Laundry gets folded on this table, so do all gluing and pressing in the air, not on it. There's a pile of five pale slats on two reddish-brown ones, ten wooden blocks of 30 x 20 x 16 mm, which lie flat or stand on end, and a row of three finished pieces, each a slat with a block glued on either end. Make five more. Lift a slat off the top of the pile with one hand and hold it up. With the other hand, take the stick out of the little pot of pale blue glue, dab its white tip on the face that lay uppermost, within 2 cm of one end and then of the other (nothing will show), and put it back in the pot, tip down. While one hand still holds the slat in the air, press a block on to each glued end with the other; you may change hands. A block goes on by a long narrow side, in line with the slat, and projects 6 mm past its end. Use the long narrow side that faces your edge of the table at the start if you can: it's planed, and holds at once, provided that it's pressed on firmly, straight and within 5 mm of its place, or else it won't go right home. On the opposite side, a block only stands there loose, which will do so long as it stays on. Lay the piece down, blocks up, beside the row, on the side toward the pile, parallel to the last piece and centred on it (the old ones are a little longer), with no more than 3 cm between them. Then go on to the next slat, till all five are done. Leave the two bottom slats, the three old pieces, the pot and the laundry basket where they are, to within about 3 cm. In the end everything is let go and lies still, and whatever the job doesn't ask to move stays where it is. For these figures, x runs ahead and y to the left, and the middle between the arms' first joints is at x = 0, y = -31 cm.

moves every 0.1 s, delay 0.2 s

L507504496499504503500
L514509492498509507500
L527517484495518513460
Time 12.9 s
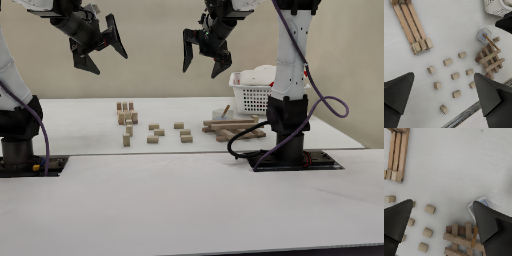C516 R504547576459569560591523535095 L444537548547551572585451479094

L536522478494525519460
L545523473495533524460
L550523470496539527480
L552526467497543528485
L551528465497545529494
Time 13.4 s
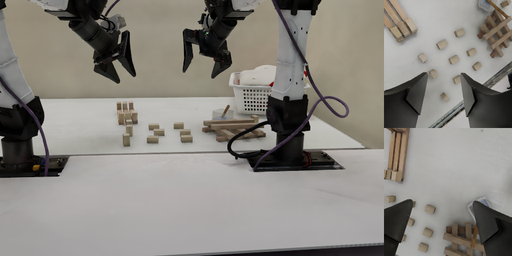C516 R504547576459569560591523535095 L460547539555568549583465456043

L553529463499546528500
L555528463501547527500
R497496503499498501500 L563526467505547523500
R494491507497496501500 L568524472507546519500
R488482515495492502500 L572517489510537512500
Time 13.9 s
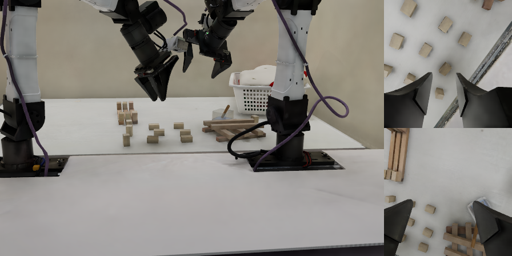C516 R504547576459569560591523535095 L486561524546588513552485416037

R482470523494489504500 L574510503512529505500
R487466532493489506460 L569502518513519498500
R495470534491489507460 L563497527513513494500
R514490524490497503460 L555494530512508492500
R529507512491505499481 L553493529511505491500
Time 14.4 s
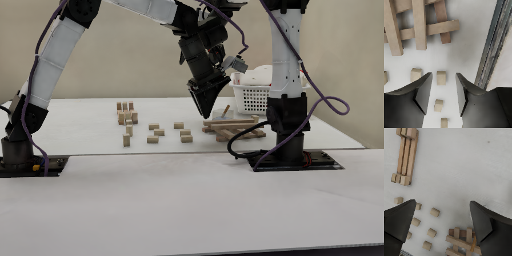C516 R499539587453571552587528540057 L515568523543590507518499402037

R528514490495508496485 L547495526509503491500
R520511479500509495494 L543496524508502491500
R513505475505508495500 L531502517506502494500
R507489481511509497500 L522506513504502496500
R500478491515507500500 L513503508503502498500
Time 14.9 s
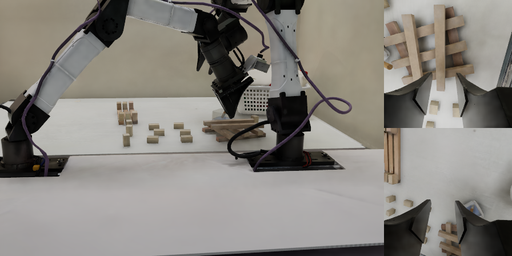C516 R509548586460580546591528531039 L530569532550586513516506401037

R498479496514507501500 L510498506503502498500
R499484502511506502500 L509492505503501497500
R499487505508505502500 L508489504503501496500
R498487507507503502500 L508489504502501496500
R497486506506502502500 L508490503502502496500
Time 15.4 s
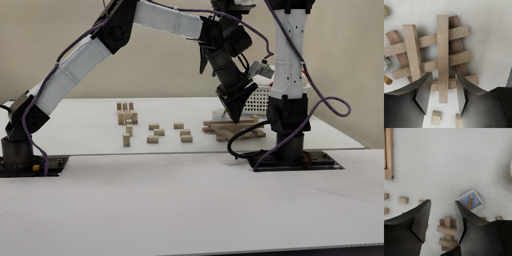C516 R511548580466577554594522528039 L532573533550586514516507401037

R496486505506502503500 L507490503502502497500
R496487504505501503500 L506493502502501498500
R496487503505501503500 L503496501
R498490502503501502500
R499495501 L499504499
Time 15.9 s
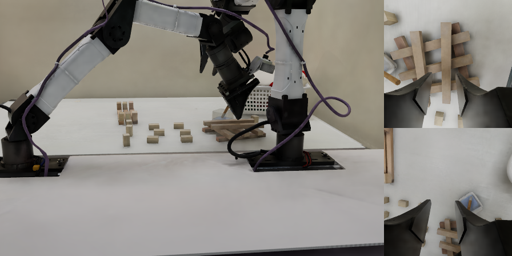C516 R511546581466574557594522527039 L534570534553584516515509402037

L499504500
L499504500
L499503500
L499502500
hold
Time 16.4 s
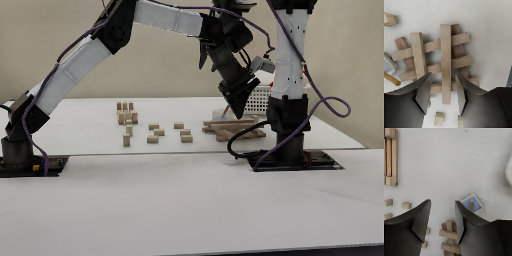C516 R510544581465573559594523527039 L534571534552584515515509401037

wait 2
L499505500499500501500
L499510500
L500516500498500502500
L500521500497500503500
L500521500497500503500
L501517500498500502500
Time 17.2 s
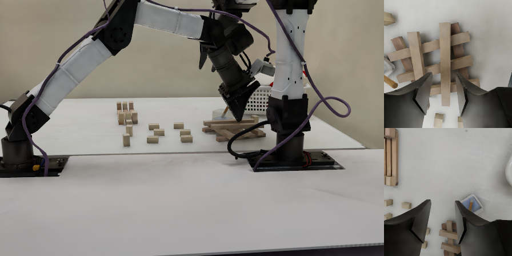C516 R510544581465573559594523527039 L534573534551585515514509401037

L501507499
hold
L501497500
L501497500
L501498500
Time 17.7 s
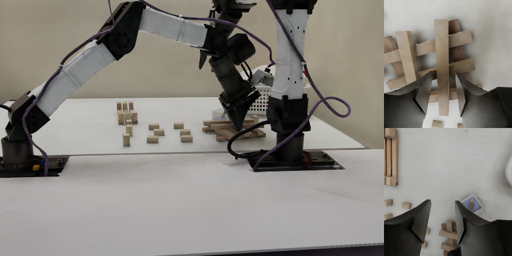C516 R510544581465573559594523527039 L534579534548587513514507401037

L501498500
L501498499
L501498499
L501498499
L501498499
L500498499
L500498499
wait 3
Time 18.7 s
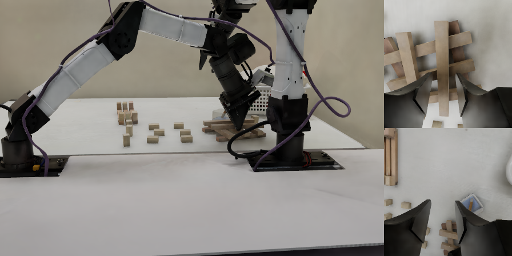C516 R510544581466573559594523527039 L534579534549586513514507401037

hold
L500499500500500500463
L500499500500500500463
L500499500500500501476
L499499500500500501486
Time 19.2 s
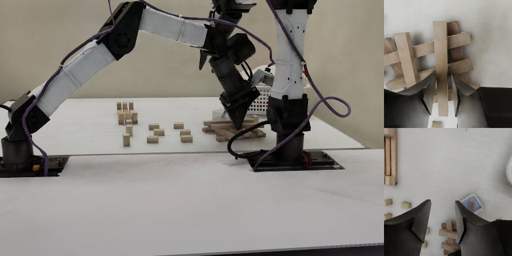C516 R510544581466573559594523527039 L535579534549586513514507401015

L499499500500500501486
L499500501500499501486
R508495506501503503500 L498489500501499499490
R516491511502505505500 L498478500502499497490
R533482521505511510500 L480467500503499498490
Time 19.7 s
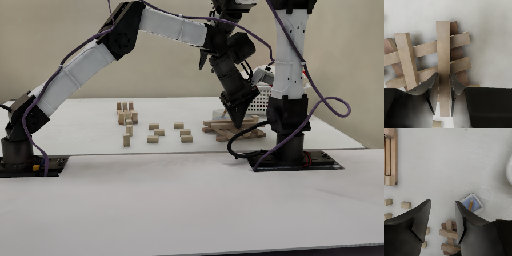C516 R510544581466573559594523527039 L535578534549586513514507401015

R547474529507516515500 L463454500504499498490
R562466535511521520500 L440447511505495498490
R569459536515523523500 L429444527508491495490
R555477507516522519500 L434447556510483490490
R537498477515520514500 L445453575511478487490
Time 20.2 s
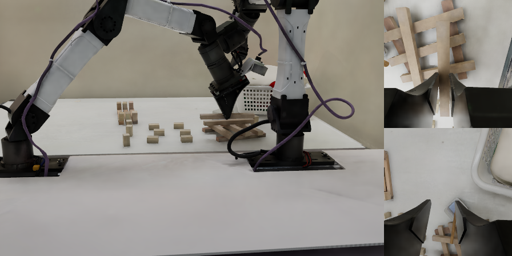C516 R531540591472567568594533506039 L521565532549586515516507402015

R505520450512513506500 L467462587511474484490
R487523445512508499500 L478472588509473483490
R479520453514505494500 L489486581506473482490
R478521458513503491500 L499494580504472481490
R483521465512502491500 L505513572500474482490
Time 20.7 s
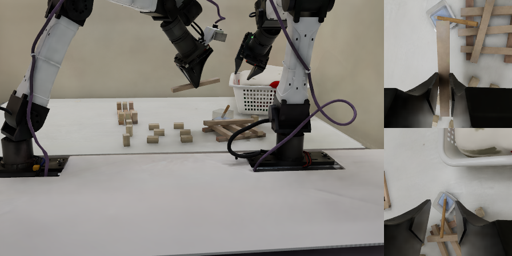C516 R538549575478561576592539495039 L504551558554576536543512411015

R487520470510502491500 L507529563497475484490
R491519477508501492500 L506534550495479487490
R492518482507501493500 L506531542496481488490
R496517493503502495500 L507520535498484489490
R499516500501503496500 L506514531500486489490
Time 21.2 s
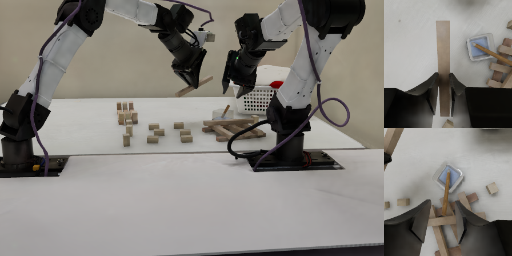C516 R528561558481558579596526504039 L504560580553569549569500427015

R502508506501504498500 L504507524501490492490
R502504505502503499500 L501502520502493494490
R501499504503502501500 L500500516502495496490
R500496504504502501500 L499499514503496497490
R500497503503502501500 L499501513503496497490
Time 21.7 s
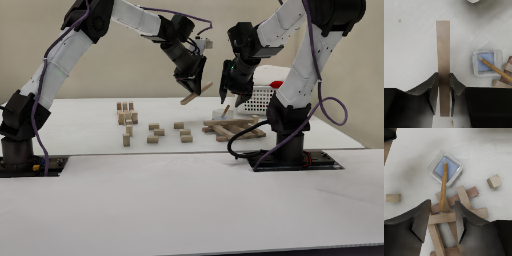C516 R528566557485561578598522502039 L506563585553567552574493433015

R500497503503502501500 L498503512502496498490
R500498502503502501500 L498504511502497499490
L497506507
L499504503
hold
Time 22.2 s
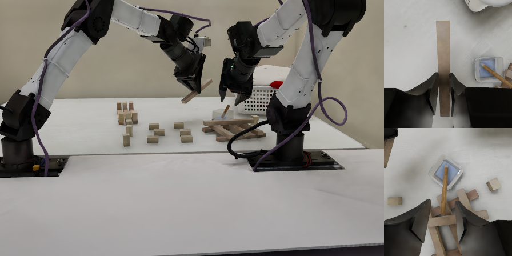C516 R527564558485558580598522502039 L505564588553564556576493436015

L501498499
L501498499
L501498498
L501498498
L501499498
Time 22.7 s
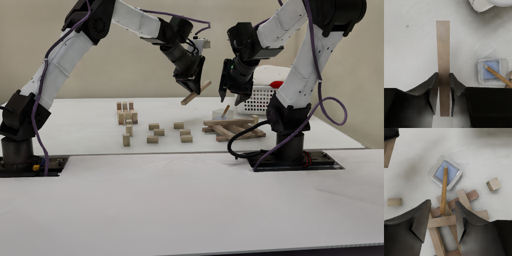C516 R528565558486557581597522501039 L505564589552564556577493436015

L501499498
L501499498
L501499498
L501499498
R499505501497499499500 L500499498
R498510503495499498500 L500499498
R497515505492499497500
R496518507491498496500
R495510509493498497500
R494502511496498499500
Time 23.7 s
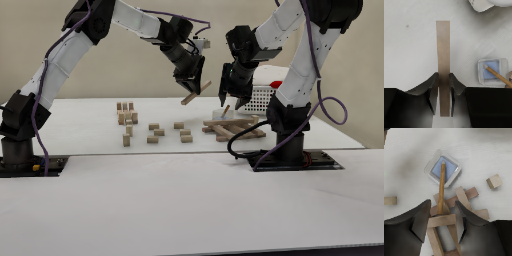C516 R528571557488564576598519500039 L505564589552564556577493436015

R494495510
R495494508
R495493506
R496492507
R496492507
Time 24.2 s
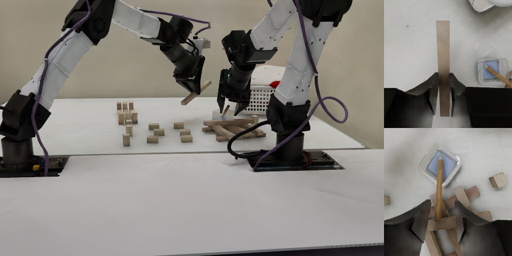C516 R527573558489567574598517499039 L505564589552564556577493436015

R496492507
R496494505
R498498502
R500502499 L500497500
R501503498 L501497500
L501497500
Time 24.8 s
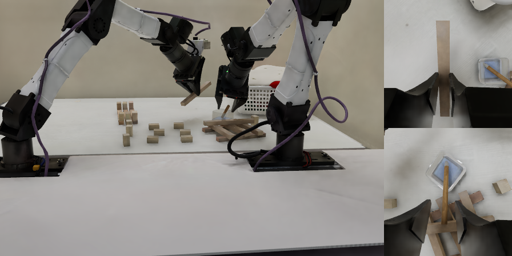C516 R525571560487566574598519501039 L505565588552565556577493436015

L501497500
L500497500
L500497500
R501499501500500500461 L500497500
R501499501500501500461 L501497500
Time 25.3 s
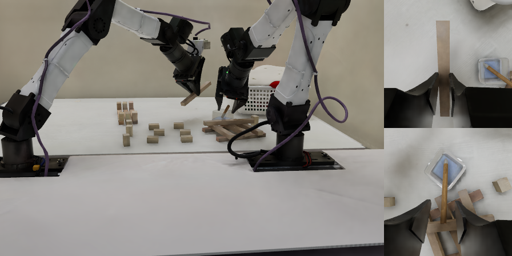C516 R525571560487567573598518501039 L505565588552565556577493436015

R501499501500501500474 L500497500
R500499501500501500493 L500497500
R500499501500501500493 L500497501
R500499501501501500493 L501498501
hold
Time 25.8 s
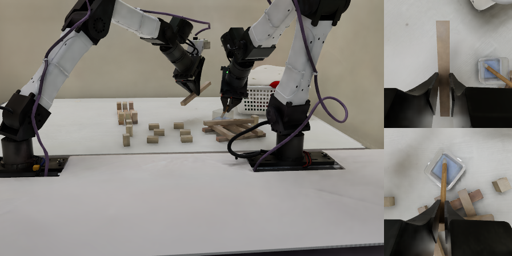C516 R526571560487567573598518501008 L505564588552565556577493436015

hold
R502494494504500502493
R504488488507500503493
R504474483513500507493
R504465478517499510493
R501458501512505513493
R497456524505511516493
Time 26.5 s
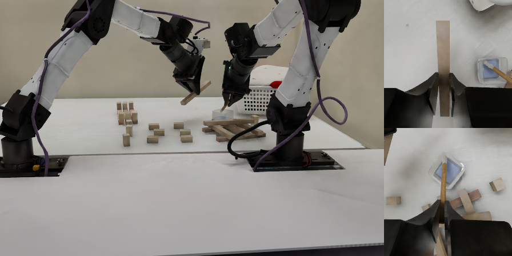C516 R526564558484559579597522503008 L505564588552564556577493436016

R499458539496513521493
R504458542491513527493
R494465534489505527493
R477468528489497525493
R462482523487490521493
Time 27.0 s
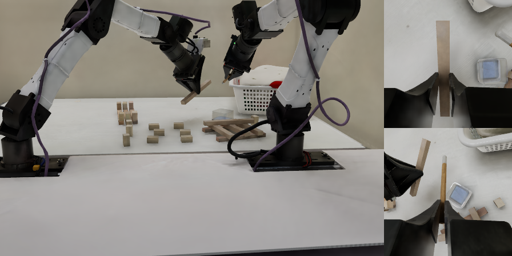C516 R530544571486550585589544489008 L505563588552564556577493436016

R459494518486488517493 L500502500
R473507509487492512493
R483513504489495508493
R491511498492497506493 L500502500
R495506497495498504493 L499503499
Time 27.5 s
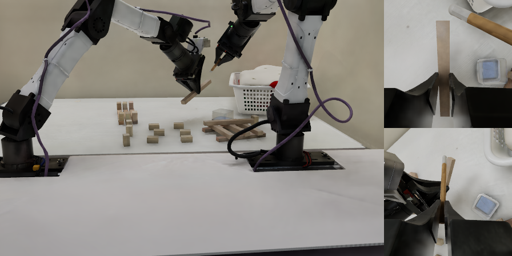C516 R520540581471556578582557490008 L505563588552564556577493436016

R496499497498499504493 L500503499
R497496499500499503493 L500503499
R497496499500499503493 L500503499
R497496499500499503493 L499503500
R497496499500499503493 L499503500
R498496499 L499503500
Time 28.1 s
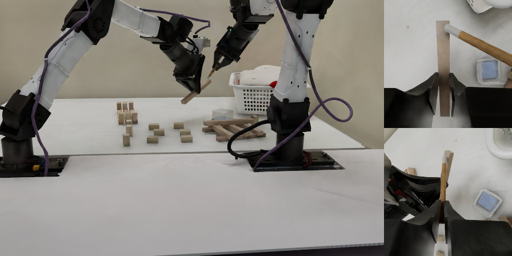C516 R519543580469560574581558487008 L505563588552564556577493436016

R499497500 L500503499
R500498500 L500503499
L500502499
R500498500 L499502500
R500498500 L499503500
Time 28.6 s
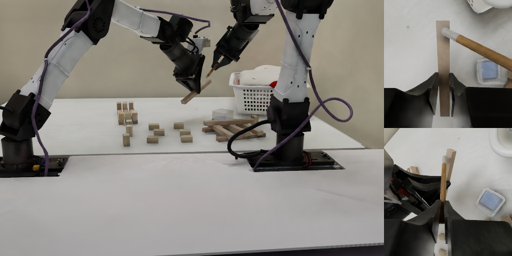C516 R518542580467559573579559488008 L505563588552564556577493436016

L499502500
L500503499
L500502499
L500502500
L499502500
L499502500
R501501502500500500493 L500502499
R501504504499500500493 L500502499
R502507505498501499493 L500502499
R502509505 L499502500
R501512505496501499493 L499502500
R502515504496501499493 L499502500
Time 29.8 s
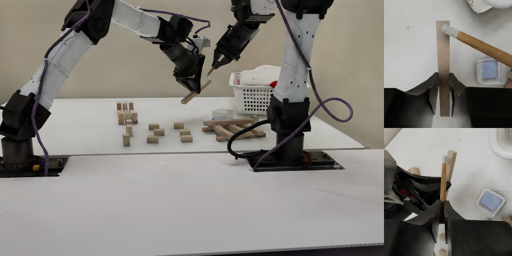C516 R518541580467558574579560488008 L505563588552564556577493436016

R502514504496501499493 L500502499
R502513503496501499493 L500502499
R502512502497500499493 L500502500
R501512502497500499493 L499502500
R501511502497500499493 L499502500
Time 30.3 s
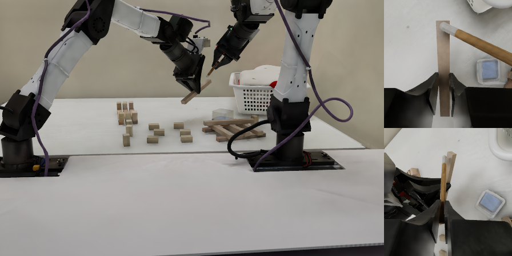C516 R519542581467559574579560487008 L505563588552564556577493436016

R501510501497500499493 L500502499
R500507501
R501503500
hold
hold
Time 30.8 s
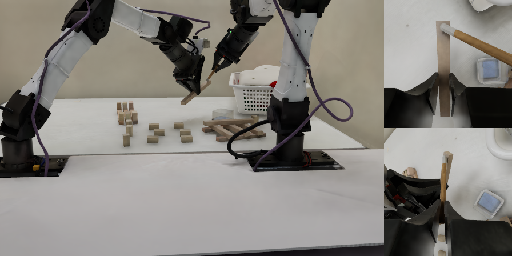C516 R519545582468561572580559486008 L505564588552564556577493436016

R505494492502501500493
R509488485504501501493
R509493463501499502493
R508502441496496503493
R498522422488490504493
R489537414482486504493
R475545420482482502493
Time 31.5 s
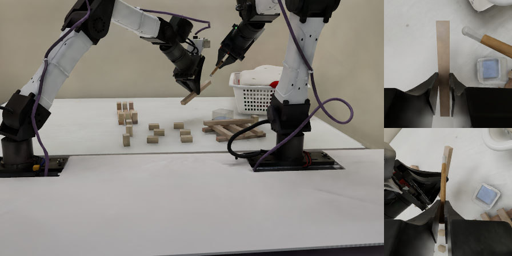C516 R522541571465558574578561488008 L505564588552564556577493436016

R464545426484479499493
R456525456496481498493
R457505484507485498493
R469498510510494498493
R478499527509499498493
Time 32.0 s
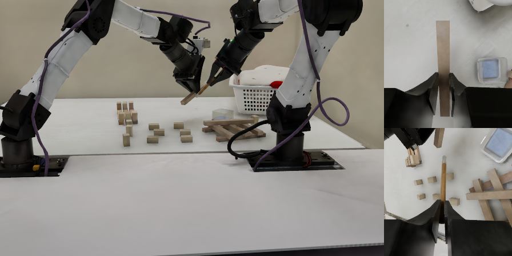C516 R510550549450566556580560499008 L505564588552564556577493436016

R487503531505503497493
R490500530504503498493
R492494520504502499493
R495492512504501500493
R496492506504500501493
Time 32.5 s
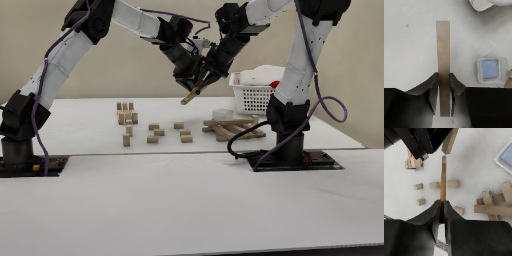C516 R504554557453567557582557500008 L505564588552564556577493436016

R497493503504500501493
R497494503504500501493
R497494503504500501493
R497495502503500501493
R498496500
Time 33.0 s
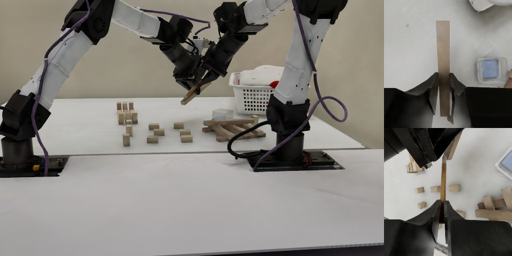C516 R504553558453566559582557501008 L505564588552564556577493436016

R498498499
hold
hold
hold
hold
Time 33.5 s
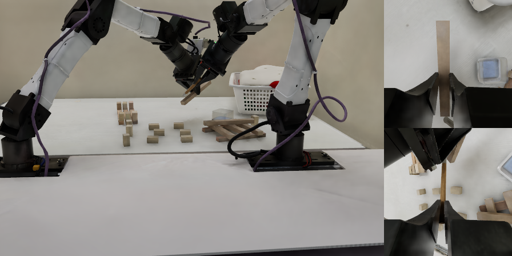C516 R503552559453565560582558502008 L505564588552564556577493436016

hold
R501502499
R501502499
R501502499
R501502499
R500505500
R500507501498500499493
R501510502497500498493
R501513503496501498493
R502514504496501498493
R502513504496501498493
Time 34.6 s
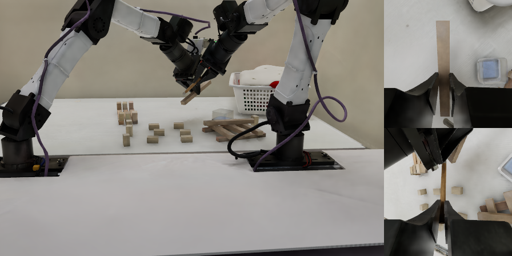C516 R503552559453565560582558502008 L505564588552564556577493436016

R502509504497501498493
R501507503
R501505503
R501504503
R501504503
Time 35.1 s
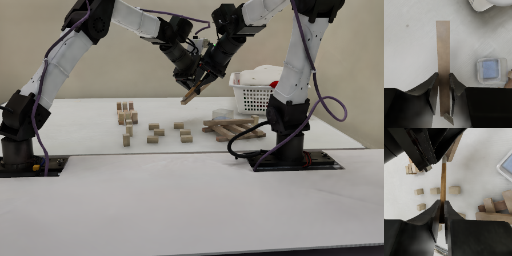C516 R503554559454567558582557501008 L505564588552564556577493436016

R501504503
R501503503
R501502502
R501502501
hold
R501502499
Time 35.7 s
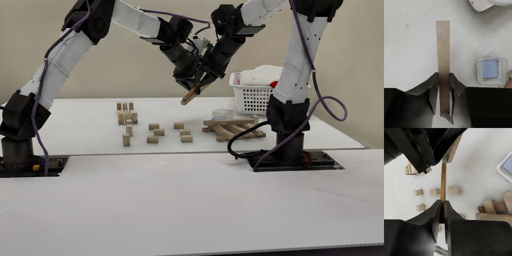C516 R503555560454567558583556500008 L505564588552564556577493436016

R501501499
R502502499
R502501499
R501502499
R501502499
R501501499
R502491493503499501493
R502481487506498503493
R511497478510496494493
R519515470513494485493
R538518472520498481493
R550507481527503481493
R555490492532507487493
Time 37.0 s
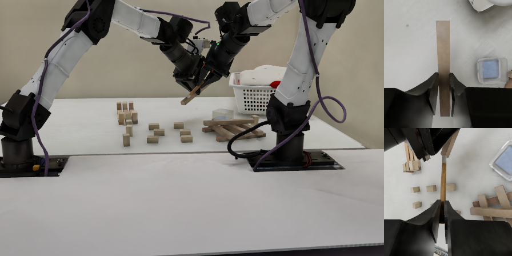C516 R507555554457566562586551505008 L505564588552564556577493436016

R552480500535509491493
R542494504526508492493
R533512503517507491493
R518519505507504491493
R508521506500502492493
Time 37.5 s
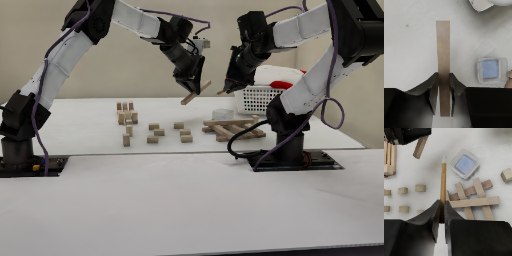C516 R527555548473547584593535510008 L505564588552564556577493436016

R502510507500500495493
R499503506
R498495505505499500493
R498491506506499501493
R498490506507499502493
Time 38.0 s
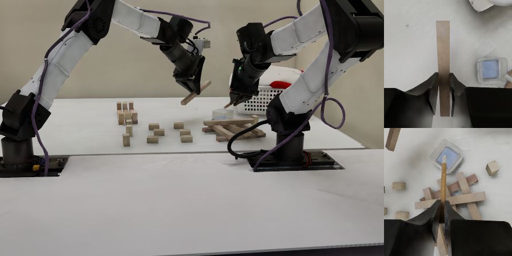C516 R530563548480554582596527506008 L505564588552564556577493436016

R497491505506498502493
R498493504505499501493
R498497501503499501493
R498503499
R499505498
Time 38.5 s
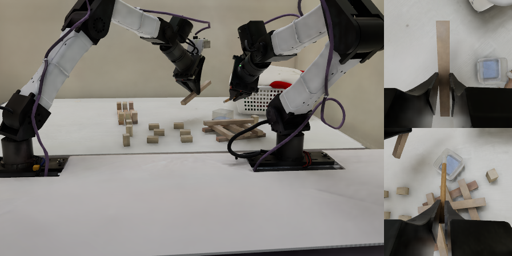C516 R529560550479548585596528508008 L505564588552564556577493436016

R499505498
R500503498
R499502499
R500502499
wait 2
R498506504495500498493
R496511509491500496493
R495516516488501494493
R493514523487501494493
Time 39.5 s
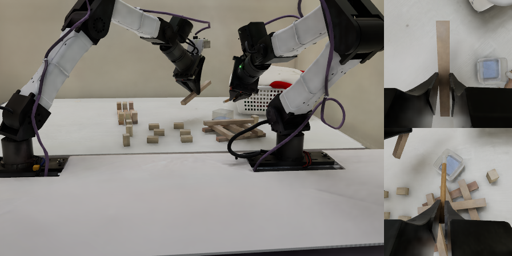C516 R529563550480551583596527507008 L505564588552564556577493436016

R492505526491501495493
R494503524493502496493
R496504517494501497493
R498504514494502497493
R500502510496502498493
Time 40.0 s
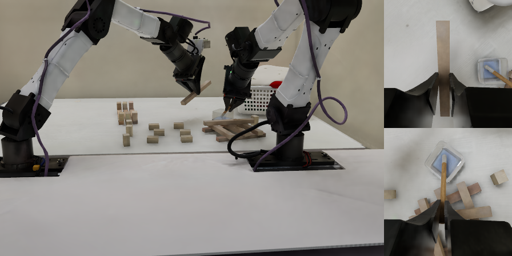C516 R526571557485566574598519503008 L505564588552564556577493436016

R501501507496501498493
R502499504497501499493
R502498503
R501498502
R501498502
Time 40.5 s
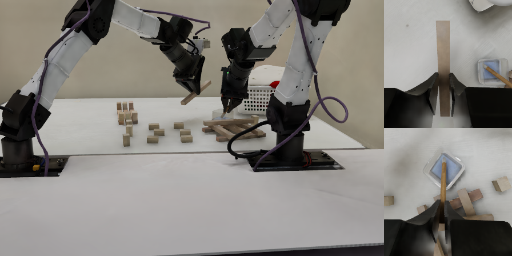C516 R526572559486567573598518502008 L505564588552564556577493436016

R501498502
R501498501
hold
hold
hold
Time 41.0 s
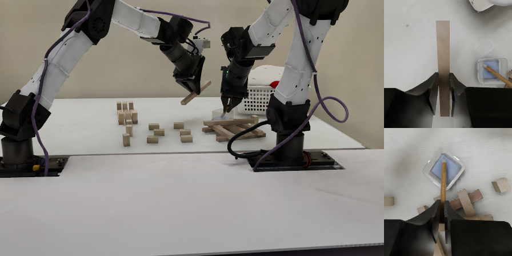C516 R526572560487569571598518501008 L505564588552564556577493436016

hold
hold
R501500500501500500540
R501500500501500500540
R500500500501500500540
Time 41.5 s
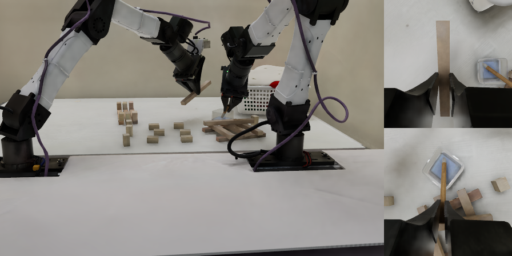C516 R526571560487569571598518501011 L505564588552564556577493436016

R500499500501500500509
R500499500501500500505
hold
hold
hold
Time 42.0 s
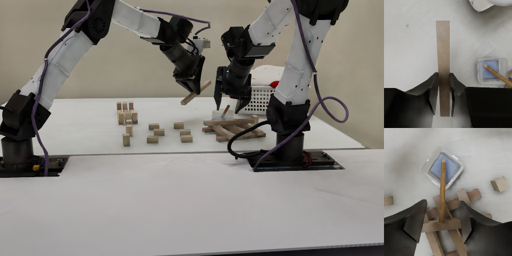C516 R526572560487569571598517501052 L505564588552564556577493436016

R501491498504501502500 L499498496495497498490
R502483496507501503500 L499496492491494497490
R507470499509499502486 L497493483482488494490
R511464503508497500486 L496491474474484492490
R518478518496489491489 L491492466465477490490
R522491532485481483500 L487492459458472489490
R524503532484474480500 L483493455455467490490
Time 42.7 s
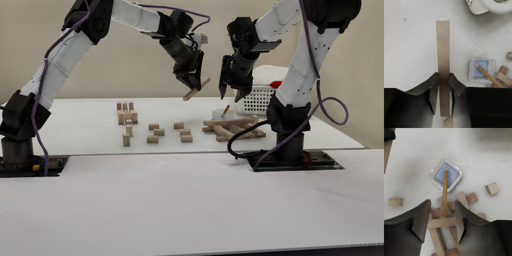C516 R530561561485561578598519504039 L505559585551569552583478448016

R524518518485469480500 L478495455453463491490
R525529495488469483500 L475498457454461494490
R524521493494470486500 L473499459456460496490
R520521498496474490500 L475500462460462498490
R516527498495478492500 L477502462463463500490
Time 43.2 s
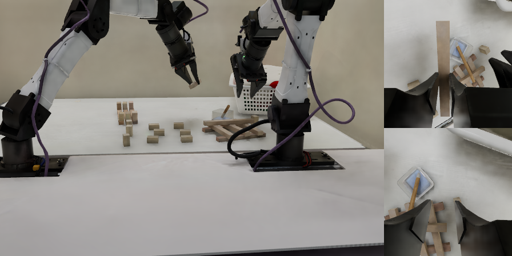C516 R542563570484575564597498526039 L502555573543583536589454499016

R507531497493484496500 L481502464467467502490
R500531496492488499500 L484501466471469503490
R496523496494492501500 L487499469475473503490
R495515497496495502500 L489502470478477504490
R496508498498497502500 L491502472481481504490
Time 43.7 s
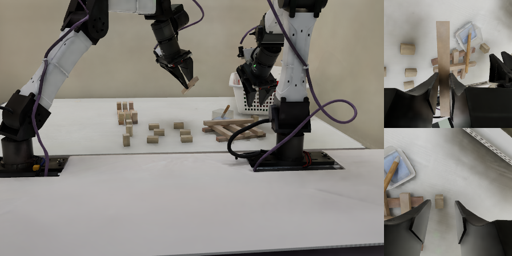C516 R547572570480580556590493542039 L497556564532592520580462547016

R496507498498498502500 L492501474484484504490
R496507498498498502500 L493500478488489504490
R496507498498498502500 L493499482491493503490
R497507498498499502500 L492499485493496503490
R498505498 L492499487494498503490
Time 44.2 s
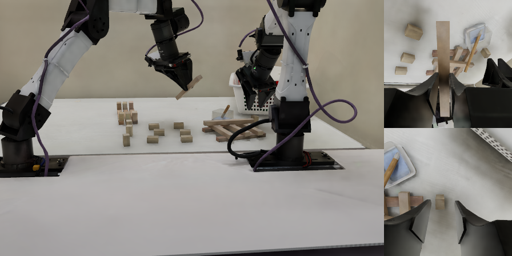C516 R547572570479581555589493544039 L497557559527595513571471564016

R499503499 L492499487494499503490
L492499488495499502490
L493498490496499502490
L495498493
L497500495
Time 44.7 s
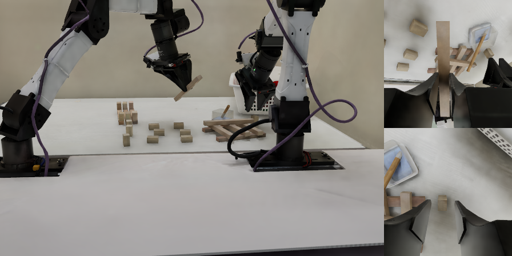C516 R546574570477581554589495545039 L495557557526596511570474567016

L498504497
L499506499
L500505500
L500505501
L501505500
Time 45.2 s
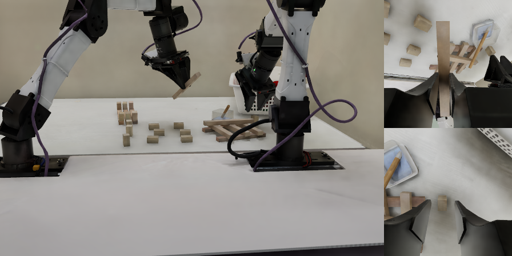C516 R546574570477581554589495545039 L494556556525596509570475567016

L501504501
L501504501
L501503502
L501503501
L501503501
L501503501
L501503502
L500503502
L501503501
L501503501
L501503501
L500503501
L500503501
hold
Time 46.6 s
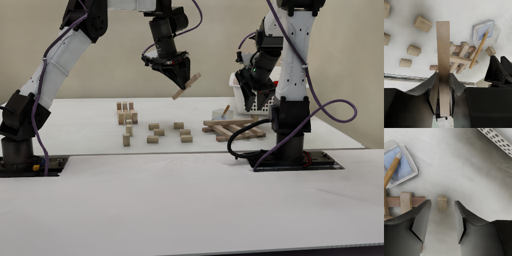C516 R546574570477581554589495545039 L495556556525596509570475567016

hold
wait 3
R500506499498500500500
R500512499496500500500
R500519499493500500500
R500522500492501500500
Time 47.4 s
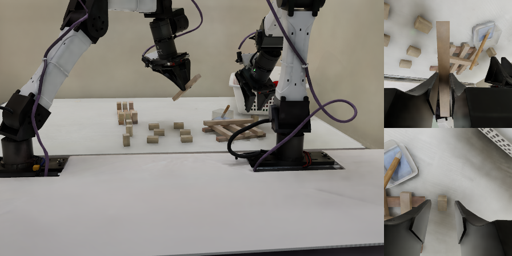C516 R546574570477582553589495545039 L495557556525596509570475567016

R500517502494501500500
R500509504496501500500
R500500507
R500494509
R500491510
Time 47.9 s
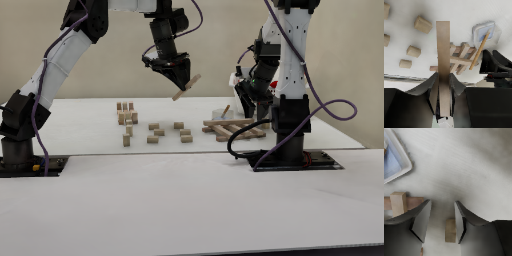C516 R546584567478588543590501545039 L495557556525596509570475567016

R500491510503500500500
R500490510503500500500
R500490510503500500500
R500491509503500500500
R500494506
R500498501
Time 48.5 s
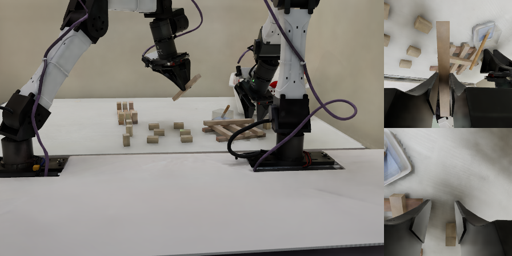C516 R546583569478587545590500545039 L495557556525596509570475567016

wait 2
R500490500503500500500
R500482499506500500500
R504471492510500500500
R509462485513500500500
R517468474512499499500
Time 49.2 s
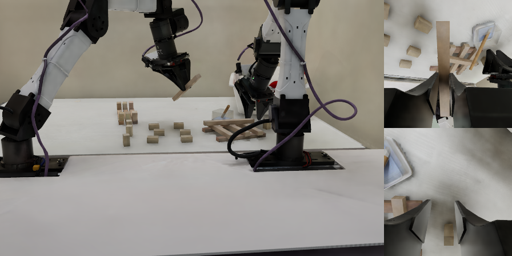C516 R546579571478584549590498544039 L495557556525596509570475567016

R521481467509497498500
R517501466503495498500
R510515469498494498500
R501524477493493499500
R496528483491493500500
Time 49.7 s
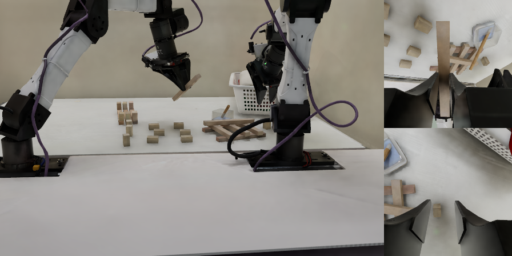C516 R555567564482576563591489539039 L495557556525596509570475567016

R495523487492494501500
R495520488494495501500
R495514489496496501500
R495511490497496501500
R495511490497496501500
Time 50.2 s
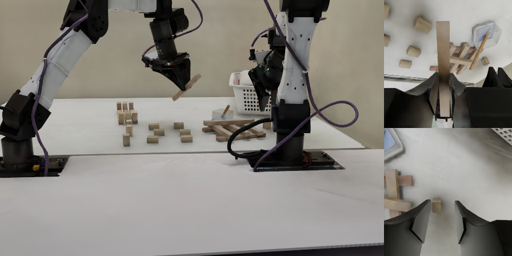C516 R555571563481579558590491542039 L495557556525596509570475567016

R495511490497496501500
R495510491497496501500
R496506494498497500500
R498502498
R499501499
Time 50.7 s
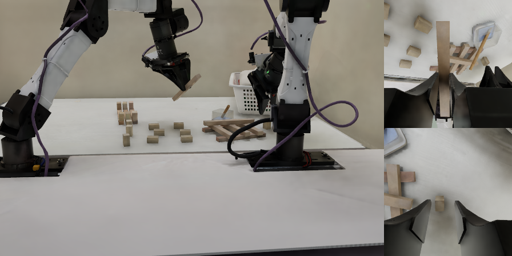C516 R555573560479580556589492544039 L495557556525596509570475567016

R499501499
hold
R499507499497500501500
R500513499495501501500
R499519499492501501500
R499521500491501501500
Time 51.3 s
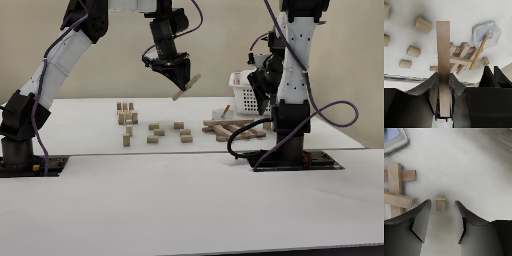C516 R554575560478581554589493545039 L495557556525596509570475567016

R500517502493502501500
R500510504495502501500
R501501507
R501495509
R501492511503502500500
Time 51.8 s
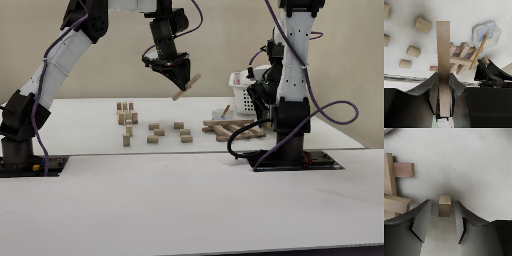C516 R554584557477587543589500546039 L495557556525596509570475567016

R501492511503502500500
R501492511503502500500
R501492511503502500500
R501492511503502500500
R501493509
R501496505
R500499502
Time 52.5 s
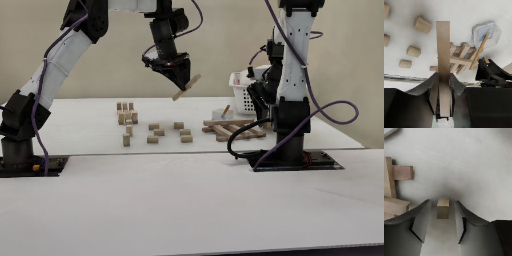C516 R554583559478586545589500545039 L495557556525596509570475567016

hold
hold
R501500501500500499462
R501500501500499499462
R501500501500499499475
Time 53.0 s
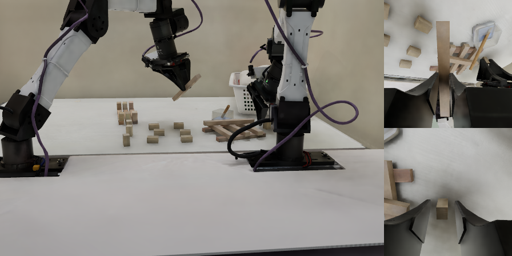C516 R554582559478586545590500544026 L495557556525596509570475567016

R500500501500499499486
R500500500500499499486
R500500500500499499486
R500488500505499499490
R500476500510499499490
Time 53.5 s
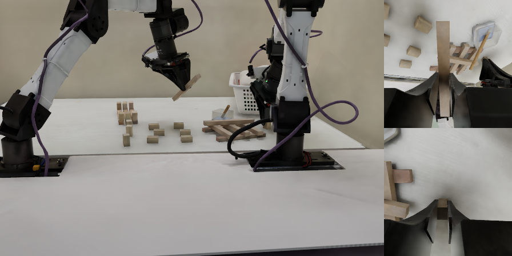C516 R554582560478587545590500544015 L495557556525596509570475567016

R495456499522499499490
R489441495531499499490
R478433488539497501490
R470430486544496504490
R464427486547494509490
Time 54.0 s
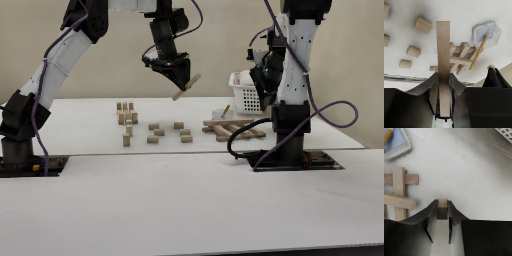C516 R551565560478571567588485544015 L495557556525596509570475567016

R461424486548493513490
R456422486544490518490
R452421486541488521490
R446430485532485523490
R443439483526483523490
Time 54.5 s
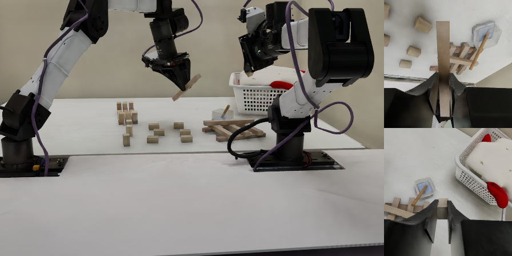C516 R534532551459515590585470544015 L495557556525596509570475567016

R441461484515483519490
R441480485508484515490
R447507492499488507490
R454524496494491501490
R467529502493497497490
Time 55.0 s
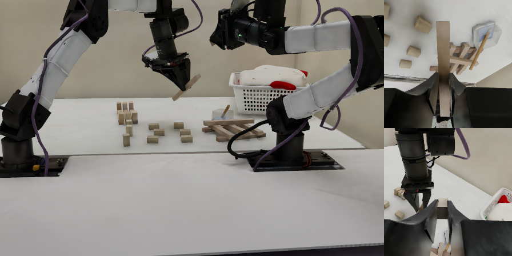C516 R508517543433488574574476563015 L495557556525596509570475567016

R474529505493499496490
R483522510495502496490
R490514513496503497490
R497507512498504499490
R500501510500503500490
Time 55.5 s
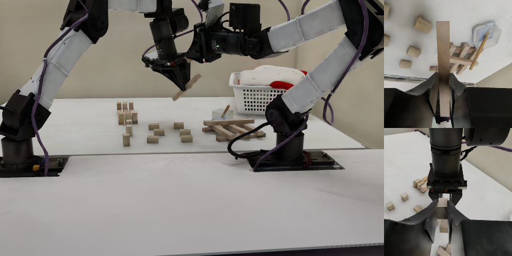C516 R496531544429505570568477570015 L495557556525596509570476567016

R503499507501503501490
R504500507501503501490
R504501505
R505502505501503501490
R505500504501503502490
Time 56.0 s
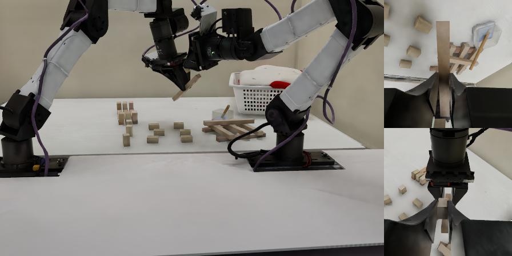C516 R495536546430511571567477570016 L495557556525596509570476567016

R505500504501503502490
R505500504501502502490
R505500503
R505500503
R504500502
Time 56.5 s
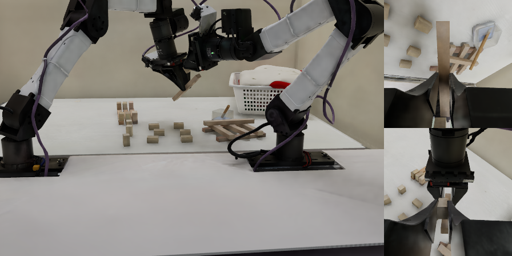C516 R495536546431510571568477570016 L495557556525596509570476567016

R504501502
R503503500
R502505499
R501503499
R500501499
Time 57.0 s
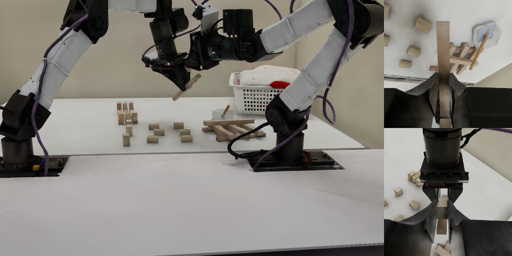C516 R496535547432508572569477568016 L495557556525596509570476567016

hold
hold
R501503498500500499490
R503507497500500498490
R507514495499500497490
R510519493499501497490
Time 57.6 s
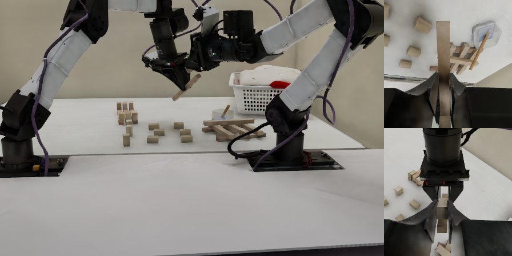C516 R496536547432509572570477568016 L495557556525596509570476567016

R508515495499501497490
R505510498
R502508500499500497490
R502507501499500497490
R501506501499500497490
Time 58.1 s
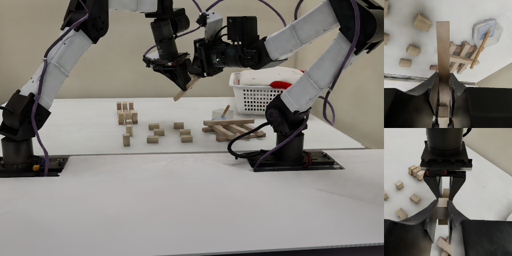C516 R498539545432509572569477568016 L495557555525596509570476567016

R501506500499500497490
R501506500
R501505500
R501505500
R501505500
R501505500
R501504500
R501504500
R501504500
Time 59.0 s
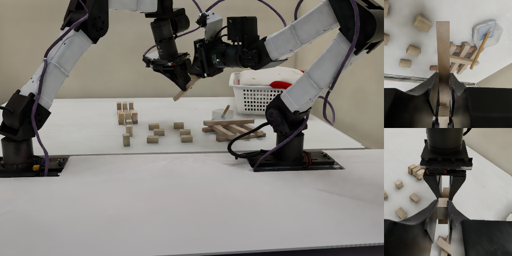C516 R499540545432509572569477568016 L495557556525596509570476567016

R501504500
R501503500
R501503500
R501503500
R501504500
R501503500
R501503500
R501503500
R501503500499501499526
R501503500499501499526
R501503500499501499524
R498491501503500503500 L502500498
R496483502505499505500 L504499496
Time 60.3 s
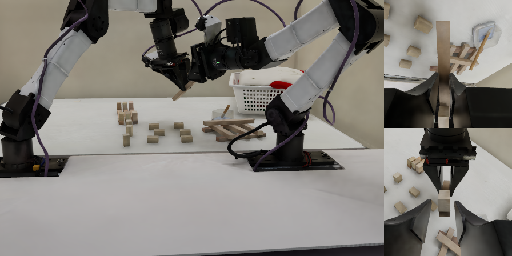C516 R500545544433518572568476569040 L494557557525596509569476568016

R495482502506499506500 L504499495
R495482502506499506500 L504499496
R497482501506499506500 L503500496
R498485499505499505500 L502499497
R504487492506499506500 L502500498
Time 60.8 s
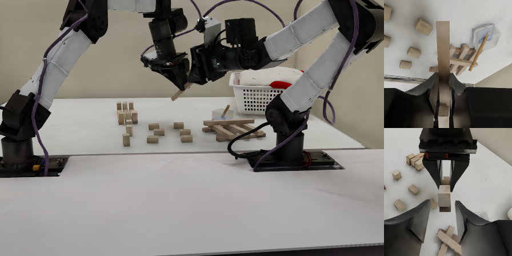C516 R500543545433515573569476568040 L494557557525596509569476568016

R509487485507499508500 L501500499
R517495478499502511500 L498499501501504498490
R521504475489505514500 L495499504502508496490
R518521477472509512514 L489499507504517492490
R513543479457512508514 L483496510507523488490
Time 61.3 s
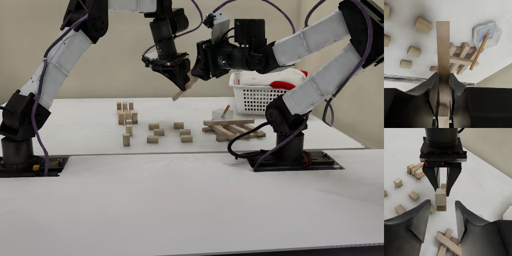C516 R504536540433502575573480566040 L495557556526596508572475565016

R503561482446514500511 L474493513513531482490
R498560482443516496500 L469488513518537477490
R492554481446518493500 L469487506523541474490
R491551480450519490500 L472488502526543473490
R489548478457519488500 L476493494526541473490
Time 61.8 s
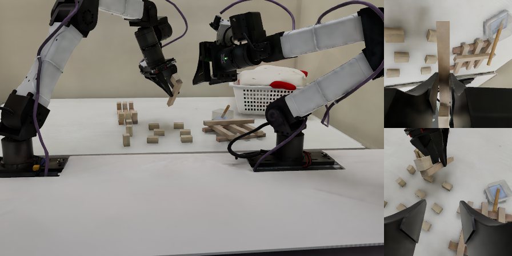C516 R504550535443539573581514557054 L483561557541591503584461538016

R488543477463519487500 L478496490526538474490
R487537478470518488500 L482498486524533475490
R488531480476518488500 L485498484523530475490
R490525485482516489500 L490496485521525477490
R493523488486514489500 L493495486519522478490
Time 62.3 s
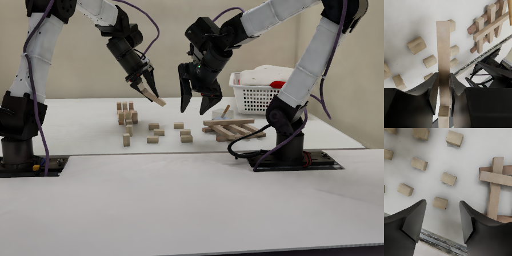C516 R498567529464576554591518536054 L473563551561579500579439498016

R498520492490511490500 L495494488516517481490
R502517494493508491500 L496494490514514483490
R504509496496506493500 L499492495511509487490
R503503498498504496500 L501491499508506490490
R502497499500503497500 L502490502506504492490
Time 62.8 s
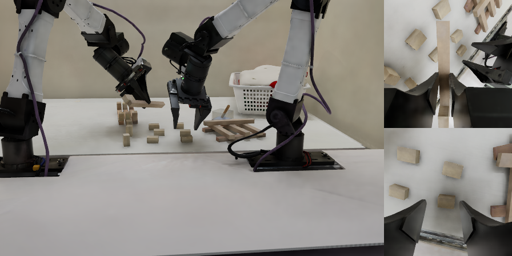C516 R495578525480588544597510523054 L469566544575567496563428470016

R502496499500502498500 L501491502504502493490
R502496499500502498500 L501491501502501494490
R502497498 L500492501501501495490
R502497499 L500493501501500496490
R502499499 L500495501501500497490
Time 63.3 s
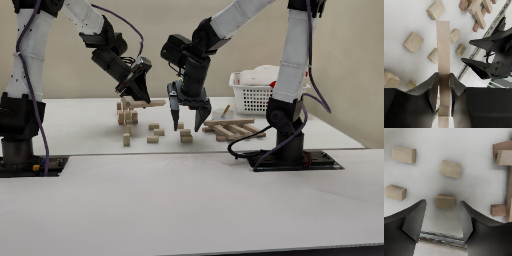C516 R495578525482588544597510522054 L469565544577563496559427466016

R503500499 L501497500
R502501499
hold
hold
hold
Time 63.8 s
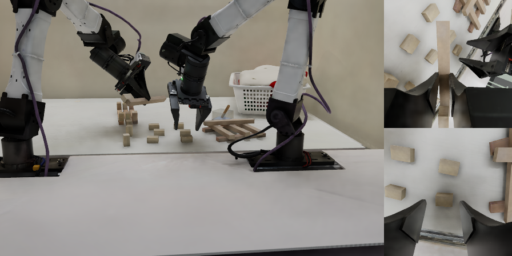C516 R496577525484588544598508520054 L469563544579561497556425464016

hold
R499505500500500498500
R499510500499500497500
R499515499497500494500
R499517499497500494500
R498513500498500495500
R499511499498500496500
R499505500
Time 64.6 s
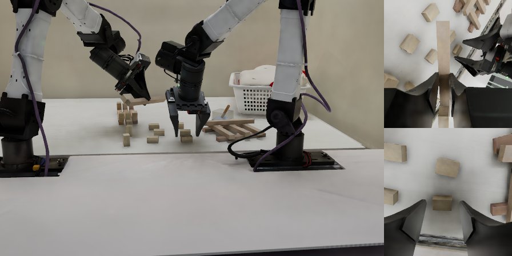C516 R496583524490591541598501521054 L469563544579561497556425464016

R499501501
hold
hold
hold
R500499501500500500460
R500499501500500501460
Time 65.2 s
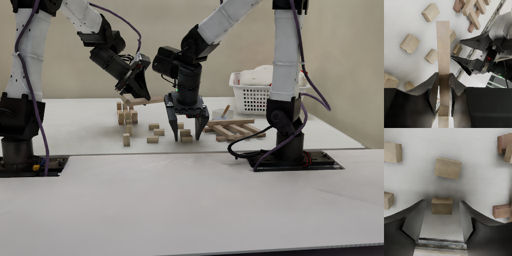C516 R496585524492591540598499521054 L469563544579561497556425465016

R500499501500500501460
R500499500500500500472
R500499500500500500472
R500499500500500500472
R500490501502500504490
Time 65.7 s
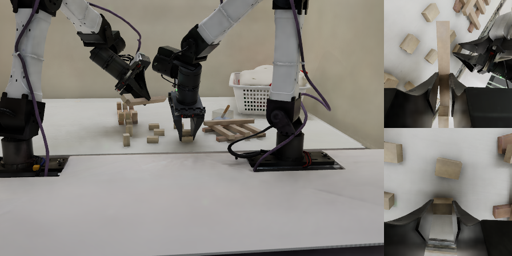C516 R495584524492591540598499521029 L469563544579561497556425465016

R500480501504500508490
R500464506511500516490
R501455509516499522490
R504454518524498526490
R502455529530497527490
R499455540536497525490
R494452547540497523490
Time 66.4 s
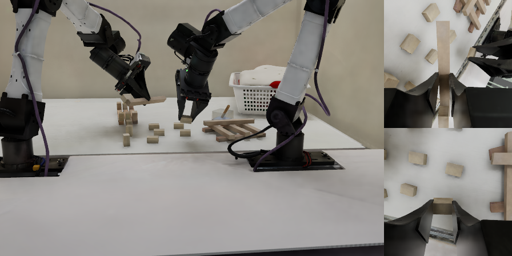C516 R496567527468576556595523523029 L469563544579561497556425465016

R488449548540494518490 L501499498500502500490
R484446547540491514490 L502498496501503499490
R476451548536485505490 L508499488501508499490
R469458547532480497490 L513500482502512498490
R463476543523476490490 L515497478502513497490
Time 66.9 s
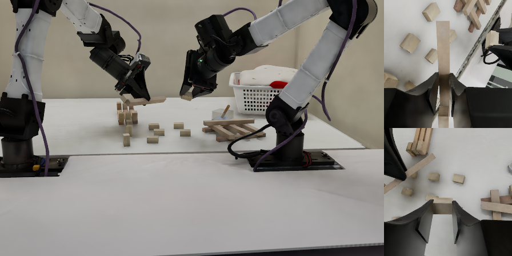C516 R495552543453540579588530538029 L469563544579561497556425465016

R458483539517473488490 L514494479501511497490
R457486531512474490490 L509493486500508496490
R460486524510475494490 L505492492500505496490
R465492513507479496490 L502492496500503496490
R470498505505483497490 L502492497501503496490
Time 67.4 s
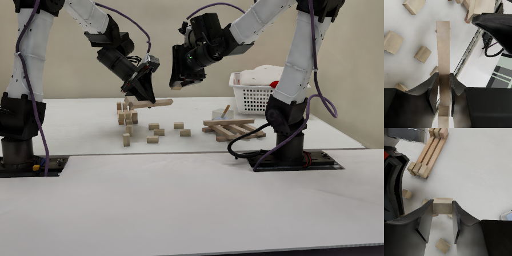C516 R484551558443538572581510558029 L474564538578562489553426458016

R480500497504487499490 L502492497501503496490
R486499492504490500490 L502492497501503496490
R492499489503492501490 L502493498500503496490
R494501487503493501490 L502494499501502497490
R495503486502493501490 L501495500
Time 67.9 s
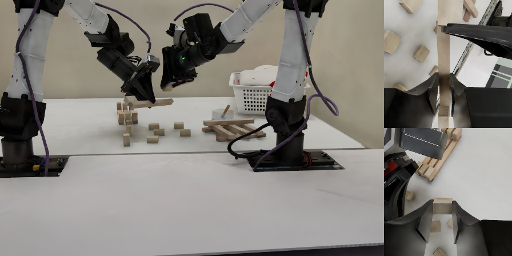C516 R479553559438541566575507566029 L474563537578561488551425458016

R497505485502493501490 L501496502
R497501488502494501490 L501496502
R497498490503494502490 L500497502
R495495492504494502490 L500497502
R496496493503494502490 L500497502
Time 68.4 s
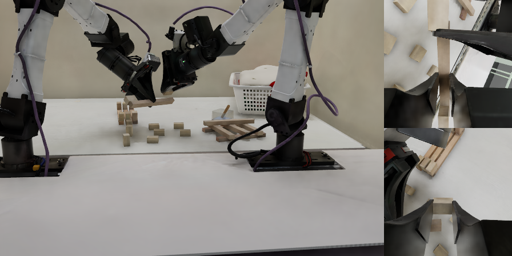C516 R479556557437543565574507567029 L474562536579559486549424457016

R496496493503495502490 L500498502
R496497493503495502490 L500499502
R496496494503495502490 L500500502
R496495496503496502490 L500500502
R496495499502498502490 L500500502
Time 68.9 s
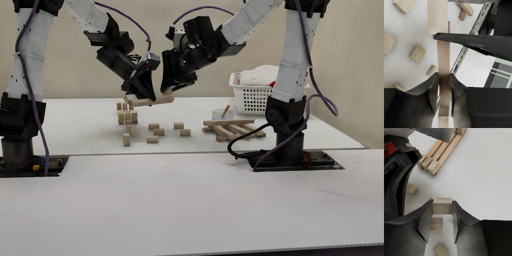C516 R479556555435542563572506569029 L474562537580559487549424456016

R498497500
hold
hold
R501502500
R501502500
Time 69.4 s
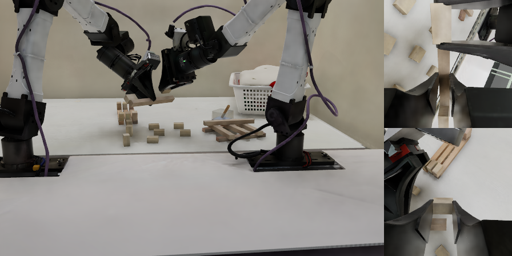C516 R478554555433539563570506571029 L474561537580559487549424456016

R501502500
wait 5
R502504496499500497490
R503506492498500495490
R507512488497500494490
R513516486497501494490
R513514491498501495490
R511511495498502495490
R506509497498500496490 L500502502
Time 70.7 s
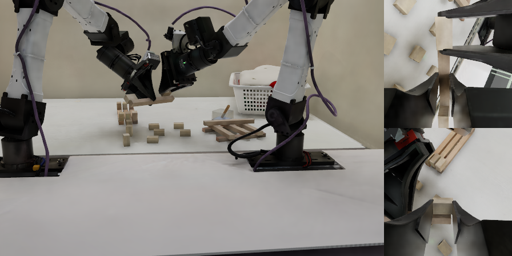C516 R480556551434542562570505571029 L474561536580558486548424456016

R505509497498500496490 L499502502
R504509496498500496490 L499502502
R504509496498500496490 L499502502
R504509496498500496490 L499502502
R504509497497500496490 L499502502
R504509497497500497490 L499502502
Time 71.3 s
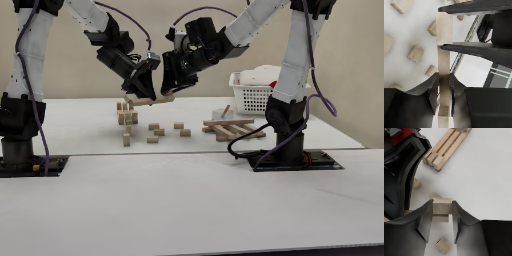C516 R480556551434542563570504571029 L474561536580558486548424456016

R503507497497500498490 L499502503
R502504498 L499501502
R502504498 L499501502
R502504498 L499501502
R502504499 L499501502
R502504499 L500501502
R502503499 L500501502
R502503499 L500501502
R502503499 L499501502
R501503499 L499501502
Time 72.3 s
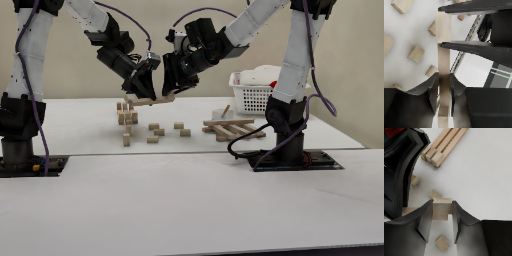C516 R481557551435544562571504571029 L475561536580559486548424456015

R501503499 L499501502
R501503499 L499501502
R501503499
R501503499
R501503500
R501503500
R501502500
R501502500
hold
R500502499
hold
R500501500500500499520
R501501500500500499520
R500501500500500499519
R498497501 L504496497499501497490
R496493503503499503500 L507493491498503496490
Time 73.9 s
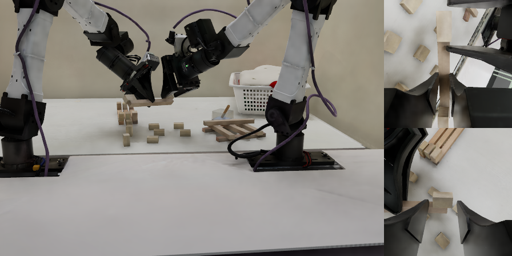C516 R482559550437547562571504570046 L473563538578562489552426456016

R489480509506499507500 L508495485495504497490
R487477510507499508500 L507496483495504498490
R494470506509500510500 L505496485495503498490
R500464501511500511500 L504497487495503499490
R521460498509507515491 L501498490496502499490
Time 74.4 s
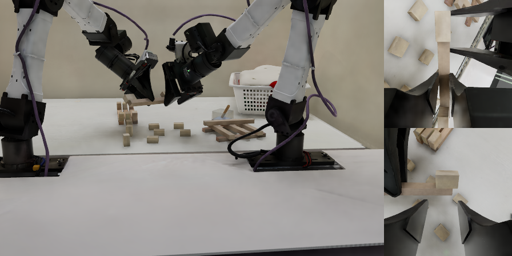C516 R484563548439552559571504570047 L474562540579560491550427455016

R539456497508514518491 L500499492497501500490
R562461503504526523492 L501502507500497504490
R578470510500536525500 L501504520503493508490
R584482515497541525500 L503508541506485516490
R583490517496542524500 L504515560509478524490
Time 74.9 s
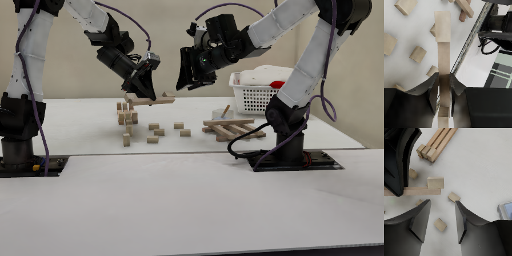C516 R499549547440533573580514559039 L474561538579559488550424458016

R573506516494540521500 L502524578512469531490
R566519515492538518500 L498531589513461535490
R546535512488529511500 L489532591515456536490
R531545511485522506500 L482529590517454535490
R514540510485514501500 L471523580518455533490
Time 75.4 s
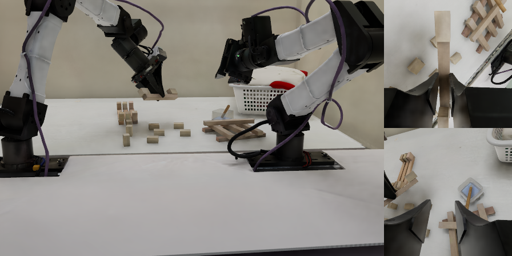C516 R526549553473526593591537517039 L479564561560579515578447468015

R506534511487509498500 L463517572518457531490
R502519512492506498500 L456512559517461529490
R499506514496505499500 L452508551516465527490
R498491515502504501500 L452508541514470525490
R498480516506504503500 L454509535513473523490
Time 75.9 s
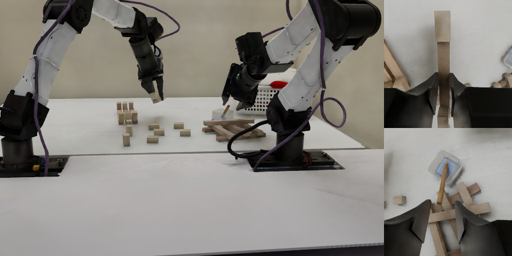C516 R529569553483551585595532499039 L472569582521587545597477499016

R499477515508504503500 L463515527509480519490
R499478514507504503500 L471520521506485516490
R499478513507504503500 L479516516505490512490
R500479514507504503500 L484510513505492510490
R500482511506503503500 L486503512505494508490
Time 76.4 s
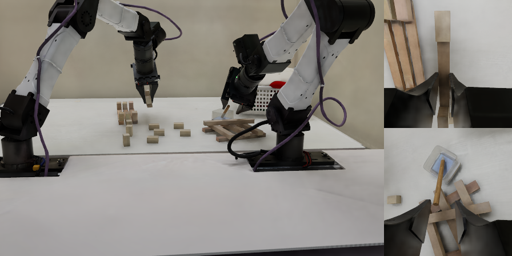C516 R529569554484551585595532498039 L464574587498586551598493516016

R500489507504502502500 L487501512506494507490
R500495503 L487501513505494507490
R500498501 L488501512505495507490
L489501512505495506490
L490502508504496505490
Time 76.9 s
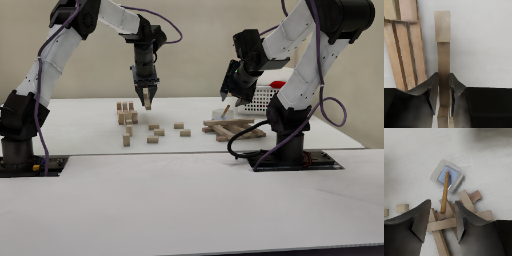C516 R529564557485546588594535498039 L463574588495585552598495518016

L493500506503497503490
L496499505503498502490
L499500503
hold
hold
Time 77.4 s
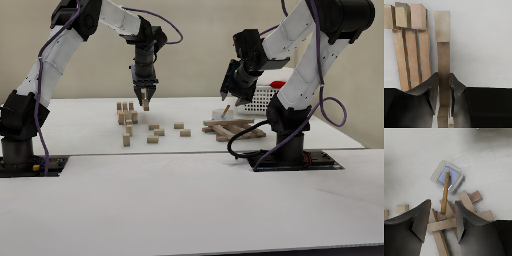C516 R528564557485546588594535498039 L460574590489583555598499521016

L500502499
L500503498
L500503497
L500503497
L500503497
L500503497
L500502498
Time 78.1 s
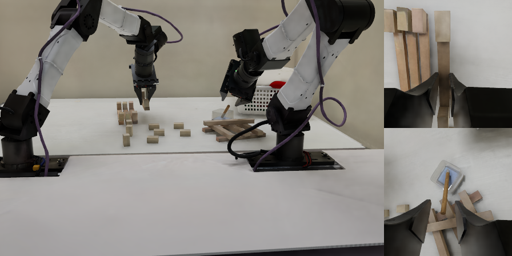C516 R528564557485546588594535498039 L461574591489582556598499521016

L500501498
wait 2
R499504502498500499500 L501505499498501500490
R498508503496500498500 L500510500
R497513506494500497500 L500516500496501501490
R497518506492500496500 L500521501496500502490
R497518505493500496500 L499521502496500502490
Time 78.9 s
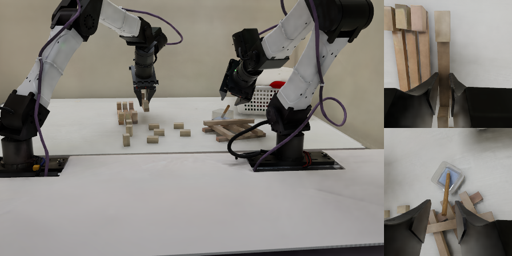C516 R528564558485547587594534497039 L461575590489583555598499521016

R498515504494500497500 L499516504497500501490
R498511503496500498500 L500506505
R499507502497500499500 L501499507501500500490
R499505501 L501499507
R500504500 L501500507
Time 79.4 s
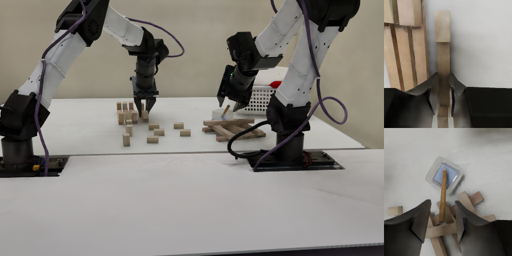C516 R527569560487554583595530495039 L460584589487586550598503521016

R500504500 L500500506
R500505499 L500500505
R500504499 L500500505
R500504499 L500500505
R500502500 L500500505
L500500505
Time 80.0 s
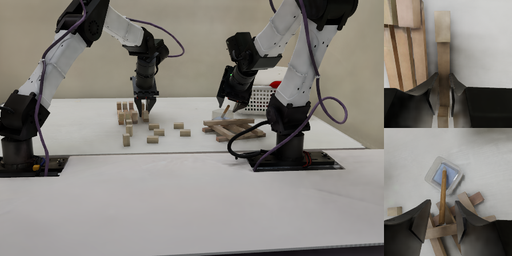C516 R527570560488555583595530494039 L460584590487585550598503521016

L499500504
L499499502
hold
hold
L498500500
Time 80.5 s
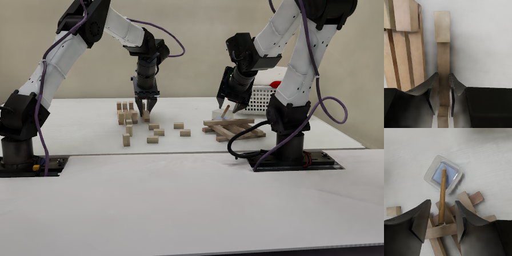C516 R527570560488556582595530494039 L461584591487585551598502521016

L498500500
L498500500
L498500500
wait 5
R500500500500501500461 L500500499499500500517
R500500500500500500461 L500500499499500500517
R500500500500500500475 L500500499499500500516
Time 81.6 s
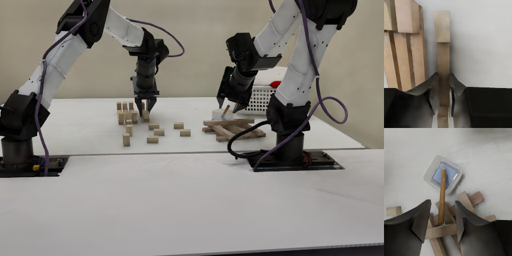C516 R527570560488556582595530494033 L460584591487585551598502521016

R500500500500500499493
R500500500500500499493
R500500500500500499493
hold
R502495494503500501493 L501493499501501499500
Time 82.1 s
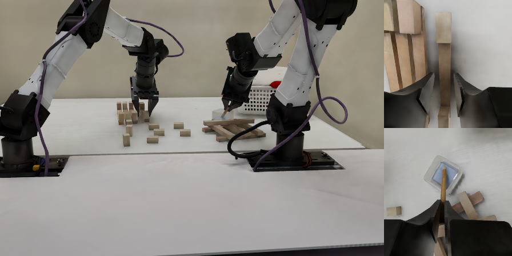C516 R527570560488555582595530494008 L460584591486585551598503522031

R503490489506500502493 L501486499502501498500
R507481482511500506493 L501475499504501498500
R511479474514500508493 L502465498505501497500
R519466477517503515493 L514452489507509497507
R525452485519505521493 L525439480509517497506
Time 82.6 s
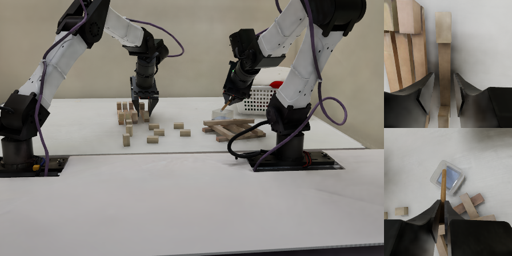C516 R528563558485545588593536498008 L460584591487585550598503521031

R527441499515506523493 L546437465510531498505
R526441507509505522493 L565442455511542499500
R513442516500500518493 L577457451511550501500
R504434523497496515493 L579470452510553502500
R493429528496492511493 L575481458509554502500
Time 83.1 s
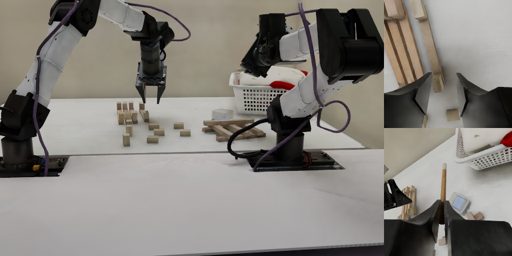C516 R541535558490515598580559499008 L474569578505583556599503488038

R488433529493490507493 L574486462508554502500
R480447528490488501493 L571488466507552500500
R476457526488487497493 L573491467506551498500
R470478520485487491493 L573493469505547496500
R466495515482487486493 L571496468503544494500
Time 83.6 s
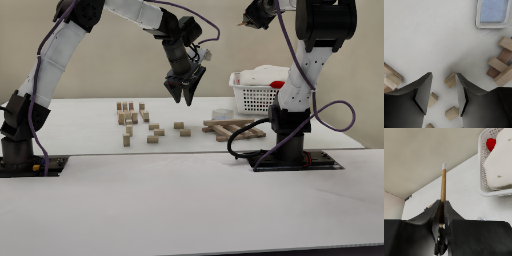C516 R539502573482515597575566504008 L500567562534582546573508432038

R461511507481485481493 L564496466501539494500
R464521503481486477493 L558494467500535493500
R472530499482489477493 L548494469499530493500
R478533497484491477493 L541497471498526494500
R485529495487493480493 L528504477498519496500
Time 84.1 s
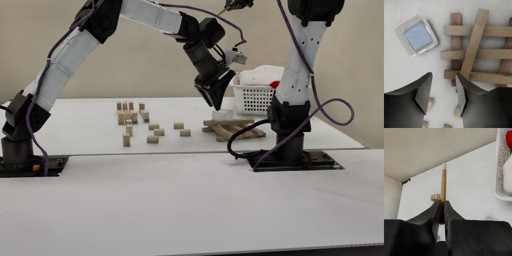C516 R524498581470534589584554508008 L523568552554580526536506407038

R490523495490494482493 L520509483497513498500
R496516494493496487493 L511507488498508499500
R500511494495497491493 L509500493499505498500
R502508494497498494493 L508494494500504497500
R502506495498498495493 L509490495500503496500
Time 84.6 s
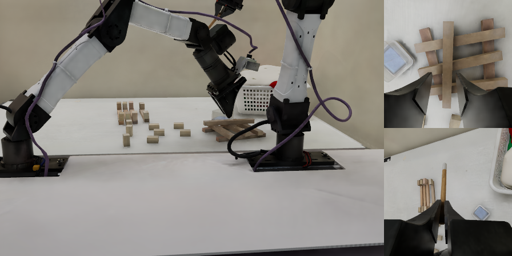C516 R519505581471548583591541508008 L528574547556581515523502403038

R501505496498498496493 L509490496501503496500
R501505496498499496493 L509490495501503496500
R500504497499499497493 L508491496501502496500
R500503498 L506492498501502496500
R499502499 L505492500501501497500
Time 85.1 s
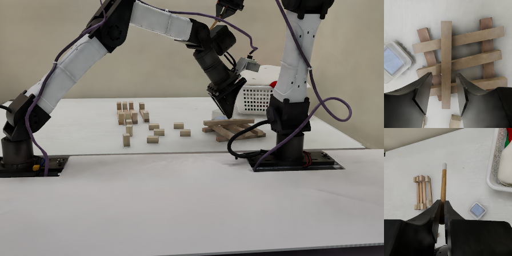C516 R519505580472550582592538508008 L528573546557581514522502402038

L504493500
L502494500
L502494501
L501495501
L500495501
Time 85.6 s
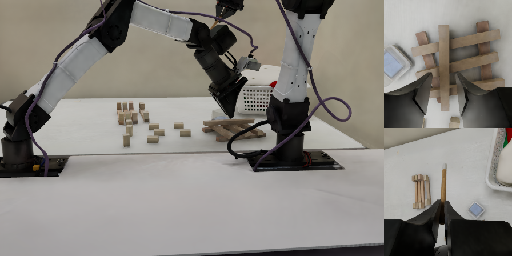C516 R519506580472550582592537509008 L530572546559580513520501402038

L500495501
L500495501
L500495501
L500496501
L500496501
L500496501
L500496501
L500496501
L500496501
L499498500
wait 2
L499503500
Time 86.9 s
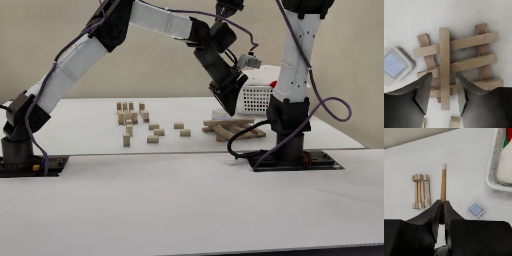C516 R519506580472551582593537509008 L530571546560579514520502402038

L499504500
L499504499
L499504499
L499509499
L499514500498500502500
L499519500498499503500
L499525499497499504500
L499528498497500505500
L499530499496499505500
L499530499496499505500
L498528499496499505500
L498526498497500504500
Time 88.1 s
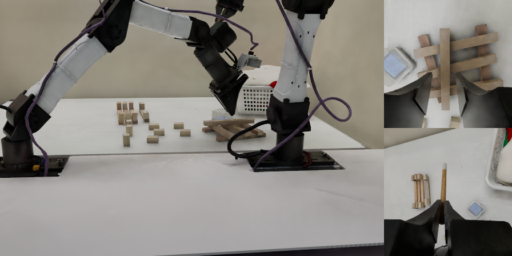C516 R519506580472551581593537509008 L531571546560579514520502402038

L498523499497500504500
L498523498497500504500
L498523498497499504500
L498522498497499504500
L498516498498500503500
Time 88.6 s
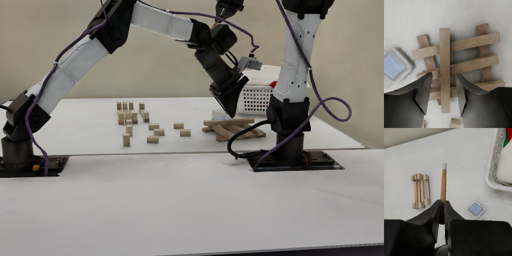C516 R519506580472551582593537509008 L530574546559580513520501402038

L499507499
hold
L500498500
L500498500
L500498500
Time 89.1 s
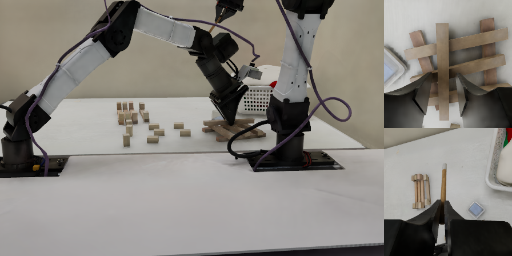C516 R519506580472551582593537509008 L530578546556582512520500402038

L500498500
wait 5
L500498500500500500462
L500498500500500500462
L500498500500500500475
L500500500500500500486
L500500500500500500486
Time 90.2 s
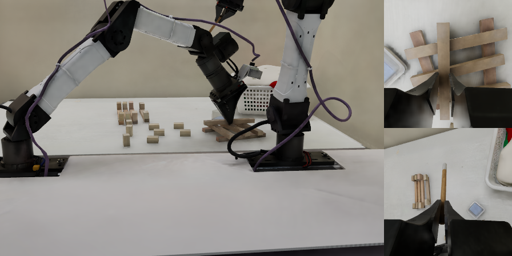C516 R519506580472551582593537509008 L530578546556582512520500402015

L500500500500500500486
L499489501501499498490
L498478501502499497490
R500500499498498501493 L479469504499497495490
R500501499496495501493 L461460508496494494490
R501502498492489503493 L436457512492490492490
R500504497488484505493 L422456523489485489490
R508511486482482510493 L412466528487482487490
R511522472477480514493 L413476527486481486490
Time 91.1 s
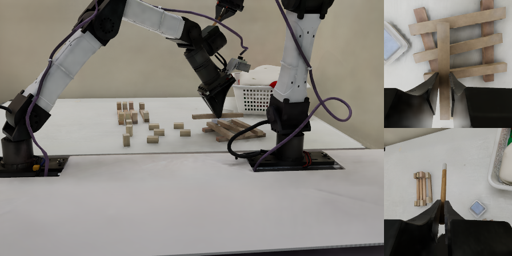C516 R519506580467552578591540512008 L514570547557582511528493404015

R512536449479491513493 L418482526486481484490
R510543434482501511493 L423482526487481481490
R492550430490509506493 L443477541492483477490
R477538440501514504493 L459472555497486475490
R461530464508515502493 L503469563505495476490
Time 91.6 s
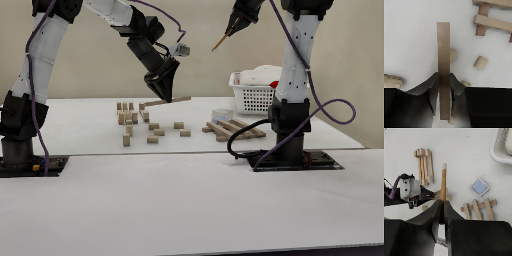C516 R526520564457564564585552505008 L478564561563576517554473420015

R457530486510517502493 L538470566510503479490
R459526505509520502493 L566478561514509483490
R461524512509521503493 L577486547515512488490
R466519515509521503493 L575493530515510494490
R468518515509520504493 L570494521517506499490
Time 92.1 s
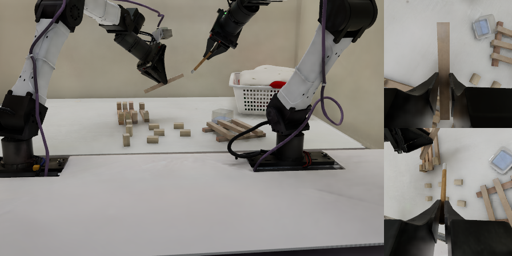C516 R506533548460558571585552505008 L486555588576558528551472419015

R475514515508519503493 L549500503515501507490
R479516514507518502493 L531507491514496515490
R490517514504515500493 L509512482511494519490
R498520513502513498493 L494513479509493521490
R504514511501510497493 L484510479507494519490
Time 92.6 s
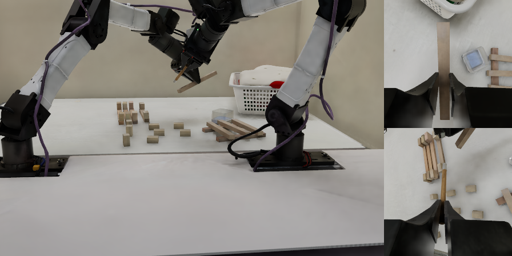C516 R493541549469552580584554498008 L509556587574559532547488413015

R505510508501507497493 L481499483508495516490
R504507505500504497493 L484489493508496510490
R504507504500503498493 L487486499507498505490
R504508503499503497493 L491487501505499502490
R504508503499503497493 L492491501504500502490
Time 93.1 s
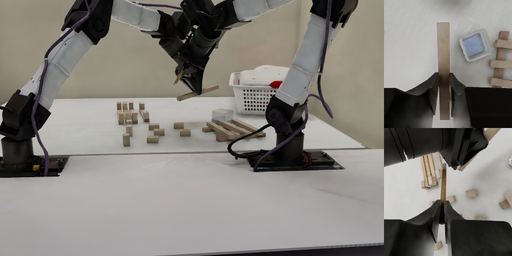C516 R493542551474550582584554494008 L507562579561570536552499414015

R504507503499503497493 L493491500503500501490
R503506502499502498493 L493491500503500501490
R502503501 L495490500
R502501500 L497491501
R502501500 L499494502
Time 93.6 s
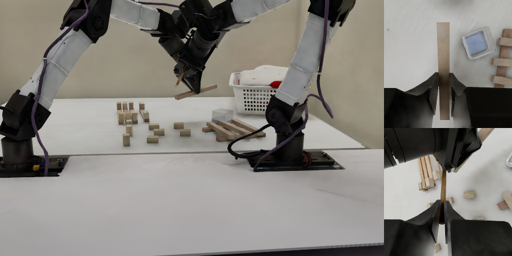C516 R494544552477551583585553491008 L505561579559571539552503415016

R501501500
R501501499 L499503501
L499504501
L499504501
L500503501
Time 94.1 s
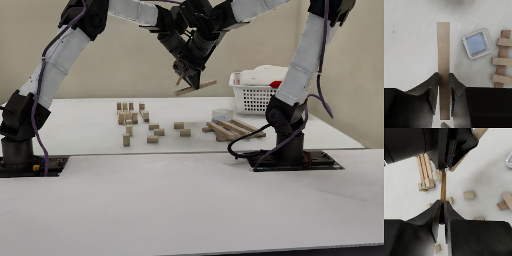C516 R494544552477551583584553491008 L505558579560570540552504415016

L500502501
L500501502
L500501502
hold
hold
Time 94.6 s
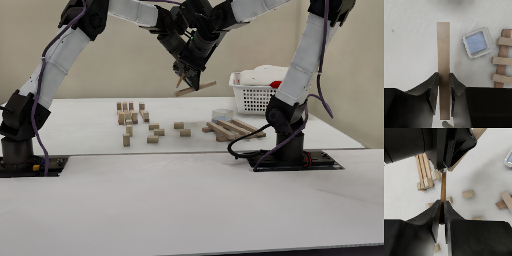C516 R494545551477552583585552491008 L505559579559570540552504415016

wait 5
R498503503499500499493
R497507505498501498493
R497510505498501497493
R496509505498501497493
R497504505
R498505504499500498493 L502500499
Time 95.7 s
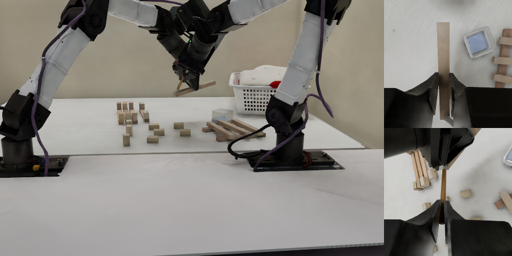C516 R494547552479554582586550490008 L504559579559570540552504415016

R499504503 L502499499
R499504503 L502498499
R499503502 L502498499
R500503502 L502498499
R500503502 L502498500
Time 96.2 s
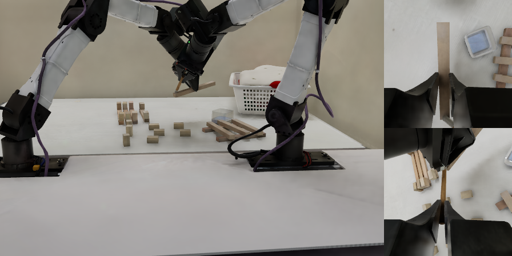C516 R493548552479554582586550489008 L504559579559570540552504415016

R500503502 L502498499
R500503502 L502498500
R501503501 L502498499
R501503500 L501498500
R502503499
R501503499
R502504499
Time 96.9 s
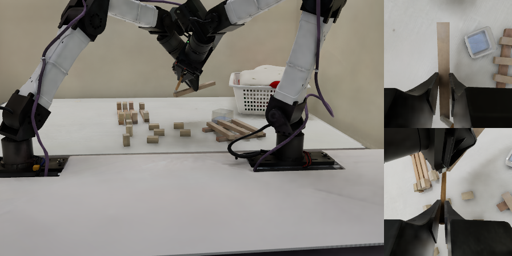C516 R493548553479554582586550489008 L504559580559570540552504415016

R501503499
R503503497
R504503496500500500493
R504504496
R504505497499500499493
R504506497
R504506497
R504506497
R504506497
R504506497
R504506497
R504506497
R504506497
R503505498
R503505498
R502505498
R502505498
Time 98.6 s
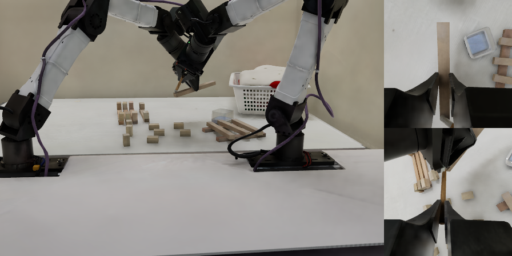C516 R493548553479553582586551489008 L505559580559570540552504415016

R502505498
R502504499
R502504499
R502504499
R502503499
R501503499
R501503499
R501503499
R501503499
R501503499
R501503499
R501503499
R502503497
R502504495
R502505496
R503507496
R502507497
R502507498499500498493
R502506498
R502506498
R502506498
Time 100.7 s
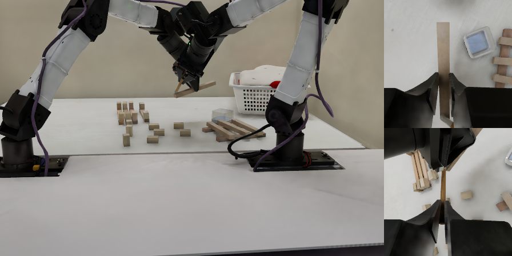C516 R493549553479553582585551489008 L505559579559570539552503415016

R502505498
R502505498
R502505498
R502505498
R501504498
R501502499
L500499501
L500499502
L500498502
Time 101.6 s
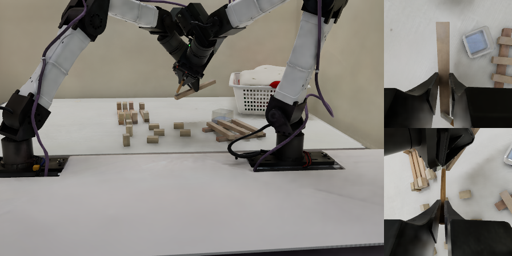C516 R494550552479554581586550489008 L505560579559571539552503415016

L499499502
L499498502
R501501497 L499498502
R502504495500499499493 L499498502
R503505496 L499499502
R503505498499500499493 L499499502
R502504499 L498499503
R500502500 L498499503
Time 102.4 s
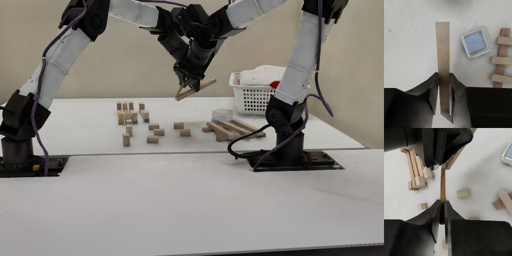C516 R495552552480555581587548489008 L505560578560571538551503414016

L498499503
L498499503
L498499503
L498499503
L499499502
L499499502
L498499502
L499499502
L499499502
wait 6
R499497494501498501493
R498494489501497502493
R511493483502496503493
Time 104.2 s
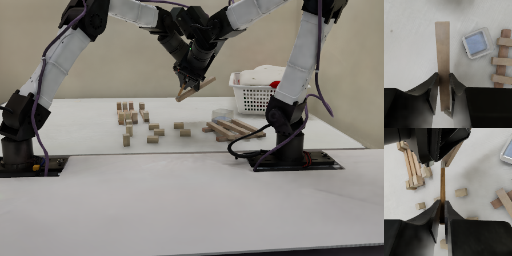C516 R495553551480555581587548488008 L505559579560570539552503415016

R523491479502496503493
R542485495503503505493 L501501497
R543460518509510513493 L503506491497502500490
R537437539516516519493 L504511488496503501490
R529428543521517521493 L504512488496503501490
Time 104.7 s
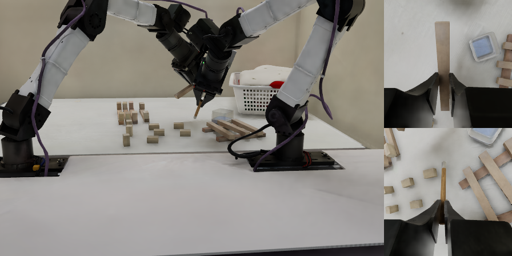C516 R511562542487566574592536484008 L504556582559568543554506416016

R507420543525514522493 L503512489496503501490
R493412546529513524493 L502512490496502502490
R481417550528512521493 L501511492496502501490
R476420557527512520493 L501508494497501501490
R476429557525512518493 L499508495497501501490
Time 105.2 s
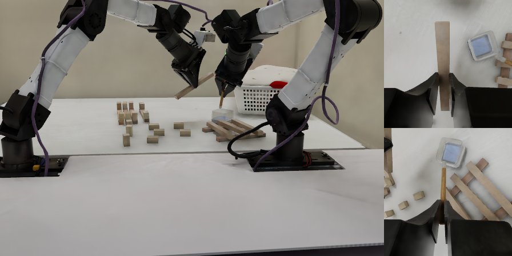C516 R523556549497563578587541471008 L504557581560568542553505416016

R478436554523511517493 L498507497
R482437545523509517493 L498505498
R483429540525508519493 L499504500
R483427537526507520493 L499503500
R483428535526506520493 L499502501
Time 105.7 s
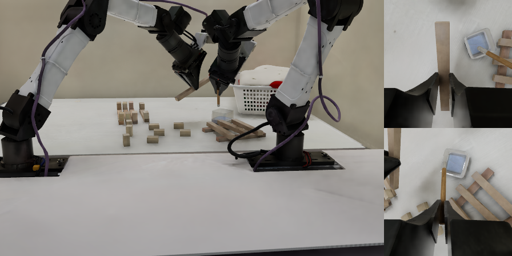C516 R521557555503564577586537466008 L504558580560569540552503415016

R483429535525506520493 L500502501
R483429535525506519493 L500502501
R483433533524505519493
R485443527521504516493
R488460519516502512493
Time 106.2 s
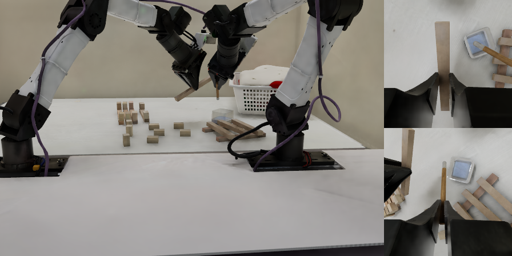C516 R520551558502559581583543466008 L504559580560570539552503415016

R490475514511501508493
R491485510508499506493
R492489508505499505493
R493493505504499503493
R495497503
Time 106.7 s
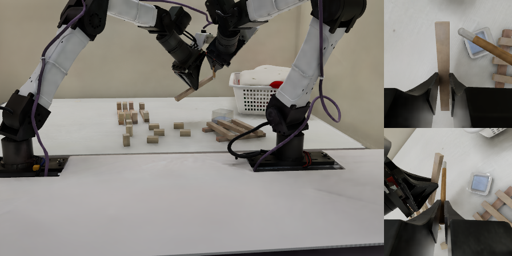C516 R518540563500547588577557470008 L504559580560570539552503415016

R497499501
R498502500
R499504499
R499504499
R499504499
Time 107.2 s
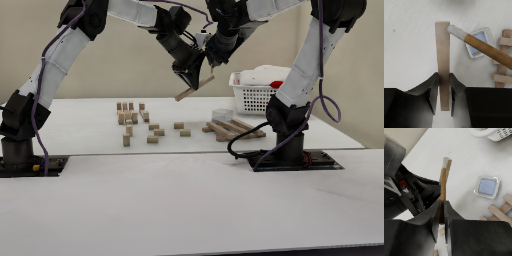C516 R517538564499544590575559472008 L504559580560570539552503415016

R500503499
R500502499
R500502499
R500502498
R500502499
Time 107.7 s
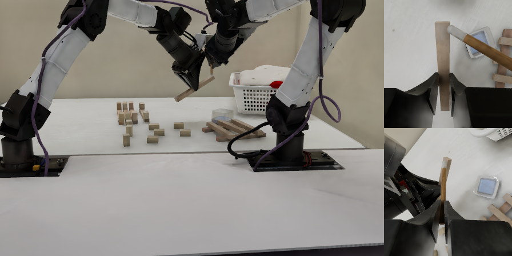C516 R517539564499545589576559471008 L504559580560570539552503415016

hold
R501502499 L501498501
R501496495500498501493
R502490490501497502493 L500498501
R513507494492500497493
R525525498484504492493
R514520500489502493493
R497506498498499498493
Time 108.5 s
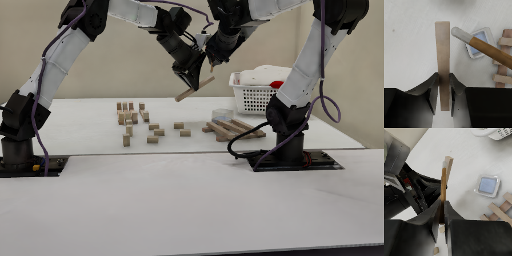C516 R519539564499547588575558469008 L504559580560570539552503415016

R480484493507494504493
R474471494513493507493
R483479501510497505493
R492492507506501502493
R499502508502503500493
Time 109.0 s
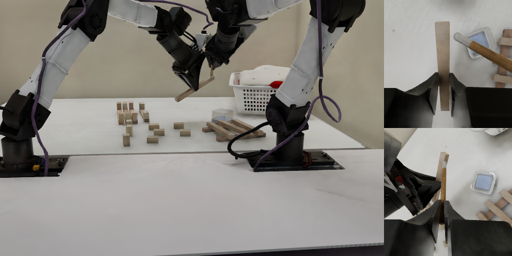C516 R516538563496548588577558472008 L504559580560570539552503415016

R500503506
R501499504
R502495503503502501493
R502495503503502501493
R502495503503502501493
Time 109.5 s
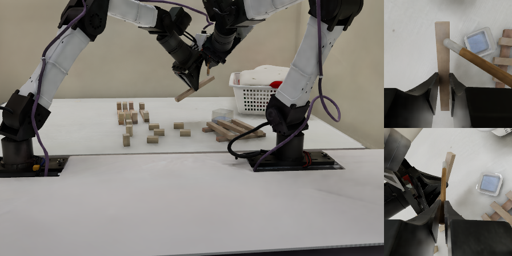C516 R514539564496547588577558473008 L504559580560570539552503415016

R502496502
R501498501
hold
hold
R500502499
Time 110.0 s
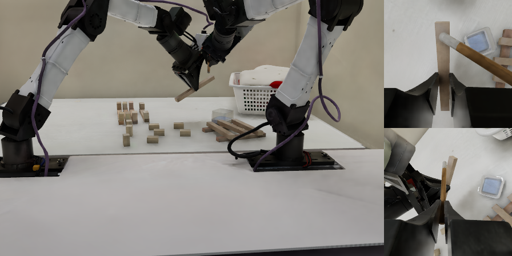C516 R514537565497544590576560473008 L504559580560570539552503415016

R500502499
R500503498
R500502499
R500502499
R500502499
R500502499
R501505500499500499493
R501506501498500499493
R501508502498501498493
R502510504497501498493
R502511504497501498493
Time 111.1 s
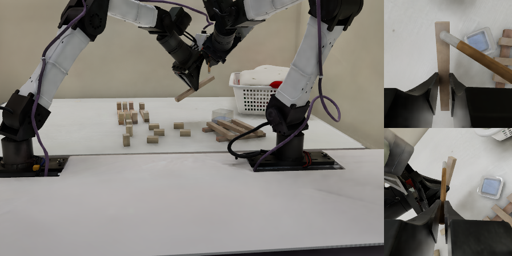C516 R515538565498544590576559473008 L504559580560570539552503415016

R502512505497502497493
R501510504497501498493
R501507503
R502505503
R502504503
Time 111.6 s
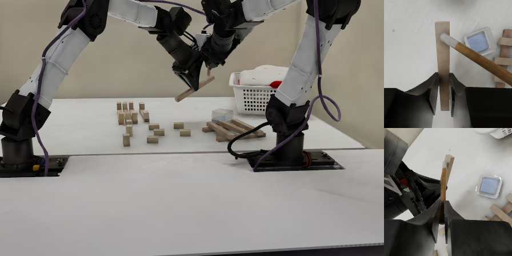C516 R514540565499546589577557471008 L504559580560570539552503415016

R502504503
R502504503
R501503502
R501502501
R501502501
R501502501
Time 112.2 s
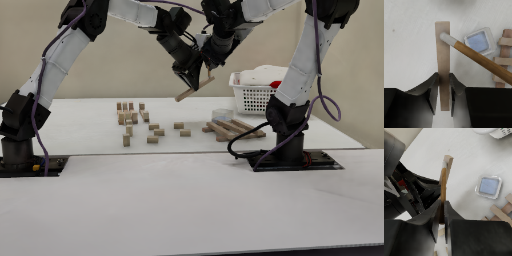C516 R514541566499546589577557471008 L504559580560570539552503415016

hold
R501502500
R502502499
R502502499
R502502499
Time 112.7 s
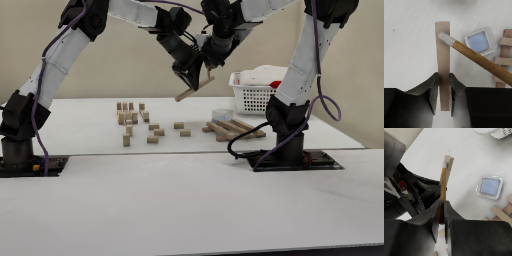C516 R514541567499546589576558471008 L504559580559570540553503415016

R502502498
R501502498
R499494492502498500493
R497486486504496502493
R509494477505495496493
R522502472506495491493
R538520471505495483493
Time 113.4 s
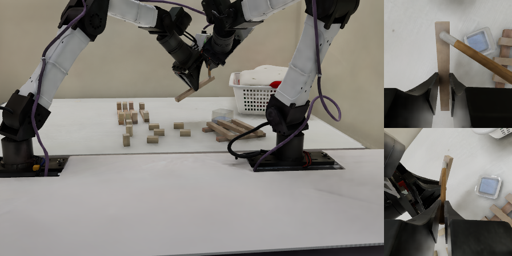C516 R516539565499546589576558471008 L505559580560570539552503415016

R549531475504495477493
R542526479509491481493
R531515482515486488493
R505506484519478498493
R487502487521473504493
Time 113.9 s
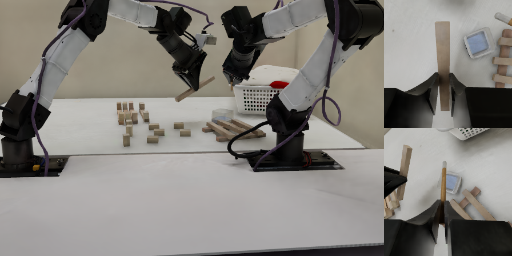C516 R534553553505546589588539475008 L505559580560570539552503415016

R477507493515474504493
R474512498509477502493
R476507503505483500493
R480502506503488500493
R484496506504492501493
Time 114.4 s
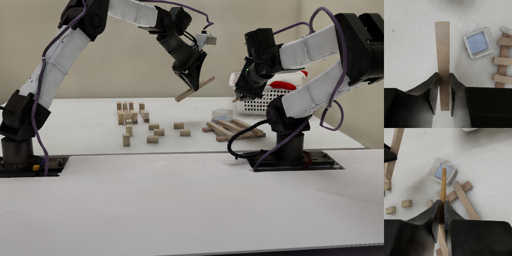C516 R534561548486539591591542496008 L505559580560570539552503415016

R487490506506494502493
R489483506509495503493
R489481507510495504493
R489481507510495504493
R489481507510495504493
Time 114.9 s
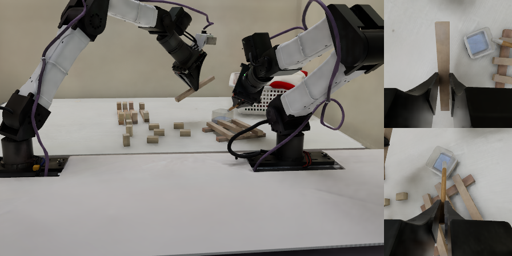C516 R532565548484544588592539497008 L505559580560570539552503415016

R491483506509496504493
R494486505507498503493
R496491503505499502493
R498496501503499501493
hold
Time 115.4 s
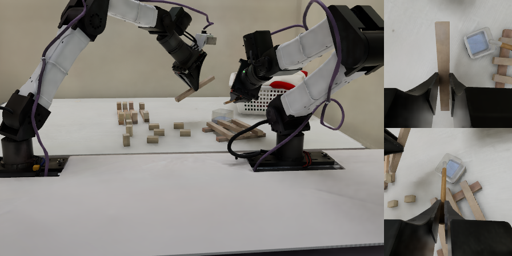C516 R530560550479536591591542504008 L505559580560570539552503415016

R501502500
R500502500
hold
R500502499
R501502499
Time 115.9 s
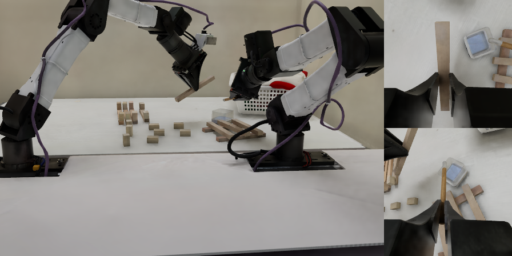C516 R530559550479534592590542505008 L505559580560570539552503415016

R501503499
R499507504494501497493
R497512510490501495493
R496517517486502493493
R493510524487502494493
R492501527491502496493
R494502524492502496493
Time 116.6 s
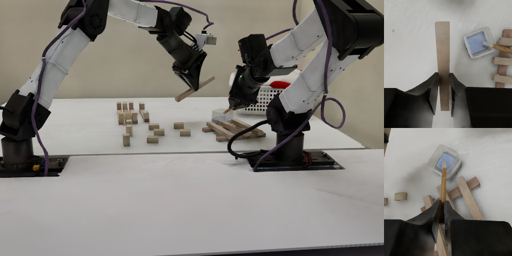C516 R529567552482549585594535499008 L505559580560570539552503415015

R497504518493502497493
R498505512494502497493
R500503508495502498493
R501502506496502498493
R501500504497502498493
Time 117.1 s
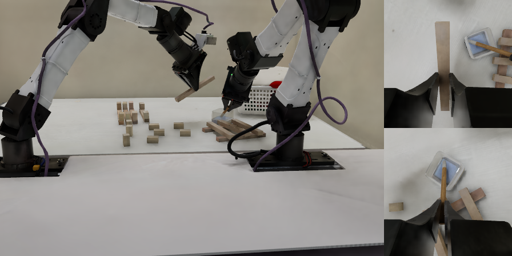C516 R526570559486557581595531495008 L505559580560570539552503415016

R502500502497501499493
R502499501
R502499501
hold
hold
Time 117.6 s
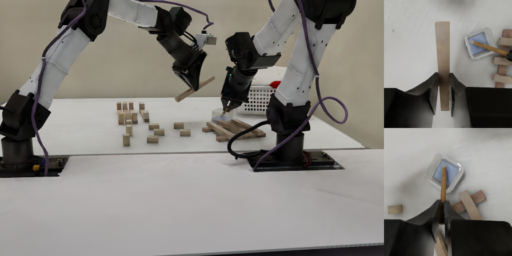C516 R526571560486558581595531494008 L505559580560570539552503415016

hold
hold
hold
hold
hold
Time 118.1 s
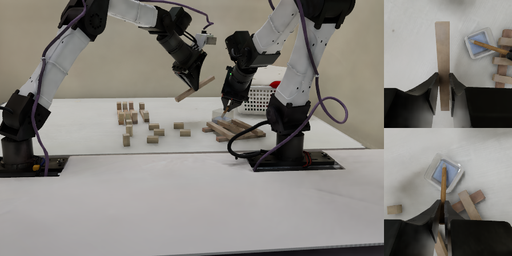C516 R527571560487560579595530493008 L505559580560570539552503415016

hold
R500500500501501500540
R500500500501501500540
R500500500501501500540
R500499501501501500509
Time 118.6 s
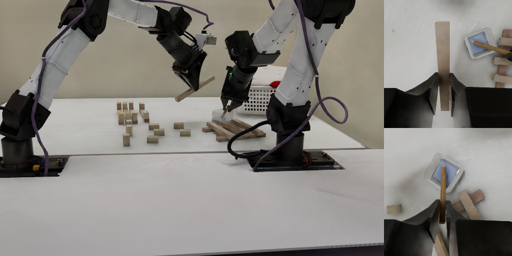C516 R527571560487560579595529493044 L505559580560570539552503415016

R500499501501501500505
hold
hold
hold
R502493499504501502500 L490499498495500500490
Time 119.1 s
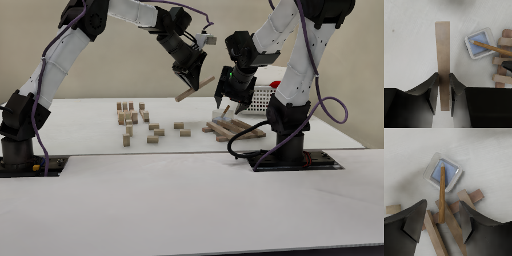C516 R527571560488560579595529492052 L505559580560570539552503415016

R503486496506500503500 L479497495489501499490
R504470493512501505500 L459496492477500496490
R506456489517501506500 L441493490467499494490
R491459497506500497500 L432494491461496491490
R476469506493500487500 L433501487456494490490
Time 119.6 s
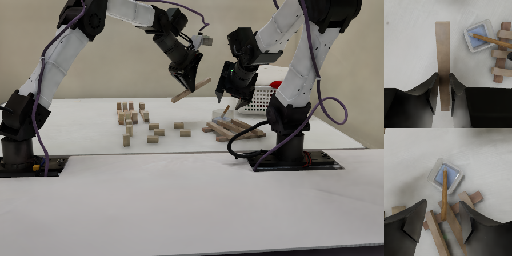C516 R528562560487550585594534495052 L497559579561573530552491415016

R454499505476494480500 L442517478455494491490
R446526499467491477500 L450530472454493492490
R450546485465490480500 L457535468458492495490
R455546479468491484500 L461528470463491496490
R458536482474492490500 L468519475471492496490
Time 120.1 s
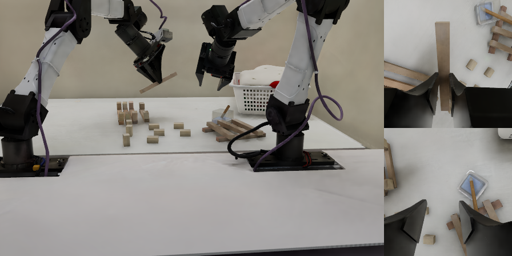C516 R509559563489567573599516500052 L472558581566574511560456433016

R458530485478493494500 L474518476475493497490
R464527486481494497500 L484517478479496498490
R468525487483495498500 L493513481483498498490
R479523488486497498500 L499509483487500497490
R487521489489498498500 L500509485488500497490
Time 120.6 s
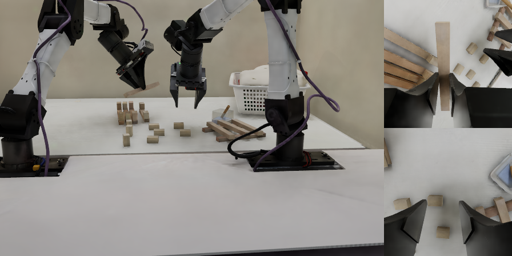C516 R493572561492584554600506506052 L462560578567574504565445447016

R494513490492499499500 L500509487489500497490
R497506491494499500500 L500509487489500498490
R496500493496499501500 L499510489490500498490
R496498494497499501500 L498510492492499499490
R496498494497499501500 L498506496495499500490
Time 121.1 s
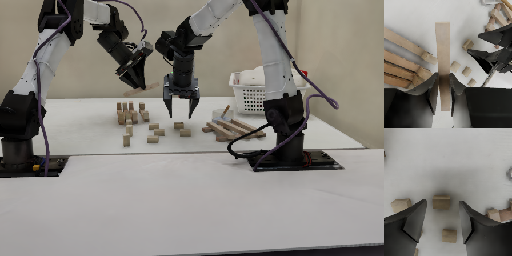C516 R491578560493588547600504507052 L463561576568573499563441450016

R497498494497499501500 L499501499
R497499495 L500500500
R498500495
R499500497
L501499502
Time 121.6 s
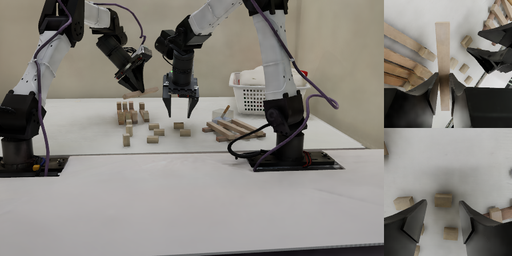C516 R490577559492589546600505507052 L462563574568573496563438454016

L501499502
L501499502
hold
L501499502
hold
R500505501500501498500
R500510501499501497500
R500516500497501496500
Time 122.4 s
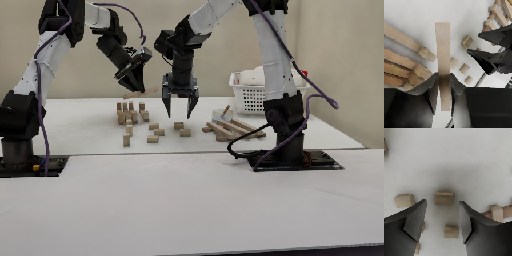C516 R490577558492589545600505507052 L462563574569573496563438454016

R502521499496501495500
R503518499497501495500
R503514499498500496500
R502507500499500497500
R501503501
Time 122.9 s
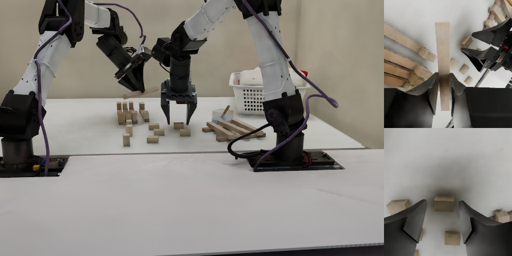C516 R489583558496591541600501507052 L462562575569573496563438454016

R501502501
R502502500
R503503499
R503503499
R503503499
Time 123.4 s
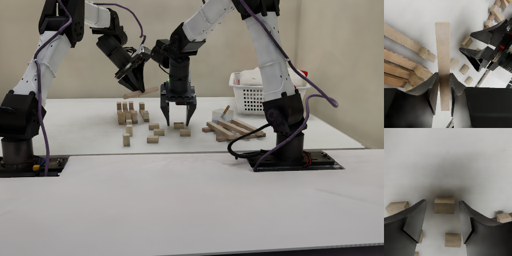C516 R489584558496591541600501507052 L462562575569573497563438453016

R503502500
R503501500
R503500500
hold
hold
hold
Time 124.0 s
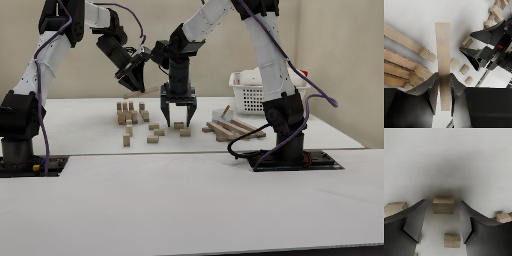C516 R489584558497591541600500507052 L462563575569573497563438453016

hold
R500500500500500500460
R500500500500500500460
R500500499500500500460
R500500500500500500472
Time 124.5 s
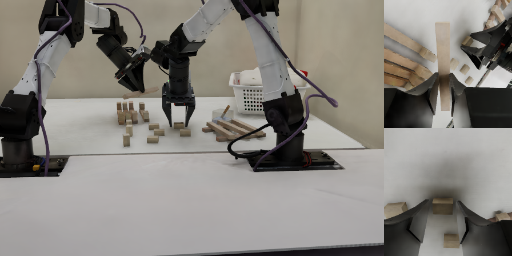C516 R490584558498591541600500507029 L462563575568573497563438453016

R500500500500500500472
R500500500500500500472
R500490499502500502490 L503499497499501498490
R500480499504500504490 L506499495497502497490
R498462496511498511490 L516495492495504494490
R496445492517496517490 L525491488494506491490
R490434487526492526490 L522493484492504492490
R480429488533489533490 L514495480491502493490
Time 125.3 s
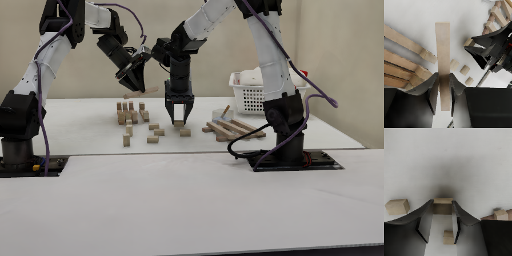C516 R491579556494589544600503508029 L464562576569572496562438452016

R473432489537485535490 L506496484492500495490
R468433492539482536490 L501497487493500496490
R458430499541478532490 L500494492496499496490
R451427503543475528490 L500492493497500496490
R435435510540470518490 L500492493497500496490
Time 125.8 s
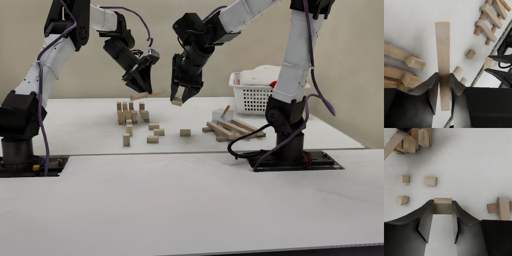C516 R487559547457560568590531530029 L468563572571570491559434454016

R425445514538468509490 L500491494497500496490
R422462517532470501490 L499492494497500497490
R421470518528471497490 L498493495498499498490
R429470517524475498490 L498494496
R437473515522478499490 L498494498
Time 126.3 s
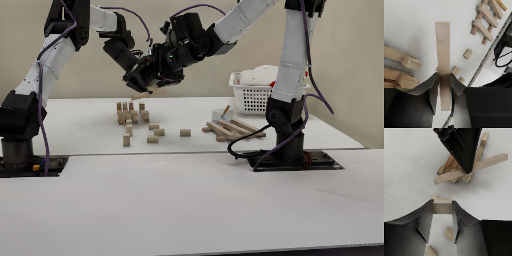C516 R467551551435536567576522562029 L469563571573568489557431455016

R447479513518481499490 L500492501
R454485512515484499490 L501493502
R466487512512488500490 L501495502
R475488513509491502490 L500498502
R488490509507494503490 L500500501
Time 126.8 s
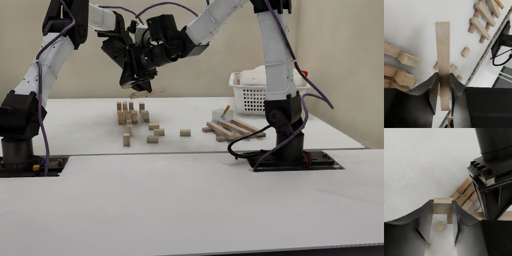C516 R448551557425533558562504578029 L468562570573567489557430457016

R497492506505496503490
R502492504504497503490
R507494505503498503490
R510497506503499503490
R512498507502499502490
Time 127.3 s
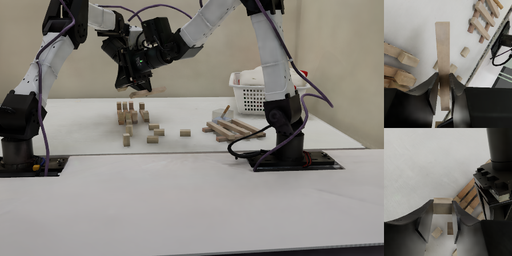C516 R446553558425534556560500580029 L468561570574567489557430457016

R508493505503498503490
R503486504504497505490
R501486502504497505490
R499485501504497505490
R499485500504497505490
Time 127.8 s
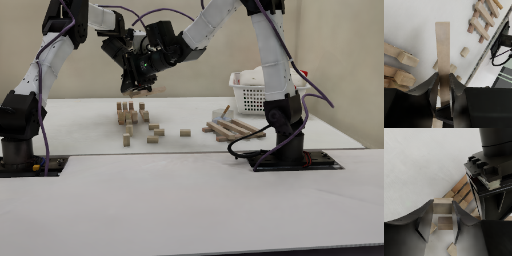C516 R449556560427537557562500579029 L468561570574567489557430457016

R499485500504497505490
R499485501504497505490
R499486501503498504490
R498488501503499503490
R498493500
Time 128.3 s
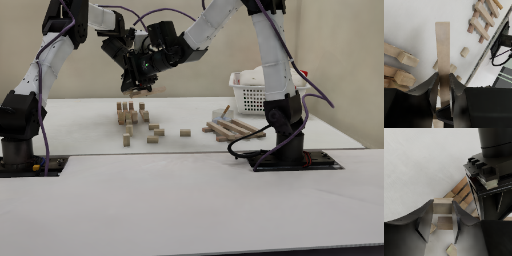C516 R449555560425534556560500580029 L468561570574567489557430457016

R499498500
hold
R500503499
R500503499
R500503499
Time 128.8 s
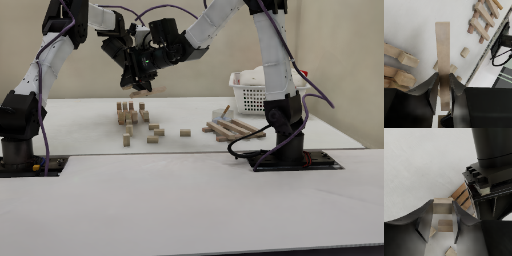C516 R449552560423531557559500580029 L468561570574567489557430457016

R501503500
R501503500
R501502500
R500502500
R501502500
R504505499498500499490
R507508497496500498490
R511514493495500497490
R514517490495500496490
R511512492496500497490
R507508495496500498490
R503506497497500499490
R503506497497500499490
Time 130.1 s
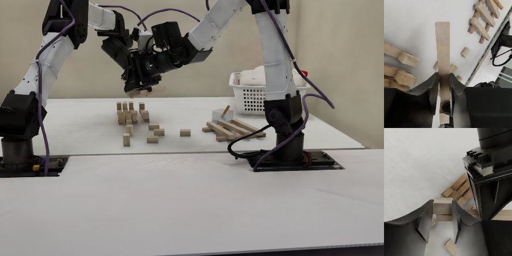C516 R452556558425534556560500580029 L468561570573567489557430457016

R503506497497500499490
R503506497497500499490
R503506497497500499490
R503506497497500499490
R502505497497500499490
R502505498
R502505498
R501505498
R501505498
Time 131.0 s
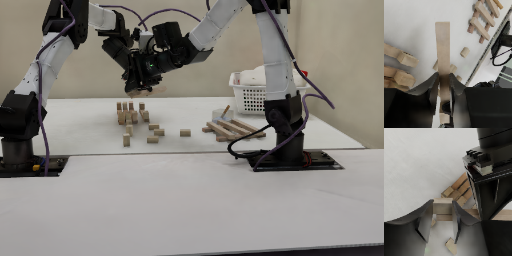C516 R452556558424534556560501580029 L468561570573567489557430456015

R501505498
R501505498
R501505498
R501505498 L499501502
R501505498 L499501502
R501505498499500498515 L499501502
R501505499499500498515 L499501502
R501505499499500498514 L499501502
hold
R500501502
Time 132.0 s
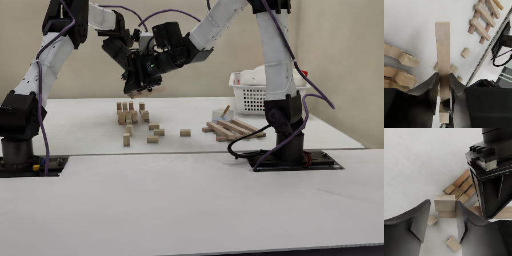C516 R453557557424536554559502581042 L468561571573567490557431456016

R501501503
R501501503
R507495497501501501500
R514489491
R529490483494507501512
R541494478485513501512
R547503478476522500509 L502502492498503499490
R546502482471529501500 L507505484497506499490
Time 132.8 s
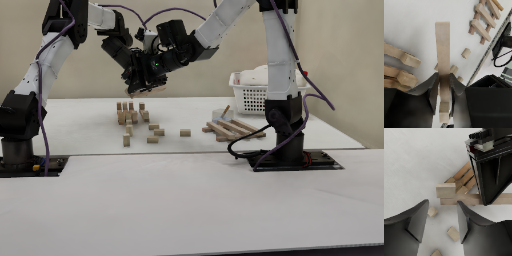C516 R461559552428544554562505578053 L467561572574567492557431455016

R543505485471534500500 L511506474497510498490
R543513486470536497500 L514508466496512497490
R539515488474536494500 L514508463495513497490
R535510491479535494500 L515504463496512497490
R529503495485532494500 L514498473498509496490
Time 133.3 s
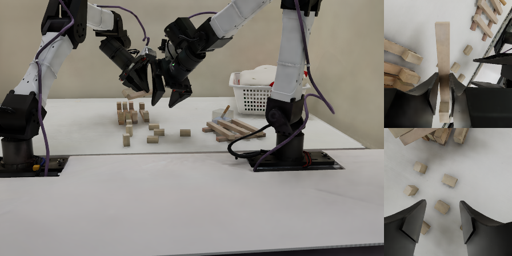C516 R481568542455573552587520545054 L467563568573567486555430454016

R526503497489530494500 L510496479498506497490
R520505499492525493500 L509495485499504497490
R516507501495521493500 L508497487498504497490
R505509506497514494500 L507498487498503498490
R497508510500509496500 L508498487498503498490
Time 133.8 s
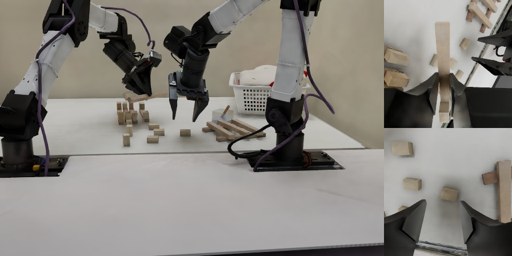C516 R495575537483587546598512513054 L469563564573566481552430451016

R489501514503505500500 L506498489498503498490
R484493517506503503500 L505498493
R482488518507502505500 L504498496
R481486519508501506500 L501499498
R481486518508501506500
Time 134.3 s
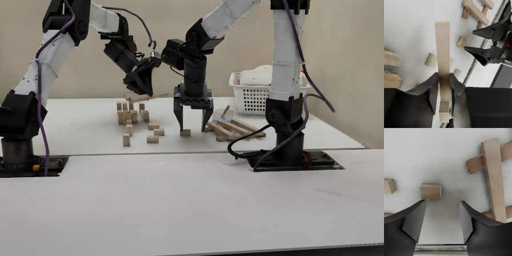C516 R500581534497592539600502503054 L470563561574564479548428450016

R482487518508501506500
R483489516507501505500
R486492512506500505500
R491496507504500503500
R495499503
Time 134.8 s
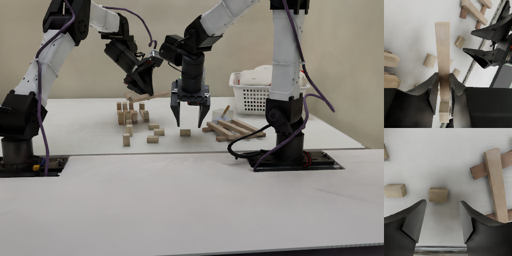C516 R497578537495590543600505502054 L471563561574564478548428450016

R498500501
hold
hold
R501501499
R501501499
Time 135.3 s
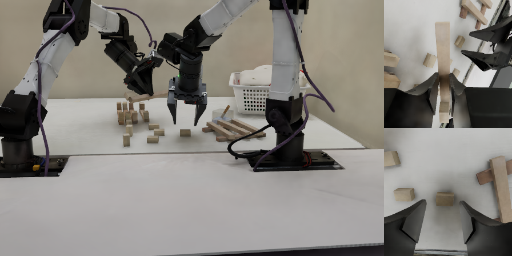C516 R495577539492588546600507503054 L471563561574564478548428451016

R501501499
R501501499
R501501499
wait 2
R501505499498500498500
R501510499497500497500
R501515499496499495500
R500517499496499494500
R499513500497499495500
R499509500497499496500
R499503500
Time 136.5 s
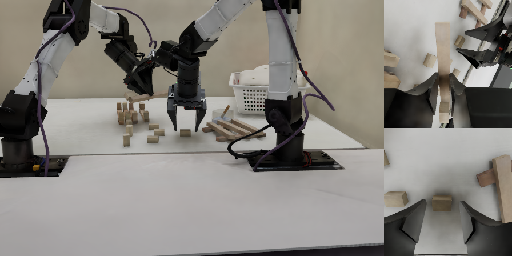C516 R495584539498591542600501502054 L471563561574564478548428450016

hold
hold
R501499499
R502499499
R502499499
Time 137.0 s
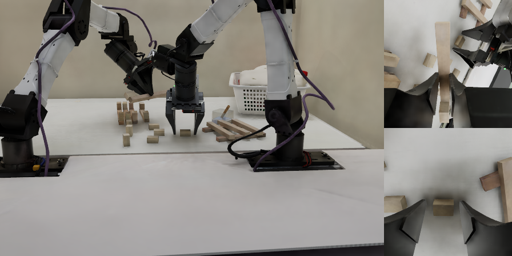C516 R495585539499591542600500503054 L471563561574564478548428450016

R502500498
hold
hold
hold
hold
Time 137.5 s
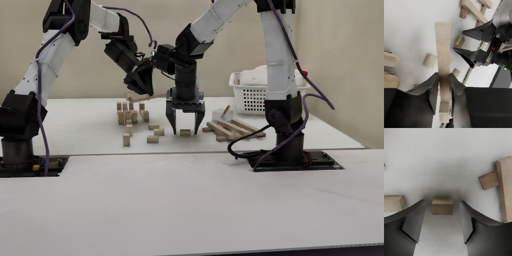C516 R495584539500591541600499503054 L471563561574564478548428450016

hold
R499499500500499500460
R499500500500499500460
R499500500500500501460
R499500500500500501472
R499500500500500501472
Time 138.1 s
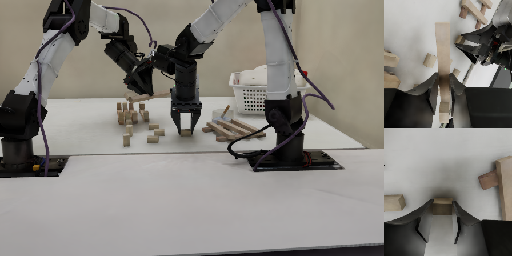C516 R495584539500591541600499503029 L471563561574564478548428450016

R499500500500500501472
R499488500503500504490
R499476501506500508490
R497457507516496514490
R497442512525493518490
R498436523537490518490
R498434535546489517490
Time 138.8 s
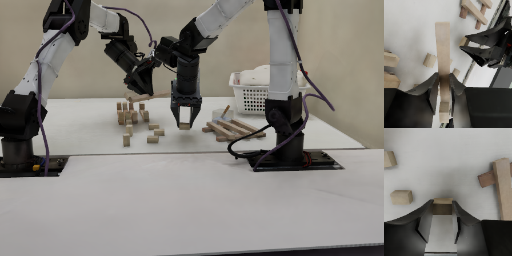C516 R494575539489587549599509506029 L471563561574564478548428450016

R504436549550489512490
R509435558550490509490
R501441568544487504490 L502501498497500501490
R493448574537483500490 L504501495494500501490
R475464566527477496490 L507502487493503500490
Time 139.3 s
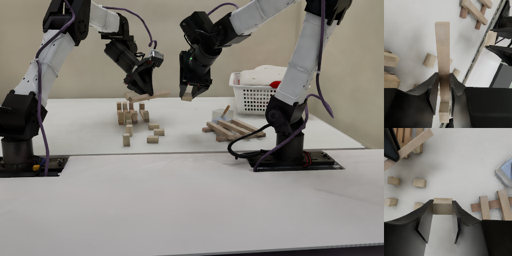C516 R497554553468551580595516528029 L471563561574564478548428451016

R461478556519472494490 L511503482493505499490
R452478545515472497490 L512501481497506498490
R452478536512473500490 L511497483501507497490
R461483523510479502490 L507497488501505496490
R468490514507484502490 L504493496503503496490
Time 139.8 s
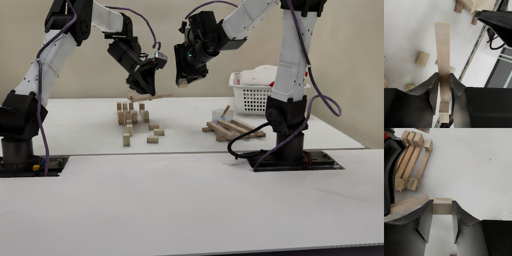C516 R488552573452541578586501552029 L473563555571564471547426452016

R477494501505489503490 L503491501503502496490
R482495493504492503490 L502493502503501496490
R487493490504493503490 L502495502502501496490
R489495487503494503490 L502495502502500496490
R493498487502495503490 L502495502501500496490
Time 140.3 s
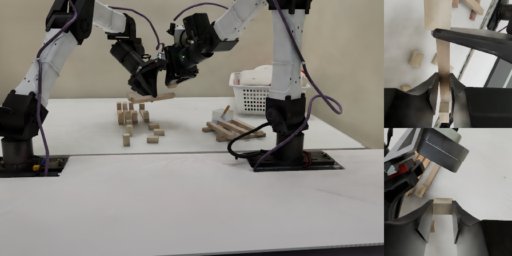C516 R481553574444542571578499562029 L474563553571564470545426450016

R497500488502496503490 L502496501501500497490
R498497491503497503490 L501497502
R497492494503498504490 L500498502
R496488496504498504490
R496487497505498505490
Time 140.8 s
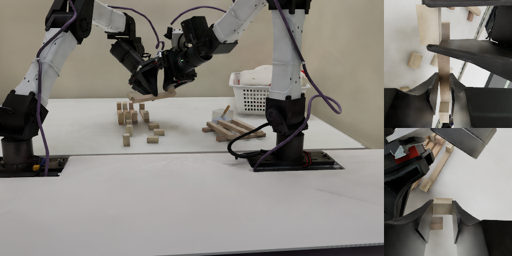C516 R480557571443544569577499564029 L475562553572562470543426449016

R497487497504498505490
R497487498504498505490
R497488498504498504490
R497491499503499503490
R498497499
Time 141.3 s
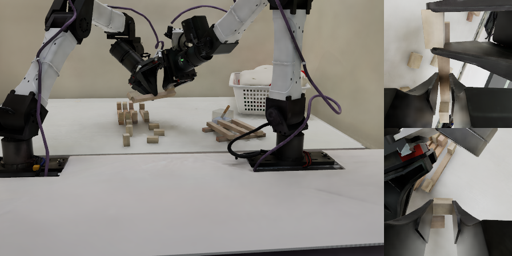C516 R480554570441541569576500565029 L474561553573562471543425449016

hold
R501503500
R501503500
R501502500
R501502500
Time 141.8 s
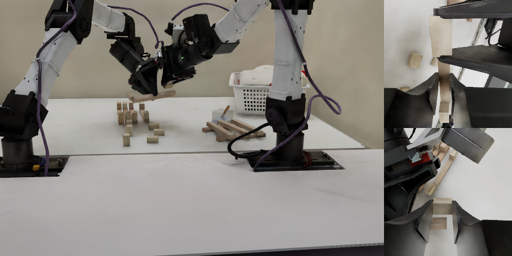C516 R479553570439539569575500566029 L474561553573562471543425449016

R501502500
R501502500
R501502500
R501502500
R501502500
R501503498500499497490
R502504495500499495490
R506510491498499494490
R510515486497499493490
R510513488497500495490
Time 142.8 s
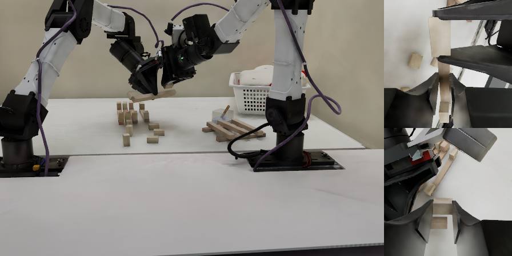C516 R479553570439539569575499566029 L475561554573562471543426449015

R508508492498500496490
R504507495498500497490
R503505497
R503504497
R503504497
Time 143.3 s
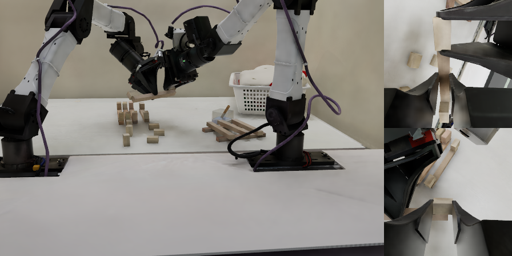C516 R481556567440542568574498567029 L474561553573562471543425449016

R503505497
R503504497
R502504497
R502504498
R502504499
R502504499 L500501502
R501504499 L500501502
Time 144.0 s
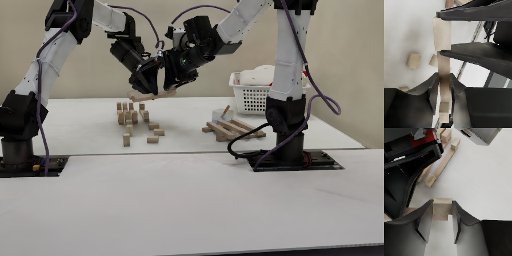C516 R481556567440543568574497567029 L475561553573562470543425449016

R501504499 L500501502
R501504499 L500501502
R501504499 L500501502
R501504499 L500501502
R501504499 L500501502
R501504499 L500501502
R501504499 L500501502
R501503499499500499520 L500501502
R501503499499500499520 L500501501
R501503499499500499519 L500501501
hold
R498500499
R498500499
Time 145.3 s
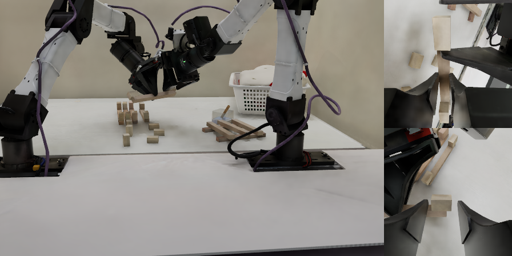C516 R482557567442544569575496566047 L474561554572563471543426448016

R498500499
R503493493502499502500
R509486487503499503500
R524488474500501502491
R536493465497504499491 L500499498
R546504462491509496492 L501501505500497503490
R551509463488514494500 L503502511501495507490
R551517467483518494500 L506505527504488514490
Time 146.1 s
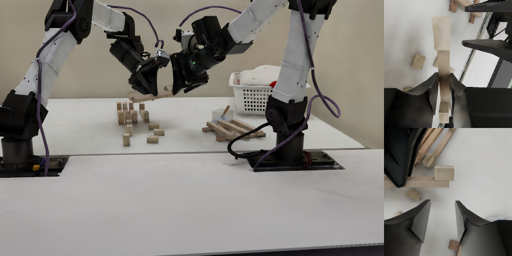C516 R492558555444550566575496566039 L474561555573563473544427448016

R552527469479521493500 L508509541508482521490
R548528473480522495500 L507517552509472528490
R546526477482522497500 L504526556508464532490
R538523484486520498500 L501530553507458532490
R531519490489518499500 L497528553508455530490
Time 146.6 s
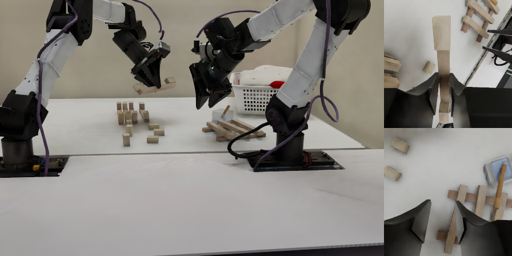C516 R510568540461571559584501554039 L476559569565576495566441454015

R517515499492514498500 L492526550509455526490
R509513505494511498500 L490523549511456523490
R502505511498508500500 L489524545511460520490
R499498514501507501500 L488524541511463518490
R497490517505506504500 L488526537510468516490
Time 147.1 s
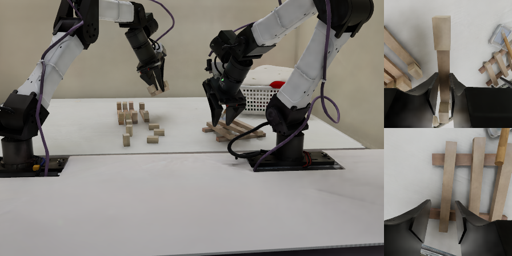C516 R519578534474583549590502544039 L475563583537589526593464489016

R495488517506506504500 L489527532510472514490
R495488517506506504500 L490528525507479512490
R495488517506506504500 L492528518505486511490
R494488517506505504500 L493526511502491509490
R494488516506504504500 L495522507502495508490
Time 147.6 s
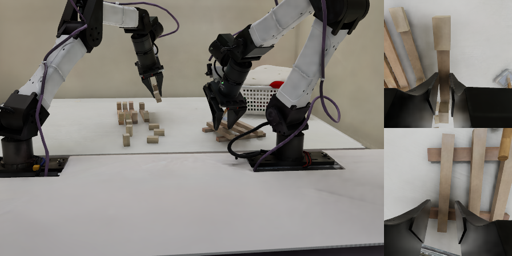C516 R520579534476584549591502542039 L471569592518590539596474514016

R493488514505502504500 L497516506502496507490
R494490510504501503500 L499512506503497506490
R496494506503500502500 L499512505502498507490
R499498501 L498512505502498506490
L498511504502498506490
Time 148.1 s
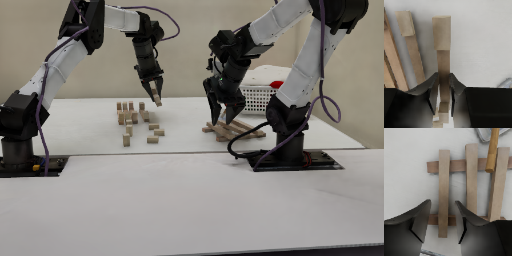C516 R518576538475580554592503538039 L471572592515591539596476517016

R501502498 L498508502502499505490
R501502497 L498503502502499503490
R501502498 L498502502
R501502498 L498502500
R501502498 L498503499
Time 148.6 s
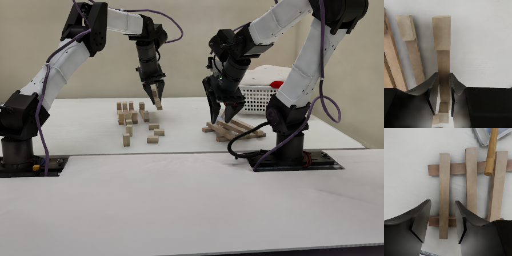C516 R518575538474580554592504538039 L471574594510590542597481518016

R501502498 L499503498
R501502498 L499503498
R501502498 L500502497
R501501498 L501500498
R501502498
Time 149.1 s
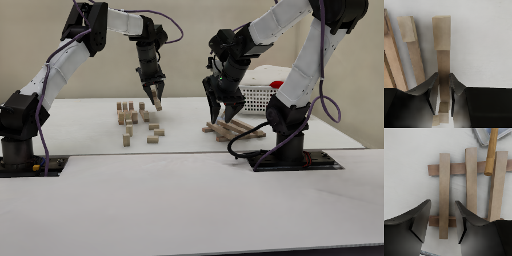C516 R518575538474580554592504538039 L471575593510590542597482518016

R501502498 L501498500
R501502498
R501502498 L501498500
R501502498 L501498499
R501502498 L501498499
R501502498
R501502498
R500502498
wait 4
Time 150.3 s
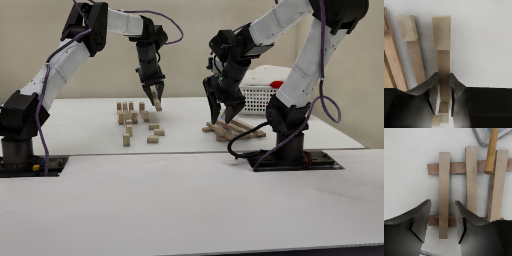C516 R518576538475580554592503538039 L471575593510591541597482518016

R500504500498500498500 L499503500499500500490
R500508500496500497500 L498508500498500501490
R501512500494500495500 L497515500497500502490
R500515500492500494500 L496521499496500502490
R499511502493500495500 L495525499495499503490
R497506504495500496500 L494525499495499503490
R495499507 L494521500496499502490
R493496507499500500500 L494516501497499502490
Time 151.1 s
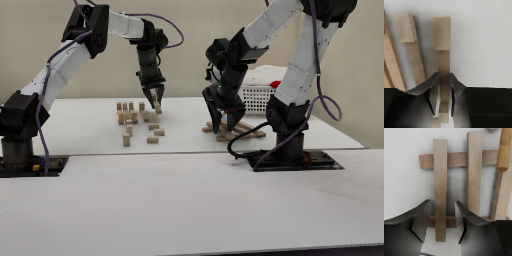C516 R520583536481587546592500538039 L470579592509592538597483518016

R494494507 L494512502
R494493507 L494511502
R494492507 L494511502
R494493507 L494510502
R494493507 L494510502
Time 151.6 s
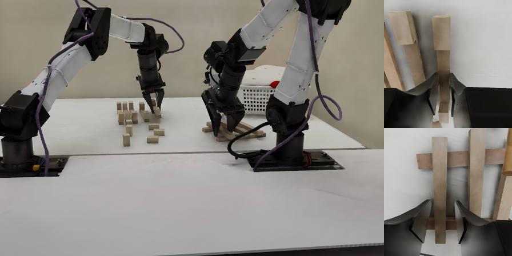C516 R520584536482588544592499538039 L470581592508592537597484518016

R495494506 L494510502
R497497503 L494510502
L495509502
L496507502
L498502501
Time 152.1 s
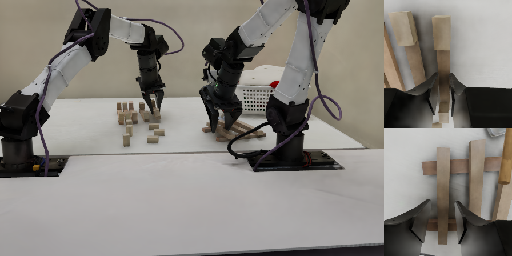C516 R518582538481587545592500538039 L469583592507593536597485519016

hold
hold
R500499500500500500462 L500499501500500500518
R500499500500500500462 L501499501500500500518
R500499501500500500474 L501499500500500500516
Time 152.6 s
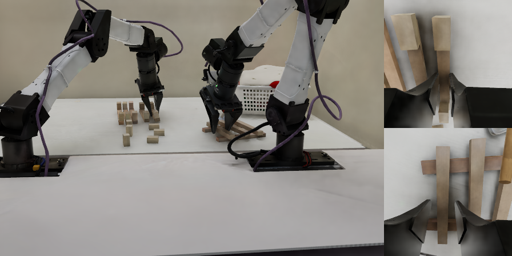C516 R519583538482588545592500538027 L469584592507593536597485520016

R500500501501500500486 L500500500
R500499501501500500486
R500500500501500500486
hold
R500491501504500503490 L500493499500500500500
R500483502508500506490 L500486499502500499500
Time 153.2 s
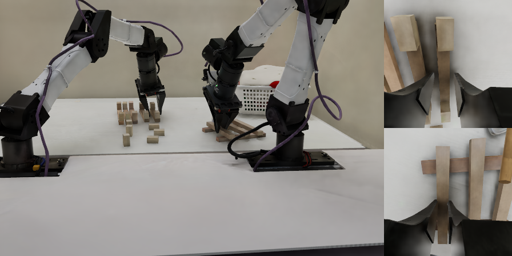C516 R519582538482588545592500538016 L469584593507593536597485520032

R497465507512501511490 L500476499503500498500
R495453511514501516490 L500467499505500497500
R492449526507499518490 L509453492506496494506
R488447541501496519490 L518439484507492491506
R491450554498489517490 L539433469507484485505
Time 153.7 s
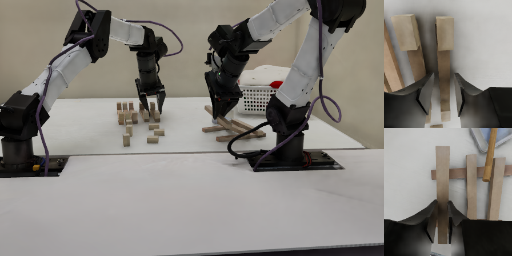C516 R517569541470577557592508537016 L469583592507593536597485520033

R495455555499482515490 L556435457506478481500
R503471546501477510490 L571448446505475478500
R506475541506473507490 L577458446506474477500
R503479538510472505490 L571468452508475477500
R501483536511473502490 L564470460511476477500
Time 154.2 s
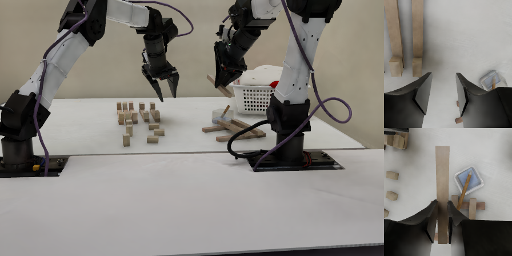C516 R519553564456571555588522542016 L484568579513590540589471536038

R499486531512476501490 L557471467514480477500
R498487528512478501490 L553468473516483477500
R498489522511482501490 L548467478517487477500
R498491519510484501490 L545467481517490478500
R497493511507488501490 L539471487515492481500
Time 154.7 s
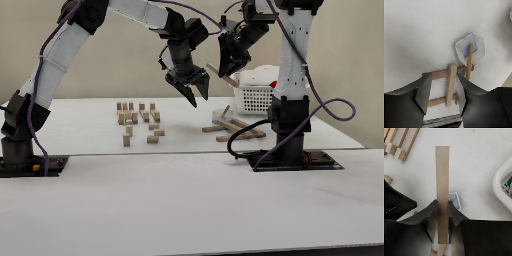C516 R522548579443565551576517563016 L507566559521584549574453548038

R496494505505491501490 L536473491514493483500
R496496500503494501490 L527478501511494486500
R496497499501496502490 L519487507509494490500
R496497498501497502490 L510495508506496494500
R496497498500497502490 L505503506504496498500
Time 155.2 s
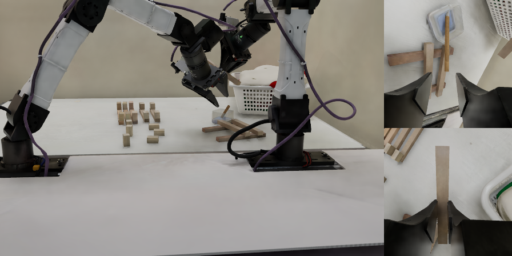C516 R522547583439562549570512571016 L522563553532573561561435545038

R497497499500497502490 L503509503502498500500
R498498499 L502510502
L502507501502499500500
L503504501
R501502500 L502502501
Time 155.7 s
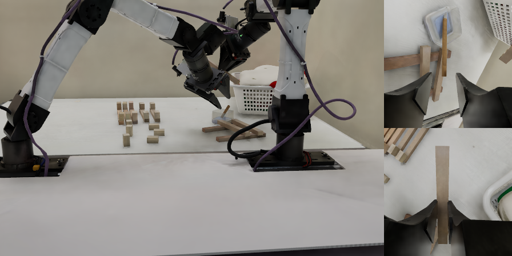C516 R521546583436560548567513573016 L522566554530573562561435546038

R501502500 L502502501
hold
hold
hold
hold
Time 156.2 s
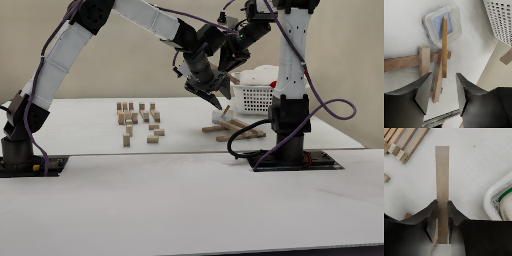C516 R521546583436561547567513573016 L523566554531572562560435546038

hold
L500501499
L501503502500499501500
L503505506
L506509509
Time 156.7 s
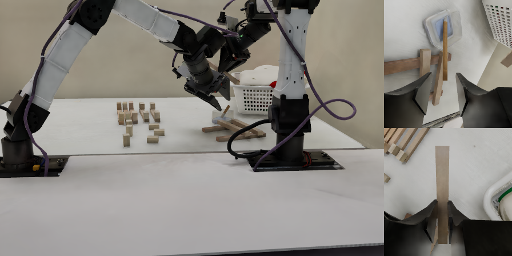C516 R521546583436561547567513573016 L522567555530571564560434546038

L509510512
L511503512
L510496512
L507490510
L505488509
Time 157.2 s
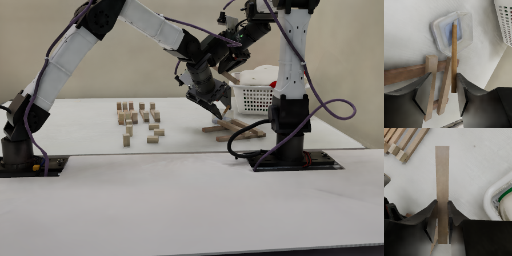C516 R521546583436561547567513573016 L524575556527573562562437547038

L504488508
L504488508
L503489508
L503489508
L503491506
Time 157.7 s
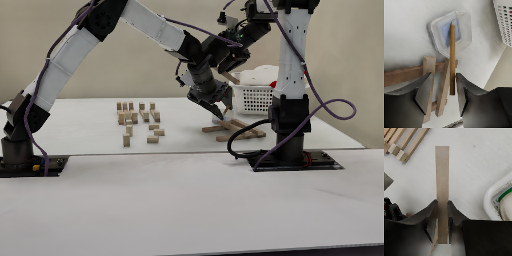C516 R521546583436561547567513573016 L524574557528573563561436547038

L501495503
hold
L501502497
L501502497
L500502498
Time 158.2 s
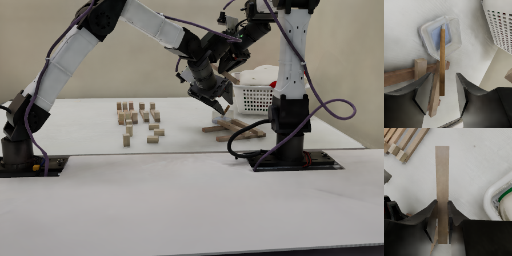C516 R521546583436561547567513573016 L525571559529571564559434546038

L500502498
L500501498
L499501499
L499501499
hold
hold
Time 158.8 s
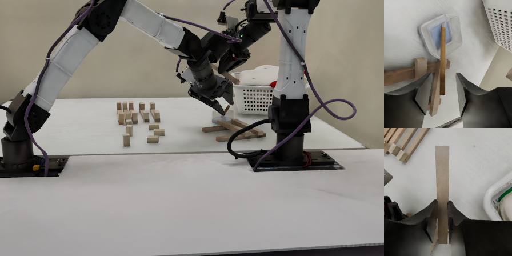C516 R521546583436561547567513573016 L525571559530571563560434546038

hold
hold
L500500500500500501462
L500500500500500500462
L500500500500500500475
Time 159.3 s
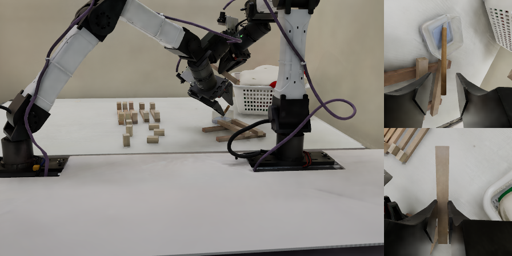C516 R521546583436561547567513573016 L525571559529572563560435546026

L500500500500500500494
L500500500500500500494
L500500500500500500494
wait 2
L499491494501500499494
L499482489501501498494
L491464482502501495494
L483446477503500493494
L463428481504494487494
L450415490505488482494
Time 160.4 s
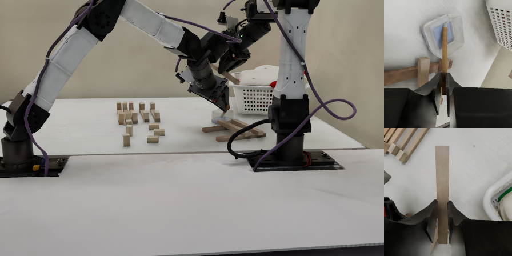C516 R521546583436561547567513573016 L523571557529572563561435546007

L441419504503483478494
L439426517502481476494
R501503501501501499490 L459436532499488477494
R502506501501501497490 L479444535497497480494
R507520504503504492490 L502450532498506484494
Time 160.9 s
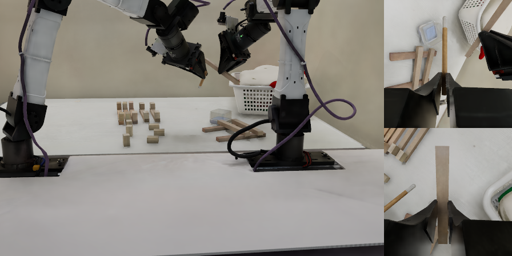C516 R521546583436561548567513573016 L502542557533563571539423551007

R511533505504506488490 L515449527500511486494
R501529503503505492490 L519461520501513491494
R489517501502502498490 L517474515500514495494
R474497503502498505490 L508493510499510499494
R468489502499495509490 L500505506497507501494
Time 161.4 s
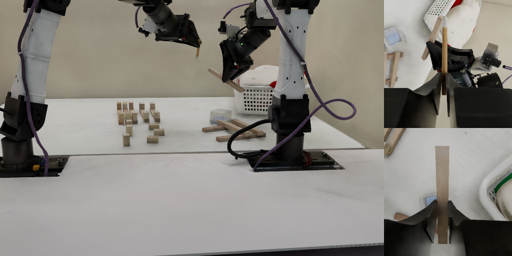C516 R524553583444566551572508569016 L504524570546556569528417548007

R469489500497495511490 L497508501497504501494
R470486500496494511490 L498505499498503500494
R476489499497495509490
R482491498498496507490 L501498499
R486496497498497505490 L500498500
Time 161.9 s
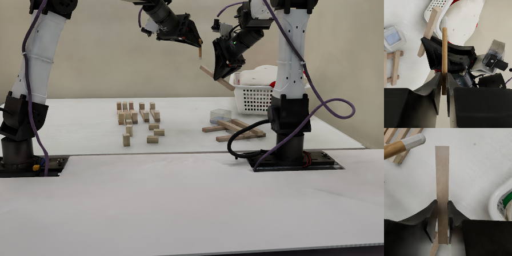C516 R517551584438562549569512571016 L504525572550558565532419549007

R489498497498497504490 L500498501
R489498497498497504490 L500498501
R489498497498497503490 L499498501
R491498498499497503490
R493497499
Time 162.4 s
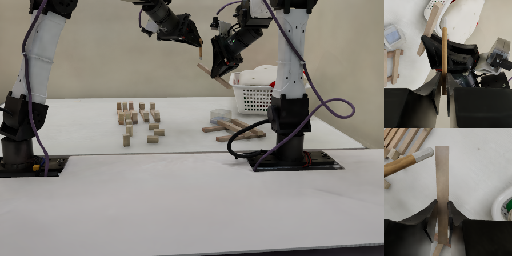C516 R515550584436561547568515572016 L504525572550558564532419549007

R498498499
hold
hold
hold
hold
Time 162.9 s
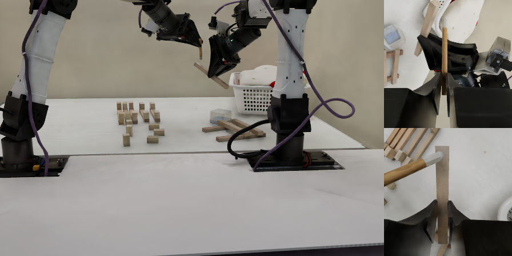C516 R513550583434560545566517573016 L504525572551557564532418548007

hold
hold
hold
L500498500
L499501500500499501494
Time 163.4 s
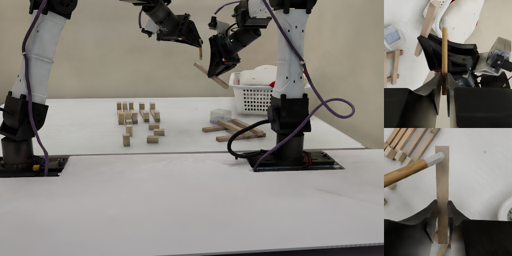C516 R513550583434560545566517573016 L504526572551558564532418548007

L497504501499499501494
L496507502
L496510503498499502494
L495510503
L497507503
L498507502
L499506501
L500504501
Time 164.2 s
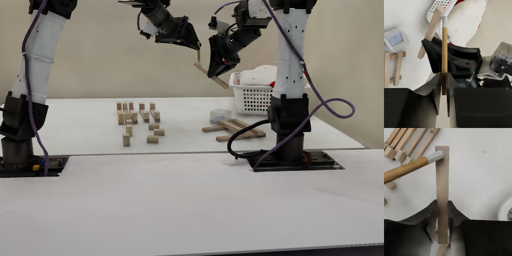C516 R513550583434560545566517573016 L503528573549559564532419550007

L500504501
L500503501
L500503501
L500503501
L500503501
L500503501
L500503501
L500503501
L500503501
L500503501
L498496493
L495489485500501499494
L496497466496503502494
L497506446491506504494
L506519429486510508494
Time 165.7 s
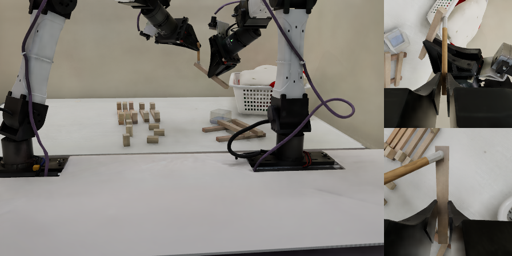C516 R513550583434560545566517573016 L502528572550559564532419549007

L516530421483512509494
L530524427487514507494
L538518435490514505494
L540498461499511499494
L541488484506508494494
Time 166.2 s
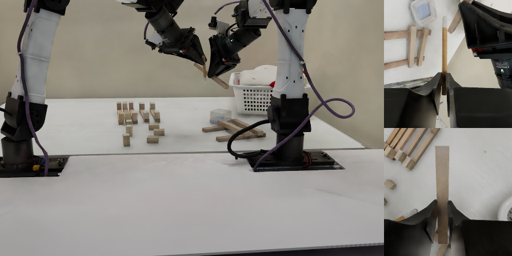C516 R513550583434560545566518573016 L510537548552571548548430553007

L533484509508502492494
L525481525509499491494
L517484529508497493494
L510490528506496496494
L504491520504497497494
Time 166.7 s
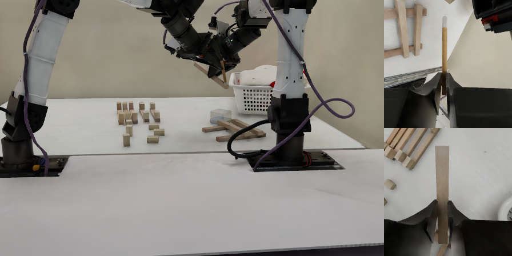C516 R513550583434560545566517573016 L521539547558567546548426547007

L503489512503498498494
L504486506503499498494
L504486504503499498494
L503487503503499498494
L503490503
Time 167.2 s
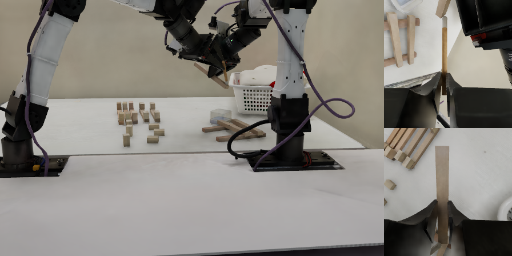C516 R513550583434560545566517573016 L522539551557566549547425547007

L503490502
L503491501
L502495500
hold
L501501498
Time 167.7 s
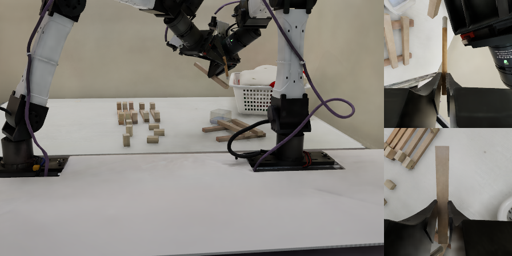C516 R513550583434560545566517573016 L522536552558564551545423545007

L501501498
L501501498
hold
L500504499
L499507500499500501494
L498511501498499502494
L496514501498499503494
L496516500497499503494
L496516500497499503494
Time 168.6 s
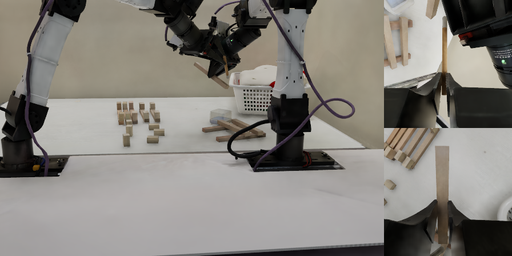C516 R513549583434560545566517573016 L522537553558564551545423545007

L496515499497500503494
L496514499498500503494
L496513499498500503494
L496513499498500503494
L496513499498500503494
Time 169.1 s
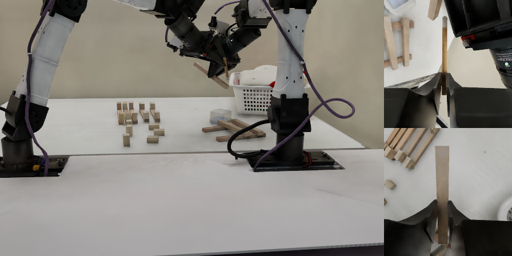C516 R513549583434560545566517573016 L522537553557564551545423546007

L496513499498500503494
L496512499498500503494
L496511499498500502494
L497508499
L498504500
L498501500
L498501500
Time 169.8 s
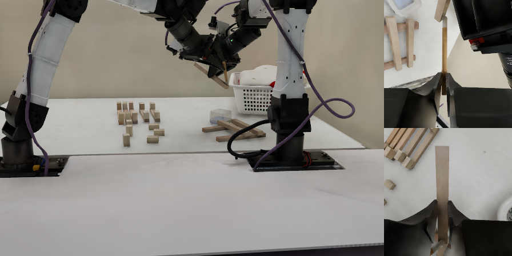C516 R513550583434560545566517573016 L522540553556566550547425546007

L498501500
L498501500
L498501500
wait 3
L499501500
hold
R499500500 L500495496
L501489493501501499494
R498493509501500497490 L501487482505503501494
R497487517502501494490 L502485471509506503494
R507488519502502492490 L501503467512507508494
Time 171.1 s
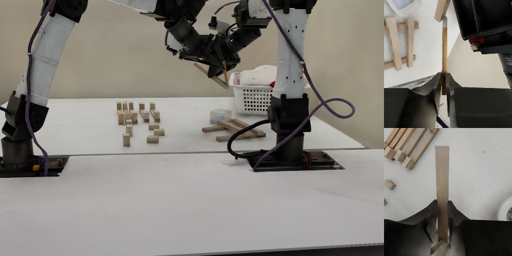C516 R513549583434560545566517573016 L522540553557566550547425546007

R519494517501503491490 L499523468513506514494
R524506500498502495490 L501531486512499514494
R524513487496501499490 L505522505513492509494
R518514486496500500490 L509508520512488503494
R508512485496498501490 L509508526509486500494
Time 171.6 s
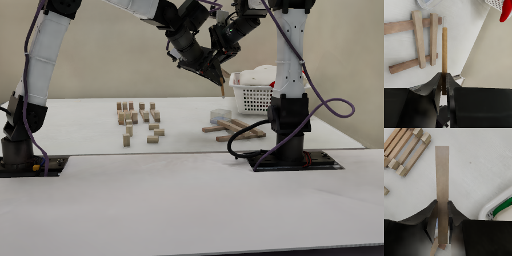C516 R517542590438559552568509572016 L520551542547571552561431538007

R500507489497497501490 L509508522506489499494
R498507490497497501490 L511502517505492497494
R499508490497498501490 L513491512505495495494
R499508491497498500490 L513483510505496494494
R500507492497499500490 L514480509505497493494
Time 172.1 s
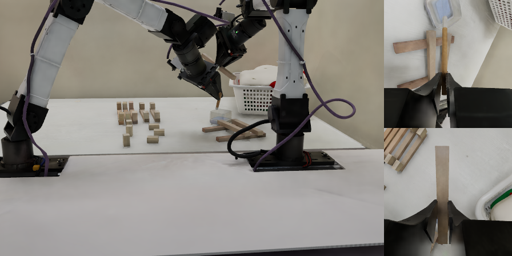C516 R519543588438559551568509572016 L518561547536573559564435541007

R500505494 L514479508505497493494
R500504495 L514479508505498493494
R500503496 L514479508505498493494
R500502498 L513481507505498494494
L510487504503499495494
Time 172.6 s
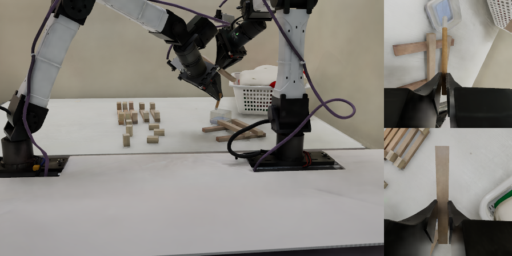C516 R519545586437560549568511573016 L519559548536571561562433541007

L506494500
L502501499
L501502498
L500502498
L500501498
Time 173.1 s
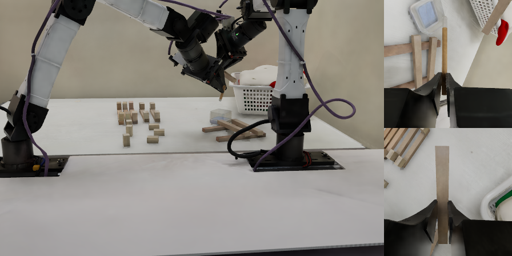C516 R519545586437561549568511573016 L521556550538567563558429540007

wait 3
L500507502499500501494
L501514506498499502494
L502524512498498504494
L504530516497498504494
L502530516497497504494
L499526517498497504494
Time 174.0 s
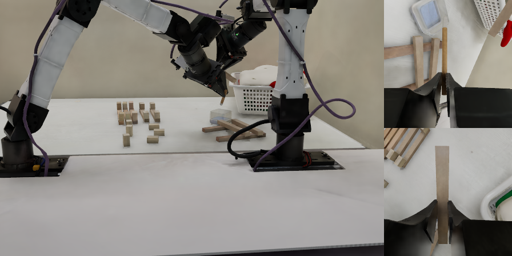C516 R519545586437561549568511573016 L523561551537569562559431542007

L497518516498497503494
L497512516499497502494
L496508513499497501494
L494508510
L493507507
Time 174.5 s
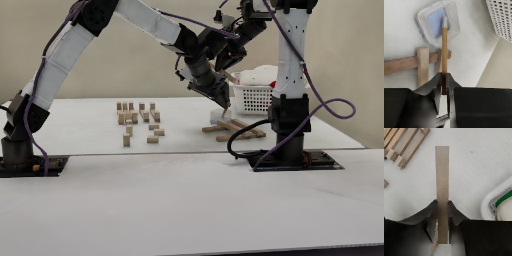C516 R519545586437561549568511573016 L525569555533571562561434544007

L494506506
L495505505
L495505505
L494505505
L495505505
L495504505
L496503504
L498500501
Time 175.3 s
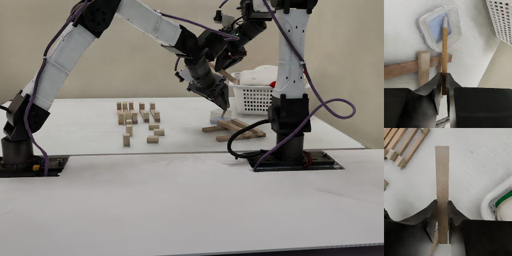C516 R519545586437561549568511573016 L524570557532572562561434545007

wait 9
L500500501
L500501503
L500501503
L501501503
R500500499498501501490 L501501503500500500540
R499500497496502502490 L500502503500500500540
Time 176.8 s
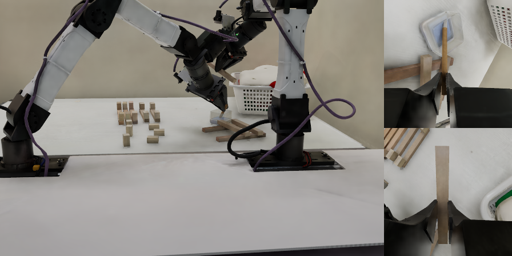C516 R519545586437561549568511573016 L523571557531572562560435546007

R497502491489506504490 L495496497500500500540
R495504486483510505490 L490489491500500500509
R493506478473516507490 L474478487500503504493
R490506473466521509490 L459466483500506508489
R484505469460525509490 L437460490500513517491
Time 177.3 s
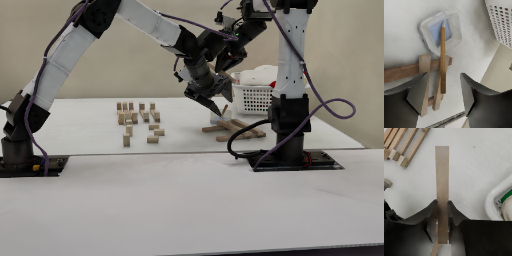C516 R519547583439564546572521566016 L522571556531573561561436546049

R480504469456528508490 L421462499499518525500
R474507470454531505490 L406481502497521531500
R470513471451532502490 L399501496493523535500
R466518471452532497490 L404513486492523533500
R463517471453532493490 L409518478491522530500
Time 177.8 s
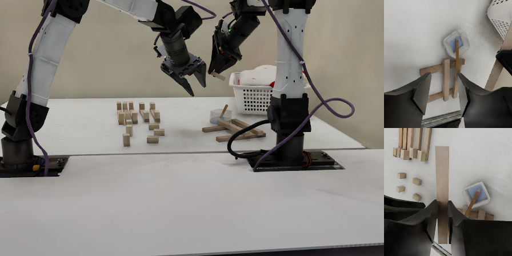C516 R511548573445577531583549527016 L496557559521579558579452538041

R464516470459531488490 L419521476492518524500
R465516469463529485490 L428520479494515520500
R472519465469526482490 L439520482496512515500
R477520463473523479490 L446521485496510513500
R485521463479519479490 L458521488497508510500
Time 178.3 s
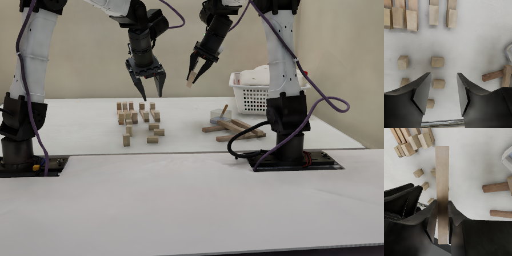C516 R496553563460591508589541481016 L466564554504588547594481527041

R489518466483515479490 L468521493497506508500
R494516472487512482490 L481520496497505506500
R497514478490510483490 L489519498497504504500
R500511487493507487490 L495515499498503503500
R502507493495505491490 L495515498498503503500
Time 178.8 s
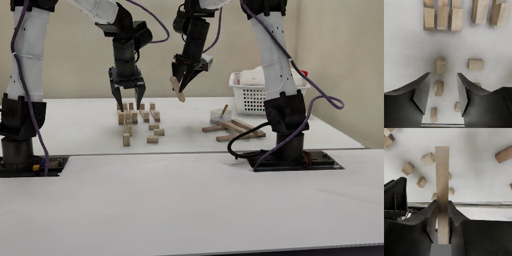C516 R489559550478597496591519464016 L454570551498590543597491523041

R503504498496504494490 L495514497498502502500
R503503499496503495490 L495512497498502502500
R503503499496503495490 L495511496498502502500
R503503499497502495490 L495511496498501502500
R503504498497502496490 L495510496498501502500
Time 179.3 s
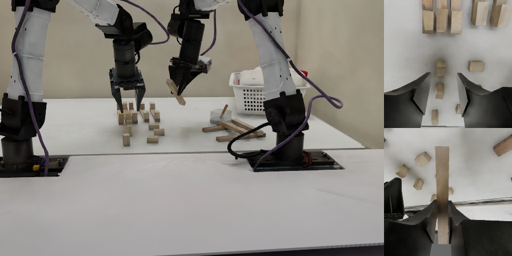C516 R489560549482598495591515461016 L454571551498590543597492522041

R503503497497501497490 L497507498
R501501497 L499503500
hold
hold
hold
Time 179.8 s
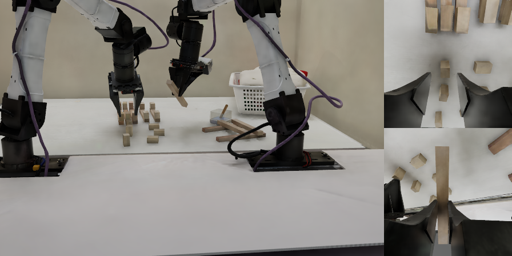C516 R490561549486599492590510458016 L453574550497591541598494521041

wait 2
L500505499498500501500
L501511500497500502500
L501518500495500503500
L502521501494500503500
L503516502496500502500
L505509504498500501500
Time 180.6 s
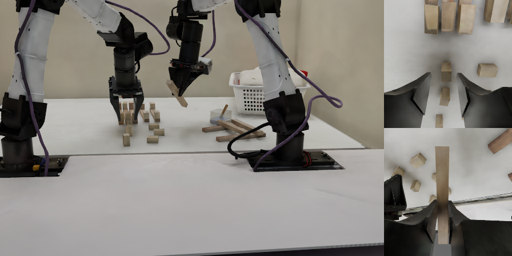C516 R490561548486599492591510459016 L453580549493593536598499521041

L506499506
L507494507
L507492508502500498500
L507492508502500498500
L506492507
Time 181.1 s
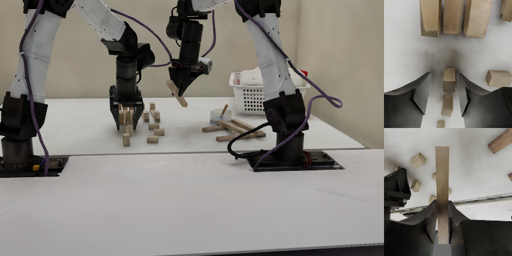C516 R490561548486599492591510459016 L452584549491594532598502521041

L505494504
L502497501
hold
hold
L500500498
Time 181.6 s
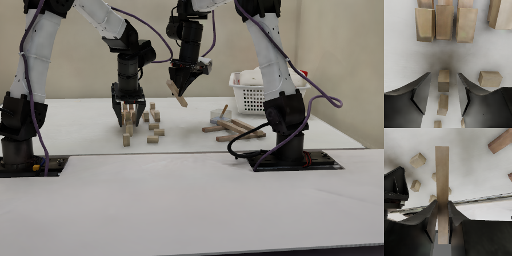C516 R490561548486599492591510459016 L454582551493594535598500521041

L500500498
L500500498
hold
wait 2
L500500500500500500460
L500500500500500500460
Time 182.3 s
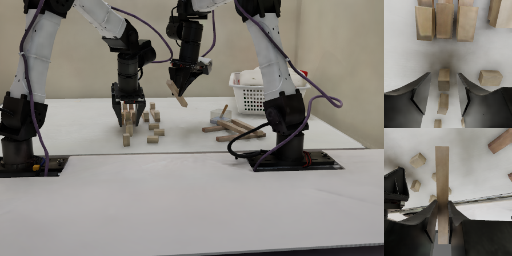C516 R490561548486599492591510459016 L454582551492594534598500521041

L500500500500500500473
L500500500500500500486
L500500500500500500486
L500500500500500500486
L501489500503500498490
L501478500506500496490
L505456496515504491490
L509436491523507486490
L517422482533513481490
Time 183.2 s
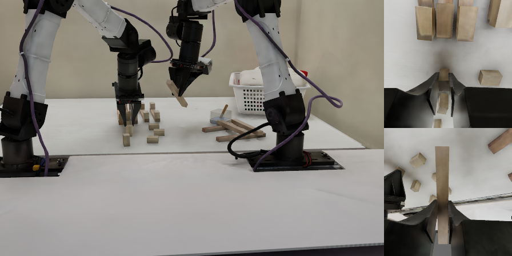C516 R490561548486599492591510459016 L454581551493593535598499521015

L526418478541518478490
L531425474545522478490
L531430474547523480490
L532436475547522483490
L534439474547521486490
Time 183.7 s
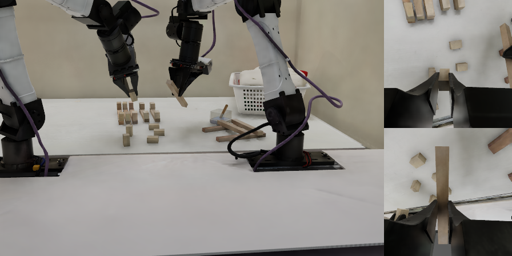C516 R490561548486599492591510459016 L461553537527568568595470492015

L540444482545517495490
L544447492543512502490
L544454512537503508490
L540461525531496513490
L532465535524490511490
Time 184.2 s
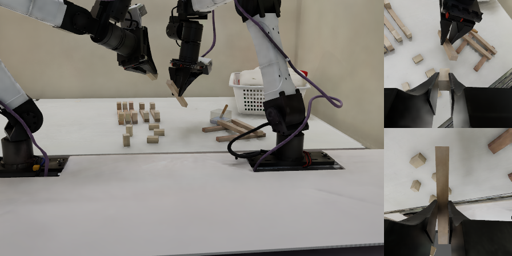C516 R490561548486599492591510459016 L479538526553532579585480451015

L527464536520489508490
L515475531514490505490
L508487525510491503490
L502498517506494502490
L499503513504495502490
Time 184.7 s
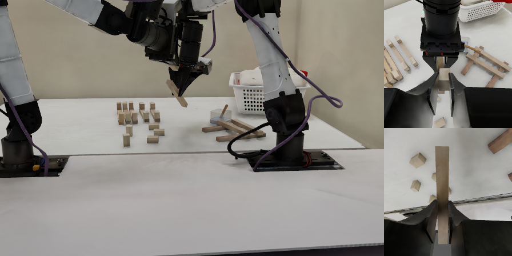C516 R490561548486599492591510459016 L490533536542525587590504456015

L498503510503496501490
L497503509502496500490
L497502508502497499490
L496502507502497499490
L496500506503497499490
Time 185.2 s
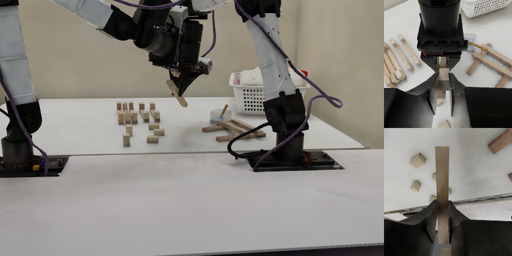C516 R490561548486599492591510459016 L490538538539528588590509457015

L496498506503498498490
L496498506503498498490
L496498505503498498490
L496498505502498498490
L496498504502498498490
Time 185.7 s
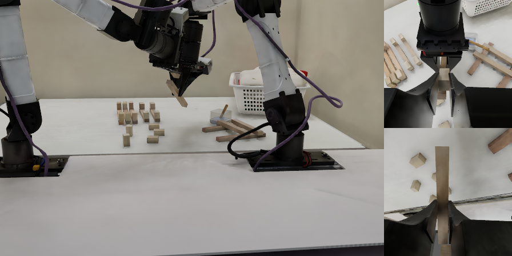C516 R490561548486599492591510459016 L490539538538528588590510458015

L496499504502498498490
L497500503
L498499501
L499498501
hold
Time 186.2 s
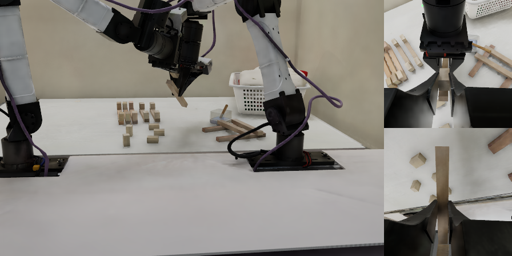C516 R490561548486599492591510459016 L489539539538526589591509459015

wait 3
L498505497498500502490
L496509496497501503490
L494516491496501505490
L492522487495502506490
L493518488496502505490
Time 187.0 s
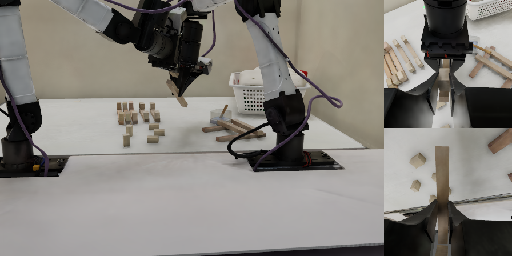C516 R490561548486599492591510459016 L489539539537526589591509460015

L496510490497502503490
L498508492497502502490
L499506494498502502490
L499505494
L499505494498501502490
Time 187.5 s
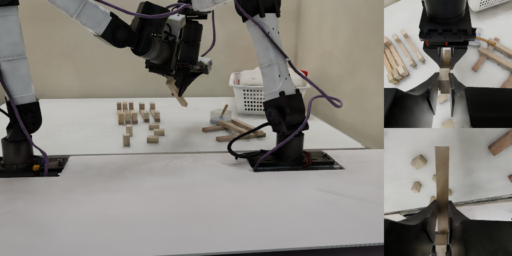C516 R490561549486599493591510459016 L487543538537528589590512459015

L499504495
L499504496
L499504497
L499504498
R502500501 L499505498
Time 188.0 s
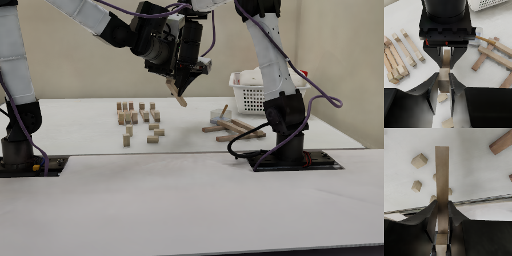C516 R489561549485599493591510459016 L487543537537529588590511459015

R502500501 L499505498
L499504499
L499504499
L499504500
L499504500
L499504500
L499504500
L499504500
L499504500
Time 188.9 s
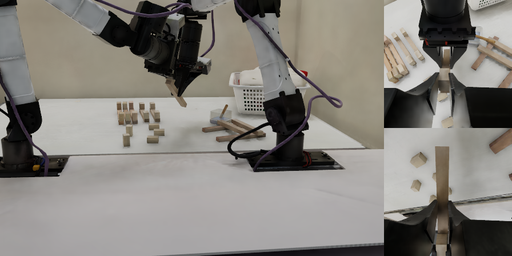C516 R489561548486599492591510459016 L487543537537529588590511458015

L499504500
L499504500
L500504500499500501526
L500503500499500501526
L500503500500500501524
L505491502502501495500
L508483503504501491500
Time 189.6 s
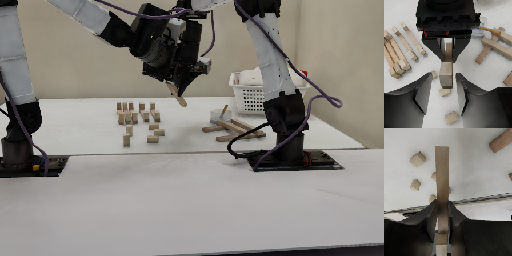C516 R490561548486599492591509459016 L485548536534536587589518458040

L508482504504500491500
L509482503504501491500
L508482502504501491500
L506484501504501492500
L501480491503502492500
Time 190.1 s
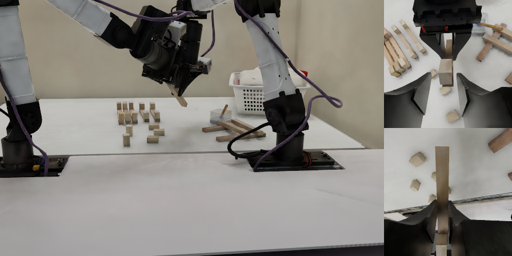C516 R490561548486599492591509459016 L486547536536534587589515457040

L495478482503504492500
R502500506501497503490 L487479474494502487514
R505498512501494505490 L482483471485499482514
R511496524503487510490 L480503492473489484510
R513493534505481514490 L479527512463480490500
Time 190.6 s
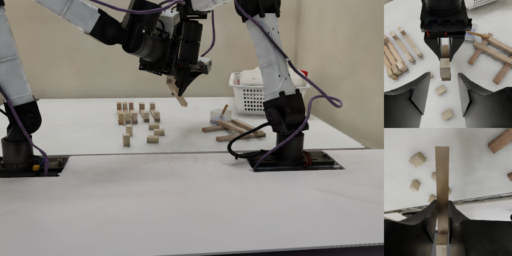C516 R491561549486599492591510460016 L484538530543528586589502454053

R513492541508472520490 L482549536458474499500
R512491544511465523490 L483561547456471504500
R506492538514459526490 L483568542458474507500
R501492532516457527490 L482567534461476508500
R497494522515458527490 L483560523466480507500
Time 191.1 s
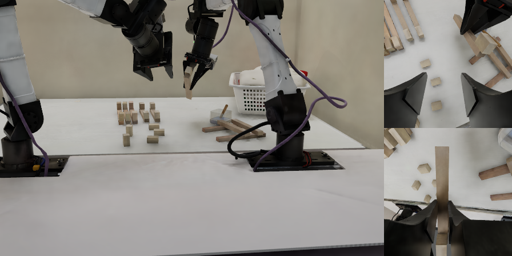C516 R498557565469595495594530486016 L478549544522559578597482486054

R494495517515460527490 L484553517470483507500
R494498513513465527490 L485546510475486506500
R495501508511469526490 L486541506479489506500
R496502505508475525490 L488534501484492506500
R497502503506479524490 L491528498487495506500
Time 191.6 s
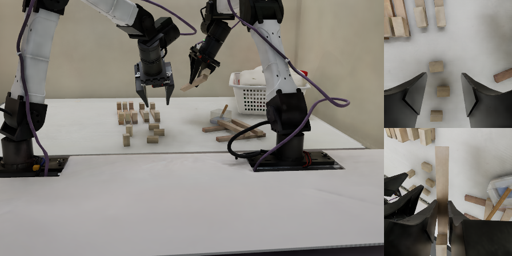C516 R500557573447584490579553529016 L474570554503583556599489512054

R496501501504483521490 L493517498491496504500
R496500499503487519490 L494509499494497503500
R494497497501491515490 L494503500496497502500
R493495495500494511490 L494501501497497502500
R492496494498496508490 L494501501498497502500
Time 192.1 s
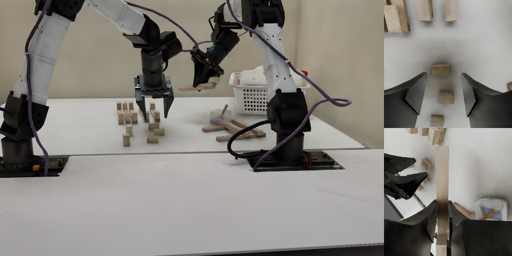C516 R501559576435575485563563545016 L473576553499588548599493515054

R493497494498497506490 L494501502498498502500
R493497495497498506490 L495502502498498502500
R493497495497499505490 L495503501498499502500
R494498496497499504490 L497503499
R496498497498499503490 L498502498
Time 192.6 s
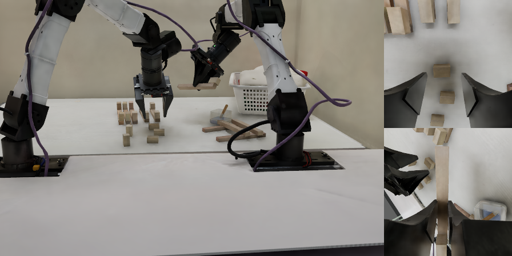C516 R501559575431571483557567548016 L472576554497588547598494517054

R497499498
R498499499
hold
hold
hold
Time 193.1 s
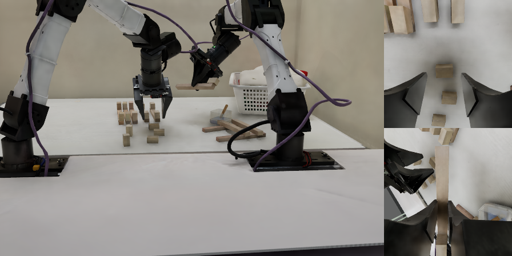C516 R500558575430568481555569547016 L472577554496589546598495517054

hold
L501504500500500501500
L501509500499500502500
L501515500497500503500
L501519500497500504500
L502516501497500503500
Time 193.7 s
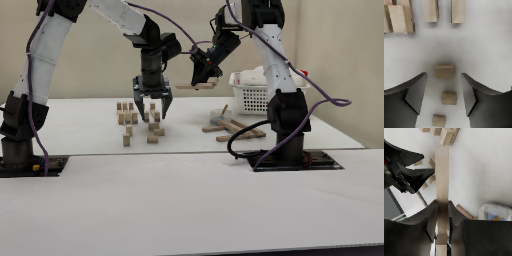C516 R500558575429568481555569547016 L471579553495589545598497517054

L501511500
L502504501
L502500501
L502500501
L502500501
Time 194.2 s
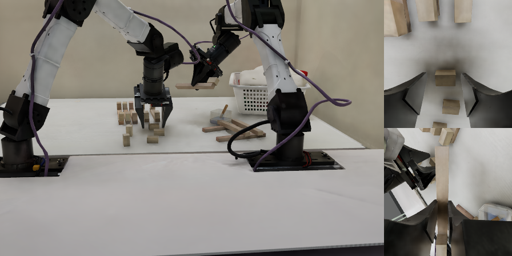C516 R500558575429568481555569547016 L471584553493590542598500517054

L502500501
L502500501
L502500501
L502500501
L502500501
L502499501
L502499501
L502498501
L501499501
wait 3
L499501500500500501460
L499500500500500501460
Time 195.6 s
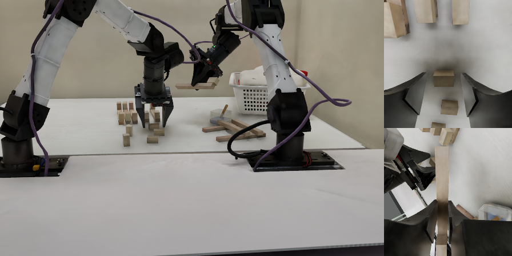C516 R500558575430569481555569547016 L472583554493590542598500518054

L499500500500500501460
L499500500500500501472
L498500500500500501472
L498500500500500501472
L498490500502500499490
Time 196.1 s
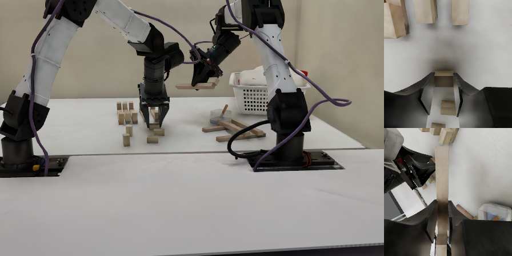C516 R500558575430569482555569547016 L472583554493590543598500518029

L499480499503501497490
L500462502509504491490
L502444505515508485490
L504430512524515479490
L508425521531522475490
L511431532536527478490
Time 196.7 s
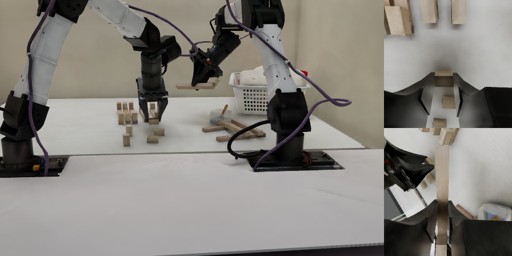C516 R500558575430569482555569547016 L472573554501586551599490513029

L514437539540530481490
L519442547542531487490
L521443551543530491490
R498501500 L524445556542528496490
R497503501499499501490 L526451558540526499490
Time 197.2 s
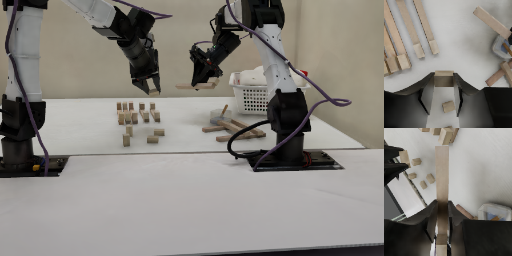C516 R500558575430569482555569547016 L473556567533558575594473479029

R491506494498496503490 L528469554532523504490
R485510488497493505490 L530476551526520505490
R481510487498491506490 L530477541521517504490
R479508488500490507490 L529479533517515503490
R484506490499493506490 L525485521512513501490
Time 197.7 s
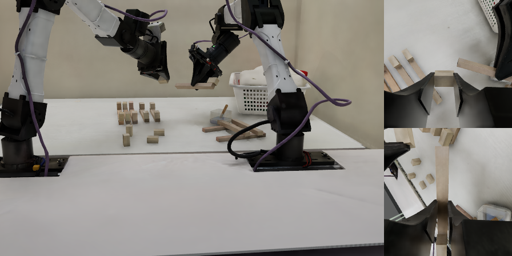C516 R499558575430569481553569550016 L479551584547538580588486455029

R490503494499496505490 L522491513509511501490
R494503496498498505490 L517495500506509500490
R495503496497498504490 L513495492505508500490
R495503496497499504490 L511494488504508499490
R495503496497499504490 L508497486503507499490
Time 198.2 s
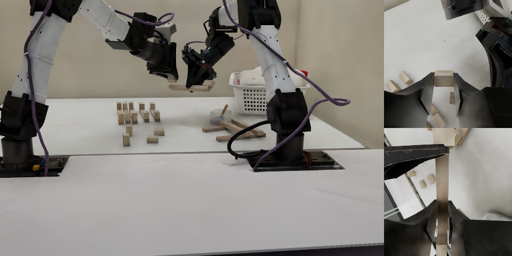C516 R495559573429567477548569554016 L485552591552535578585493447029

R495503497497499503490 L506499485502507499490
R497504496497499502490 L504498485502506499490
R498504497 L504492489504506498490
R499502498 L505487491504506498490
R499500498 L505483493505506497490
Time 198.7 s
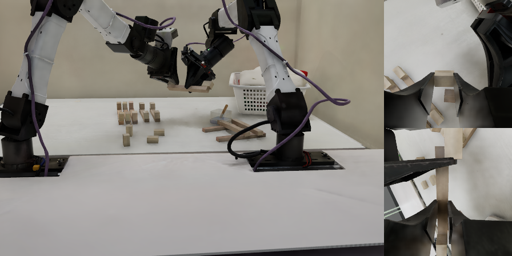C516 R494560572427564475545572553016 L486556588552539576584493446029

L505482493505506497490
L505483493505506497490
L505483493505505497490
L505482495505505497490
L505482497505504497490
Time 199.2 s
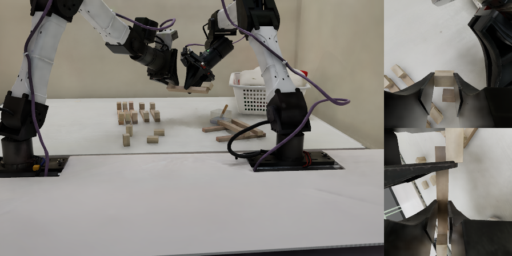C516 R494560572427564475545572553016 L486556588553539575583493445029

R502501501 L505484498504503497490
R503500502 L503492499502501498490
R502500502 L500502500
R502500502 L498509500
R502500502 L497511500498499502490
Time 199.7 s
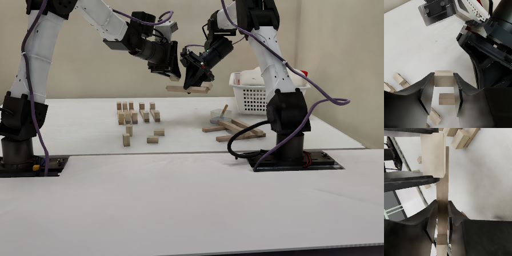C516 R493560571427563474544573552016 L488549587558531575580493440029

R502500502 L498510501498499502490
R502500502 L498509501
L498507501
L499507501
L499507501
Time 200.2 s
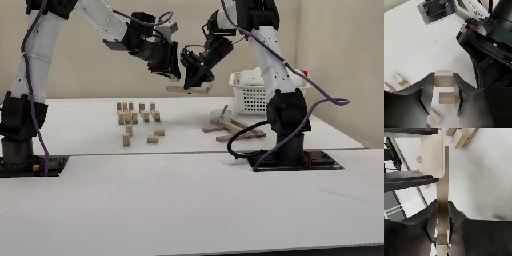C516 R494560571428564474545573552016 L488550586558532575580493440029

L499507501
L499507501
L499506501
L499504501
hold
L500498501
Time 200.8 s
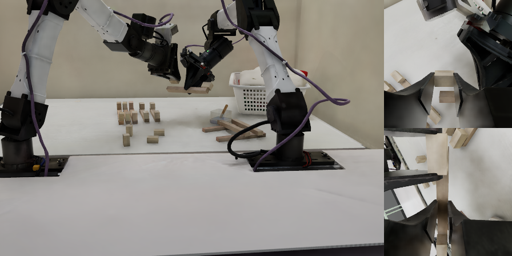C516 R494560571428564474545572552016 L487552586558534574580494441029

L501497501
L501497501
L501497501
L501497501
L501497501
L501497501
L501497501
L501497501
L499501498499499499490
L498505495498499498490
L494511490496499499490
L491517485495499500490
L492516486495499500490
L494508489
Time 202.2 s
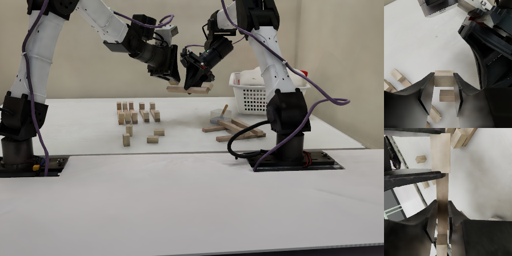C516 R494560571428564474545572552016 L487555585557537574581493441029

R498497500 L494506490497500500490
R498497500 L494505490497499500490
R499497500 L495505490497499500490
R499497500 L495506490497499500490
R499498500 L494506492497500500490
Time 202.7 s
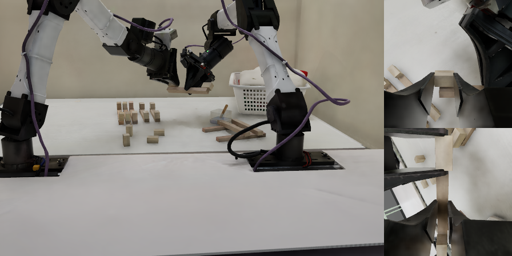C516 R494561571428565474546572553016 L487555585557535574581493441029

R498498500 L496504495
R499498500 L498503497
R499498501 L500503497
R500498501 L500503497
R500498501 L500503498
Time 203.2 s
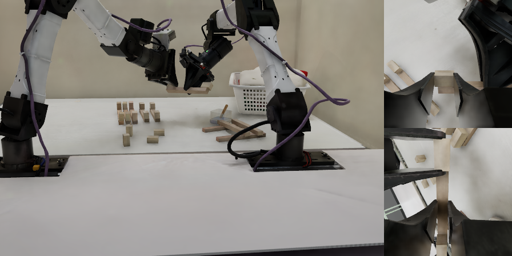C516 R494561571429565473545572553016 L486556583557536574581492442029

L500503498
R500499502 L501503498
R500499501 L501503498
L501503498
L500503498
L501503498
L501503498
L501503498498500501520
L501503498498500501520
L500503498498500501519
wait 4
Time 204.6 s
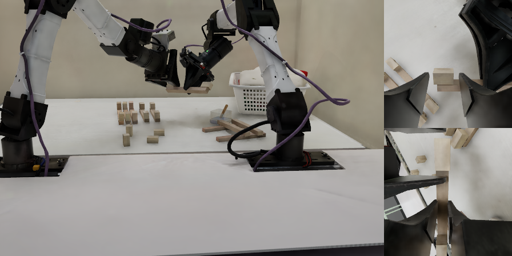C516 R493561571428564474545572553016 L485556582556538574581491442047

L495494496501500500500
L490488490
L486479475497493496491
L484472463494487492491
R499502500501501495490 L487471457489477487492
R498507500502501491490 L494463461489469482500
R493513506506504483490 L497462469490465480500
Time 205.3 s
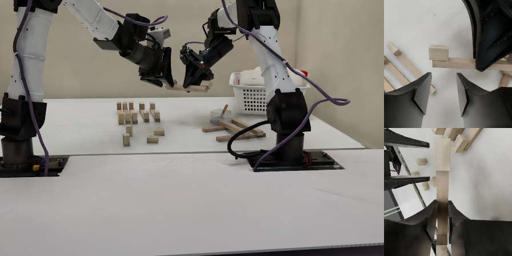C516 R493559572426563476543571555016 L481555572554544572583486446039

R491518513511507475490 L494469474490463481500
R484522520516514468490 L490476479492464483500
R481524526521521464490 L490478482495466484500
R483524533523529465490 L491474486500470485500
R487524539525535468490 L492470488503473485500
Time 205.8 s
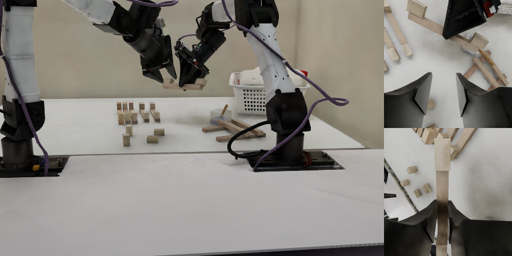C516 R487559576438578492559553561016 L483547553536552577592466480038

R491524543524538474490 L493469492505478486500
R493523545524539478490 L494471495506481487500
R493521544523537483490 L494475502507485490500
R492519542523535486490 L496479508507488492500
R493524537520531488490 L496482512507490493500
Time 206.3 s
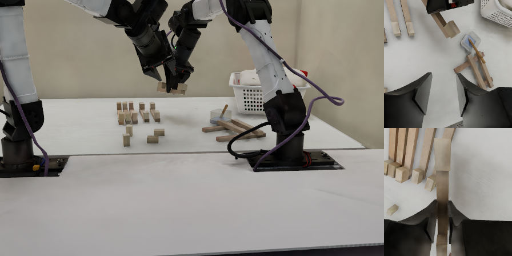C516 R480564585463588530587521546016 L482543544526552581590457498038

R495530533516528489490 L498483513507492494500
R500538525510522489490 L499482513508493494500
R504546519505516489490 L500481513508494494500
R506541513502511490490 L501482512508495494500
R506532510502508491490 L502483510507496494500
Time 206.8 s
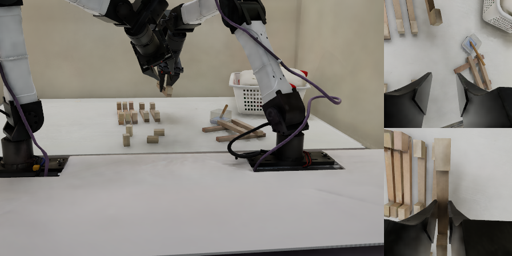C516 R476565593475583550595512528016 L481543544523552583590457502038

R505525507502507492490 L503486507505497495500
R505523507502506492490 L503491505503499497500
R505524506502506492490 L502495502
R505524506502506492490 L502498501
R505522505502505492490
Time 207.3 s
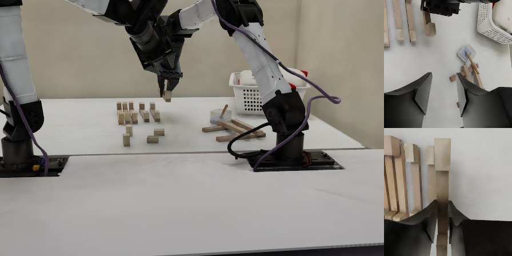C516 R476569595478583551597511524016 L481539547521545587588452504038

R505516504501504493490
R505507503502503495490
R504498504502502498490
R503494504
R501494502
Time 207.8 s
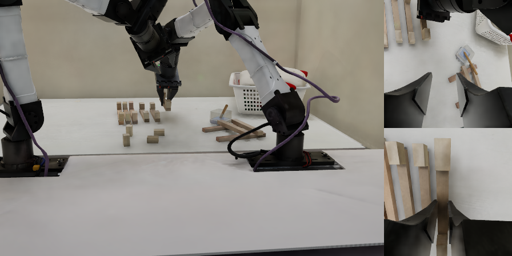C516 R477576595486584552598504520016 L481539547521545587588452503038

R500494502
R499494501
R499495501
R499494501
R499495501
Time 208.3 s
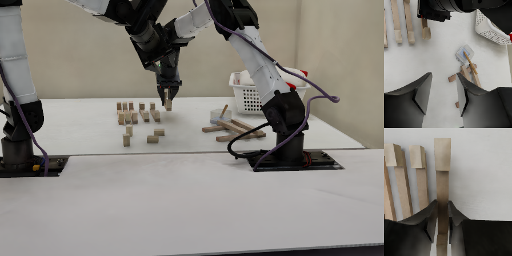C516 R477576595487584553598503519016 L481539547522545587588452503038

R499495501
R499495501
R498500500500500500490
R498505500
R498512500498500499490
R499520500497500498490
R499525499496500497490
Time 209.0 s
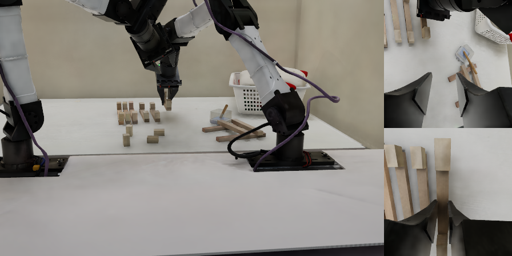C516 R477575596487584553598503520016 L481539547522545586588452503038

R500531498495500496490
R501532497495500496490
R501528496495500496490
R501522497496500497490
R500519497497500498490
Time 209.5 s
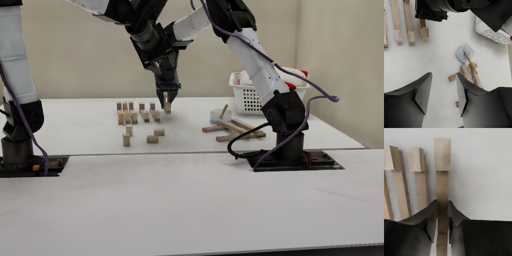C516 R477580596488585551598502519016 L481539547522545586588452503038

R501518496497500498490
R501518496497500498490
R501518496497500498490
R501518496497500498490
R501518496497500498490
R501517496497500498490
R501513496
R500507497
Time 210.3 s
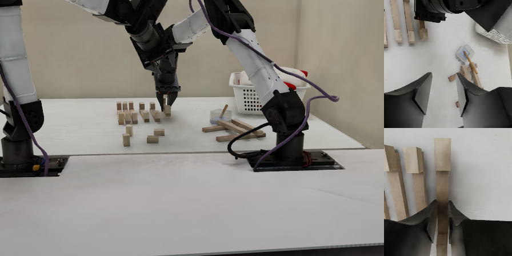C516 R477583596489586550598501519016 L481539547522545586588452503038

R500501498
R500500498
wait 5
R501500499500500500517
R501500499500500500517
R501500499500500500516
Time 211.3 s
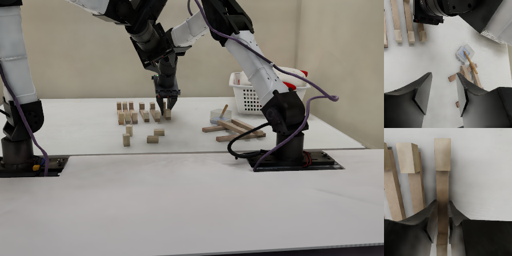C516 R477584596490586549598501519016 L481539547522545586588452503038

hold
hold
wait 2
R501492499501500500500
R501485499502500501500
R501474499503500502500
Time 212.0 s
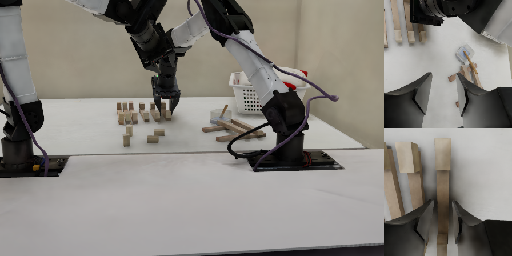C516 R477585596490586549598501519031 L481539547522545586588452503038

R501463499505500503500
R513449494507501505500
R525439487508501505500
R547439478508503505500 L503500498498499499500
R559441475510503506500 L506500497497498498500
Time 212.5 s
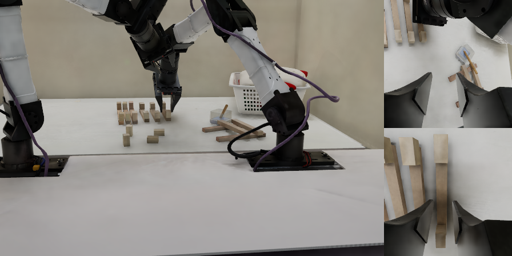C516 R480578591489586550598501519031 L481539547522545586588452503038

R573452475510504505500 L516502494491496495500
R578461475510503504500 L523506490486493493500
R576470475511500503500 L530517495482488493500
R574476473512498501500 L532529498479484494500
R568486469511494499500 L527540504481483497500
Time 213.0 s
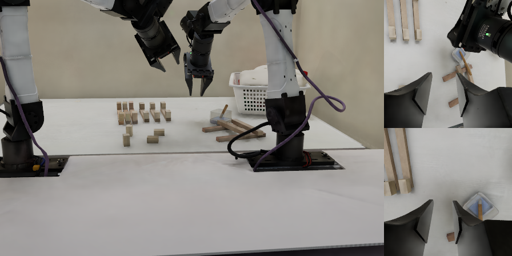C516 R509562577489581558599505512031 L488537548520551584585448511038

R562492468511491498500 L521545506484483500500
R546504466509486496500 L516540501490487502500
R535514463507482495500 L516531498496490502500
R518520465505478494500 L513521495500494502500
R510522467503477494500 L513515493502496502500
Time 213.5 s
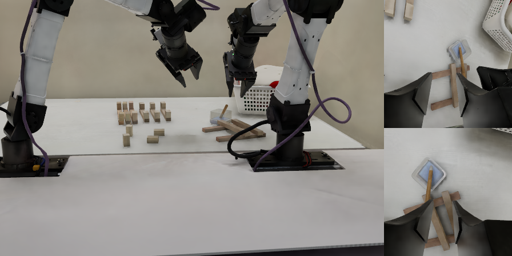C516 R534562562489576564599503513031 L498550552509564576580450532038

R503521475501478495500 L508507495502497501500
R500520481500481495500 L503502498502497500500
R499518491497486496500 L500499499502497500500
R498517498495490497500 L499498498
R498509504497493498500 L499499498
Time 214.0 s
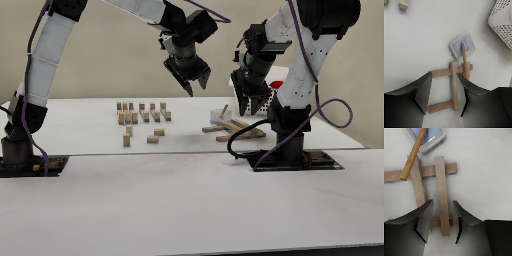C516 R539574547481578559594497535031 L503556551507565576580451534038

R498504505499495499500 L499499498
R498498507501496500500 L499499498
R498496507502497501500 L499500498
R499496507502497501500 L499501498
R499496507502497500500 L499501499
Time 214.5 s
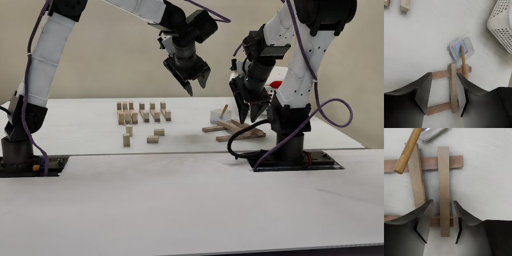C516 R538577546480581555592497538031 L502555551505563577580451535038

R499496506 L498502499
R498497505 L498502499
R498496504 L498501499
R499495504 L499501499
R499495504
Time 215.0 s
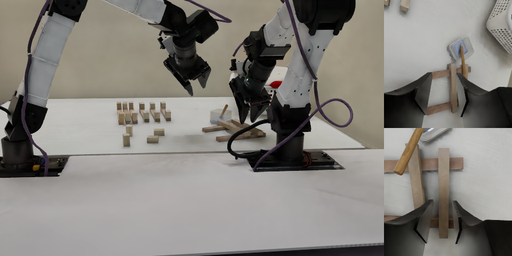C516 R538577546479581555591497541031 L503555551505563577579450535038

R499495504
R499496503
R500497502
hold
hold
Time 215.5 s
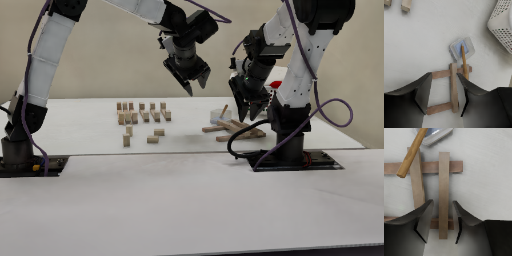C516 R538576547478580556591496541031 L502555551505563577580451535038

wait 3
R501505499497501500500
R501509499494501499500
R501515499491501498500
R501518498489500498500
R502516497490500498500
R502513496492500498500
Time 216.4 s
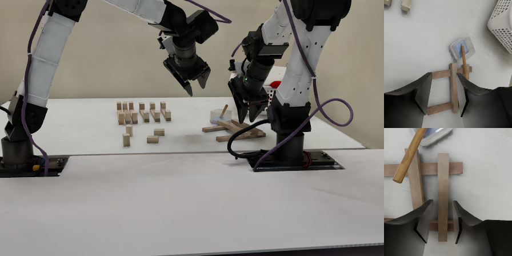C516 R538578548479583552591497541031 L502555551505563577580451535038

R501508495495500499500
R501505495496500499500
R501504494
R501503495
R501504494
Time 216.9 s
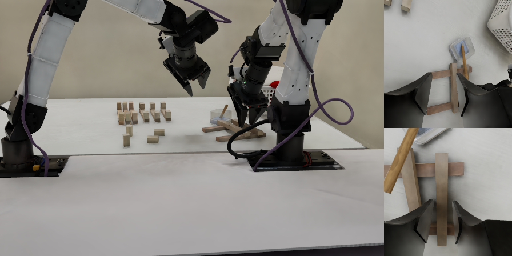C516 R538581549480586547591498541031 L502555551505563577580451535038

R501504494
R501504494
R501503495
R501502497
R500501498
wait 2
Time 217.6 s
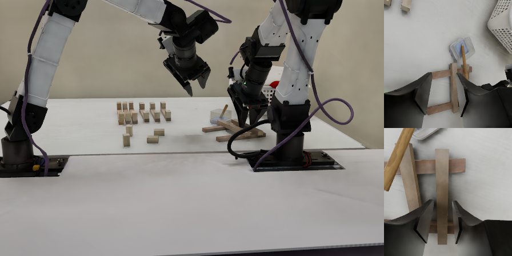C516 R538582547481587545591499541031 L502555551505563577580451535038

hold
R501500500501500500469
R501500500501500500469
R500500500501500500479
R500500500501500500486
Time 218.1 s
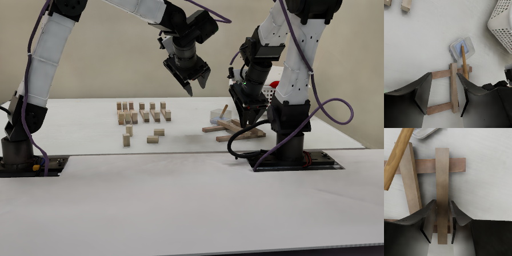C516 R538582547481587545591499541015 L502555551505563577580451535038

R500500500501500500486
R501500500501500500486
R504493499505502501490
R507486498509503502490
R513471499516505504490 L503505499497502500500
R519461501520507505490 L507509498495503501500
R512457521511504507490 L520507500493501497500
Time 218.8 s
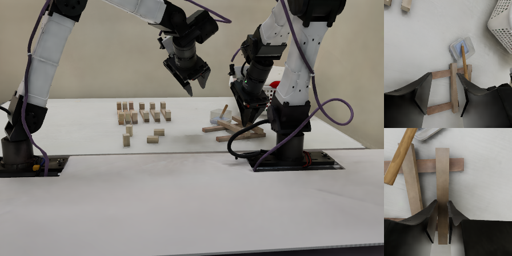C516 R539578548480583552592497539016 L502555551505564577580451535038

R501459538500499508490 L532505502493500494500
R484463548493488511490 L541507503496495492500
R473465550493480515490 L541511502500491492500
R471469537499476516490 L536518500502490495500
R471463531505475517490 L528522501503489497500
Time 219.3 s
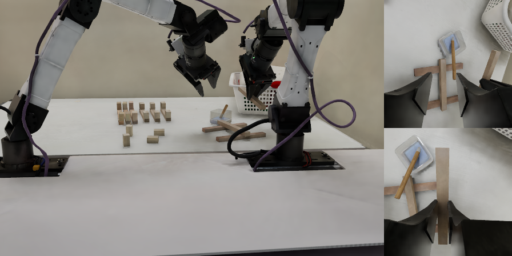C516 R541561563473576559593504537016 L514556553509566574575447539038

R475467528508477515490 L514521508503490500500
R479473526508479513490 L505516513503492501500
R483478522507483510490 L497508514503493501500
R486480519508486508490 L494502512503495501500
R489484513506490506490 L493499510503496501500
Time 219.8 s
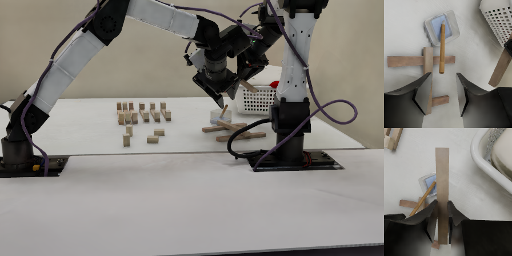C516 R535550575450567555581514557016 L524565551506566575571445543038

R492489508505493505490 L494498510503496501500
R495491506504495503490 L494498510502496501500
R496493506503496503490 L494498510502496501500
R497493506503496502490 L494500508502497501500
R497493507503497502490 L494503506501498502500
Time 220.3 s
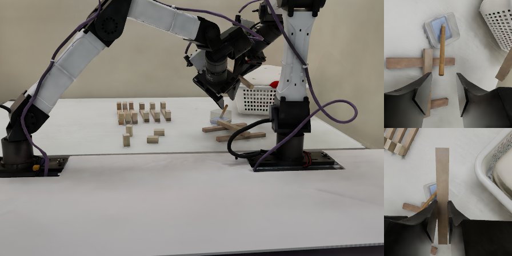C516 R532548576444563554577515562016 L524564552505565576570443543038

R498494506503498502490 L496504502
R498496503 L498504499
R499498502 L499504498
L500502498
L500502498
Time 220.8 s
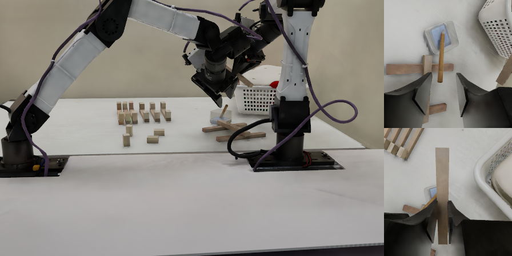C516 R532547578442561554575515564016 L523564554503564577570444544038

L500502498
L500502498
L501501498
L500501499
L500501499
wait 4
L501505501
L502509503500501501500
L503513506
L504517509500502501500
L504514510
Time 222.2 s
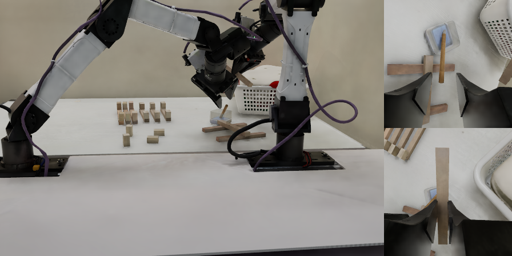C516 R532546578441560554575515565016 L523566554502564577570445545038

L504510511501503500500
L503504509
L503501506
L503500504
L503500503
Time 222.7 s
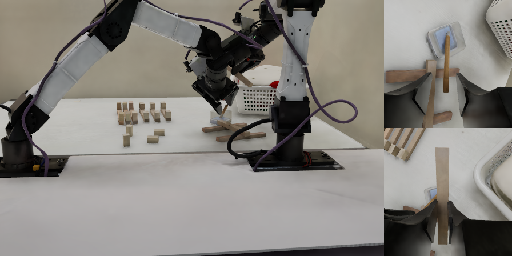C516 R532546578441560554575515565016 L523570556502564577572446544038

L503499503
L503499503
L502499502
L502499502
hold
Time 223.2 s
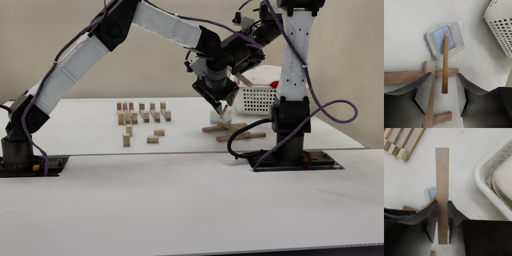C516 R532546578441560554575515565016 L523570557503564577572445543038

hold
hold
hold
hold
L500499500500500499462
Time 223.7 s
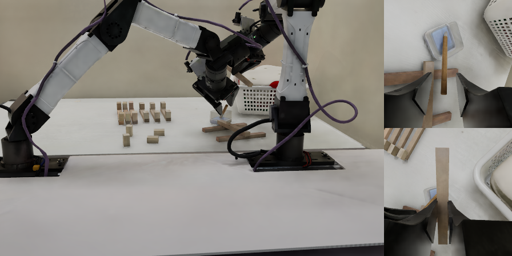C516 R532546578441560554575514565016 L524570557504564577572445542038

L500499500500500499462
L500499500500500499475
L500499500500499500494
L499499500500499500494
L499499500500499500494
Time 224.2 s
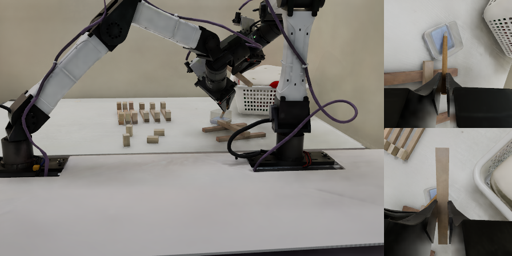C516 R532546578441560554575514565016 L524570557504564577572445542007

L500492497500500499494
L500485493501501498494
L501476489501502497494
L502467484502502496494
L500448478502501490494
L498431475502500485494
L490416481499495475494
L483408492496489467494
R500509502496502502490 L482415505495490468494
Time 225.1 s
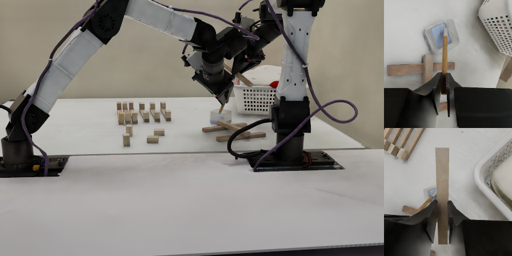C516 R532546578441560554575514565016 L522559552509563577567439542007

R500518505492505505490 L482426515495493472494
R503522498490509507490 L490441520497499480494
R506521489490512508490 L499448520500505486494
R498504484497506504490 L507449517503508489494
R488486486505500499490 L509450516506510492494
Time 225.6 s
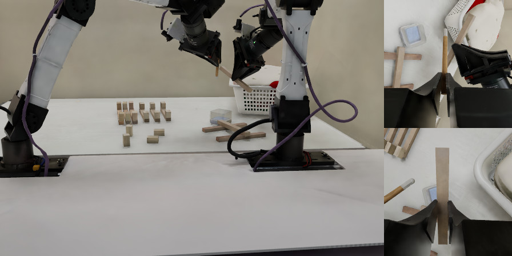C516 R533555577442564551578524558016 L516535558521561576542424549008

R481473494511494496490 L505470512504508496494
R478473497511492496490 L502489508502506500494
R484483499508493497490 L502498504501504501494
R492489502505496497490 L504498501501504500494
R497489503505498498490 L505498500501503500494
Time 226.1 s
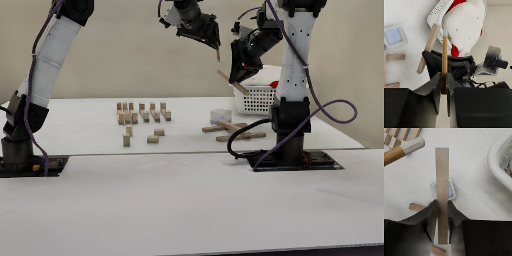C516 R529553573442563551577521561016 L516526563528558577541421545007

R497489503504498499490 L505498500
R496489502504498499490 L504497501
R496489502504498499490 L504497501
R496489502504498499490 L504497501
R498489503504499500490 L504497501
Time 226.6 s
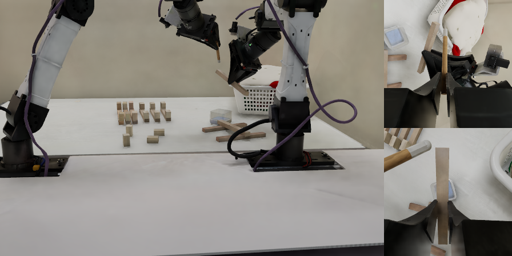C516 R528553573442564551576520561016 L517526563529558576543421544007

R499489503503499500490 L503496502
R500491502 L503494502
R500494501 L502494501
L501494501
R500503498 L500497500
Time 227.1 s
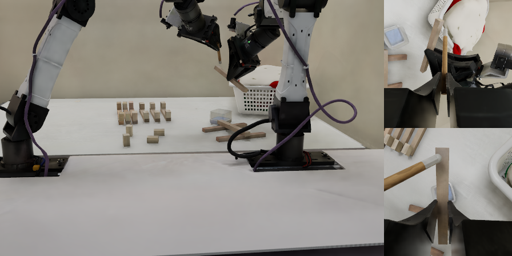C516 R528550574442562553576517563016 L517526563530558576543421543007

R500503498
R500502499
R500502499
hold
hold
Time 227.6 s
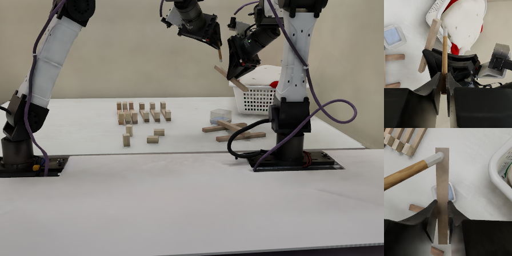C516 R528550573442562552576517563016 L518526563531557576543420543007

hold
L499503500
L498506501499500501494
L497509501499499502494
L496513502498499503494
L496515502498499503494
L495516503498499503494
L496516502498499503494
L496516501498499503494
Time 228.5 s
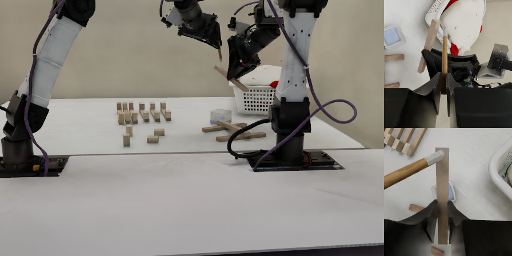C516 R528550573442562552576517563016 L518525564531557576542420543007

L497516501498500503494
L497516500498500503494
L497516500498500503494
L497516500497500503494
L497514500498500503494
L498509500
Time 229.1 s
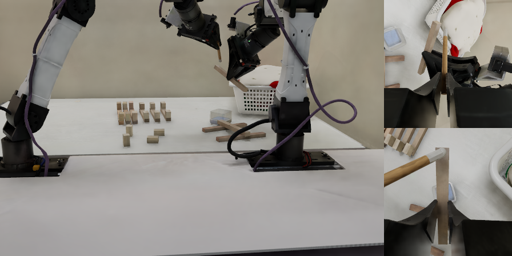C516 R528550573442562552575517563016 L517526564530557576543420543007

L499507499
L500504499
L500503499
L500503499
L500503499
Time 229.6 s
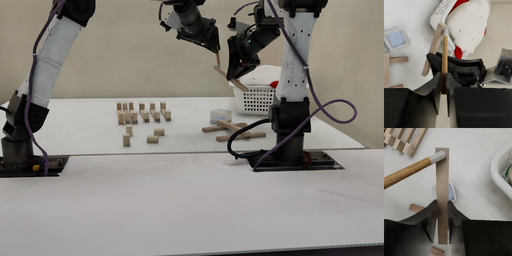C516 R528550573442563552575518563016 L517529564529559576544422544008

L500502499
L500502499
L500502499
L500502499
L500502499
L500502499
L500502499
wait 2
L497495492
L493488486500501500494
L492490466498506503494
L489493449496510506494
R500498502 L494499431494515510494
R500497502 L500505422493519513494
R500497502 L516502430496518508494
R500498502 L526501439498517504494
R500498501 L534492464502509495494
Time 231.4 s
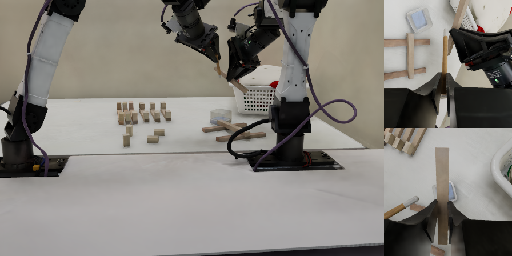C516 R528551573442563551575518563016 L518536543532569565562433541007

L540487485505503489494
L537489508505497487494
L532488525505493486494
L524483530505492487494
L516478531505491488494
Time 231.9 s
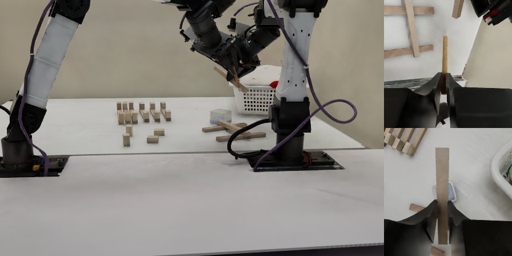C516 R528550573442563552575518563016 L529542532538570561566434535007

L510474526506492489494
L507473519505494490494
L506473513505495491494
L506474510504496491494
L505474510504496491494
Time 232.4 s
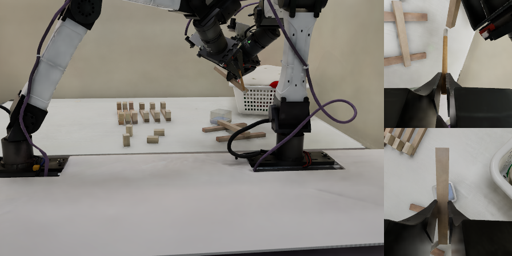C516 R528550573442563552575518563016 L532543538538568563563431537007

L505474510504496491494
L505476510504496492494
L503479508503497494494
L502482507503497495494
L499490503502498498494
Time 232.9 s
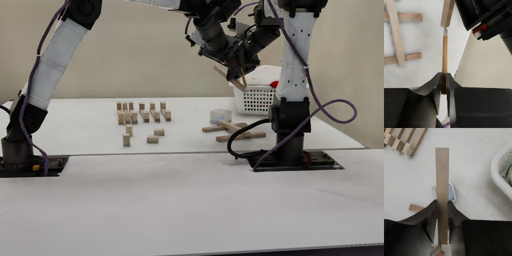C516 R528550573442562552575518564016 L533539539540564565558427536007

L498498499
L498501496
L499501495
L499501495
L499501496
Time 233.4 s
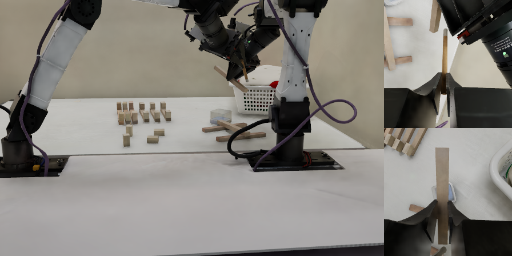C516 R528550573442562552575518563016 L533537541539562568555425536007

L499501496
L499501496
L499501496
L498501497
L498500498
L498500499
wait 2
L500502499
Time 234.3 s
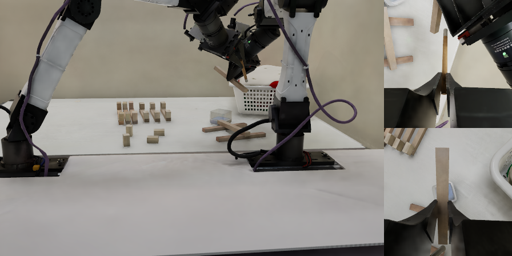C516 R528550573442562552575518563016 L533536541539562568556425536008

L500503499
L499506498
L498508497499500502494
L498510499
L500507501499500501494
L500508501
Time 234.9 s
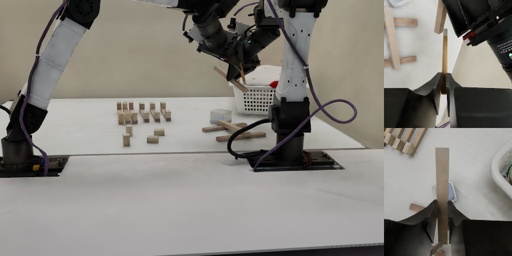C516 R528550573442562552575518563016 L532538541538563567557427537007

L501506502
L502506501
L502504501
L502504500
L502504500
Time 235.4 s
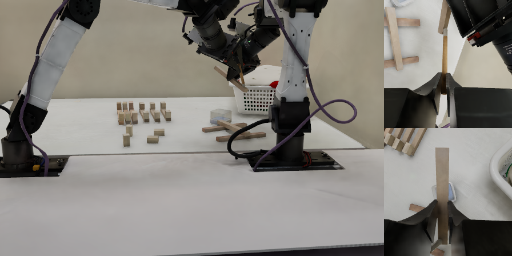C516 R528550573442563552575518563016 L532539541537564567558427537008

L502504500
L502504500
L502504500
L502504499
L502503499
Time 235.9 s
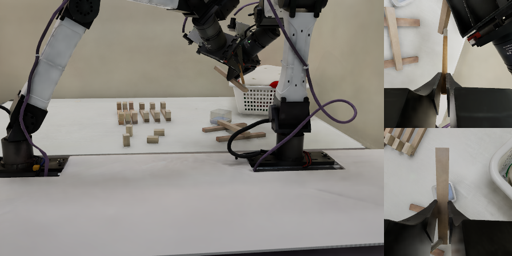C516 R528550573442563552575518563016 L532540541538564567557427537007

L501503499
L501503500
L501503500
L501503500
L501502500
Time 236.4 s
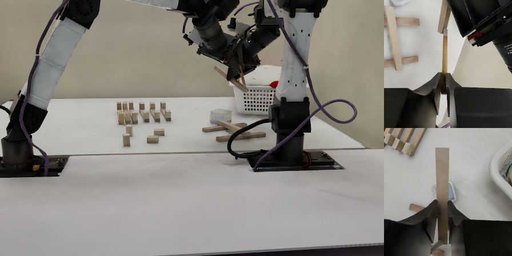C516 R528550573442563552575518563016 L532540540538564567557427537007

L500502500
L500502501
L500502501
L500502501
L500502500
L500502500
L500502501
L501492495501501500494
L502482489502502498494
R502495505 L494496491504502506494
R503490509501499500490 L485509496506502513494
R507490508 L475519512509496517494
R510493506 L465531524511490521494
R509498504 L462542527508487522494
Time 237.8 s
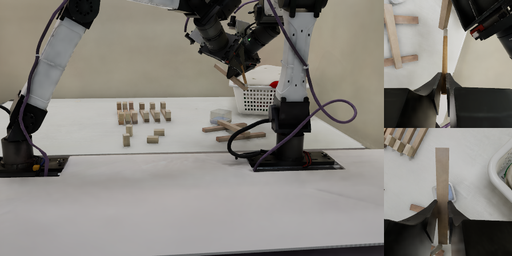C516 R528548574442562552575517564016 L533539539538562568558426534007

R507501501 L457551533507484524494
R505504499 L456557533504484525494
R505506498 L456564533503485527494
R504505498 L455562529501486526494
R503505497497501500490 L456552525500488524494
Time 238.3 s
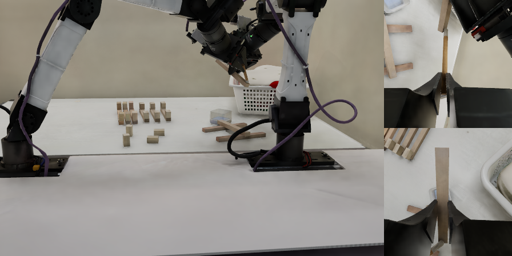C516 R529546576441561553574515565016 L534540542536556575557424530007

R502504498 L459540520500490521494
R502503499 L462533517500492519494
R502502499 L463532517500492519494
R502502499 L463532517500492519494
R501502500 L464531516500492518494
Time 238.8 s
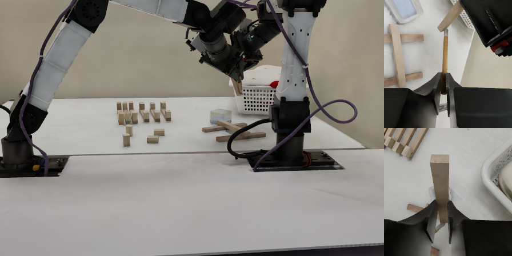C516 R530546575441561552574516565016 L532547544529558576561427532007

L465528515500492517494
L470522510500494515494
L481510503500496510494
L504490496
L527474486502506489494
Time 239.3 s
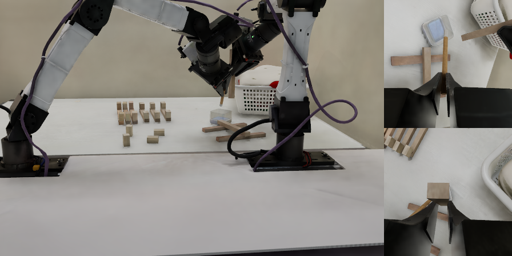C516 R530547575441562552575517564016 L515561552503564577573446542007

R498500501 L533472485501507486494
R498500501 L530472488501506486494
R498500501 L524473495501504486494
L517476501501502488494
L509481503501501491494
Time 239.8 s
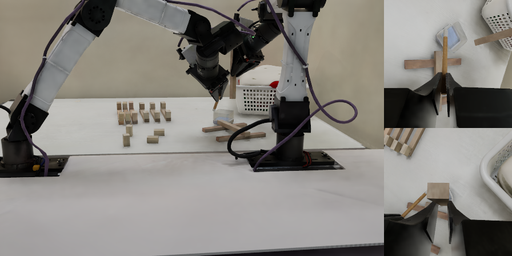C516 R531547575442563552575517564016 L520560548508563577574445538007

L504488504501500495494
L500495503
L497502503
L496505503
R500502498 L496505502
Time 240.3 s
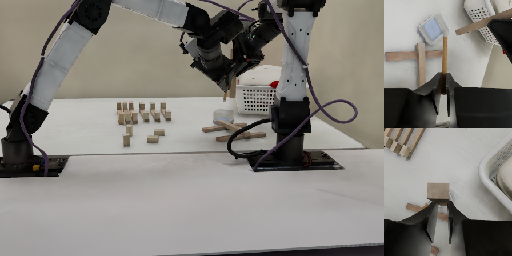C516 R531547576442562553575516564016 L523554548515561578569438536007

R500502498 L497505501
R500502498 L498505500
R500502498 L498505499
R500502498 L498504499
R500501498 L498505499
L498504499
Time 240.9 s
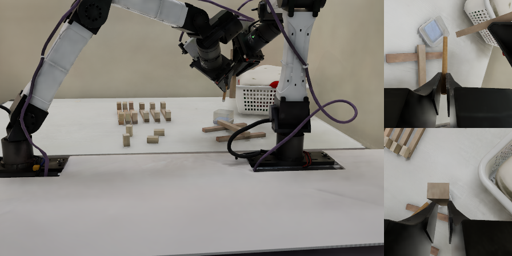C516 R531547576442562553575516564016 L523554549514561578569438537007

L498504499
L498504499
L499511503499499502494
L499518507499498503494
L500528513498497504494
L501538518497496506494
L503540520497496506494
L502537518498497505494
L501528513499498504494
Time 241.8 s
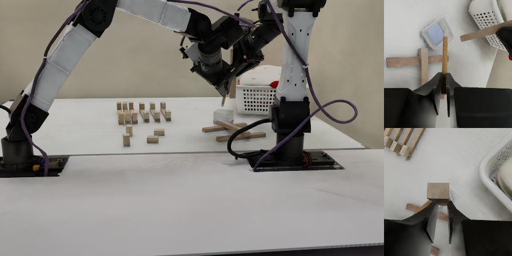C516 R531547576442562553575516564016 L523561553510563577570441540007

L502520511499498502494
L504514510
L504511509
L502510506
L502509505
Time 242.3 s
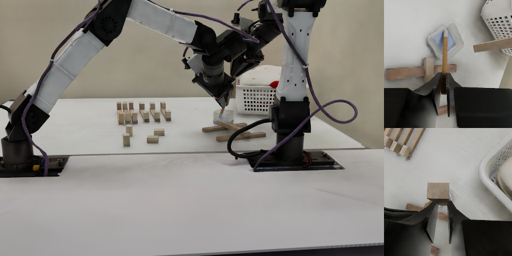C516 R531547576442562553575516564016 L523568556506565576571444542007

L503508504
L503508504
L503509504
L503508504
L503508503
L502504502
L501502501
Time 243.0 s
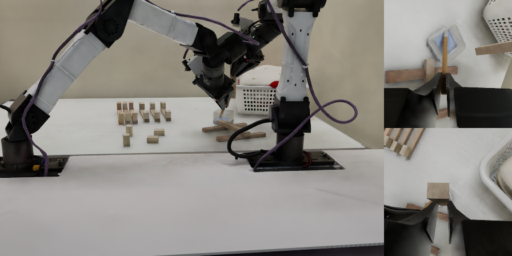C516 R531547575442562553575516564016 L523569557506565576571444542007

hold
hold
L500501499500500501540
L500501499500500501540
L499501499500500501540
L499500499500500501509
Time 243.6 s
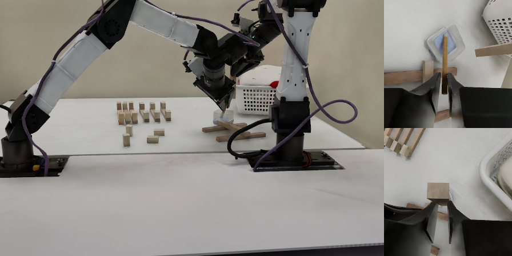C516 R531547575442562553575516564016 L523570557506565576571444542044

L499498499500500500505
L499498499
L499498499
L499498499
L495490493
L491481488500501500500
L481463490500507499490
L472444494499512499490
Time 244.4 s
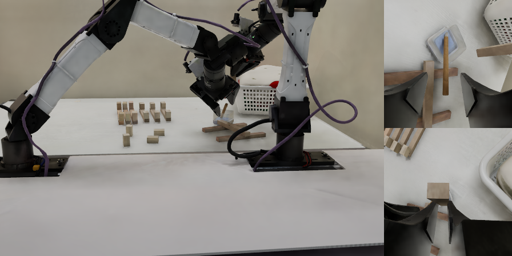C516 R531547575442562553575516564016 L523571557505565576572445543052

R495493500500500502490 L465427508501523499492
R491485500500501504490 L463419526504531499500
R475484500490502509490 L458431524510539505500
R460483500480504515490 L461444514516544509500
R445485502468506519490 L467456492524548514500
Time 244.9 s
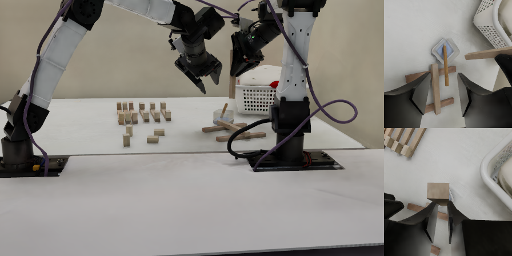C516 R529547575441562552575519563016 L507549562518565574578445529043

R438495501458509521490 L473456480531550515500
R437504495449512520490 L475455472538548516500
R437505489445514518490 L474453472544545515500
R442501485443516515490 L469459471549539515500
R446497482443517513490 L467466469552535516500
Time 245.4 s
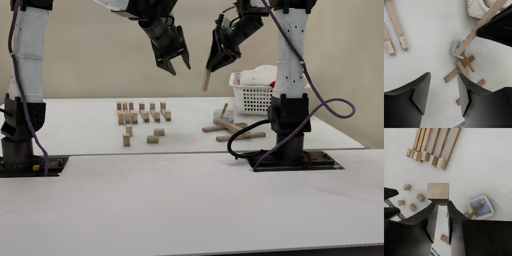C516 R510544576431565531571553546016 L491540556540555573590461480043

R454497479444517509490 L468474467553530516500
R460498476445517507490 L469476467554527515500
R466499475448516504490 L472477469552522513500
R471499475451514503490 L475479468550519511500
R475501478455511502490 L479479471547515509500
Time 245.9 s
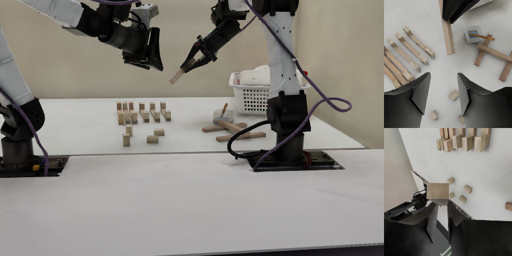C516 R490545569425566499566574487016 L472538541559527577578508438043

R477502481459509503490 L482482472543513508500
R479506485465505503490 L488484479537510507500
R479509487469503504490 L493486483533509507500
R480509491475500505490 L503487493523507506500
R482509494479499505490 L509490500515506505500
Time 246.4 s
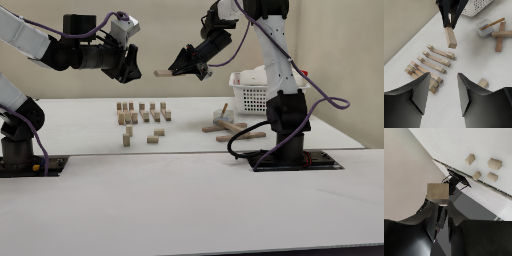C516 R483548562423560478561562451016 L461539533564504577567545441043

R487504496486499504490 L516491508508505503500
R491499498490500503490 L519493512504504503500
R495496498494500502490 L521489512504505501500
R496496499495500501490 L519484512504504499500
R496497499495500501490 L513481507506504496500
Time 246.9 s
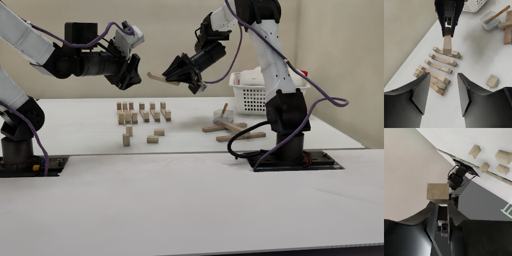C516 R479552561421553470559557443016 L463543535565507576562554442043

R496497499496500501490 L510480503506504495500
R496499499496500500490 L507481501506504495500
R497501499497500500490 L507481499506504496500
R499502499 L507481499506505496500
L507481499506505496500
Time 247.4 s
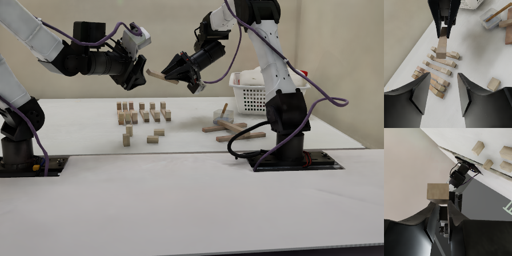C516 R478551561420551469559556442016 L465544538564510576561554442043

L507482499506504496500
L505485500505503496500
L503490499503502497500
L502496499
hold
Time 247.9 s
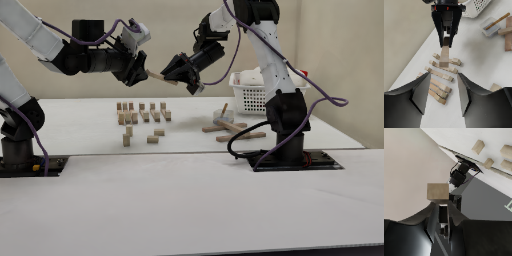C516 R478551561420551468559555441016 L467539538567503574560555442043

hold
L499502500
L499502500
L499502500
L499502500
L499502500
L499502500
L499502500
L499502500
L502505505498499502500
L505507511497498503500
L509511519496498504500
L512516524494497506500
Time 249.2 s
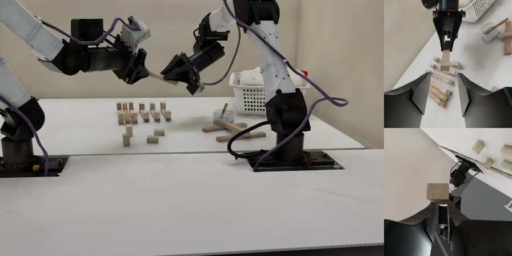C516 R478551561420551468559555441016 L468538538568502573560555442043

L511518523495497506500
L510514520496498504500
L507511514497498503500
L504508512498498502500
L502505507
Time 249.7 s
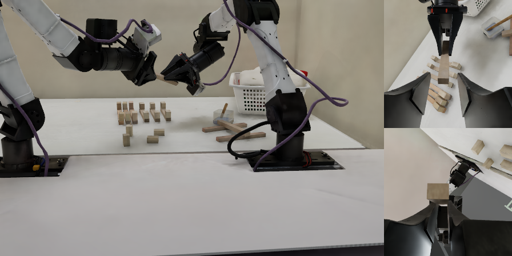C516 R478551561420551468559555441016 L472542546566510575559555441043

L501504505
L500504503
L500504503
L500504503
L500504503
L500503502
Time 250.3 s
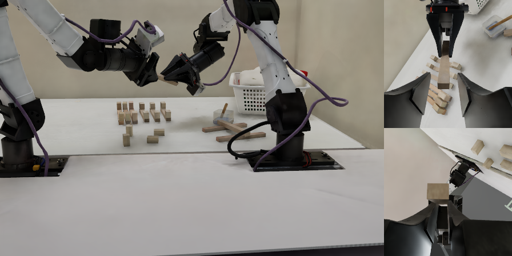C516 R478551561420551468559555441016 L473543547565511575559555441043

hold
L500498501
L500497501
L500498500
hold
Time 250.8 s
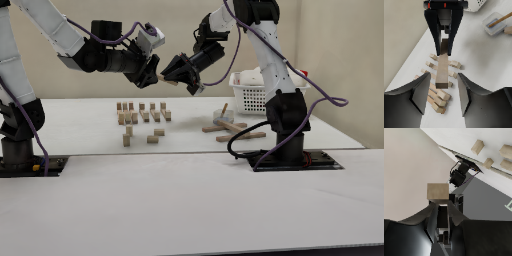C516 R478551561420551468559555441016 L473544547565512575558555441043

hold
hold
hold
hold
L500501500499500500460
L500501500499500500460
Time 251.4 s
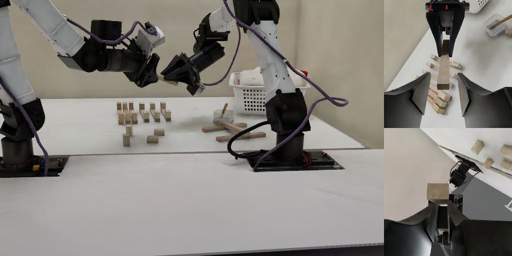C516 R478551561420551468559555441016 L473543548565511575559555441043

L500501500499500500471
L500501500499500500486
L500501500499500500486
L500501500500500500486
R500499500500500500533
R500499500500500500533
R500499500500500500530
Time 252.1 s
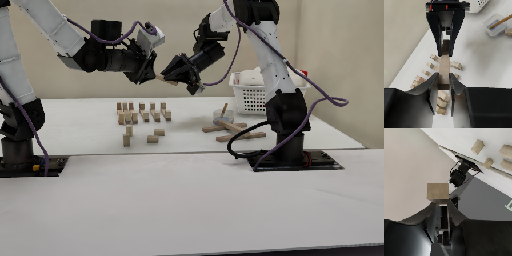C516 R478551561420551468559555441017 L473543548565511575559555441015

hold
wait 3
R504494500501501500500
R508489499502502501500
R516479498504504501500
R523472497505506502500
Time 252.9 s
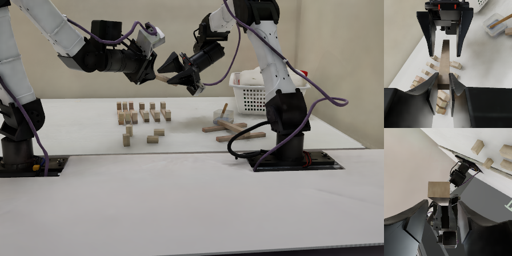C516 R478551560420551468559555441047 L473544548565512575559555441016

R525471499507507501493
R523474499507507499493
R516484499511508491494
R512494500514511483500
R509501502518517475500
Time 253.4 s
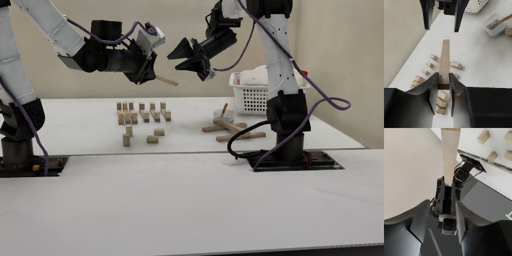C516 R486538559417552479554562443041 L473544548565511575559555441016

R507503508524522470500
R503506511525526470500
R502508516525529472500
R504511523523531477500
R505512527522532481500
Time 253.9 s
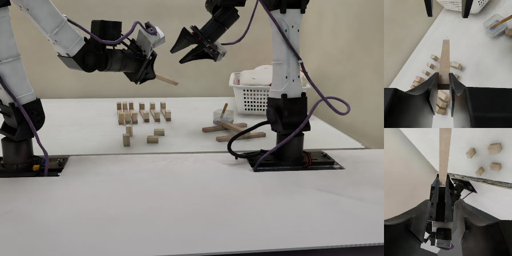C516 R489535554434575509561560448041 L473543548565511575559555441016

R505510528521531486500
R504506528520529489500
R503502527519526493500
R501500527518524495500
R498504525513518496500
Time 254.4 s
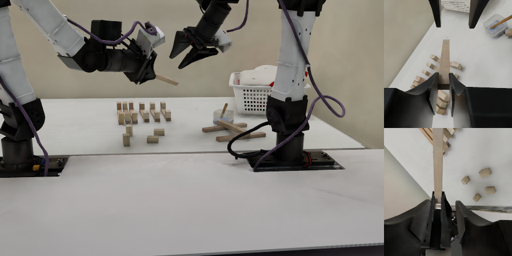C516 R490538554455580539557560444041 L473543548565511575559555441016

R494507523510514496500
R490511523506509496500
R487517521503506496500
R486521520501504496500
R485519519501503496500
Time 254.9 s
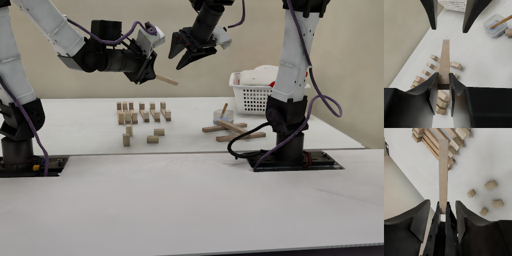C516 R488539556462578550554562443041 L473543548565511575559555441016

R486511518503503498500
R487505518504503498500
R489499518505503500500
R491496518506503500500
R492495518506503500500
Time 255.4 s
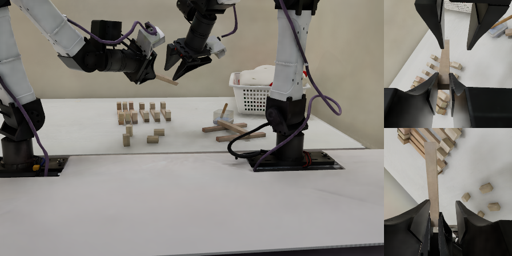C516 R486547556466583545557556440041 L473543548565511575559555441016

R493495518506503500500
R493495518506503500500
R493496518506503500500
R493496516505503500500
R496498510504503500500
R498498505
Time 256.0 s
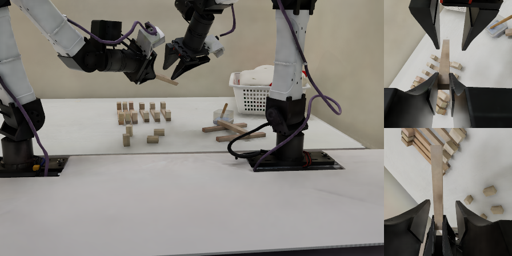C516 R484546560467581548556558441041 L473543548565511575559555441016

R500498502
hold
hold
hold
hold
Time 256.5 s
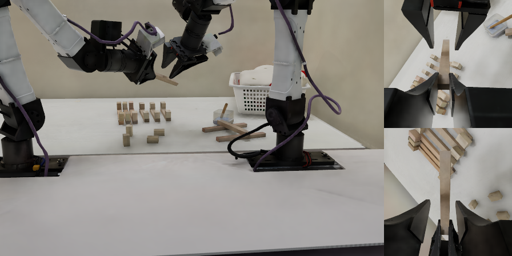C516 R484546561468580551555560441041 L473544548565511575559555441016

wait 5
R497504499498498500500
R494508499498498499500
R491512499497497499500
R488517499496496498500
R487516499496496498500
R488513499497496499500
R491507499498497500500
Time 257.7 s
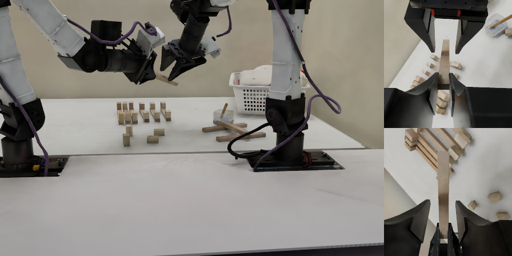C516 R482549562469582548557557440041 L473544548565511575559555441016

R494504498499497500500
R495502499
R495502499
R495503498
R496503498
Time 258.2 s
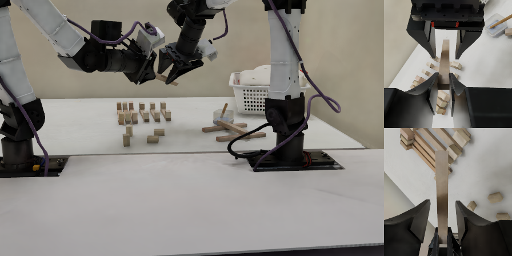C516 R481550562469582548557556440041 L473544548565511575559555441016

R496503498
R498502499
hold
hold
hold
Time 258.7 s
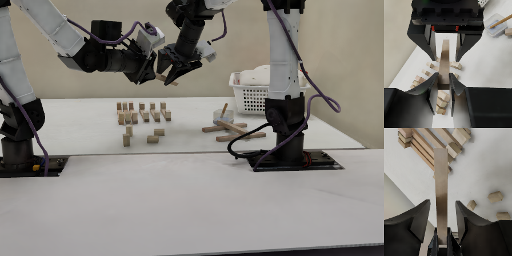C516 R480551561468583546558555440041 L473544548565511575559555441016

hold
R500499501500500500460
R500500501500500500460
R500500500500500500472
R500500500500501500486
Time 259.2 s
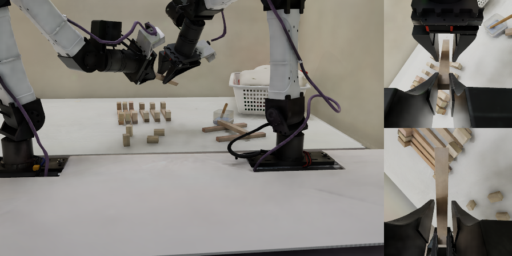C516 R479551561468583546559556441016 L473544548565511575559555441016

R501500500500501500486
R501500500500501500486
L500500500499500500526
L500500500499500500526
L500500500500500500524
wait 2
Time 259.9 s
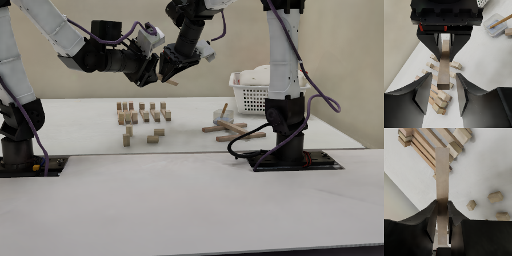C516 R479551561468583546559556441016 L473544548565511575559555441040

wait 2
L497498495
L494496490501501499500
L488492480502502498500
L484488473504503496500
R506504508499502499490 L482487471503502495500
R512507515498504498490 L484490473501501494500
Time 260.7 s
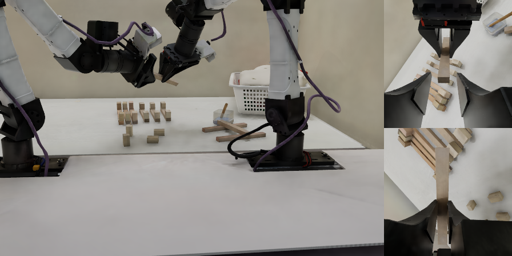C516 R479551561468583546559556441016 L469542544565509575560555442040

R517512510491499492490 L480504481488496493500
R520516502485494486490 L476517487476491492500
R520517488477488484490 L471530492463484491500
R520519471472483483490 L467539496455479490500
R521519460468483486490 L471540498450474491500
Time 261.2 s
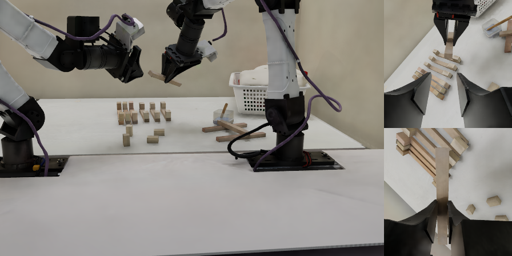C516 R482552566474587541562548438016 L461541537562510578569542440040

R521518455466484489490 L475538498449471491500
R520516456467488493490 L483539495450471493500
R518513458468491496490 L486542492450470496500
R515511463473494498490 L491542490453471499500
R512507468476496499490 L496538490457472500500
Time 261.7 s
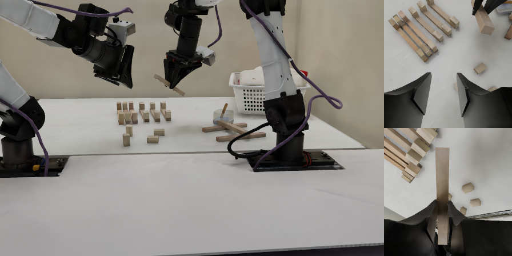C516 R486558557481598509575520437016 L454552539539550577589502454040

R509503476483497500490 L502534490463475502500
R507501483487498500490 L505531491467477503500
R506500487491498500490 L505529492472480505500
R506500489492499500490 L506527492476483506500
R506500491493499500490 L503525491482488506500
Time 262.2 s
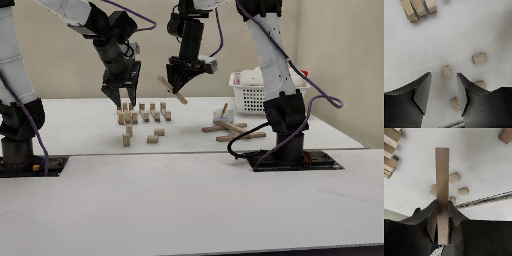C516 R487559552482598496576511437016 L456565538520579558598489482040

R506500491493499500490 L501522491487493506500
R505501492494499500490 L499513492492497505500
R503501494495499500490 L500503495496499503500
R501501496 L502497497
L503494498
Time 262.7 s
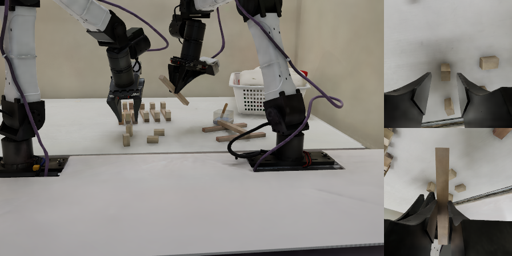C516 R489559550482598490577508436016 L456575537508590542600493497040

L503495498
L502495498
R500499502 L501496499
L500498498
L499500498
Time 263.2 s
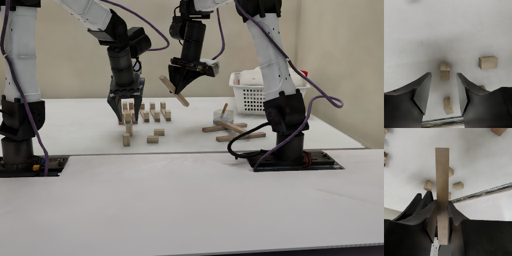C516 R489560549482598488577507437016 L457574537508590543600493497040

hold
hold
hold
hold
hold
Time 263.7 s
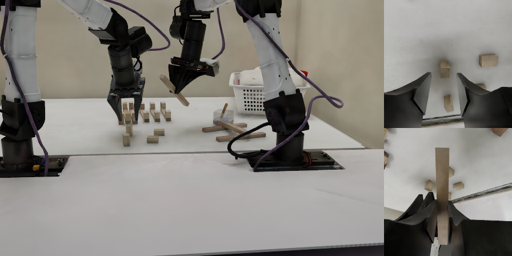C516 R489559549482598488577507437016 L456574536507591542600494497040

L501506501499501501500
L501512500497501503500
L502519500495501504500
L502523500494501505500
L502519499495501504500
L502515499496501503500
L501507499
L501502500
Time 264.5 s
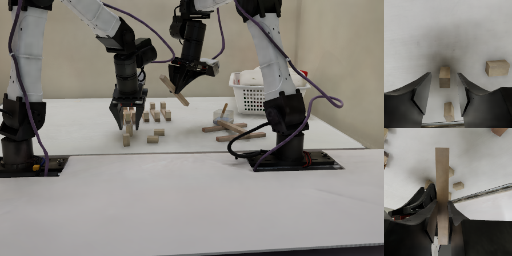C516 R489559549482598488577507437016 L457582536501594535600500497040

hold
hold
hold
L501500500500501499460
L501500500500501499460
L501500500500501499473
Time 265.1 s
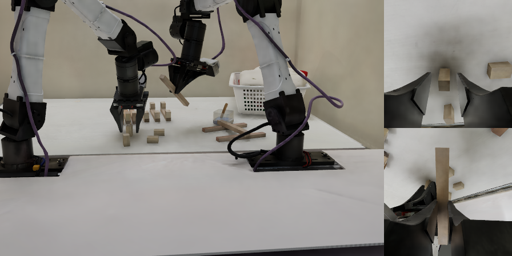C516 R489559549482598488577507437016 L457583536501594534600500497028

L501500500500501499486
L501500500500501499486
L501500500500501499486
L502489500503501497490
L502478500506501495490
L502459501514502488490
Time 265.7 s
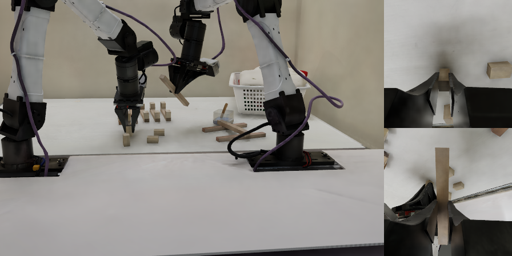C516 R489559549482598488577507437016 L457583536501594534600500496015

L502443502521502481490
L503434501529506475490
L508430503534508472490
L516431502538513472490
L522429502540516474490
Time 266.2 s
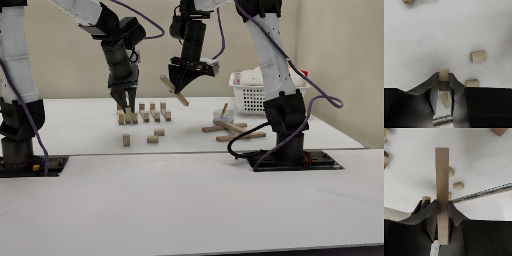C516 R489559549482598488577507437016 L457565536519582553598483491015

L530429499541520479490
L537427495541522483490
L544432497539522491490
L547439500537521498490
L546456511531516508490
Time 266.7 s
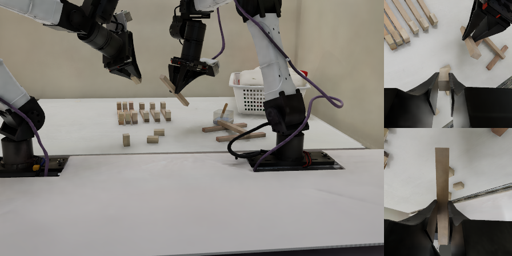C516 R489559549482598488577507437016 L466538533553538576584470456015

L545466522527511514490
L539474529522506514490
L532482530518502513490
L520492526512500509490
L514497522507498506490
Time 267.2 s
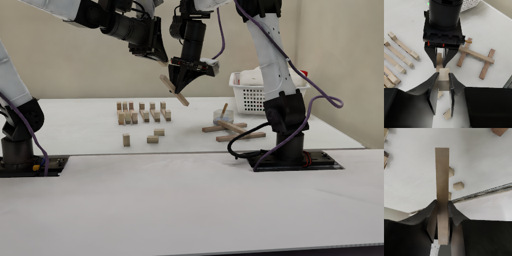C516 R489559549482598488577507437016 L483531536563529572576495435015

L507500516504498503490
L504502510502498501490
L502503507502498500490
L501504506501498500490
L500505505
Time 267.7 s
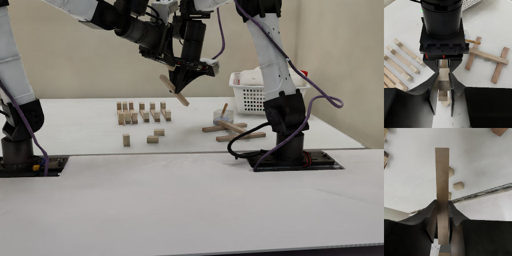C516 R489559549482598488577507437016 L487535542560533573576506435015

L500506504500499500490
L499504503
L499503503
L499503503
L499503503
L499503503
L499503503
L499503503
L499503503
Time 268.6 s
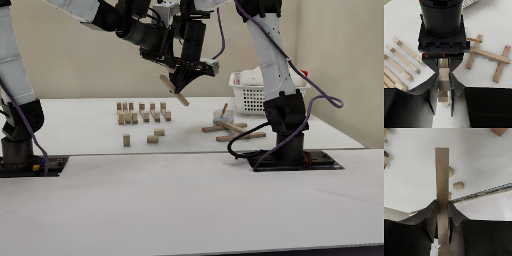C516 R489559549482598488577507437016 L487536542560534573576506435015

L499502502
L499501502
hold
hold
hold
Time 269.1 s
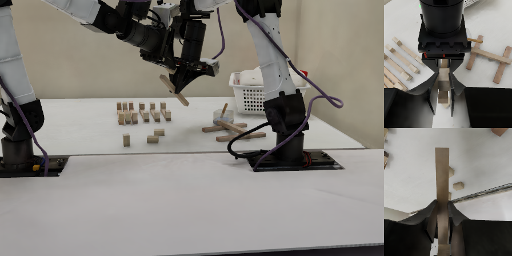C516 R489559549482598488577507437016 L487537543559533573576506435015

L496503498500499501490
L492507496499499502490
L489513492498499503490
L487514489498500503490
L489508490
L490508490498500503490
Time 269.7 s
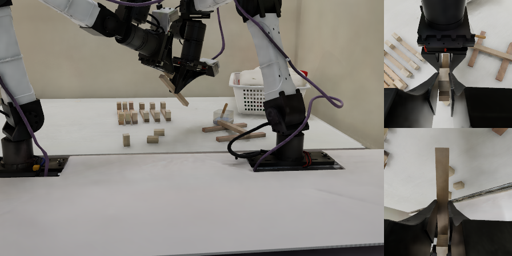C516 R488559549481597488577507437016 L486540542559534574577507436015

R503501502 L492509492497500504490
R503501503 L493509492496500505490
R503501503 L493509492496500505490
R503501502 L493509492496500505490
R503501502 L493509493497500505490
R503501502 L493510493496500505490
R503501502 L494512494496500505490
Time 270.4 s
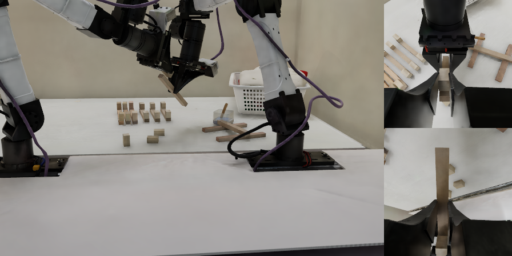C516 R488559548480597487577507437016 L485539541559532574577506436015

L498509497498500503490
L499506498
L499506498
L498506499
L498506499
L498506499
L498506499
L498506499
L498505500
L498505499
L499505499
L499505499
L499505499
L499505499
L499505499
L499504499
L499504500
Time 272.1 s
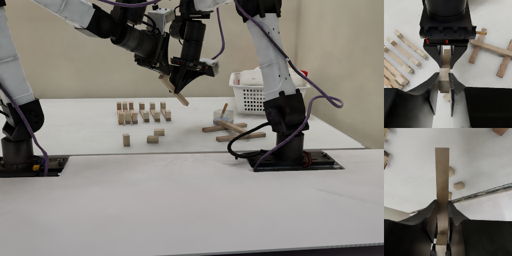C516 R488559549481598488577507437016 L483540540558535574577507436015

L500503500
L500503500
L500502499
L500502499
L500502500
L500502500
L499502500
L500502500
L500502500
L500502499
L500502500499500500526
L500502500499500500526
L500501500499500500524
R497499498 L509481505504501493500
R495499496 L516461511509501487500
R495499496 L518457512510501485500
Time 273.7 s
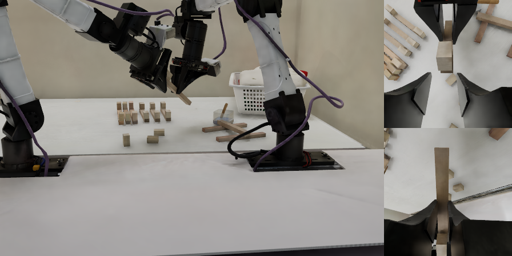C516 R490560550482598489577507436016 L478552537551550569576511436040

R496499497 L518458512510501485500
R497499498 L512452504512501484500
R498499498 L505450495512502483500
R498499498 L500455471507507481514
R498500498 L497468451502511481514
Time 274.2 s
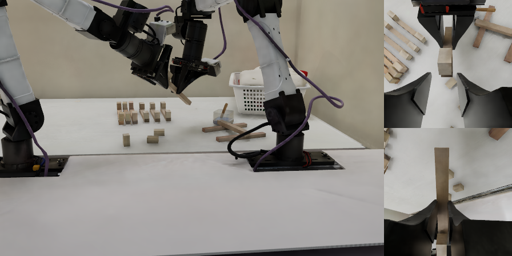C516 R490560550482598489577507436016 L480545538555542572576509436040

R501498501500496502490 L503498434485512485510
R505495504500493504490 L510520429471511489500
R512491509501486509490 L511543456460497499500
R517487513502479512490 L508560482454484508500
R523484522505472518490 L503561511457472513500
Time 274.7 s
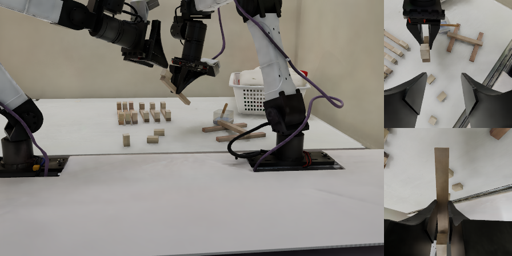C516 R490559549481597488580508441016 L481537517571538560568487428054

R524482526508466522490 L498558528462464515500
R521488527511460525490 L488558536470461516500
R517494527513457526490 L485550539477461515500
R511500526516456527490 L485545539483464514500
R506502527519456529490 L485544538486467514500
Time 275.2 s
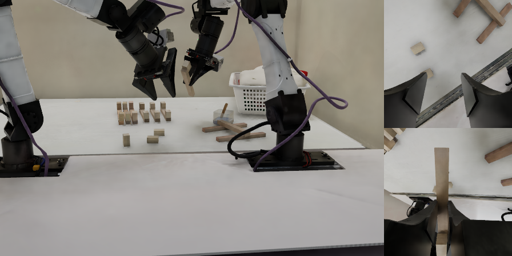C516 R498554558466593487590528467016 L483556524543573553589476461054

R501504524520460529490 L486540533489472513500
R497504523521463529490 L486537528492476513500
R494505520520468527490 L488532519494482511500
R491505520520472526490 L489529512496488510500
R490505519519476524490 L490520507498492507500
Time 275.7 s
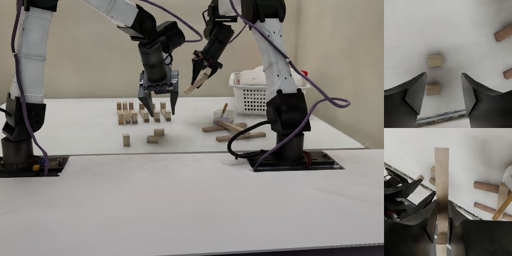C516 R500557565446582480580557518016 L480572537510587548599489499054

R490504518518480522490 L492513505500494505500
R491503517515484519490 L493507506501496503500
R492503515513488517490 L495505507502496503500
R494502513509492513490 L495505506502497503500
R496501512507495510490 L495505506502497503500
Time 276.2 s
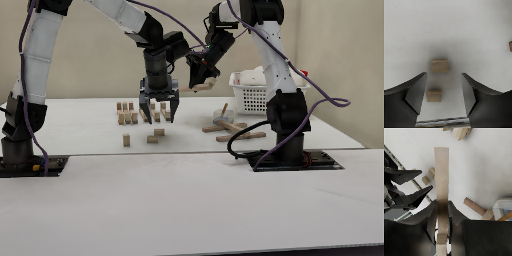C516 R498559568436574478561566544016 L479576537505589545600493503054

R497501510504498508490 L495505505501497502500
R498501509503499506490 L496505504
R498501508502500506490 L498502503
R499501508501500505490 L499501501
R499502507501500505490
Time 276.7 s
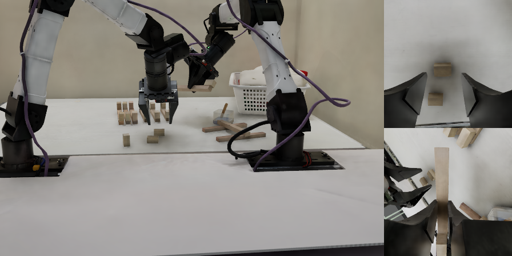C516 R497559569433572479556567550016 L477577538502588547600495506054

R499502505500500503490
R498499503
R498496501
R499496501
R499496501
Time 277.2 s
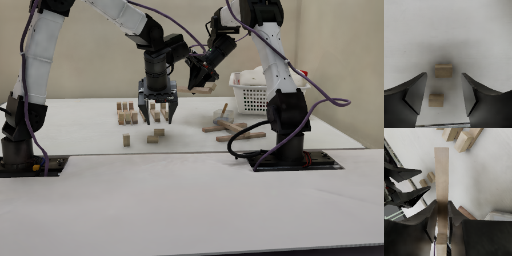C516 R497560570431569478553569549016 L477577538501588547600495507054

R499497501
R500498500
hold
hold
hold
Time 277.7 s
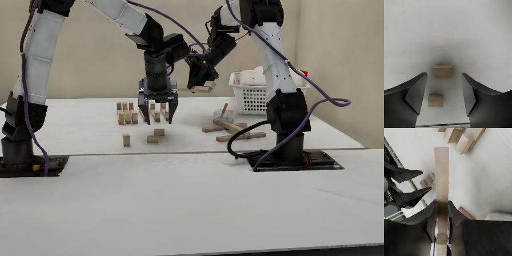C516 R497560571430569479553569550016 L478577539502588547600495507054

hold
L500505498499501502500
L499510499498501503500
L499516499497501504500
L499521499496501505500
L499519500496500504500
L500514501497500503500
L502506502
L503501503
L503499503
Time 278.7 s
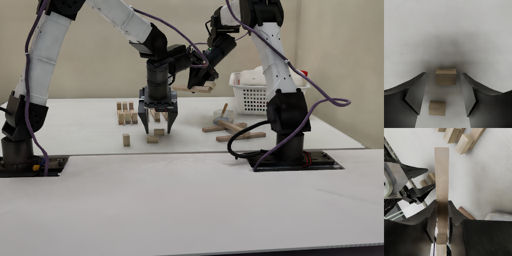C516 R497560571430569479553569550016 L476584538497590543600501507054

L503498504
L503498503
L503498503
L502499502
hold
hold
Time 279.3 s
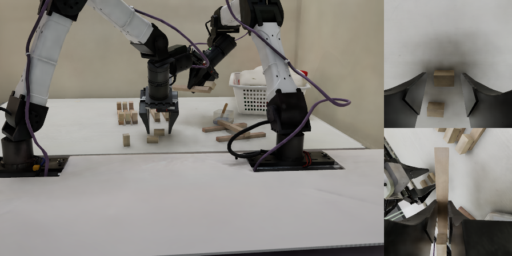C516 R497560571430569479553569550016 L477584539497590543600500507054

L499501499
hold
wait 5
L499500499500501500460
L499500500500501500460
L499500500500501500460
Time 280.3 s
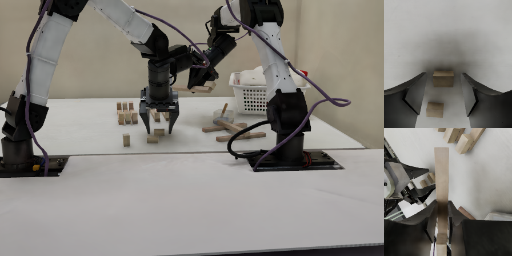C516 R497560571430569479553569550016 L477584539497590543600500507044

L499500500500500500473
L500500499500500500473
L500500499500500500472
R495500492500497500490 L500489499502500498490
R490500484500494500490 L500478500504500495490
R490500484500493503490 L501459506510503488490
R491499484501491506490 L502440511516506480490
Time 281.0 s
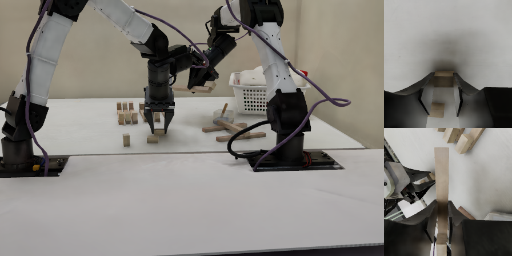C516 R497560571431569479553569550016 L477584539497590543600500506029

R494499489501493506490 L504426524525512473490
R497499492500495506490 L508420537532518469490
R497499492499497505490 L511422549539522472490
R497499492498498505490 L513425555544525477490
R497499493498498504490 L515431563547525485490
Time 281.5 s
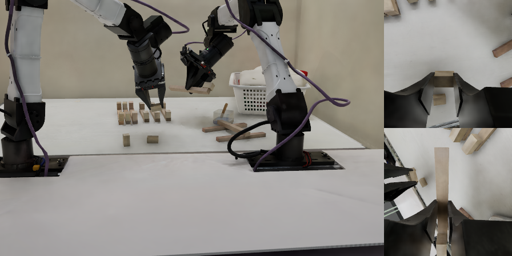C516 R495560568431568477548568555016 L474561546525574562596474492029

R497497494498498504490 L515433567550524491490
R497497496499498504490 L517443569545521497490
R498497496499499503490 L520456569540518502490
R499499497 L525476561530515505490
L530480556524514505490
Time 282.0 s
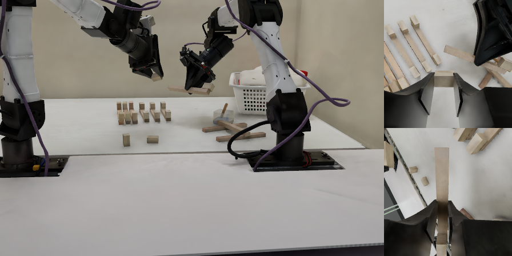C516 R494560567429566475545570555016 L475547569546540580589478459029

L531480545519511503490
L530481538516510502490
L527485525512508500490
L525489515509507499490
L520493501506506499490
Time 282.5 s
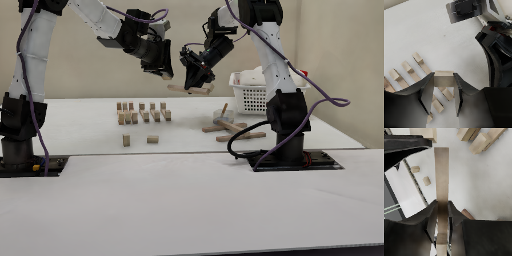C516 R494559566428565474544571555016 L483549586552533579585494447029

L519493492505506498490
L517493486504506498490
L515496483503506498490
L511499483502505498490
L507497485502504498490
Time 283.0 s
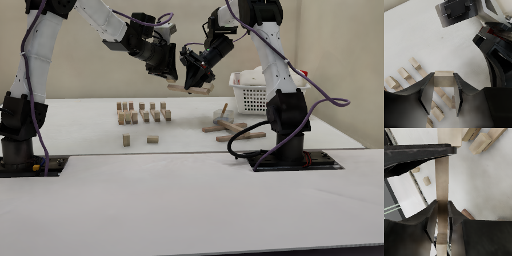C516 R494559566428565474544571555016 L486552586554534577583496444029

L507489490503503497490
L507484493505503496490
L507482494505503495490
L507482494505503495490
L507482494505503496490
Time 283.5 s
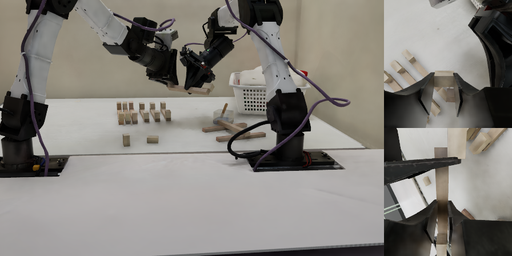C516 R494559566428565474544571555016 L486556583554537576582496443029

L508482494504503496490
L507483495504503496490
L506484497504502496490
L504487499503501497490
R500503501 L502490501503500498490
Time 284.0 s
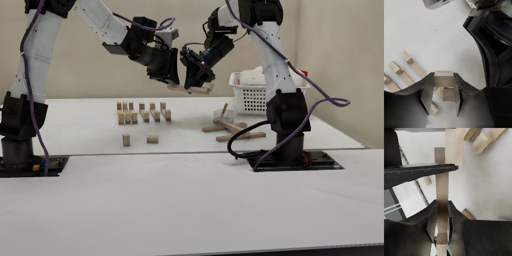C516 R494559566428564474544572554016 L487554582556535575581495441029

R501504502 L502492501
R501504502 L501496501
R501504502 L500502501
R500503502 L499507501
R499503502 L499508501
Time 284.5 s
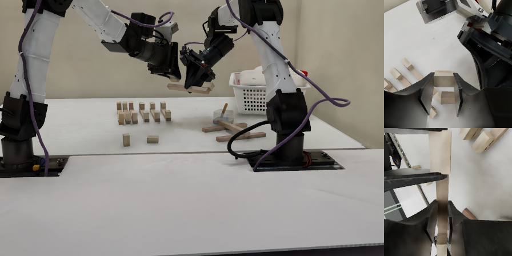C516 R494559566429565474544571554016 L488549582558530576580496441029

R499502501 L499508501
R499502501 L499507501
R500502501 L499507501
L499507501
L499507500
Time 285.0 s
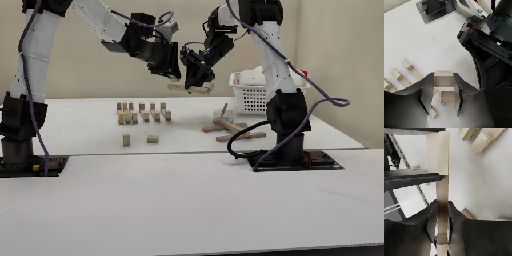C516 R494559566429565474544571555016 L488549582558530576580496441029

L499507500
L500506501
L500505501
L500504501
hold
L500497501
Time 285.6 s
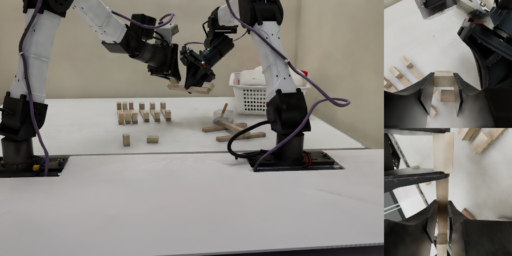C516 R494559566429565474545571555016 L488552581557533575580495441029

L500496501
L500496501
L500497501
L500497501
L501497501
L501497501
L501497501
L501497501
L500497501
L500498500
hold
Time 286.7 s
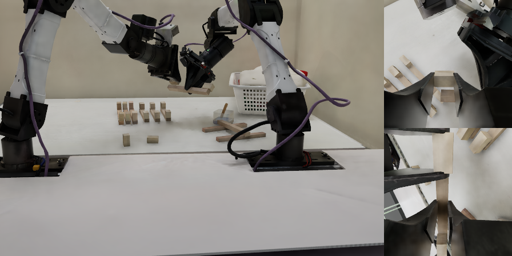C516 R494560566429565474545571554016 L488551582557532575580495441029

L501500497500501500490
L501502494501502501490
L501502494
L500502495
L499502495
L498503495
L495509491499501502490
L491515486497501503490
L492514486497501503490
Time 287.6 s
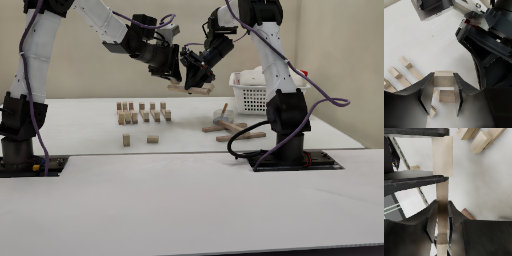C516 R494559566429565474545571555016 L488552581558532575580496440029

L494508489
R499498500 L495507491498501502490
R499498500 L495507492498501502490
R499498500 L495507492498501502490
L495507492497501502490
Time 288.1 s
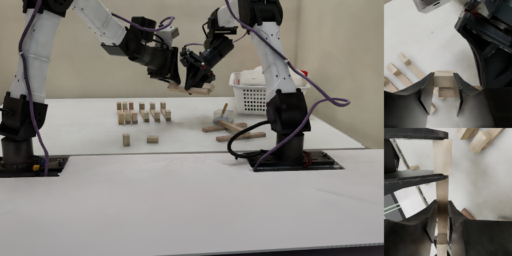C516 R494560566429565474545571554016 L488553580558533575580496440029

L495507493497501502490
L497505495
L499505496
L499505496
L500505497
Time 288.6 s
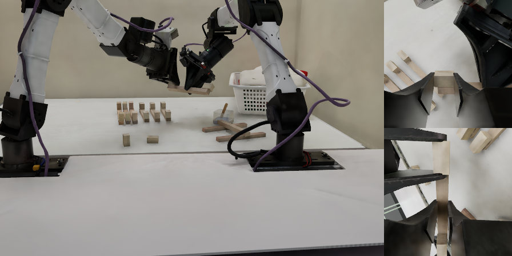C516 R494560566429565473545571554016 L487554578558534574580497440029

L500504497
L500504498
L500504498
L500504499
L501504498
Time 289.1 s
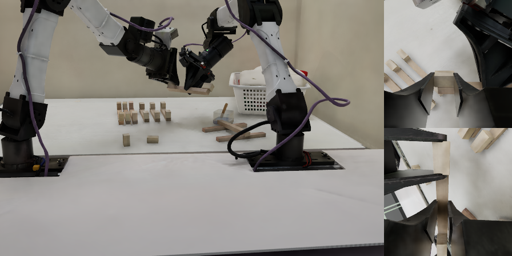C516 R494560565429565473545571554016 L487554578558534574579497439029

L500504499
L500504499
L500504499
L500504499
L500504499
L500504499
L500503499
L500504499499500500520
L500503499499500501520
L500504499499500501519
hold
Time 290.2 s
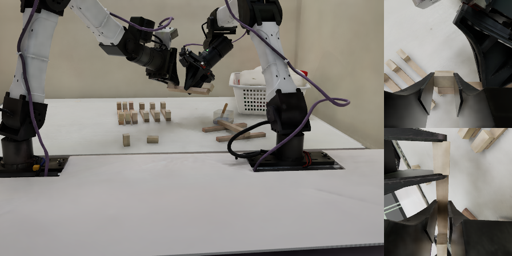C516 R494560566429565473545571554016 L487554578558535573579497439037

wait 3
L494495494501499499500
L489488488
L484489474493493494491
L482491463485488490491
R502502504502503494490 L486500459475480485493
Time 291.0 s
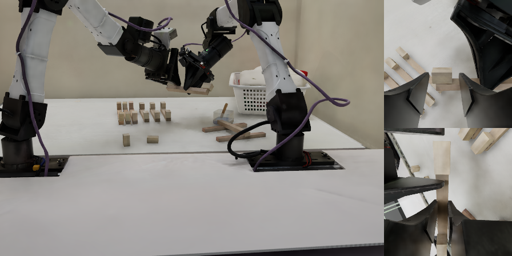C516 R493560566429565473544571555016 L486554575559535573579496439047

R503506506503505487490 L492501463470472480500
R503511514507511477490 L501495474472466477500
R504514522513517469490 L504495481473463477500
R502515534518524465490 L508495487477463478500
R501515544522531463490 L512491492481463479500
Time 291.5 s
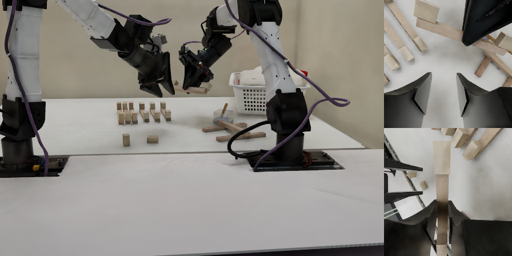C516 R493561570431570480551566555016 L482560557549555568587468463039

R502516551524535466490 L517486496487466481500
R504519556525538469490 L521485498491469483500
R501517554525537474490 L521489498494474486500
R498517550525535478490 L519493497496477488500
R495521543522531481490 L517491500499480490500
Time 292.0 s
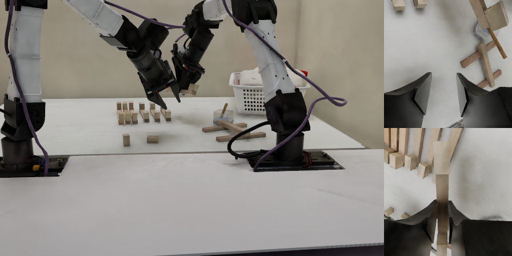C516 R488564585460589520585528544016 L487566545535569563586450508039

R494526537519528483490 L516488504501483490500
R500533528512521485490 L513483511504486491500
R506535521508516486490 L511481517506489492500
R511526515505512489490 L510478520508492493500
R511517511505509491490 L510478521509493494500
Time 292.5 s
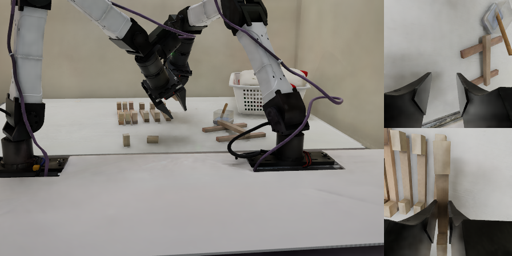C516 R483570594477588542596512527016 L490570538529574561583449523039

R510511508504507492490 L510478521509494495500
R509509507504506492490 L510478521509495495500
R510510505503505492490 L509480519508496495500
R509510505503505492490 L507485513506497496500
R508510504503504492490 L504492508504498497500
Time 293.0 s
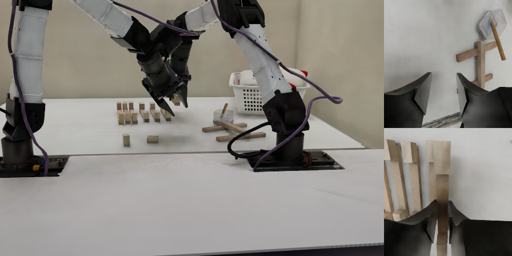C516 R483572596481587545597510523016 L491566542528571565580446524039

R507510503502503493490 L502496504502499498500
R506506502501502495490 L501499502
R505502502501502497490
R504499502 L500502499
R502498501 L499502499
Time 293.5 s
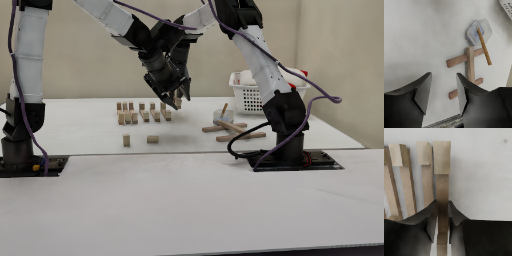C516 R485575597488587547598503520016 L492564544529567568578442524039

L499502498
L499502499
L499502499
L499502499
L499502499
L499502498
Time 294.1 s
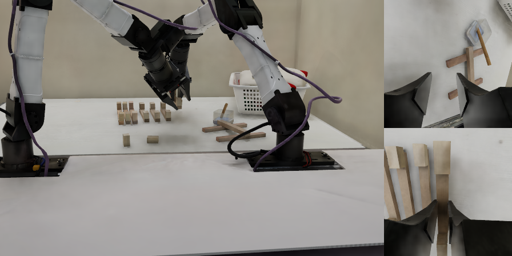C516 R485575598489587548598502519016 L492564544529567568578442524039

L499502498
L499502499
L499502499
R500506498 L499502499
R500511498498499499490 L499502499
R500518498497499499490 L499502499
R501525499496499498490 L499502499
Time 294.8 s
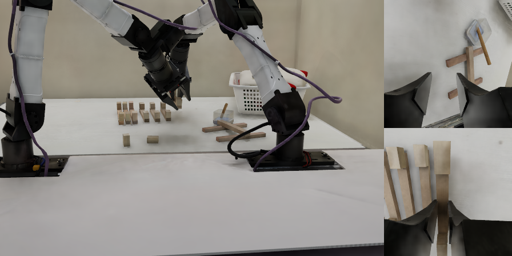C516 R485574598489587548598502519016 L493564544529567568578442524039

R500528499495499498490 L499501499
R500526499496499498490 L499501499
R498518500 L499502499
R498511501499499500490 L499501499
R498507502 L499501499
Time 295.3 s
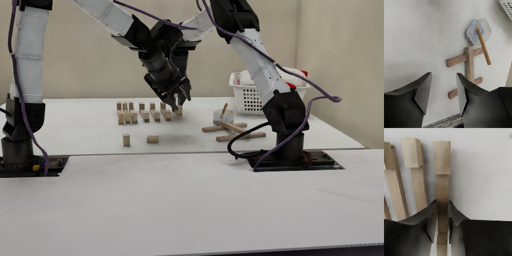C516 R486583597491590543598500519016 L493564544529567568578442524039

R498507502 L499501499
R497507502
R497506502
R497505501
R497505502
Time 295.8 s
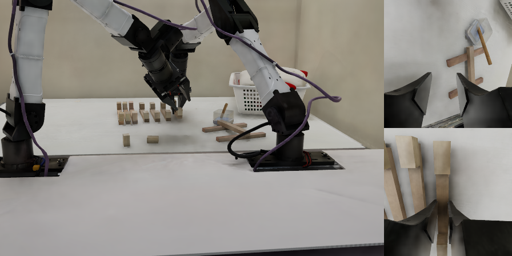C516 R486584597492590543598500519016 L492564544529568568578443524039

R497505501
R498505502
R498504501
R499504500
R500503499
R501502499
R502502498
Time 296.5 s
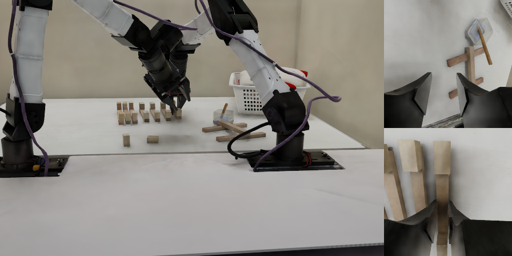C516 R485584597490589544598501520016 L492564544529568568578443524039

R502502498
R502502498
R502502498
R502502498
R501502497
R501502497
R502504498498500498490
R502506498
R501505499498500498517
R501503499499500499517
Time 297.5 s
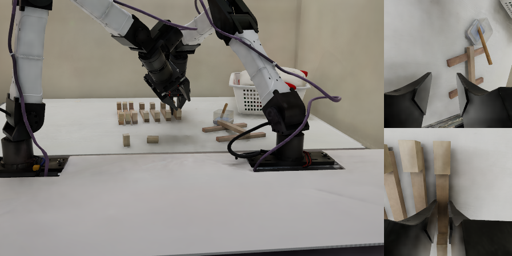C516 R485585597490590543598501520016 L492564544529568568578443524039

R502503499499500499516
R502503499
R502503499
R502503499
R502503499
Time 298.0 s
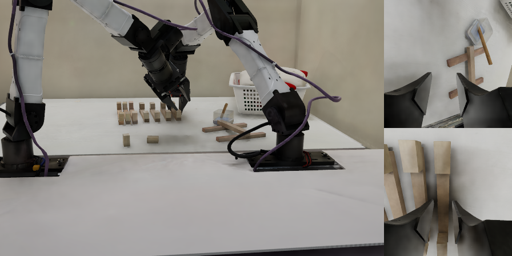C516 R485585597490590543598501520031 L492564544529568568578443524039

R502494499500500499500
R502485499502500500500
R502474499503500501500
R503463498505500502500
R514445491507497501507
R524428484509494500507
R541415471511488497505
R553411465513485495500
R563423454513483493500
R566437447512482492500
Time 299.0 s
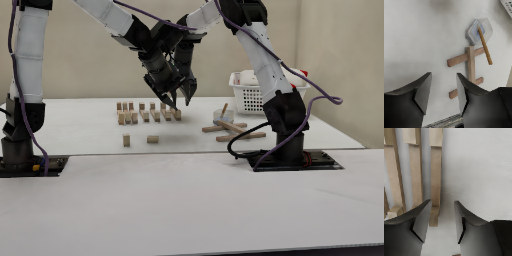C516 R494569589489588546596497529037 L492564544529568568578443524039

R562455438512483494500
R557465434513484496500
R548479434515487501500
R539487440518489506500
R526504452517492511500
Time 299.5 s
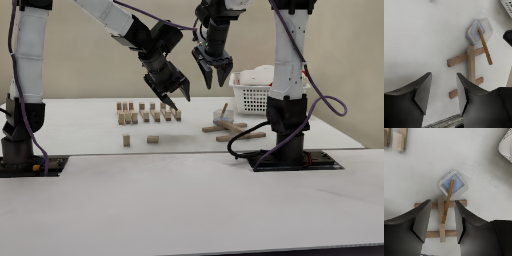C516 R520555562488584553588485544037 L492564544529568568578443524039

R516516463515495514500
R503528479509498514500
R494535490504500514500
R488533500500501512500
R487528505498503512500
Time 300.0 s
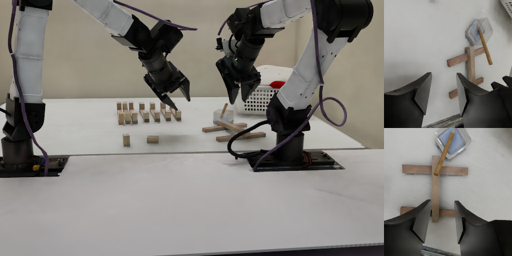C516 R531563544479578559587487547037 L492564544529568568578443524039

R488520509497503509500
R489514510497503507500
R490503510500502506500
R491497508502502506500
R492491508505502507500
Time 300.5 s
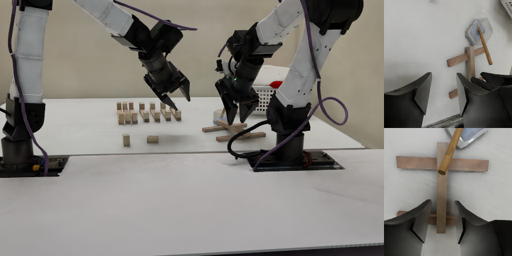C516 R529578542478584550588495547037 L492564544529568568578443524039

R493490509505502507500
R493490508505502506500
R494491507504502506500
R495492506504502505500
R496493504503501504500
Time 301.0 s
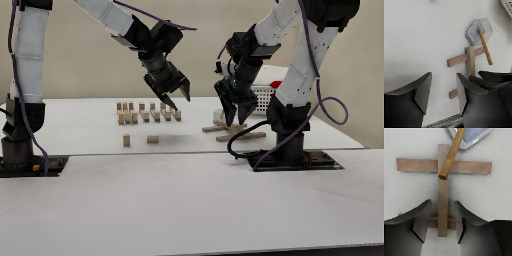C516 R528578543476583551588497547037 L492564544529568568578443524039

R498496503
hold
R501502499
R501502498
R501502498
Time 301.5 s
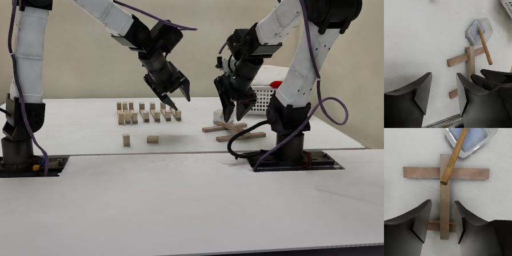C516 R527576545473580554589499546037 L492564544529568568578443524039

R501502499
R501502499
R501502498
R501502499
R501502499
R501502499
R502507499497500498500
R502511499495500497500
R502515499492500496500
R502515500491500495500
R501510502493499496500
R500503505496499497500
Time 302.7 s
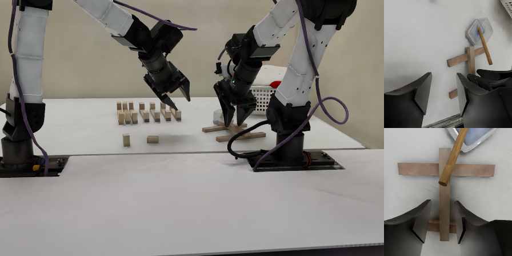C516 R528581543476585547589500545037 L492564544529568568578443524039

R499495508
R498491509
R497490508
R497490508
R497490508
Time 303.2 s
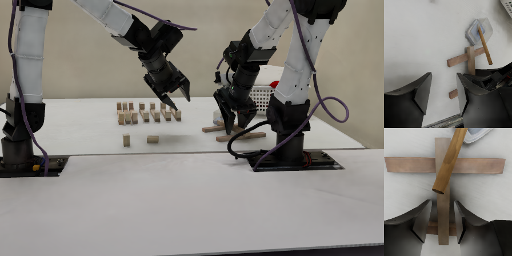C516 R529585542479588543589500545037 L492564544529568568578443524039

R498492507
R500497503
hold
R501502498
hold
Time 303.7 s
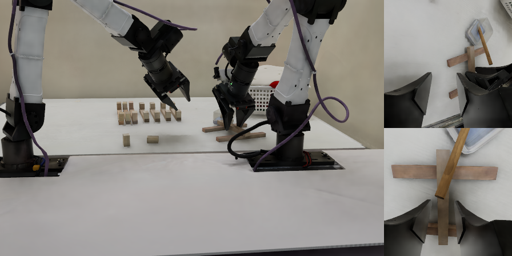C516 R528582544478587544589499546037 L492564544529568568578443524039

hold
hold
hold
R500500500500500500463
R500500500500500500463
R500500500500500500475
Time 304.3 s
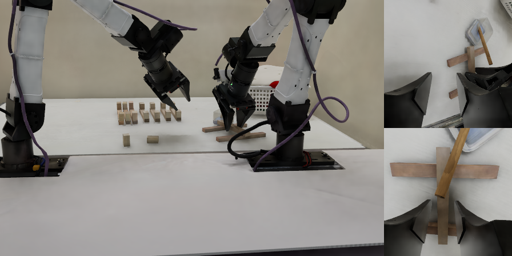C516 R528582544478587544589499546032 L492564544529568568578443524039

R500500500500500500486
R500500500500500500486
R500500500500500500486
R497494497503499502490
R495488493506497503490
R486481484510492505490
R480479475513488507490
R481482471513488507490
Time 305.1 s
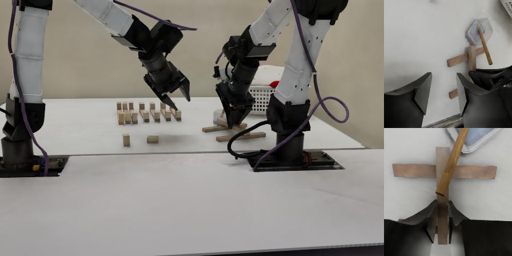C516 R527578545475584548588499547015 L492564544529568568578443524039

R488486476512491507490
R494476485514493510490 L501500501
R495465490516493513490 L503499502500498499500
R502455511511495512490 L513495509497493495500
R508451530505497510490 L523492516495487491500
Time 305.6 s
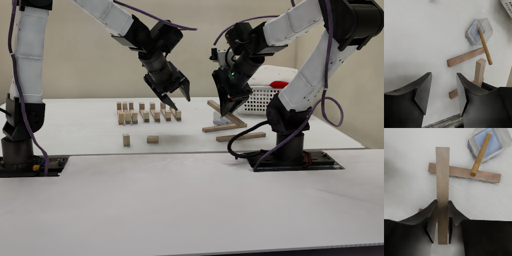C516 R521566538459568561581498558015 L492564544529568568578443524039

R514461548497496506490 L539492527491481485500
R511467555495490505490 L548494532488477481500
R505478549498482506490 L551500523486482481500
R502483544501478506490 L551504511486488483500
R498483535507476506490 L545506498488497486500
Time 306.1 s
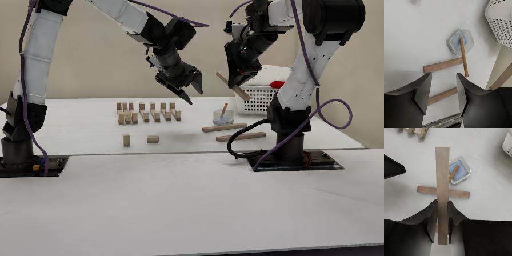C516 R529552557455565561583505556015 L505561554527568568561433542039

R496481532510475506490 L543505491490503489500
R494483525512477506490 L533509494493504493500
R493484521512479505490 L526511501495503496500
R492487511510484504490 L517510502496502497500
R491487505508489504490 L512506501497502498500
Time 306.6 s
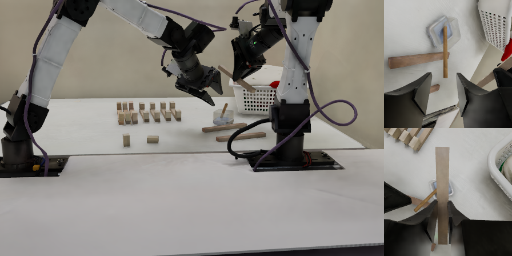C516 R531549569442561554571505571016 L517563554533570564552430549039

R492488501506493503490 L509501499498502498500
R493490501505495503490 L509498500498502498500
R494490501504496503490 L509498500498502498500
R495490502504496503490 L508498500498501498500
R495491502504497503490 L506501499
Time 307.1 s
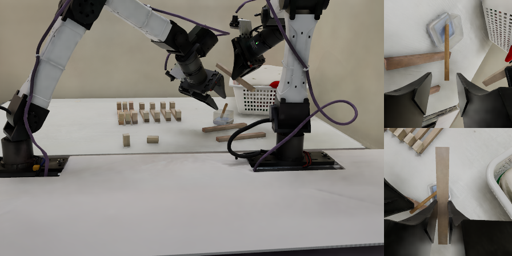C516 R531549570436558551564503577016 L520565554534571562552431550039

R497492502503498502490 L502504498
R499494502 L500505499
R500496501 L500502499
R501498501
L500498500
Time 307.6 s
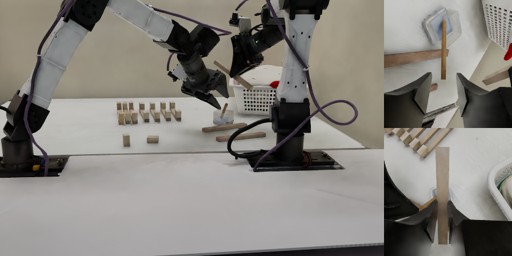C516 R529547571433554550561503579016 L521566554535571560552431551039

L500498501
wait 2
L501502503
L503506505
L505510508
L507514511501500501500
L506512511
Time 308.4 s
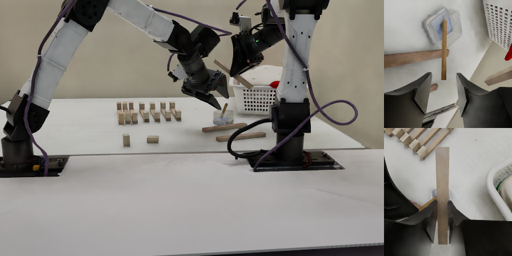C516 R529546571433554551561503579016 L522566554535572560552432551039

L505508511
L503502509
L502497509
L501496508503500498500
L500497508
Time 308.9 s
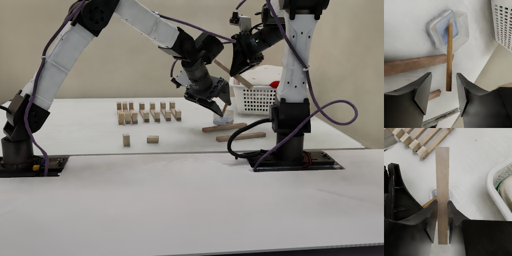C516 R529546571433554551561502579016 L524571555534573559553433552039

L500498507
L499499507
L498500506
L498501504
L498503502
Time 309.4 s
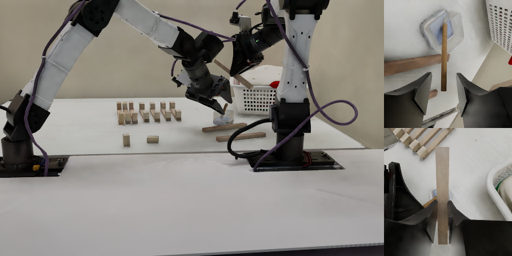C516 R529546571433554551561502579016 L524570557535571561551431551039

L498503499
L499504498
L498505498
L498505498
L498504498
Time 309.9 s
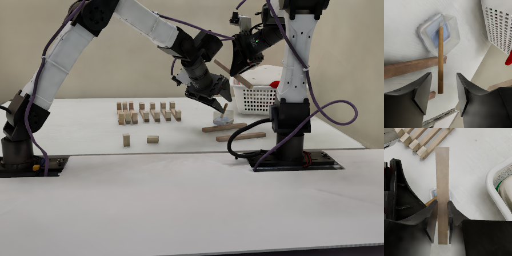C516 R529546571433554551561502579016 L524569558536570561551430550039

L498504498
L499503499
L499502499
hold
hold
L500500499499500501461
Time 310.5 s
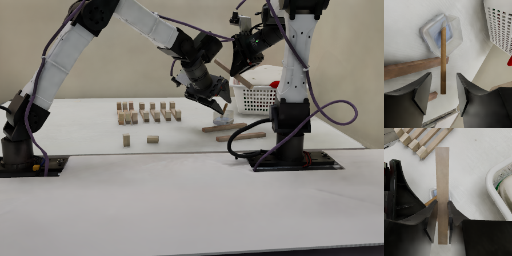C516 R529546571433554551562502579016 L524570557535571561552431550039

L500500500499500501461
L500500500499500500475
L500499500500500500494
L500499500500500500494
L500499500500500500494
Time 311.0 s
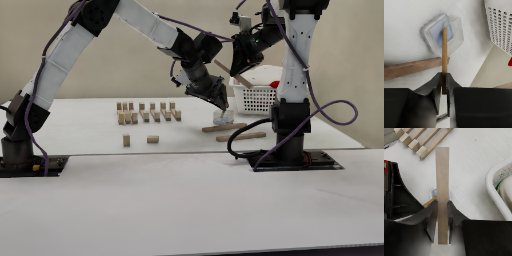C516 R529546571433554551562502579016 L524570557535571561552431551007

L501492497
L501485493501501498494
L502475488502502497494
L503464482503503495494
L497444474505504493494
L493424467507504489494
L480406470509502486494
L469397477511499484494
L466401490511496483494
L468410500511494483494
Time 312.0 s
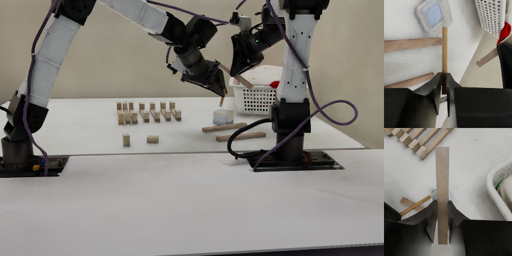C516 R529546571433554551562502579016 L520551547543565563548424544007

L489429513509494485494
L506446521507495487494
L523461524506496490494
L531467525505498490494
L520485520503497494494
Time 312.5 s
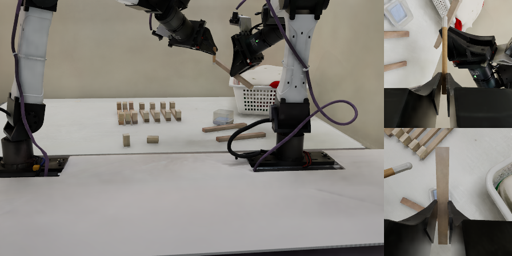C516 R529546571433554551562502579016 L517526550550550571534414537007

L508498515501497497494
L500497510500497497494
L498491508501497496494
L499488507501497496494
L500488505502498496494
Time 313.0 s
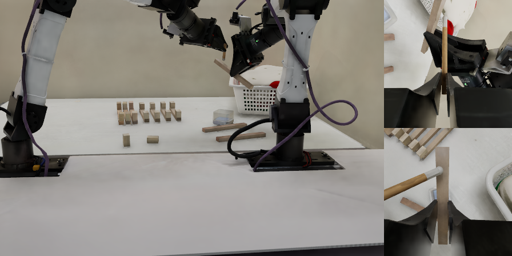C516 R529546571433554551562502579016 L521527554549549572533413537007

L500487504502498496494
L500487504502498496494
L500487504502498496494
L501487504502499496494
L501488503502499496494
L501489502502500497494
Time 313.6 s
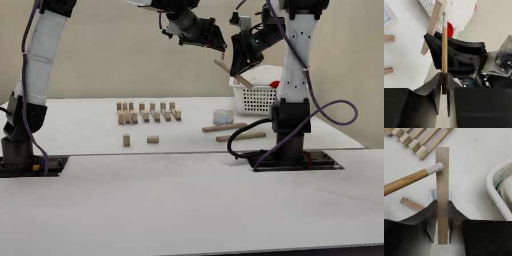C516 R529546571433554551562502579016 L521526555548549572532413538007

L501492501
L500495500
L500496500
L500497499
L500498499
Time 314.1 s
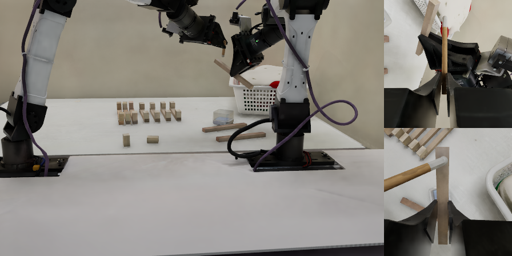C516 R529546571433554551562502579016 L521524556549547573530412537007

L500498498
L500498498
L500499498
L500498499
L500498498
L500499498
L499499498
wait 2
L496502499499500501494
L493506500
L492510502499499502494
L492515503498498503494
L493519503497498504494
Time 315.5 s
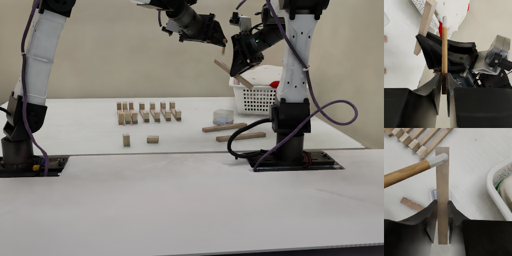C516 R529546571433554551562502579016 L521523556550546574529411536007

L494521503497498504494
L495521502497499504494
L495521502497499504494
L495521502497499504494
L496521501497499504494
L496521500497499504494
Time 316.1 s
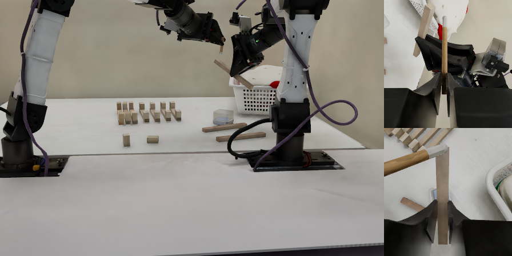C516 R529546571433554551562502579016 L520522557549546574528411536007

L497519500498499504494
L498513501
L499507501
L500505502
L500504502
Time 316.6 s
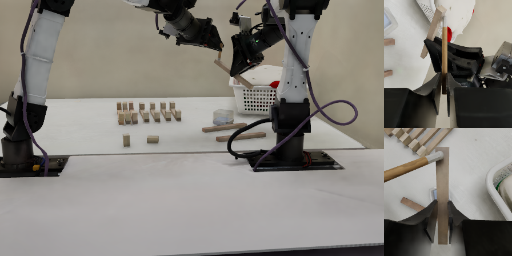C516 R529546571433554551562502579016 L519526556548549573531413538007

L500504502
L500504501
L500504501
L500504501
L501504500
L501504500
L501503500
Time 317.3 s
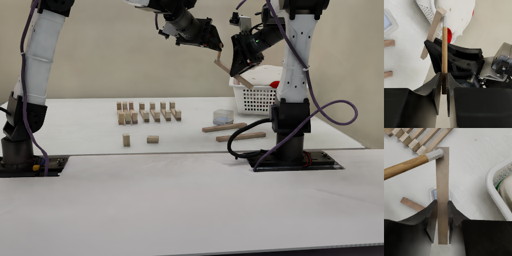C516 R529546571433554551562502579016 L519527557547549574531413538007

L501503500
L500503500
L500502500
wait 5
L501494496500501499494
L502487492501502498494
L499485484501503497494
L495483475501504498494
L497489458500507499494
R499498501 L499494443499510501494
R499498502 L511504430498514503494
R499498502 L520508425498516503494
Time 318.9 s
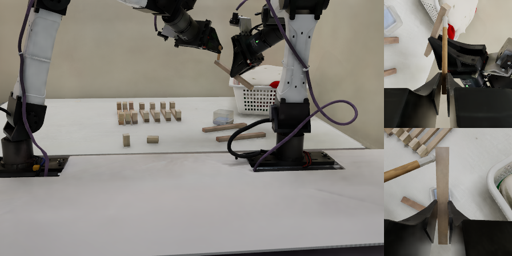C516 R529547570433555550562503579016 L518530550548551571534414538007

R499498502 L530514432498516503494
R499498501 L534519441498514504494
R500498501 L539515465499510502494
R500498501 L545516485499506501494
L538494511501501496494
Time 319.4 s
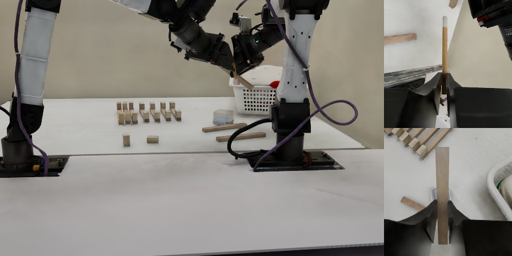C516 R529547571433555551562503579016 L529541524557558558549419533007

L529470525504497491494
L517459530504496489494
L510460535504494489494
L507473532503495492494
L506485526502496495494
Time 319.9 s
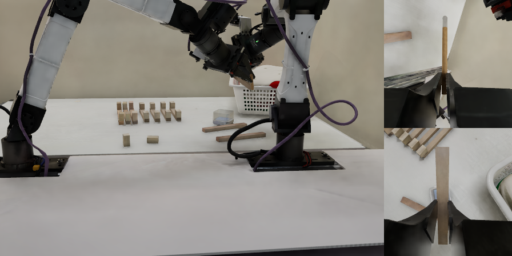C516 R529547571433555551562503579016 L538543530556558559548419534007

L507486515502498496494
L507481507502499495494
L507476503503500494494
L506475503503500494494
L506475503503500494494
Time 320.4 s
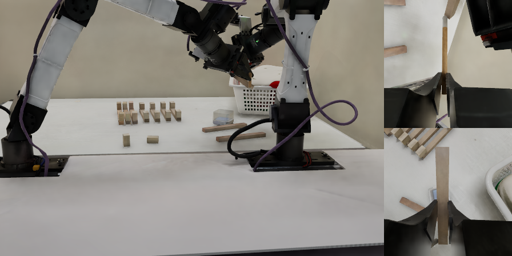C516 R529546571433554551562502579016 L538545537554558562546419536007

L506475503503500494494
L506476503503500494494
L505478503502500495494
R498502498 L504483502502500495494
R498503497 L502488501501500497494
R499503498 L499498499
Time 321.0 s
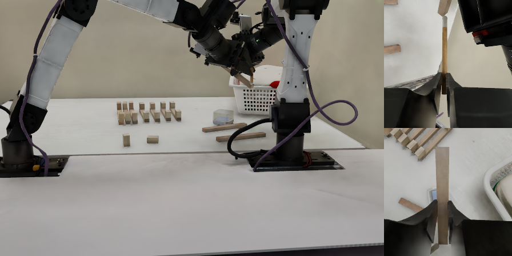C516 R530545571433554552562501579016 L540540538556555562543417534007

R500503498 L497502499
R501502499 L497502499
R500502499 L497502499
L497502499
L497502499
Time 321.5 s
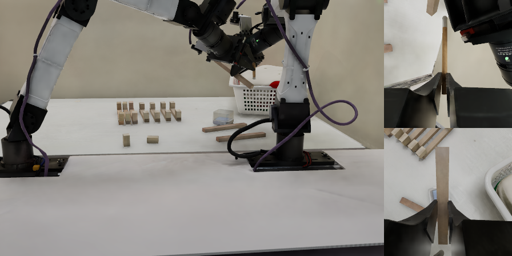C516 R530546571433554551562502579016 L541538538557553563541415533007

L497502499
L497502499
L498501498
L499500498
hold
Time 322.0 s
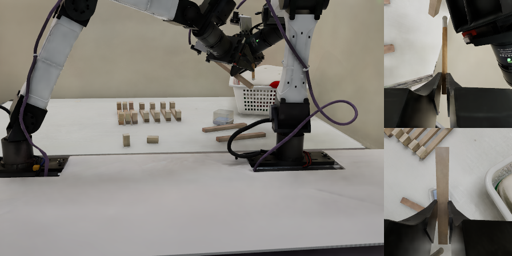C516 R530546571433554551562502579016 L540538538556554563542416534007

hold
hold
hold
hold
L500502499
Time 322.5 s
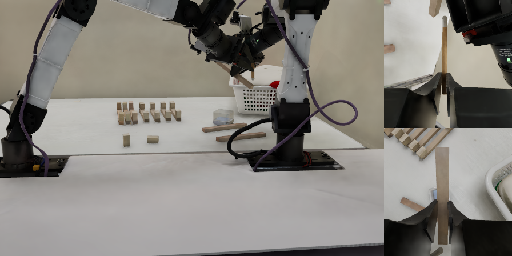C516 R530546571433554551562502579016 L540538538556553563542416534007

L500503499
L500503499
L500502499
hold
hold
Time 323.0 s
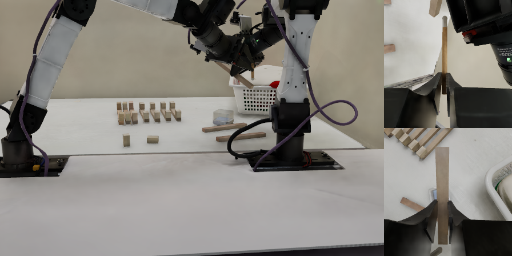C516 R530546571433554551562502579016 L540538538556554563543416534007

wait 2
L500502502
L499504504500499501494
L499507505
L498508506499499501494
L498510507
L497511507499498502494
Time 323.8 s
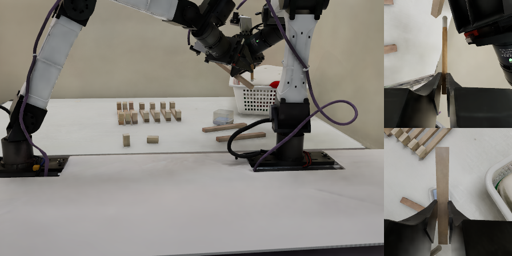C516 R530546571433554551562502578016 L540539538556554563543416534007

L498510506
L500508504
L500508504
L500508504
L500508504
L500508503
L500508503
L501508502
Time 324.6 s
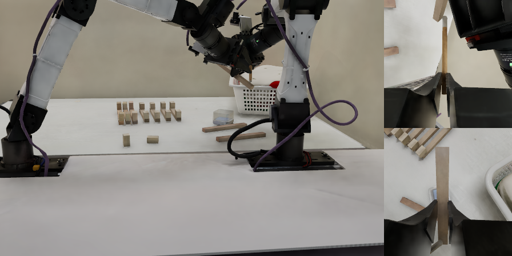C516 R530546571433554551562502578016 L539540539555555563543417535007

L501508502
L501506501
L500503501
L500503501
L500502501
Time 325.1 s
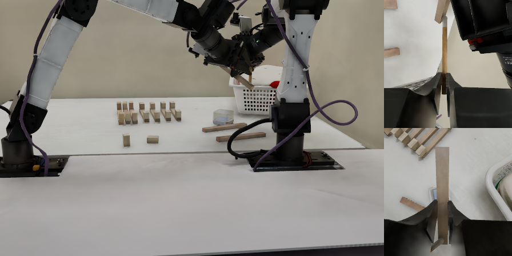C516 R530546571433554551562502578016 L539541540555555563543417535007

L500502501
L499502500
L499502500
L499502500
L499502500
L499502500
L499502500
L502495497501501500494
L505488493501502498494
L501483482501504498494
L497479470501505498494
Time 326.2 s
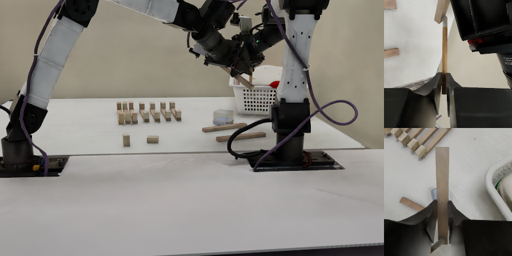C516 R530546571433554551562502578016 L539541540554555563543417535007

L489480464501506498494
L481481460500506499494
L469488480499502500494
L464493503499498500494
L464499522499494500494
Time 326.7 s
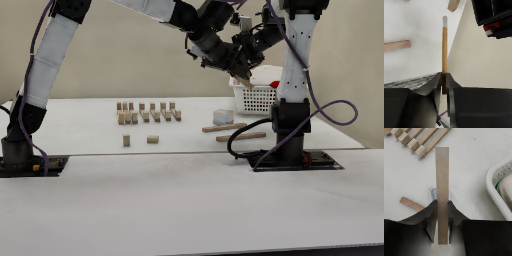C516 R530546571433554551562502578016 L535544531553560560549420535007

L465505533499492500494
L473504531499493499494
L480503525499495499494
L493500517500498498494
L502502512
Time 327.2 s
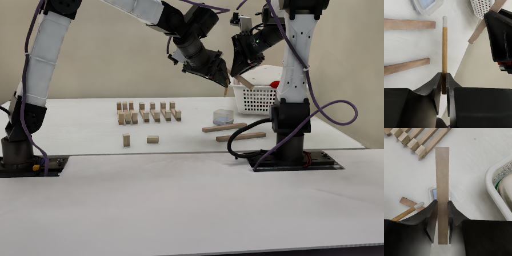C516 R530546571433554551562502578016 L521550543542565564550425544007

L506507509500501498494
L509508508500501498494
L510500507501501497494
L511492507501501495494
L511483506502502494494
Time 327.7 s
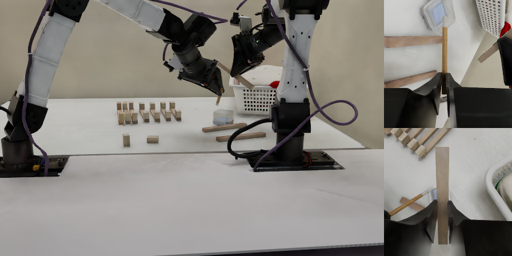C516 R530546571433554551562502578016 L519559547536569563552429548007

L510480505503502493494
L509481503503502493494
L509482501502502494494
L509482500502502494494
L509482500502502494494
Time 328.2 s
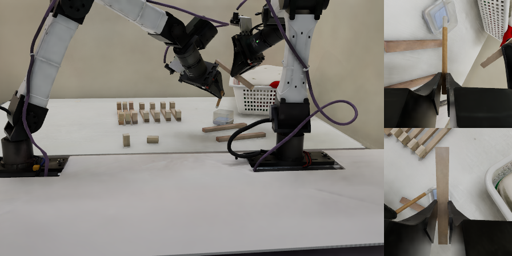C516 R530546571433554551562502578016 L519559548536569563552429548007

L509483500502502494494
L509484500502502494494
L507485500502502495494
L505488499501502496494
L502491499
L501492499
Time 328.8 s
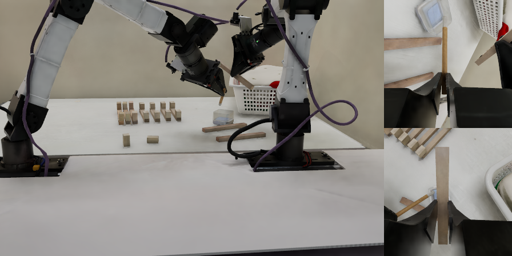C516 R530546571433554551562502578016 L521557548539567563550427547007

L499493500
L499494500
L498495500
L498498500
L499500500
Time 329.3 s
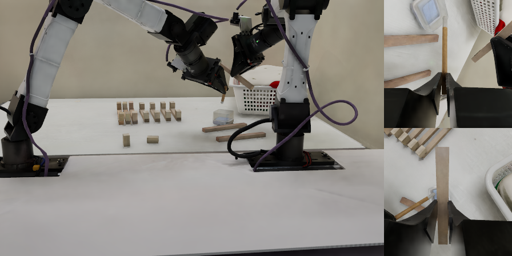C516 R530546571433554551562502578016 L522555548542565563548425546007

L499503501
L499504501
L499504501
L499504500
L499503500
L499503500
L499503500
L499503500
L500510505499499502494
L501517509499498503494
L502527514498498504494
L503539518497497506494
L502546518496497507494
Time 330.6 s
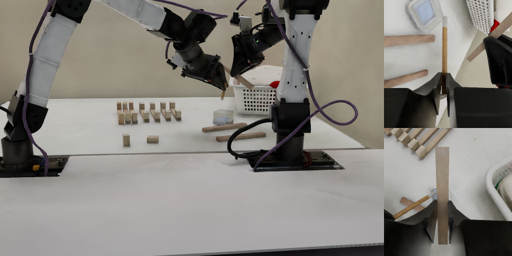C516 R530546571433554551562502578016 L522554550542564564547424545007

L503544516496497507494
L502534512497498505494
L502526509498499504494
L500521506498499504494
L500519505498499503494
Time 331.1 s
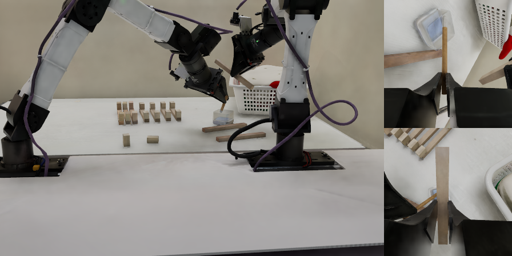C516 R530546571433554551562502578016 L523565556536569563550429549007

L500518503498499503494
L499518500498499503494
L499517500498500503494
L499516500498500503494
L499517500498500503494
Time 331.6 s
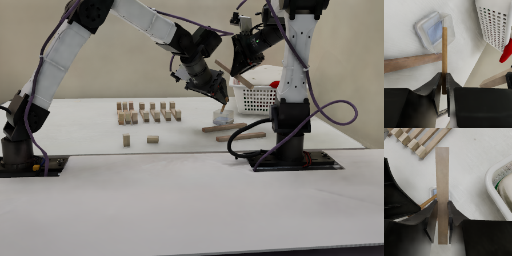C516 R530546571433554551562502578016 L524566557536569563550429549007

L499517499498500503494
L499515499498500503494
L499510499
L499503499
hold
hold
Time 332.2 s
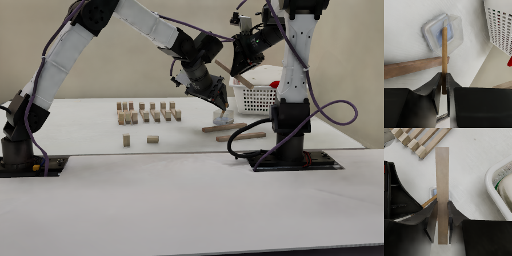C516 R530546571433554551562502578016 L524570557534571562551431551007

L499499500500500500540
L499499500500500500540
L499499500500500500540
L500499500500500500509
L500499500500500500505
hold
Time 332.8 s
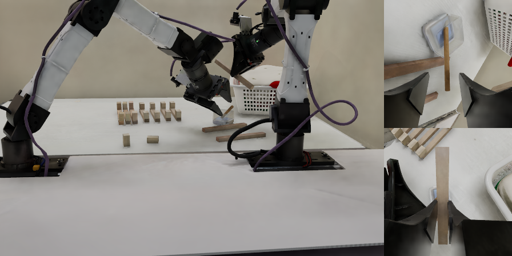C516 R530546571433554551562502578016 L523570557534571562552431551051

L500498500
L500498500
R497500497496503500490 L495490494
R494500494491505501490 L490481488501501499500
R488500487482511501490 L473468480502502503488
R483501481474516501490 L457455474504503507488
R476506474464522500490 L435454473504506518491
R471510469456527499490 L418460475504508528500
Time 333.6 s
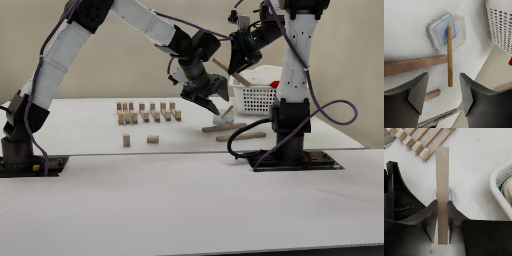C516 R527545570434556549564508577016 L520567554533572561553432551045

R463517467451531495490 L405490470499511537500
R459526466447534491490 L396520462494512544500
R456533466449535485490 L400542450490514542500
R458536467452535481490 L407548441487515538500
R463536469460535478490 L420540440489514528500
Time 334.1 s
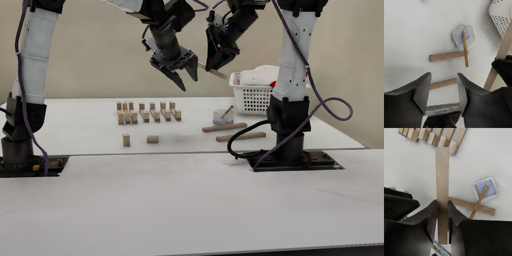C516 R506545560445578529579538547016 L490554544516579559578453542041

R469536471466534477490 L430529443491513519500
R478535471472532476490 L442522449494512512500
R484533473477529477490 L452520451494511507500
R490531475482526478490 L463522458494510506500
R494530477485523479490 L471525462493508505500
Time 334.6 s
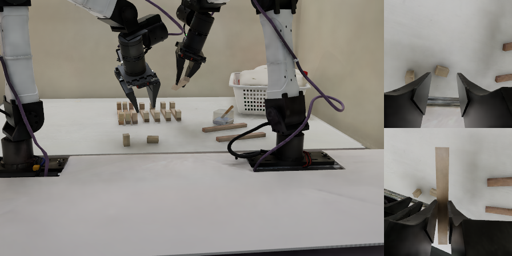C516 R488555550468595507595531508016 L465565524504587549592477533041

R499526480488519481490 L481528473493506507500
R501523484491516482490 L488530480492505508500
R506517489494512485490 L494524487494503507500
R509512493496509488490 L495520489495502506500
R512509495498506490490 L495515490496502504500
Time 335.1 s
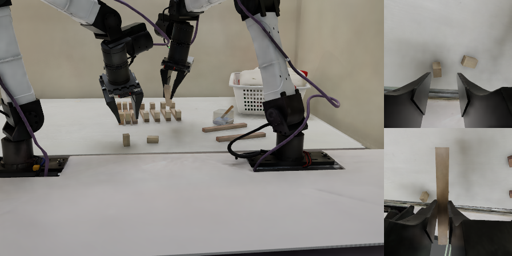C516 R482562544483598498598517487016 L458570517502590544594483529041

R513508497498504491490 L496512491497502503500
R512508497499503492490 L495511491497502503500
R512508497499503492490 L496511491497501503500
R510507497499502493490 L496510492497501502500
R508507497499501494490 L497507494
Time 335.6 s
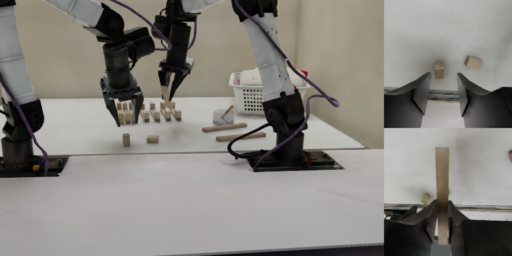C516 R483563544486599498598514483016 L457572516501590543595486528041

R505506497499500496490 L498504497
R502503498
R501501498
hold
hold
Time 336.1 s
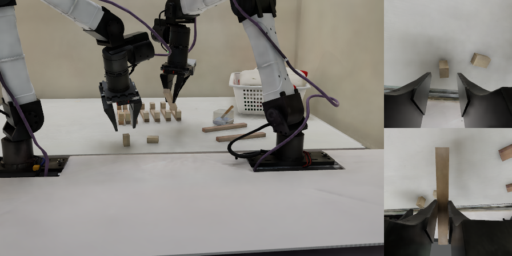C516 R485564543491600498598508482016 L456574514500591541595488528041

L501506501499500502500
L501511500497500504500
L501518500495500507500
L502520501495500508500
L504515502496500506500
L507508504498500503500
L509499506
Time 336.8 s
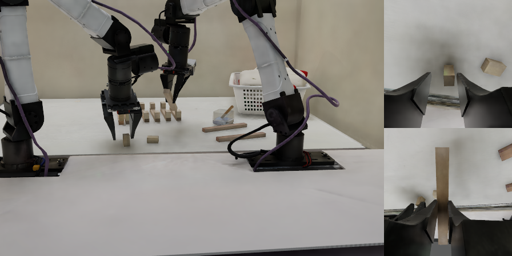C516 R485564543491600498598508482016 L455582513492594534596498528041

L509494507
L508493506
L507493505
L507493505
L507493505
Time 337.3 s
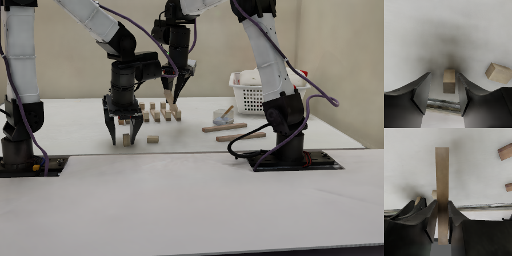C516 R485565543492600497598508482016 L455584513489594532596502528041

L506494504
L503496502
hold
L498500499
L498501499
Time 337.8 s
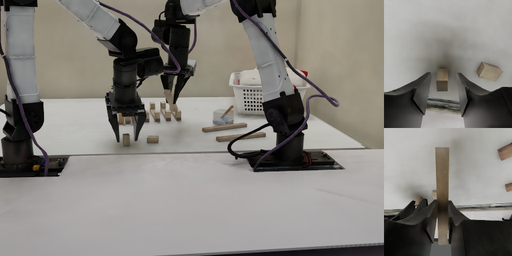C516 R485565543492600497598508482016 L457582514491594534596499528041

L498501499
L498500499
hold
hold
hold
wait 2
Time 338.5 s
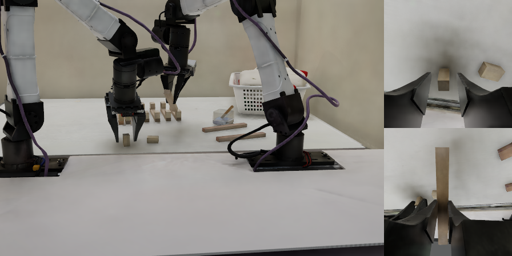C516 R485565543492600497598508482016 L457583514490594533596500528041

L500500500500500500460
L500500500500500500460
L500500501500500500473
L500500501500500500486
L500500500500500500486
L501500500500500500486
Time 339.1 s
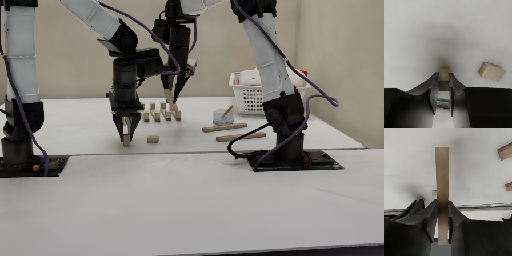C516 R485564543491600498598508482016 L457583514490594533596500528015

R496499499499503500490 L501489501503500496490
R491498498499506501490 L501478501506500492490
R487496496497506501490 L504462501514505485490
R484493495495506502490 L506450501521510480490
R486493497496505502490 L509448500529518479490
R489496501497504501490 L513450503535524480490
R493502501497503500490 L519451507541526483490
R495504502497503499490 L523449510545526486490
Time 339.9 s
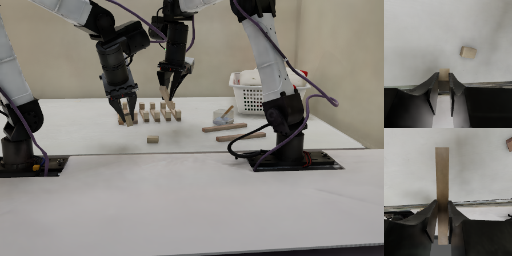C516 R482562541489599496597510479016 L460565512518582554595471511015

R494504503498503500490 L528444514549522490490
R494504503498503500490 L530439517551518492490
R495504503 L531438523549509499490
R497503502 L531436528546500503490
R498502501 L529442535538490507490
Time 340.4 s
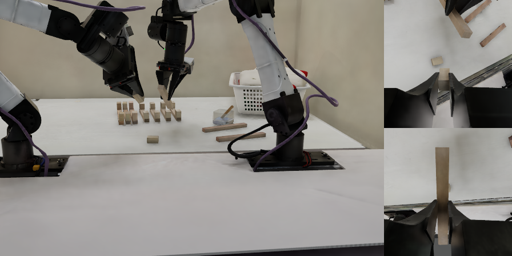C516 R481562541489599495597509477016 L469548512548544576587468463015

L528446540531483509490
L522455541522480507490
L514464539517480505490
L505476532511483502490
L500489529507486502490
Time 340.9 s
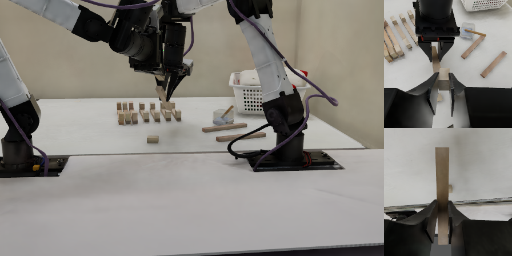C516 R481563542489599494597509476016 L482536524534523591594496466015

L496501522504490502490
L496507516502493502490
L498509510502496502490
L498510508501497502490
L498509507501497502490
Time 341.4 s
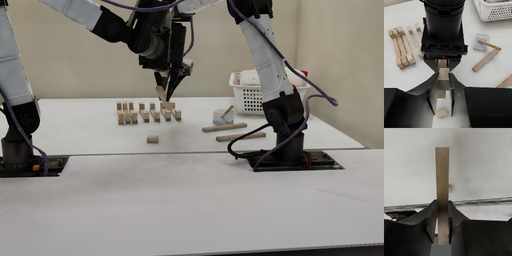C516 R481563542489599494597509476016 L482538530523523595597504476015

L496509506501497501490
L496506505
L495503505
L495501504502498499490
L495501504502498499490
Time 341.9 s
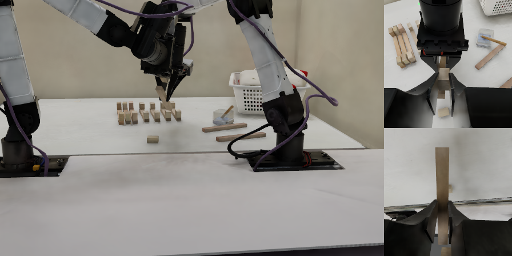C516 R481563542489599494597509476016 L482541530522524595597507476015

L495501504502498499490
L495502504502498499490
L495502504
L497500503
L499499502
hold
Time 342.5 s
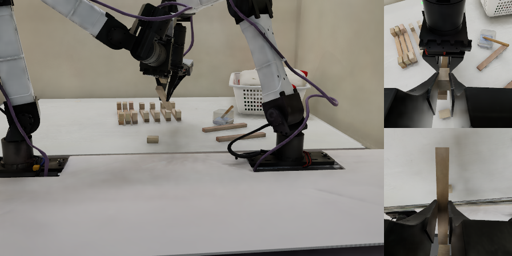C516 R481563542489599494597509476016 L481542531520522595597507477015

hold
hold
hold
hold
L498505498498500502490
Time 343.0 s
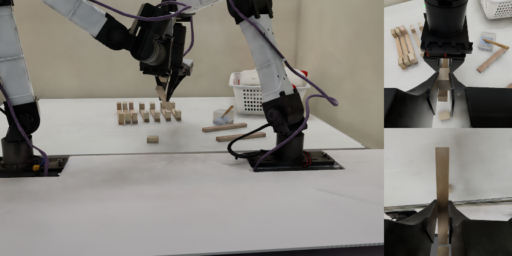C516 R481563542489599494597509476016 L481541531520522596597506478015

L496509497497501503490
L495517492496502505490
L494522488496503506490
L496519489497503505490
L500511490497503502490
L499508493498502502490
R501498499 L499508494498502502490
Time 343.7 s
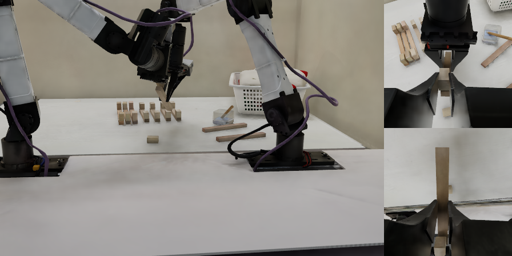C516 R481563542490599494597509476016 L480545530520524595597510477015

R501498499 L499508494498502502490
R501498499 L498508494498502502490
R500498499 L498507494498501502490
R500498499 L499504496
R501498499 L499503497
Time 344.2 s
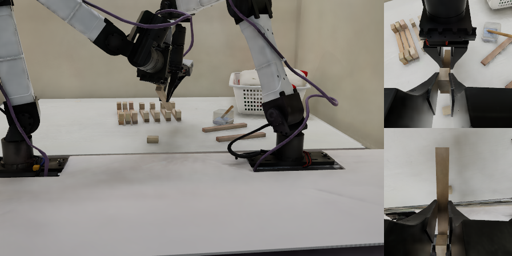C516 R481563542490599494597509476016 L480546529521524595597510476015

R501498499 L499504498498501503490
L499503499499501503490
L499504499499501503490
L499504500499501503490
L500503500
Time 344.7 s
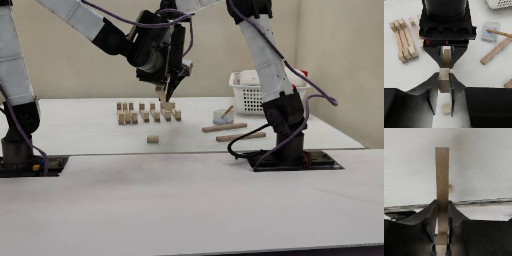C516 R481563541490599494597509476016 L480546529521525595597509476015

L500503500
L500503499
L500503499
L500503500
hold
hold
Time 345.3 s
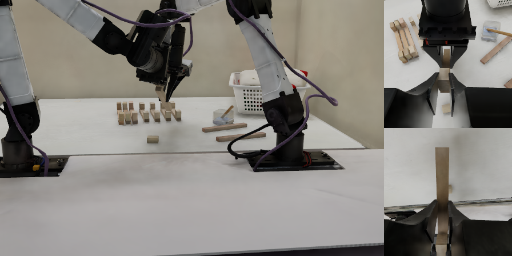C516 R481563541490599494597509477016 L480546529521525594597510476015

R500498500
R500498500
R500498500 L500501500500500501526
R500498500 L500501500500500501526
R500498500 L500501500500500501524
L504495501501500496500
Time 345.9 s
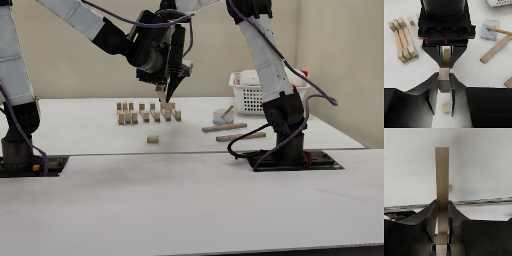C516 R481563541490599494597509477016 L479548528520528594596514475037

R499505502 L506487502503499492500
R499509503 L506485503503498491500
R499509503 L505485503503498491500
R499509503 L503480494503501489500
R499508503 L500476485503504488500
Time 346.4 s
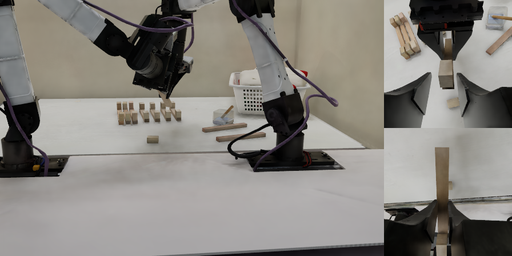C516 R481561540488599495597511477016 L479550528520530593595517474040

R499507503 L496473466498511484514
R499504502 L494474453492516481514
R506493503501498504490 L494490451478516483510
R512484503502495509490 L494510454467515489500
R523475508503489517490 L495542476459504501500
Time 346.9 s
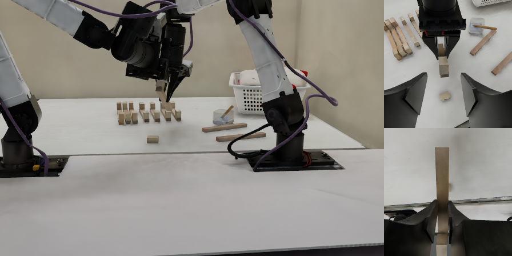C516 R481563540490599493597508477016 L478538516539525589592496461054

R531466511505482525490 L495559494455494510500
R528470520509475533490 L495564509456486513500
R520480526511469537490 L494564512459483513500
R511496523512465537490 L494560509464483511500
R504505518513463536490 L496547510470482507500
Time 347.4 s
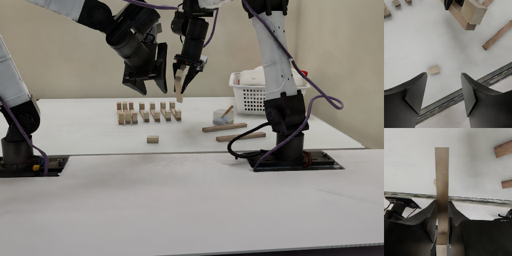C516 R493556547468595492594531488016 L476556517530565570595487472054

R501509509514465534490 L500539509476484505500
R500510503514468532490 L501535508479486504500
R500508499514473529490 L500528504485490504500
R500505497514477527490 L501522501489493504500
R498503497513482524490 L501511500493496502500
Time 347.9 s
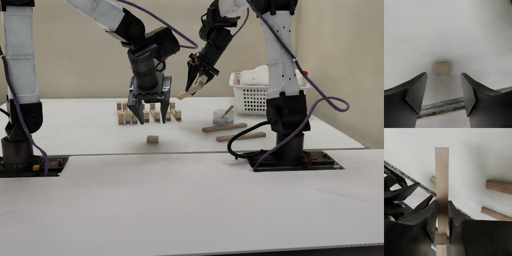C516 R497559552444582487580558517016 L475573521512584553599491492054

R498501497511485521490 L501504500495497501500
R496497498509489517490 L501498501497497500500
R495494499508492513490 L501497502498497500500
R495495498506494510490 L500498502498497500500
R495496497504495508490 L499499501498498500500
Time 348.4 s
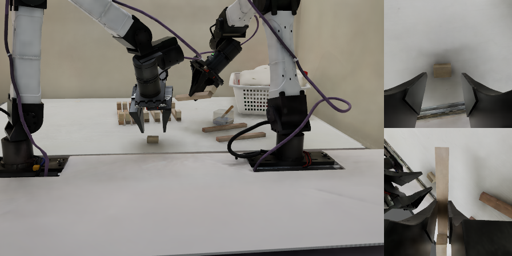C516 R498562552431570484563570535016 L475577521508587548600493495054

R496495497503496507490 L499499501
R496495498503497506490
R497496498502498505490
R498496499502499504490
R499496500502499502490
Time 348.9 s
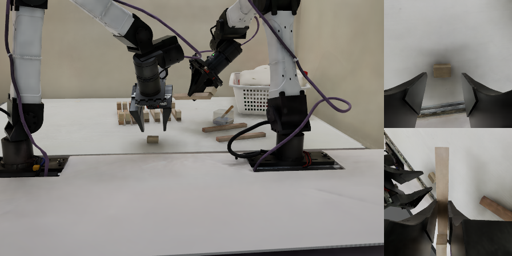C516 R497562551428568483558572538016 L475577521507588547600493497054

R500495500
R500496500
R500496500
R500497500
hold
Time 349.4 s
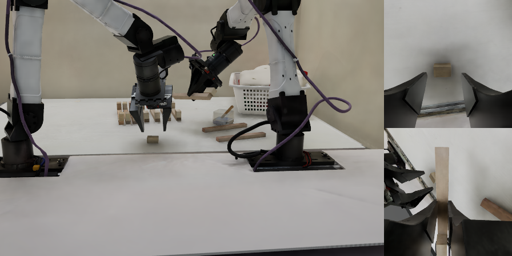C516 R497561551427566483556572540016 L475577521507588546600493497054

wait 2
L500505501500500502500
L499510501499500503500
L499515501498500505500
L499517502498500505500
L501513502498500504500
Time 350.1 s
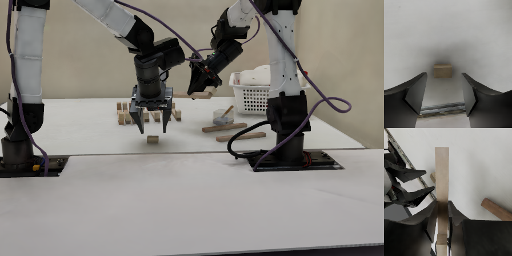C516 R497561551427566483556572540016 L475580520505589545600496497054

L501510503499500503500
L501504503
L501501502
L501499502
L501499501
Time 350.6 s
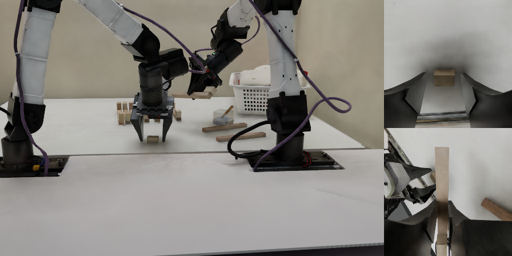C516 R497561551427566483556572540016 L474584521501591542600500498054

L501499501
L501499501
L501499501
L501499501
L501499501
L501499501
L501499501
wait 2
L501499501500500500460
L500499501500500500460
L500499501500500500460
L499500500500500501472
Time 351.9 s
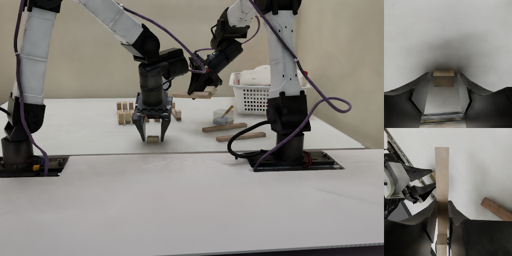C516 R497561551427566483556572540016 L475584521501590543600500498029

L499500500500500501472
L499500500500500501472
L499491500502500498490
L498481499503500495490
L496466496508504488490
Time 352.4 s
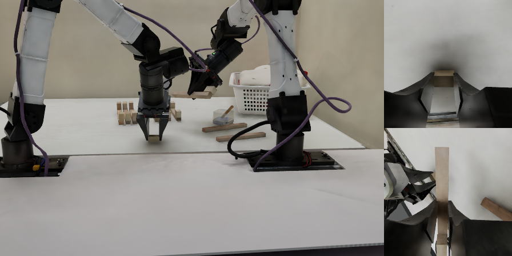C516 R497561551427566483556572540016 L475584521502590543600499498029

L494452493513507481490
L488449490520514475490
L489451490525520471490
L489452504532521471490
L491448519538520471490
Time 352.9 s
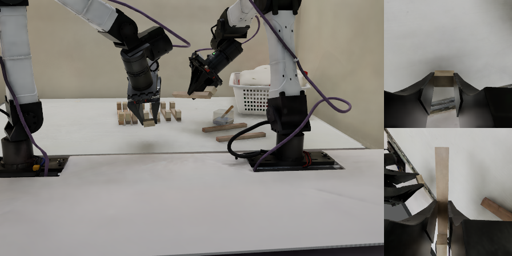C516 R497561551427566483557572540016 L470568519523579557597480488029

R498501497 L499443547540516478490
R496501494500498501490 L506441564540513486490
R489504486500494502490 L521452573533513496490
R483507479501490503490 L531465573528514503490
R480507479502487505490 L541472567522516505490
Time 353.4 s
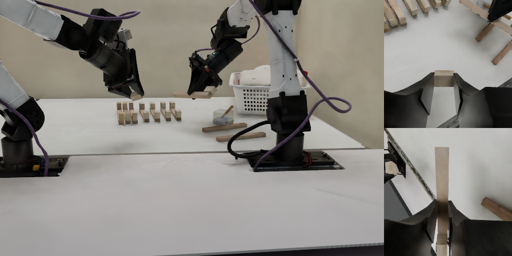C516 R497561551427566483557572540016 L463553534544544578589470467029

R482508482504487506490 L544473562520516504490
R490507489503491506490 L542471553519515501490
R494507493502494506490 L539477548517514501490
R497507494500496505490 L535485538513513501490
R497507493499496504490 L532489532511512500490
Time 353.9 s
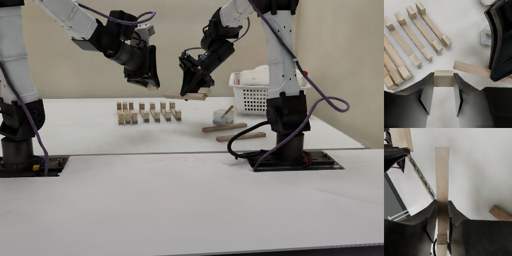C516 R492561547428566478551572548016 L475552558549538579587486453029

R498508492499496503490 L529490520509511499490
R498508492499497503490 L527491512507510498490
R498507493499497503490 L521494499505509498490
R498504495499498502490 L519495489504509497490
R498501499 L515497483503509497490
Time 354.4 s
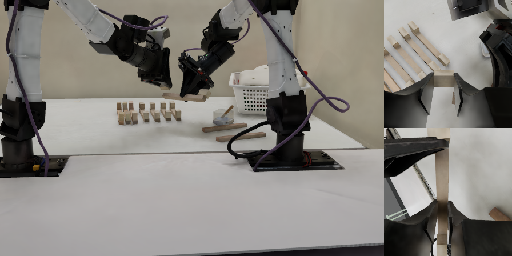C516 R492562545427564476548573549016 L482554567552537576584493446029

L512500481502508498490
L508504480501508498490
L506503481501507498490
L506497486502506497490
L507491489503506496490
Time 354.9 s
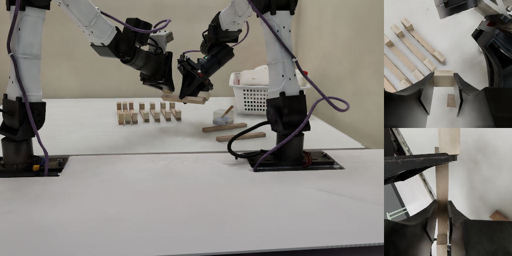C516 R491563545426563475546574549016 L483558563554540574582493444029

L508487491504505496490
L508486492504505496490
L508487492504505496490
L507487492504505495490
L506487493503505496490
L505491496502504497490
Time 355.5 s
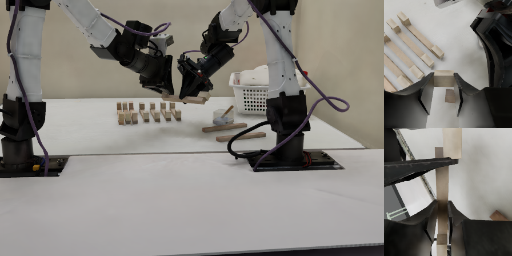C516 R491563545426563475546574549016 L484558562555539573581493442029

L504495498501502498490
L502500499
L501502500
L499503500
L499504500
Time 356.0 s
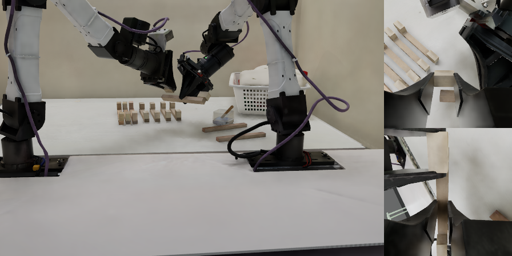C516 R491563545426563475546574549016 L485555561559535572579492439029

L499504500
L499504500
L499504500
L499504500
L499504500
L499503500
L499505497499500501490
L499508494
L496513490498501502490
L493515487498501503490
L495508491
L495507493
R499498501 L496504496
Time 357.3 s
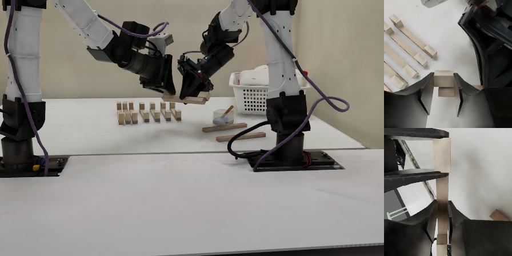C516 R491563545427563475547573549016 L484559558560537571578492438029

R499498501 L496503497
R499498501 L496503497
R499498501 L496503497
R499498501 L497503497
R499498502 L497503498
R499498502 L498503498
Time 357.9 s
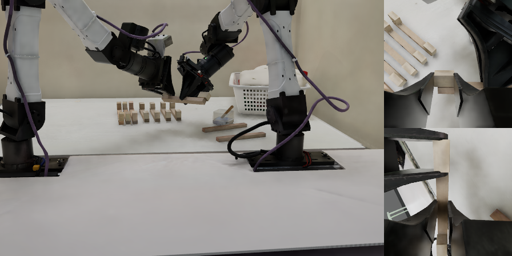C516 R491563545427564475547573549016 L484559557560537571578492438029

R499498501 L498503498
R499498501 L498503499
R499499501 L499503499
R499499502 L499503499
R500499502 L500503499
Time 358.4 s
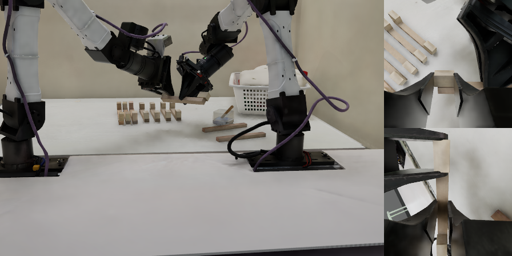C516 R491563544427563474547574549016 L484559557560538571578492438029

L500503499
R499499502 L499503499
R499499501 L499503499
R500499502 L500503499
R500499502 L500503499
L500503499499500500520
L499503500499500500520
L500503499499500500519
L501502499
L501502499
L501501499
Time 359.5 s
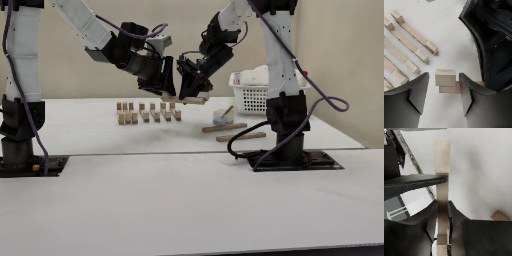C516 R491563544427563475547573549016 L483559557558538572579493439047

L501501499
L496495494500501499500
L491489488501501498500
L483477480503502498491
L478467476504503498491
R503500512504503495490 L479460477504503499493
R505501521506505490490 L484450483505503498500
R509502542512512481490 L487453490505500497500
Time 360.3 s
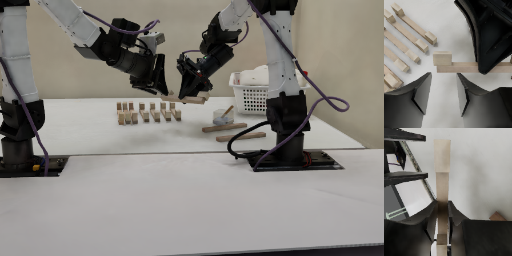C516 R491562546426562476546574550016 L478556549560539570577493437039

R514506560516518473490 L488462492502497498500
R518511574520526467490 L493478499501496499500
R519517581522531463490 L498488505501496499500
R518525578521534464490 L502485510503497497500
R516528576521536466490 L504481513505497496500
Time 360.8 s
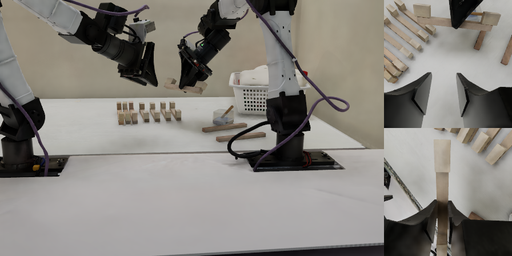C516 R492557567437578506567550555016 L472550541560544567576493436039

R509531567519534471490 L505479513506497495500
R506531563519533475490 L506478514506497495500
R505532555518529479490 L506477514506497495500
R505532549516526482490 L506477514507497494500
R506530535511520486490 L506476514507497494500
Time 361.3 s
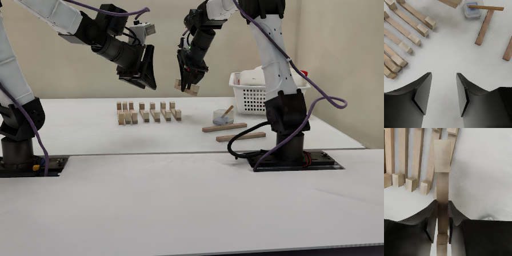C516 R493565590468586540592518535016 L471551541560546566576493436039

R505528524507514488490 L506477512506497494500
R506520514505510491490 L505482509505498495500
R504513509504507492490 L503489505503499497500
R502508506503505493490 L501498502
R502508504503505494490 L500502500
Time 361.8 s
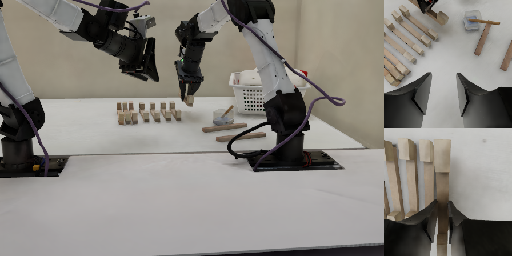C516 R494573598481585549597508523016 L473545544560539570578492437039

R502508503502504494490 L499503499
R503510502502504493490 L499503499
R503510501501503494490 L499502499
R504508502501503495490 L499502499
R505503503501503497490 L499502499
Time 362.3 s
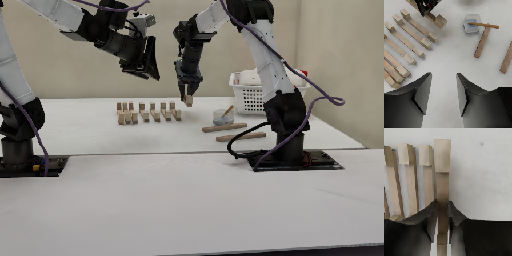C516 R493574598484585551598505521016 L473545544560538570578492437039

R505498503501502498490 L499502499
R502497503 L499502499
R501497502 L499502499
L499502499
R501502498 L499502499
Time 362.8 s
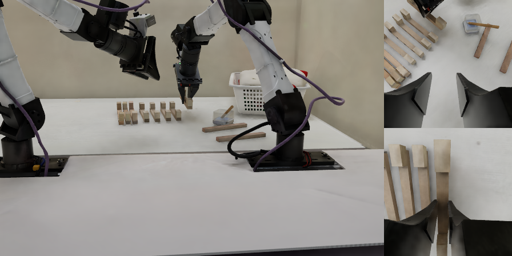C516 R494574600488584552598502519016 L473545544560538570578492437039

R501502497 L499502499
R501502497 L499502499
R501502497 L499502499
R501502497 L499502499
R501502497 L499502499
R501502497 L499502499
R500502498
R500502498
R500501498
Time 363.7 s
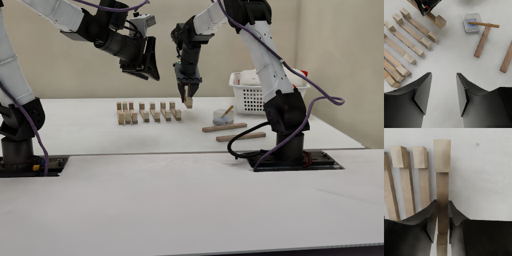C516 R494574599488585552598502519016 L473545544560539570578492438039

R499501499
hold
R500507499
R500512499498500499490
R500520499497500498490
R500526499496500498490
R500525500497500498490
R499520502498500499490
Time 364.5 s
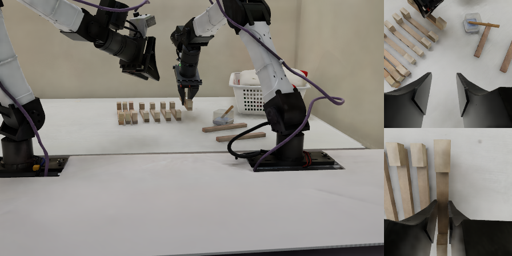C516 R494579599489587549598501519016 L473545544560539570578492438039

R498513503
R498509504
R497505505502500500490
R497503505
R498503504
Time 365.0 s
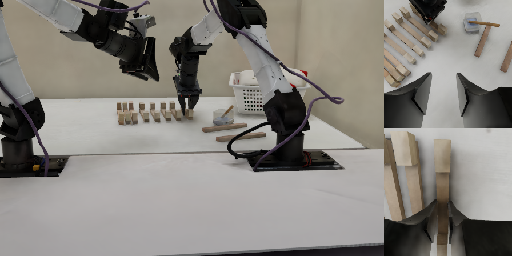C516 R494585598491589546598500519016 L473546544560539570578492438039

R498502505
R498502504
R498503504
R498503504
R499503504
R500502502
R500503500
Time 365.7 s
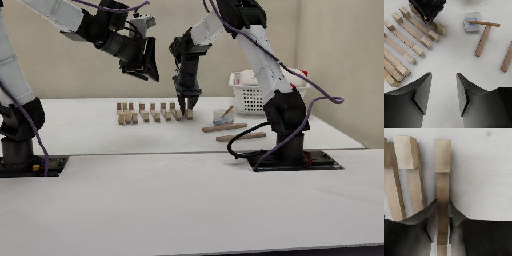C516 R494585599490588547598501519016 L473546544560539570578492438039

R501503499
R502503498
R502503498
R501503498
R501503498
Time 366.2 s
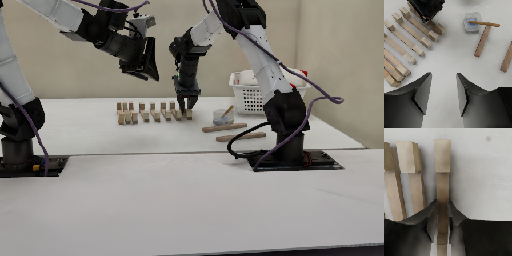C516 R494585600490587548598500519016 L473545544560539570578492438039

R502503498
R502503498
R502503498
R501502498498500500517
R501502498498500500517
R501502498498500500516
R503502497
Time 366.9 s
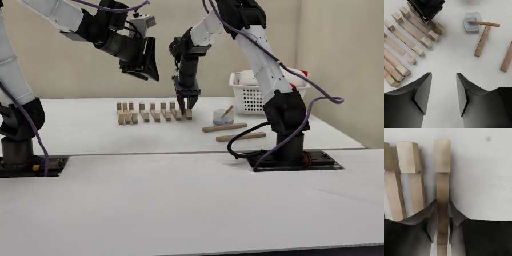C516 R493585600490587548598500519023 L473545544560539570578492438039

R503502497
R502502497
R501502497
R501495496499500500500
R501488496501500501500
R501477496503500502500
R501467496504500503500
R507449488507500504529
R511431482509500506529
R518421473511500507521
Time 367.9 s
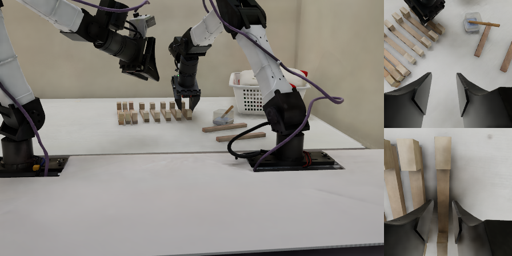C516 R494585598491588547598500519039 L473545544560539570578492438039

R520416470514500508500
R523428467513501508500
R524443467511501507500
R521455473510501506500
R519462477509501506500
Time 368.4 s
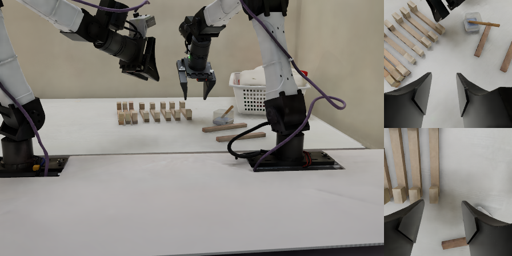C516 R503566582488585552598502519060 L473545544560539570578492438039

R514464483509501506500
R511465487510501506500
R506469495509501506500
R502475500508501505500
R500478505508500505500
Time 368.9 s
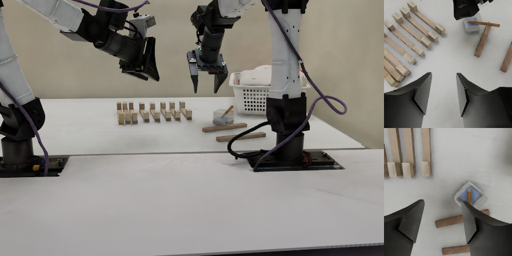C516 R510560573487583554598503518060 L473545544560539570578492438039

R499480505507500504500
R499480505507500504500
R498479506507500505500
R498480506507501504500
R498484505506500504500
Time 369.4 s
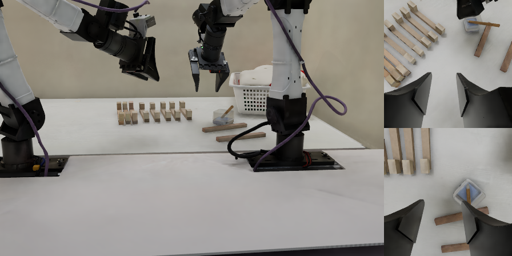C516 R510559573487582555598504518060 L473545544560539570578492438039

R497491505504500503500
R498497504
R499502502
R500503501
R499503500
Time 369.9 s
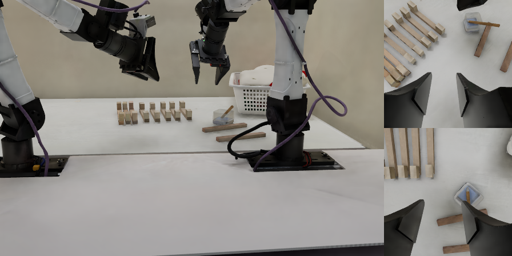C516 R510554574484579560598506518060 L473545544560539570578492438039

R500503500
R500503500
R500503500
R500503500
R500503500
R500503500
R500503500
R500503500
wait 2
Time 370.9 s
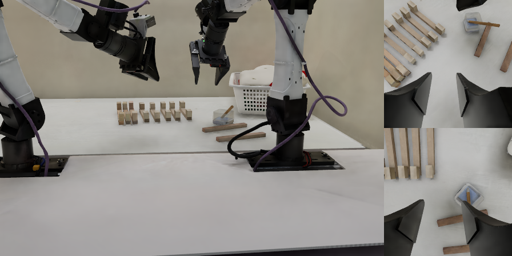C516 R510554574484579559598506519060 L473545544560539570578492438039

hold
hold
hold
hold
hold
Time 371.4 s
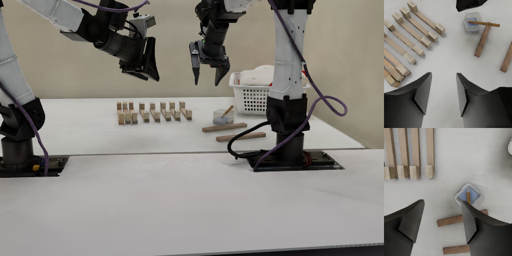C516 R510554574484579559598506519060 L473545544560539570578492438039

hold
hold
hold
hold
hold
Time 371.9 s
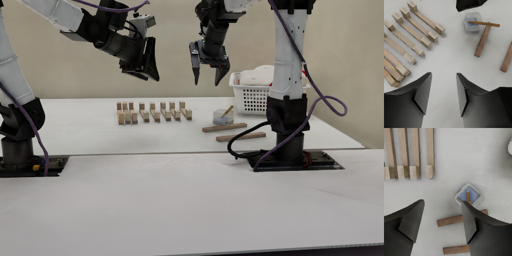C516 R510554574484579559598506519060 L473545544560539570578492438039

hold
hold
hold
hold
hold
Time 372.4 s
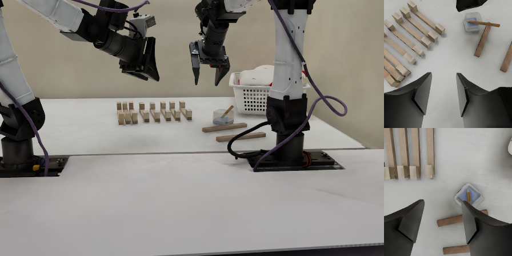C516 R510554574484579559598506519060 L473545544560539570578492438039

done
